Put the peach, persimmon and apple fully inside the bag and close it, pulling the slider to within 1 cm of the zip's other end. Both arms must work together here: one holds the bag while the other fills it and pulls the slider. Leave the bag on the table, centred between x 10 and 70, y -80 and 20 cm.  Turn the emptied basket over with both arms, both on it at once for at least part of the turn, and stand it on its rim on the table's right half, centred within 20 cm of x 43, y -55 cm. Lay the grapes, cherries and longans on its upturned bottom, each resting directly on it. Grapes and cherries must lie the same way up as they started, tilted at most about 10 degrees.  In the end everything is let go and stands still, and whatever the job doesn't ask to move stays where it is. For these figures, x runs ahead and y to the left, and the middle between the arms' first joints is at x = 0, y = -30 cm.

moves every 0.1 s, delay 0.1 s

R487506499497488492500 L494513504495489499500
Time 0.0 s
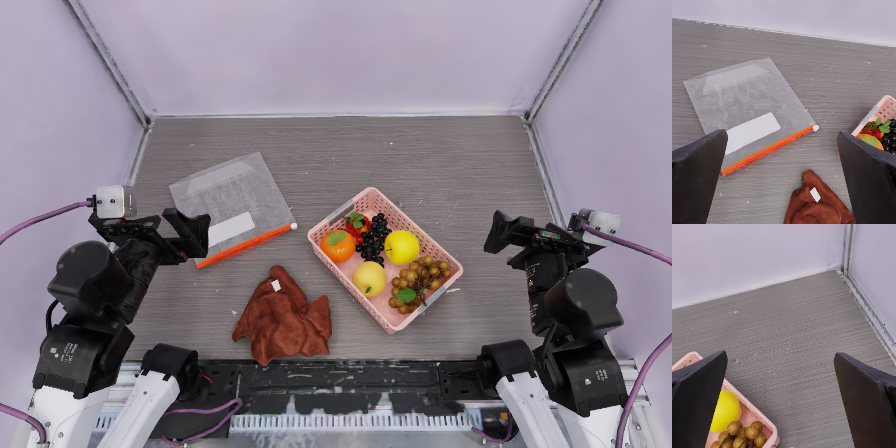C560 R575640335514500599597518486090 L430639337509517598598480494090

R473512498494476484500 L487526507490477497500
R468518496492466475500 L498549513482471498492
R464521493491460470500 L503567518475466499492
R462521491491456468495 L510577521472467501489
R455520491491451468495 L513577521472468502494
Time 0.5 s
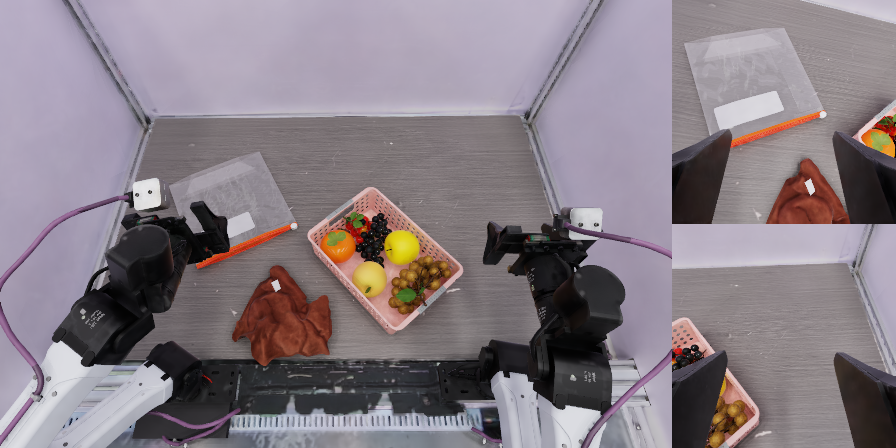C560 R573646334498509600600499503089 L436653341495537593598482513082

R455518490491451469495 L515568522478472500490
R463512489493455469500 L522556524485477497494
R470510489494459468500 L526546526494483495500
R477511490494462466500 L526541528499487494500
R479513490493462466500 L524541528504491495500
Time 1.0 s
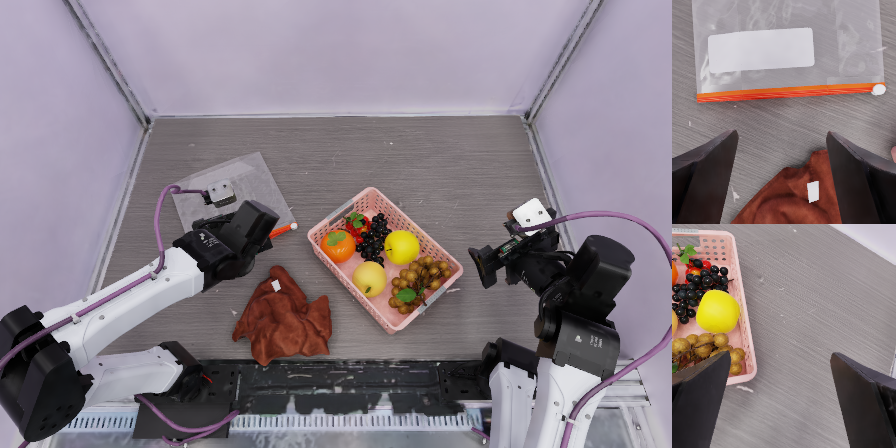C560 R565655332459534585582474550084 L443685349468565569591501541073

R480514489493462466500 L523541527506495496500
R483515489493463467494 L518541521506497498500
R485515490493464467494 L512543514504498500500
R487515490492464467495 L504531506502498502500
R488515491492464467500 L499520502501498503500
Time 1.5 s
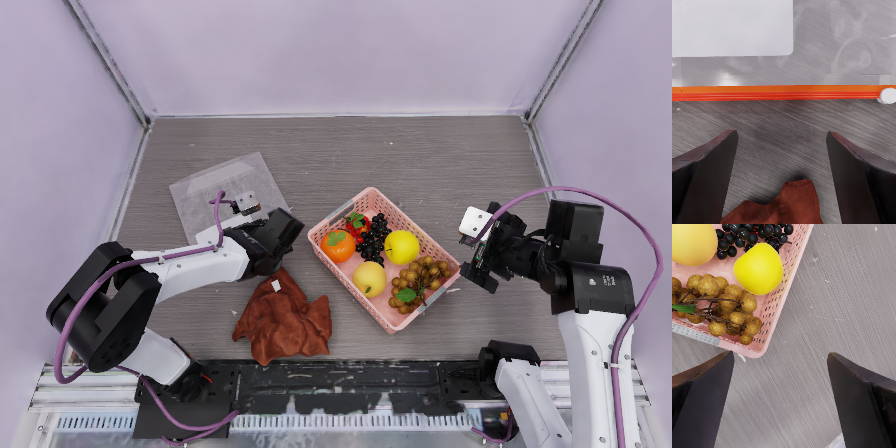C560 R557662330443562553537461585078 L450706355466568565589502545073

R489515491492464468500 L498506501502498502500
R490515491492464469500 L498500501503498502500
R490515491492464469500 L497499500503498502500
R491513492493464470500 L496499499502498502500
R491513492492464470494 L495499498502498503500
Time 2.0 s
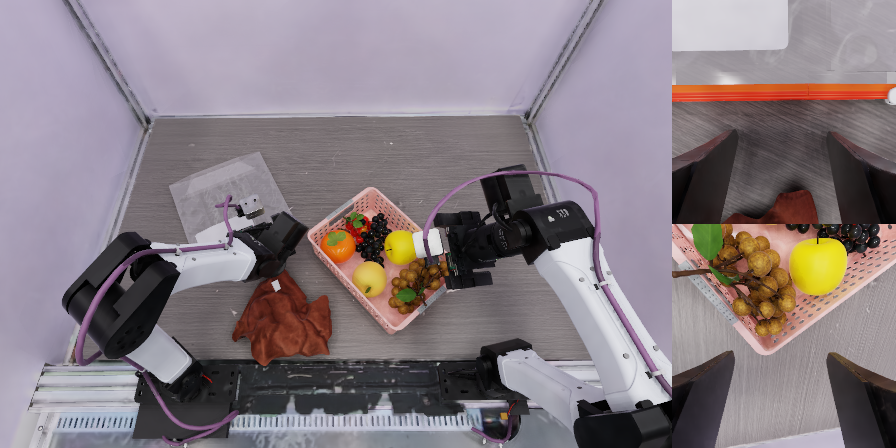C560 R551670330455588516480473594078 L451709355466568565589502545073

R492513493491464471494 L495499498502498503500
R492512493491464471494 L495500498501499503500
R492512493490464471500 L496500498
R491511493490464471500 L497500499
R491510493490465472500
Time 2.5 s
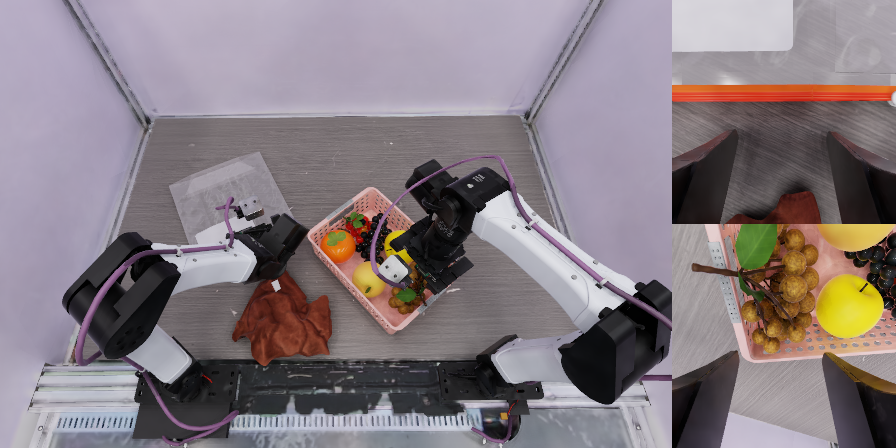C560 R544678330487599490435499576070 L450709355464566566589503546073

R492508493491471477500
R494505493492477482500
R498498494495486490500
R500494494496492495500
R503491493497496497500
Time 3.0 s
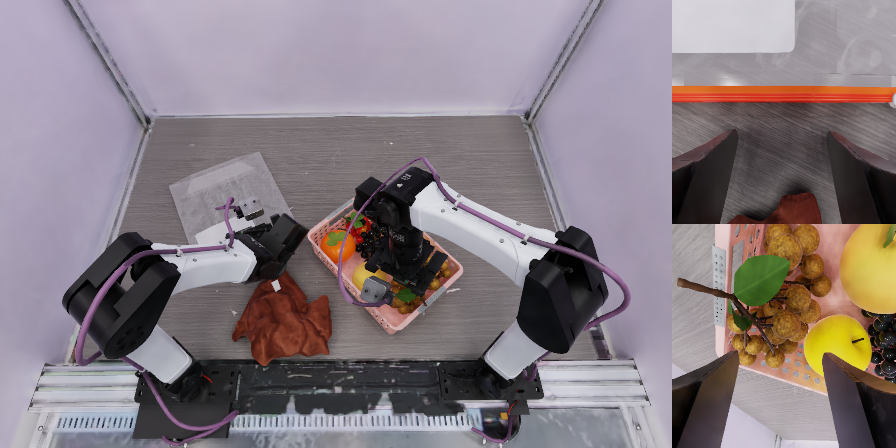C560 R537684331513597481419521554070 L449709355463566566589503546073

R504490493497497498500
R504491492497497497500
R505491492497497497500
R505491492497497497500
R505492492497497497500
R505493492497497498500
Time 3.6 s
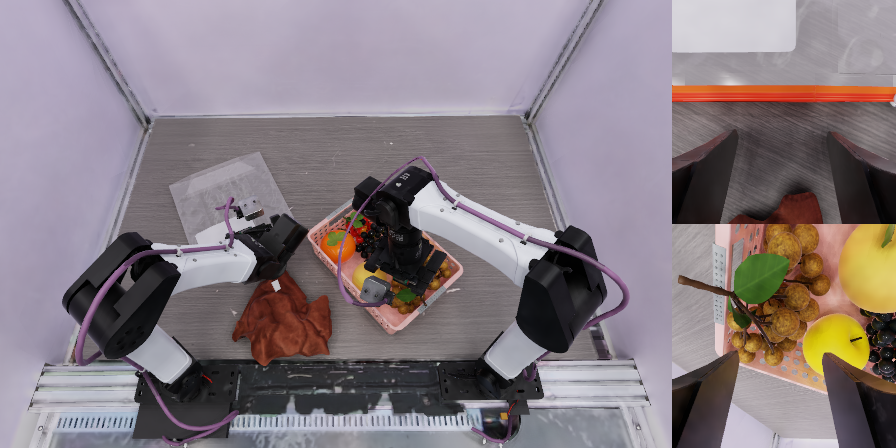C560 R537683331513597482418521553070 L449709355463566566589504546073

R504495493497498498500
R504497496
R502498498
hold
hold
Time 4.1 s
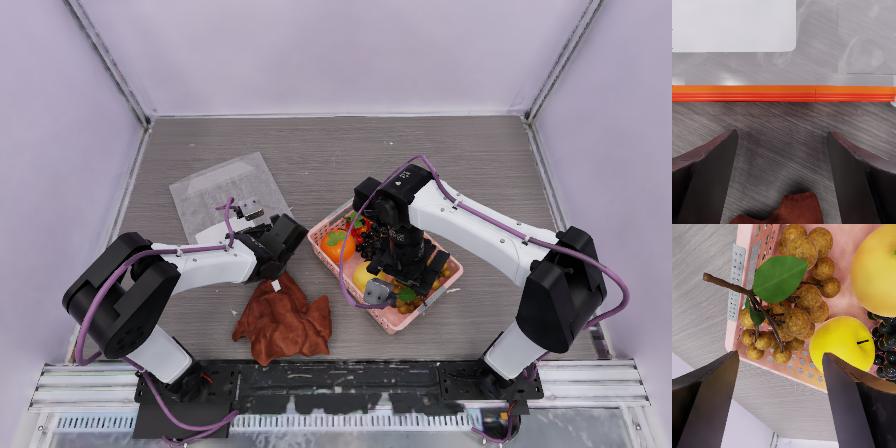C560 R538681329516596479417525551070 L449709355463566566589504546073

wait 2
R496507503502501503500 L501500505501501499500
R492513506504501504500 L502499510501502498500
R493523504504501504500 L499500518
R495532501503501503500 L496501525500501499500
R500530496501501501500 L490502533500497499500
R503524494500501500500 L489500539500494499500
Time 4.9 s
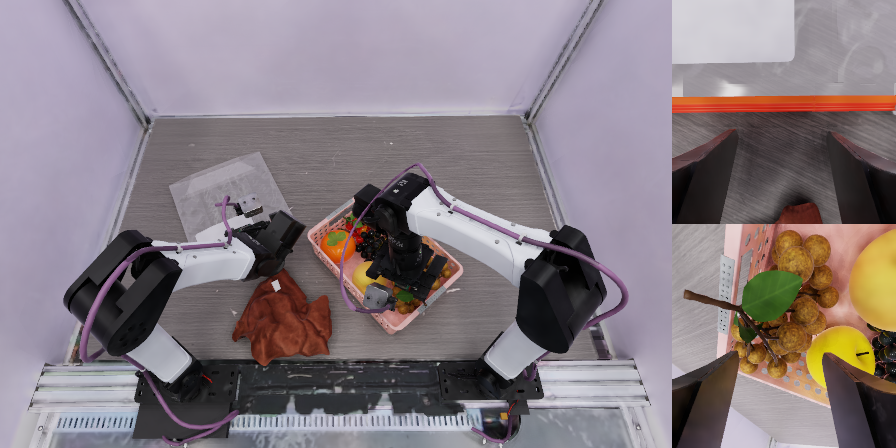C560 R538687329516597479417524550070 L447710358463566565589505546072

R501515497 L492495545502493498500
R500509499 L491495546502492498500
R498506500502502502500 L493494542502493498500
R498505500 L494494537502494498500
R499505499 L497495524502496498500
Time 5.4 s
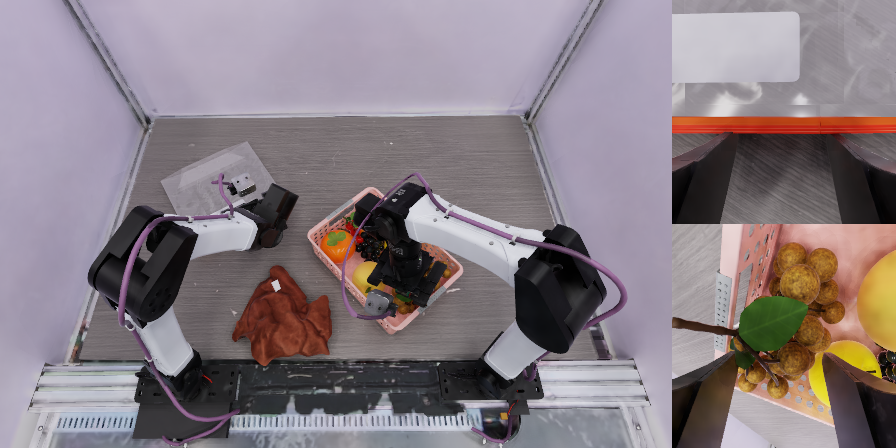C560 R539691328516596479417525550070 L443710372456566561583504555072

R499504499 L499497514
R499502499 L505495502502497497500
L510493495504495495500
L516485494513491486500
L520476496523487476500
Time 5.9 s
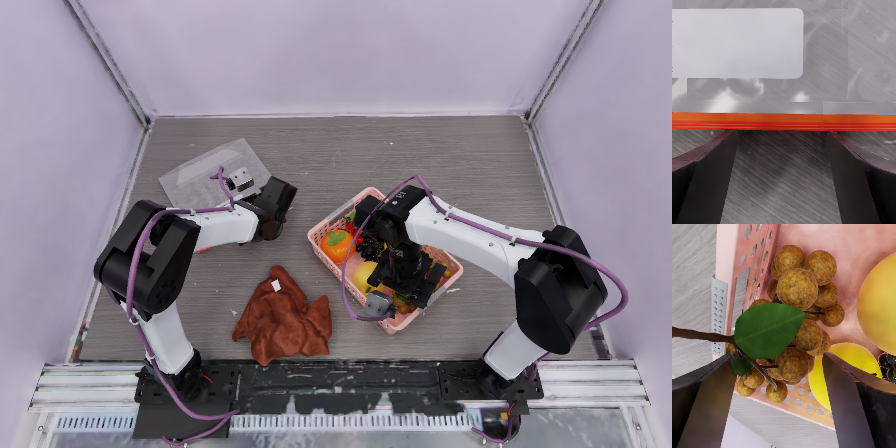C560 R539692327516597480417524551070 L443710374455566559581503558072

L514466498533483467508
L508457505541478459508
L502454509545476456511
L500454510546475454506
L496455509546475454508
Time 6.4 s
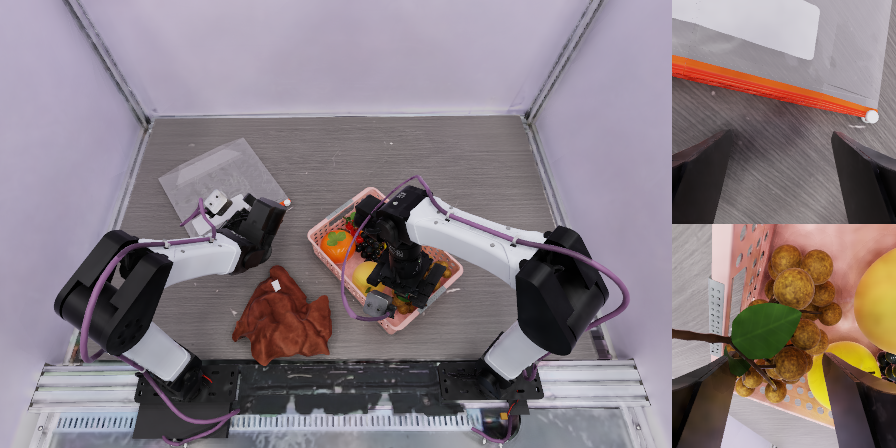C560 R539692328515597480418523552070 L444704367464560572562458566082

L493454510547476453505
L487457511547476453500
L482460512547477454500
L480466511542478459500
L478472511537480463500
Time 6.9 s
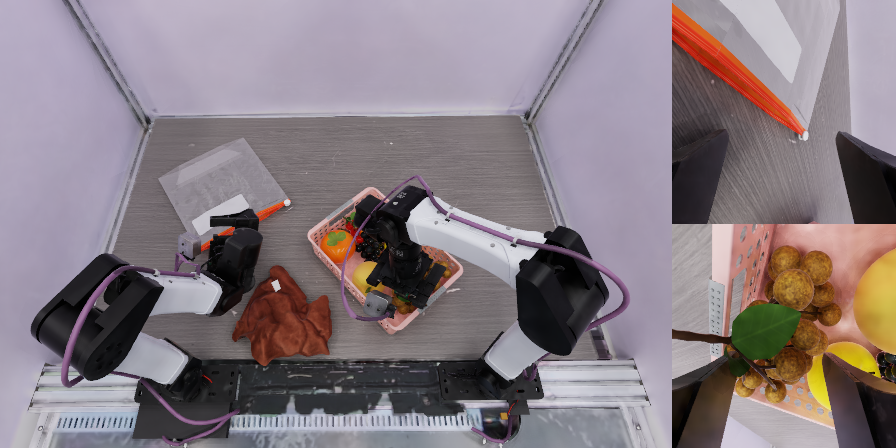C560 R539692328515597480418523552070 L440699365466541585516414548088

L483483508525486476500
L488491505515491486500
L493490505509495492500
L496489505507497495500
L496490505506497496500
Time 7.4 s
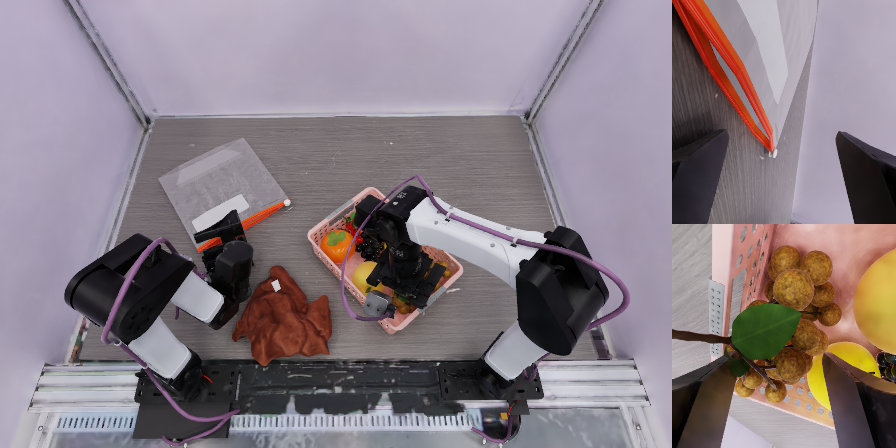C560 R539692328515597480418523552070 L435699365463533587493406533088

L496491504505497496500
L496492504504497497500
L496493503504498497500
L497494503504498498500
L498495503503499498500
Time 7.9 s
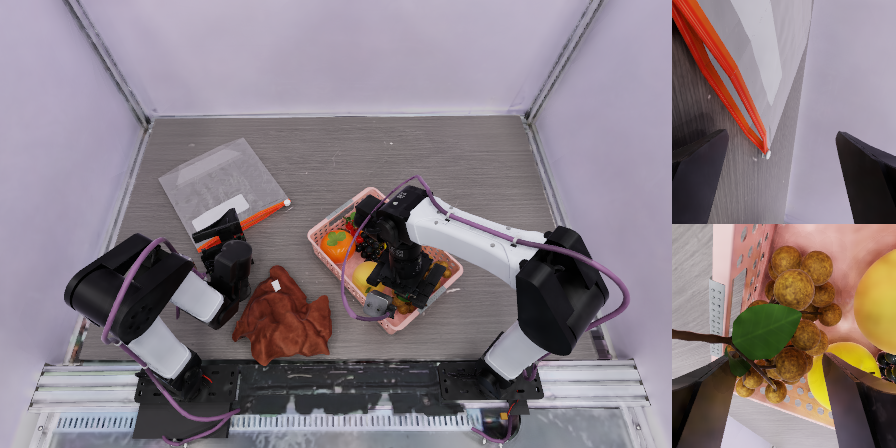C560 R539692327515597480418523552070 L435698366462532587490405530088

L499498501
hold
hold
hold
hold
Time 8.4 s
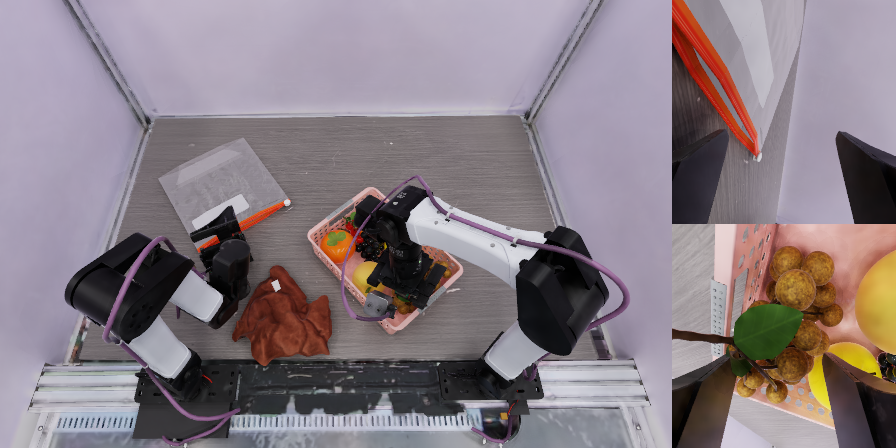C560 R539692327515597480418523552070 L434697367461530587489405528088

R503500498499500499460 L502500500
R505499496497500498460 L503500501500502501500
R505485495499500499460 L503500505
R504472495501500500460 L502500510501502500500
R500446497507501504460 L498503516
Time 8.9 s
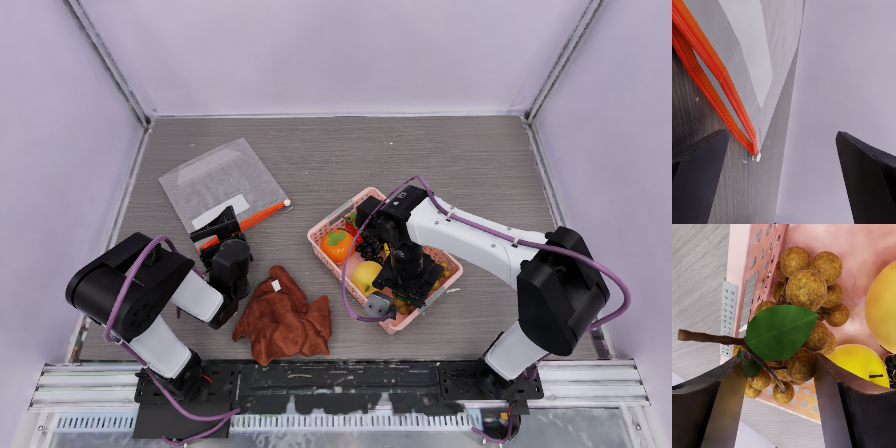C560 R540691326516596478418525552053 L434697367461530587488405527088

R496424499512502508460 L496503522500503501500
R503424511516509511490 L495502526501504501500
R515433520516516512490 L495500527501504501500
R539459532512529509490 L496500522501503501500
R555476544510538508490 L497499518501502501500
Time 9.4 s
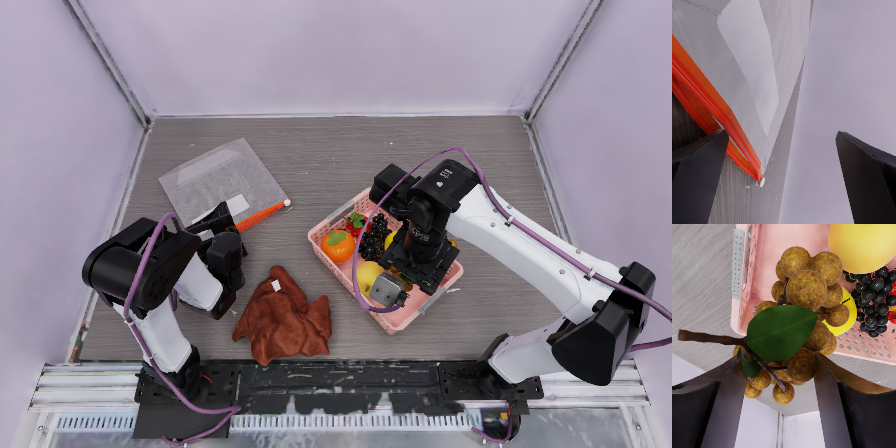C560 R540666329500600494421504561053 L428701373459532586487405529088

R563493548505543506490 L501497512
R563501548503543505490 L504497509500503501500
R560512547498542504490 L506496507501503501500
R560523548493542503490 L506496507501503501500
R560536551489541502490 L506496507501503501500
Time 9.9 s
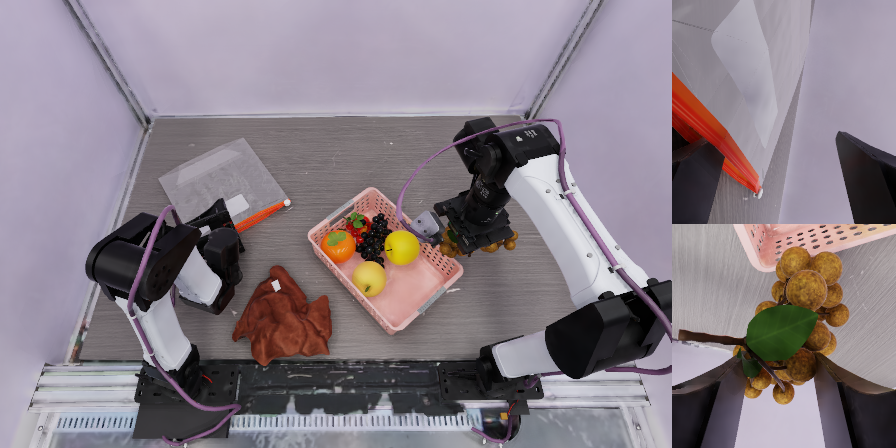C560 R567665340494600496467502594053 L427701375458532585487405529088

R560542554488539501490 L506496507500503501500
R545551547489529500490 L505496506
R532559539491519500490 L503498503
R515550521494509501490
R505538510496503501490
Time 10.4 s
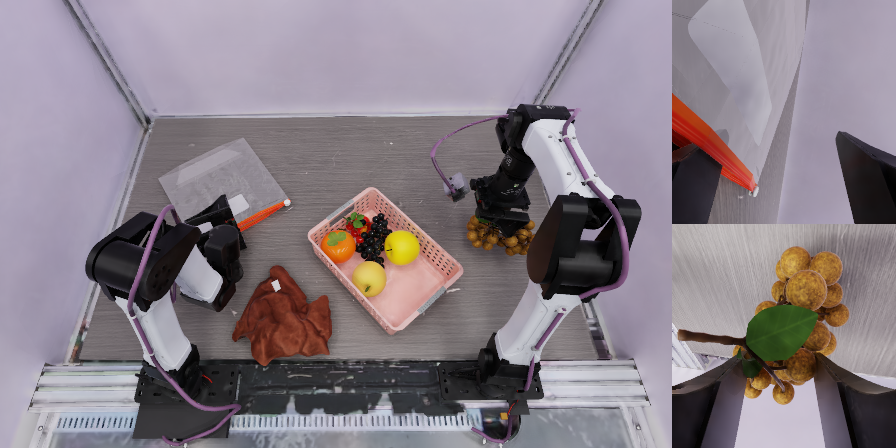C560 R586683354490597479507522597053 L428700377460531587488405528088

R503523504
R503514504
R503511506 L499497500
R503510506 L499497500
R503510505 L500497500
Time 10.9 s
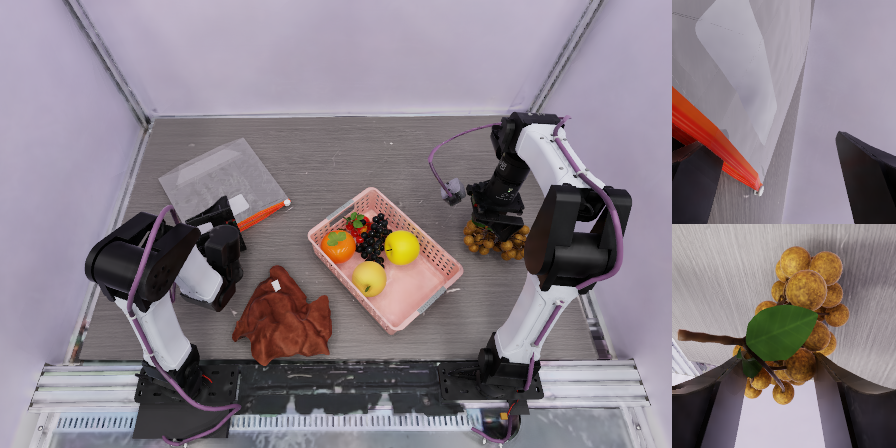C560 R586688354489597476508525597053 L428701376461532586489405530088

R503510505
R503509504
R502507503
R501503501
R500500500
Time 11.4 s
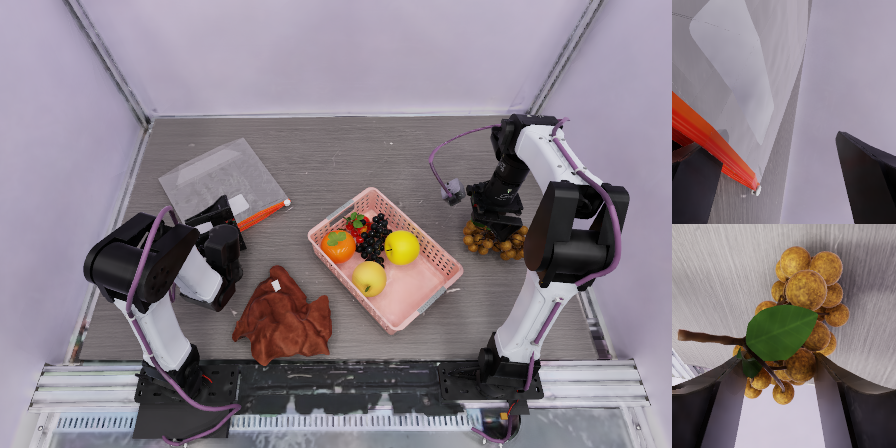C560 R587690355489597476508525597053 L428700376461531586489405529088

hold
hold
L499506498498500500460
L499512496496500500460
R501504500501500500490 L500511494491501499460
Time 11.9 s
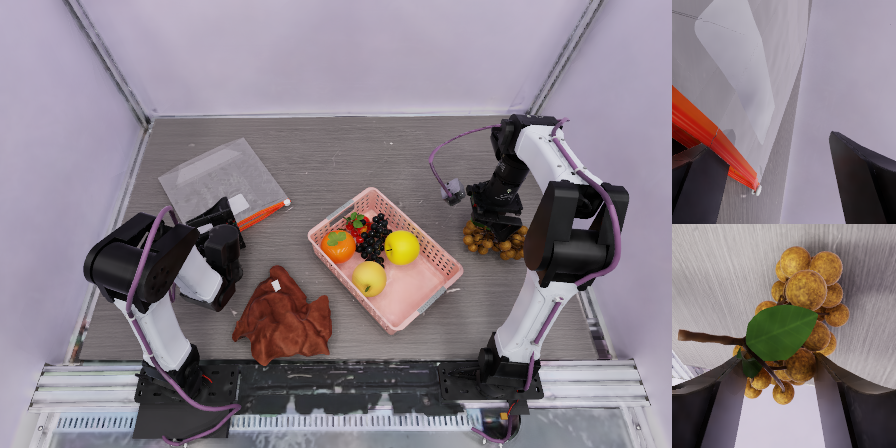C560 R587691355489597477508524597053 L428700376461531586489405530064

R501508501502500499490 L501509493486502498460
R501509499501500500490 L503490496485503495460
R501507498 L504472502485504493470
R501505498 L504465504484504492490
R501504499 L504471500480505492500
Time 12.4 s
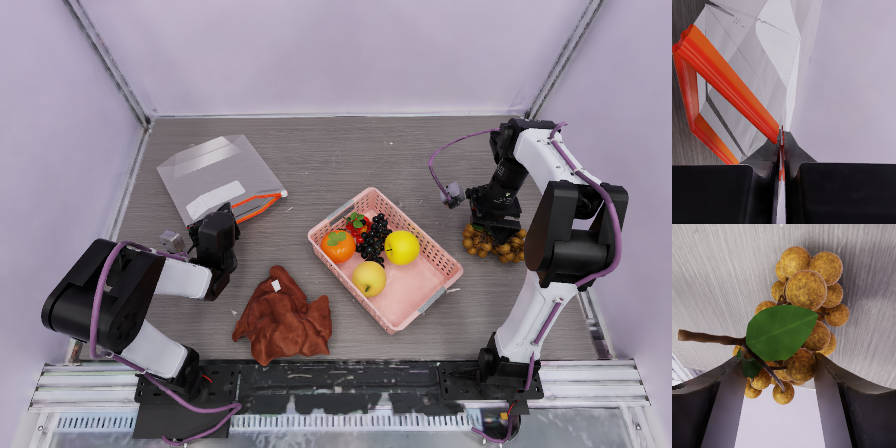C560 R587693354489596476509525597053 L429690378464538585486408535001

R501504499500500500529 L505482496475506492500
R501503500499500500529 L506487494472507491500
R501503500499500500527 L508484495471507489499
L509480496471508487499
L509476498471508485499
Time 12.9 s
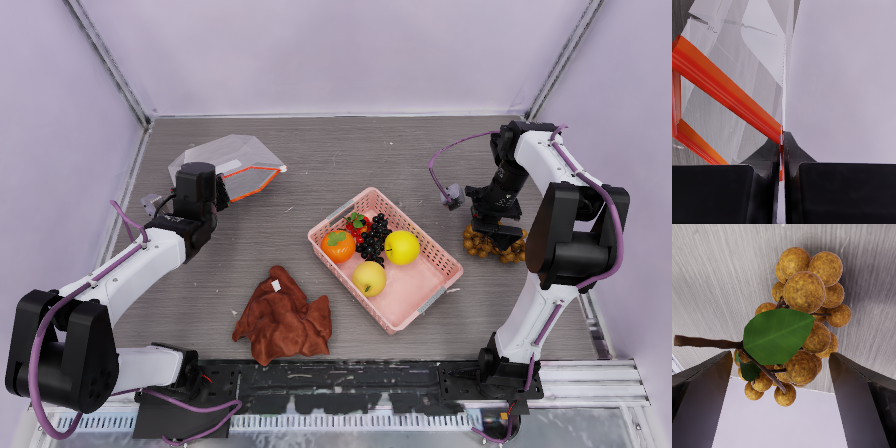C560 R587693354488597476509525597081 L430670382474555579479416550001

R500500501 L508477500469508484499
R501484498 L507483505473507486499
R501469494498500500500 L506488508478505489499
R494450497501498501500 L504497505486503493499
R486437501505497502500 L502501507492501496499
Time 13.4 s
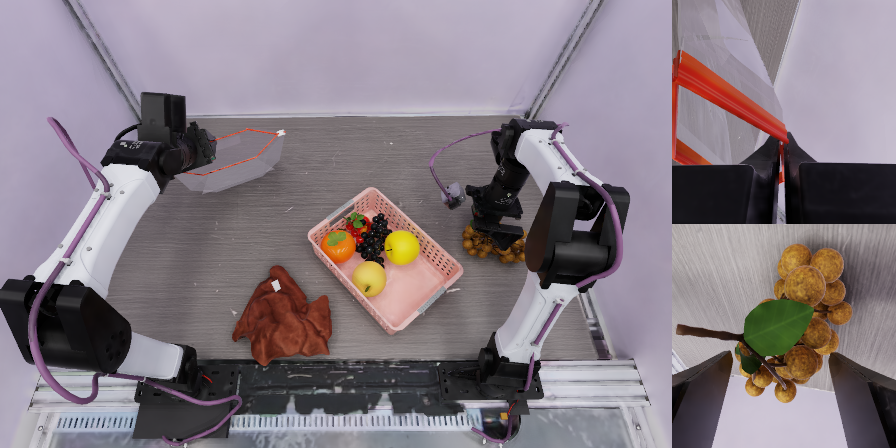C560 R587691354488596476509525596081 L430651389488571569472431566001

R461446495507492505500 L500507504495500497499
R438457487508487507500 L500509504496499498499
R417471477506483509500 L500508504497499498499
R411481472505482510500 L501507504498499498499
R414494469502483510505 L501507505498499498499
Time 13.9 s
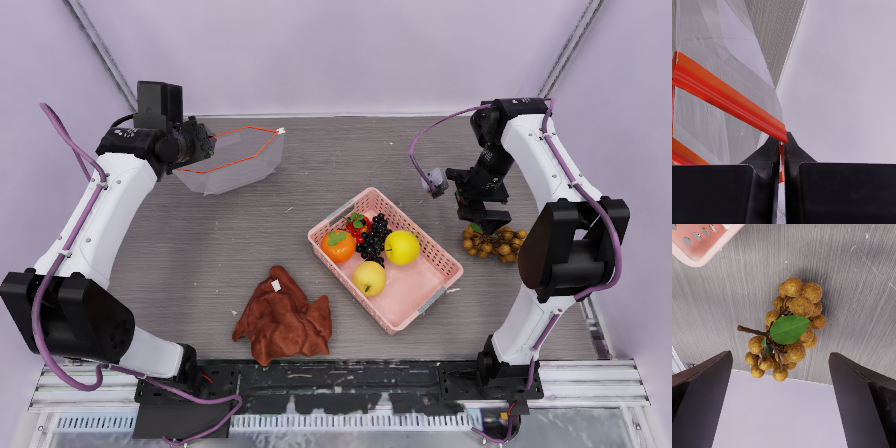C560 R570677354486598483493517598081 L430650389489574566471434569001

R417503472501484509505 L501507505498499498499
R418511476501484509505 L501506505
R418516478501484510500 L501504503
R419523477499484509500
R421530477497484508500
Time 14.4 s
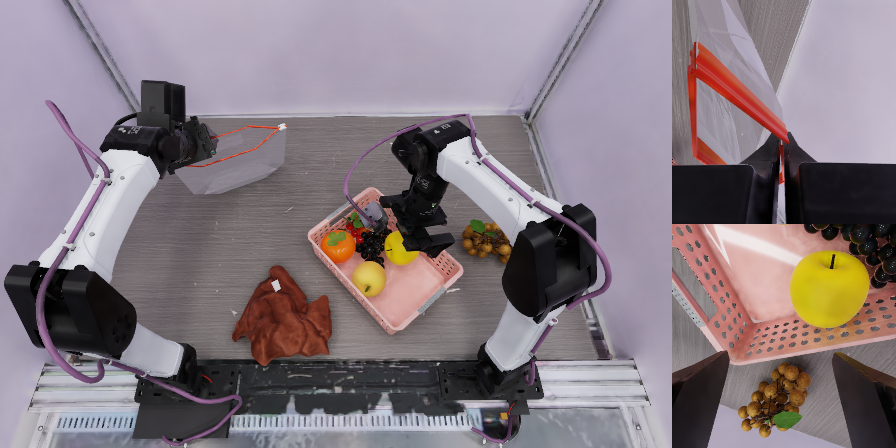C560 R539681343484596476465517592087 L431652390490575565470435570001

R434533479496486506500
R446531481495488504500
R468518487497493502500
R482507493498496502500
R491499497
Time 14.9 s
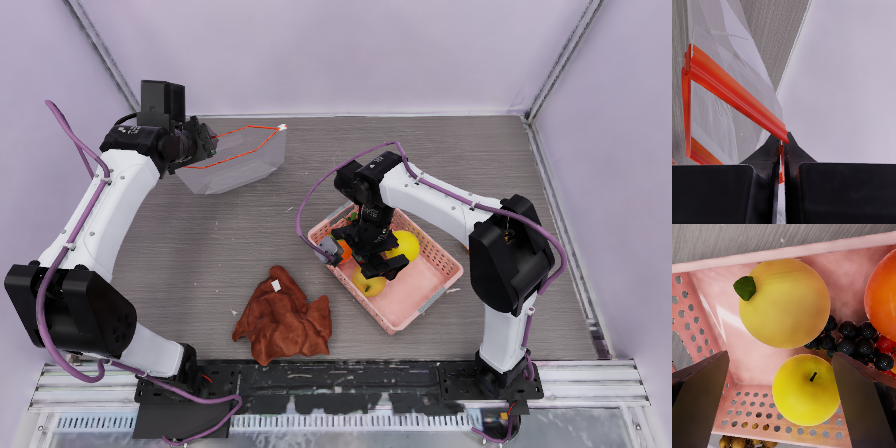C560 R519692336487594467449522583087 L431652390490575565469435570001

R493496499
R494496499
R494496499
R494496499
R494496499
R495497500
R495497501
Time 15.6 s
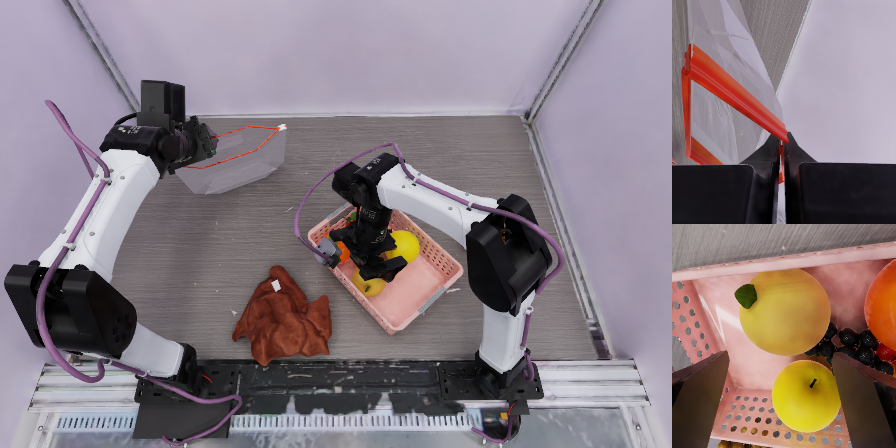C560 R518693335486593466448522583087 L431652390490575565469435570001

R496497501
R498498501
hold
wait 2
R496505502502501501500
R492511504504501502500
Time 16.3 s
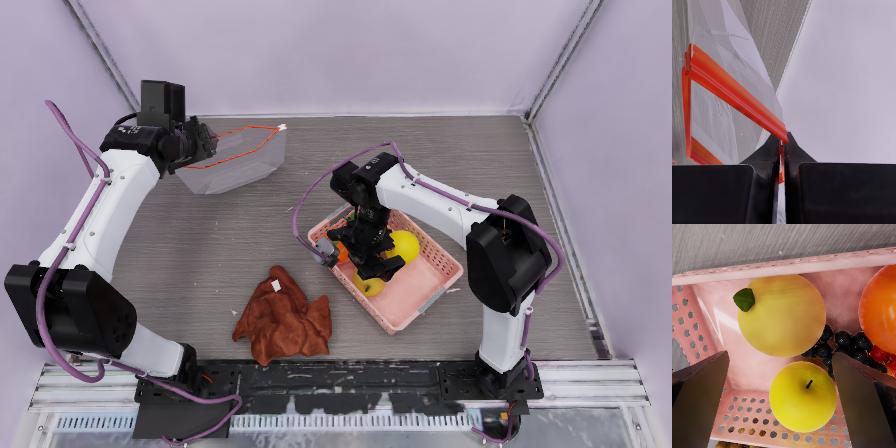C560 R517692335485593467448521583087 L431652390490575565469435570001

R491521501504502502500
R493531496
R498534491500501499500
R500532490
R502525491499500499500
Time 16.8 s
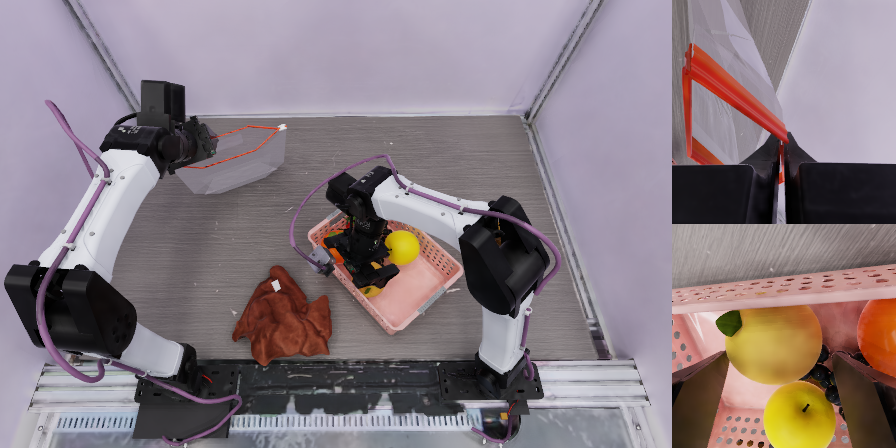C560 R514699334483594469448519583087 L431652390490575565469435570001

R505519491498500497500
R504511494
R505509495498500498500
R505509495498500498500
R506509496498500498500
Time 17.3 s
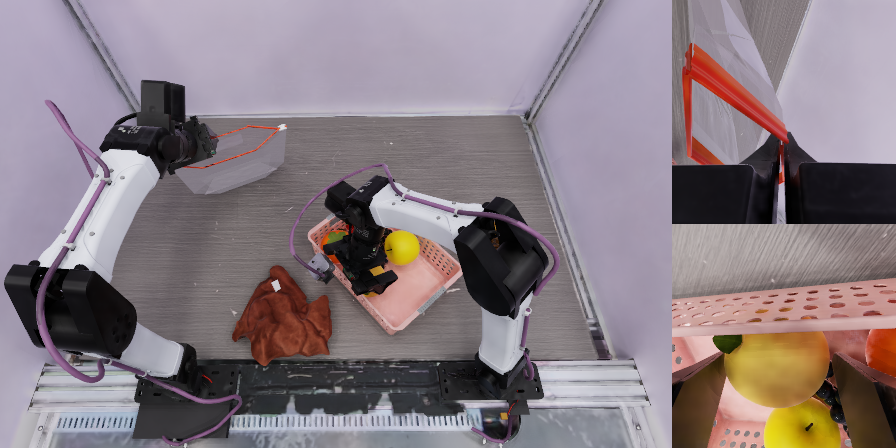C560 R514703332483594469448518583087 L431652390490575565469436570001

R506509495498500497500
R506509495498500497500
R505508496498500498500
R504506497
R503503499
hold
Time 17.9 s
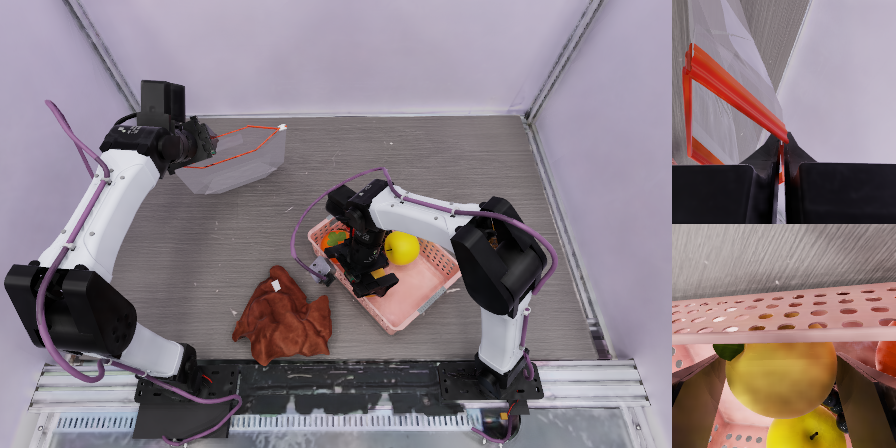C560 R515705331485593468448520583087 L431652390490575565469436570001

hold
hold
R500500501500500500460
R500500501500500500460
R500500501500500500460
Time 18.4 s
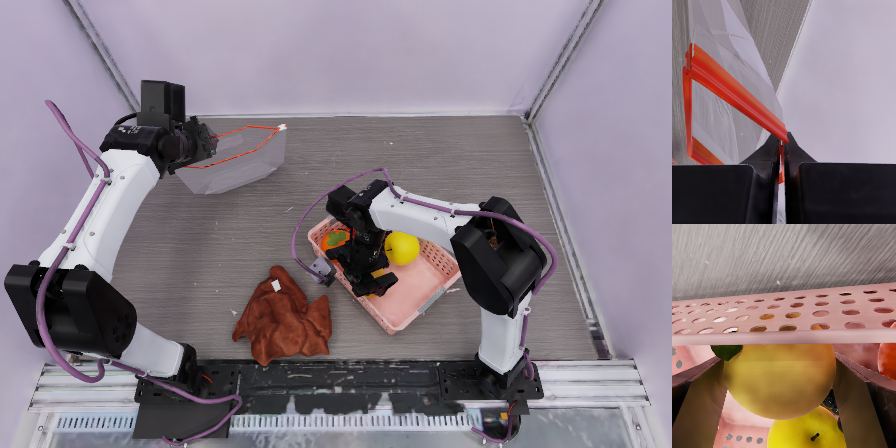C560 R515705331485593468448520583079 L431652390490575565469436570001

R500500501500500500460
R500500500500500500460
R500500500500500500460
R509486492497500498490
R518471484495501496490
R514450486496506500490
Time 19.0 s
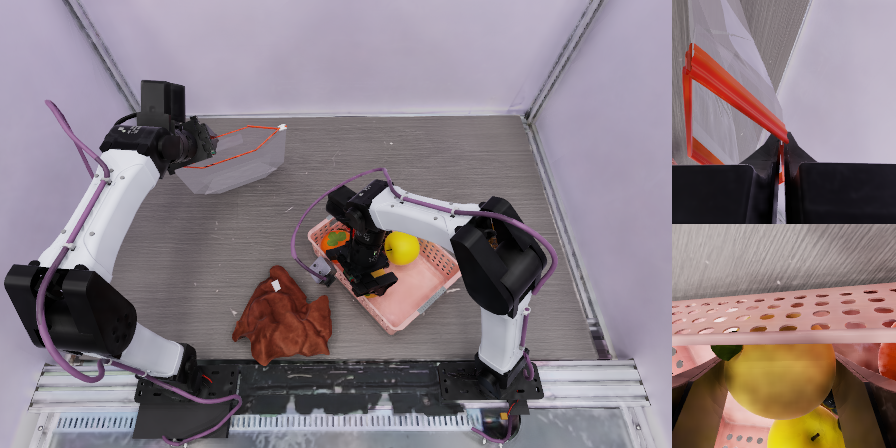C560 R516705330486593467448522583078 L431652390490575565469436570001

R505430492499512507490
R475420517506522520490
R452420534509530528490
R439429543509535531490
R435436547509537532490
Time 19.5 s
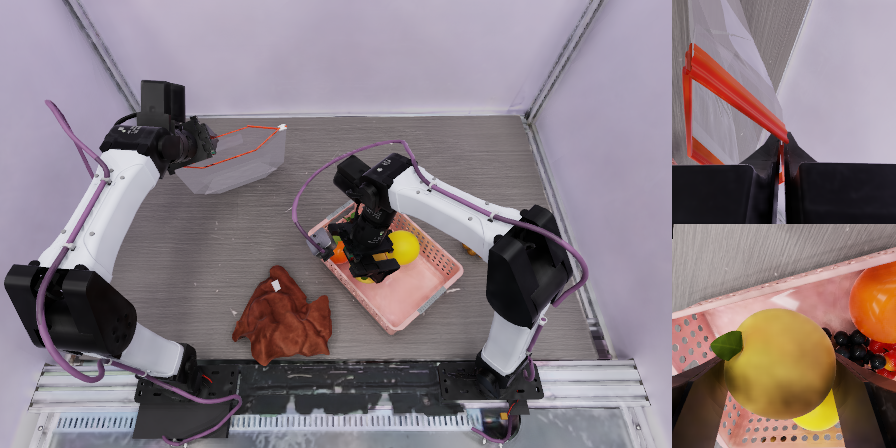C560 R511685334468591473463514592078 L431652390490575565469436570001

R434437551510538533490
R433432556512539535490
R432425559514540537490
R432419560515540539490
R434417559516540539490
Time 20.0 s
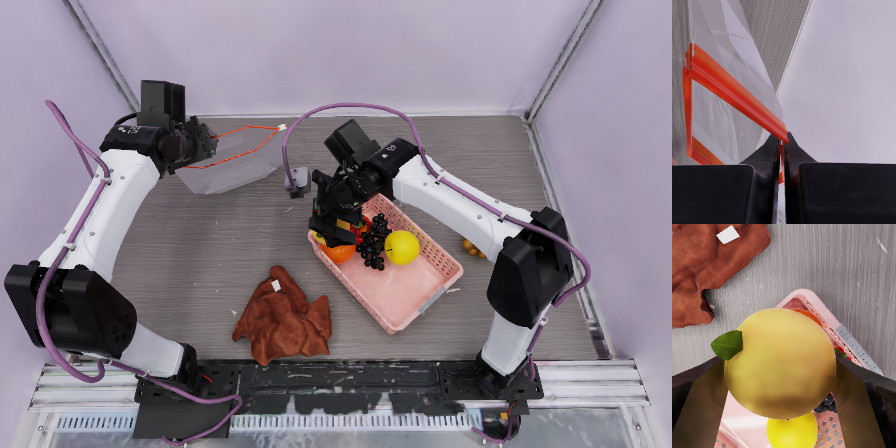C560 R491673350437578503506501600078 L431652390490575565469436570001

R435414558517540540490
R437416556517539539490
R439419555517539538490
R446433548515532532490
R454445539512526527490
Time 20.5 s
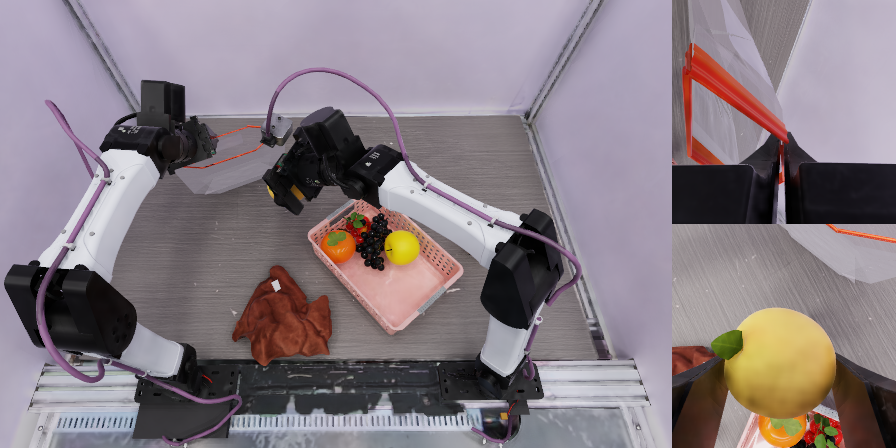C560 R468657365425552541547497588078 L431652390490575565469436570001

R470457526510516519490
R482462516509509513490
R490462511509505511490
R492461509509504510490
R492462508509503510490
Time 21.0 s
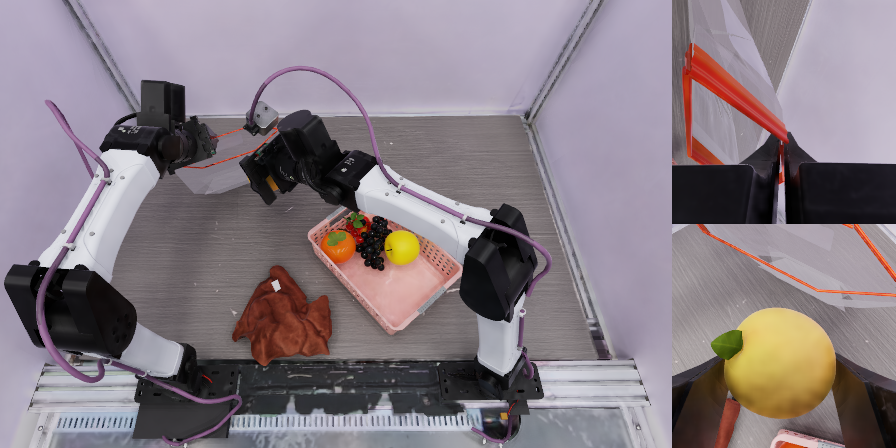C560 R460656371427545552558500582078 L431652390490575565469436570001

R492462508508503510490
R492463508508503510490
R492463508508503510490
R493467507508503509490
R495476504506502507490
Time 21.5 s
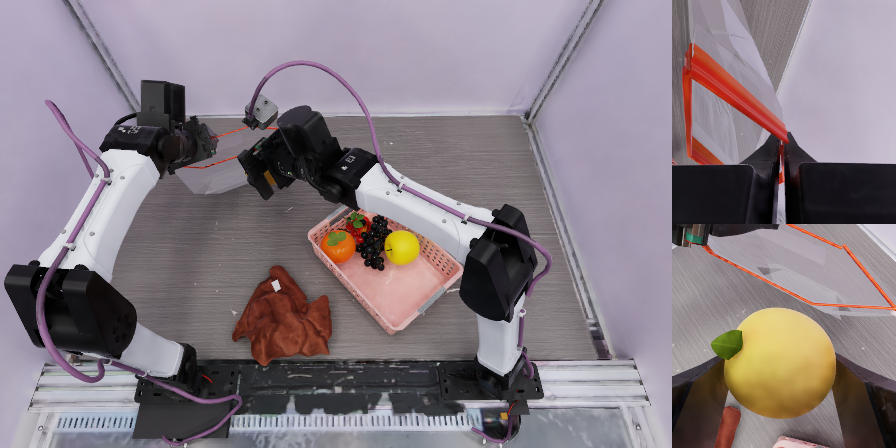C560 R459651372426540554559500581078 L431652390490575565469436570001

R497484502504501504490
R499490501502501502490
R501493500
R501495499
R501498498
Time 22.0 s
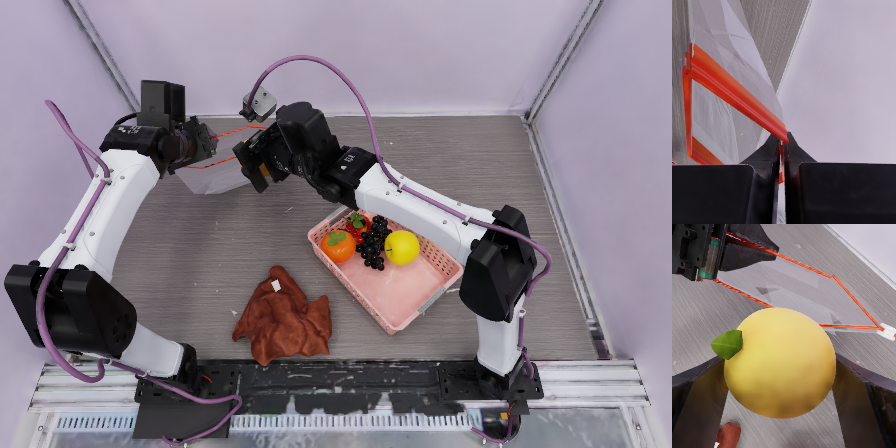C560 R457647373426534557561499579078 L431652390490575565469436570001

R501499498
R501499498
R502499499
R502499499
R501499499
R502499499
R502499499
R501499499
R501500499
R498501504499499498490
R495502509498499496490
R485498522499499497490
R476505535500500498490
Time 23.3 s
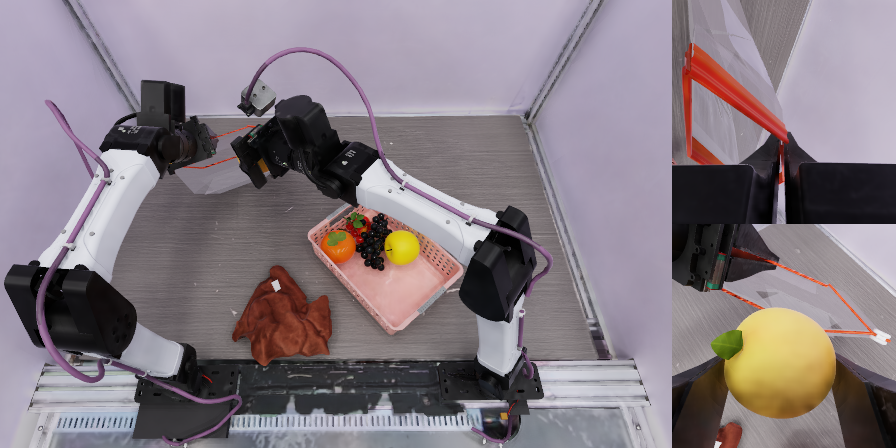C560 R457641374425532558561499579078 L431652390490575565469436570001

R472529535499500497490
R475550531498500496490
R480562521497500494490
R481557517498500496490
R481550516
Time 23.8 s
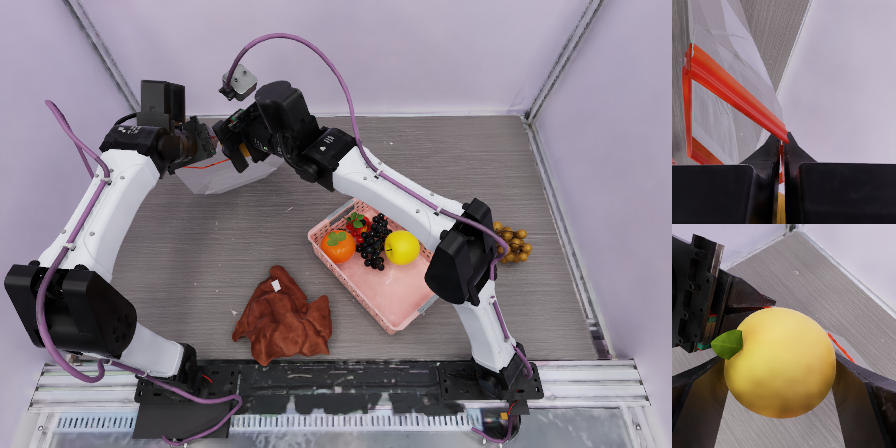C560 R448643382425530558561499579078 L431652390490575565469436570001

R481550518500500498490
R484552516499500496490
R485558515497500494490 L503500499
R490557513496500493490 L507500499500504498499
R495557513495501492490 L509500499500504498499
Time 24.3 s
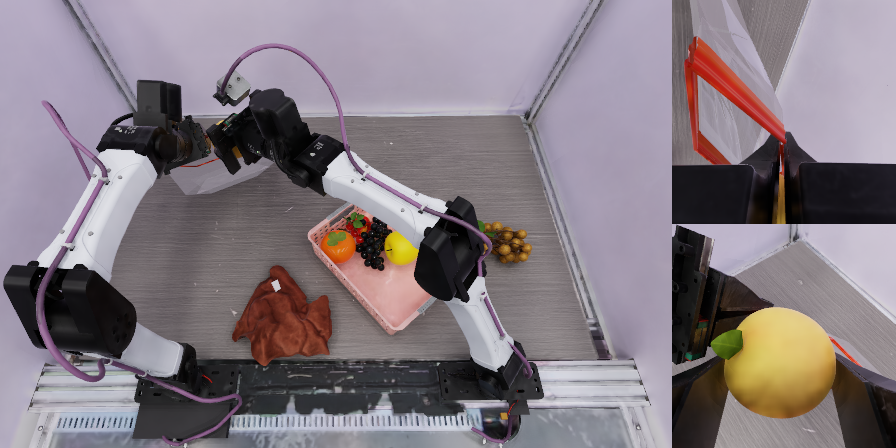C560 R442646384423526558560499580078 L427652391485575565468434568001

R497556511495501491490 L512500499499505497499
R497556511495501491490 L512500499499505498499
R497556511495501491490 L512500499499505498499
R497556511495501491490 L512500499500505498499
R497555509495501491490 L511500499500505498499
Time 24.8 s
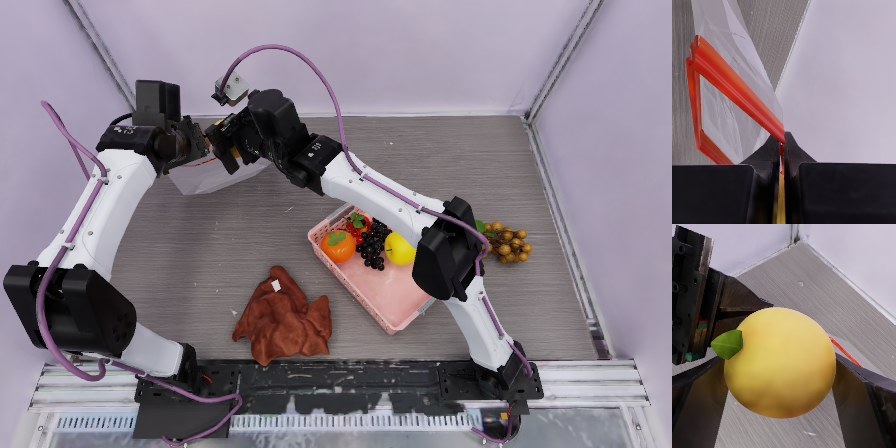C560 R442646384422525558560499580078 L426652391484575564467434568001

R497554509495501491490 L511499498500505498499
R497554509495501491490 L511499498500505498499
R497554509495501491490 L511499498500505498499
R497554508495501491490 L511499498500505498499
R497554508495501491490 L511499498500505498499
R497554509495501491490 L511499498500505498499
R498554509495501491490 L511499498500505498499
R498554509495501491490 L511499498500504498499
R497554509495501491490 L511499498500504498499
R497554508495501491490 L511499498500504498499
R500500500500500500490 L510499498500504498499
L510499498500504498499
R500502501 L511499498500504498499
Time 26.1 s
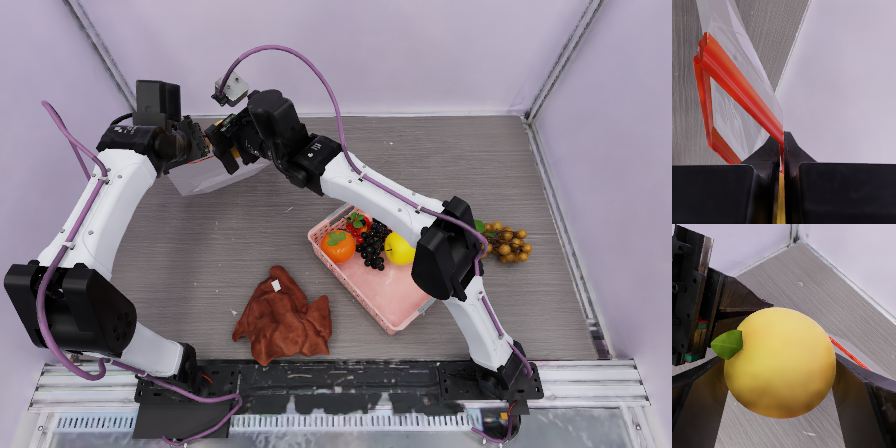C560 R442646385423525558560499580078 L426652391484575565467434568001

R501503502 L510499498500504498499
R501503502 L509499498500504498499
R500503503 L509499498500504498499
R500503503 L508499498500503499499
R500504503 L507499498499503499499
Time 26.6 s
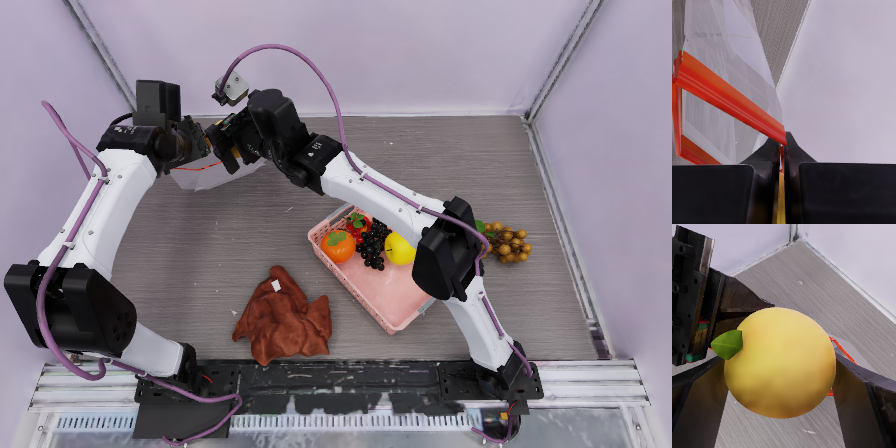C560 R442646384423526558560499580078 L427652391486575565467435568001

R499504503 L507499498499503499499
R499504503 L507499498
R506507501498500497490 L507499498
R512511499496500494490 L507499498
R520508498495500492490 L506499498
R526505496495500491490 L504499499
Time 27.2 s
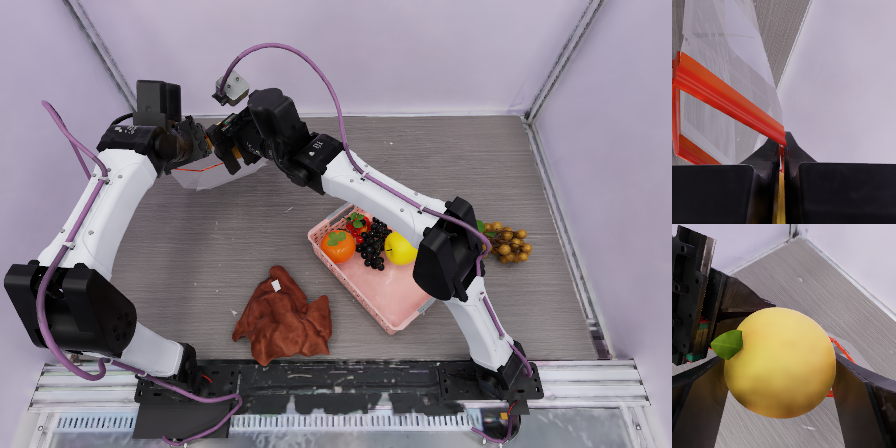C560 R443646384423528558560499580078 L429652391488576564468436570001

R523500500497501493490 L500498500
R519496503499501496490 L494497501501498502499
R513497504 L487498502501495503499
R510498505 L484498502501494504499
R509498505 L485498502501494504499
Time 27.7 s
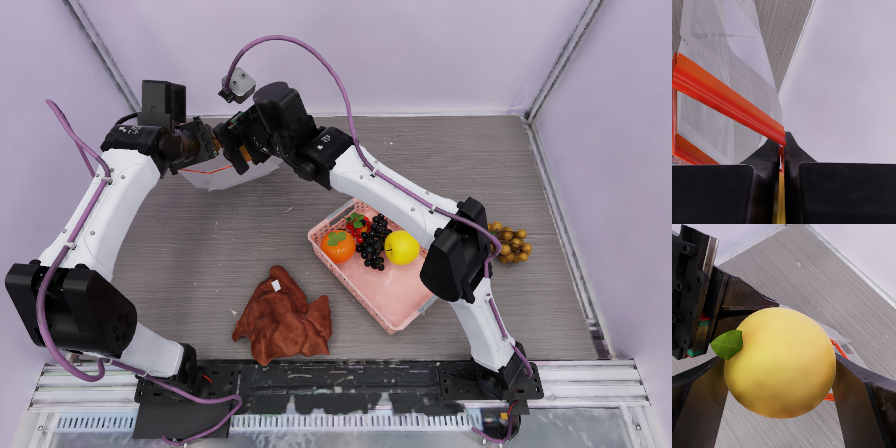C560 R448645382425534557560499580078 L433652390495576564470437572001

R509498505 L485498502501494504499
R510498505 L486498503501494503499
R509498505 L487498503502495503499
R508499504 L490499502501496502499
R505499501 L493500502501497501499
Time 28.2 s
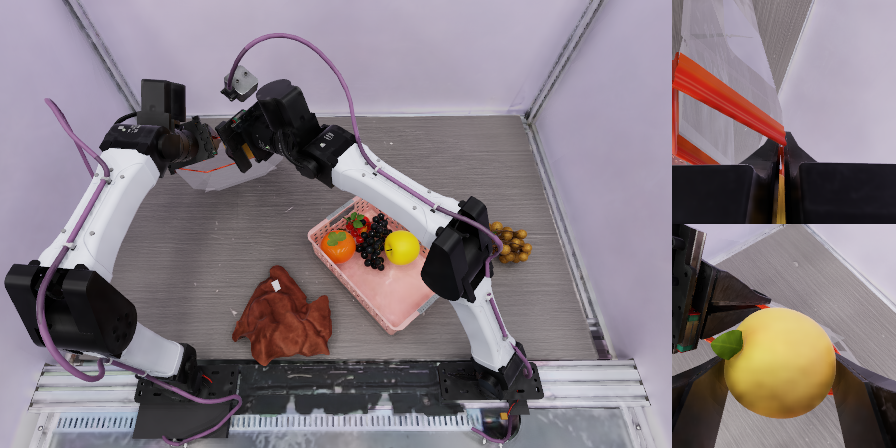C560 R449645384425534557560498580078 L432652390492576564470437571001

R501499498 L495500501
R499499496 L496500501
R498498496 L496500501
R497498496 L497500501
R497496498 L498501501
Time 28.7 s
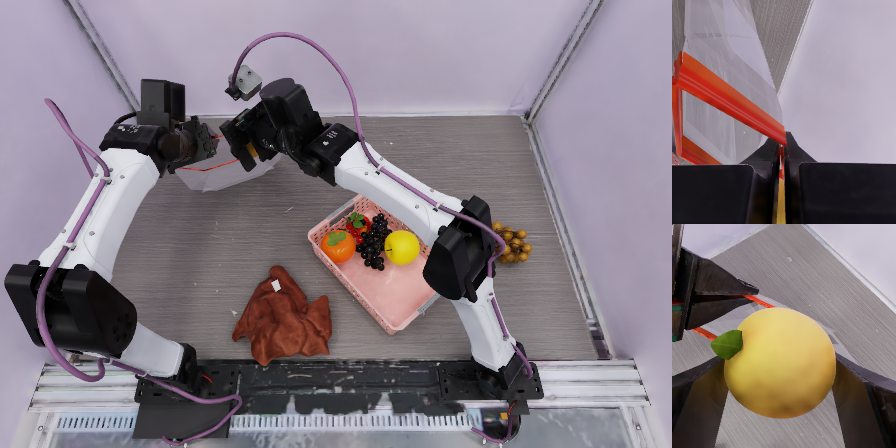C560 R451646384426535558561497579078 L431652390491576565470436571001

R498497499
R498497499
R498497499 L500502499
R498497499 L500502499
R498498499 L500503499
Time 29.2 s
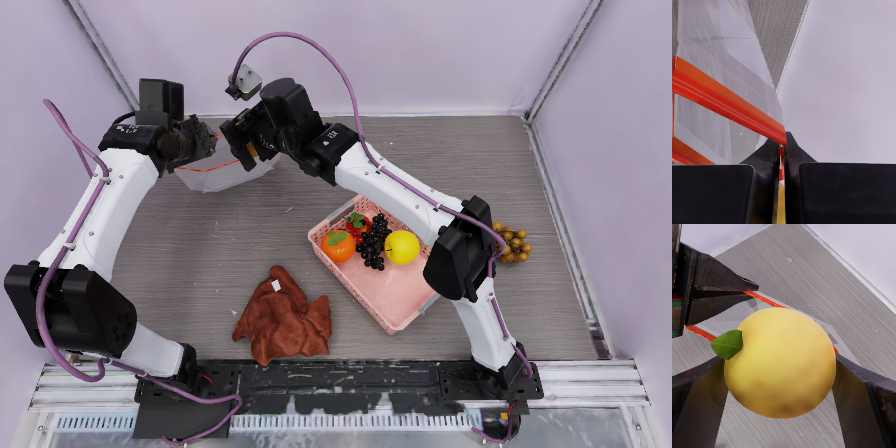C560 R451646384426535558561497579078 L431651391490575565470435570001

R498497499 L501503499
R498498499 L501504499
R498498499 L501503499
R498498499 L501503499
R498498499 L501502499
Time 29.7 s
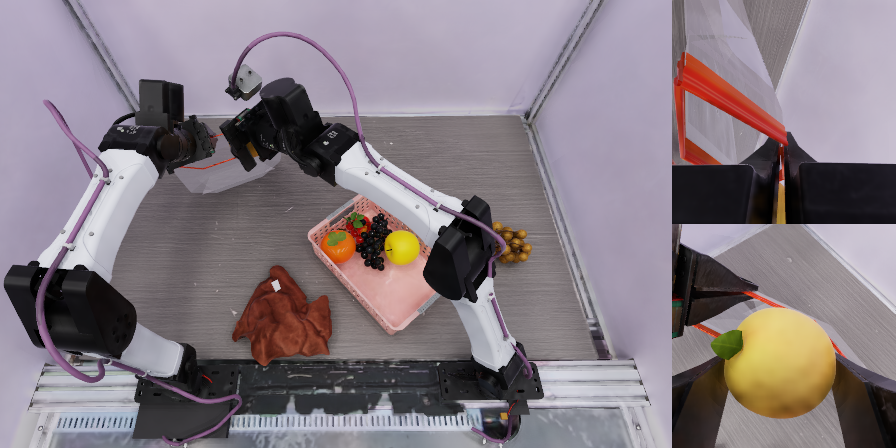C560 R451645384426535558561497579078 L430651390490575565469435570001

R498498499
R498498499
R499498500
hold
hold
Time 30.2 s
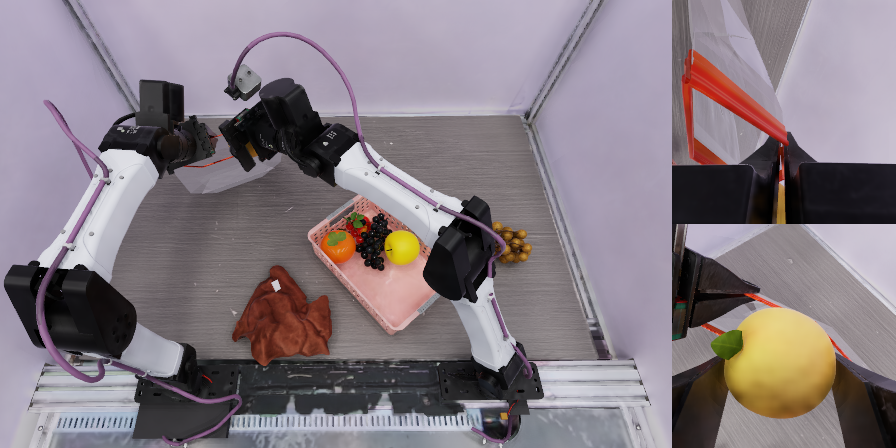C560 R451645384426535558561497579078 L430652390490575565469435570001

hold
R496498502501499502490
R492496503503497504490
R489501503503497504490
R487508503503497504490
R488520501501498501490
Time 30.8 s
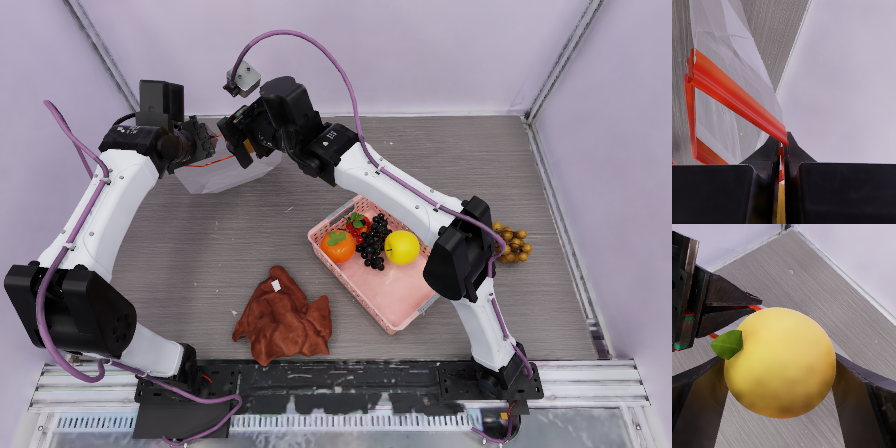C560 R449642385424530558560497580078 L430652390490575565469435570001

R488529499
R486533499498499498490
R485533502
R485537505498500497490
R484546509497500496490
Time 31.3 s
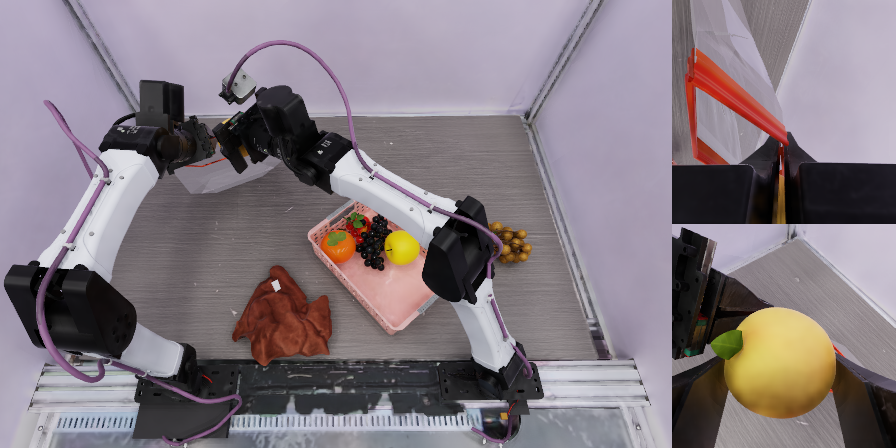C560 R446644384422526557559497581078 L430652390490575565469436570001

R486552510495500494490
R487555509494500493490
R491553509494500493490 L502499500
R493551509494501492490 L504498500
R495551508494501492490 L503498501
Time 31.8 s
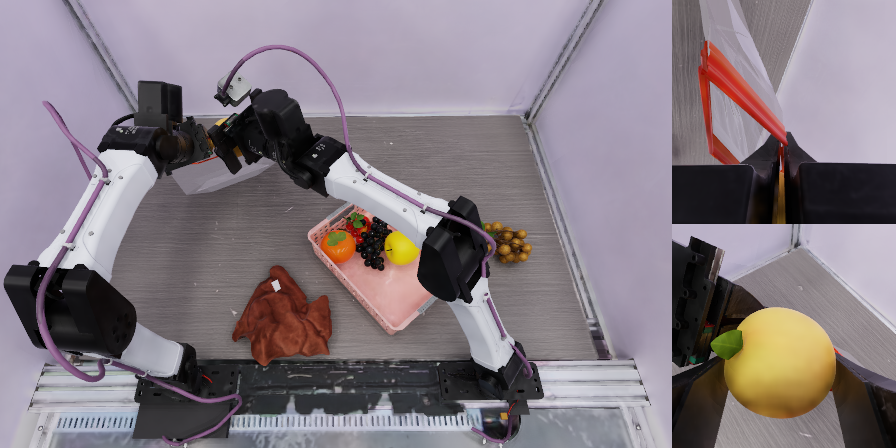C560 R443645384421523557558497581078 L429652390488575564468436570001

R495552508493501492490 L504498500
R495551508493501492490 L504498500
R495551508493501492490 L504498501
R496550508494501492490 L504498501
R497550507494501492490 L506498500
R500548506493502491490 L509497500501503498499
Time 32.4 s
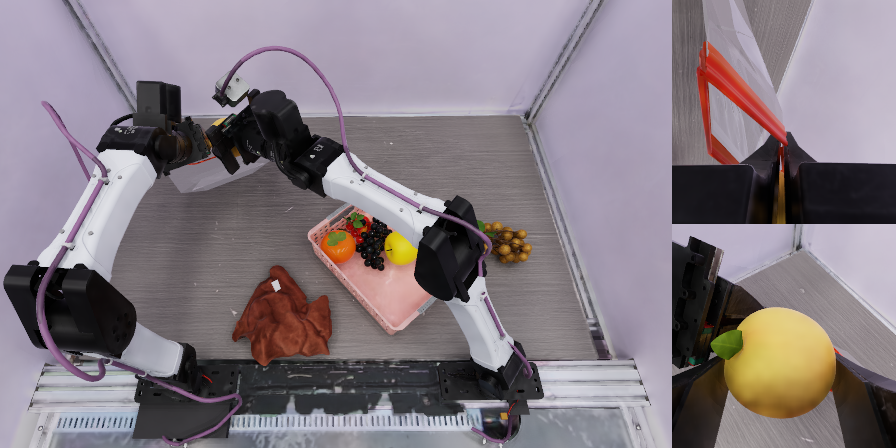C560 R441645384421522557558497582078 L427653390485576564468435569001

R502546506493502491490 L510496501501504498499
R502545506493502491490 L510495501501504498499
R502545505493502491490 L511495501501504498499
R502545505493502491490 L511495501501504498499
R502545505493502491490 L511495501501504498499
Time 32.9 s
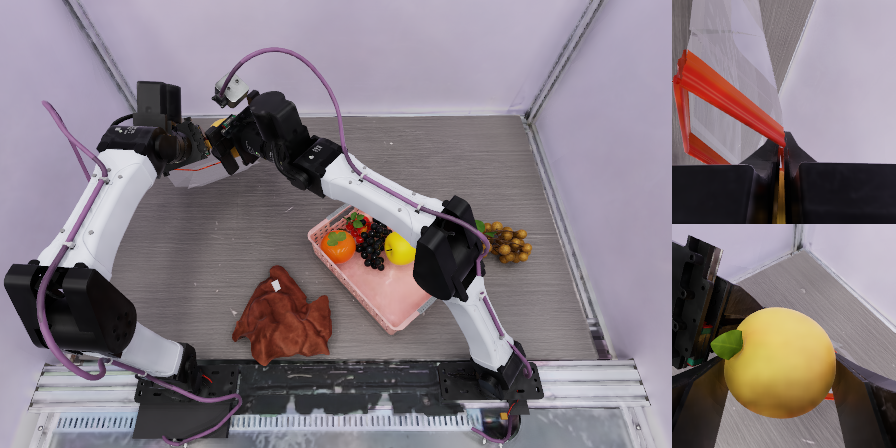C560 R441646384420522557557498582078 L426653390485576563468436569001

R502545505493502491490 L511495501501504498499
R502545505494502491490 L511495501501504498499
R502545505494502491490 L511495501501504498499
R503544505493502491490 L511495501501504498499
R503544505493502491490 L511495501501504498499
R502545505493502491490 L511495501502504498499
R500500500500500500490 L511495501501504498499
L511495501501504498499
L511495501502504498499
R500502500 L511495501501504498499
R507506498497500496490 L510495501501504498499
R514510495495501492490 L510495501501504498499
R522505493493501490490 L510495501501504498499
R530501491492502488490 L509495501502504498499
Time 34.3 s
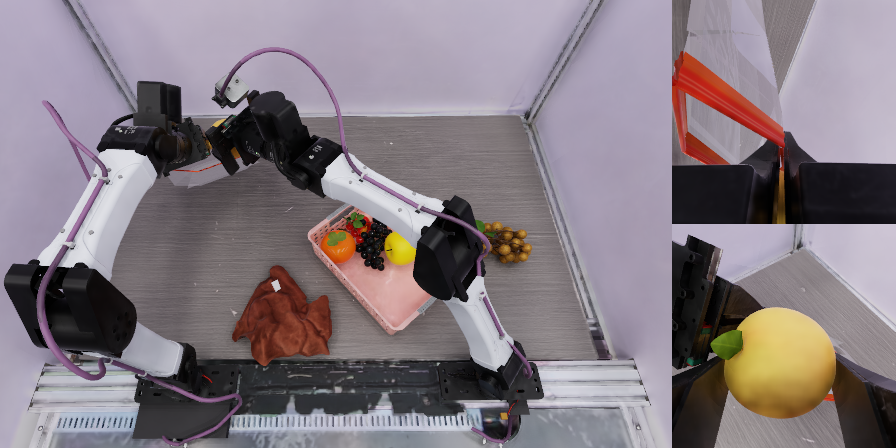C560 R442646384421523557558498582078 L427653390486576563468436570001

R527491493495501492490 L505494502502502498499
R521483496499501496490 L499495503
R514478499506500501490 L491490509508497503499
R509475501512499505490 L485486513513495506499
R510477499518499508490 L483486513517494509499
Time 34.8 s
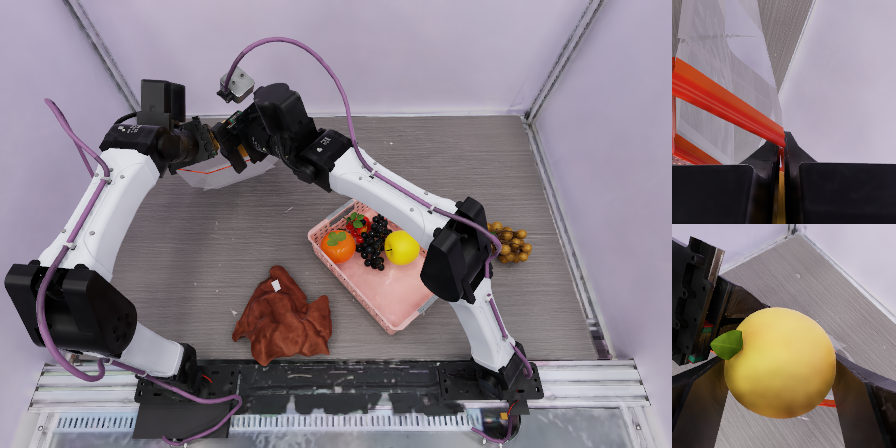C560 R446644383423528558559497581078 L433652390494576565471436571001

R511479496521498509490 L482487511520492510499
R511483494522498510490 L480488508520491511499
R511482494523498510490 L477489507520490511499
R511486494522498509490 L476490506519490511499
R512489493520498508490 L475495504517489510499
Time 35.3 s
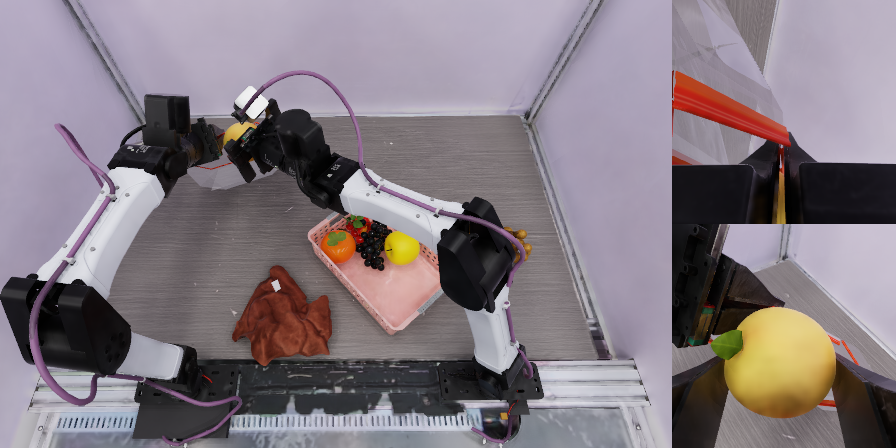C560 R449648382421513560558487580078 L435648392494562578477423559001

R511484494516498507490 L472507501510488509499
R510477494512498507490 L470519499503487508499
R508466495510498507490 L469521500500486507499
R507462495509498507490 L470519500499486507499
R506461495508498506490 L469516500499486507499
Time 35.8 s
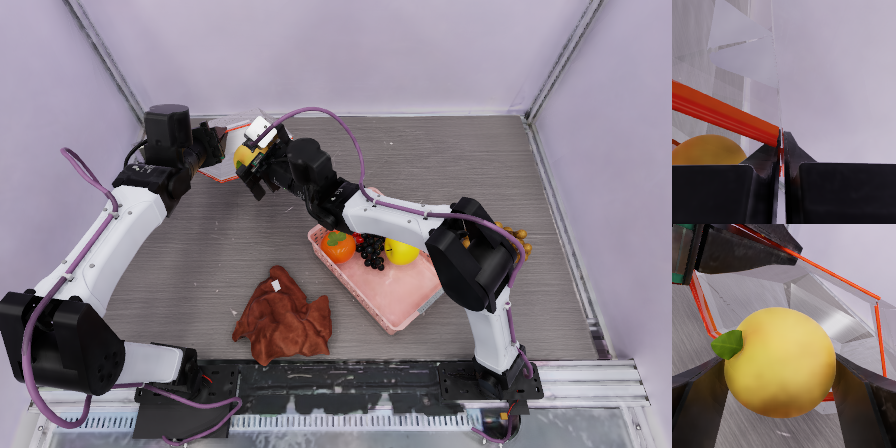C560 R451658381420510560558481580078 L437647392495552585480416550001

R506462495508498505490 L469515500499486507499
R506463494507498505490 L469516499498486506499
R506464494507499505490 L469517499498486506499
R506466495506499505490 L470515499498486506499
R504474497505499504490 L475510500499488505499
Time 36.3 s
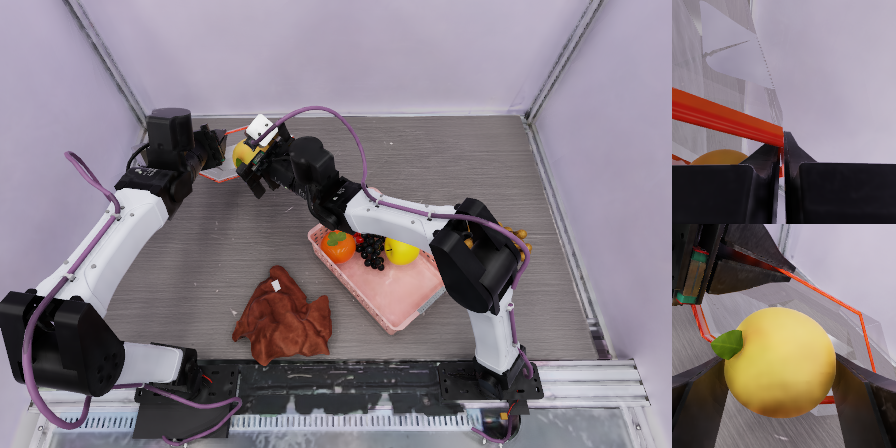C560 R452653380420506559557480579078 L436649391492552585481416550001

R502488499503499502490 L479503501500490504499
R500503501 L483501501500492503499
R500511503 L487500501500494502499
R499512502498501498490 L493500501500497501499
R499511502 L498500500
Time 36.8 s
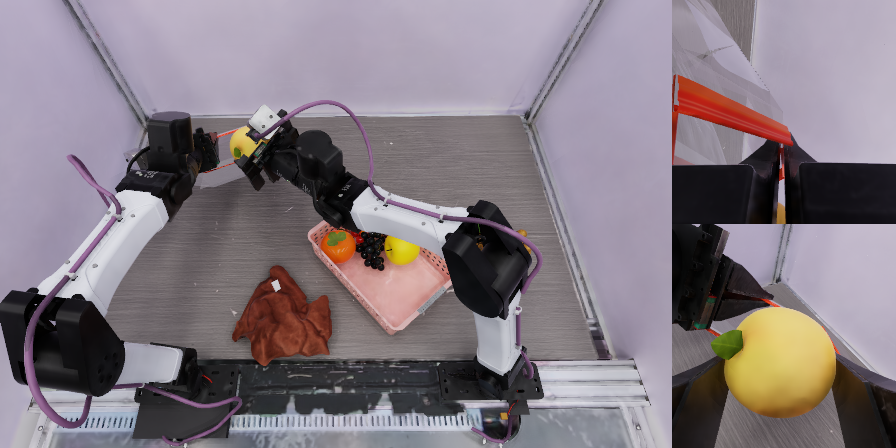C560 R453646380419499559557478579078 L430650391482552584480415549001

R499511502
R499510502
R499510501
R499509501
R498509501
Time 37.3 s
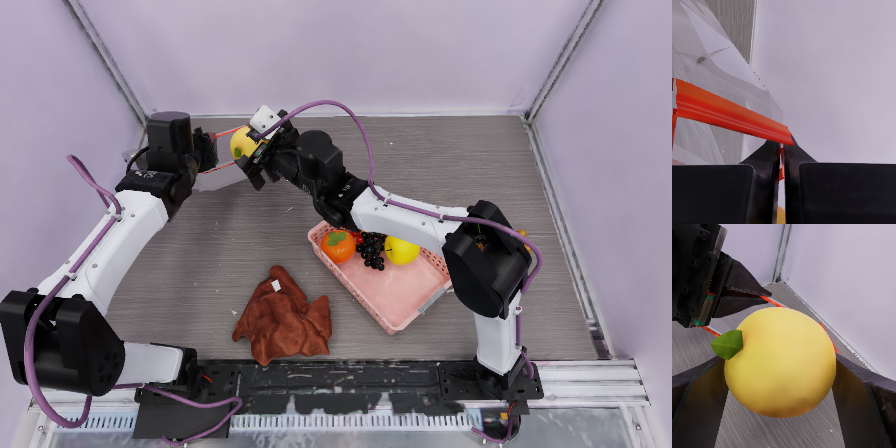C560 R453646380419499559557478579078 L430650391481552583480415548001

R498508501
R499508501
R500505501
R500502501
hold
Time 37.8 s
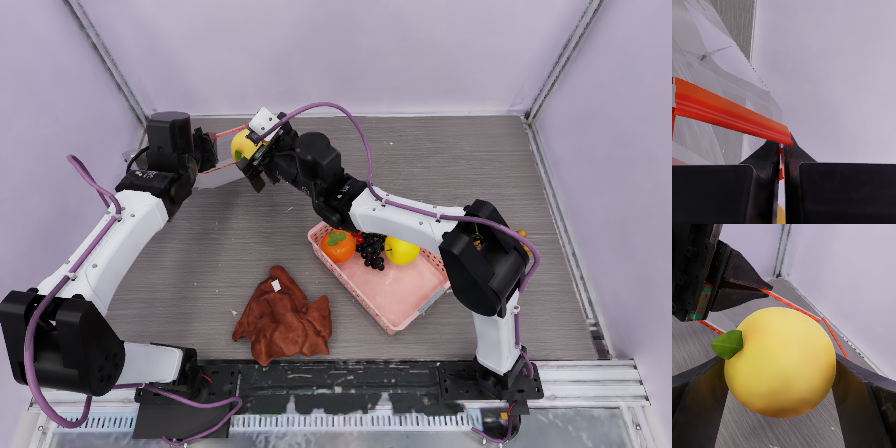C560 R452648380419501559557478579078 L430650391481552583480415548001

hold
hold
hold
hold
hold
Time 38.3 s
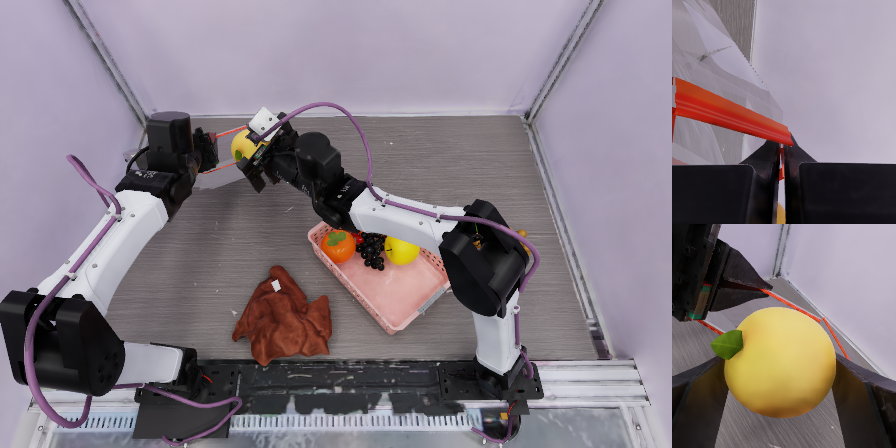C560 R452648380419501559557478579078 L430650391482552584480415549001

hold
hold
hold
hold
hold
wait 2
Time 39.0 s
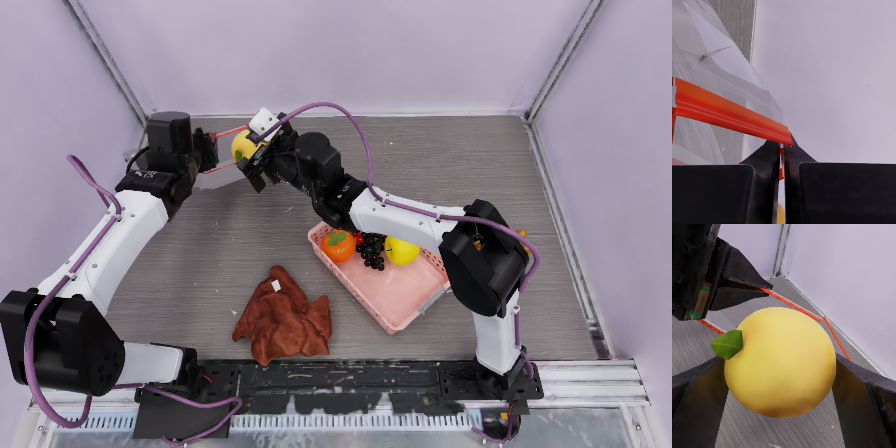C560 R452648380419501559557478579078 L430650391482552584480415549001

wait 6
R498498502500500499490
R496498504499500499490
R493500507498500499490
R491500509497500499490
R491509507492501497490
R492517504487502495490
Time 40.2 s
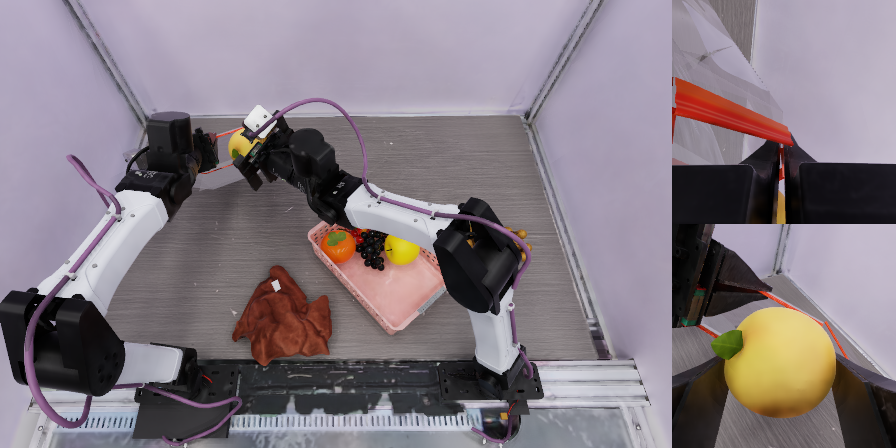C560 R450649382419504559557479579078 L430651391482552583480415549001

R496521500480503493490
R500522497475504491490
R499513497477504493490
R498505497480504494490
R494503499488503498490
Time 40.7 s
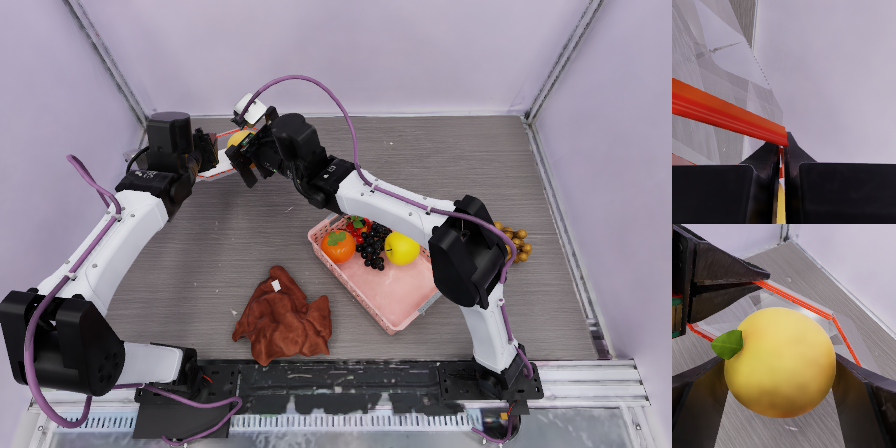C560 R449653384422521560559491580078 L430651391482552583480415549001

R490503500496501500490
R492508498
R493508496499499500490
R494501495
R495497495
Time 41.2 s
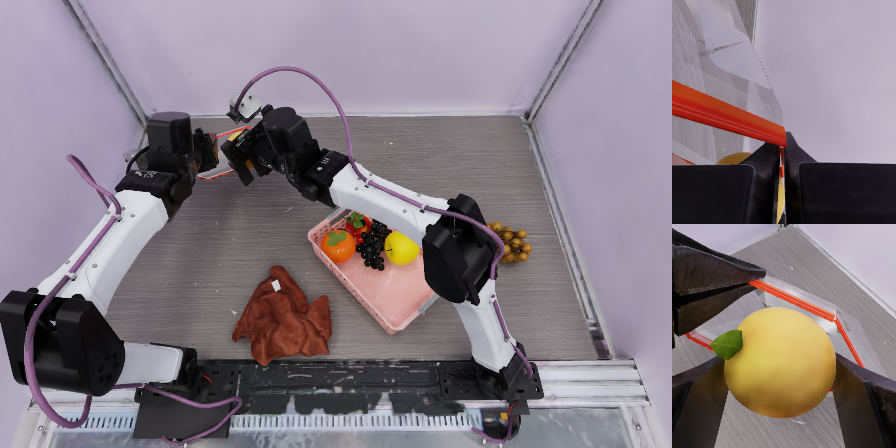C560 R447655385424527560561494579078 L430651391482552583480415549001

R495496495
R495496495
R495496495
R495496495
R495496496
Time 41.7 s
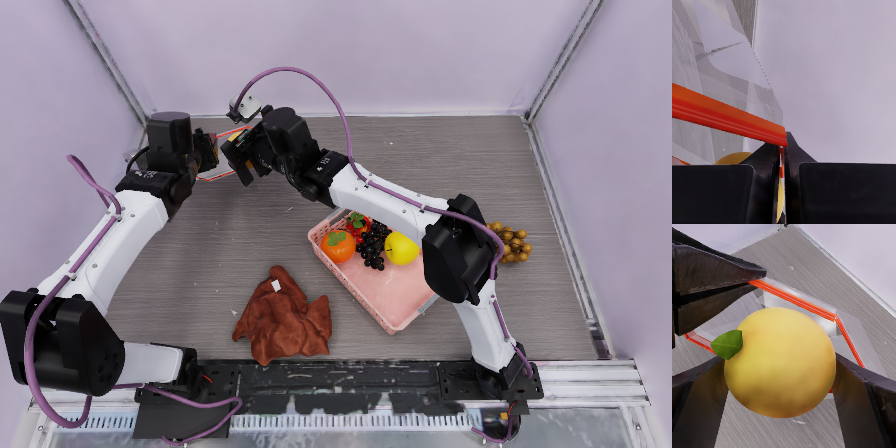C560 R447655384424527560560494579078 L430651391482552583480415549001

R496496497
R498496499
R499496500
R500496501
R500496501
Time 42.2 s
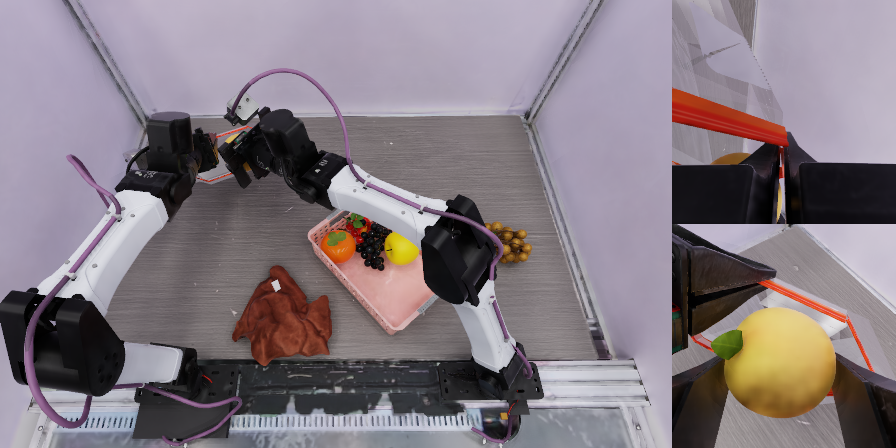C560 R446655383424527559560495580078 L430651391482552583480415549001

R500497501
R500497501
R500498501
hold
hold
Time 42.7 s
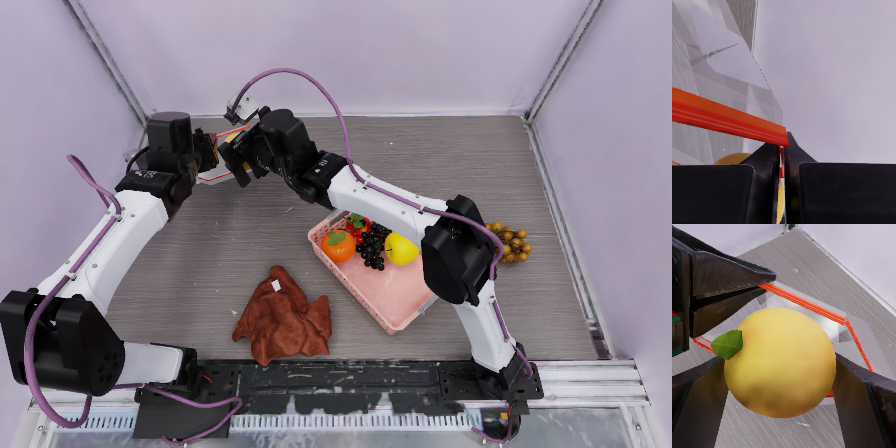C560 R446655383423526559560495580078 L430651391482552583480415549001

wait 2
R498502503
R495504505
R491509507
R488516509
R490518508
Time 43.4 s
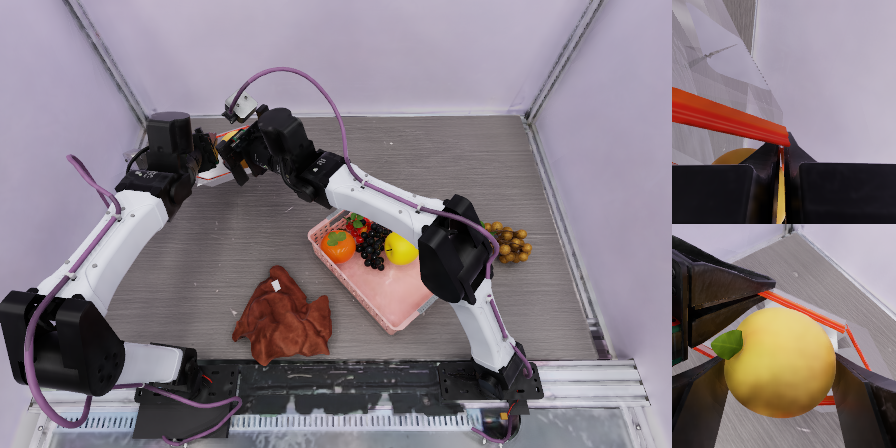C560 R444655385423525559560495580078 L430651391482552583480415549001

R493516505
R496508502
R498501501
R498498501
hold
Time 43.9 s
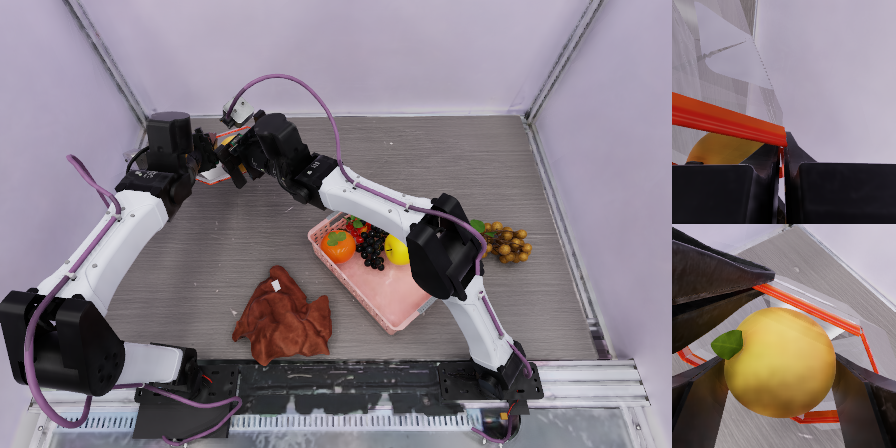C560 R442660386423526559560495580078 L430651391482552583480415549001

hold
hold
R499502500
R499503500
R500503499
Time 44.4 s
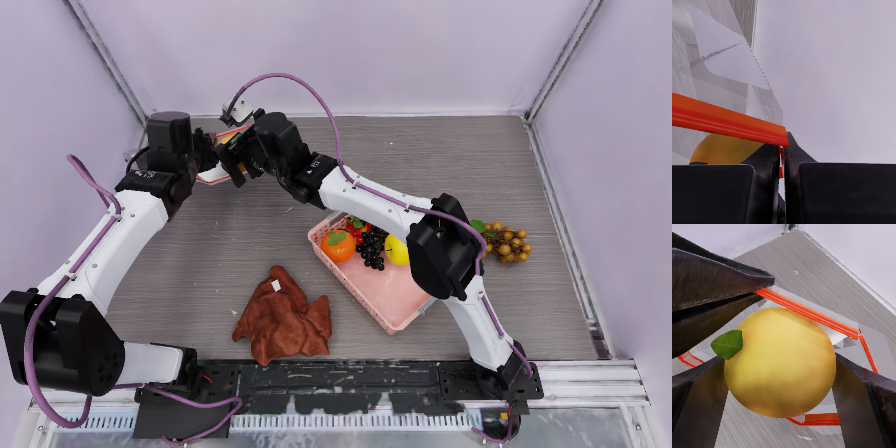C560 R442659386423525559560495580078 L430650391482552583480415549001

R500502499
hold
hold
hold
R500500499500500500514 L501507496494500497499
R500500499500500500512 L502514492489500495499
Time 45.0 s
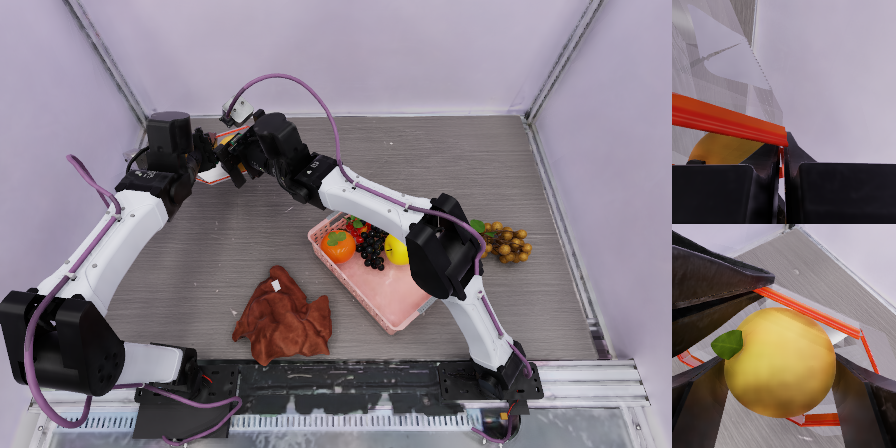C560 R442659386423525559560495580078 L430650391482552583480415549001

R500500499500500499511 L503516490483500493499
L504520489479501492499
R501500501 L506523490477502491499
R502500502 L505525490476502491499
R508494497 L504522491479501492499
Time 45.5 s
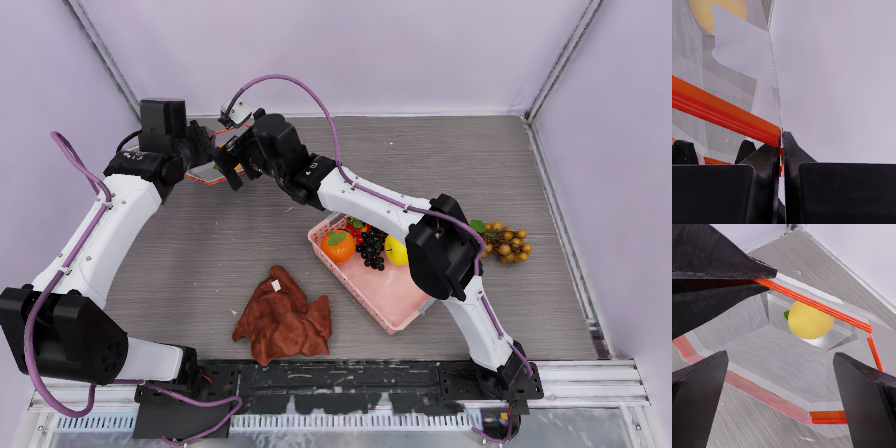C560 R441659386423525559560495580088 L430649390485563576474423559001

R514490492500501500500 L504519493481501494499
R525484480500500498500 L503515496487501496499
R537478468500499496500 L501511500491501497499
R550477462502496490500 L499510500495500498499
R559480459504492485500 L499510500496500499499
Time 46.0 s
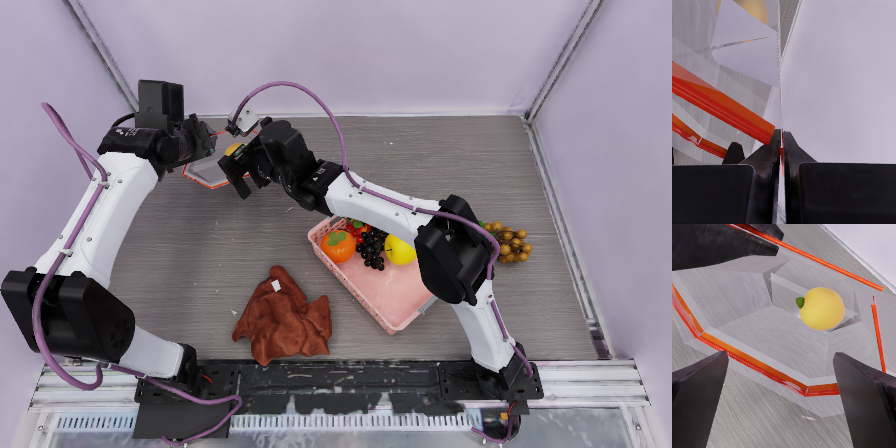C560 R447661381424530558559495581088 L431649390489573568471433568001

R571501460505488476500 L500512500496500499499
R580525463504486468500 L501512499496500499499
R586542467503486463500 L501512499495500499499
R589548468502486461500 L501512499495500499499
R588548467502485461500 L501512499496500499499
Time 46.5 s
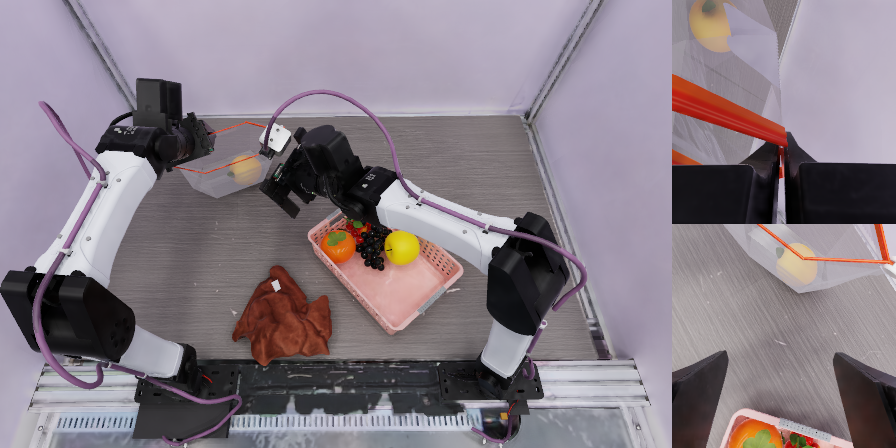C560 R473662368429547552546476585088 L430649390489573568470433568001

R587544465502484462500 L501511499496500499499
R586542466503484463500 L500508499
R586542466503485464500 L500506498
R585544467503485463500 L500504499
R585545469502486463500 L499502499
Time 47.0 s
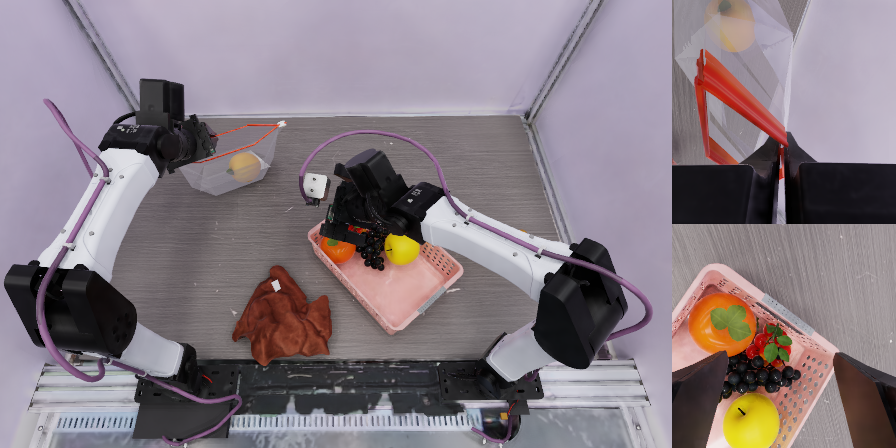C560 R504676358447572545520459589088 L431651391490575565469436570001

R583545470502487464500
R582546470501488466500
R566539472499491474500
R549531476497494482500
R529518484497496489500
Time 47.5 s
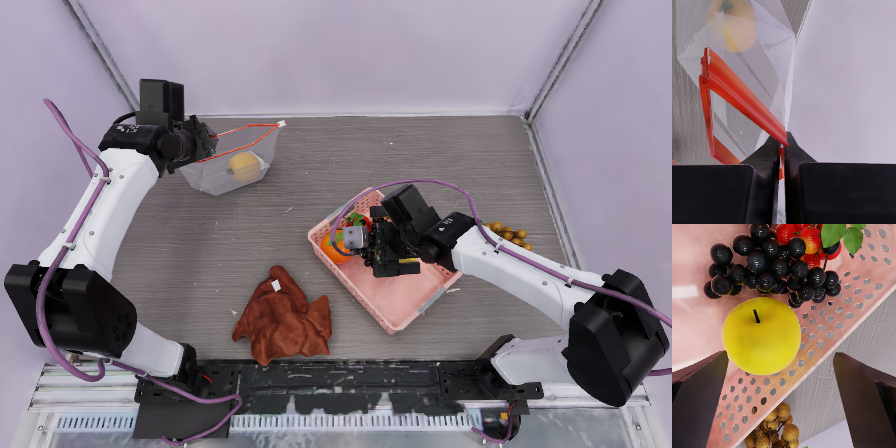C560 R531690349471586542493454589088 L431651390490576565469436570001

R518511488497497493500
R513507490498498495500
R511507490497499496500
R511507490497499496500
R511507490497499497500
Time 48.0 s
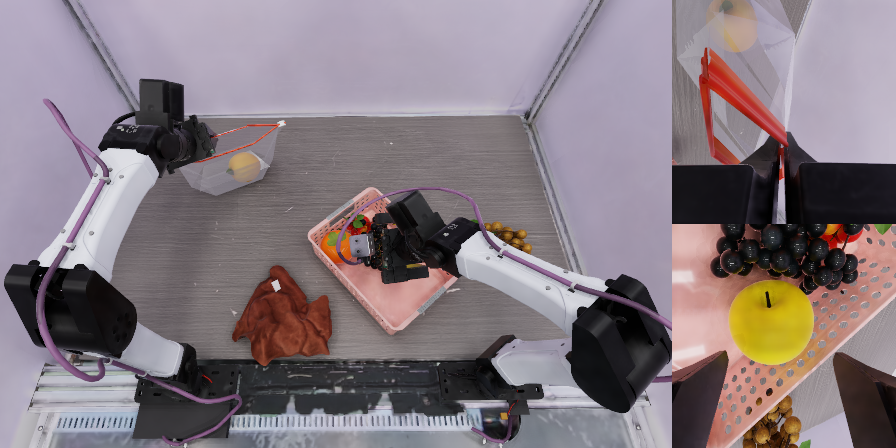C560 R534692348473587542489454588088 L431651390490576565469436570001

R510507490497499497500
R507505493497500498500
R503503496
R501502498
hold
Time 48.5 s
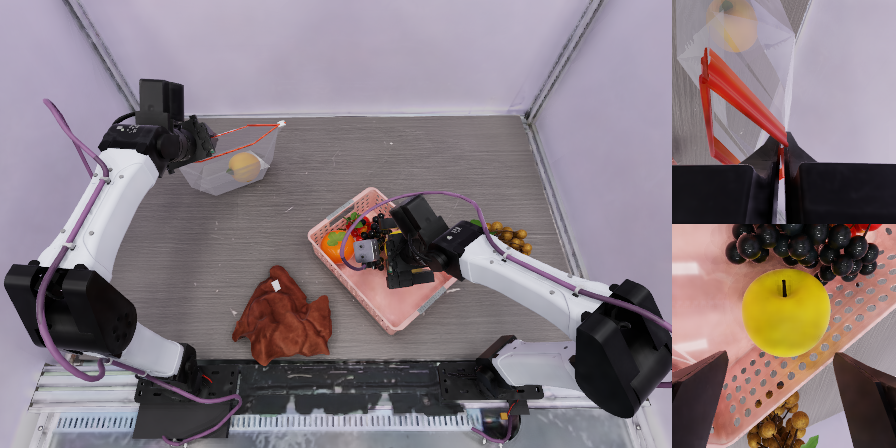C560 R537694345476589540487457589088 L431651390490576565469436570001

hold
hold
hold
R495502511502499502500 L500497501506499502499
R492504521505498503500 L500494501511498504499
R489513526505499503500 L503496493516497506499
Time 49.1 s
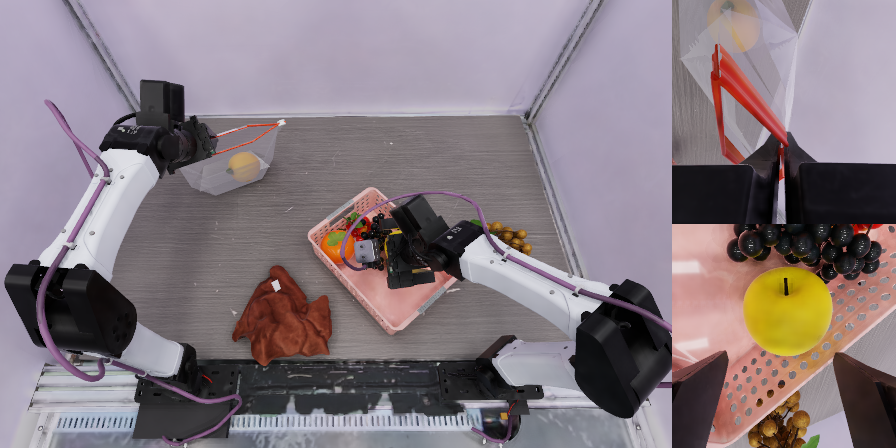C560 R538694346476589540487457589088 L430653390490575565469436570001

R485521526504499504500 L506491486520497507499
R484526521503499503500 L511492480520498507499
R486527517502499502500 L514490480521499507499
R490520511501499502500 L514490482520499505499
R493515507500499501500 L514494482518500504499
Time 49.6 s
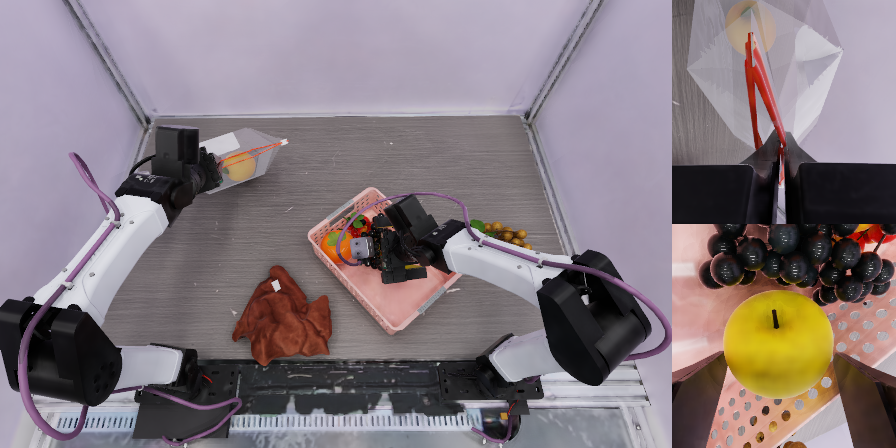C560 R536703352477589539488457589088 L432660381483566573474425561001

R494507505 L513494487513501502499
R495504504 L511495491509501501499
R495502504 L508490498507501500499
R495502504 L507488501506501499499
R495502503 L506486502506501499499
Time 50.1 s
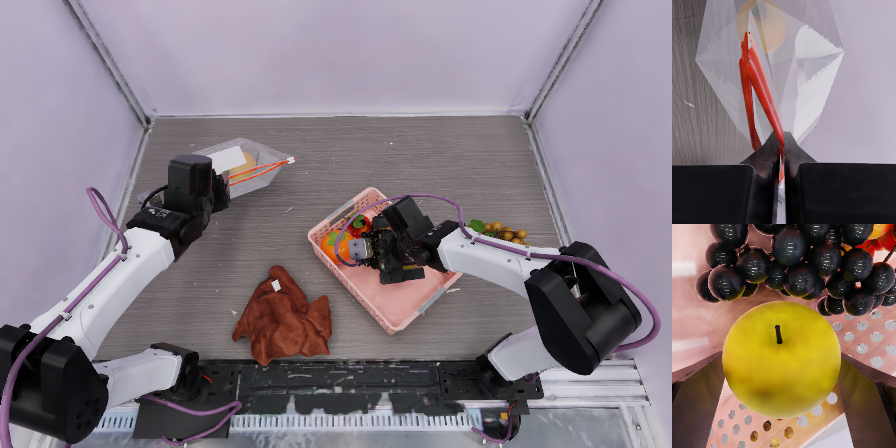C560 R535705352478589539487458590088 L435664375481560578478420557001

R495502503 L506486502506501499499
R496502503 L506486502506501499499
R497502501 L506487502506501499499
R498501500 L505488501505501499499
L504492501503500499499
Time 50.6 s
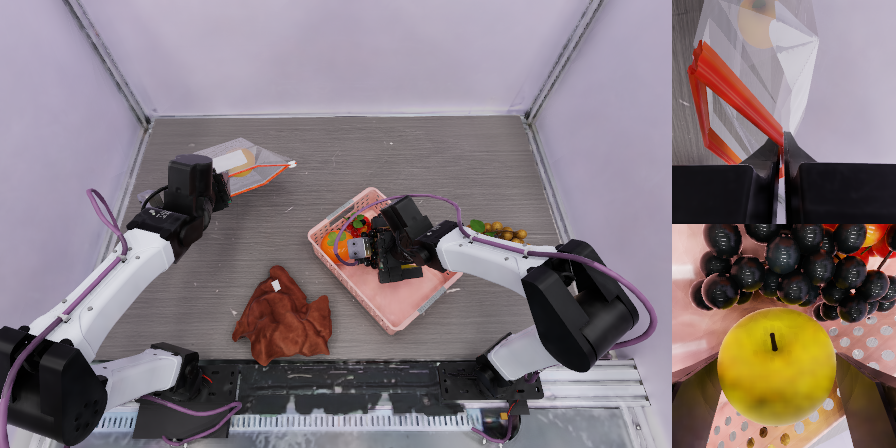C560 R534706353476589540487457589088 L436662375482558579478419554001

L502496501
hold
hold
hold
hold
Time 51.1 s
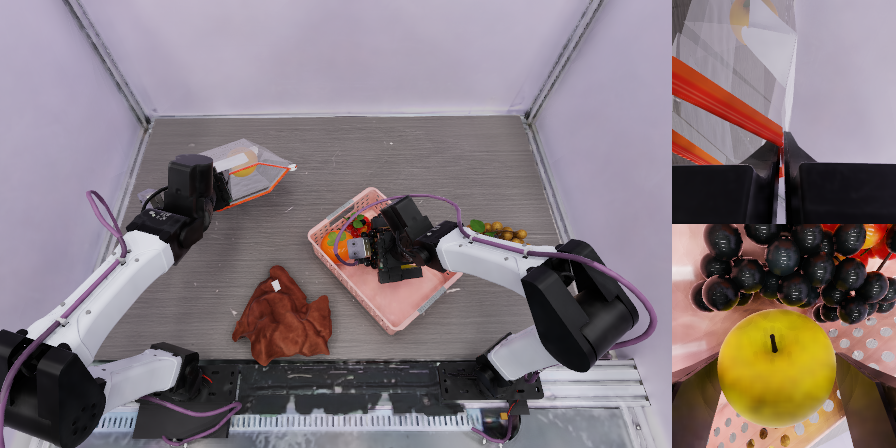C560 R534706353476589540487457589088 L437661375482556581478418552001

R504502496498500499460
R507504493496501497460
R506492485495502497460
R505480478494504497460
R487457478497505505460
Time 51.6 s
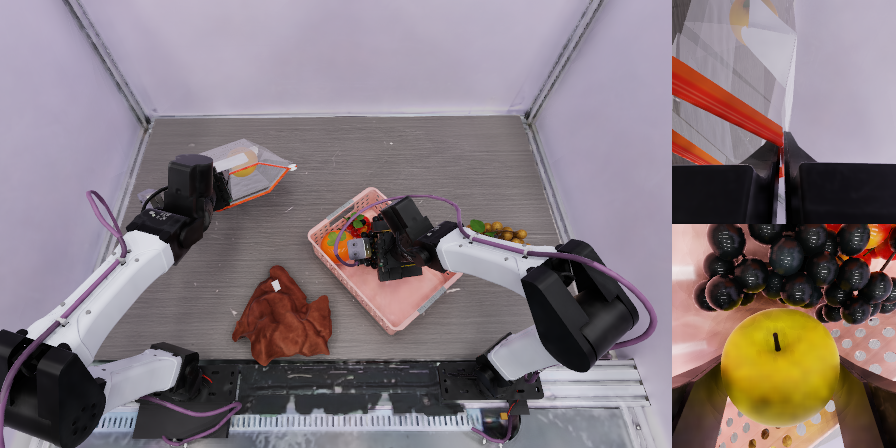C560 R535706352476589538487458590077 L437661375482556581478418552001

R467434484501507515460
R441422503509509531490
R426423515511512544490
R424436517510513549490
R422441519510513552490
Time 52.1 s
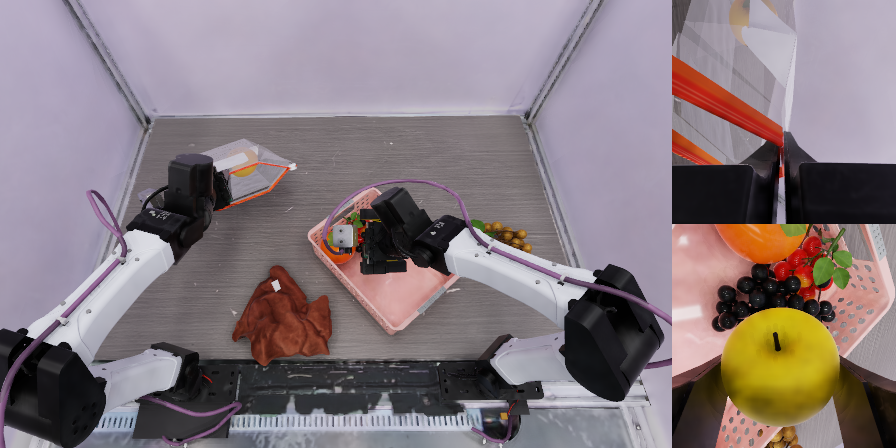C560 R520688349459580544502453588077 L437661376482556581478418552001

R422440520510513554490
R425443519510514554490
R429449517508513554490
R430451517508513554490
R433449517509513555490
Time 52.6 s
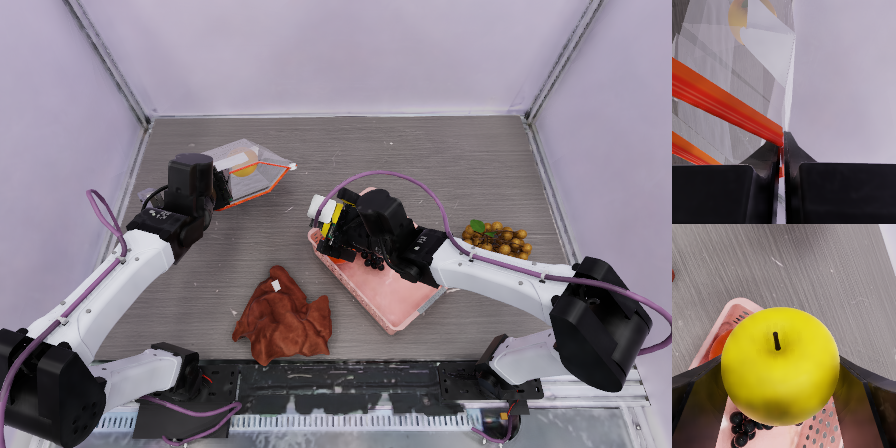C560 R493677354431545557539457581077 L437661376482556581478418552001

R434444517510514556490
R439450515509512549490
R443457515506510541490
R453452519505506528490
R460443523504504518490
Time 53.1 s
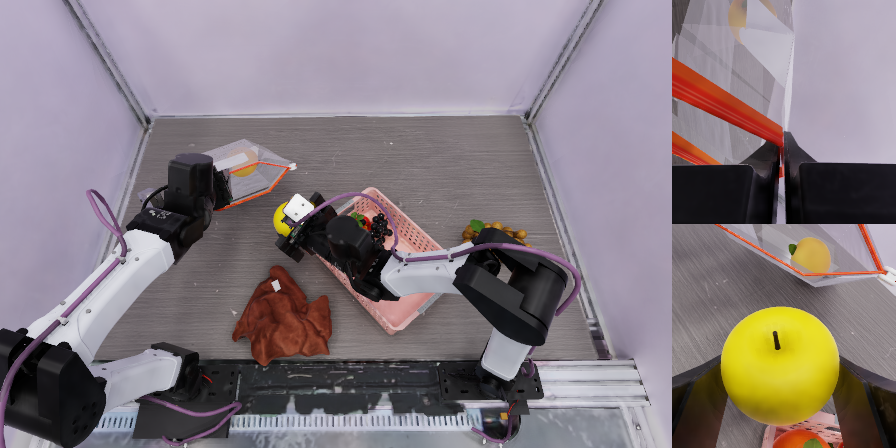C560 R469678357425513565561474575077 L437661376482556581478418552001

R469439525505503514490
R473447525504503512490
R476475523502503509490
R478499521500502505490
R479511519499502504490
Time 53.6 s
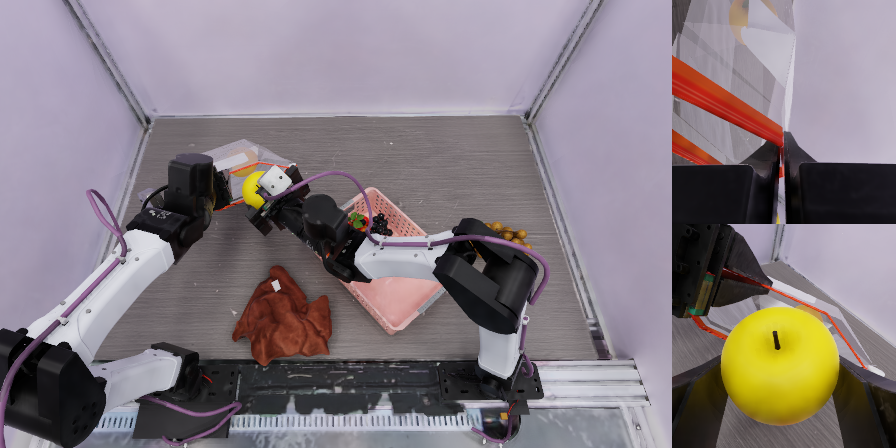C560 R456663365425498566565478573077 L437661376482556581478418553001

R480509518500502504490
R480500520501502506490
R480493521502502508490
R483487520502502508490
R487486518502502508490
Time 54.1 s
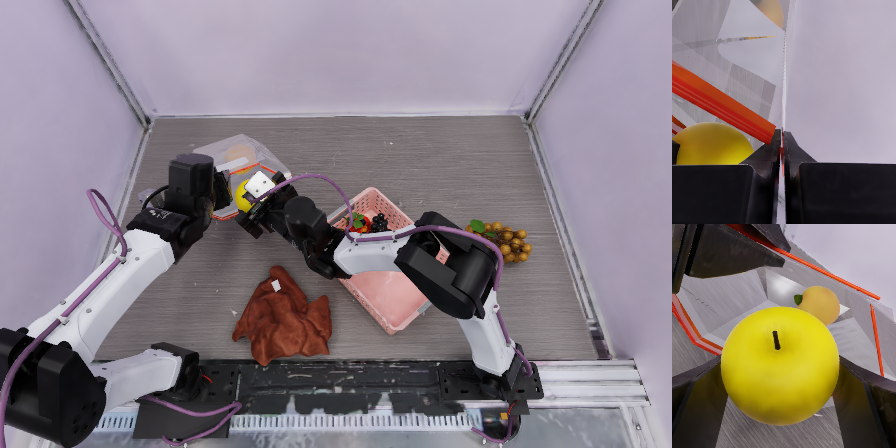C560 R449675370425504566564477574077 L437661375482557580478418553001

R491482513502502508490
R494480509502502508490
R495479507502501508490
R496478506502501508490
R496478506502501508490
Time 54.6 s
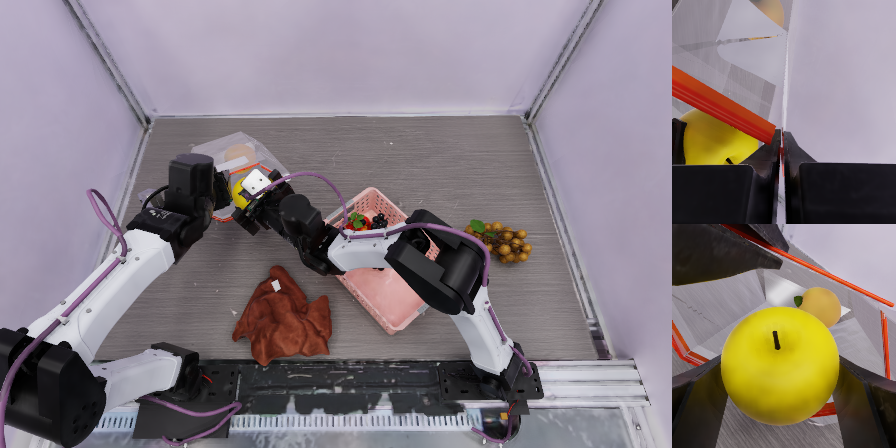C560 R447677372426504567564477573077 L437661375482557580478418553001

R496479506502501508490
R497480505502501507490
R498486504501501505490
R500493502
hold
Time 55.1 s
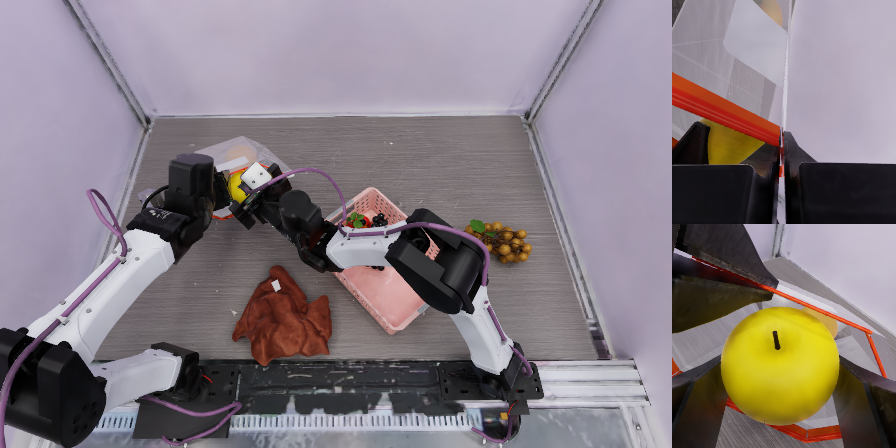C560 R446671374426498567566481572076 L437661375482557580478418553001

hold
hold
hold
hold
hold
R500501500500501499514
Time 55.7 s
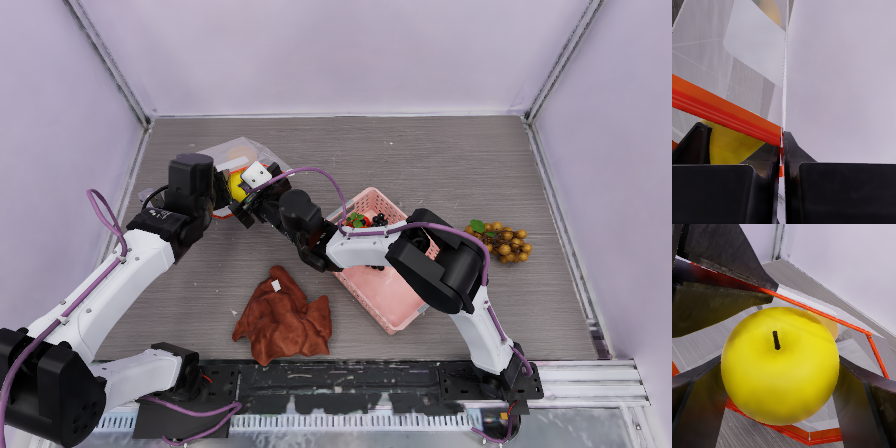C560 R445671374426497567566481572076 L437661376482557580478418553001

R501501500500501499513
R500500500500500499513
hold
hold
R500499499
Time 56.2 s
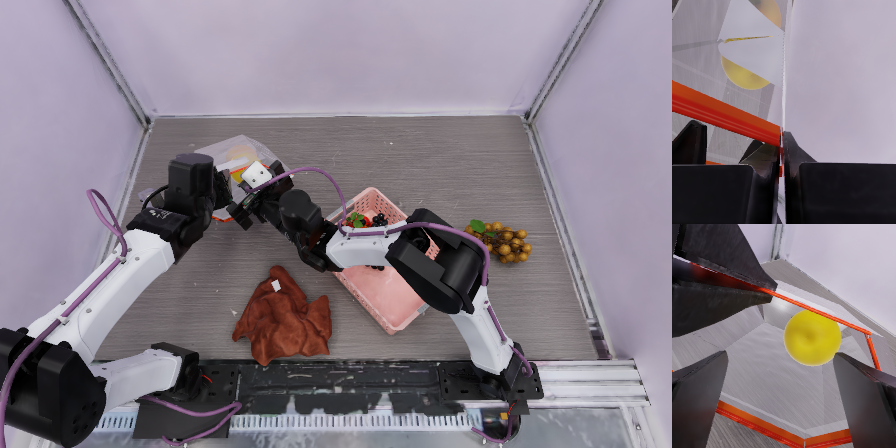C560 R446671374426497567567481572088 L437661376482557580478418553001

R507495494501501500500
R513491488501501501500
R527491477499502501500
R539488468497503501500
R551488466489508503500
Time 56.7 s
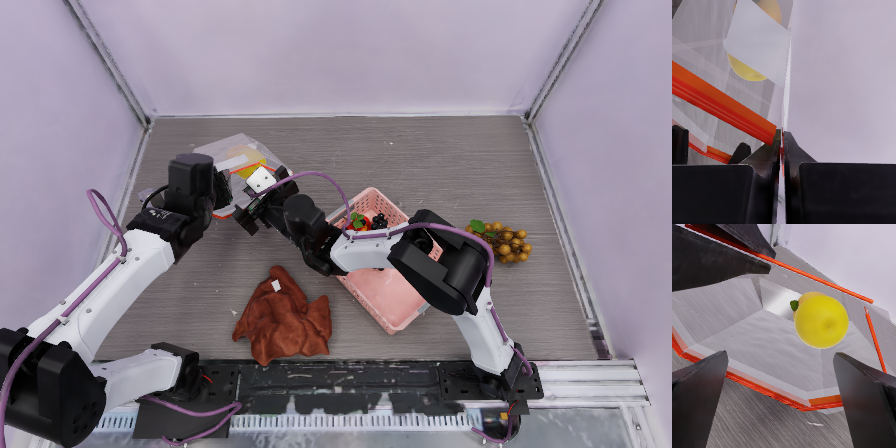C560 R450675371427502569567480572088 L437661376482557580478418553001

R556492468482513504500
R566511473472520504500
R574533477464525501500
R579547478458526499493
R581553478456526498493
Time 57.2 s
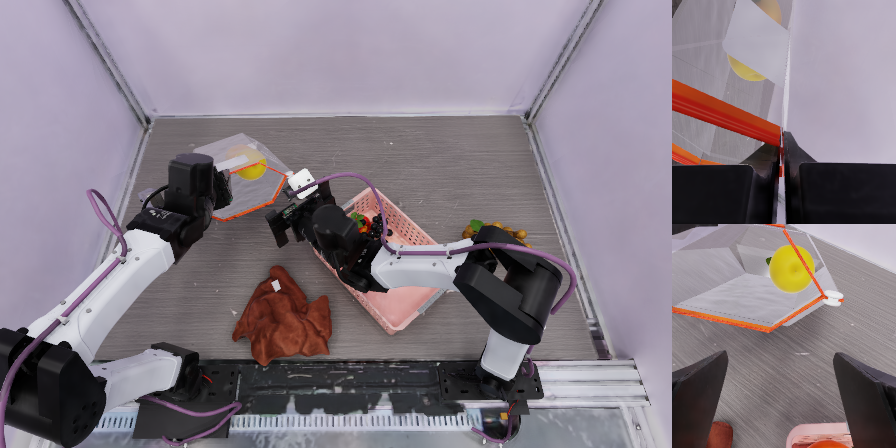C560 R471673361440516578579499561088 L437661376482557580478418553001

R582554477456526498492
R584555475455526498500
R582556473456526498495
R580557471456525499500
R574553473459522499495
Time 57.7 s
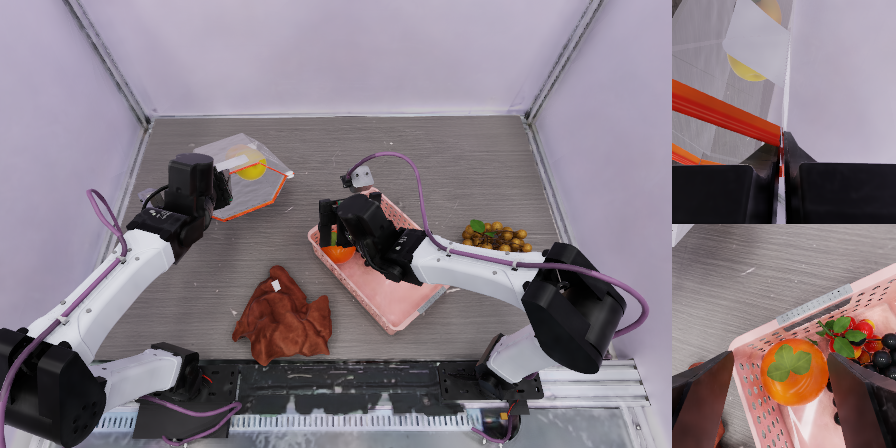C560 R498684357464553577593523528078 L437661376482557580478418553001

R568548475463520499500
R550534482474514499500
R533522487485509499500
R517512488492504499500
R508508488495501500500
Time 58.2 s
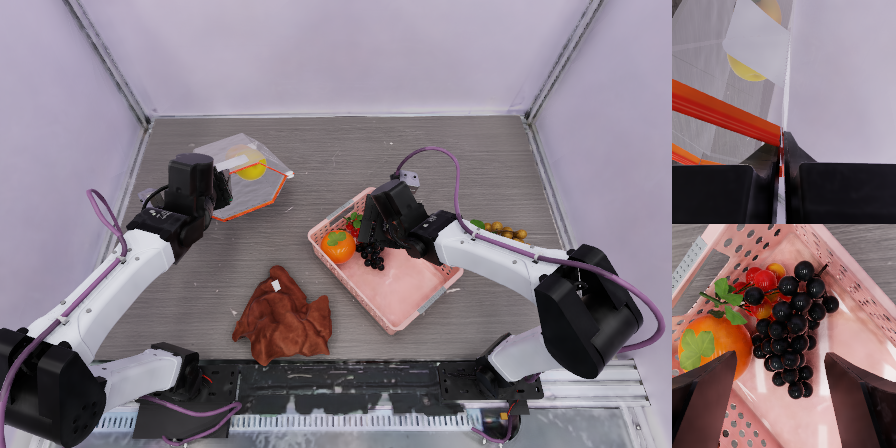C560 R518694357481574564596527497074 L437661376482557580478418553001

R507508488496500499500
R506507488496500499500
R506507488496500499500
R506507488496500499500
R506506490497500499500
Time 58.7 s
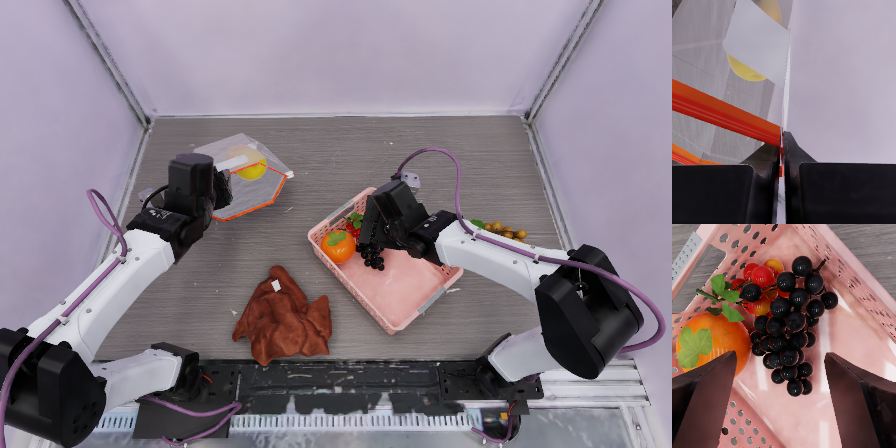C560 R519694355481576563596528496074 L437661376482557580478418553001

R504505493
R502503497
hold
hold
hold
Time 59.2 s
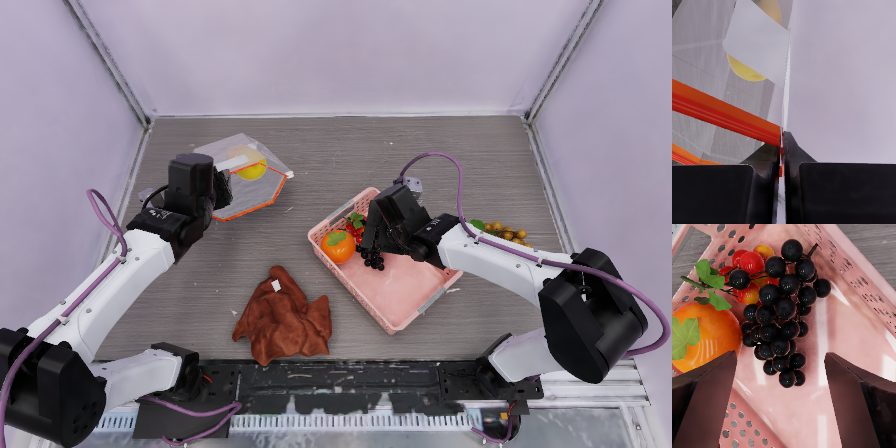C560 R520696353481577561596527495074 L437661376482557580478418553001

R496502507502500501500
R491504512504500503500
R488513516504500503500
R486524519503500502500
R489530515
R492530512500500500500
R495519508500500500500
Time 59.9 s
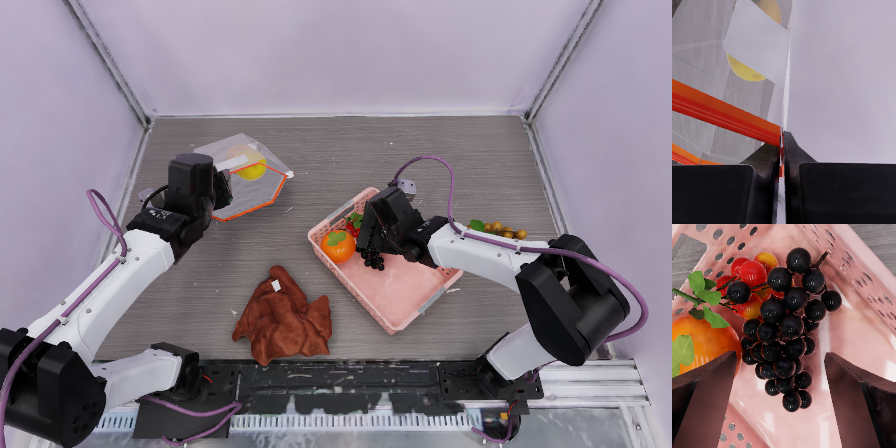C560 R518702356481577561596527495074 L437661376482557580477418553001

R495511507501500500500
R496506506
R497504506
R498505505
R498505505
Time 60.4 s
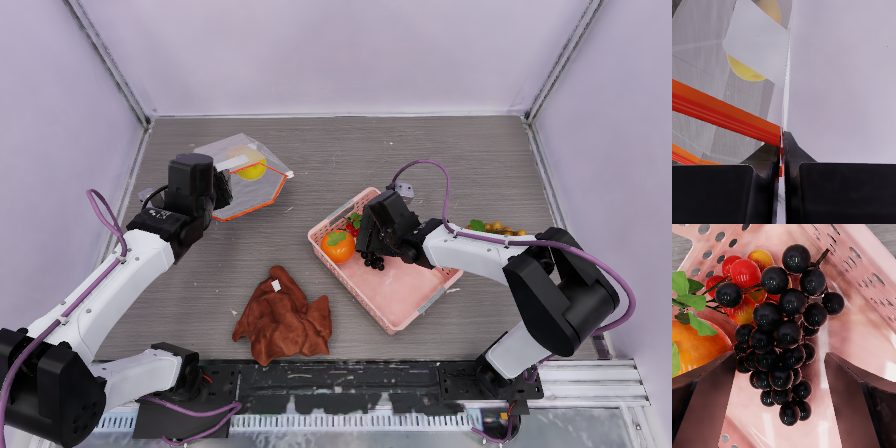C560 R517705356481577561596527495074 L437661376482557580477418553001

R498505505
R498505505
R498505504
R499502503
R499499503
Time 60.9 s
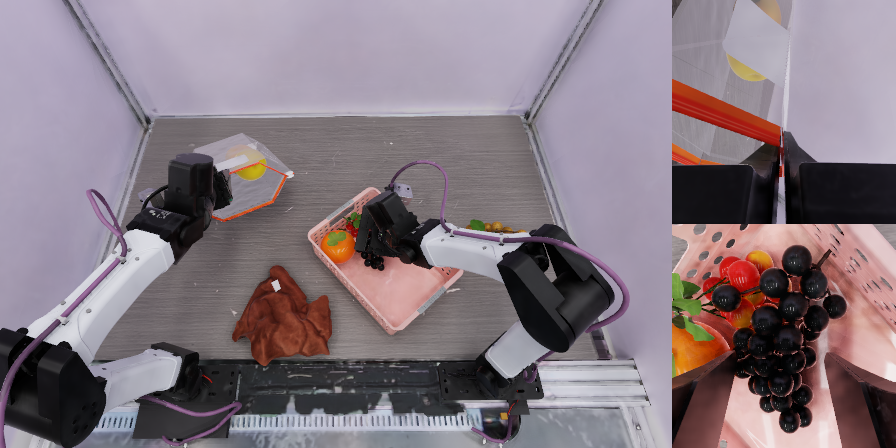C560 R517707357481577561596527495074 L437661376482557580477418553001

R500498502
hold
hold
hold
R504502497498501498460
R507504494496501497460
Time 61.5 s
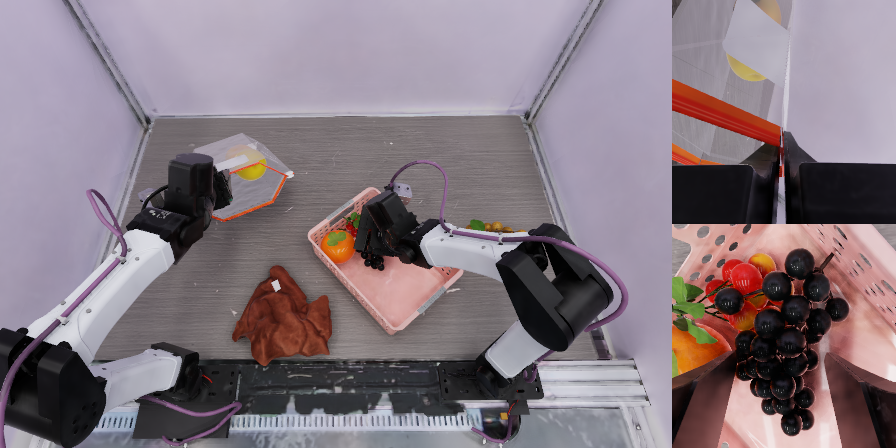C560 R517707357481577561596527495068 L437661376482557581477418553001

R512494485494502495460
R515484475492503493460
R515459464492502493460
R513436458494501494460
R513423473499500499490
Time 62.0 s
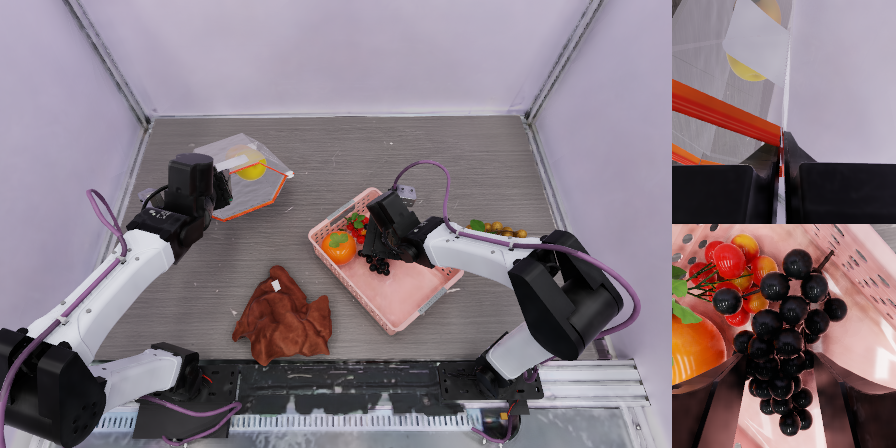C560 R520703352486581557597522492055 L437661376482557581477418553001

R519423489502500501490
R541443512501505501490
R557461527499508500490
R567473537499509499490
R565474540500509500490
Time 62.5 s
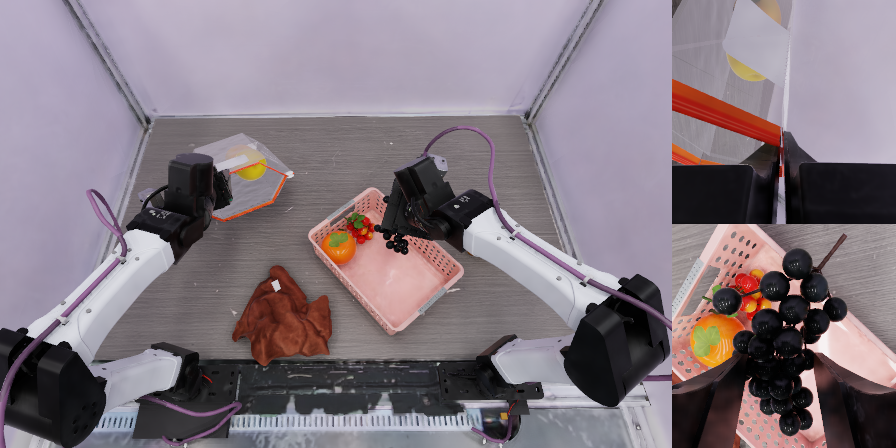C560 R531678357489578562595526484055 L437661376482557581477418553001

R561478542502508501490
R560483545502508501490
R561494546502508500490
R562498549503509500490
R562502552505509500490
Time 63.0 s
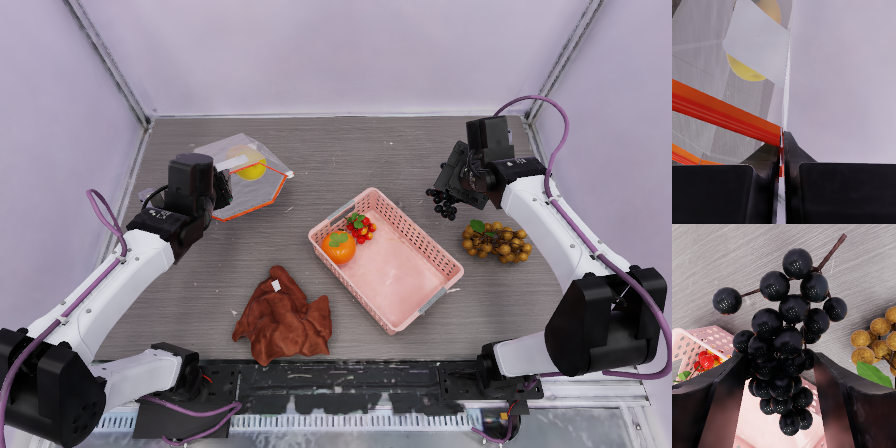C560 R560675374503578563589526463055 L437661376482557581477418553001

R563503555507510500490
R556509553509508500490
R549514551510507500490
R530528538510503500490
R517539530509500500490
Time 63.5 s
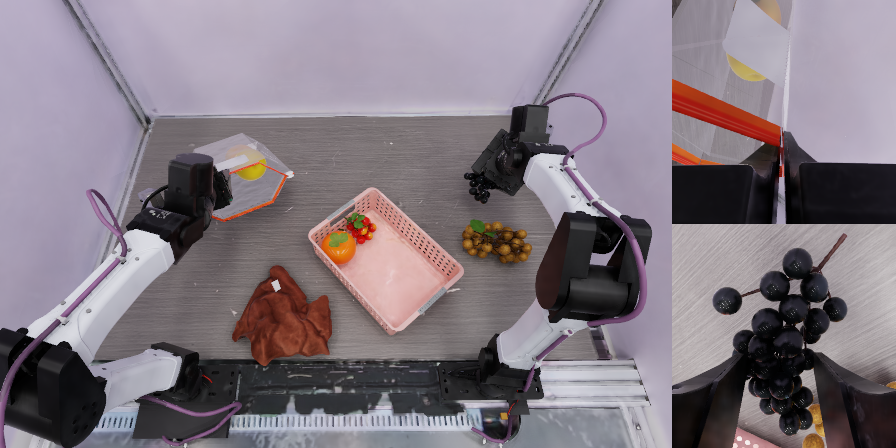C560 R586686390516578561580526446055 L437661376482557581477418553001

R504542517507498500490
R498546505502496500490
R496531500500496501490
R496515500500496501490
R496501503502497500490
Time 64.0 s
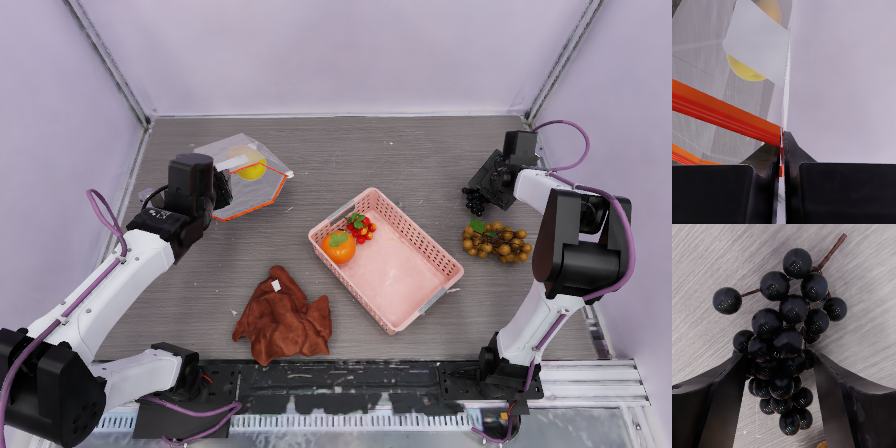C560 R588704392516578560579526444055 L437661376482557581477418553001

R496496504503497500490
R496497502502497500490
R498498501501497500490
R498498501501497500490
R497498501501497500490
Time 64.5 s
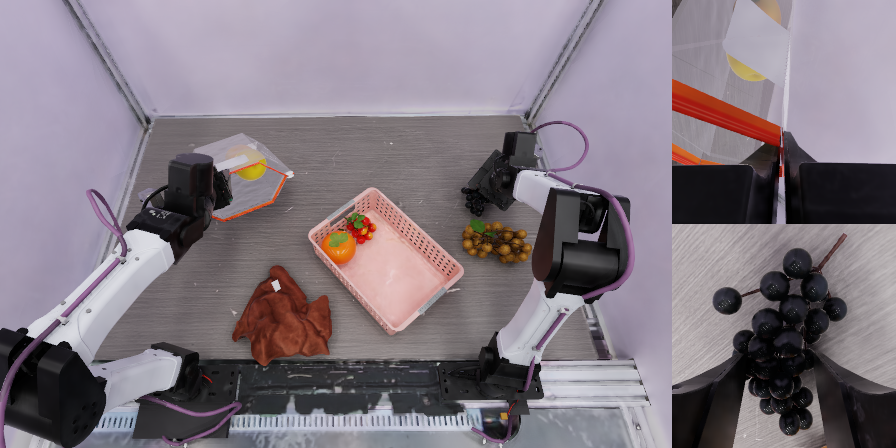C560 R588704392516578561579526445055 L437661376482557581477418553001

R497498501501497500490
R497498501
R498498500
R499498500
R500498500
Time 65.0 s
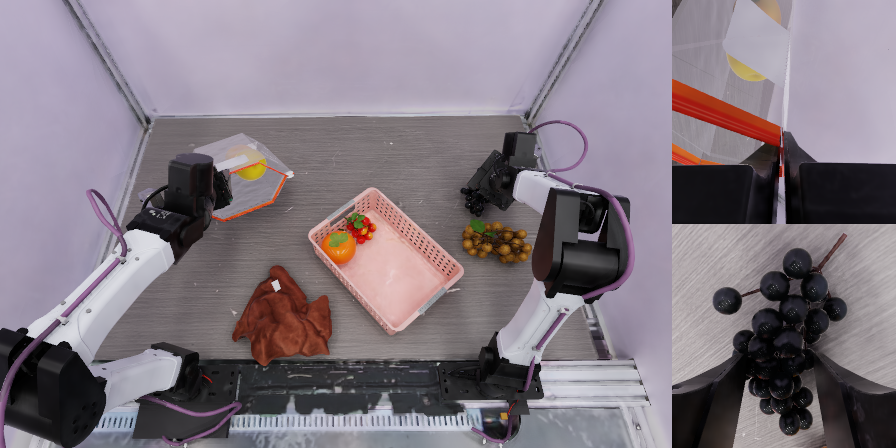C560 R588704392515578561580527447055 L437661376482557581477418553001

R500497500
R500497501
R500497501
R501500503502501500490
R501503505
R500507503
R500510499500500500490
R500511498
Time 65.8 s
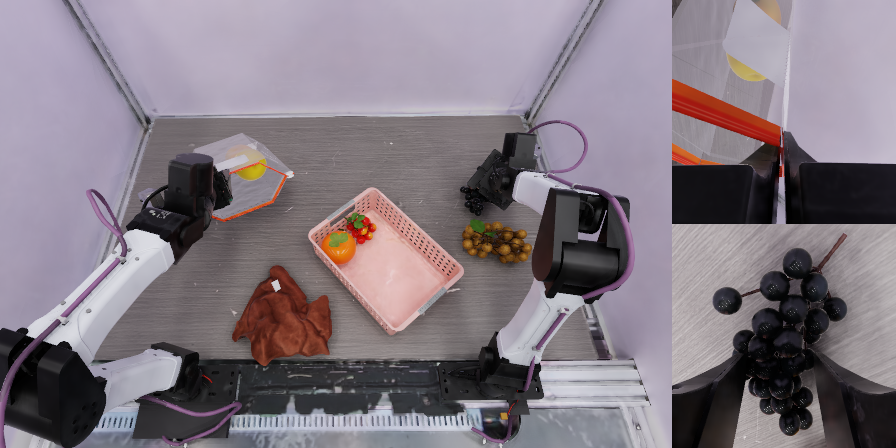C560 R588704393515576563581528448055 L437661376482557581477418553001

R500509498
R500506500499500501529
R500506500499501501529
R500506499498501501527
R499506499
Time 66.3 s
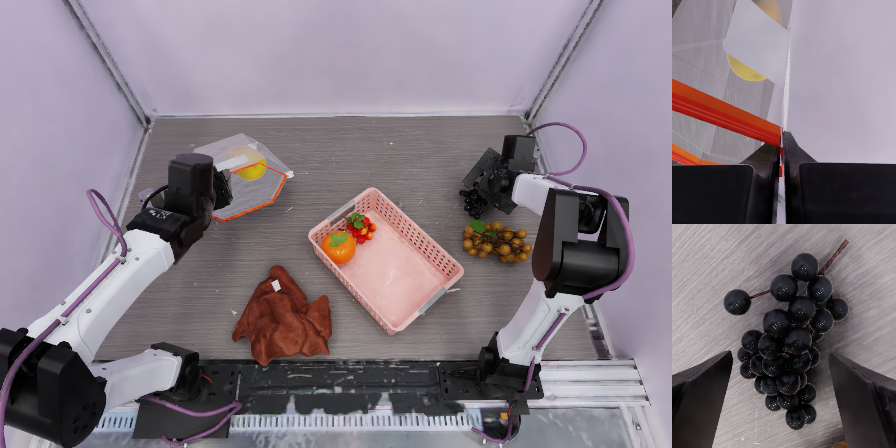C560 R587705393515576563581528448082 L437661376482557581477418553001

R500506499
R500505499
R497498483495501501500
R494489468492501501500
R490468449491501502500
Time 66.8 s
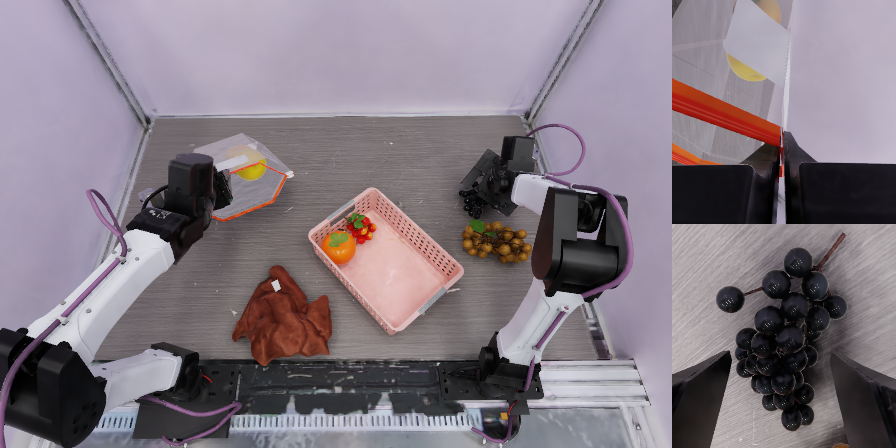C560 R587706391514578561581527447083 L437661376482557580477418553001

R486447435492502501500
R482431432495502501500
R479428433497501502500
R465442440494499504500
R453455446491496505500
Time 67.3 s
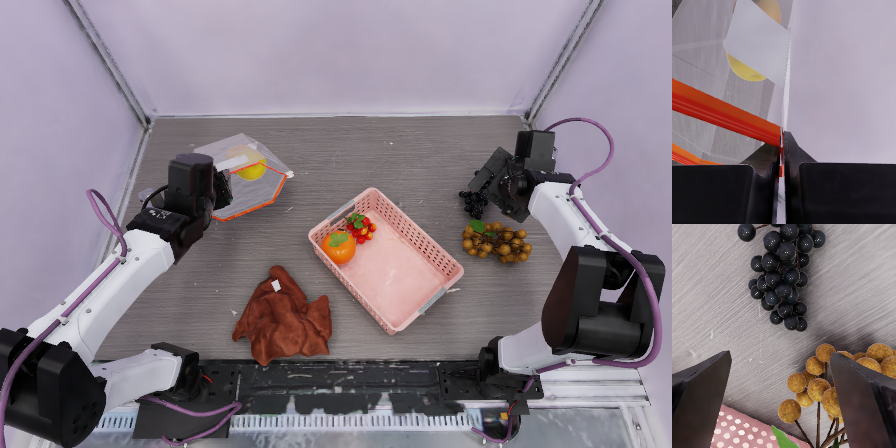C560 R582684374513578561580528447083 L437661376482557580477418553001

R437463459490492507500
R430463469492490507500
R428467475495490508500
R429473478497491508500
R429484480498491509500
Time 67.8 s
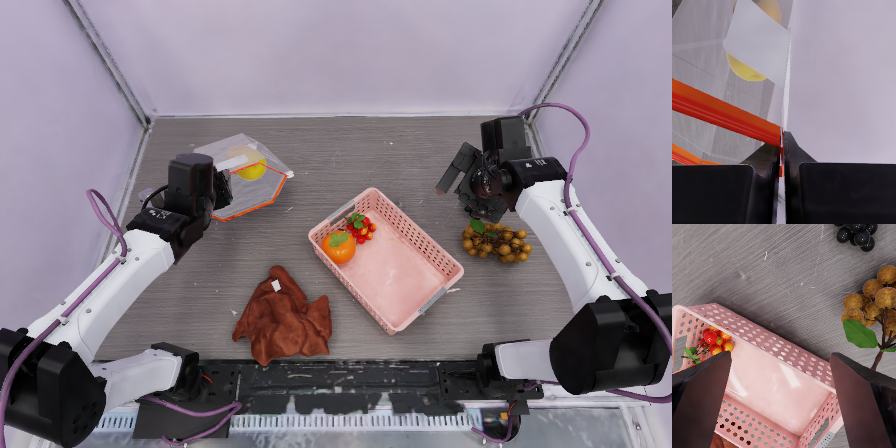C560 R556670363497582557586531459083 L437661376482557580477418553001

R429491484499491510500
R429503486499490510500
R427513489499490511500
R425526491499489511505
R424538489499489511505
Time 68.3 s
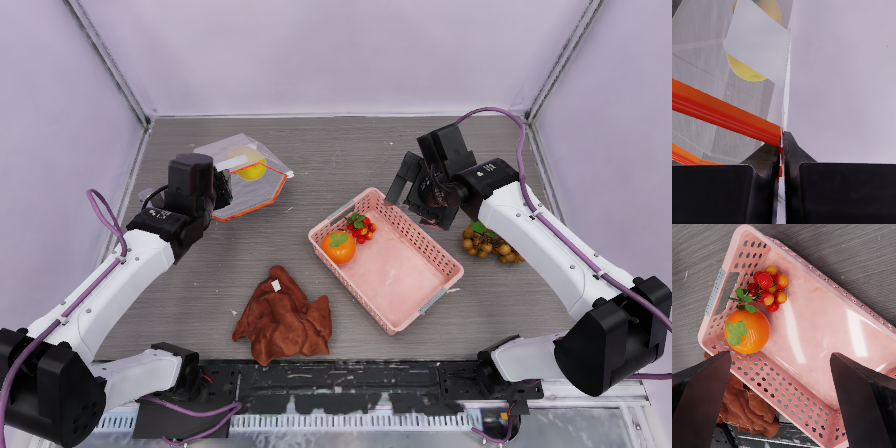C560 R527670356478582553588540475084 L437661376482557580477418553001

R430549488497489509505
R433552489497489508500
R454547496497493504500
R473543500497496501500
R489525503
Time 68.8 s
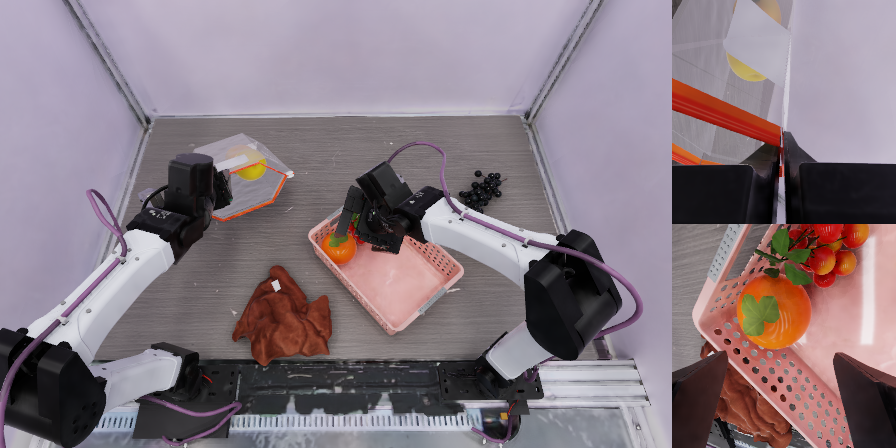C560 R505691350467585542590542485088 L437661376482557580477418553001

R496510503
R497500501
R498498500
hold
hold
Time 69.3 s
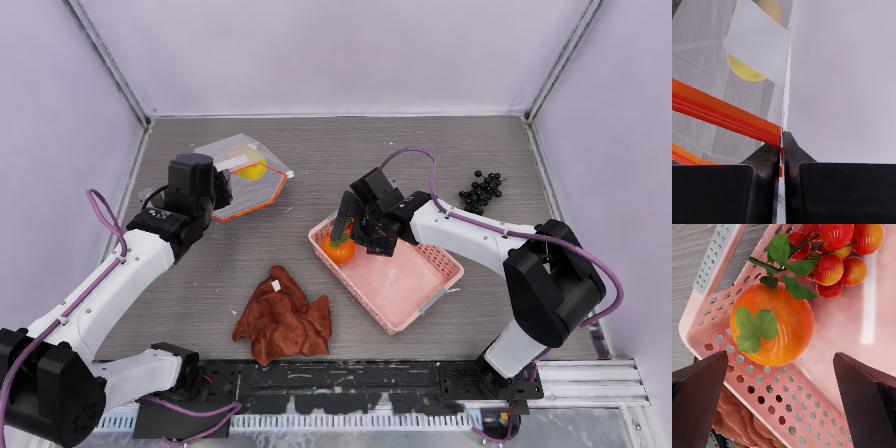C560 R503695351467585541590542486088 L437661376482557580477418553001

hold
R500500498
hold
R499498499
R499497500
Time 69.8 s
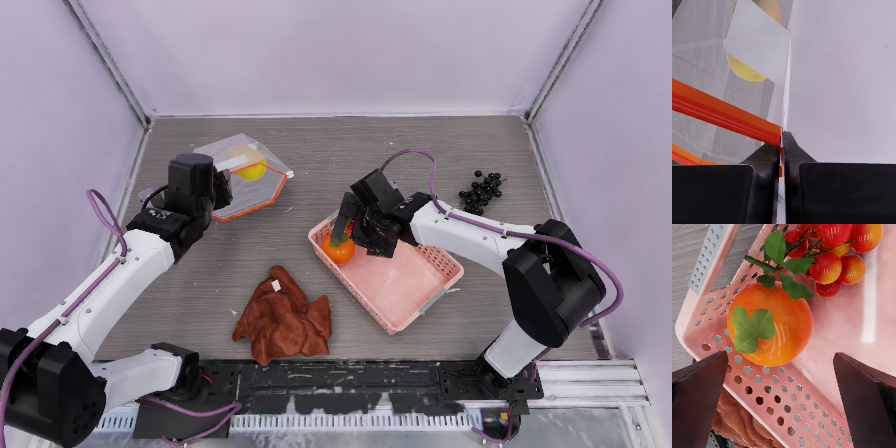C560 R503696351467585541589542485088 L437661376482557580477418553001

R499498500
R499497500
R498499495493510501500
R496501490486521503500
R490503493482526505500
R484505500482527505500
R483514511489518503500
R484525515495508501500
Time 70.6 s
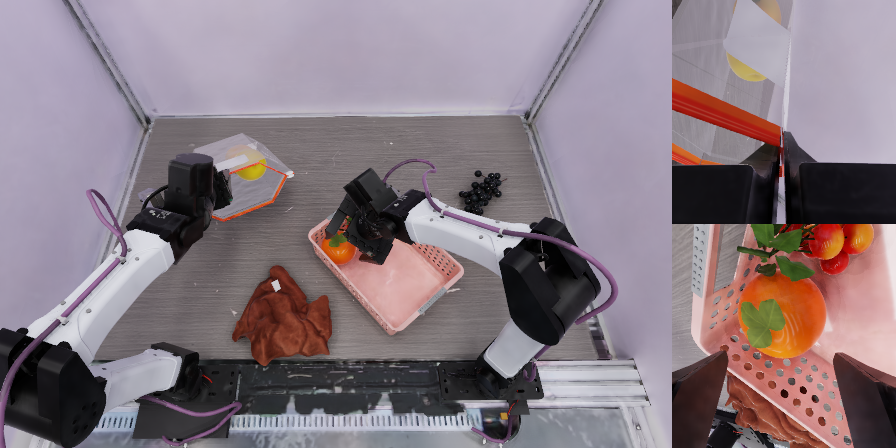C560 R499695350469587537581545462088 L437661376482557580477418553001

R490532512497502498500
R491530513
R494523509499500498500
R497516506499500498500
R499510504
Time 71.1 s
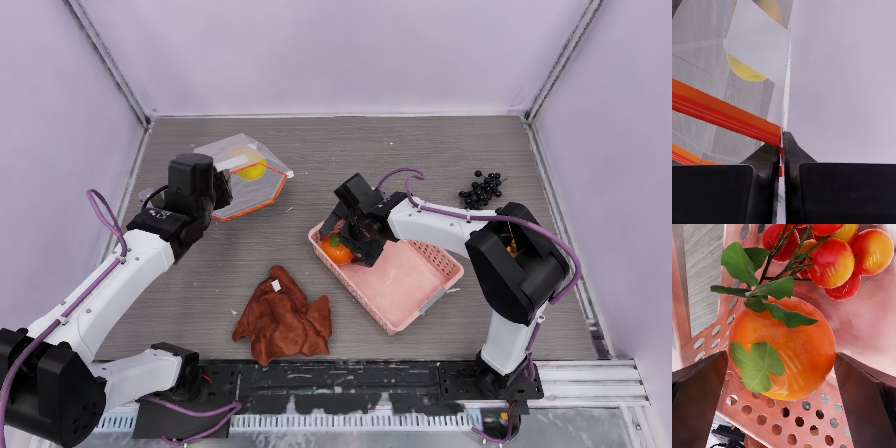C560 R496704353471590534579542456088 L437661376482557580477418553001

R499507503
R500507503
R500507502
R500507502
R500507502
R500506502
R500503503
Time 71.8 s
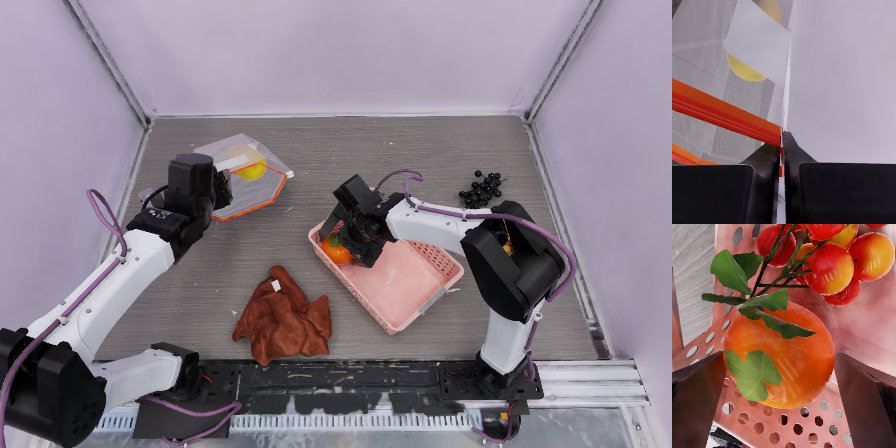C560 R496706353472590533580541456088 L437661376482557580477418553001

R499499503
R500498503
hold
hold
R502501500
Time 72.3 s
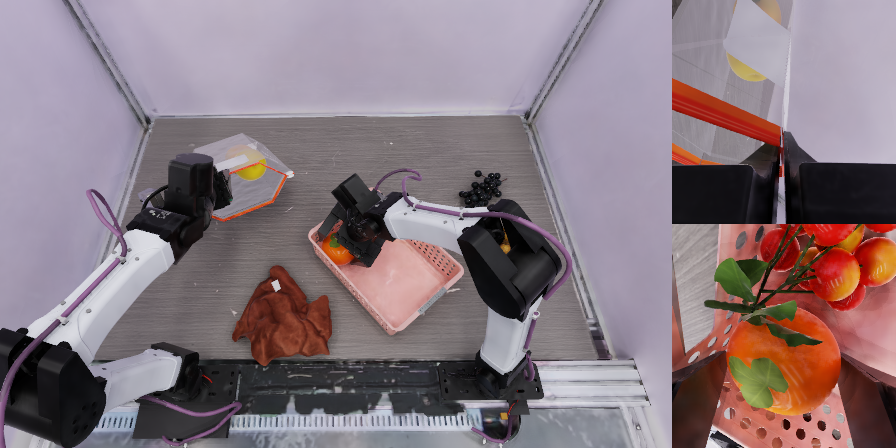C560 R495706354472590534580541456088 L437661376482557580477418553001

R502501500
R502501500
R502501499
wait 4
R501502499499500499460
R502503498499500499460
R512493494497499497460
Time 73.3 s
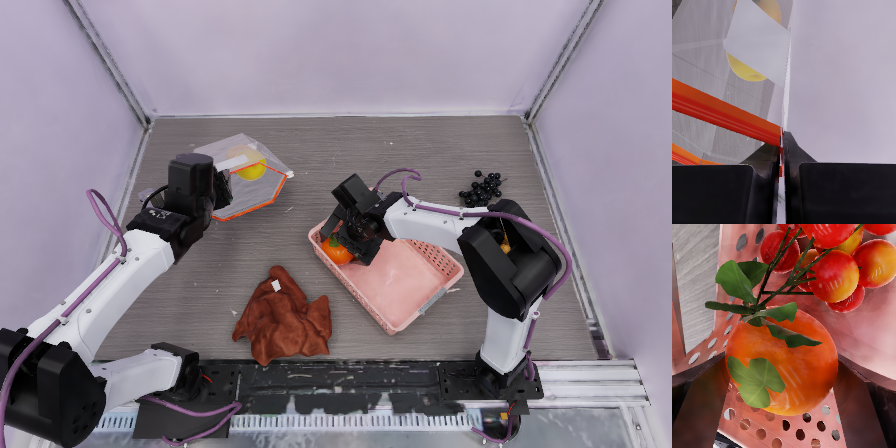C560 R496706354472590534580541456079 L437661376482557580477418553001

R522482490496498494460
R525460496503496493460
R524437505512494494490
R504421518529489496490
R485415526542485498490
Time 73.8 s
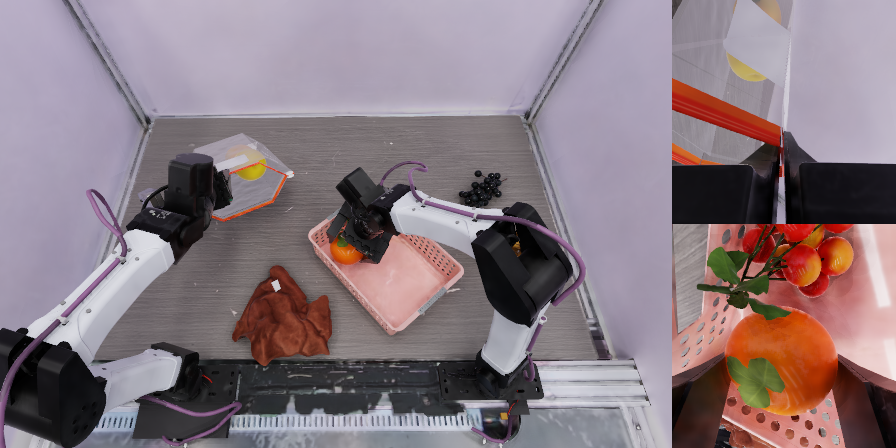C560 R501699353478591534585535460078 L437661376482557580477418553001

R473425522547481496490
R464433516548478495490
R462438514549478495490
R465439515550479496490
R467443512550479496490
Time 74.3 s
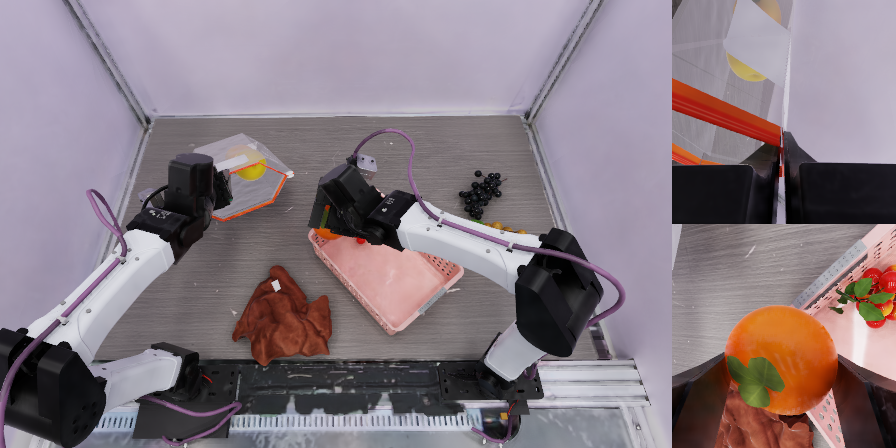C560 R491678356468567566592539505078 L437661376482557580477418553001

R466444510550479497490
R465447506551478498490
R463448503551477499490
R463451501552476501490
R462453500553476502490
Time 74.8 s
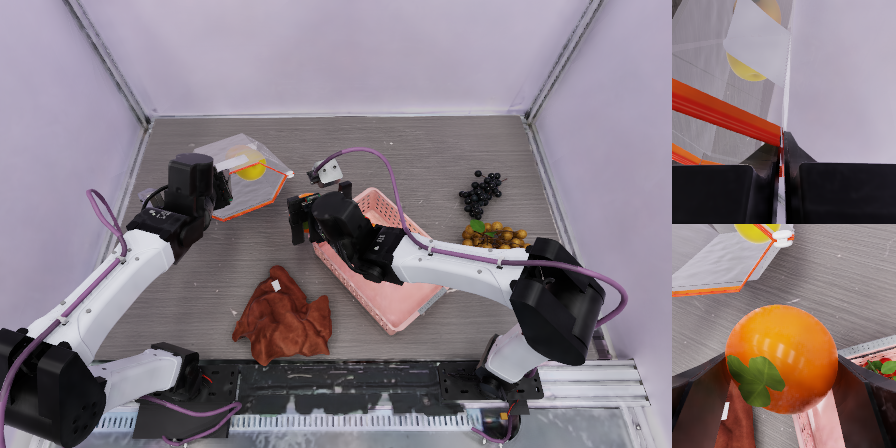C560 R479671357450534579586514549078 L437661376482557580477418553001

R462466498550476501490
R463477495548476499490
R465482497535479498490
R468481501525483498490
R470469507515490502490
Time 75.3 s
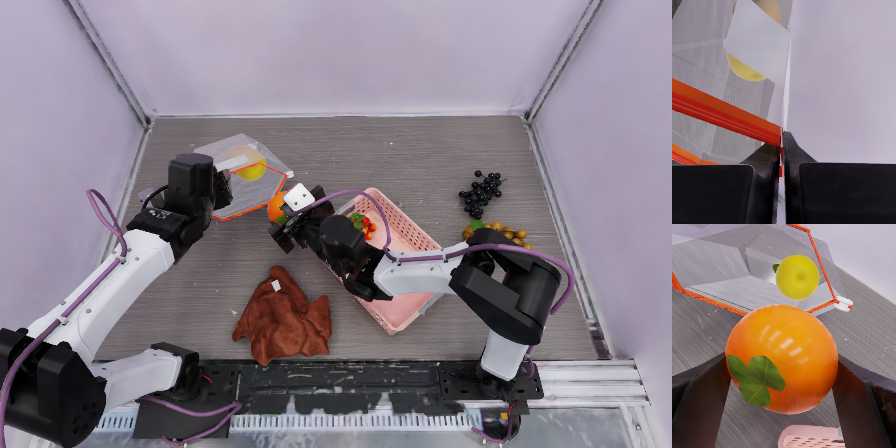C560 R468673359431507572569479569078 L437661376482557580477418553001

R470457515509494507490
R471461517507496510490
R474477517505497509490
R477499516503497505490
R476509515502497504490
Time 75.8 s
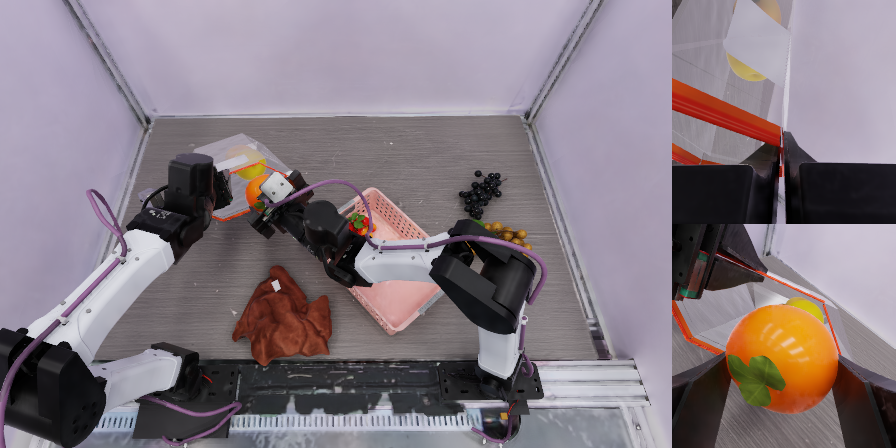C560 R458665365427498569567475570078 L437661376482557580477418553001

R476504515502497505490
R476496516503497507490
R478491516504497508490
R481492515504497507490
R486492511503498507490
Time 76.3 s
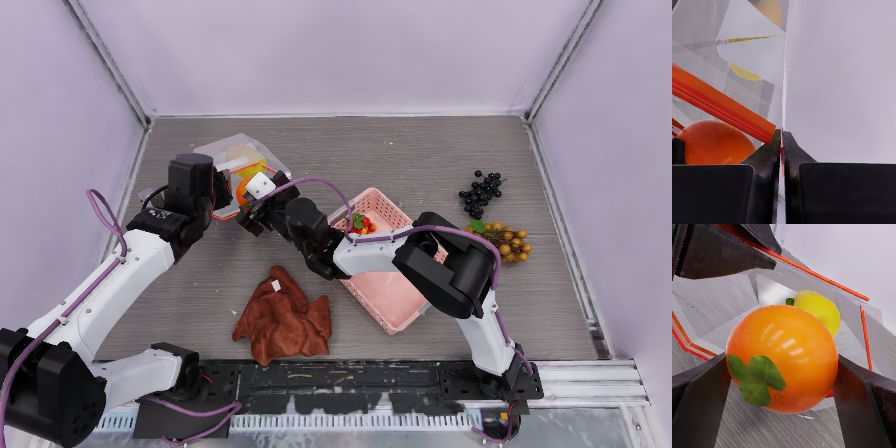C560 R450674371427501569566474570078 L437661375482557580477418553001

R490489507503498507490
R493485503503497507490
R495482501504497507490
R496481501504497507490
R496482501504497507490
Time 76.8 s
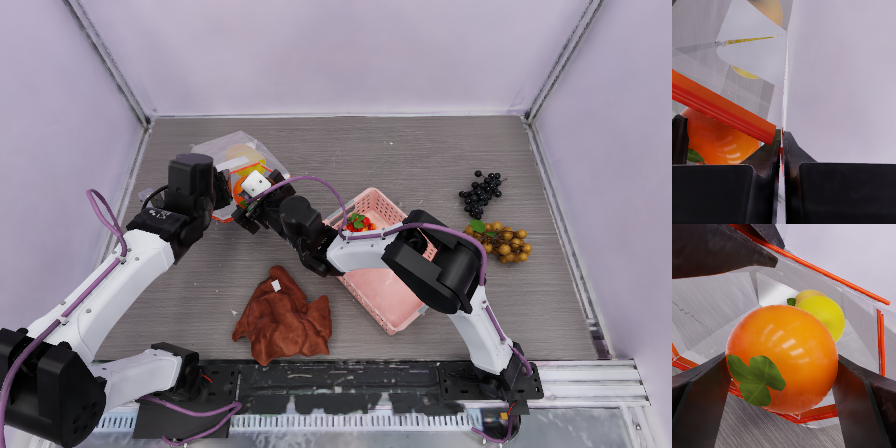C560 R448677373427501569566474570078 L437661375482557580477418553001

R496482501503497507490
R496483500503498506490
R497486500502499505490
R498491499502499504490
R499495499
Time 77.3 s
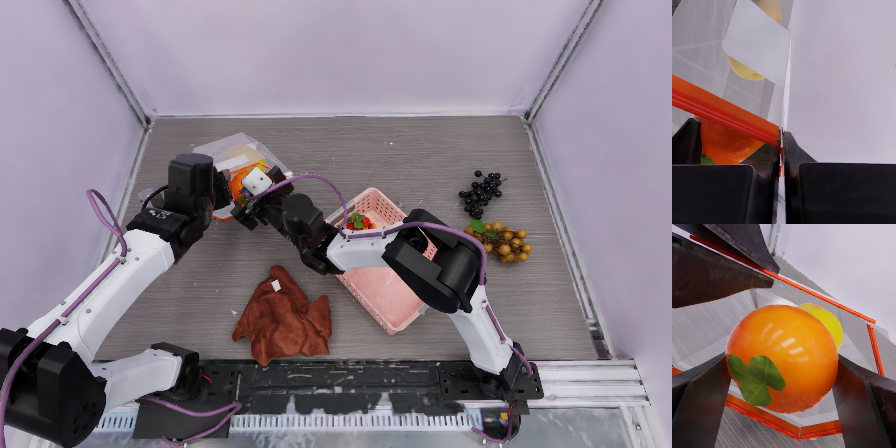C560 R447673374426496567566475571078 L437661375482557580477418553001

hold
R500502499
R501504500
R501504500
R501504500
R500503500
R500504500
R500504500
R501503500
R501503500
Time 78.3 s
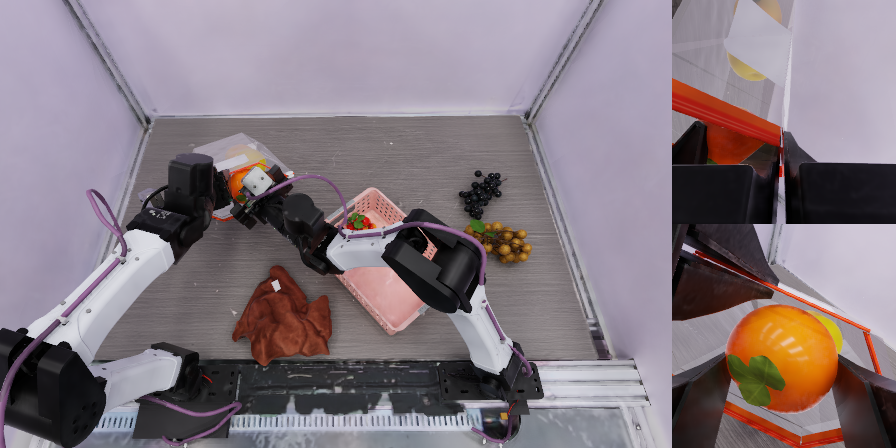C560 R446671374426494567566476571078 L437661375482557580477418553001

hold
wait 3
R501501500499500499514
R501501499499500499512
R500501500499500499511
R500500500
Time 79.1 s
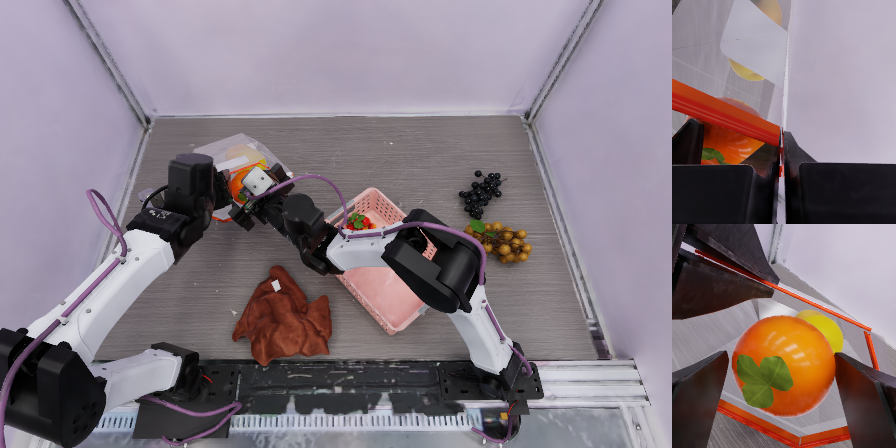C560 R446672374426494567566476571088 L437661375482557580477418553001

hold
hold
R508493493501501501500
R515487487501502502500
R528483474
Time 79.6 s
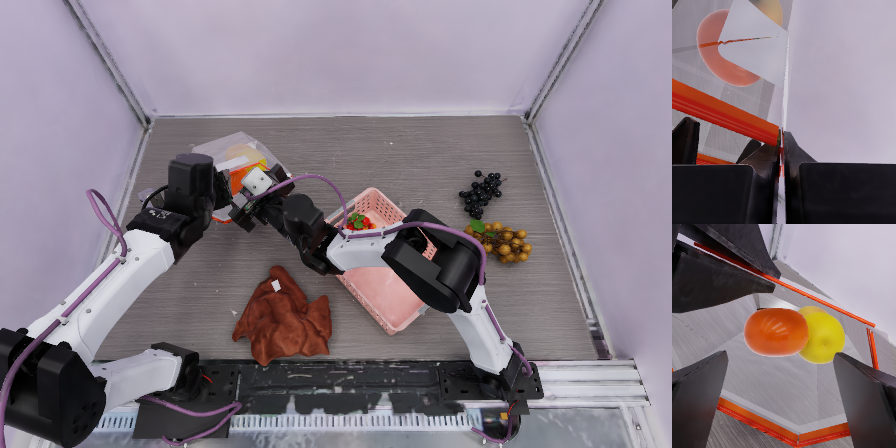C560 R447674373426496567566476571089 L437661375482557580477418553001

R537468465502502504500
R534455464504501506500
R527452468505500508500
R514462479505500507500
R507478487503500505500
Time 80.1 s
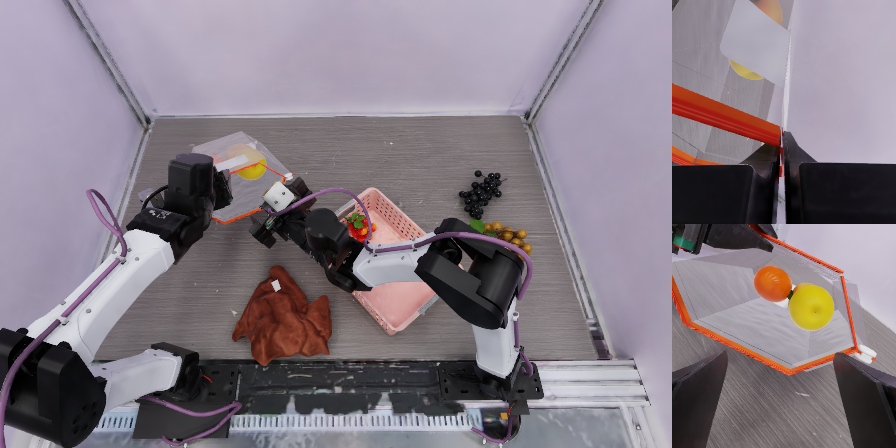C560 R459670363426499567565475571089 L437661375482557580477418553001

R502487492502500503500
R501489494502500503500
R501488494502500503500
R501488494502500503500
R501488494502500503500
R501487495502500503500
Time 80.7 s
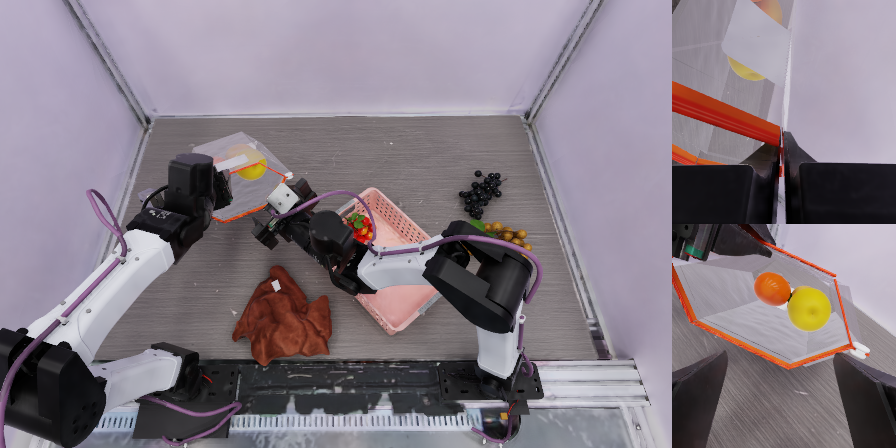C560 R460670362426498567566475571089 L437661375482557580477418553001

R501486496502500503500
R501487498502500503500
R501492500
hold
R500505500
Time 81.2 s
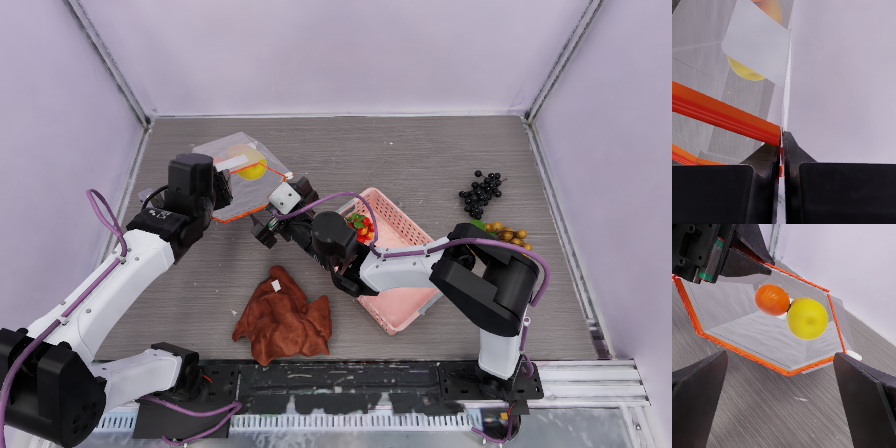C560 R460665360426494567567476571089 L437661375482557580477418553001

R500506500
R499505500
R499504501
R499504501
R499504501
R499504501
R499504501
R499503501
R498502500511492493491 L500494508506501501499
R498501500521483487491 L499489516512502502499
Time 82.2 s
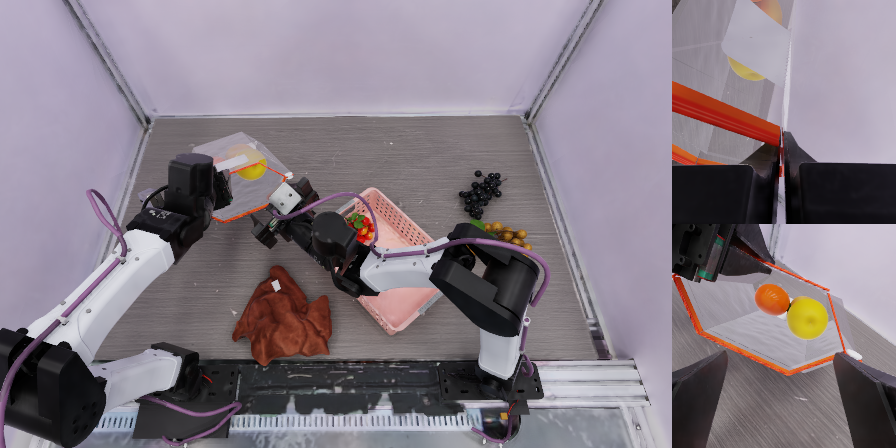C560 R460665360426494567566476571087 L437661376482556581477418552001

R506506508532476479475 L496493523517502504499
R516514516539473473481 L494499528519502506499
R523522522541472470469 L490506530518501506499
R523527520541471468481 L489510530517500507499
R517534521539470469479 L489509528517500506499
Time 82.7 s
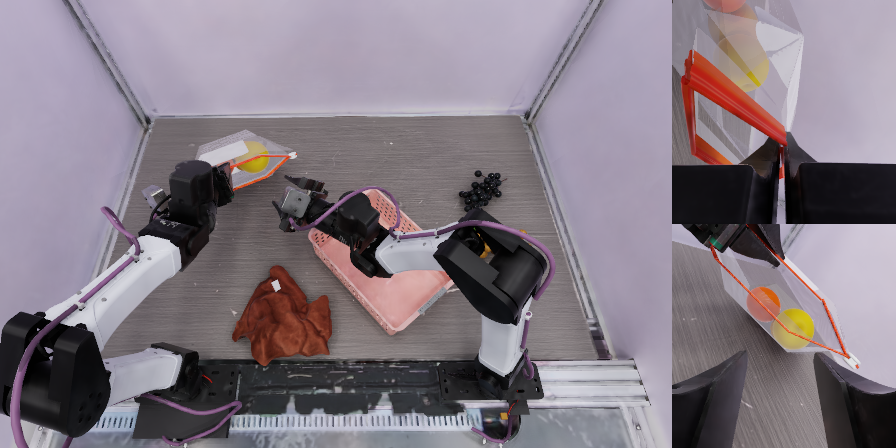C560 R467667369411495546539439568050 L435663382481543589481410539001

R513543524537470469491 L490508526517501507499
R506549536536471471494 L489512524515501506499
R504552544536473472500 L489516522513501506499
R502539542527481479500 L491520516507501505499
R502528535518488485500 L494522510502501504499
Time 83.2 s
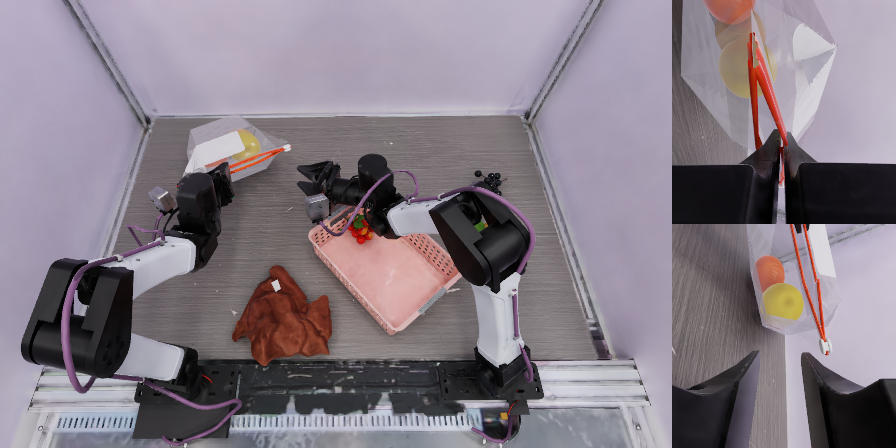C560 R475679387403512522498408539036 L431673390478530593487405528001

R501517516509493491500 L497512505
R498510505504494495500 L498505503
R498510498501495497500 L498503501
R499510498499496498500 L498504501
R499509500499497498500 L498506500
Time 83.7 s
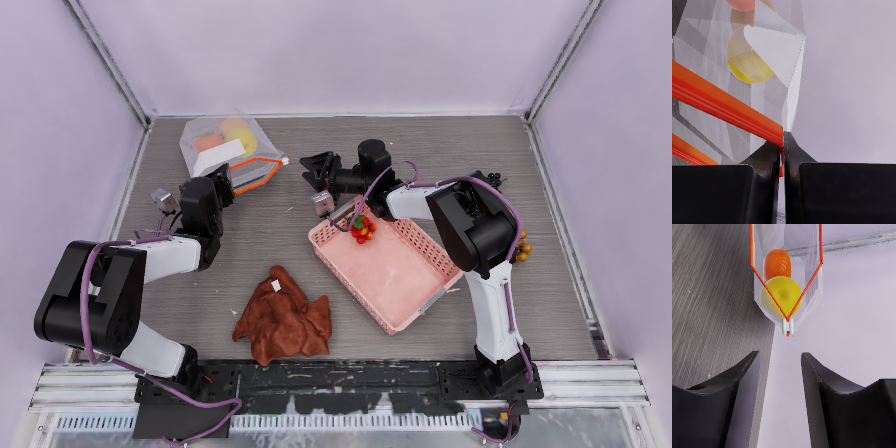C560 R476683394403517518488404526036 L430676392477528593488404526001

R500509500498498498500 L498507500
R500509500498498498500 L499507500
R500507500 L499506500
R500503500 L500503500
hold
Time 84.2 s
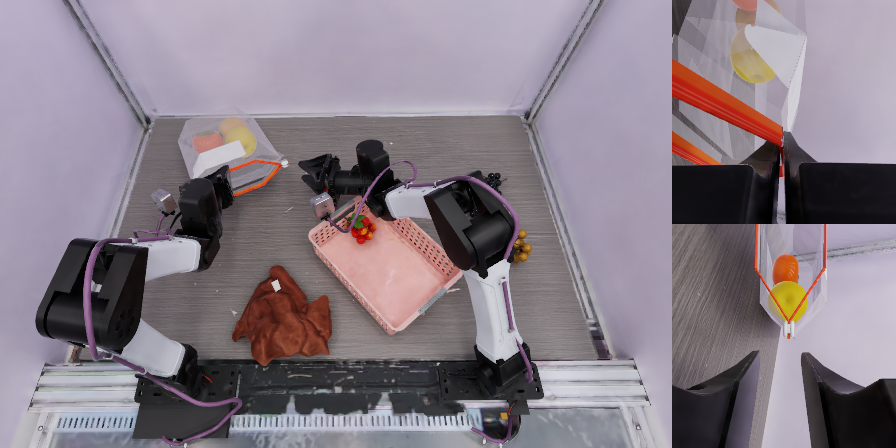C560 R475685394403519515485405527036 L430677392478529593490404527001

hold
R501498501
R501498501
R501498501
R501498501
R500498501
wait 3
R495498504500501501500
R491498508500502501500
R482501514
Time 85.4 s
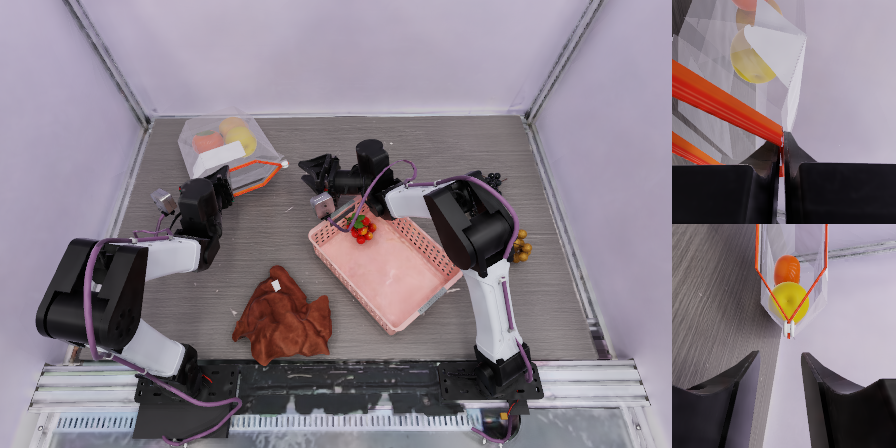C560 R475684394403519515485405526036 L430677392478529593490404527001

R476508519
R476511515499501500500
R478513508
R486511501497500499500
R492507500497501499500
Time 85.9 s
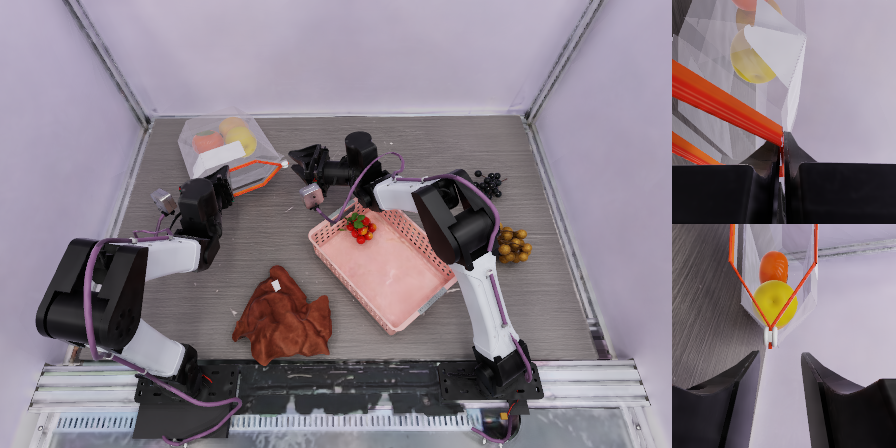C560 R468684401403516515487403522036 L430677392478529593490404527001

R495506499497501499500
R496507498497501499500
R496507498497501499500
R496506498497501499500
R496506498497501499500
R497505498
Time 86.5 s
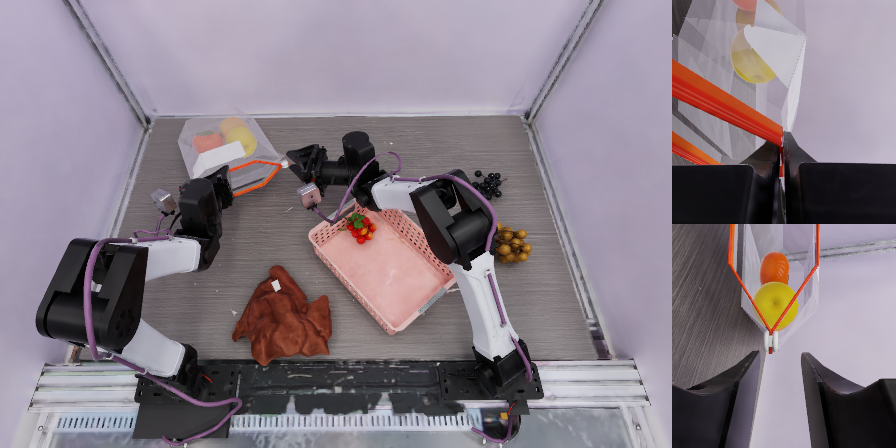C560 R467684401403517516487404523036 L430677392478529593490404527001

R498504499
hold
hold
hold
hold
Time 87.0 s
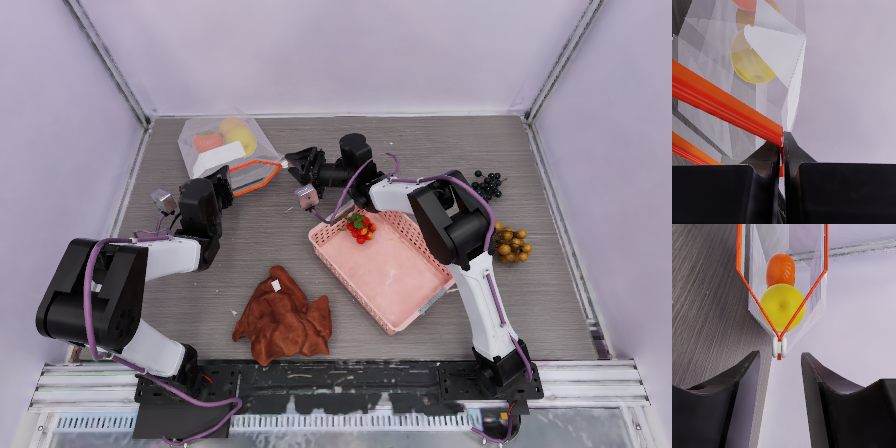C560 R466686401403518516486404525036 L430677392478529593490404527001

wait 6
R498499501501500501493
R496500503501500501493
R494501502501500501492
R492501501
R494501499500500501471
R495499499500500501473
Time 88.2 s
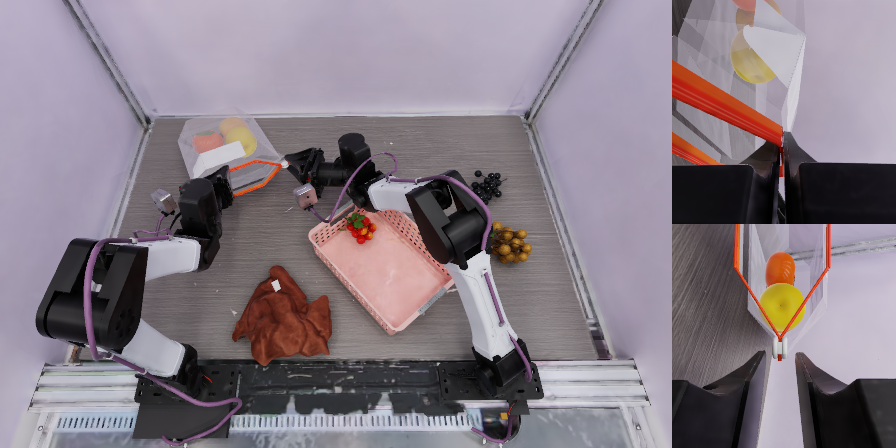C560 R465687402403518516487404525021 L430677392478529593490404527001

R496498499501500501485
R497498499501500501494
R497498499501500501494
R497498499501500501494
R497498499 L500499500501500500514
R498497500 L500499500502500499509
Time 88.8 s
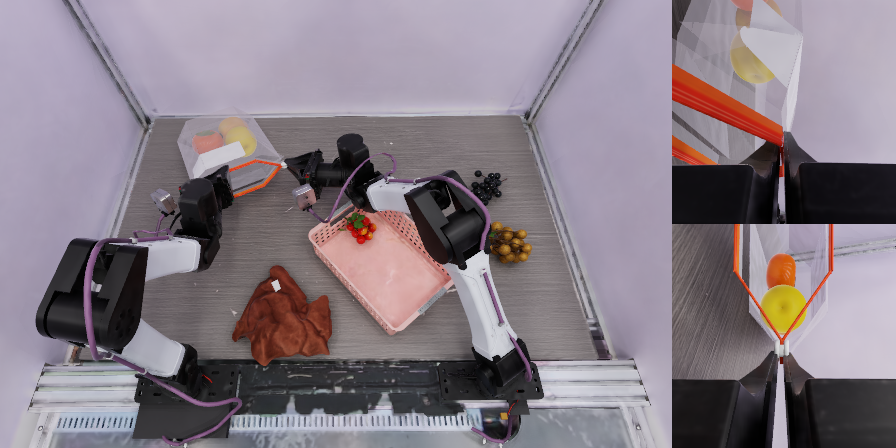C560 R465687401403518516487404526007 L430677392478529593490404527002

R498496500 L500503499501499499527
R499496500 L499508497500498500518
R500496500 L507509480499502500514
R500497500 L516507462499506499500
R500499499 L518499454503516498506
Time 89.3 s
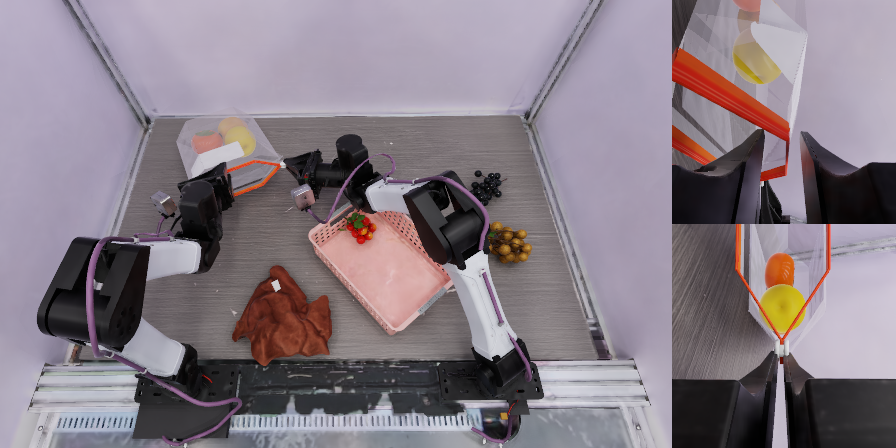C560 R464687401403517516487404525007 L429680390477529593490404528029

R500501499 L520483455509526497506
R501505498 L507484464512535496513
R501509497 L494491469512541498509
R501510497 L488502470510546497515
R501510497 L496507466509552496510
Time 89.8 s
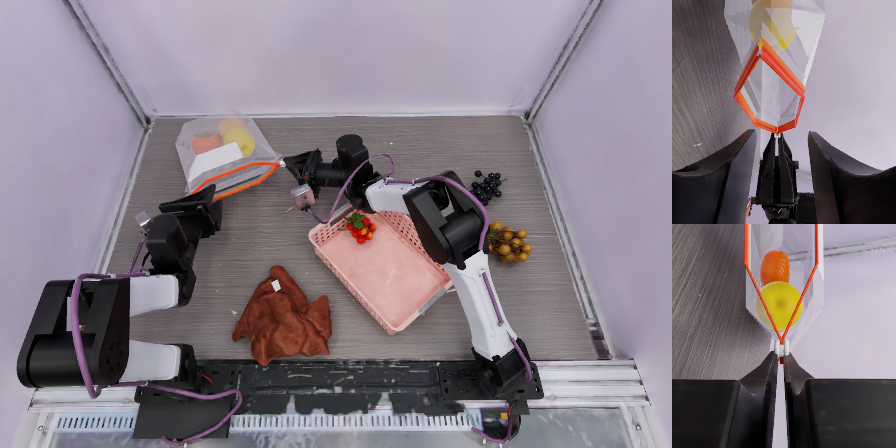C560 R464686402403516517488403524007 L424680375500525597489404525043

R501510496 L502510471507551494513
R502510496 L500508477507547493508
R502510496 L498499495508532496505
R502510496498499498494 L500496507507518500500
R502510496498499498494 L508494505506511502500
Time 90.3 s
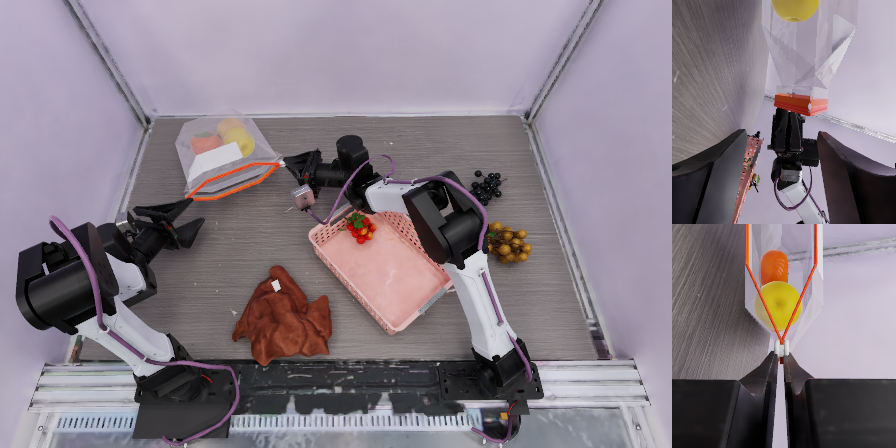C560 R464686402403515517489403523007 L413687371538521590486405528058

R502510496498499498494 L509495502504507502500
R501509496 L509496500503506502500
R501506497 L509497500503506502500
R500503499 L509497500503506502500
R500503499 L509497500503506502500
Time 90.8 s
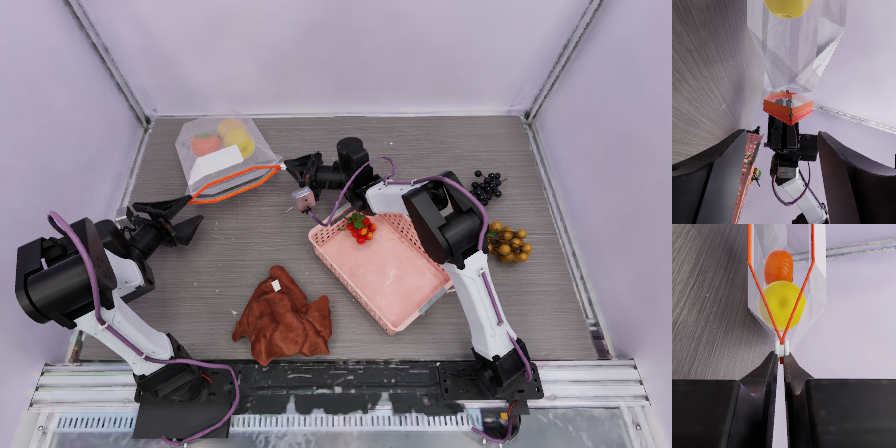C560 R464688401403516516488404524007 L413687372540519589487404527058

R500502499 L508497500502505501500
L505498500502503501500
L502499499
hold
hold
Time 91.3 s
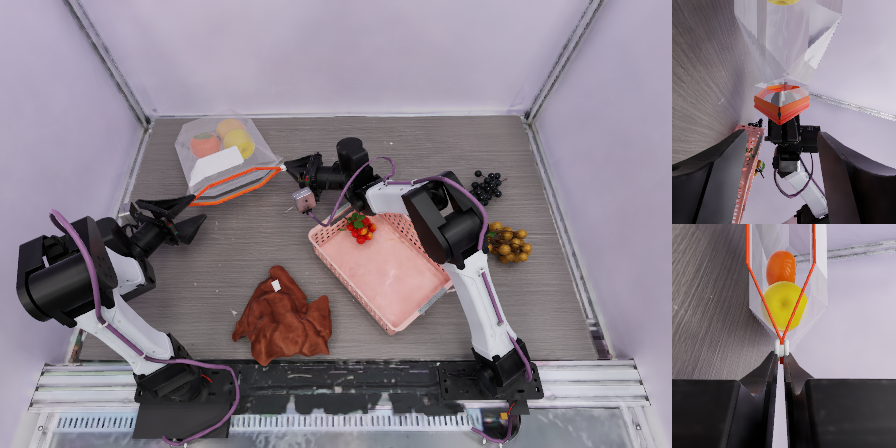C560 R464689401403517516487404525007 L416686372544518588490404525058

hold
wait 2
L497504507
L495506514
L494507518
L495505518
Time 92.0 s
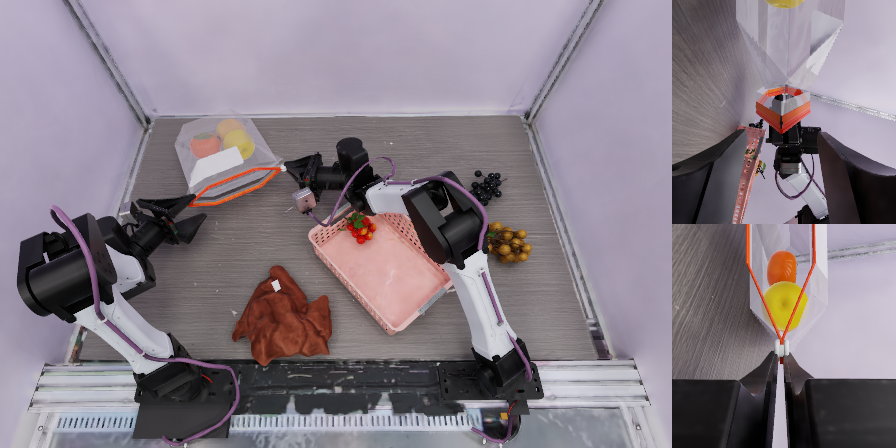C560 R464689401403517515487404525007 L415687374545518588490404525058

L497501512
L497500508
L498499505
L497499504
L497499504499498500460
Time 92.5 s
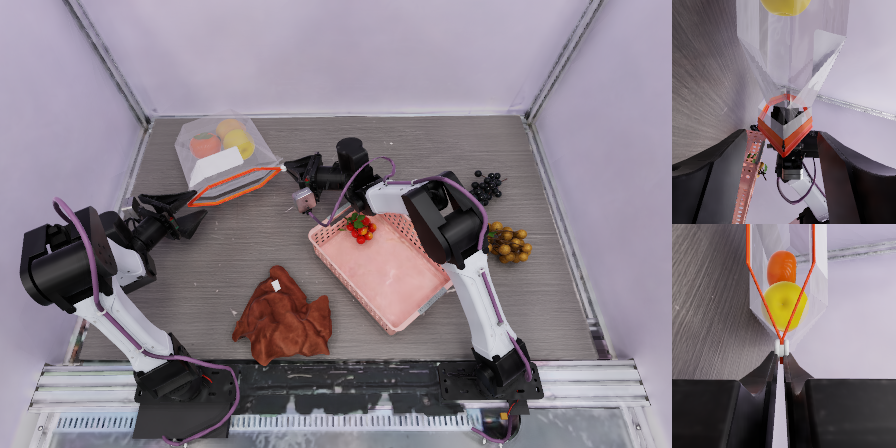C560 R464689401403517515487404525007 L415688377546517587490404524058

L497499504499498500460
L498500503499498500460
L499500502499499499480
L500501500499499499486
hold
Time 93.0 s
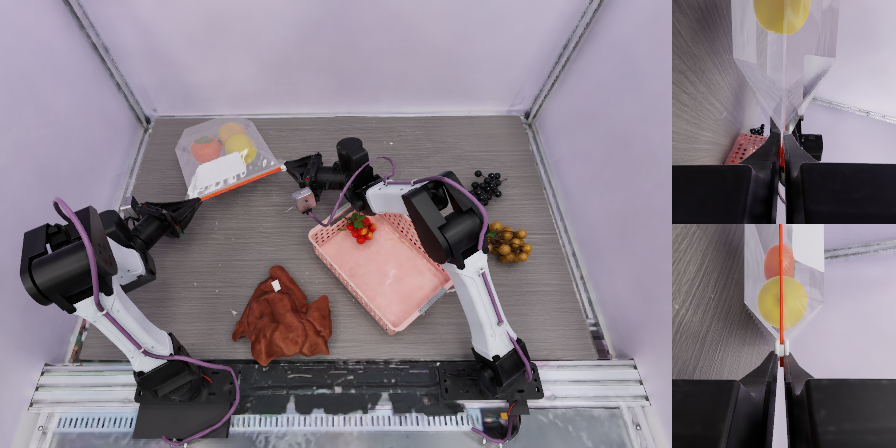C560 R465689401403517516487404525007 L414688378544518588490404524002

hold
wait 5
R496499500500501500494
R493500499499503500494
R483500495499503500494
R473500490499504500494
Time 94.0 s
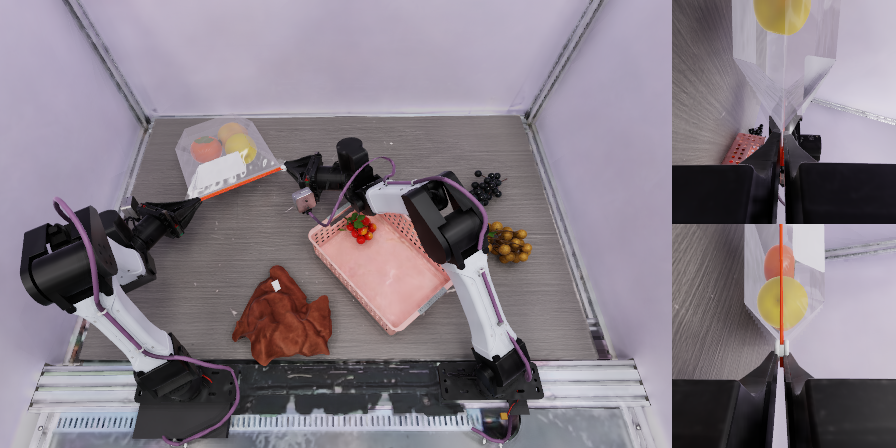C560 R464689401403517516487404525007 L414688378544518588489404525001

R461501485499504500494
R454502481498504500494
R449503478498503500494
R447503476498503499494
R446504475497503499494
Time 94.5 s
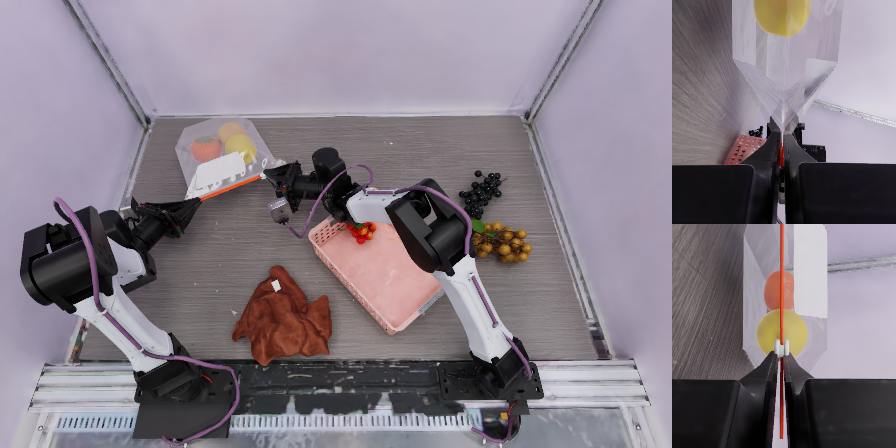C560 R450689394403518517487404524007 L413688378543518588489404525001

R446505474497503498494 L502499499
R446506473497503498494 L502499499
R447506472497502498494 L502499499
R454505475498501499494 L502499499
R461504477498500500494 L502499498
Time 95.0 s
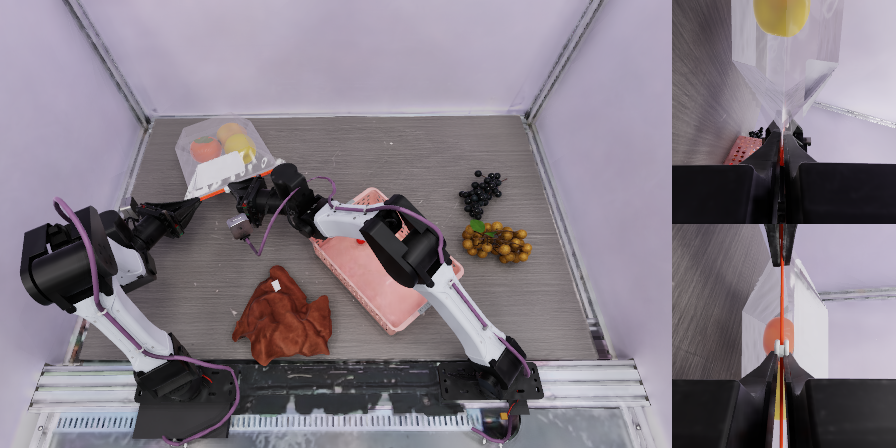C560 R430689384403518517486404524007 L413688378543518589489404525001

R474502483 L502499498
R483501488499499500494 L502499499
R491501492 L502499499500501500514
R493501494 L501499499501501500509
R494501494 L502501499501502500527
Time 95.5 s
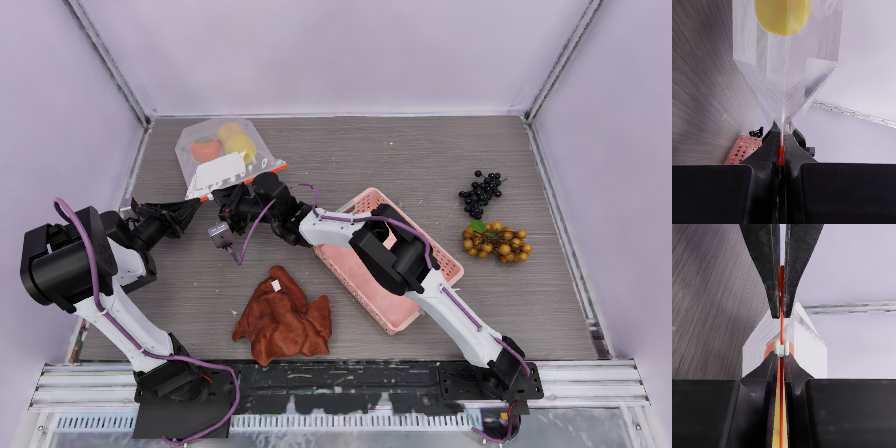C560 R423689380403518517486404523007 L414688378544518588490404525007

R495499496 L500503499501501500518
R496497498 L496506497500500500518
R497496499 L493508495498500500506
R497496500 L488509494
R498497499 L485509494497498500500
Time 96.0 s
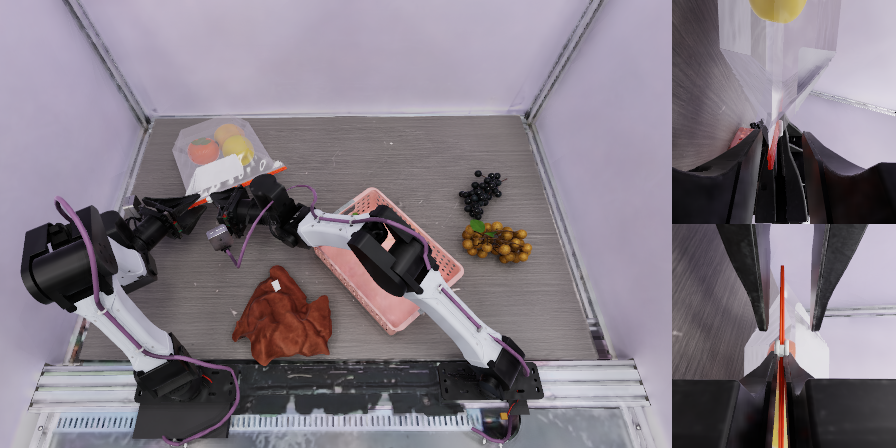C560 R422690379403519516485404524007 L416688376548516586491403523033

R499498500 L482508496497496499500
L482508498497495499500
L487507499497496499500
L489507500497496499500
L490507500497496499500
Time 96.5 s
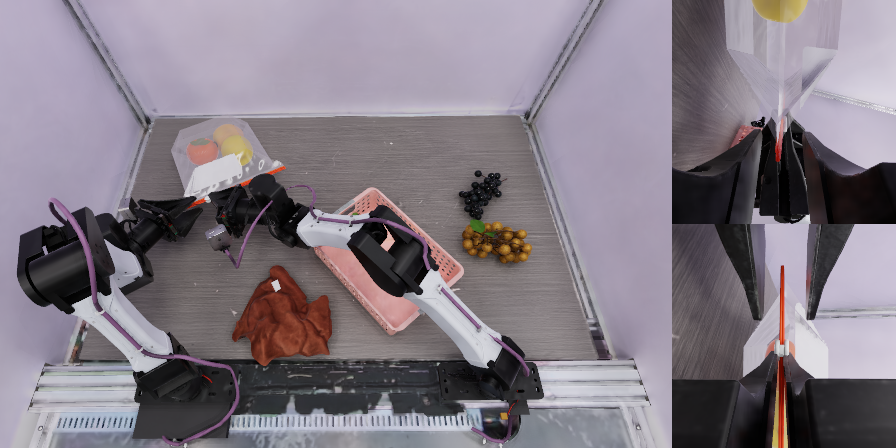C560 R421690379403519516486404524007 L413688375548516586491403523033

L490507501497496499500
L490508501497496499500
L490507501497496500500
L491507501497496499500
L493506501498497500500
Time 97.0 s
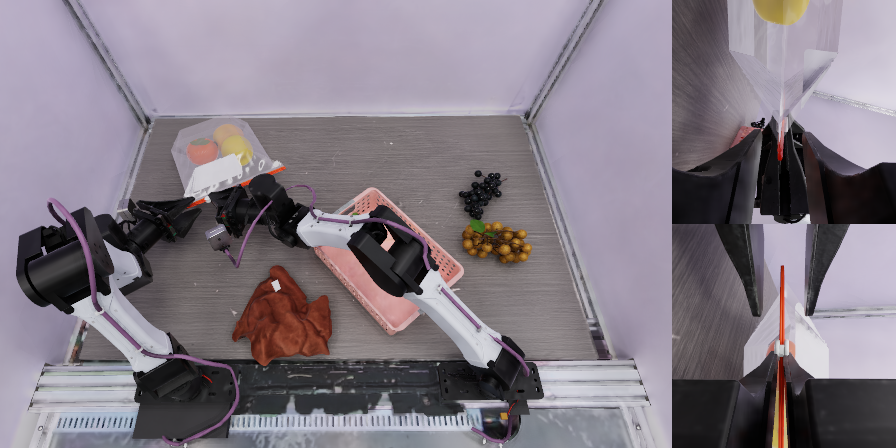C560 R421690379403518516486404524007 L412688375547517587490403524033

L496504502
L497503502
L498500502
hold
hold
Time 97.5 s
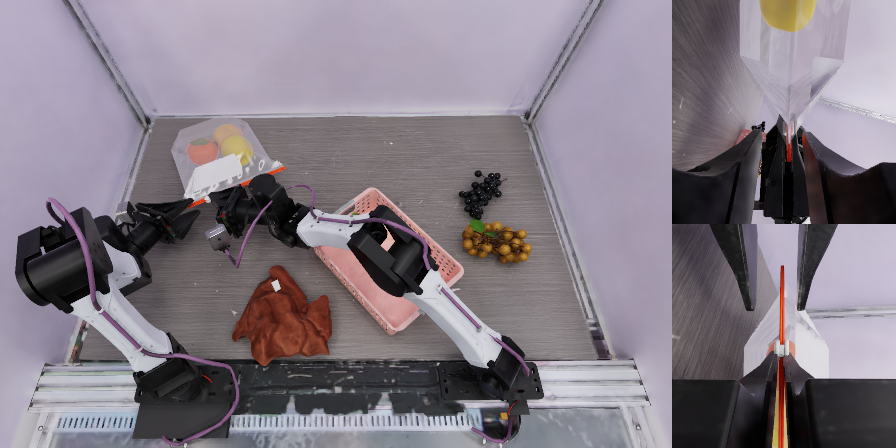C560 R421690379403518516486404524007 L411690375545518587489404525033

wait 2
L499500496500502500500
L497500493500503500500
L491500489500503499500
L488498487500503499500
L488496489501503500500
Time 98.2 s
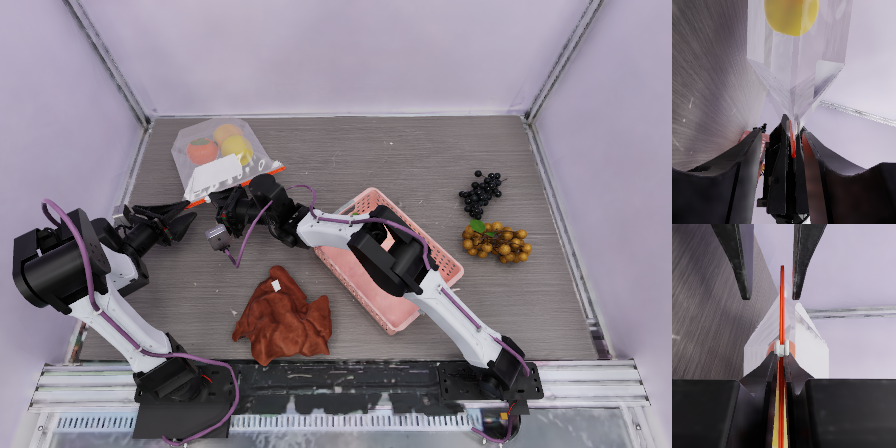C560 R421690379403518516486404524007 L408691374544519588489404526033

L490494493502502500500
L496492496503503500500
L501492497503503500500
L503492498502503500467
L503493498502503500467
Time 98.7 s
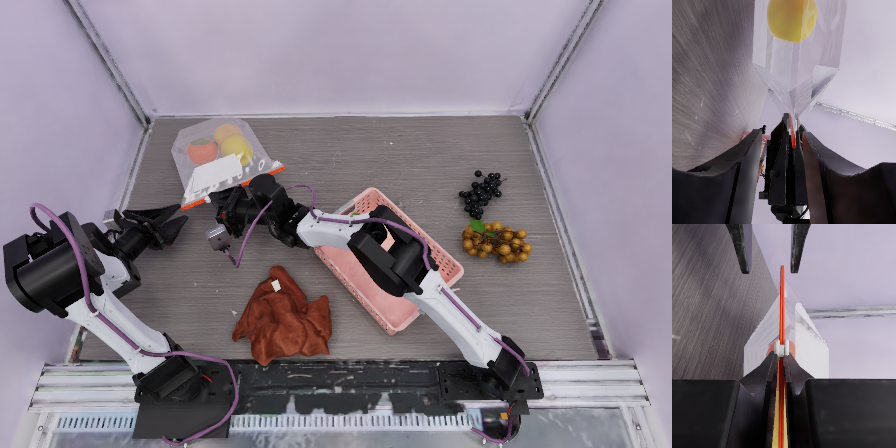C560 R421690379403518516486404524007 L404691372542519588488404527027

L503493498502503500479
R499493501 L504494497502503500500
R499493501 L504494497502503500500
R500493501 L504494497502503500500
R496496500501501501494 L504494498502503500499
R493498499500502500494 L504495498502503500499
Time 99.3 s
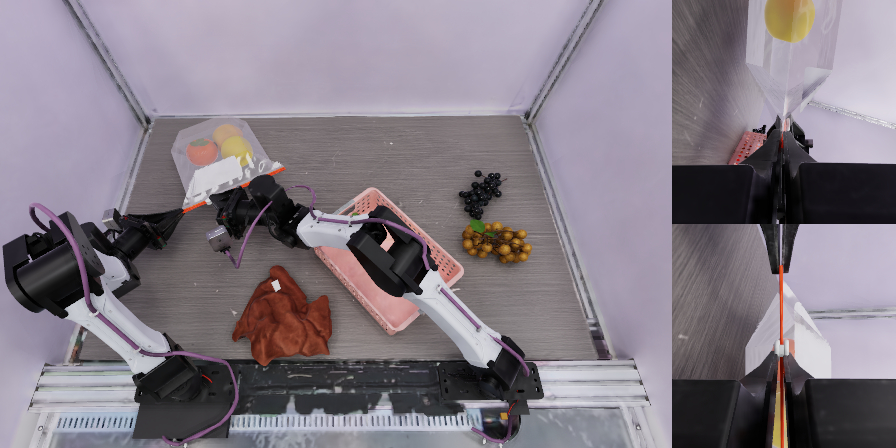C560 R421691378403520515484404525006 L404691372543519588489404526001

R486500495 L504496498
R480502492499503499494 L505497498
R475503489499502498494 L506499498
R474504487498502498494 L505499498
R476503488 L505500498
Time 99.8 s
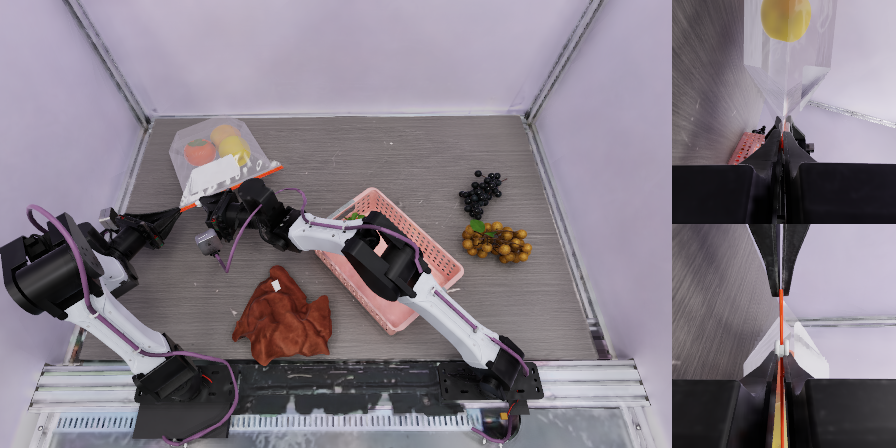C560 R415690375403519515485404524006 L402690372542518589489404524001

R480502490499502499494 L505500498
R486500494499502500494 L505500498
R491498497500501501494 L505500498
R496499500 L504501499
R498499501 L504501499
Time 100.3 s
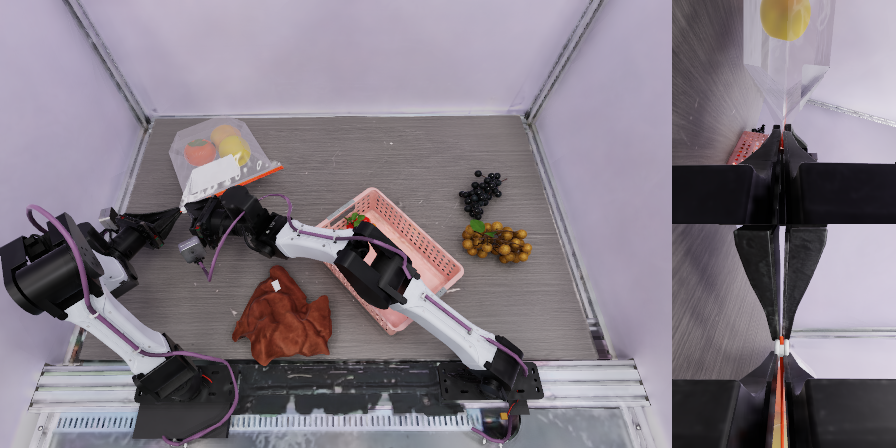C560 R408690372403518515486404524006 L403689372542518589489404524001

L505501499
L505501498
L505501499
L504501498
L505502498
L505502498
L505502498
L505502498
L505502498
L505502498
L505502498
R500498501 L505502498499502499514
R502498501 L505502497499502499509
R502498502 L501504499499500500527
R502501499 L493506504498494501518
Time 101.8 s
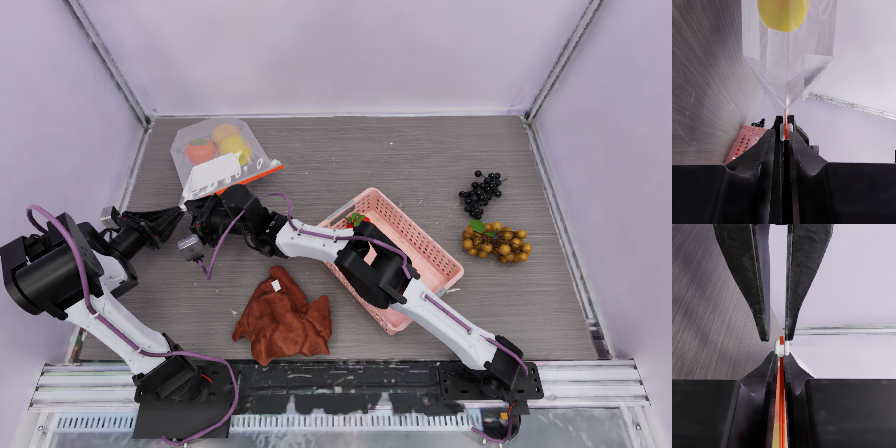C560 R409689373403517516487404524006 L405689370547516587489403523013

R502502498 L481503498497481503526
R501502497 L471499490495470505514
R500506499 L472495485496469506512
R500511500 L470489490499472507500
R498521503 L467495500499476505500
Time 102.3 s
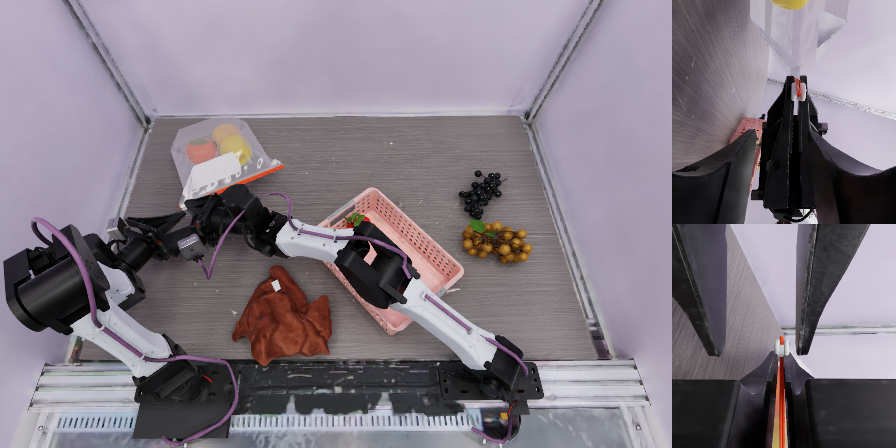C560 R409689373403517517487404523007 L410687363543518589489404525043

R497532505 L469503505497480502500
R498541506 L469506508496482501500
R500547507498499497494 L469505509497483502500
R501538506498499497494 L470504509497483502500
R501523505 L470504509497483502500
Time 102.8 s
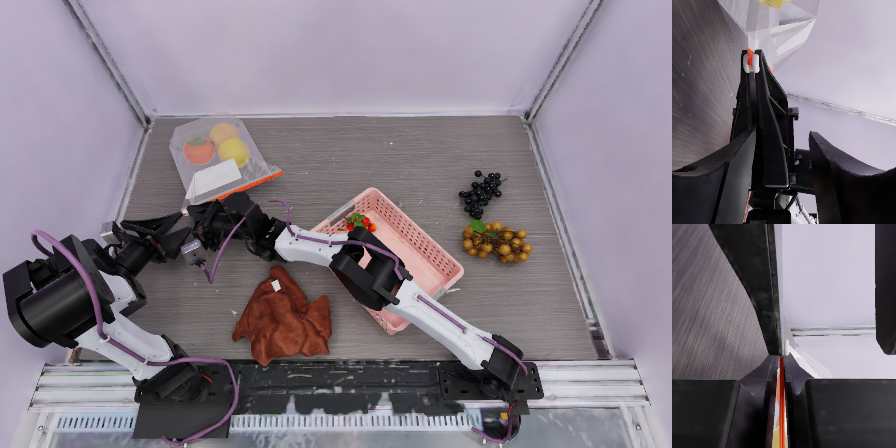C560 R407698374403517516487404523007 L409686362538518591490403523043

R502509503 L473504508497484501500
R503505503 L478503507498487501500
R503505503 L485503506498491501500
R503505503 L489502505499494502500
R503506503 L493501503500496502500
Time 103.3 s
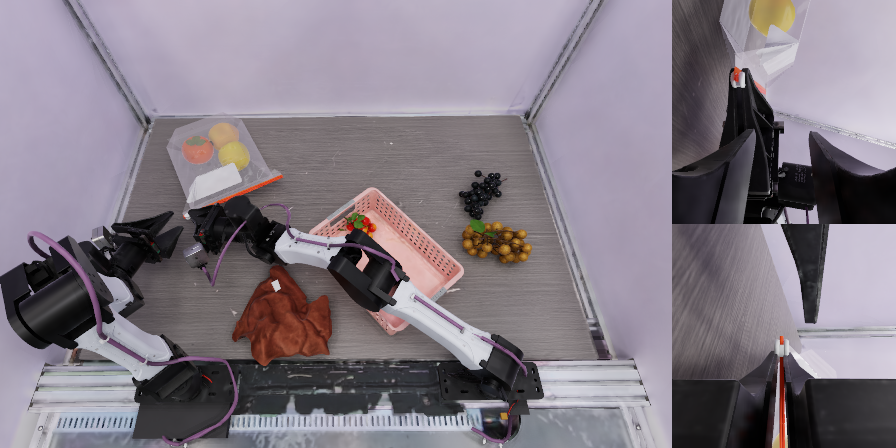C560 R406701374403517516487404523007 L403687363527521594487404525043

R503506503 L496500502
R502505502 L498499501
R502505502
R501505501
R501505500
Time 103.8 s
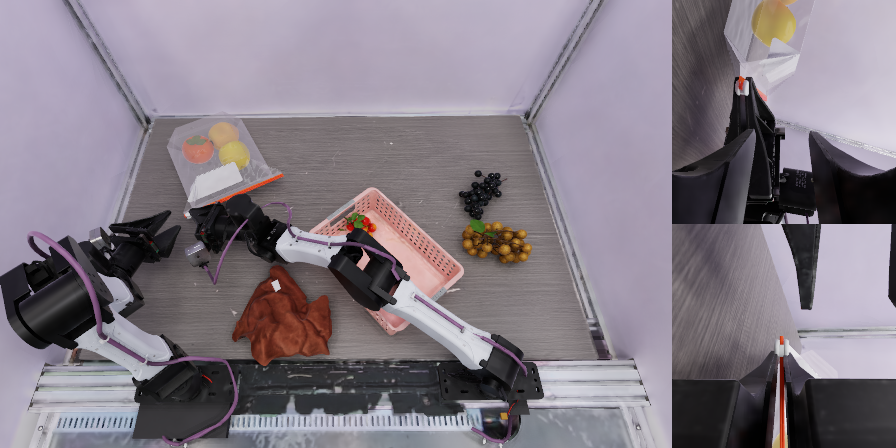C560 R407701374403517515487404523007 L402687364524522595487404525043

R501505500
R501505500
R501505500
R501505500
R501504500
R501504500
R501503500
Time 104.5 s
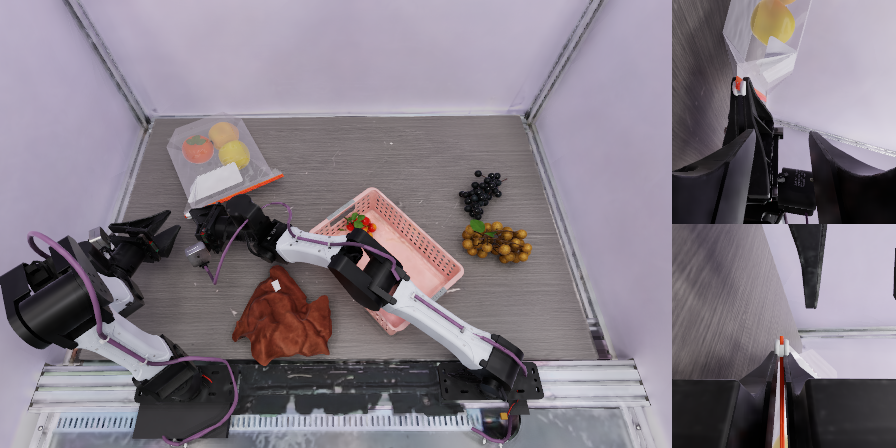C560 R407701374403517515487404524007 L402687364524521595488404525043

R501503500
R501503500
R501503500
R501503500
R501503500
R501503500
hold
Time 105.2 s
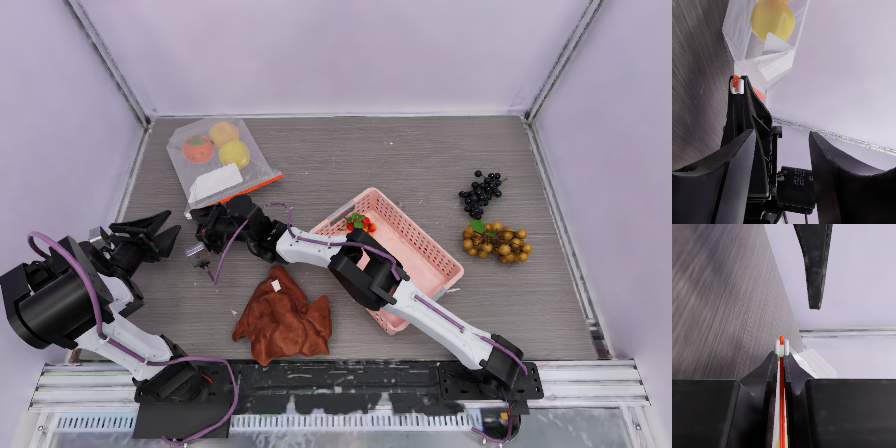C560 R407702374403517515486404524007 L402687364524521595488404524043

hold
hold
hold
hold
R500499500500500500514 L509497492498508500500
R500498500 L517494484496516499500
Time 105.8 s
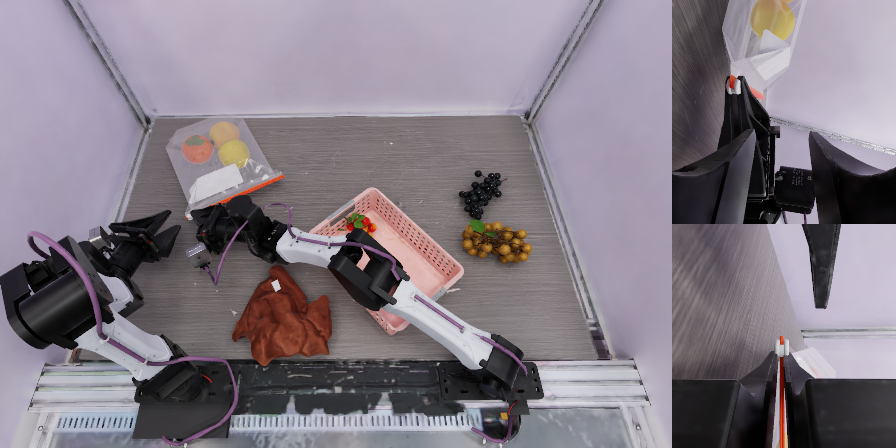C560 R407702374403518515486404524007 L402687364525521595488404524043

R500495500501501501522 L519473479499523503500
R500491500502501503511 L519457476502528506500
R504486494503501504515 L518449474501528506500
R508478487504501506509 L518449473499527504500
R515475475502501505506 L514465478494520499500
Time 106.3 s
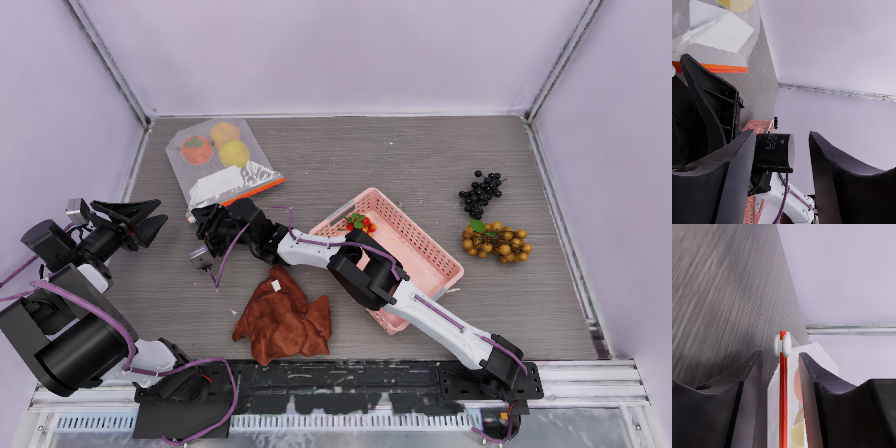C560 R409706374403518516486404524034 L403668360543518588510402515043

R519470468499501503500 L509474485491514496500
R525453472494505504500 L509485487492509494500
R527435478489508505500 L510499489492506492500
R542423489481517510507 L512513489491504490500
R557413499475526515507 L510513492492503490500
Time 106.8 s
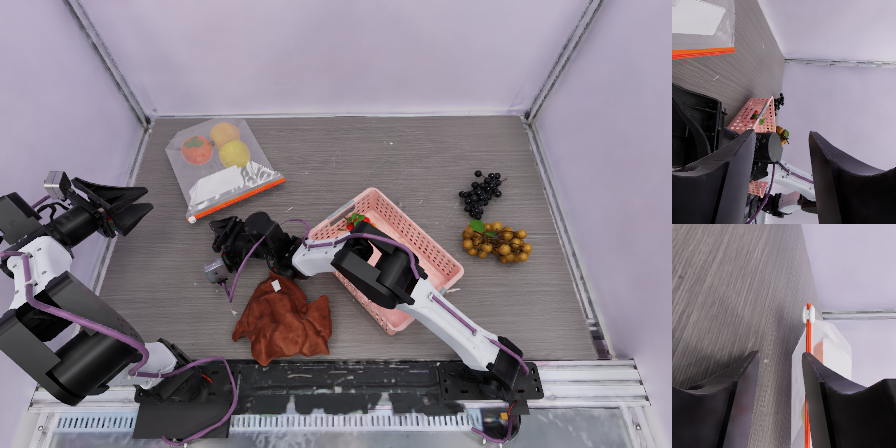C560 R422706365406525521482407532038 L403656358553522582519403514043

R570417501471531516510 L507510494494502491500
R575426503470534516506 L505508496495502492500
R577441502469534515509 L505507497496501493500
R581457503467535513506 L504505497497501495500
R583475502466535512510 L503502498498501497500
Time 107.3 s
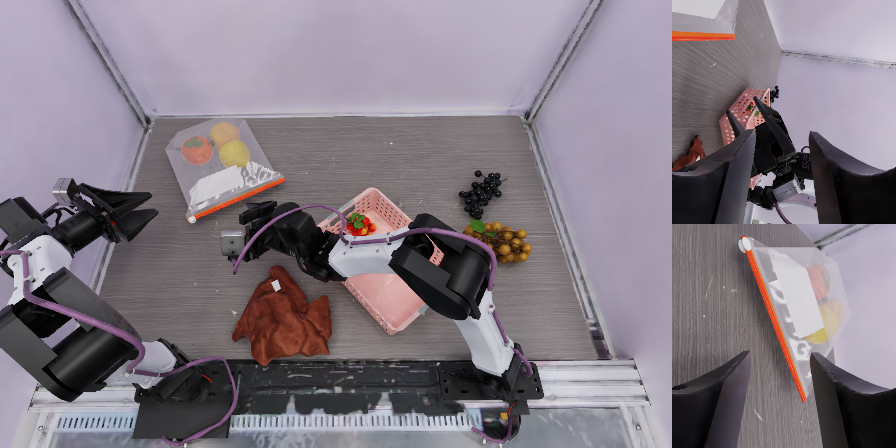C560 R449684362415526545509422562052 L404659357555523580514403519043

R584486499466534511506 L502502498
R582497497466533511509
R581505495466532511506
R579515494466532511510
R577524492466531511506
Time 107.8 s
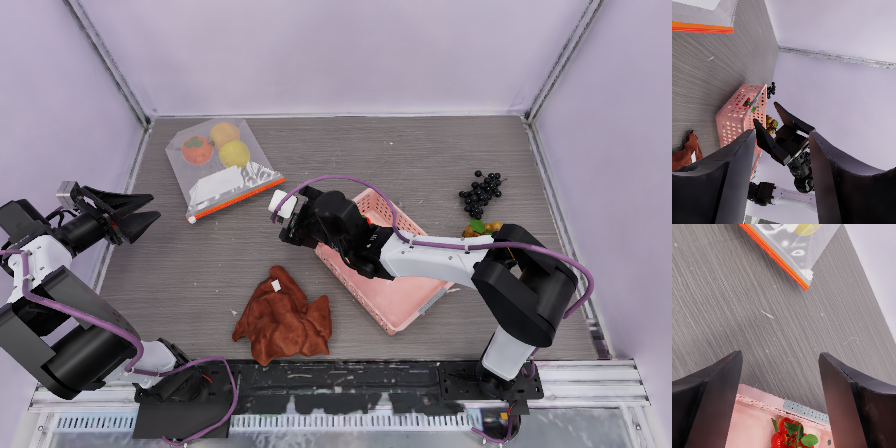C560 R480680362435540564545452575066 L405659356557523579511403521043

R575531492467530512509
R573533492468529512505
R562532500475525512508
R549530507481521511500
R526525507489512507500
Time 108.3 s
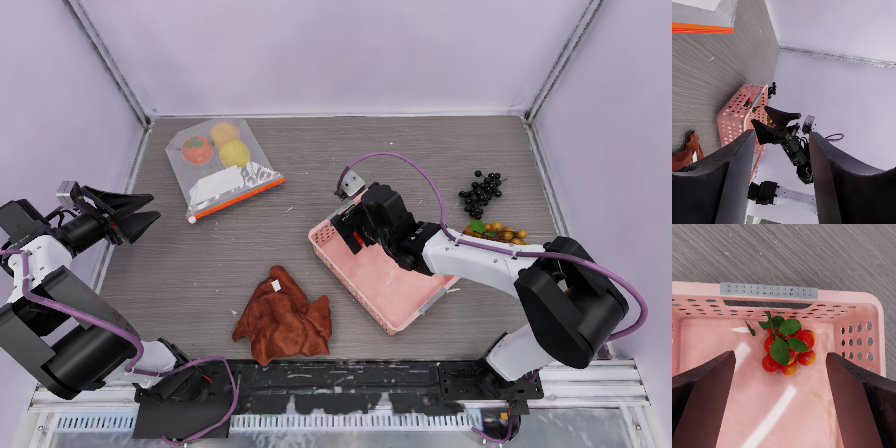C560 R510693363457558569577483562078 L405660356557523579511403520043

R509523506494505503500
R497515503497500501500
R492508501
R493498501501498503500
R492494502502499504500
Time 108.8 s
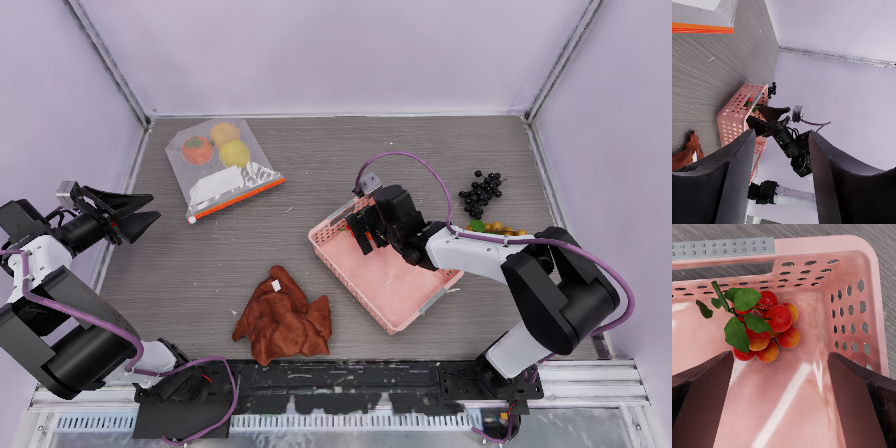C560 R517701365463564567582489556079 L405660356557523579511403520043

R493494501502499503500
R493495501501499503500
R494495500
R495496500
R496496500
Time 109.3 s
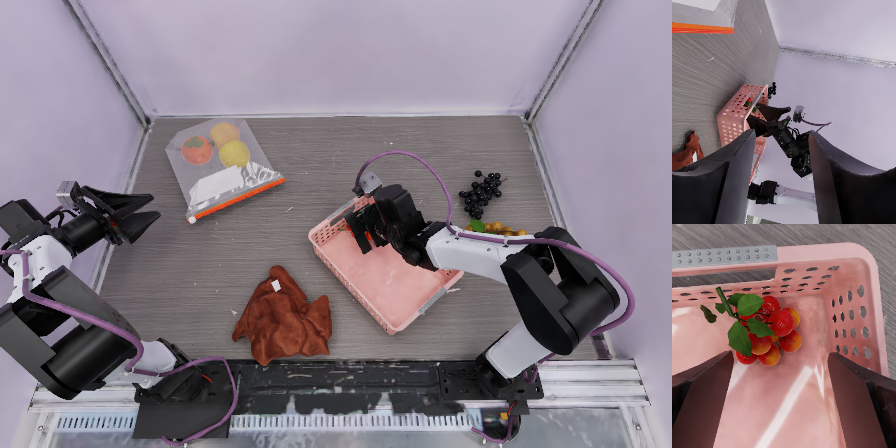C560 R516700365462563567582490556079 L405660356557523579511403520043

R497497500
R498497500
R498497500
R499497501
R499497501
R499497501
R499497501
R500498501
R500498501
R500498501
R500498501
R500498501
R492501502499494501500
R485505502497488501500
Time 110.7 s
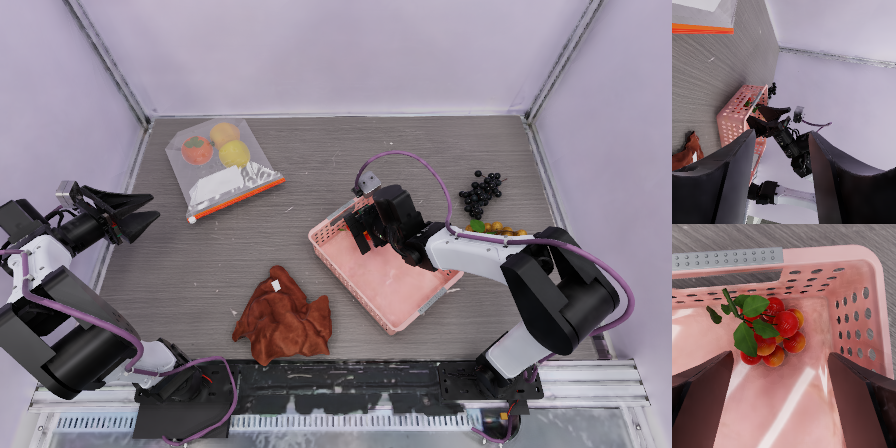C560 R515700364461563567582491557079 L405659356556523579512403520043

R485513509498490502500
R489523516500495500500
R497534512498498497500
R502535508497500496500
R503522506498500497500
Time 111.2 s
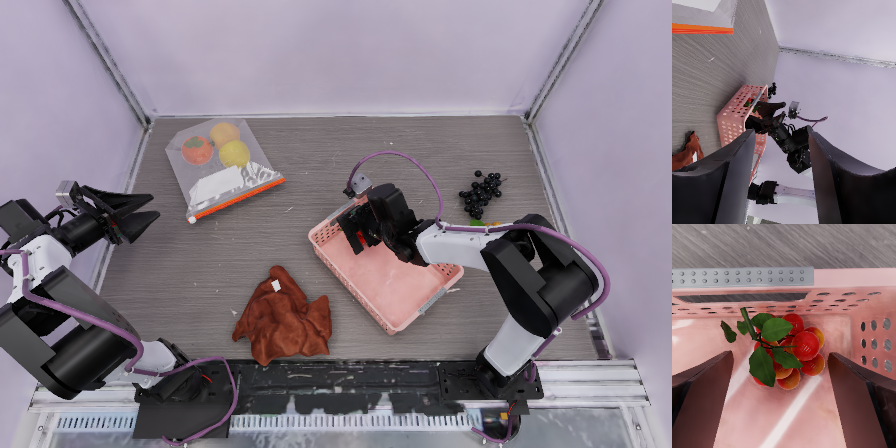C560 R510706366455564562578495563079 L405659356556523579512403520043

R503511507
R503505506
R503505506
R503506505
R503506505
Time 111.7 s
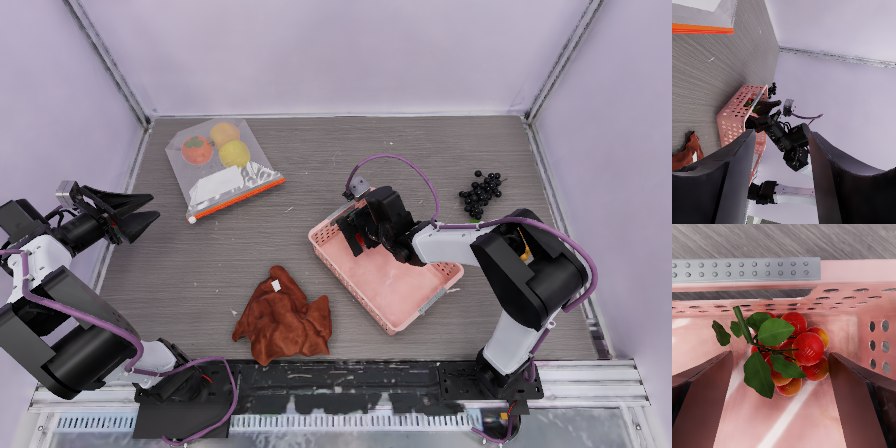C560 R510708367455565562578495562079 L405659356556523579512403520043

R503506504
R502504502
hold
hold
hold
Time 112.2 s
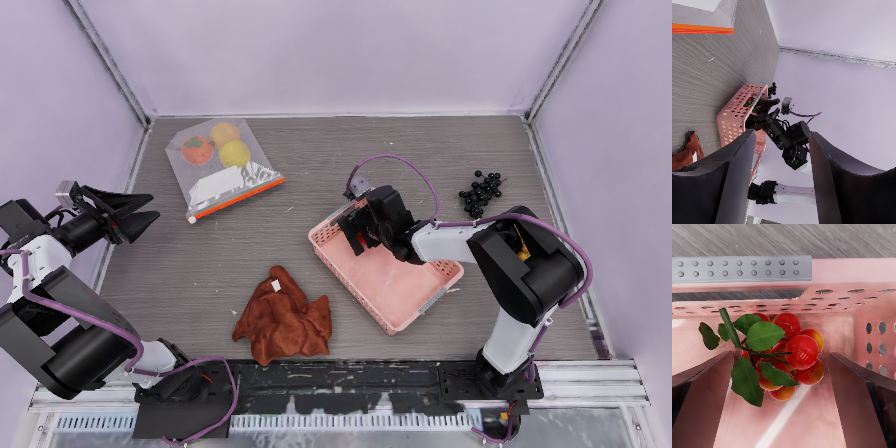C560 R511710368456566561578494563079 L405659356556523579512403520043

R500500499500499500460
R500501499500499500460
R508495487496500497460
R516490476492500494460
R522465467492501494460
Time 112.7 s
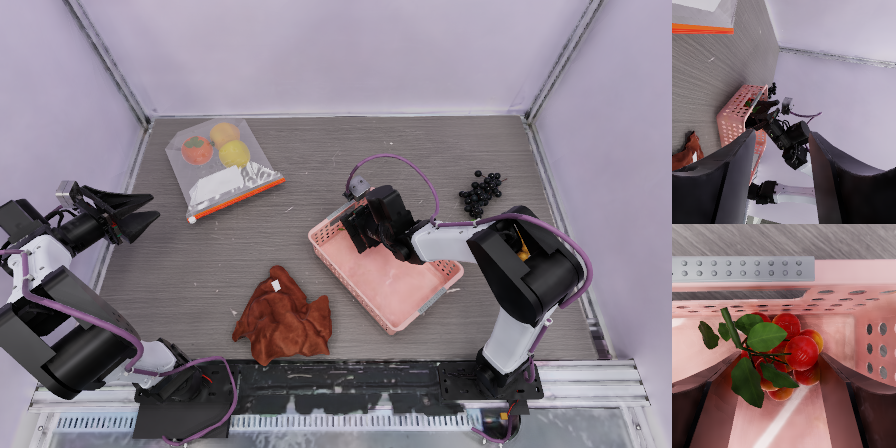C560 R511710367456566561577493563061 L405659356556523579512403520044

R525441462494501495460
R525429484499505499490
R525432507502509502490
R530458538502515501490
R538484557499521500490
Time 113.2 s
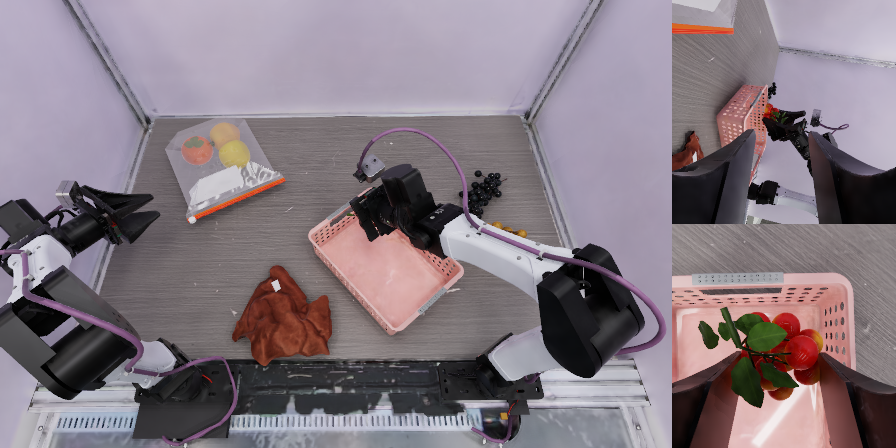C560 R516685366456563565579493560061 L405659356556523579512403520044

R542501567497524499490
R542509570496525499490
R541512569496525500490
R539510568498525501490
R538514568498525501490
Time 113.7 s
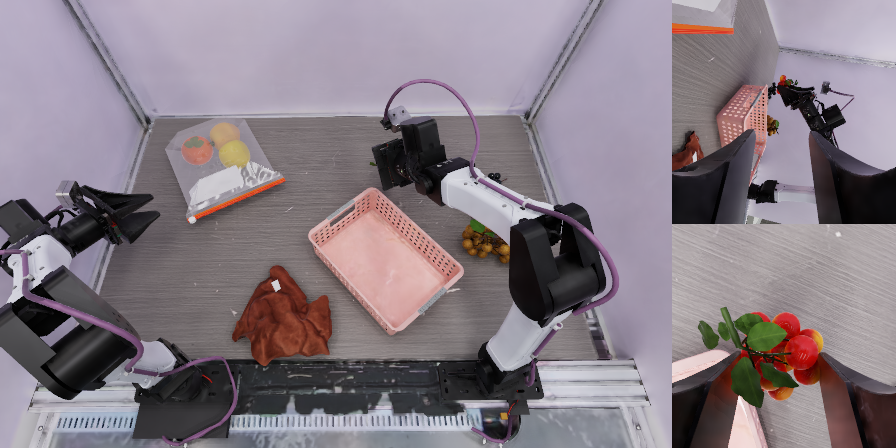C560 R530683396476562575593492537061 L405659356556523579512403520044

R539519566498526501490
R539527564497526501490
R540533561496526500490
R541542554492526499490
R541549548489525498490
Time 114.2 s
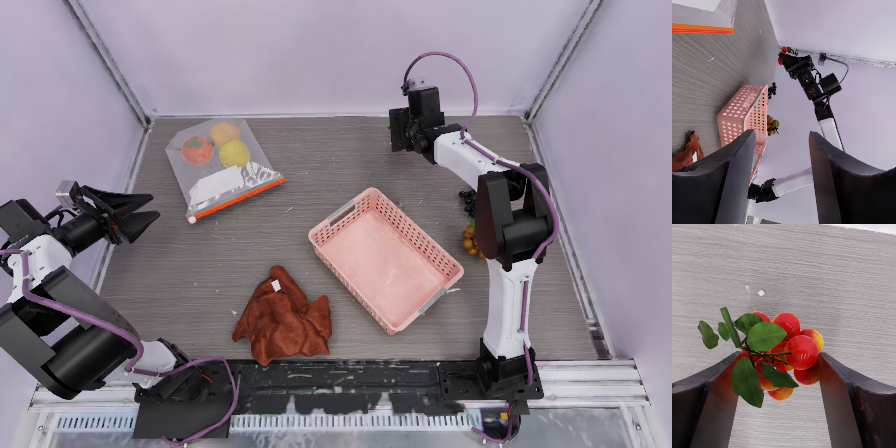C560 R543691426496561579599493510061 L405659356556523579512403520044

R536547544488522498490
R532542541487520498490
R519531527492513499490
R510524511496508500490
R505522489493505499490
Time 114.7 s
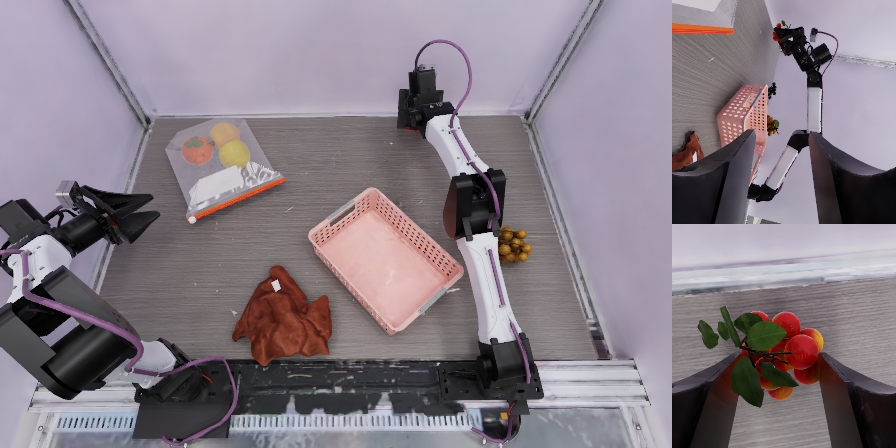C560 R553703451512562578599494490061 L405659356556523579512403520044

R503509490495504499490
R502504493497504500490
R502503493497504500490
R502503493498504500490
R502503493498504500490
R502503494498503499490
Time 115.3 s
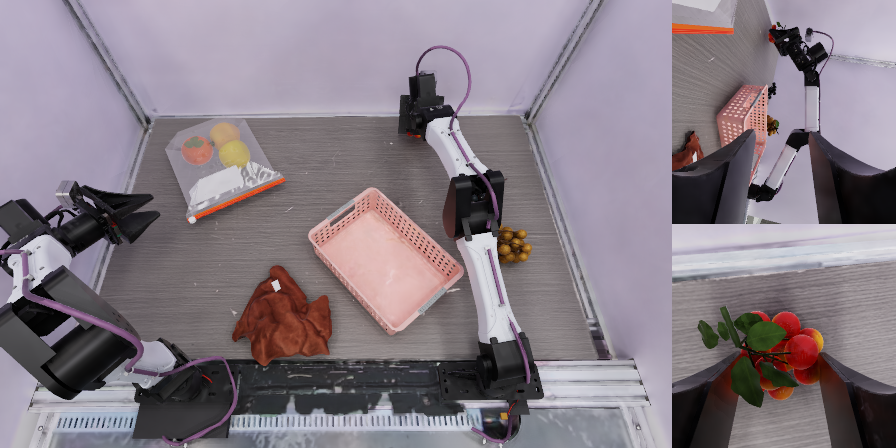C560 R554708450513565575599493488061 L405659356556523579512403520044

R501496496
R499491499
R499491499
R498491499
R497490500
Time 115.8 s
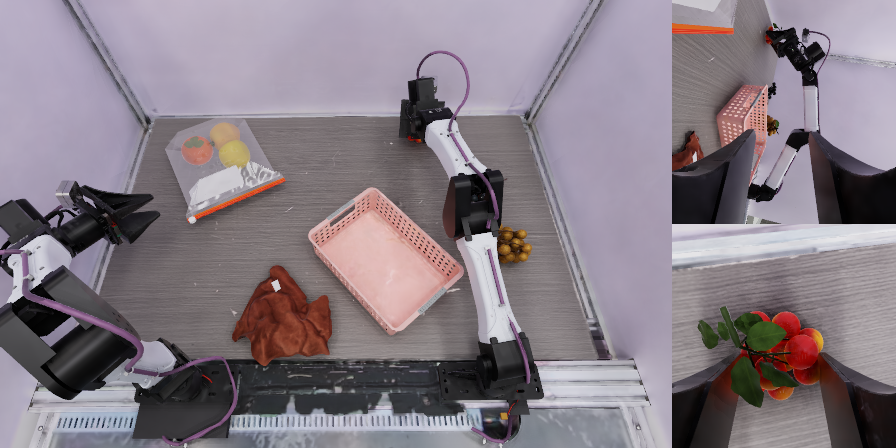C560 R555710448516567573599492486061 L405659356556523579512403520044

R497489501
R498489501
R498490501
R499492501
R500497501
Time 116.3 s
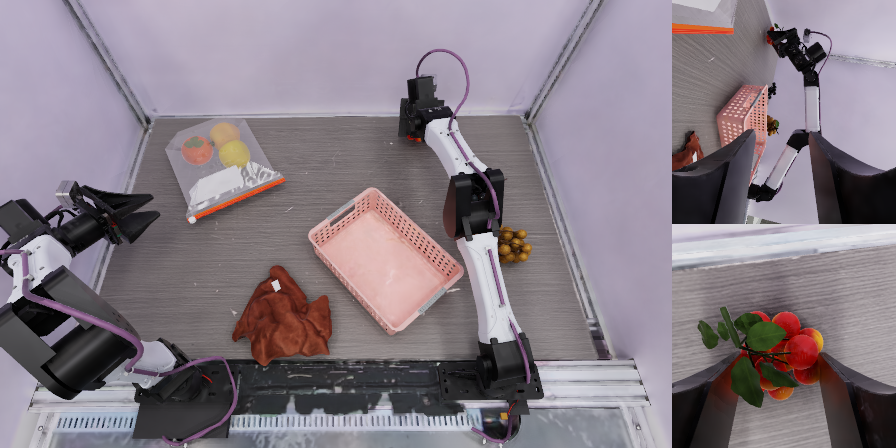C560 R554708448516566574599492486061 L405659356556523579512403520044

R500503501
R500505500
R500504500
R500505500
R500505500
R500505500
R500504500
R500504500
R500504500
R500507502
R500510504501500501490
R501513503500500501490
R502517501
R502517500
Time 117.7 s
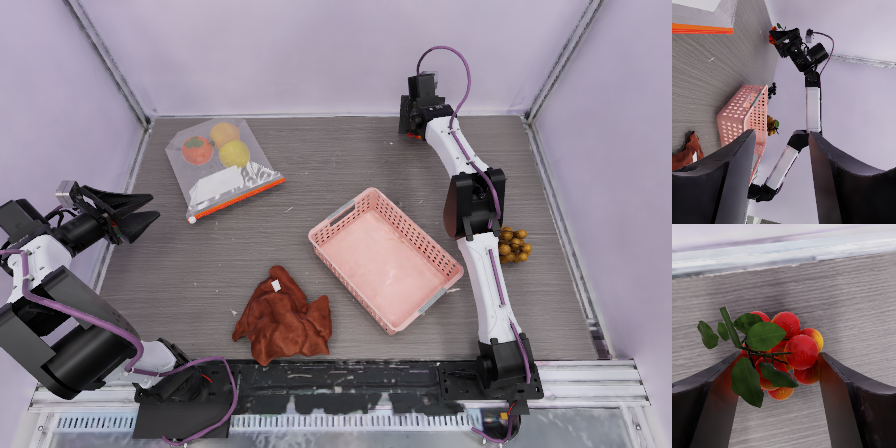C560 R554706449516565575599492486061 L405659356556523579512403520044

R502516500
R501503503500500500529
R501500504501500501529
R501499504501500501527
R502506501
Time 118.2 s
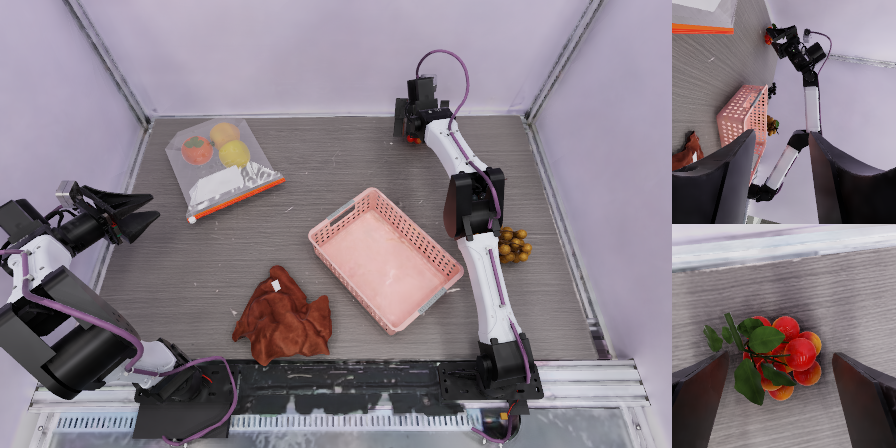C560 R554708449516565574599492486088 L405659356556523579512403520044

R502507500
R502507500
R500497491500501501500
R498487482501503502500
R491477452494507505500
R500500500500500500500
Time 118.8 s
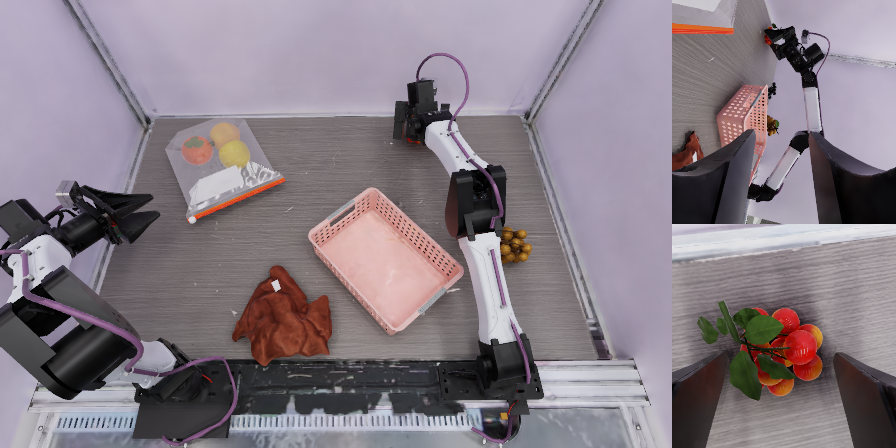C560 R554710447516566573599493485089 L405659356556523579512403520044

R500500500500500500500
R499501520505498499500
R502522501497498498500
R503525495494499498500
R503523495495499498500
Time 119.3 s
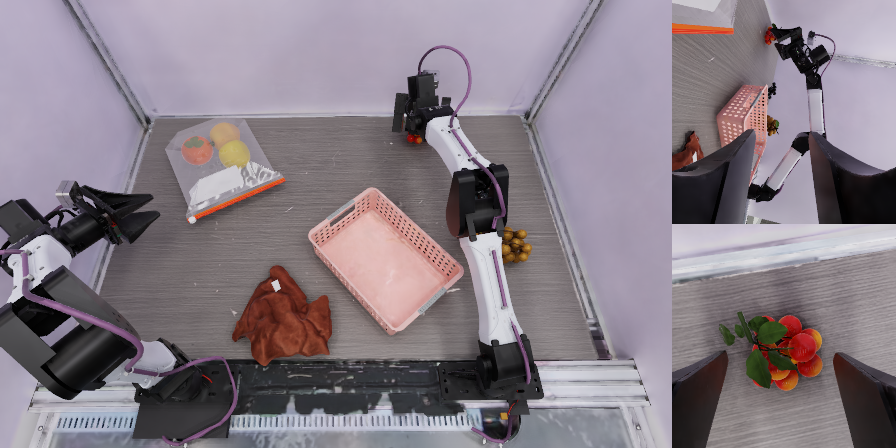C560 R553704448515563576599496484089 L405659356556523579512403520044

R504523495495499498500
R504520496495499498500
R503519496495499498500
R502516496496499498500
R501507497
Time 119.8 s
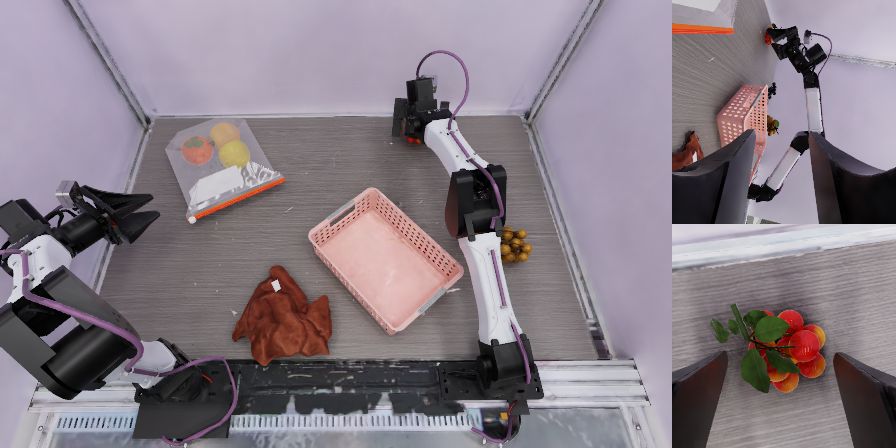C560 R553709447515566574599494485089 L405659356556523579512403520044

R501497500
R501497500
R500494498
R500491496
R499483492
R498475488500501500500
R497464480499502501500
R496453475500503501500
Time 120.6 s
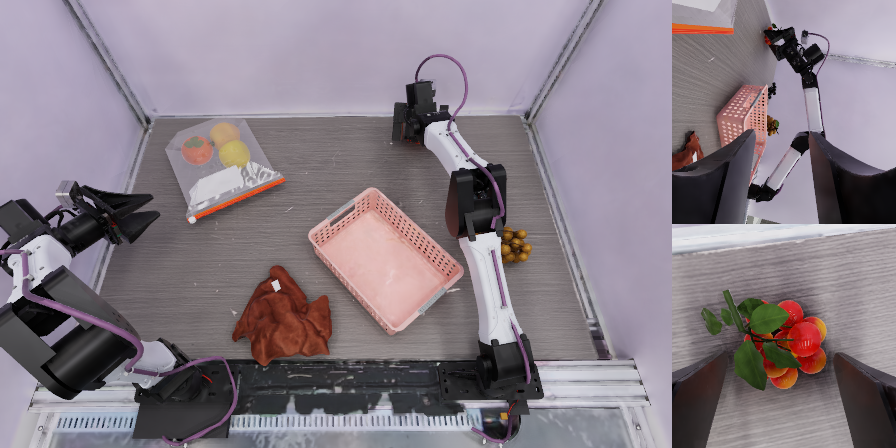C560 R553710445515567572599493486089 L405659356556523579512403520044

R489447460498506505500
R482441449497509509500
R467436437493517517491
R455436429489523523491
R448442427485528528487
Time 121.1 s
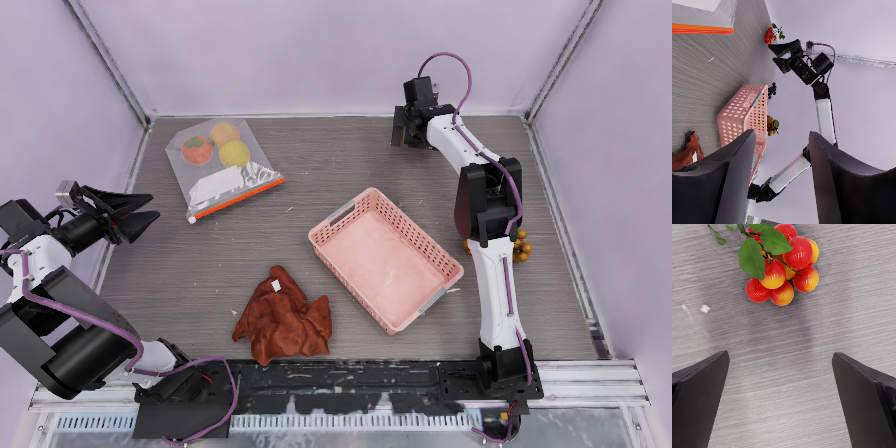C560 R549700428515577562598497480083 L405659356556523579512403520044

R444450424482529530493
R443458427481530531489
R443463427480530532493
R441471429480530532489
R439477432480529532493
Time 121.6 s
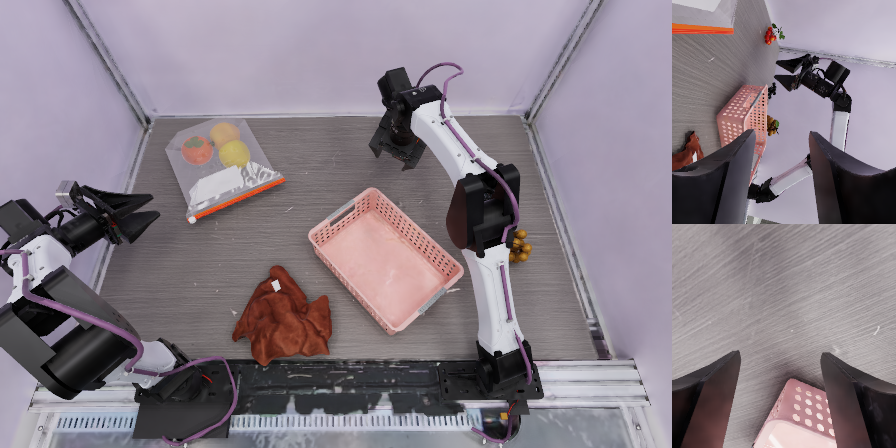C560 R527689405504592540585517451067 L405659356556523579512403520044

R445486437480526528489
R450495440480522524493
R468496456486515516495
R483495469492509508500
R492486486499506505500
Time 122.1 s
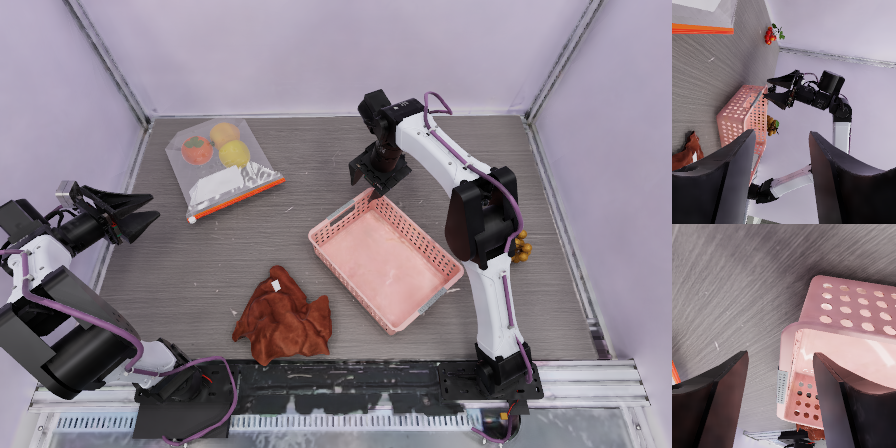C560 R511692384488598516567520428055 L405659356556523579512403520044

R495480495502505504500
R495478498504504504500
R496479498504503503500
R496480498504503503500
R497480498503503503500
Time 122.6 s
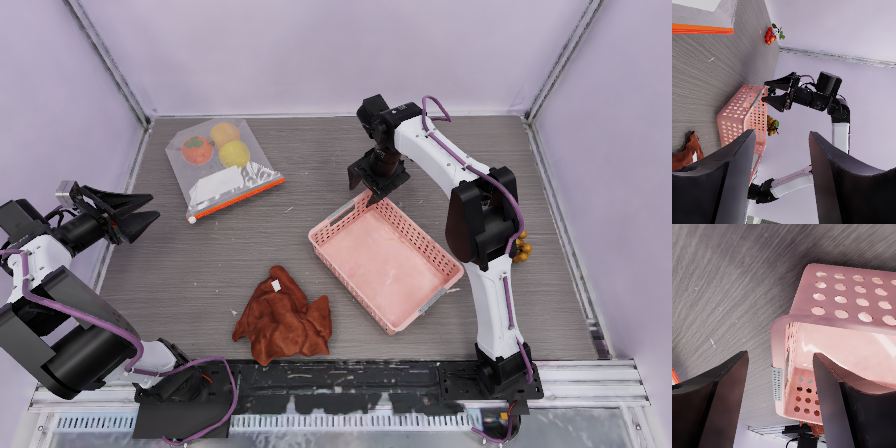C560 R510692382487598514565519426055 L405659356556523579512403520044

R497482498503502503500
R497488499
R498497498
R499504499
R500507499
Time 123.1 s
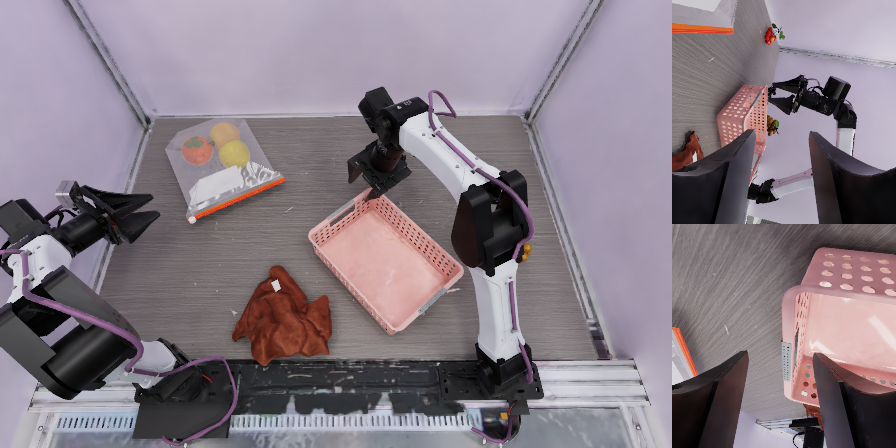C560 R509686382485597519562524426055 L405659356556523579512403520044

R500505500
R501505500
R501505500
R501505500
R500504501
R500504501
R500504501
R497513507501501500500
R494521513502501500500
R493533514
R493542512
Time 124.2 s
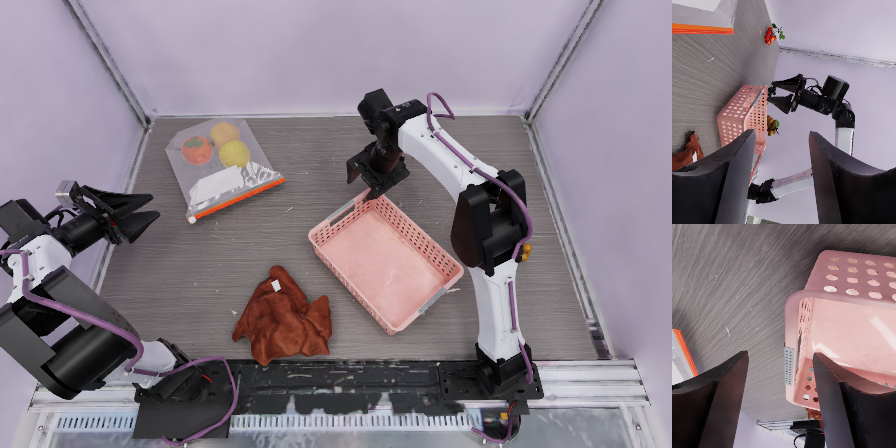C560 R508688383484597520562526426055 L405659356556523579512403520044

R496540505498501498500
R498532500497500498500
R499518500
R500509500
R500505501
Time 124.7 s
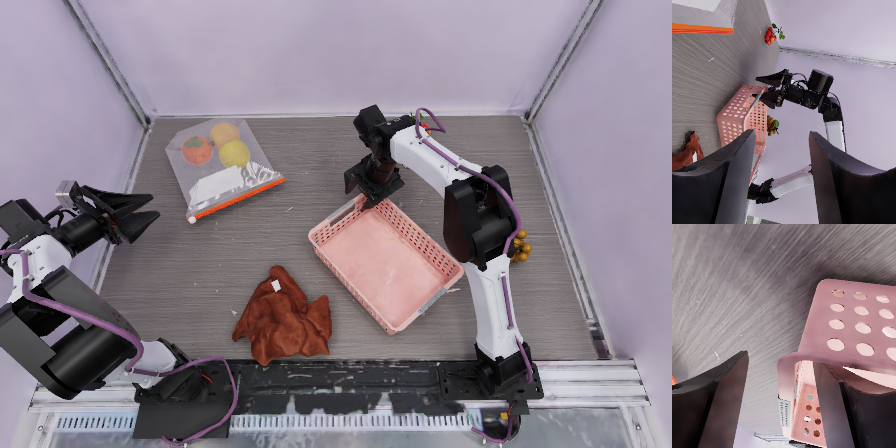C560 R507699384485597517562523425055 L405659356556523579512403520044

R500505500
R500505500
R500505500
R500505500
R500504499
R500503500
hold
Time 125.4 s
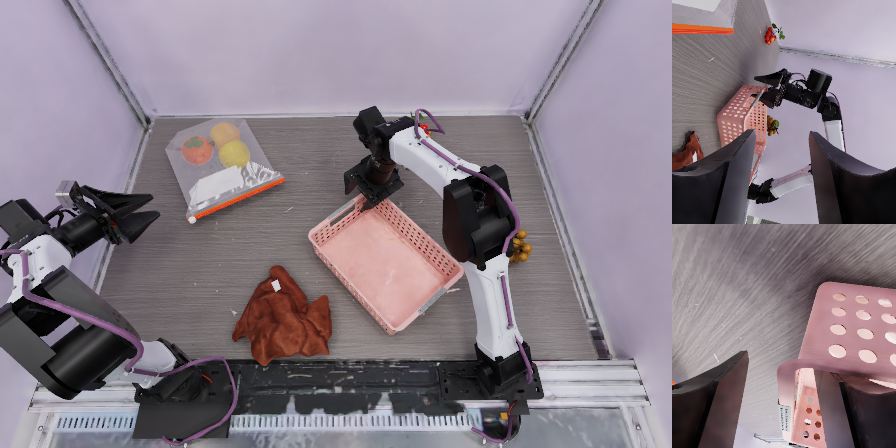C560 R507700384485597517562522425055 L405659356556523579512403520044

hold
hold
hold
R502499500500501499460
R502498499500501499460
R503488497500502500460 L506495509498493500500
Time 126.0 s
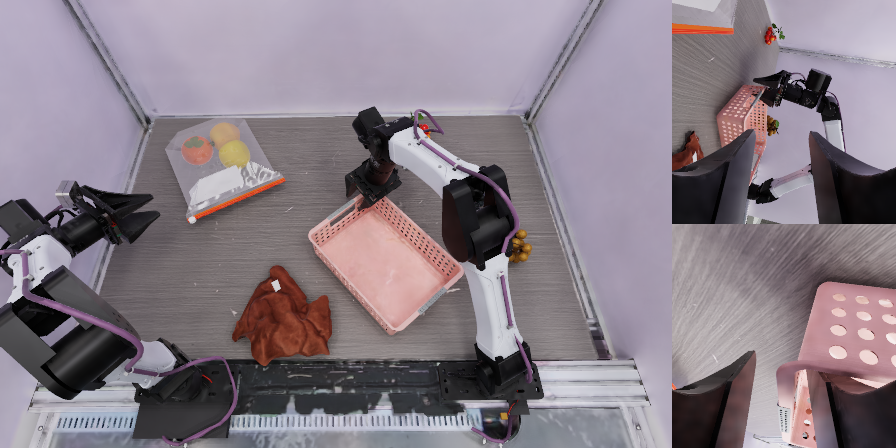C560 R507701384486598517563522425031 L405659356556523579512403520044

R504478497500503501481 L512490517496487500500
R511459499503508503482 L537484520495483500500
R518440501505512504482 L557476522495481500500
R523423504508515507490 L570476519496482500500
R525409508512516509484 L570479518495481500500
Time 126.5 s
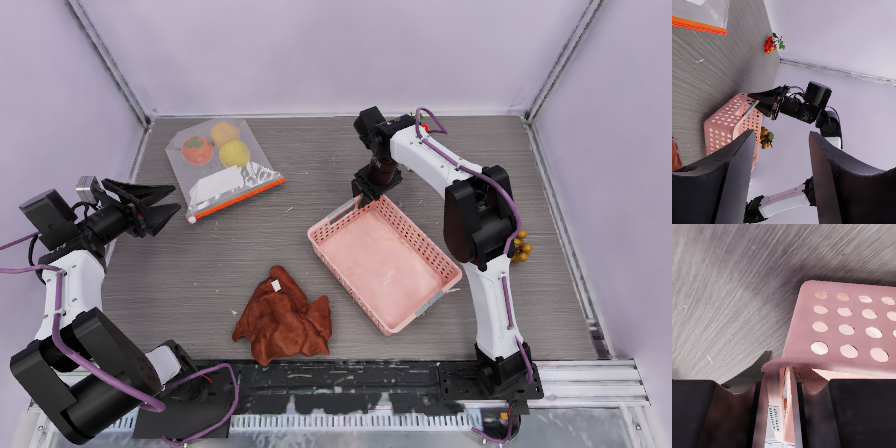C560 R510698381489598514560518422015 L420655359549528582511404526044

R525403517517518511486 L565485519493480500505
R522402524521519512488 L562490520492479500505
R522406529526520513490 L558489522493477501505
R526410532530522514492 L556482523496476503500
R532415528533522513492 L555476525498476504500
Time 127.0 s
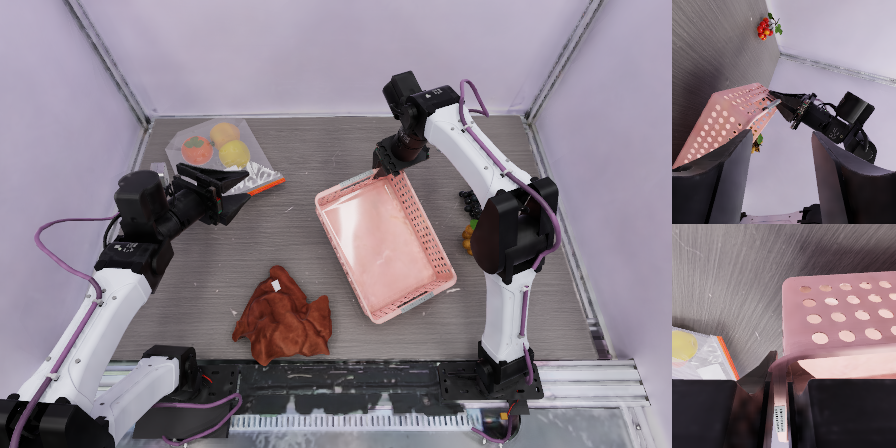C560 R519672387486594531542534415008 L455649362545535582513406533049

R536421522534522513492 L556477525498476505500
R537428515534520511492 L557480523497477505500
R535430515534520511492 L558482520497479505500
R534432516536519510492 L560482517497481505505
R535432518537520509492 L562482515497483505505
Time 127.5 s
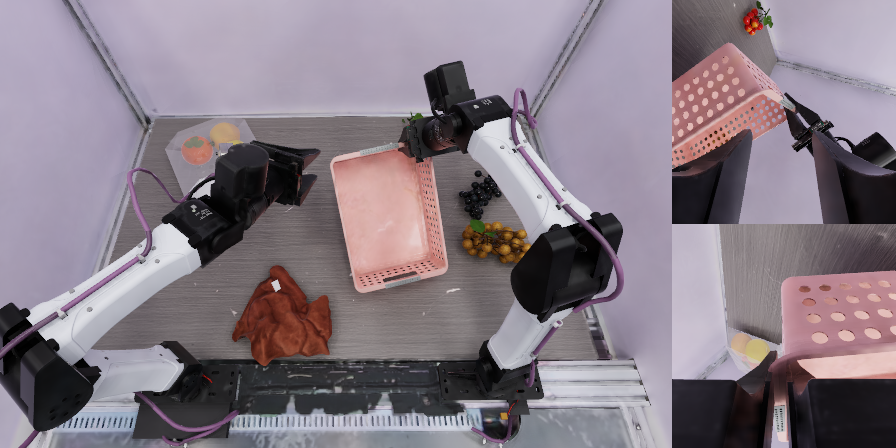C560 R532656391490579560518561423008 L488641367534541585515409538050

R537435517539520507492 L563482515498485505500
R539435518540521505492 L564483515498488504500
R540441516538521503492 L555491520499491504500
R541447514537521501492 L548498525500494503500
R534461509528516500492 L535505527500495503500
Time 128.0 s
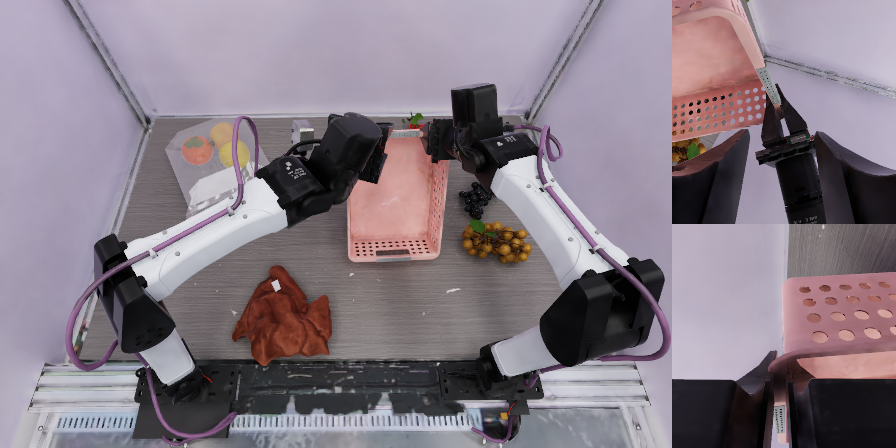C560 R543646392501558581501581442008 L520632374529543586513410541053

R526474504520511499492 L529506527501496503500
R518478504513507499492 L517502520502496502500
R514480504510505499492 L509498513502496501500
R512481503508504499492 L500496505502496501500
R511482503508504499492 L497494503502496501500
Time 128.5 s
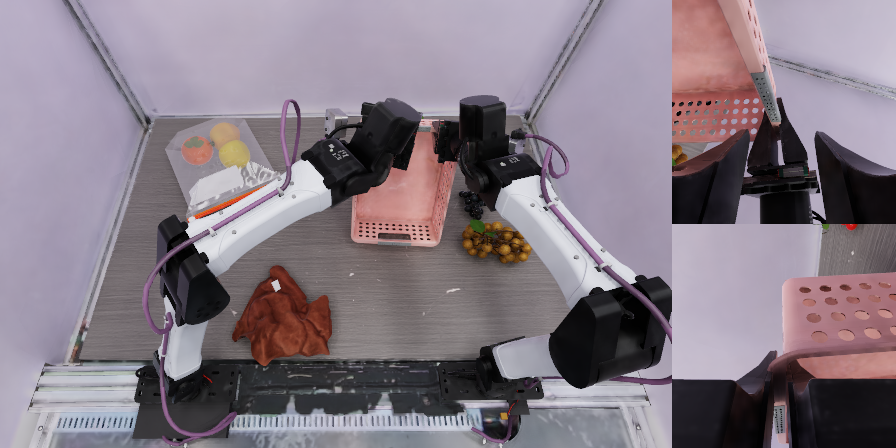C560 R547644393508547588497588453008 L532635382528544586513410541053

R511482503508504499492 L496496501502496501500
R511482502508503499492 L496498501502496501500
R510483502507503499492 L496498501502496501500
R507483501506502499492 L496498502502496501500
R502484500505501499492 L496499502502496501500
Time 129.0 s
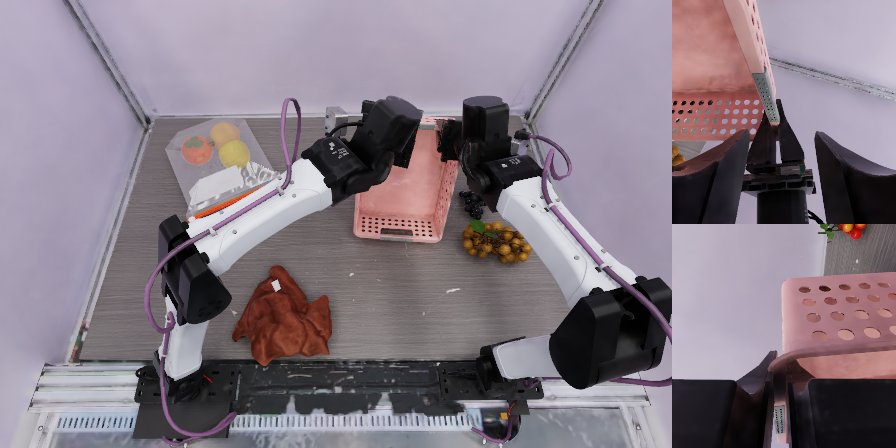C560 R550643393512544589496590456008 L531634382527543586513410541053

R498487499504499501492 L497499502501497501500
R496489499504498502492 L498499501
R495491500503498502492
R495493500502498502492
R495497500501498502492 L502501499
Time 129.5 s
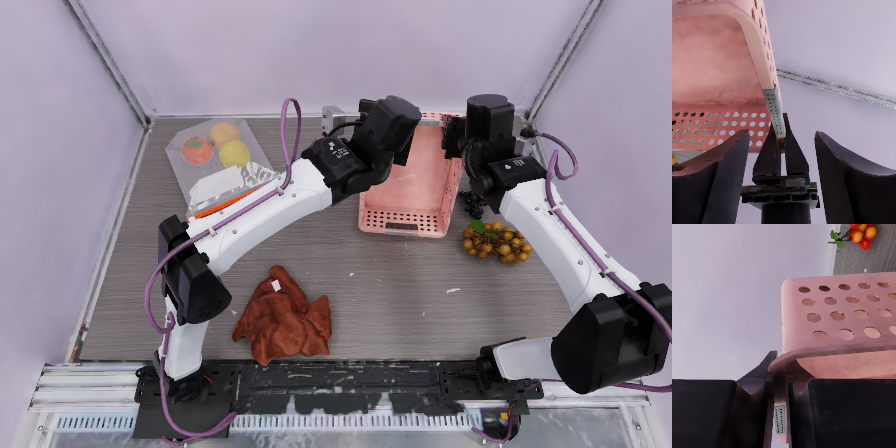C560 R551640393514541590497591459008 L530633383524542588512409540053

R496499500 L502501499
R497499500 L502501499
R497500501 L502501498
L501501498
L501500498
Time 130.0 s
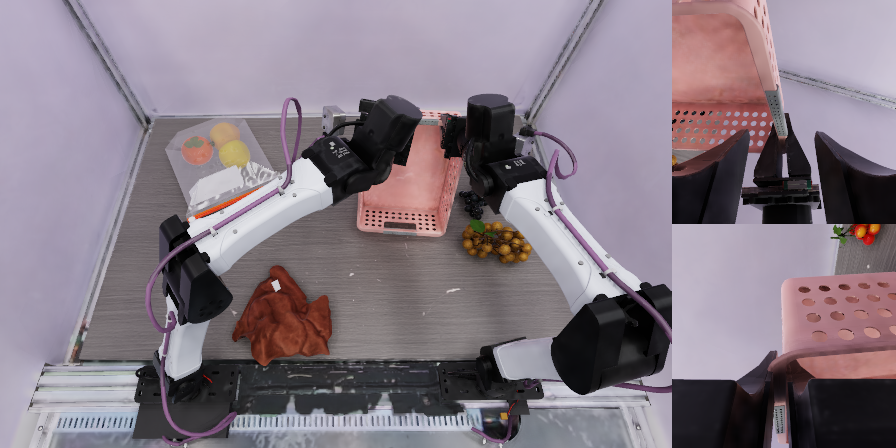C560 R551639393512541591497591459008 L530633383524542588513409540053

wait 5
L503502505500501500500
L506505510500502500500
L509510521
L510515530
L508515531
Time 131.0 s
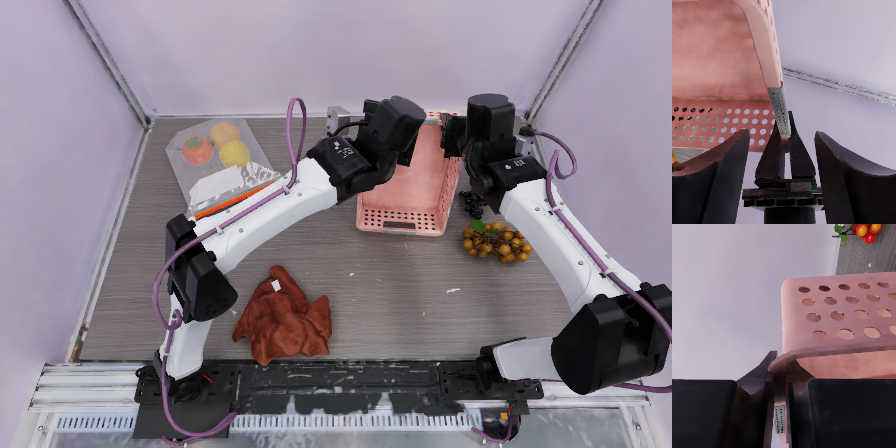C560 R550639393512540591497591460008 L533635384525543587513410541053

L501512532501499500500
L496503524
L496494516503499499500
L497490510503500499500
L498490508503501499500
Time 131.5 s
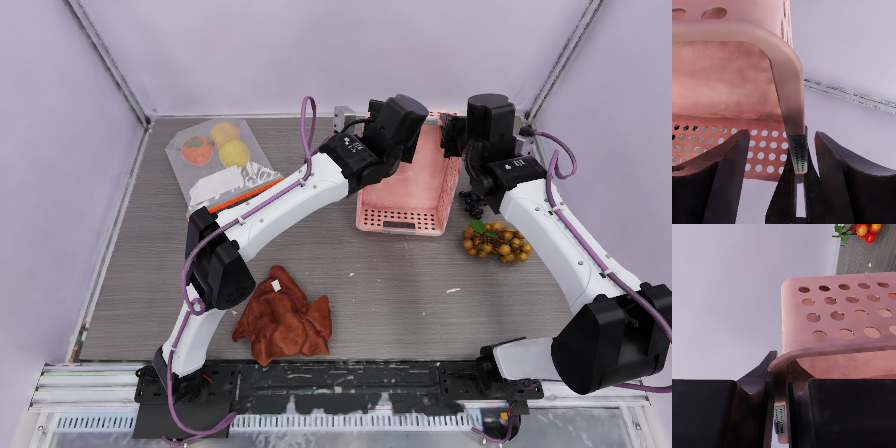C560 R550639393512540591497591460008 L535642391524545586513411543053

L497492508503501499460
L497495508502500500460
L496496508502500500460
L496498506501500501484
L497501504500500501489
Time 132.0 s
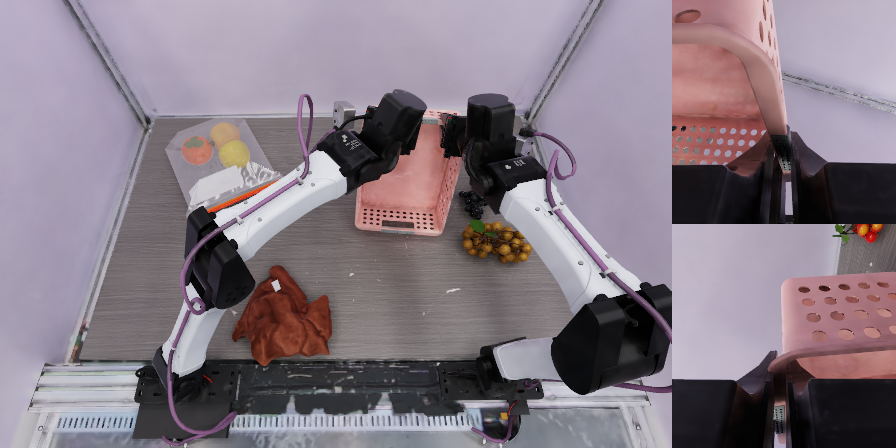C560 R551639394512540591494592460008 L535638392526542587511409540011

R500503499498499497492 L497505502499500503491
R500504498498498497492 L497507501499500503491
R500505498498498497492 L497507501499500503491
R500493502506499496492 L499494504507499500491
R499482505514499496492 L501481508515499496491
R499477504522499495492 L499478506522498494491
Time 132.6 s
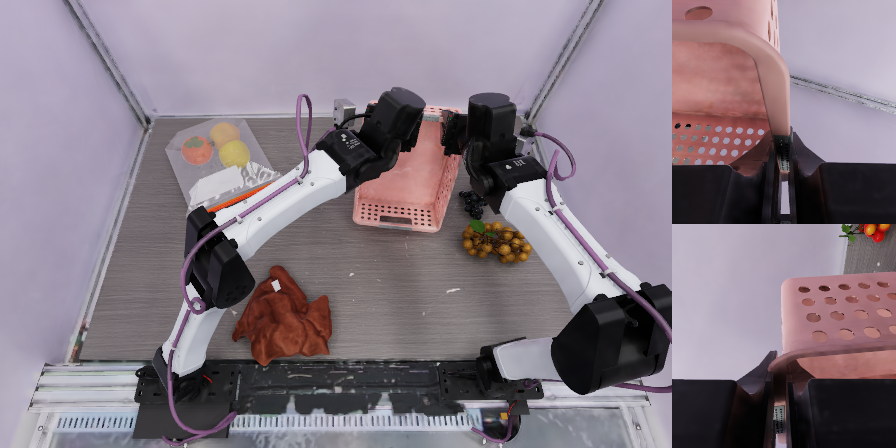C560 R551638394513537592494593463008 L536637393527539588509408538009

R497472501528498496492 L495475502526498494491
R496466497532498496492 L492469498529497494491
R496457493534498496492 L492461494531498493491
R496456490536498496492 L491460492532497491491
R496460488536498496492 L490463490532497491491
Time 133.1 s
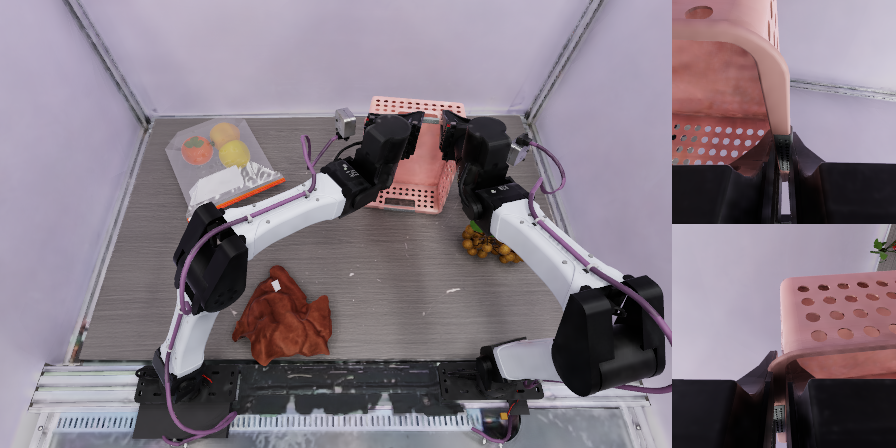C560 R552640396515516598499599484008 L536640396529516594504401515009

R496469486536498497492 L490471488531498490491
R496475486536498497492 L489477489531498490491
R497487488534498498492 L488490492529497490491
R500498489532499498492 L490503494527497489491
R499510489520499498492 L493512492518498492492
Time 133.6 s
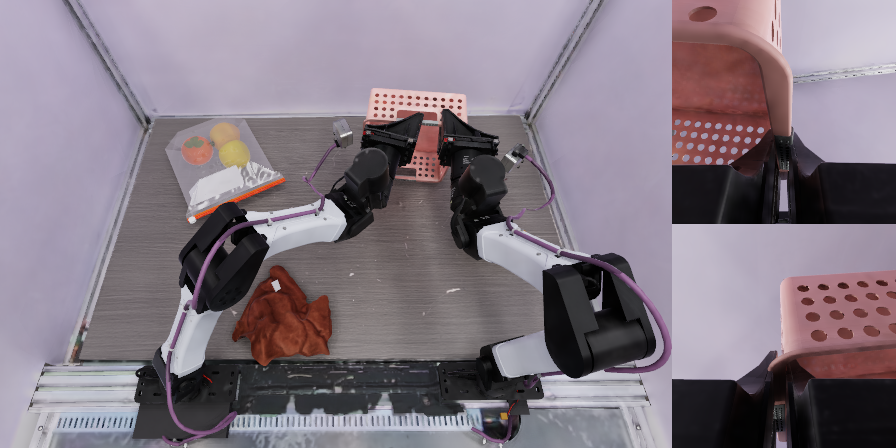C560 R551638394513482597503598518008 L535640394530484594499401484009

R497516487511499499492 L494513489510499494492
R498508487505499499514 L494505489505499496492
R498506490 L495502492502499496492
R499504494501499500521 L495501496501499496492
R498507496499499500510 L496501495500500495492
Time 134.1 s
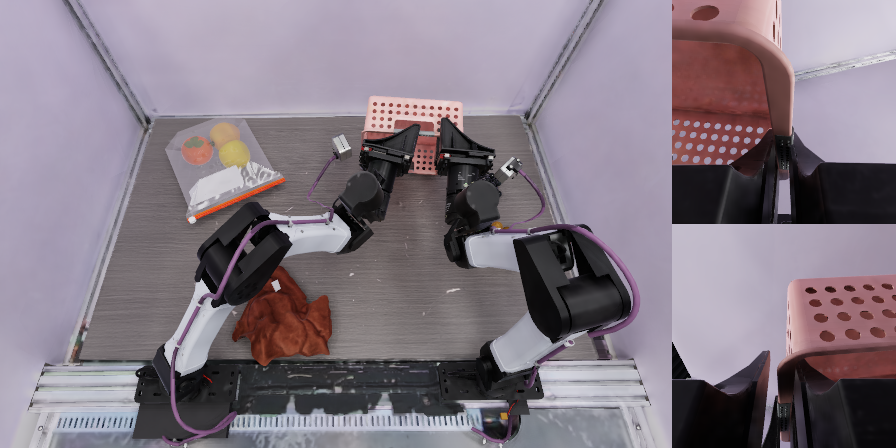C560 R551641392513469594505595531021 L535644392528473592498404473009

R500524493485499501516 L497501495500500495492
R501542490472500502511 L497501495500500495492
R504539476461500504507 L498501496499500496492
R506529464457500506500 L500500496499501497492
R505524465460500505500 L501501497499501497492
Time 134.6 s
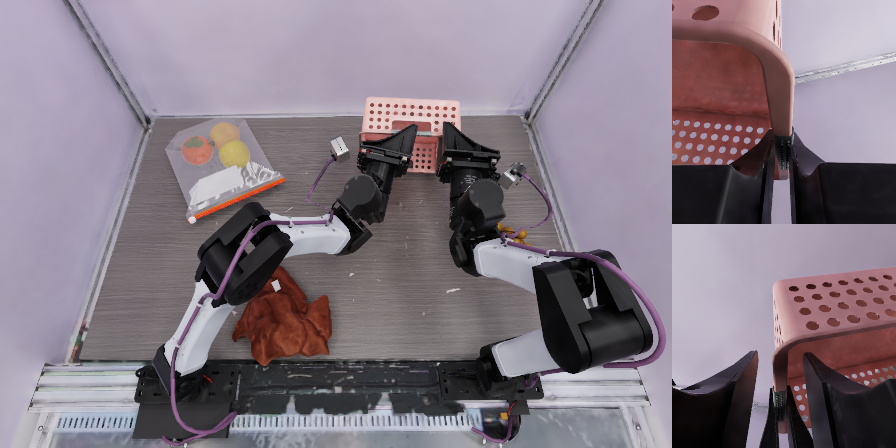C560 R552642387513483598504599516039 L533644392526472592496404472009

R504526472464500504500 L502501497
R500521485474500503500 L503501498
R499519494484500502500 L503502498
R498522499489500501500 L503502499
R498515500493501502500 L502502499
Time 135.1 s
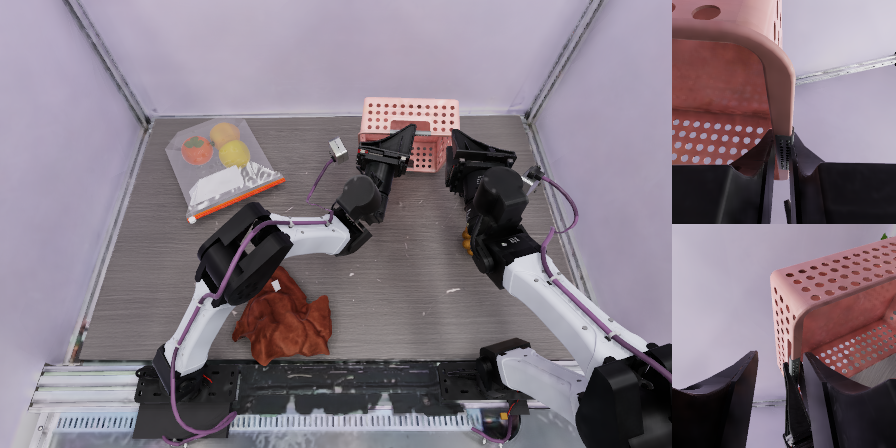C560 R553640379512506599502600494039 L533644392525471592495404472009

R498511500495501502500 L502502500
R499510500495501502500 L501502500
R500510501495501502500 L501502500
R500509501495501502500 L502502500
R500508501496501502500 L502502500
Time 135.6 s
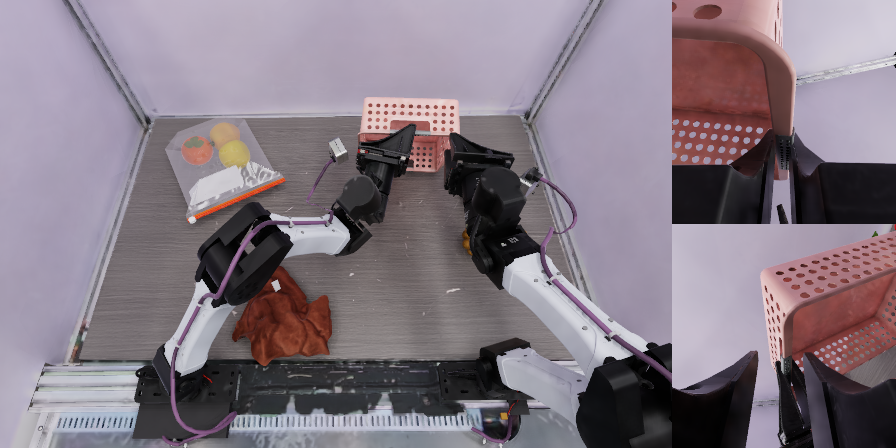C560 R553642379512509599502600491039 L533644392525471592494404472009

R500504501497501502500 L501502500
L501502500
R500498501 L501502500
R500497500 L501502500
L501502500
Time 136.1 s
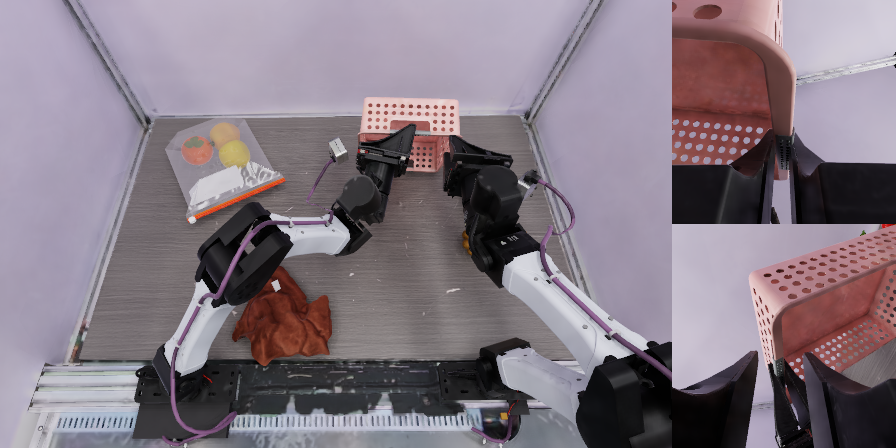C560 R553643379513512598500599488039 L533644392525471592494404472009

L501502500
L501502500
R498516484489497497495 L497502491501499499492
R497532468476494495495 L492502482504498497492
R495532442466491493487 L491511471500497498514
R495524423461489493490 L491519463495497500505
R495521411457488492484 L492522457491497502522
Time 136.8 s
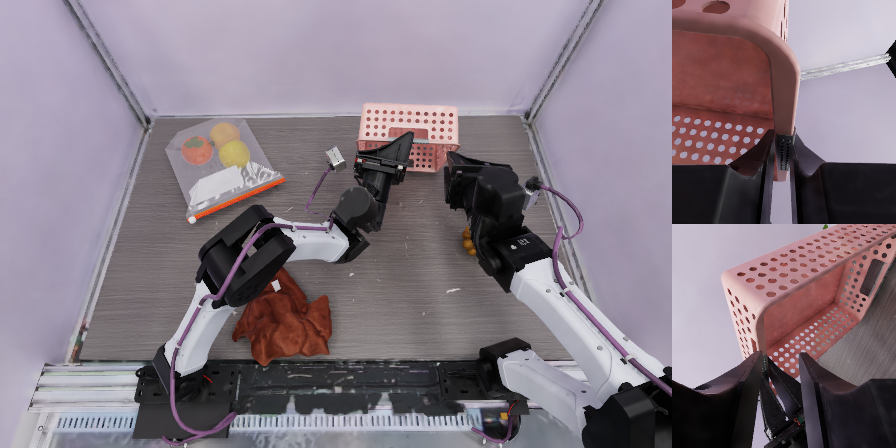C560 R552647370509529595504595470029 L532649387525472592492404473014

R497529405452489491490 L488506453493496500514
R499540402448489489485 L485492451495496497531
R501545400446490487491 L485484449496496495520
R496544422457491490487 L487491452495496495534
R490540445470493494493 L490503457494497496521
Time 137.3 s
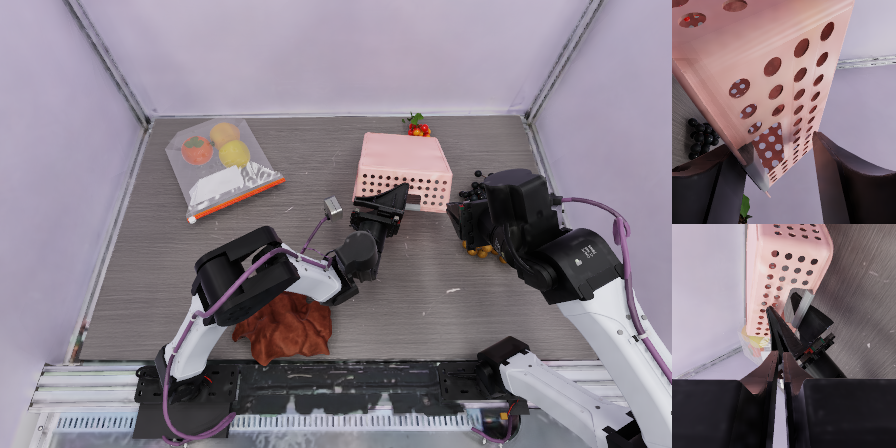C560 R547645341499566575519574435004 L530669368526493596502400492053

R486554476484496498500 L493514465492498497533
R483564498495498502500 L494522471491498498520
R483582510 L497526480491499498514
R481583516503500504500 L500531485491500498500
R480577517504498504500 L502537492492500499500
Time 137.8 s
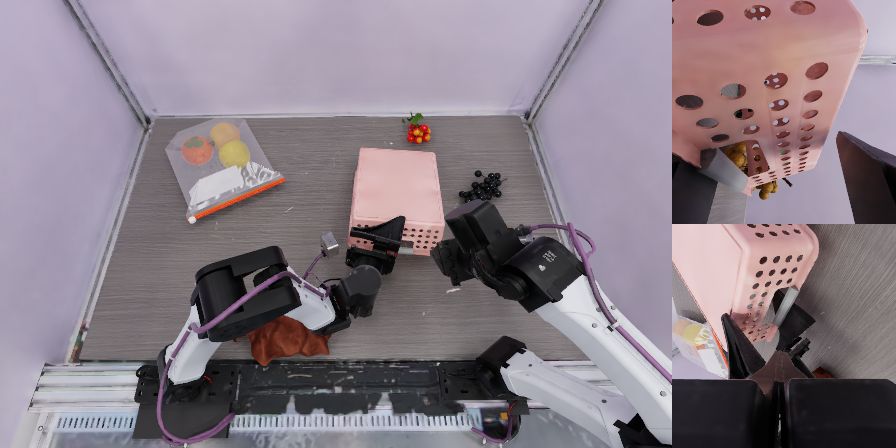C560 R542669333499580560527558423000 L528685355527509596504400508089

R482575516503497503500 L502546496491500502500
R490552520501497501500 L503535498495500503500
R496534523499497499500 L505516500
R502514521500499499500 L506502501
R507508515500501499500 L507502500
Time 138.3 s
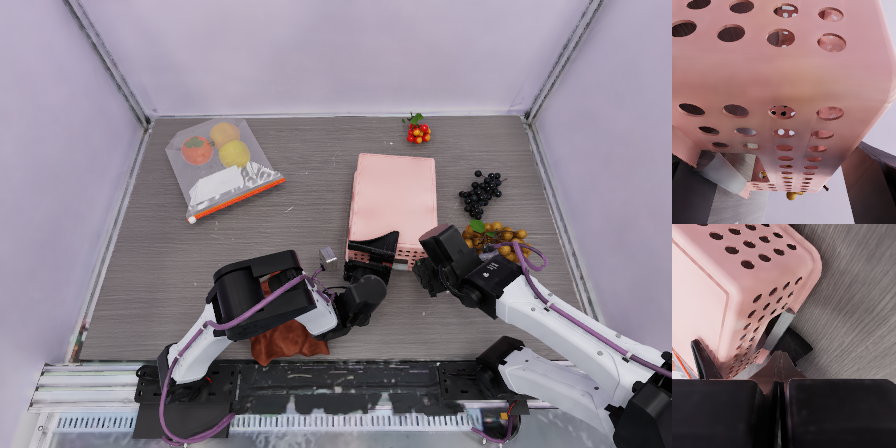C560 R539693337499582557528555422000 L527699354525519595505402518089

R505505506 L506502500501502503500
R503504502 L506502499501502503500
R502504500 L506502499501502503500
R502505499 L506502499501502503500
R502505499 L506502499501502503500
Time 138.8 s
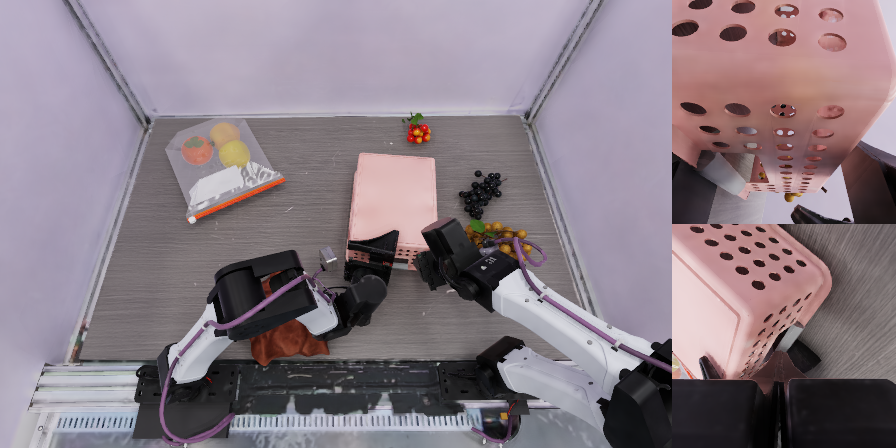C560 R540693340500581558527556422000 L527699354525518595504402518088

R502505498 L505502499501502503500
R502505498 L504502499501502502500
R502505498 L503502498
R502504498 L502502498
R502504497 L501502498
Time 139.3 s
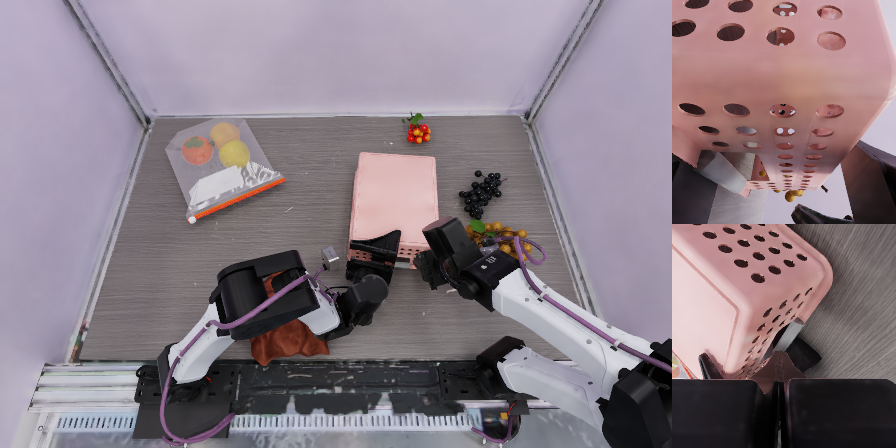C560 R540693341499581558528556422000 L528699354525517595504402517088

R502504497 L501503498
R502504497 L501503498
R501502498 L501503499
L500503499
L500503499
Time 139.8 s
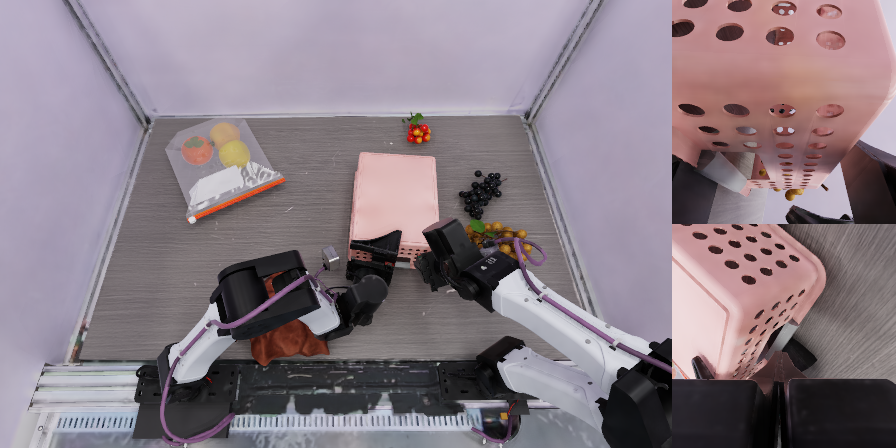C560 R541695340500582557528555422000 L528699354526517595504401516088

L500503499
L500503499
L500503499
R499499503500499500500 L497501495499499501500
R498498507501498500500 L494501491500498501500
R498498512 L492500482
R498497516 L489500473
R498495519 L488500469
R498492520502499502500 L488499471499498501500
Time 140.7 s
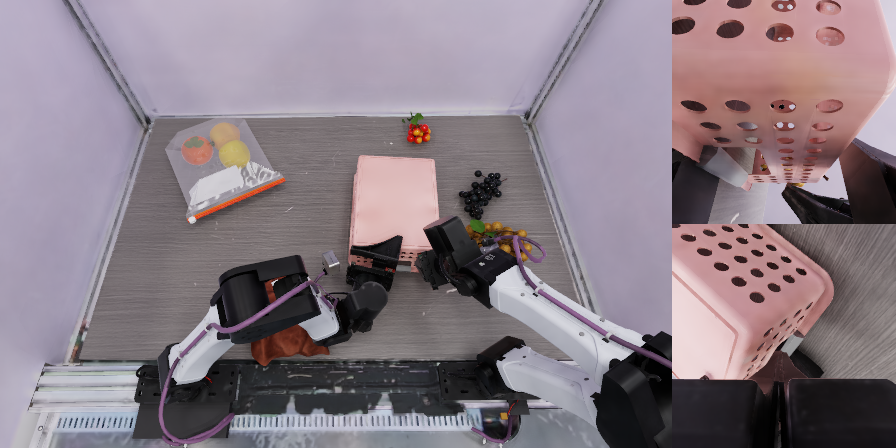C560 R542697341501583555530553420000 L528699349527516595505401515088

R497489520503500502500 L489499481499498501500
R496487519504500502500 L490499489498498502500
R495487516505500502500 L491499495499497501500
R495487514505500502500 L491499497499497501500
R495487513505500502500 L491498497499497501500
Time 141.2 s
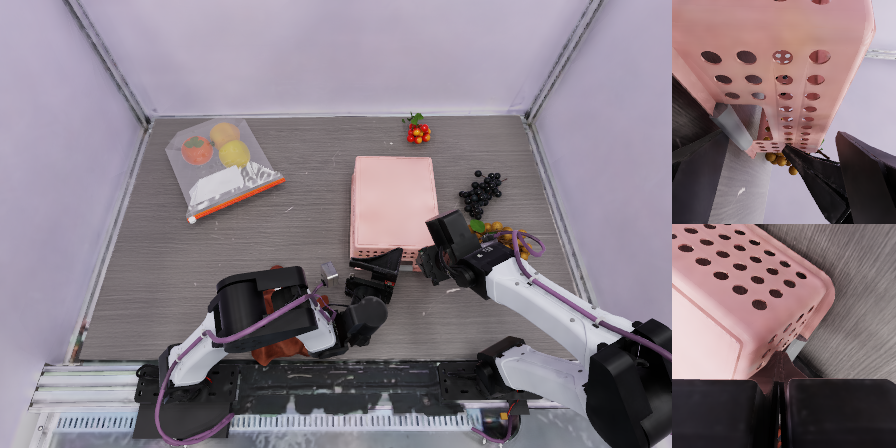C560 R543698343501584554530551419000 L528699343528517594505401516088

R495487512505500502500 L491498497499497501500
R495487512504500502500 L491498498499497501500
R495487512504500502500 L491498498499497501500
R496489511504500502500 L493498499
R498493507 L494498501
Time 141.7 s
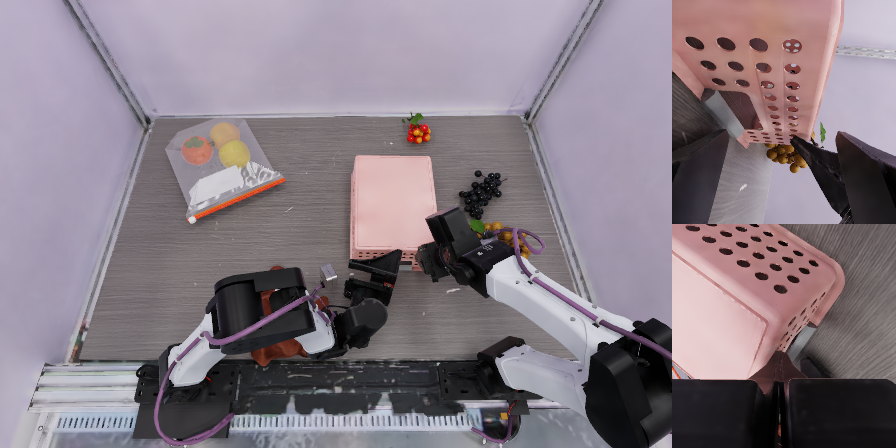C560 R542696345500583556529553420000 L527699342529518594505402517088

R499498503 L496498503
L496497503
L497497503
L497497503
L498497503
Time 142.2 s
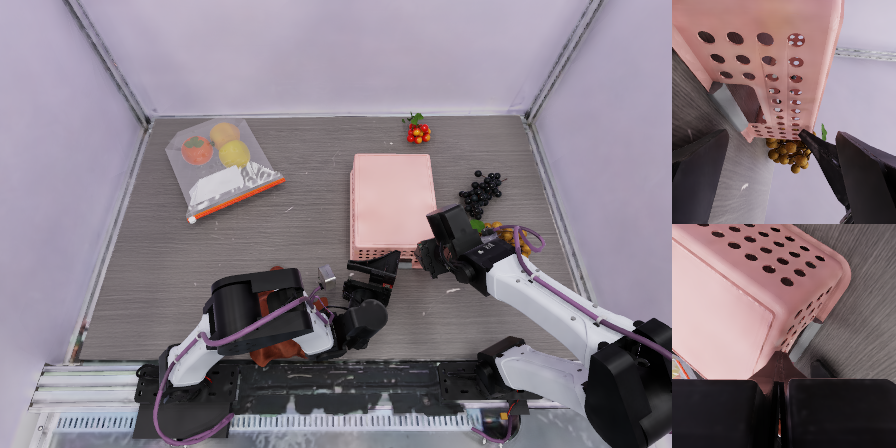C560 R541695347499582557528555421000 L526699342528519594506402518088

L498498503
L499498503
L499498503
L499498502
hold
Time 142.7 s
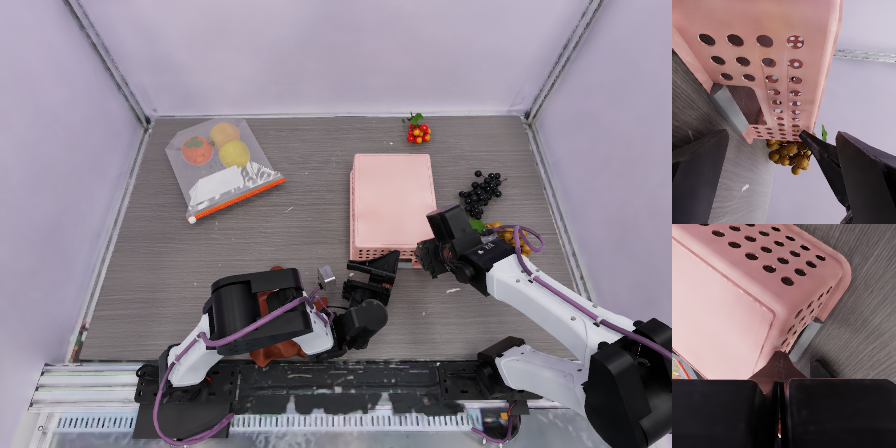C560 R541695347499582557528555421000 L526699342527519594506402518088

hold
hold
hold
hold
hold
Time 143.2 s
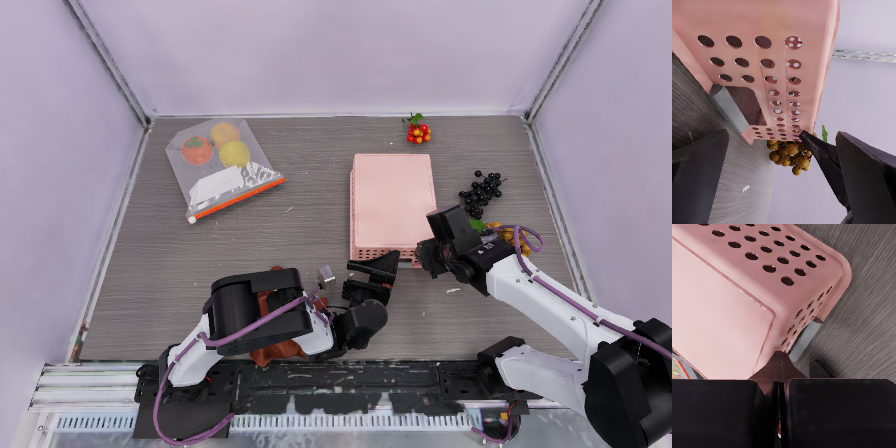C560 R541695347499582557528555421000 L526699342527518595507402517088

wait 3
R507493486496498497500 L498495499499500502500
R513485473492497494500 L494490498499501506500
R516464480495492492514 L492473497498502507500
R517448490500488490507 L493454496499503505500
R515451525505482484514 L490439496499507502500
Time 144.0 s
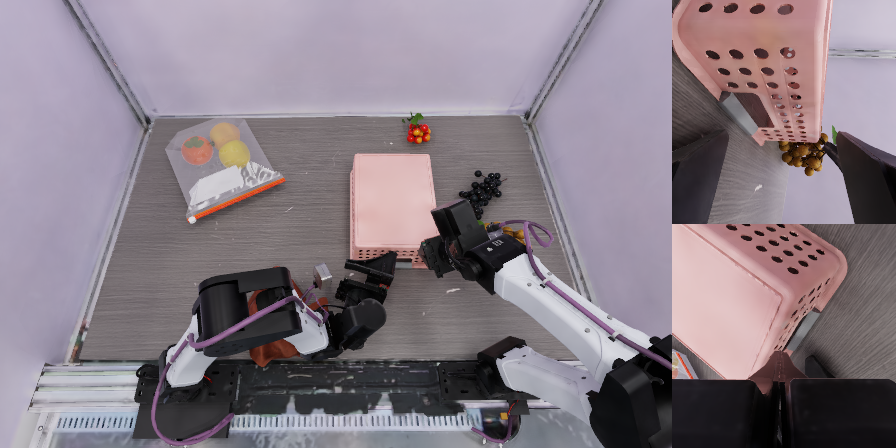C560 R543687345499582557532554423005 L523698341525522594517403518088

R512463552507477479506 L484435497500511500500
R511481570505475473520 L463449498499516505500
R510489578505473472514 L448463502498519510500
R509491580506472472522 L439471502496521513500
R509485582509472473514 L439472499495523513500
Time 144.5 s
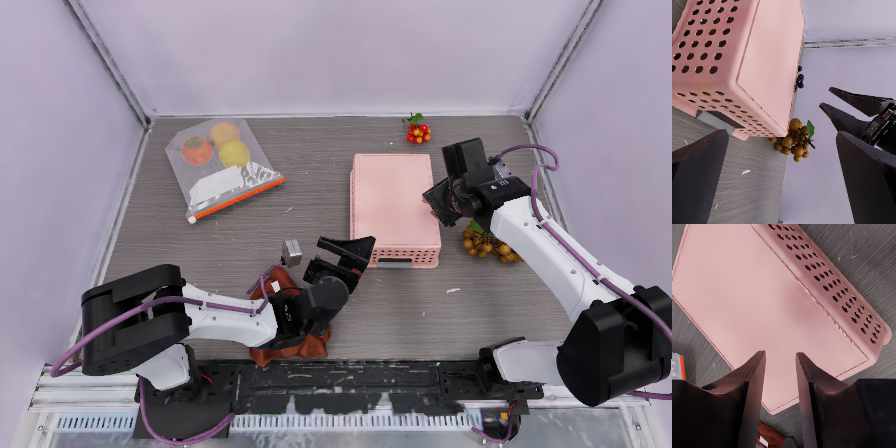C560 R547675368504578562561547437029 L506679341532527591530406517089

R508489585510472473521 L441469496495524511500
R508497584509472473513 L440473493495525511500
R508505583508473473521 L442469494497525509500
R508508583508473473513 L445466493498525507500
R508513582508473474521 L457460501501516502500
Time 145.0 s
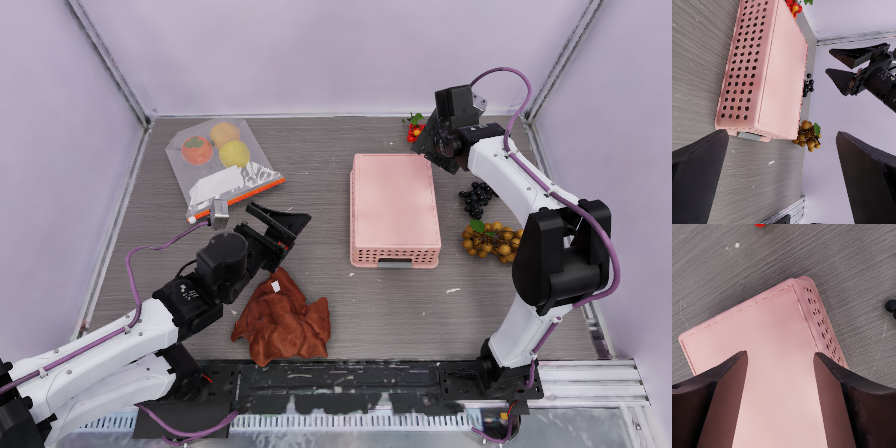C560 R549676401505571570589528464060 L473666346540534585544411515089

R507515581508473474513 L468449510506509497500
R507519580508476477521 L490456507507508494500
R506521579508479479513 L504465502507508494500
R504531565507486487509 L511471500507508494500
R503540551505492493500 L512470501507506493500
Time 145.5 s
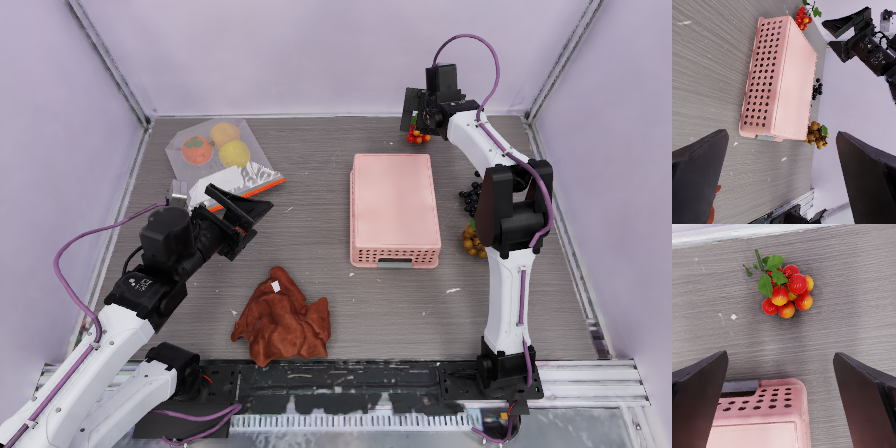C560 R552687433503565576600504492088 L459660348541538583548414515089

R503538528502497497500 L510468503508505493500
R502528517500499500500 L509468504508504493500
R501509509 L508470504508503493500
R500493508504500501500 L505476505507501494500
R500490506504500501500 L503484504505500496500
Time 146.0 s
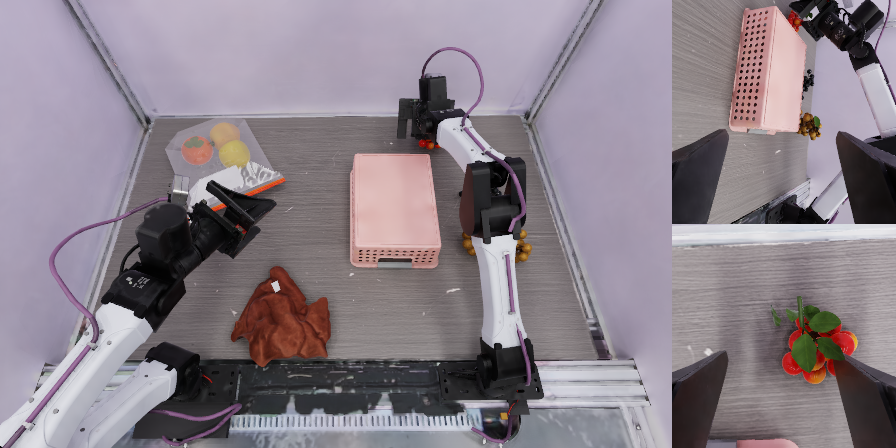C560 R553702442503566575600499496089 L461656348546533582546412510089

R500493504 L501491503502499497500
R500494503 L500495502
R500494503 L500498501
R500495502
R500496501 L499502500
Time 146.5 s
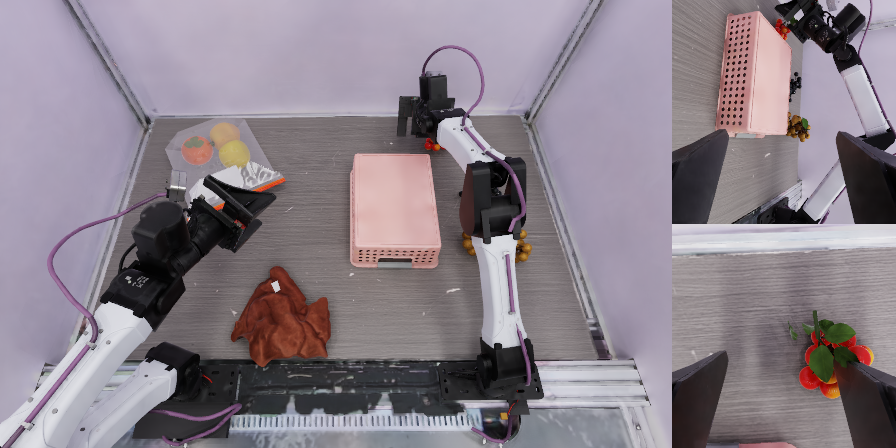C560 R553701443503564577600500497089 L462652349548529583543410507089

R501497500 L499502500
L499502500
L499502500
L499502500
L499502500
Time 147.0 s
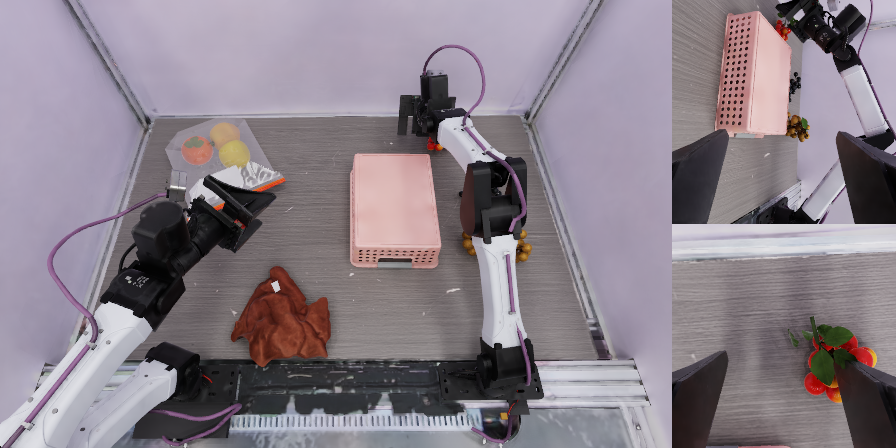C560 R553700443503563577600500496089 L462652349548529583543410507089

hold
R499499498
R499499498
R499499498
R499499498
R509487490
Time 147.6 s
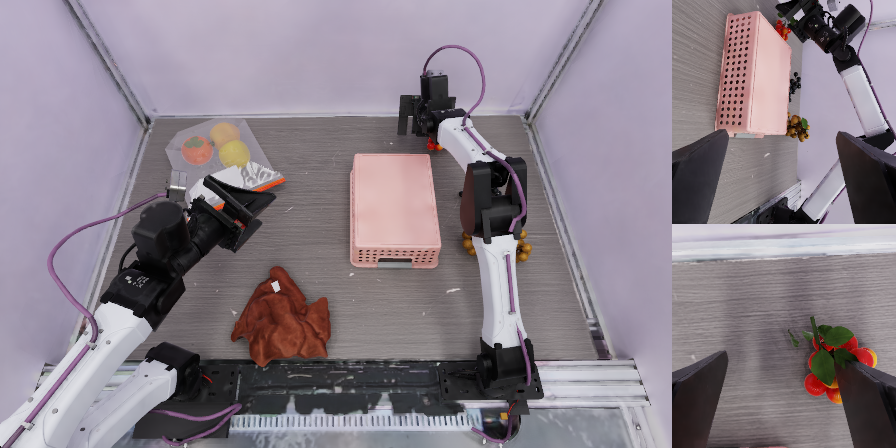C560 R553700444503563578600500496089 L462652349548529583543410507089

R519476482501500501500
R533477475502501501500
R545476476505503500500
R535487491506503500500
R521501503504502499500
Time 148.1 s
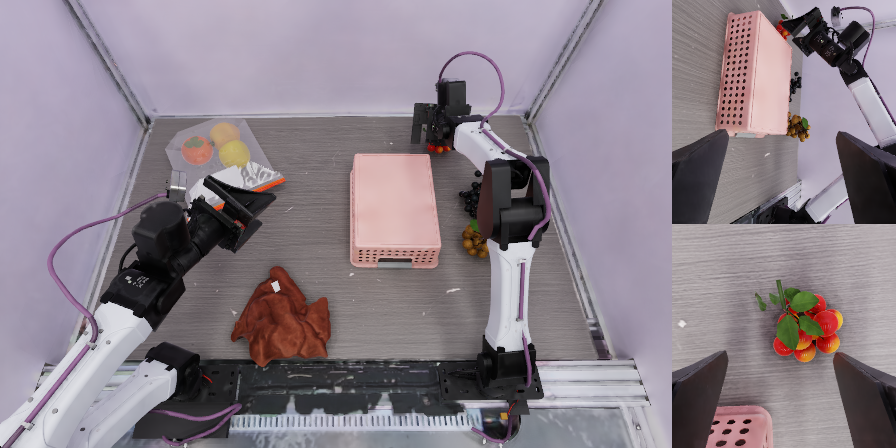C560 R563699433504567574600501494089 L462652349547529583543410507089

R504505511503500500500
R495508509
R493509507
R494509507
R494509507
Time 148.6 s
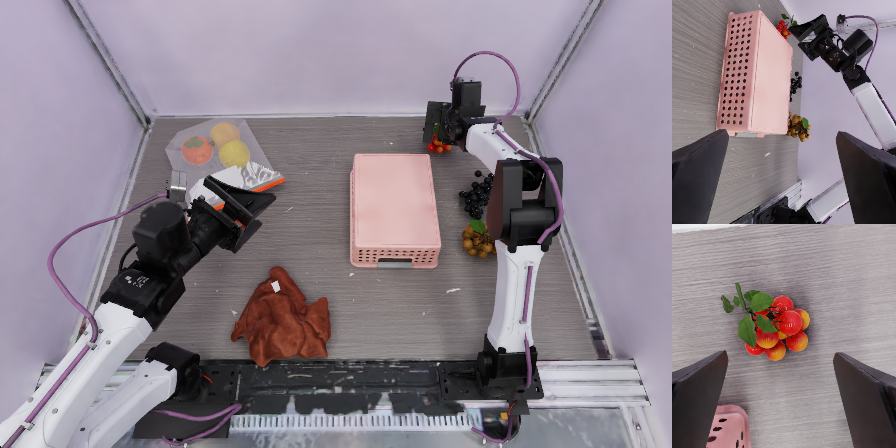C560 R569697433506565576600501491089 L462652349547529583543410507089

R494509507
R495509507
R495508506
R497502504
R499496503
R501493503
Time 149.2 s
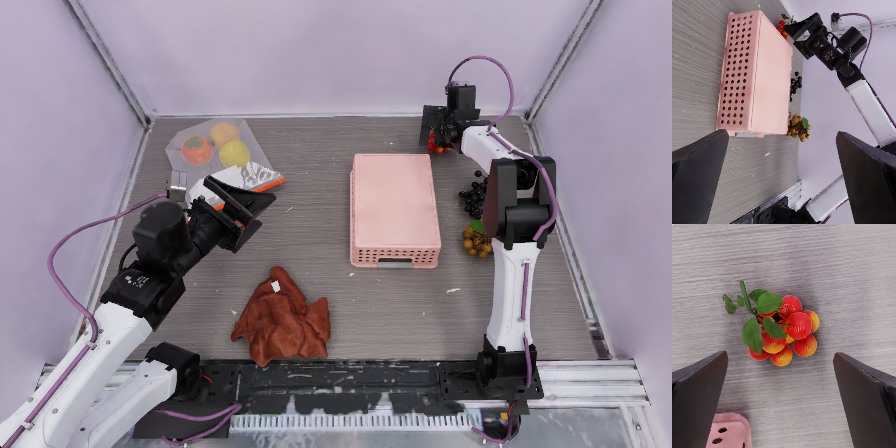C560 R567701434505566575600501493089 L462652349547529583543410507089

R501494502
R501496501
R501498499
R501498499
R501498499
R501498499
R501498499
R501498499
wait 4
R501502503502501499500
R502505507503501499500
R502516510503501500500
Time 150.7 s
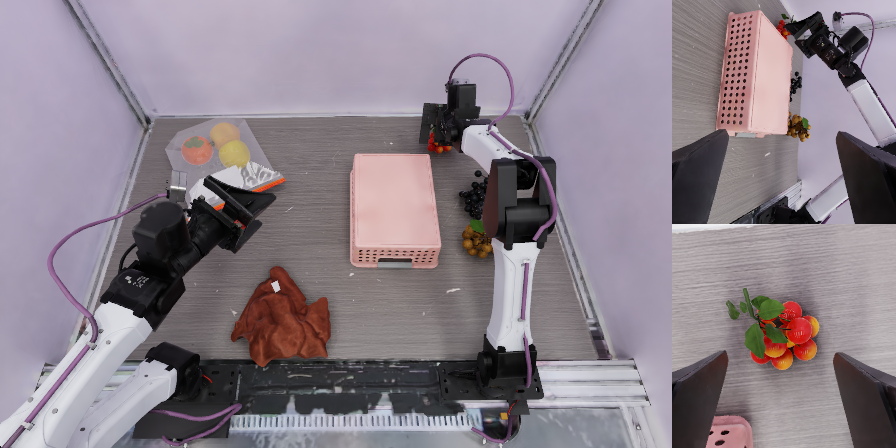C560 R567700435505564577600501493089 L462652349547529583543410507089

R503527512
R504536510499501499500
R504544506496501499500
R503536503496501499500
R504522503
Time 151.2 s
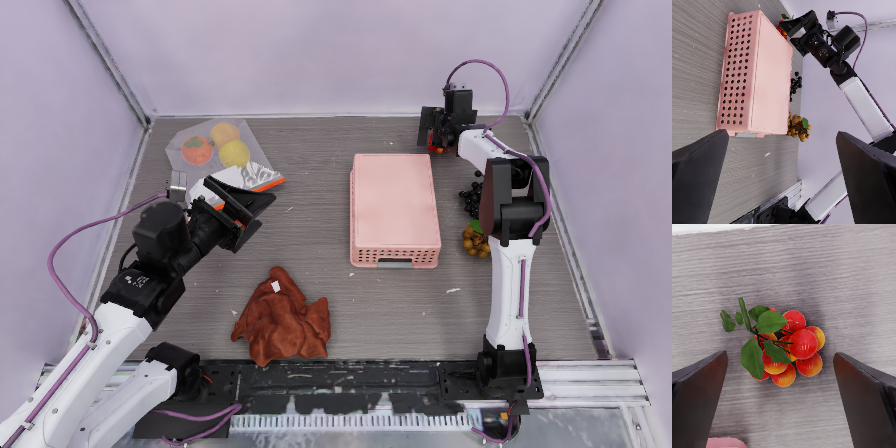C560 R567707437505564577600501493089 L462652349547529583543410507089

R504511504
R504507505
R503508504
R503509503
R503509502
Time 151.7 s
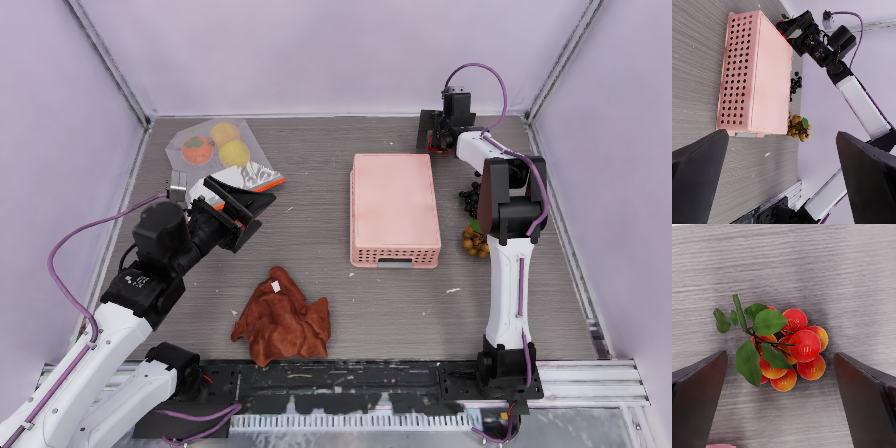C560 R567708438505564577600501493089 L462652349547529583543410507089

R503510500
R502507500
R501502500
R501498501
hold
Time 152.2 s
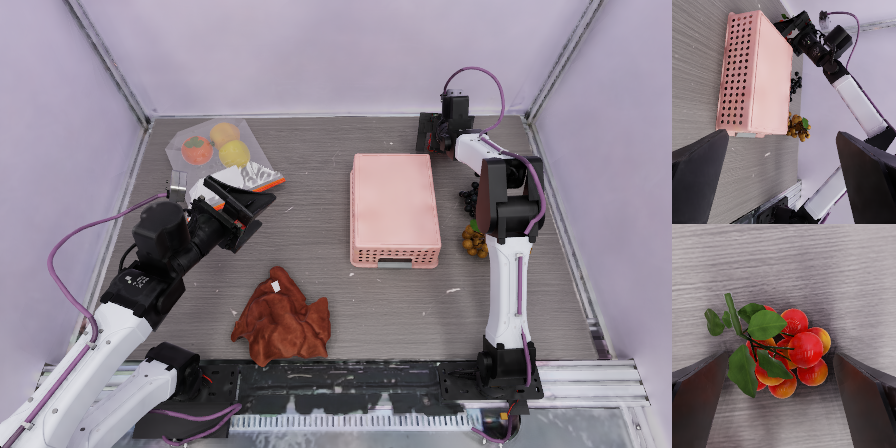C560 R567711438506564576600501492089 L462652349547529583543410507089

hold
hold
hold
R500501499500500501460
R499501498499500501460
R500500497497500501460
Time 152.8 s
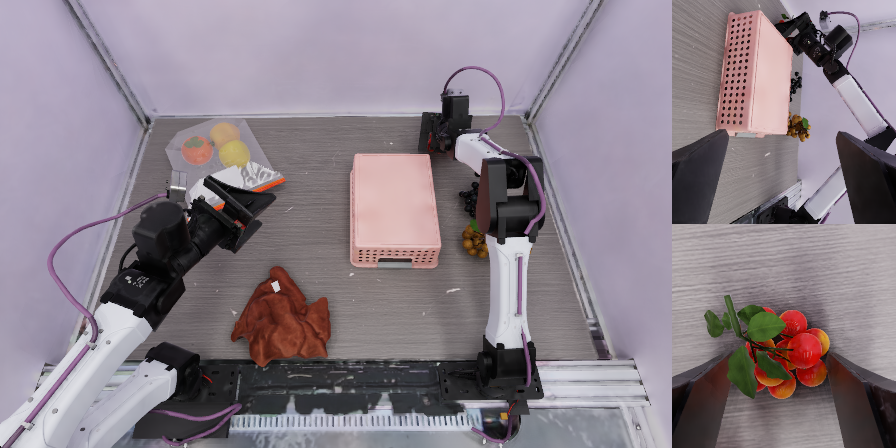C560 R567711438506564577600500492070 L462652349547529583543410507089

R500499495496500500460
R499491498494500500460
R500486499493499500460
R497474504494498500490
R495467505495496501490
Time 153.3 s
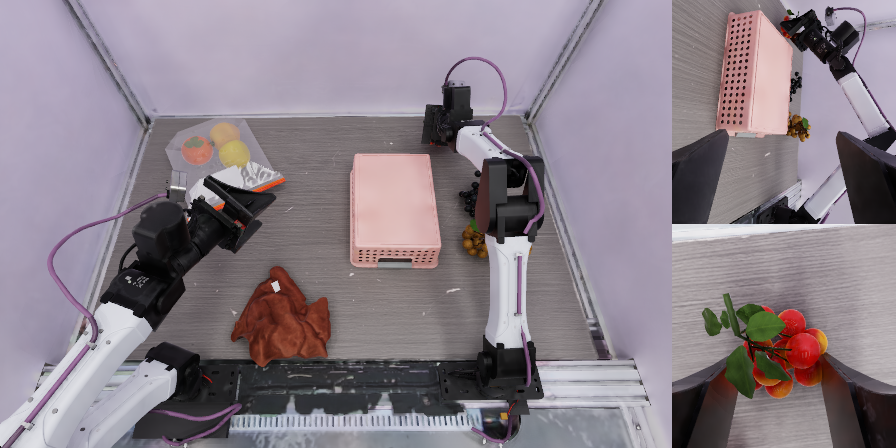C560 R567704441506564577600500492063 L462652349547529583543410507089

R486461491497491501490
R477458476498486501490
R466459453497481500490
R459443441500478501490
R450433436505476502490
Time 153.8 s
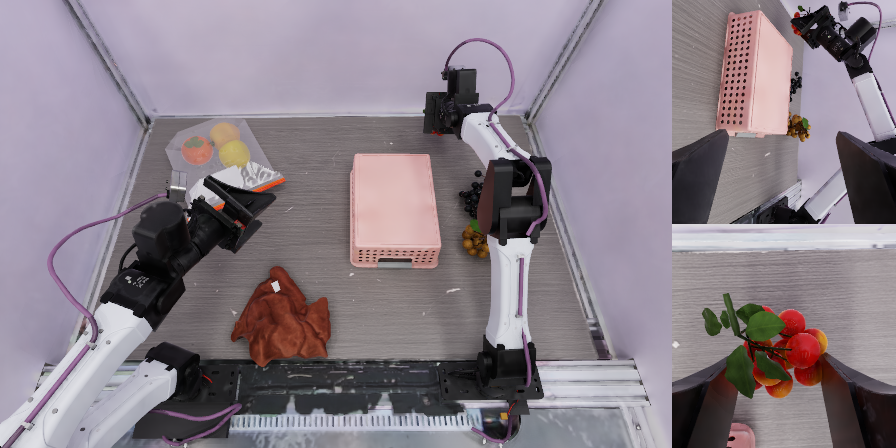C560 R564694438499566575600500501063 L462652349547529583543410507089

R444435436509474502490
R444461432508474502490
R446488430506475502490
R461517442500482502490
R476531457497489502490
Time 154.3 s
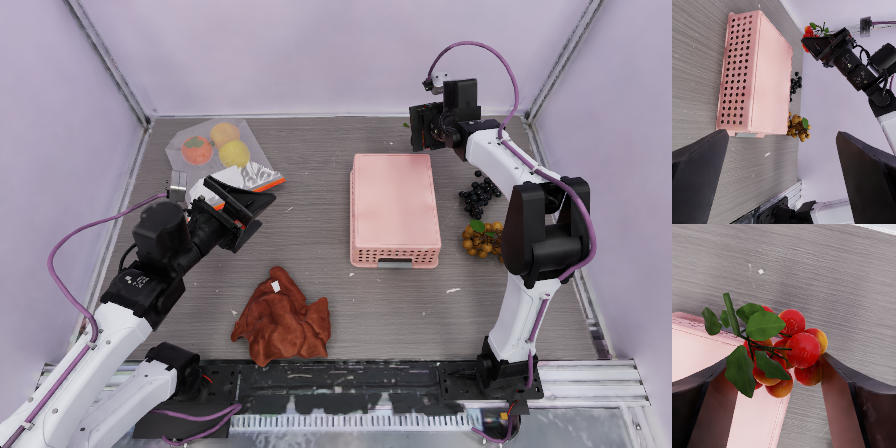C560 R548680412479563575596500528063 L462652349547529583543410507089

R487520479498494502490
R493508489500497502490
R493495495503497502490
R493494495503497502490
R493496494501497502490
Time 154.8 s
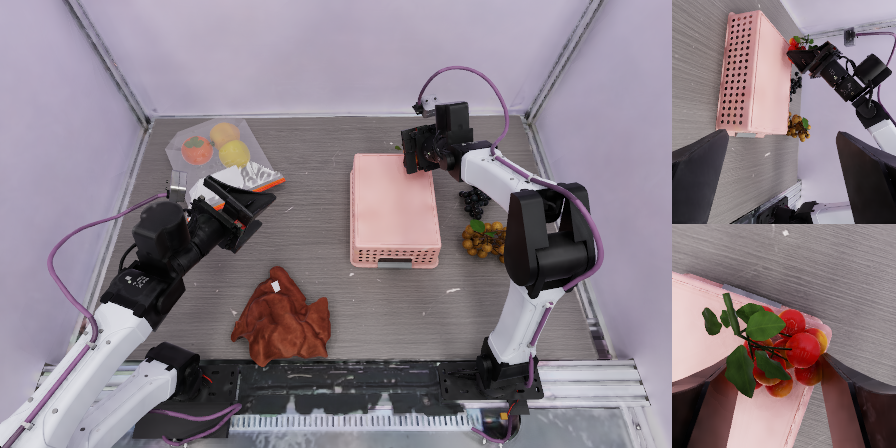C560 R545688405475565572595500532063 L462652349547529583543410507089

R494497492500497502490
R494496492500497502490
R495495494
R496493496
R497494499
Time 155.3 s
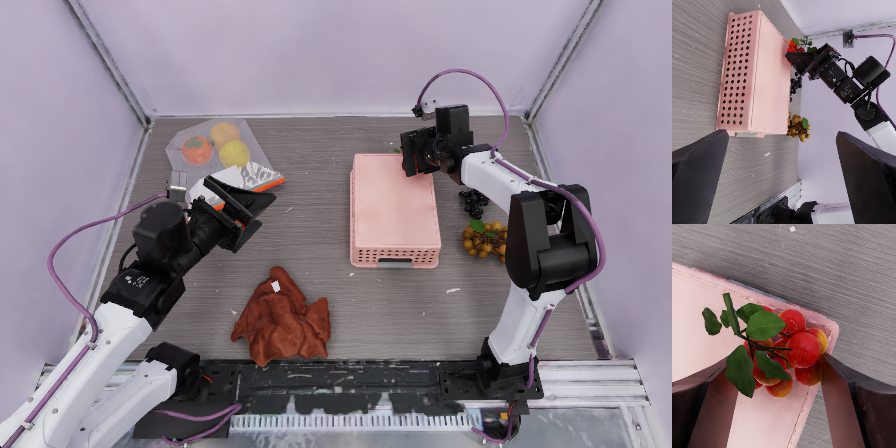C560 R544688404473565571594502534063 L462652349547529583543410507089

R499498500
hold
R501503500
R501503500
R501503500
R501503500
R501503500
R501503500
R501503500
R501503500
R501505502501500500490
R500508503
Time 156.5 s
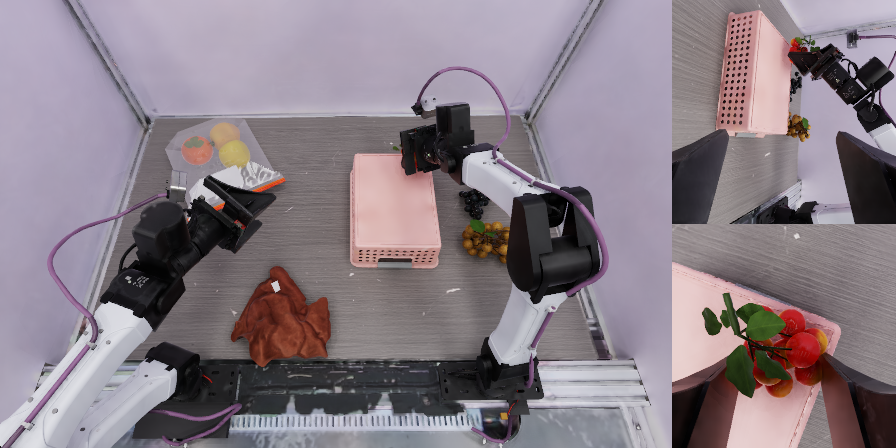C560 R543686404472563572594502535063 L462652349547529583543410507089

R501511502
R501512500499501500490
R501511500
R501508501
R501506502499501500527
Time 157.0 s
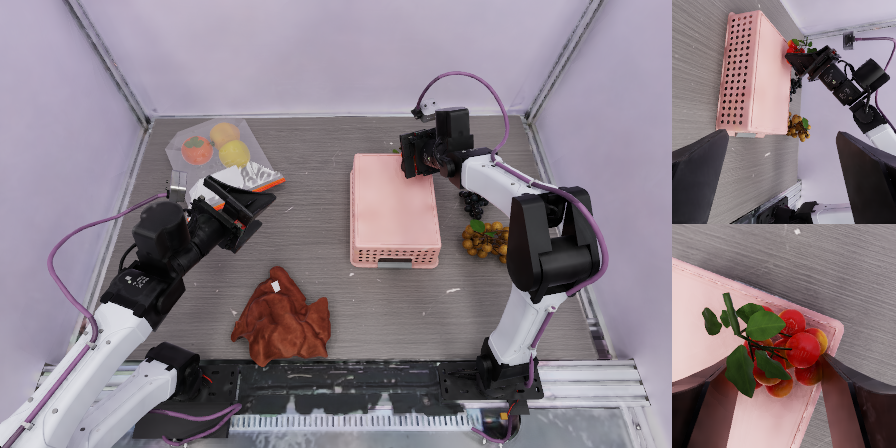C560 R543688403472563572594502535063 L462652349547529583543410507089

R501506502499501500527
R501506502499501500525
R501506502
R501506501
R501505501
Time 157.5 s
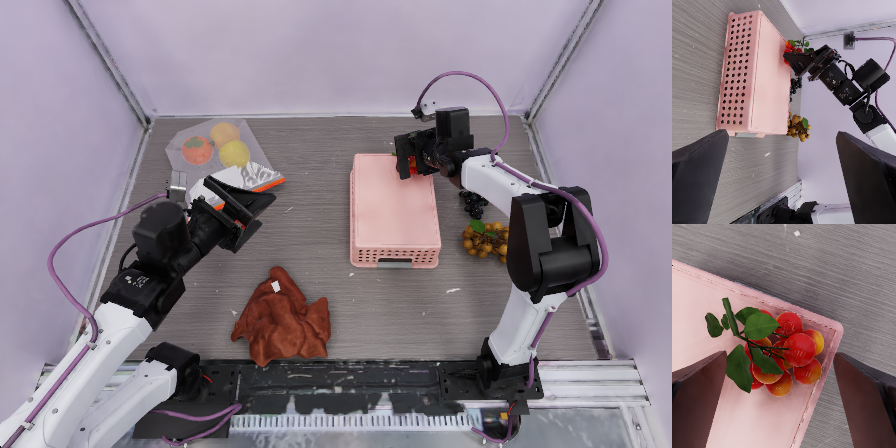C560 R543688403472563573594502535089 L462652349547529583543410507089

R505499486496501500500
R508492471494501500500
R520484455490507503500
R531472443487512506500
R546478450482523511500
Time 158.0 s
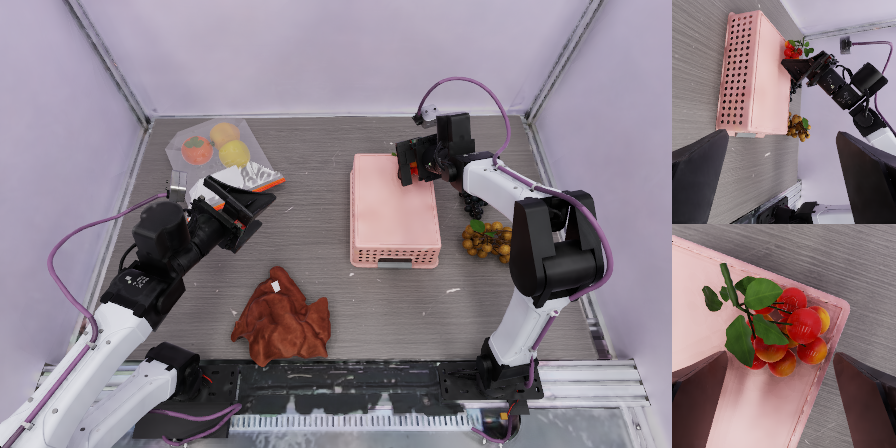C560 R545689397473567569594504534089 L462652349547529583543410507089

R559489463478533515500
R564511472473539517495
R564523476469541519495
R561527482470541519494
R561530484471540518500
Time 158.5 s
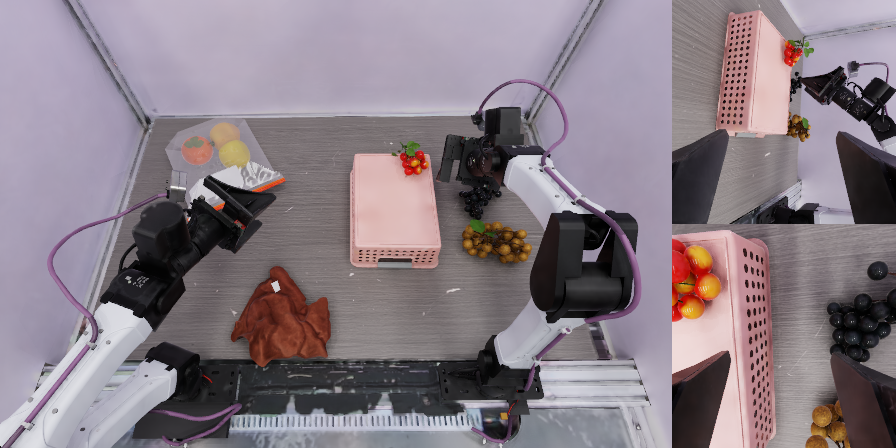C560 R568687388488579561597522491084 L462652349547529583543410507089

R551526486476533515500
R542520489481527512500
R523508493489516508500
R511499498494508504500
R502494498497503502500
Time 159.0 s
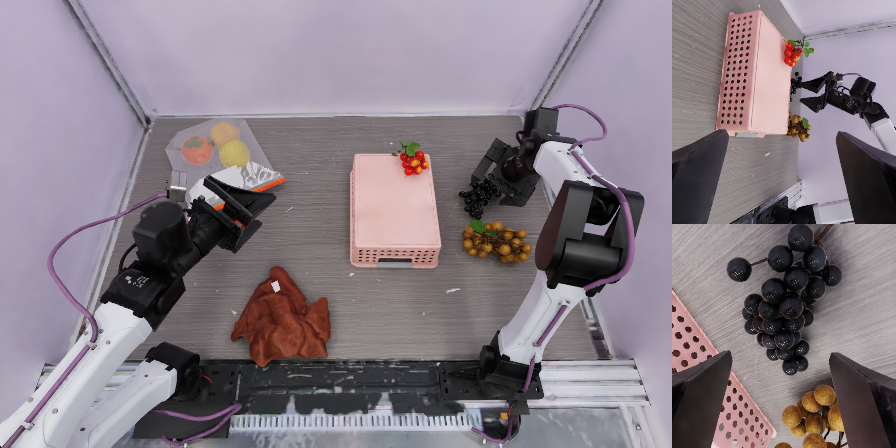C560 R588697387496590544583527452082 L462652349547529583543410507089

R500493498498501502500
R500494496498501502500
R499496495497501502500
R499496495497501502500
R499496495497501502500
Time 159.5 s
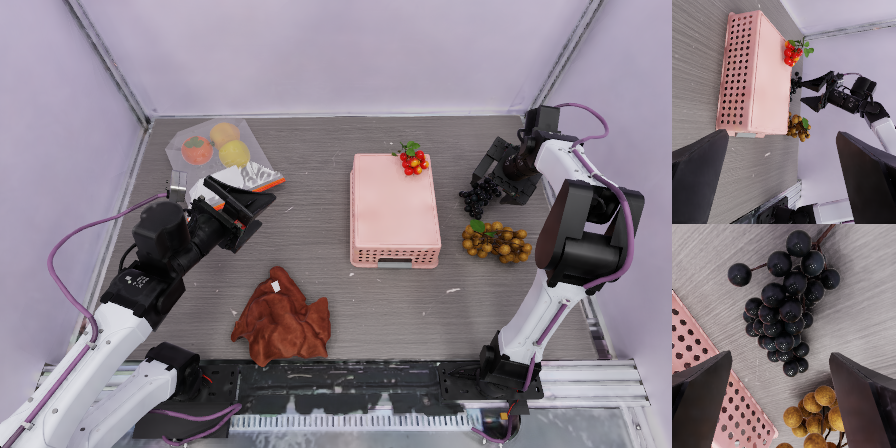C560 R588696388496590544583527451082 L462652349547529583543410507089

R499496496498501502500
R499498497
R498499497
hold
hold
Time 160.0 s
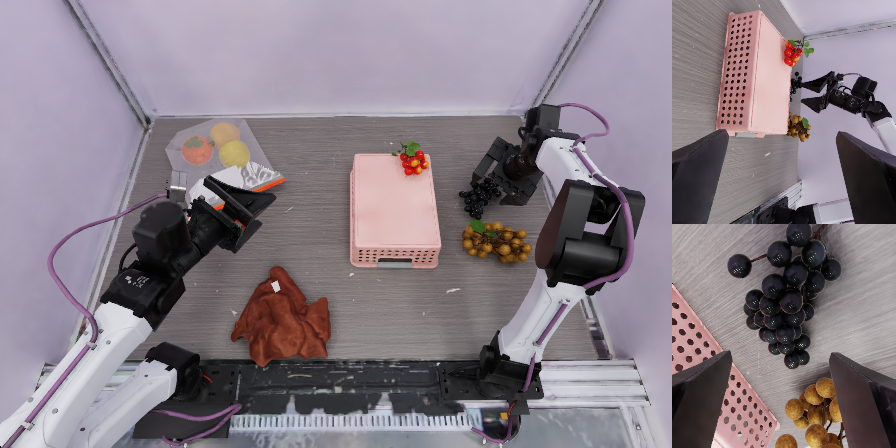C560 R587695387495591542582528450082 L462652349547529583543410507089

hold
R501499502
R501499502
R501499501
R501499501
R501499501
R501499501
R501499501
R502503507502498499500
R502507513504496498500
R502516518504494498500
R501526520503492499500
R500530517501492499500
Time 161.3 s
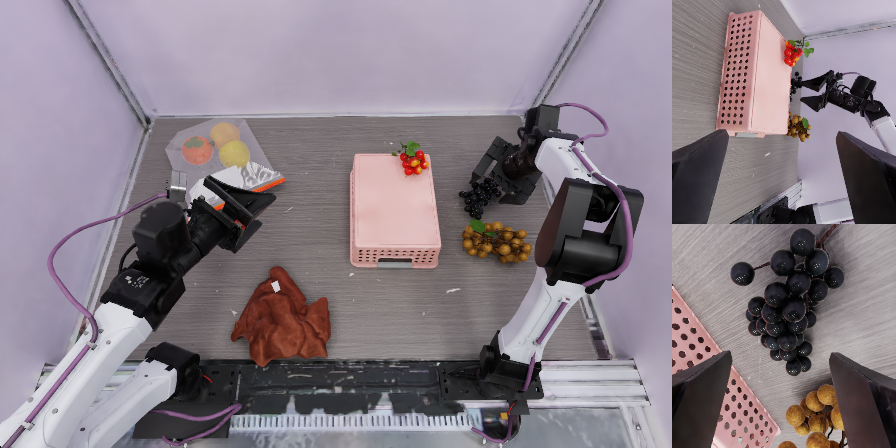C560 R587697389494590543583529451082 L462652349547530583543410507089

R499528513500493499500
R499518508500494499500
R499509506501496499500
R500503506502497499500
R500501505502497499500
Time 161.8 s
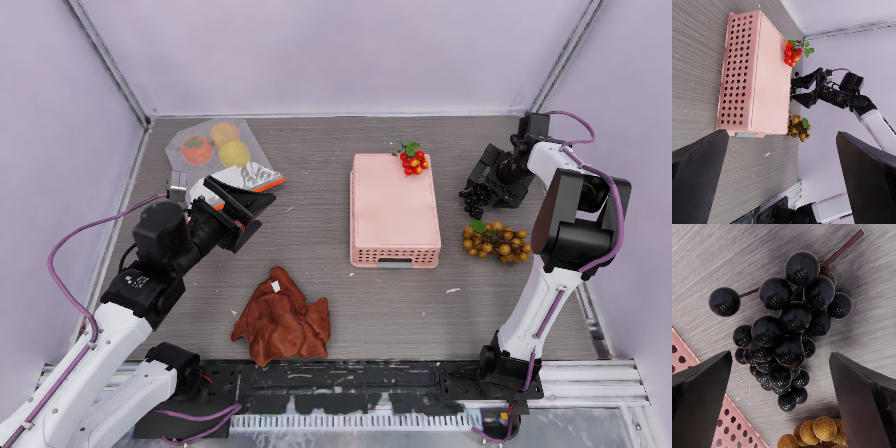C560 R587706391492591541584528454082 L462652349547530583543410507089

R499502504501497499500
R499502504501497499500
R499502503501497499500
R500503502
R500503501
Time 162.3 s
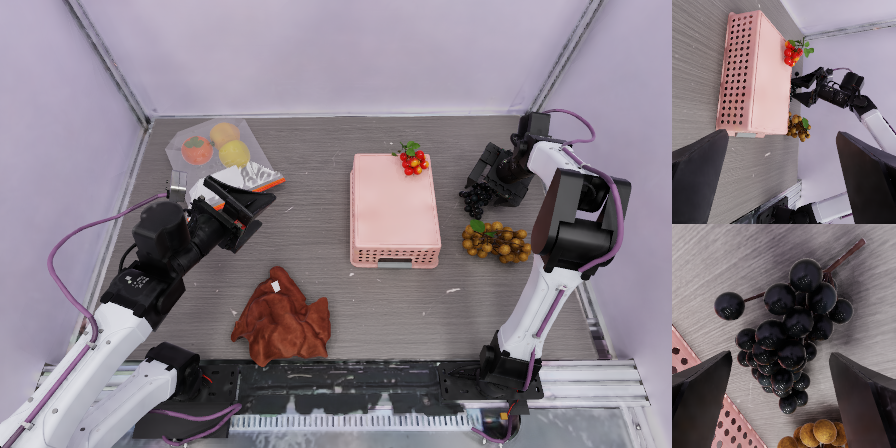C560 R588705392492590542585528455082 L462652349547530583543410507089

R500502500
hold
hold
hold
hold
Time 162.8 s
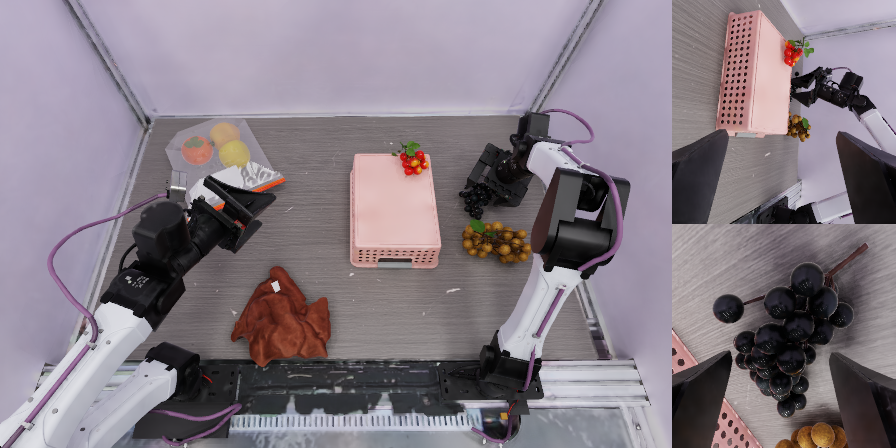C560 R588706392492590542586528457082 L462652349547530583543410507089

R499500500499500500460
R499501500499500500460
R497489491495502501460
R496479481491503502460
R492457478489508501460
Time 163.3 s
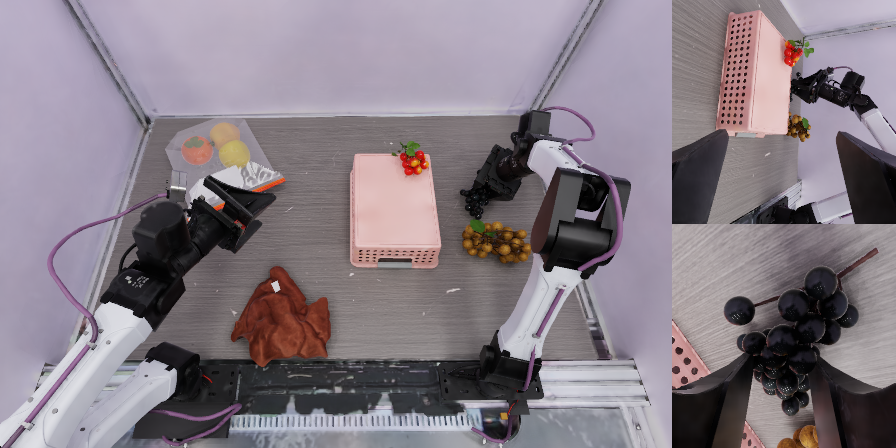C560 R587705393491590542586529457045 L462652349547530583543410507089

R489435480491513500460
R475422483494520498460
R461415482497525497490
R449416478498528497490
R445420477498530497490
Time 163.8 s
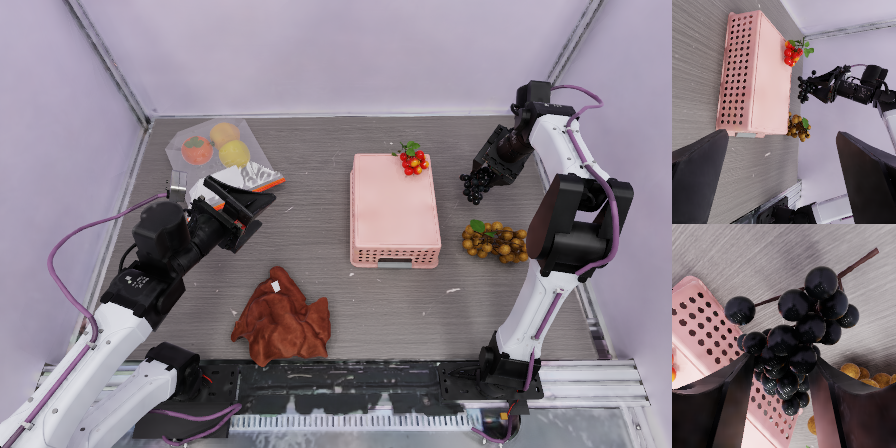C560 R580684392497593538579525444045 L462652349547530583543410507089

R447434479499533497490
R449447480500535497490
R448468480501536497490
R446482482501537497490
R441503487502537498490
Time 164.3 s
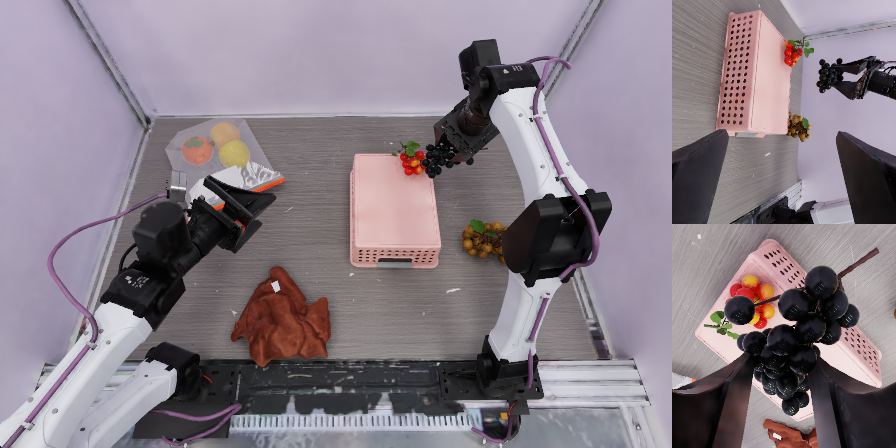C560 R553662391509590542561528426045 L462652349547530583543410507089

R438518492503537499490
R443538496503532500490
R450548499503526500490
R475550499502517498490
R495550500501509496490
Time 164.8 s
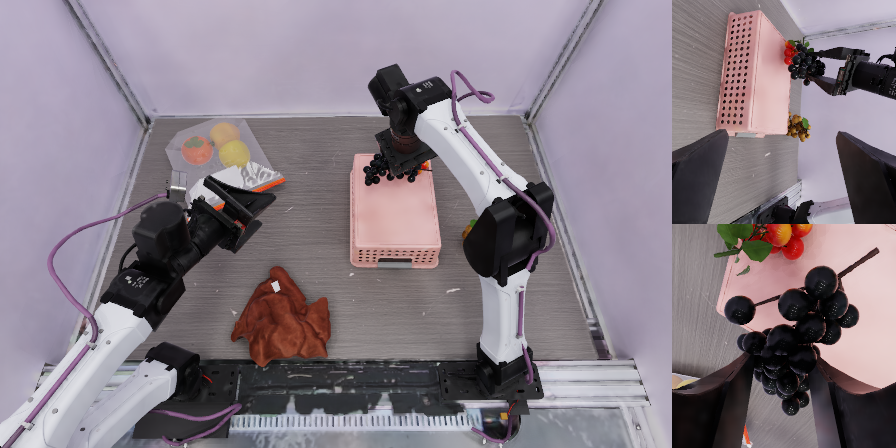C560 R524671388518590539539530413045 L462652349547530583543410507089

R510536497499506495490
R515520495499505494490
R514504498501504495490
R514501498501504495490
R514502497500504495490
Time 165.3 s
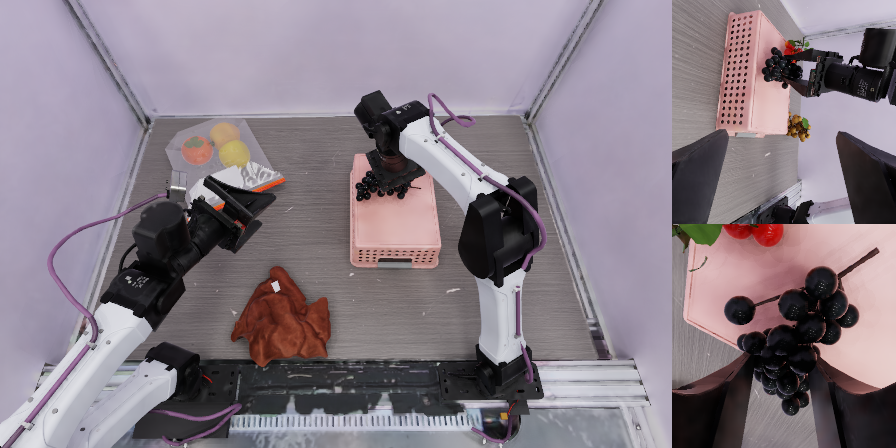C560 R522682387520591536537527411045 L462652349547530583543410507089

R514501496500505495490
R514501496500505495490
R514501496500504495490
R513501496500504495490
R511500496500503496490
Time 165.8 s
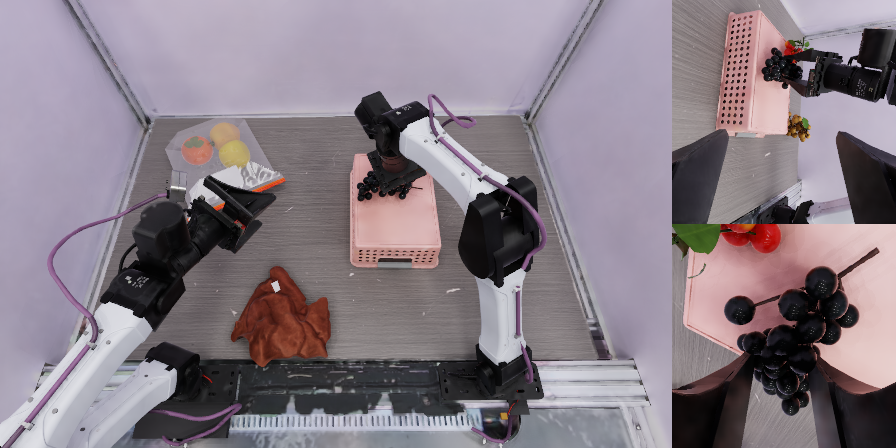C560 R523683387522591536536527411045 L462652349547530583543410507089

R507497497500502498490
R504496497
R502495497
R500495498
R499495498
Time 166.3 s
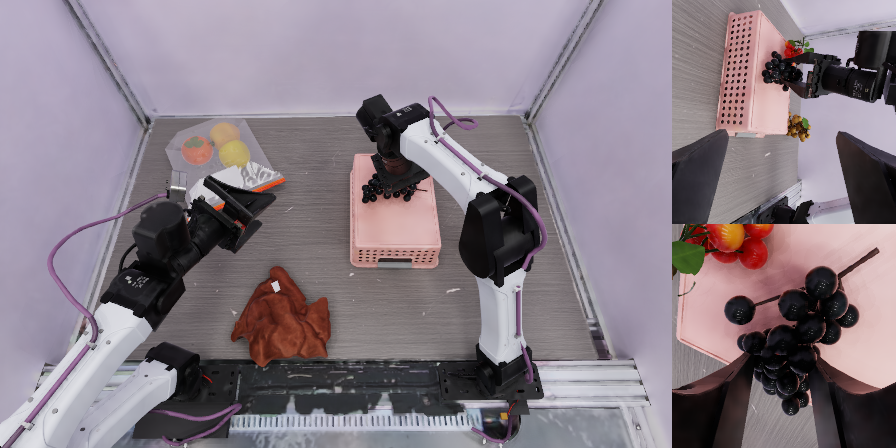C560 R526684386526590535535525410045 L462652349547530583543410507089

R499495499
R499495500
R498497500
hold
hold
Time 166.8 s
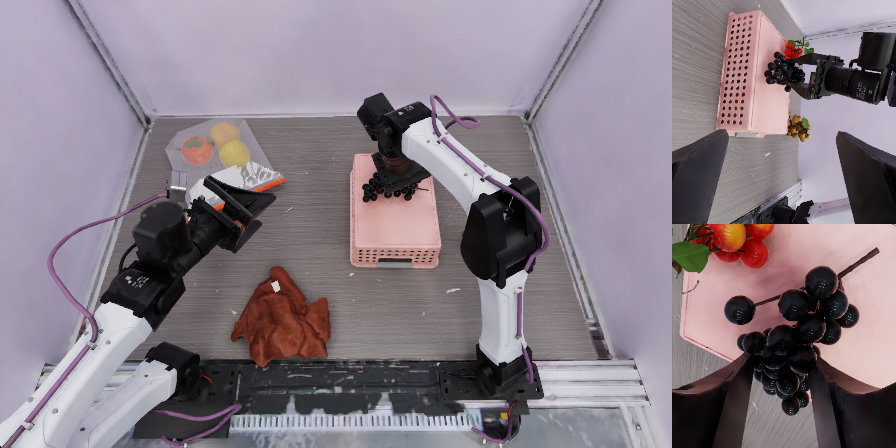C560 R526682386525590536535526410045 L462652349547530583543410507089

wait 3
R498505503501499500490
R498508506502499501490
R499511505501500500490
R500512504500500500490
R500508504
R500508504
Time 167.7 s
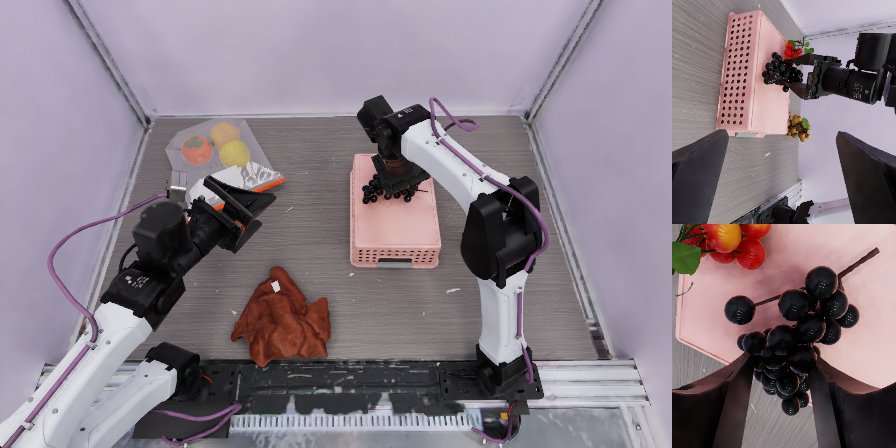C560 R526684386525590535535526410045 L462652349547530583543410507089

R500507503500500500529
R500507503500500500529
R500506503500500500528
R500506503
R500505503
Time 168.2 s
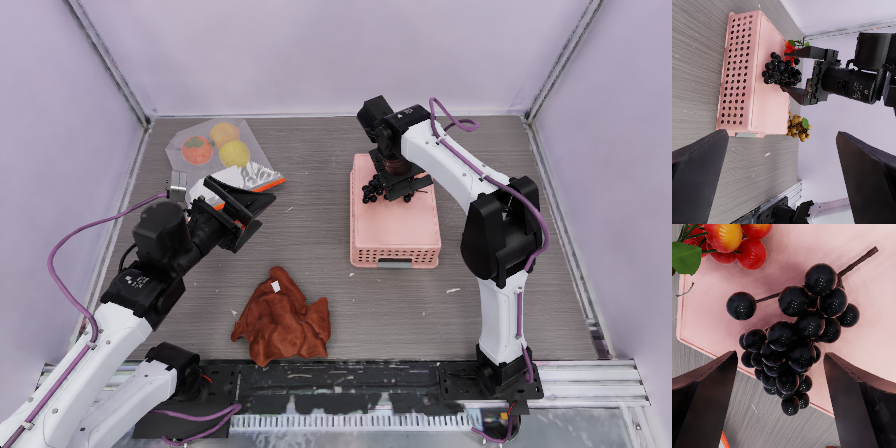C560 R526684386525590536535526410073 L462652349547530583543410507089

R500505502
R500494492497499498500
R499483482495498497500
R492464482499489498500
R485448487505480500500
R493452490511465500500
R504460494515454500500
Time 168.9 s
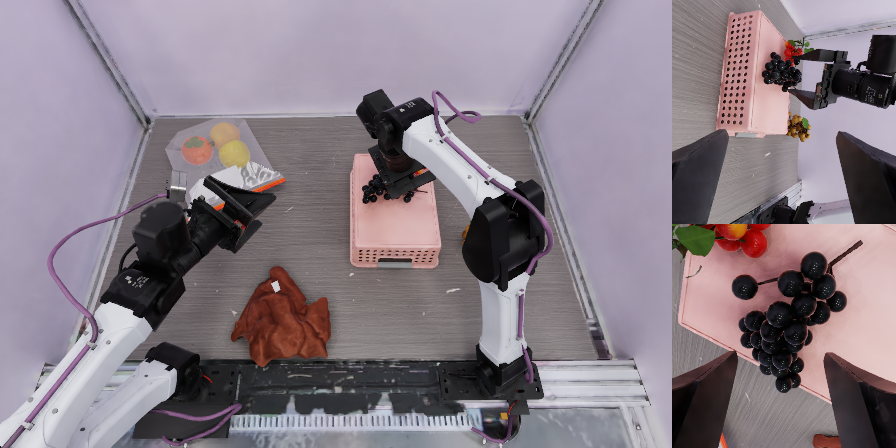C560 R525676383524590538542525413073 L462652349547530583543410507089

R520478491514446498500
R528491493513442496500
R530500495513440495500
R527504493513437494500
R524504490513435495500
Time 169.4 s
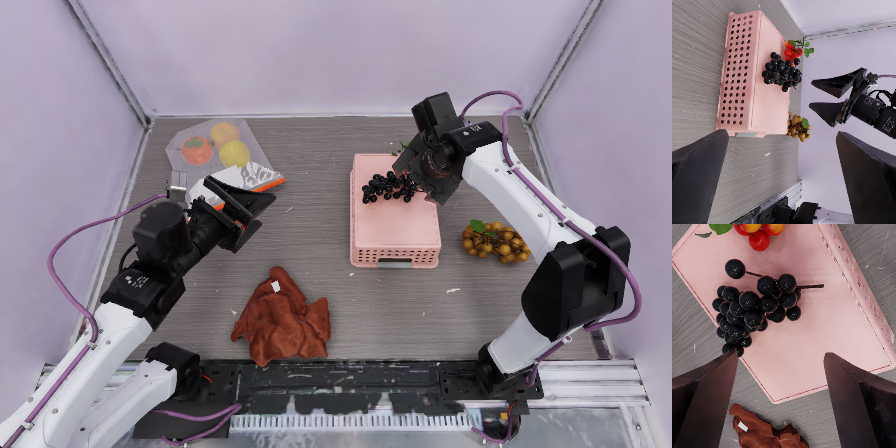C560 R539670373499585552581531451073 L462652349547530583543410507089

R524503488514435496500
R525503486514435497500
R526506483513436498500
R526506482513436499500
R526509478512437499500
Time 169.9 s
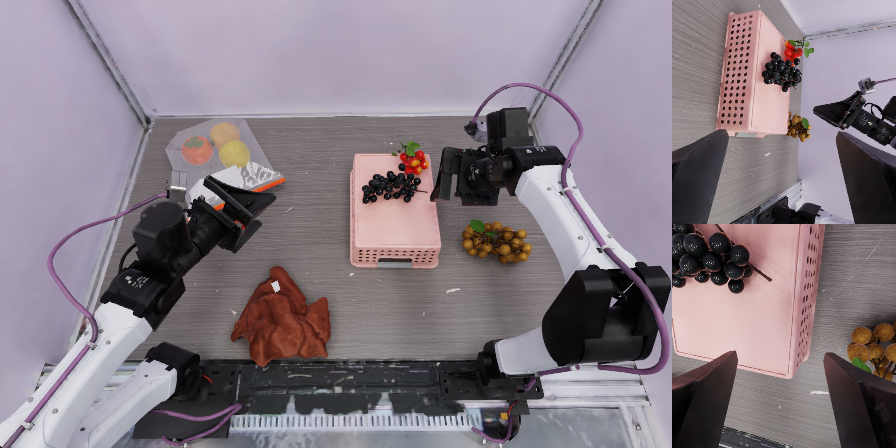C560 R557673365470582549595528511073 L462652349547530583543410507089

R525511475511437500500
R525512475510438501500
R527511479509438501500
R530509481510438502500
R531508484512436502500
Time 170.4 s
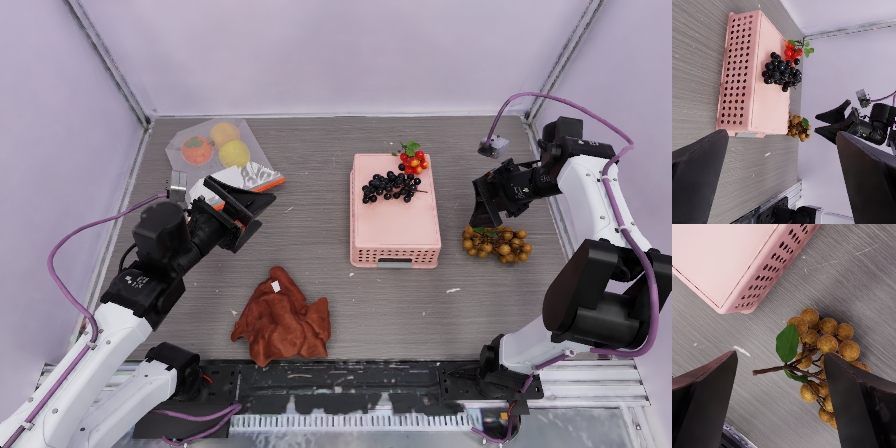C560 R575677357449581528571521567073 L462652349547530583543410507089

R533508485513436502500
R527508490512445503500
R522507494510456504500
R511506498507472505500
R501504501503486505500
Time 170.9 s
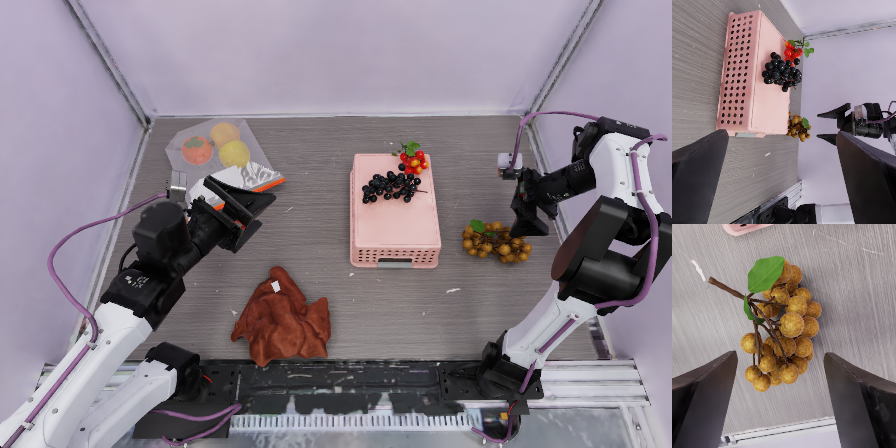C560 R591680356442581507523508597073 L462652349547530583543410507089

R495502501501494506500
R493501502499497506500
R493501501498498506500
R493501501498498506500
R493502501498499506500
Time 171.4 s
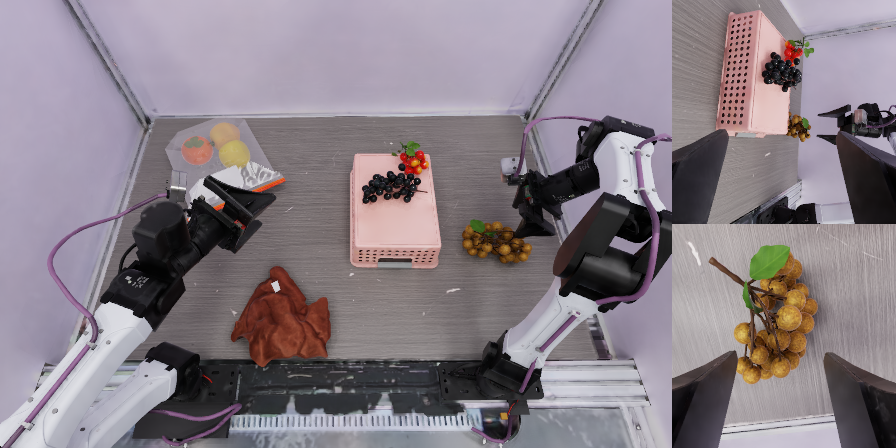C560 R592680356442581505515505599073 L462652349547530583543410507089

R493503500497499506500
R493503501498499506500
R494501501499500505500
R495499501500500504500
R496497501
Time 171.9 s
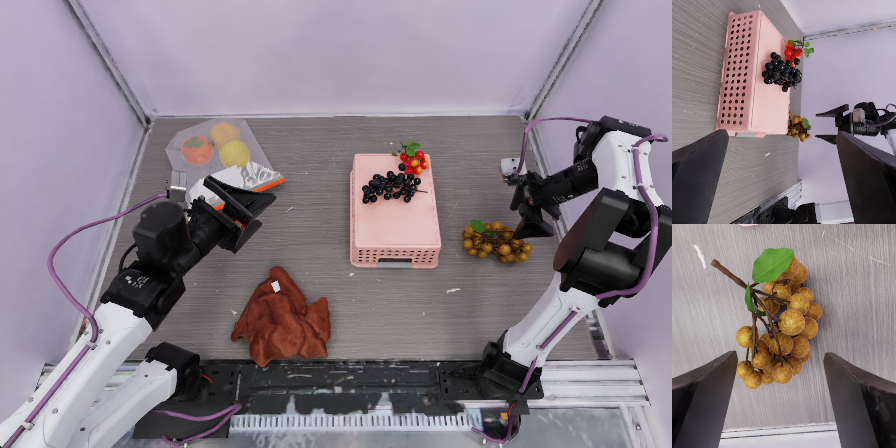C560 R591681355439579502514508599073 L462652349547530583543410507089

R497498501
hold
hold
hold
hold
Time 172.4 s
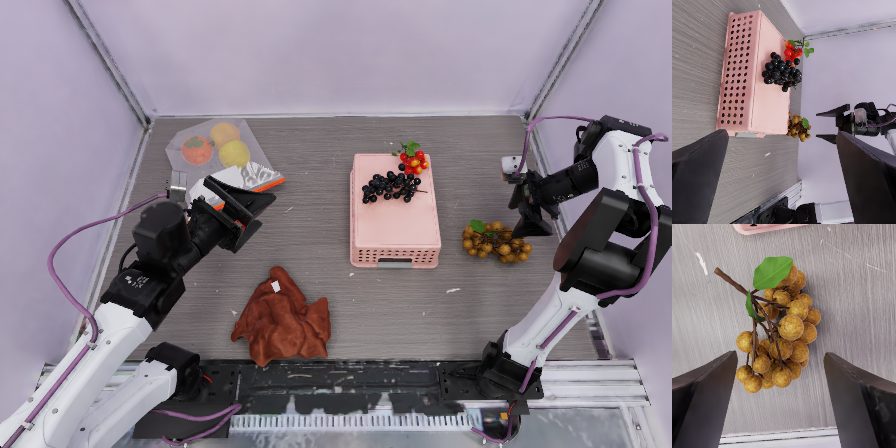C560 R590681356437578503514508599073 L462652349547530583543410507089

R501507504502500498500
R502513508504500497500
R498523507504499497500
R493531505503498498500
R490530502501497499500
R489525501501497499500
R492516500501499499500
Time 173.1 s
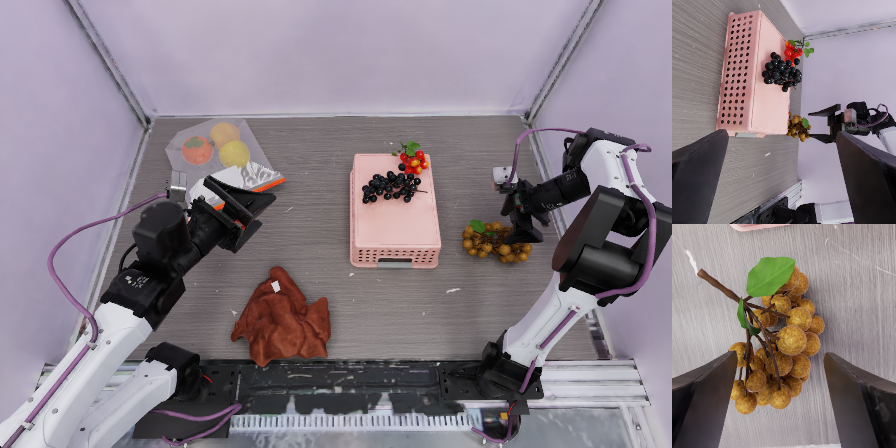C560 R588688356438578502512507599073 L462652349547530583543410507089

R494512497499499499500
R496506499
R498505501
R498505501
R498505501
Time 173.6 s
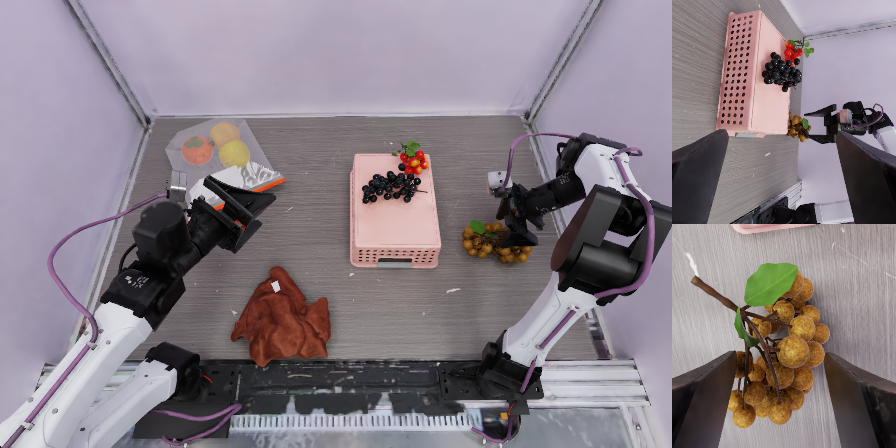C560 R587691355437578500511508599073 L462652349547530583543410507089

R499505500
R498505499
R499504500
R501502500
R502500501
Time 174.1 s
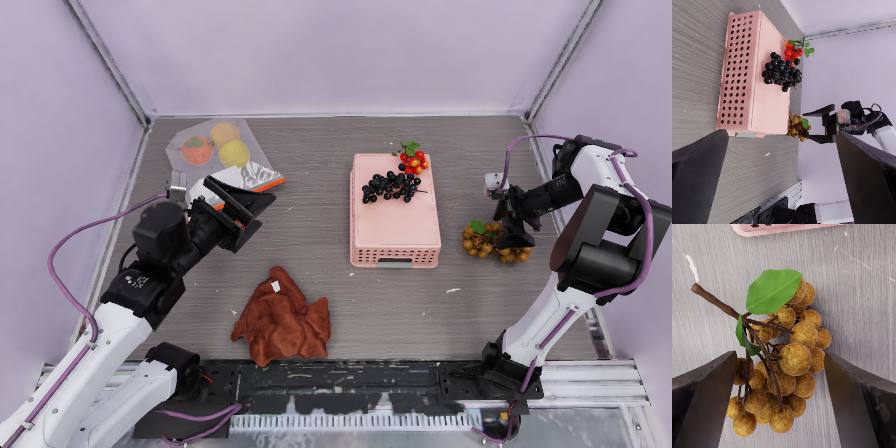C560 R586692355437578500510509599073 L462652349547530583543410507089

R503500501
R503500500
R502500500
R502499500
R502499501
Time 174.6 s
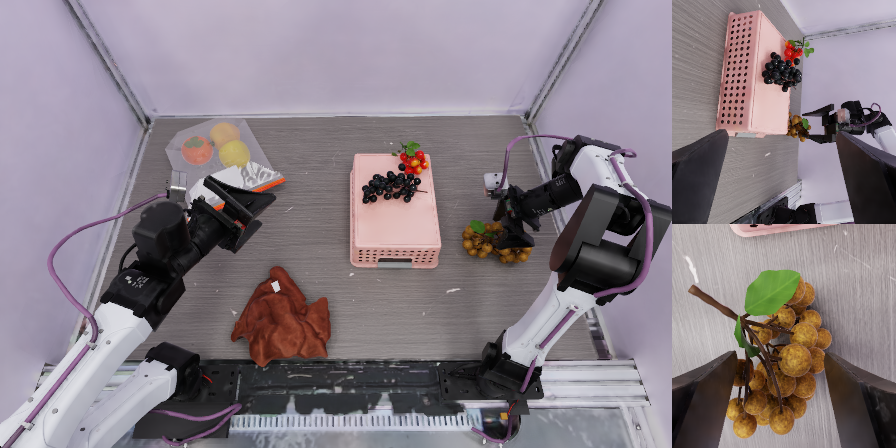C560 R586692355437578500511509599073 L462652349547530583543410507089

R503499501
R502499501
R502499501
R502499500
hold
hold
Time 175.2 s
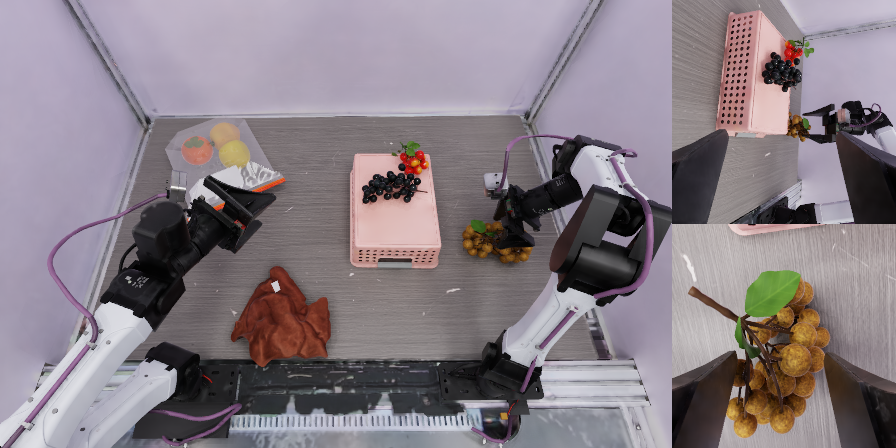C560 R586692355438578500511508599073 L462652349547530583543410507089

hold
hold
R500499499500500501460
R499498497500499501460
R497484496502500502460
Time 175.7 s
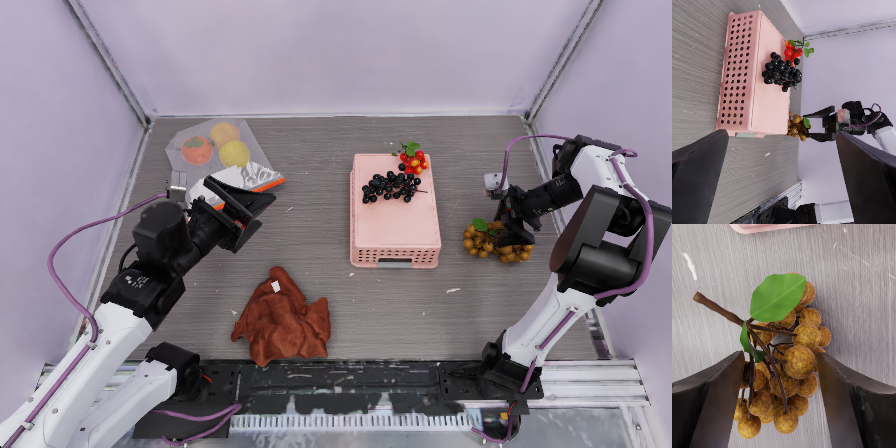C560 R586692355438579500511508599059 L462652349547530583543410507089

R494469494504500503460
R486446495508500503460
R478426496511500503460
R459422500511497504490
R440428502509495506490
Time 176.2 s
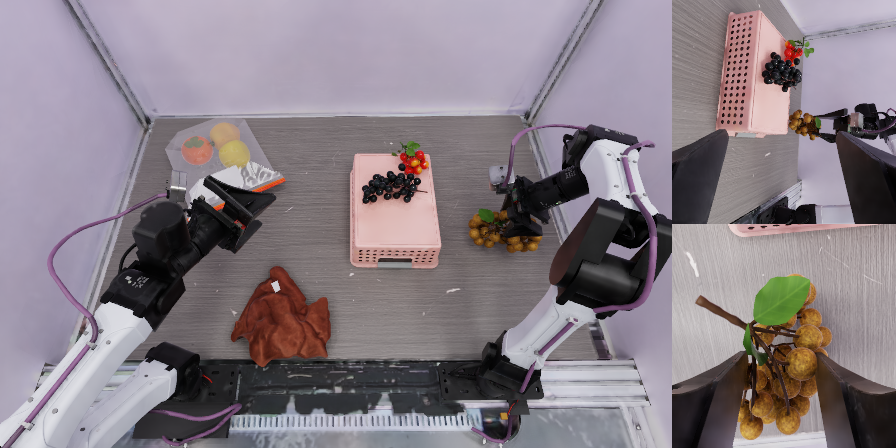C560 R586679356442581508509497600056 L462652349547530583543410507089

R422446501503491508490
R417459501498491509490
R416474500492491508490
R416483500489491507490
R414499500483490505490
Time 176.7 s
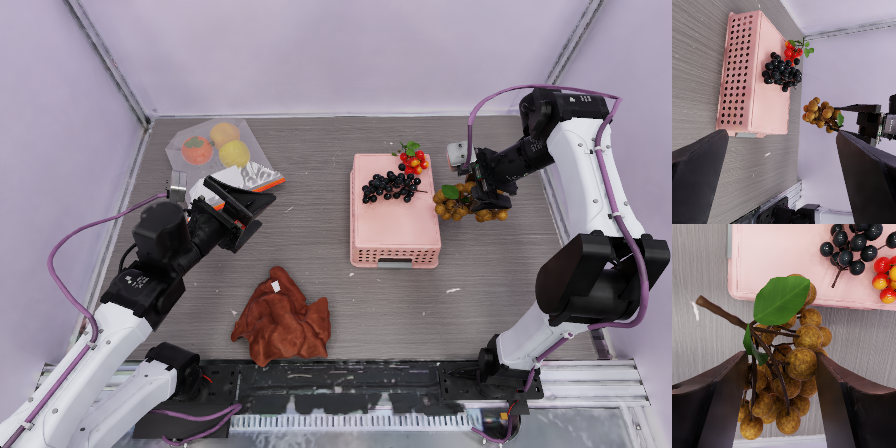C560 R560661359442581506490485598056 L462652349547530583543410507089

R414515501478489503490
R438527502478493501490
R463531501480497499490
R486521498486501500490
R496509498491503502490
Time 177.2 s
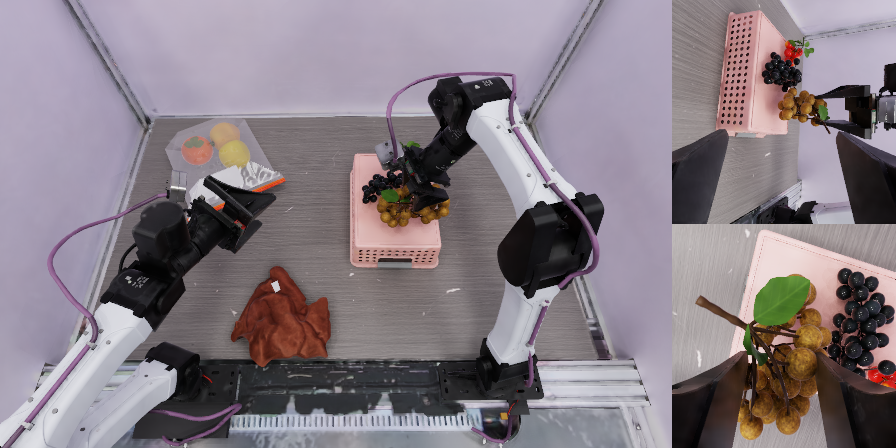C560 R534667361444581483473502596056 L462652349547530583543410507089

R496502497494503502490
R496500497494503503490
R496500497495502503490
R496500497495502503490
R496500497495502503490
R496500497495502503490
R496500497495502503490
R497500498496501502490
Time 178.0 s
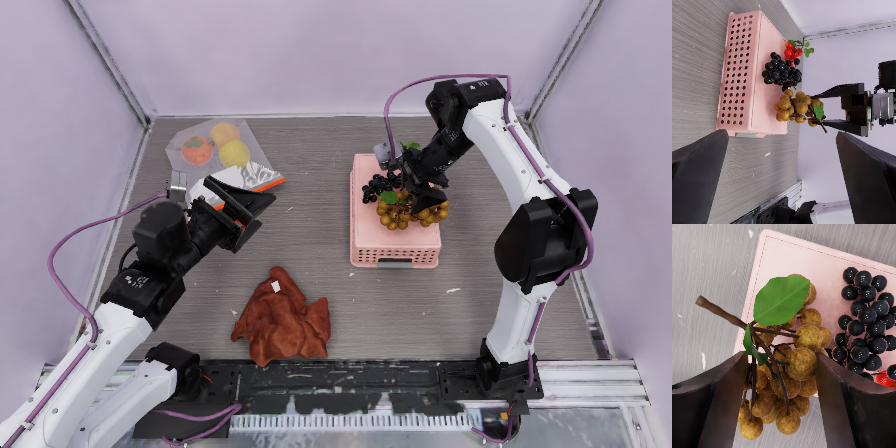C560 R534668361444580481474505596056 L462652349547530583543410507089

R498500499497501501490
hold
hold
hold
hold
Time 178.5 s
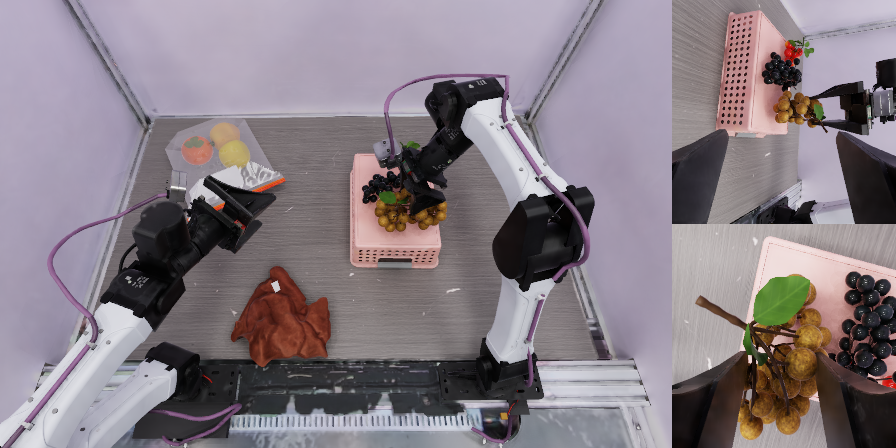C560 R533668360442579479475508597056 L462652349547530583543410507089

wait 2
R498505502502500500490
R497509504503500501490
R497511500502500500490
R498512496501500500490
R498506496
R499501498
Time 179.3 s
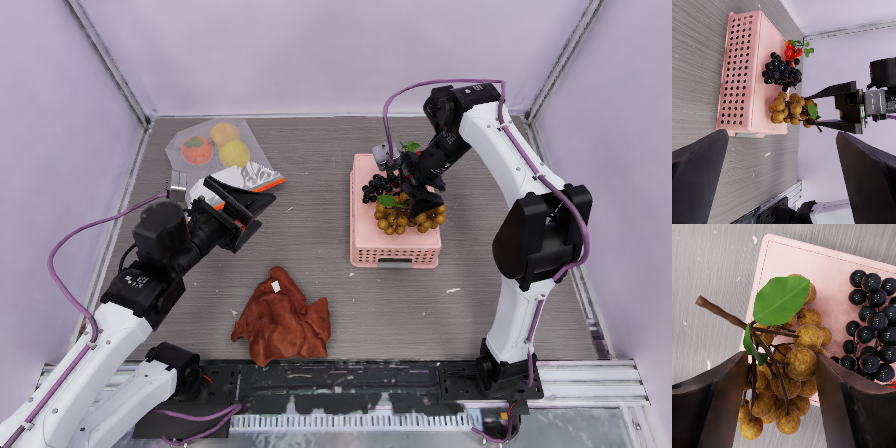C560 R533671360442579478476509597056 L462652349547530583543410507089

R499501498502499500529
R499501497501499500529
R499501497501499500527
R499500498
R499499498
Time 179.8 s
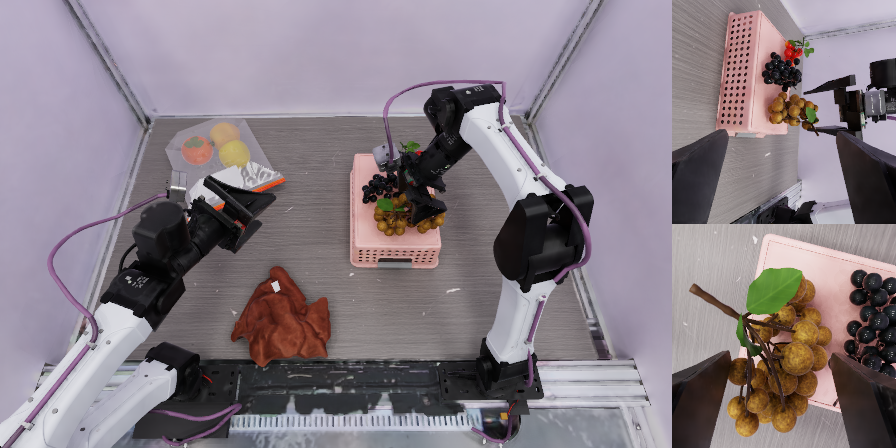C560 R533672360442579478476510597084 L462652349547530583543410507089

R499497499
R501487500506498503500
R503477501510497505500
R508462503515497507500
R512451505520497509500
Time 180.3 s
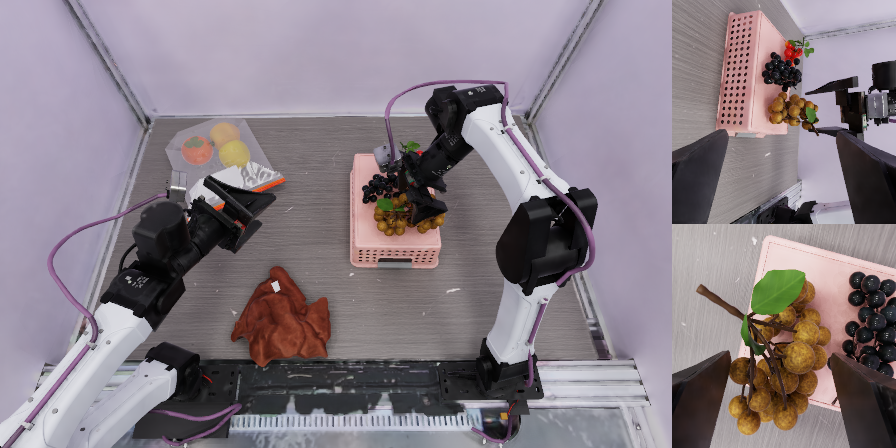C560 R533669360441579481475505597084 L462652349547530583543410507089

R516450508520499509500
R516452509519499508500
R511466507513499505500
R506480504507499502500
R503492502
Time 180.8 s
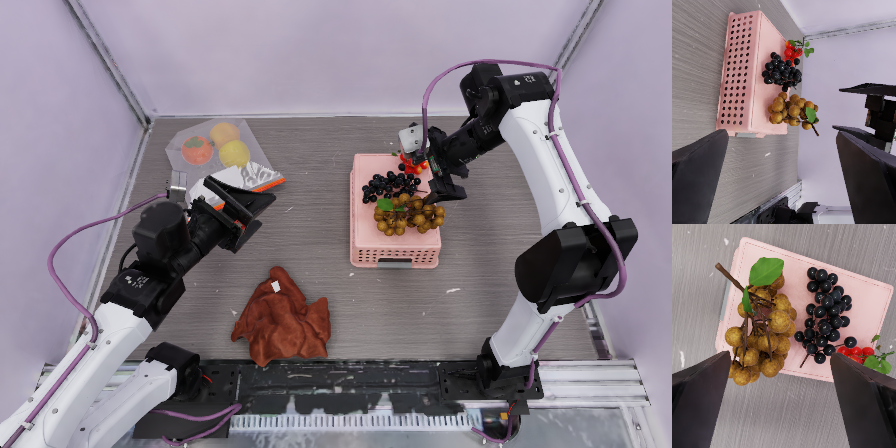C560 R538654362434575498476482595084 L462652349547530583543410507089

R502496502
R502496502
R502496502
R502496502
R502496502
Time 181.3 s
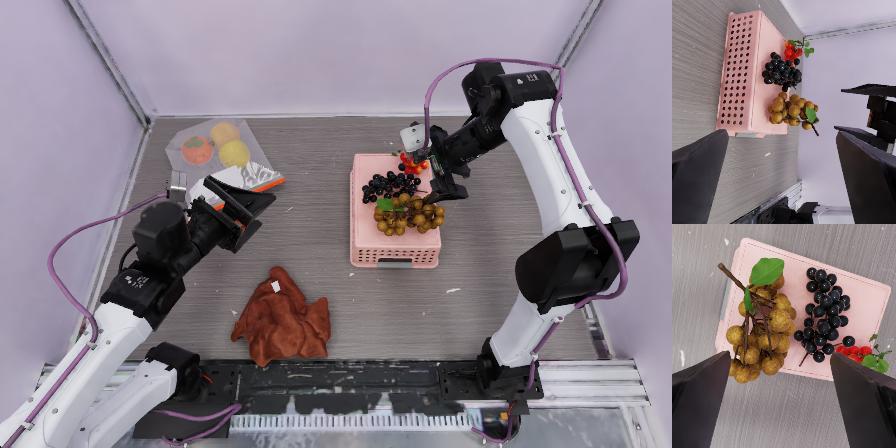C560 R538653362434575498476481595084 L462652349547530583543410507089

R502499502
R501501501
R500503501
R500503501
R500503501
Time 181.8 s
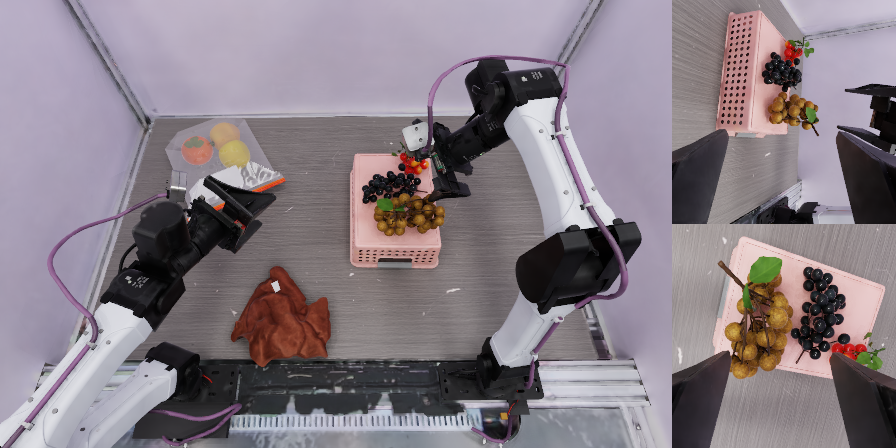C560 R539652362434575499475480595084 L462652349547530583543410507089

R500503502
R500503502
R499502501
R500501501
hold
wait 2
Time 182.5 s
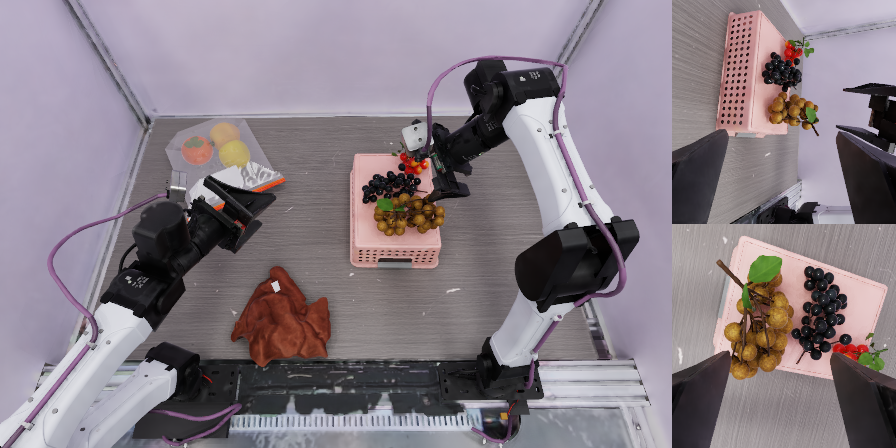C560 R539653363434575498475481595084 L462652349547530583543410507089

hold
hold
hold
hold
hold
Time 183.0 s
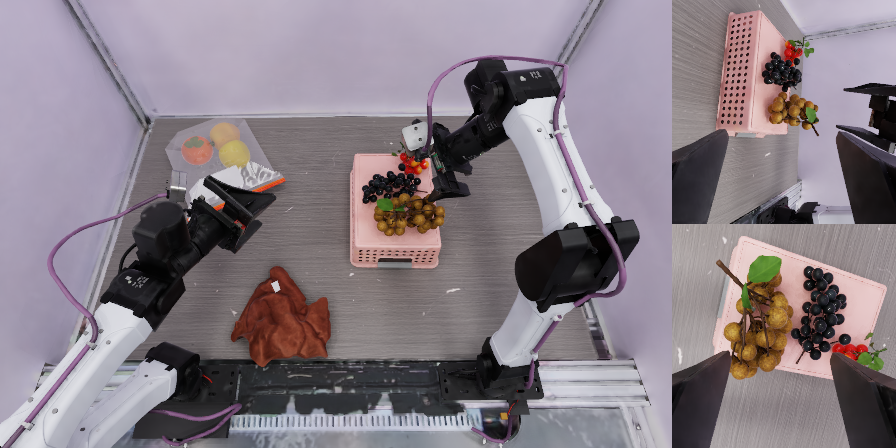C560 R539652363434575498475481595084 L462652349547530583543410507089

hold
hold
hold
hold
hold
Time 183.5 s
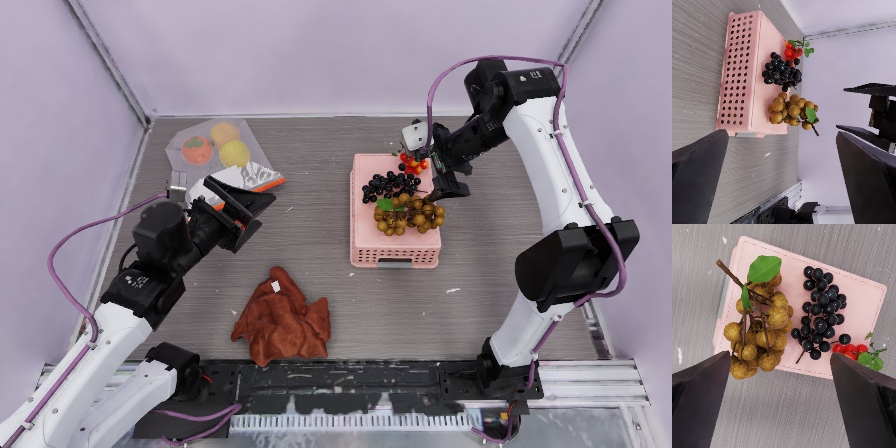C560 R539652363434575498475481595084 L462652349547530583543410507089

done
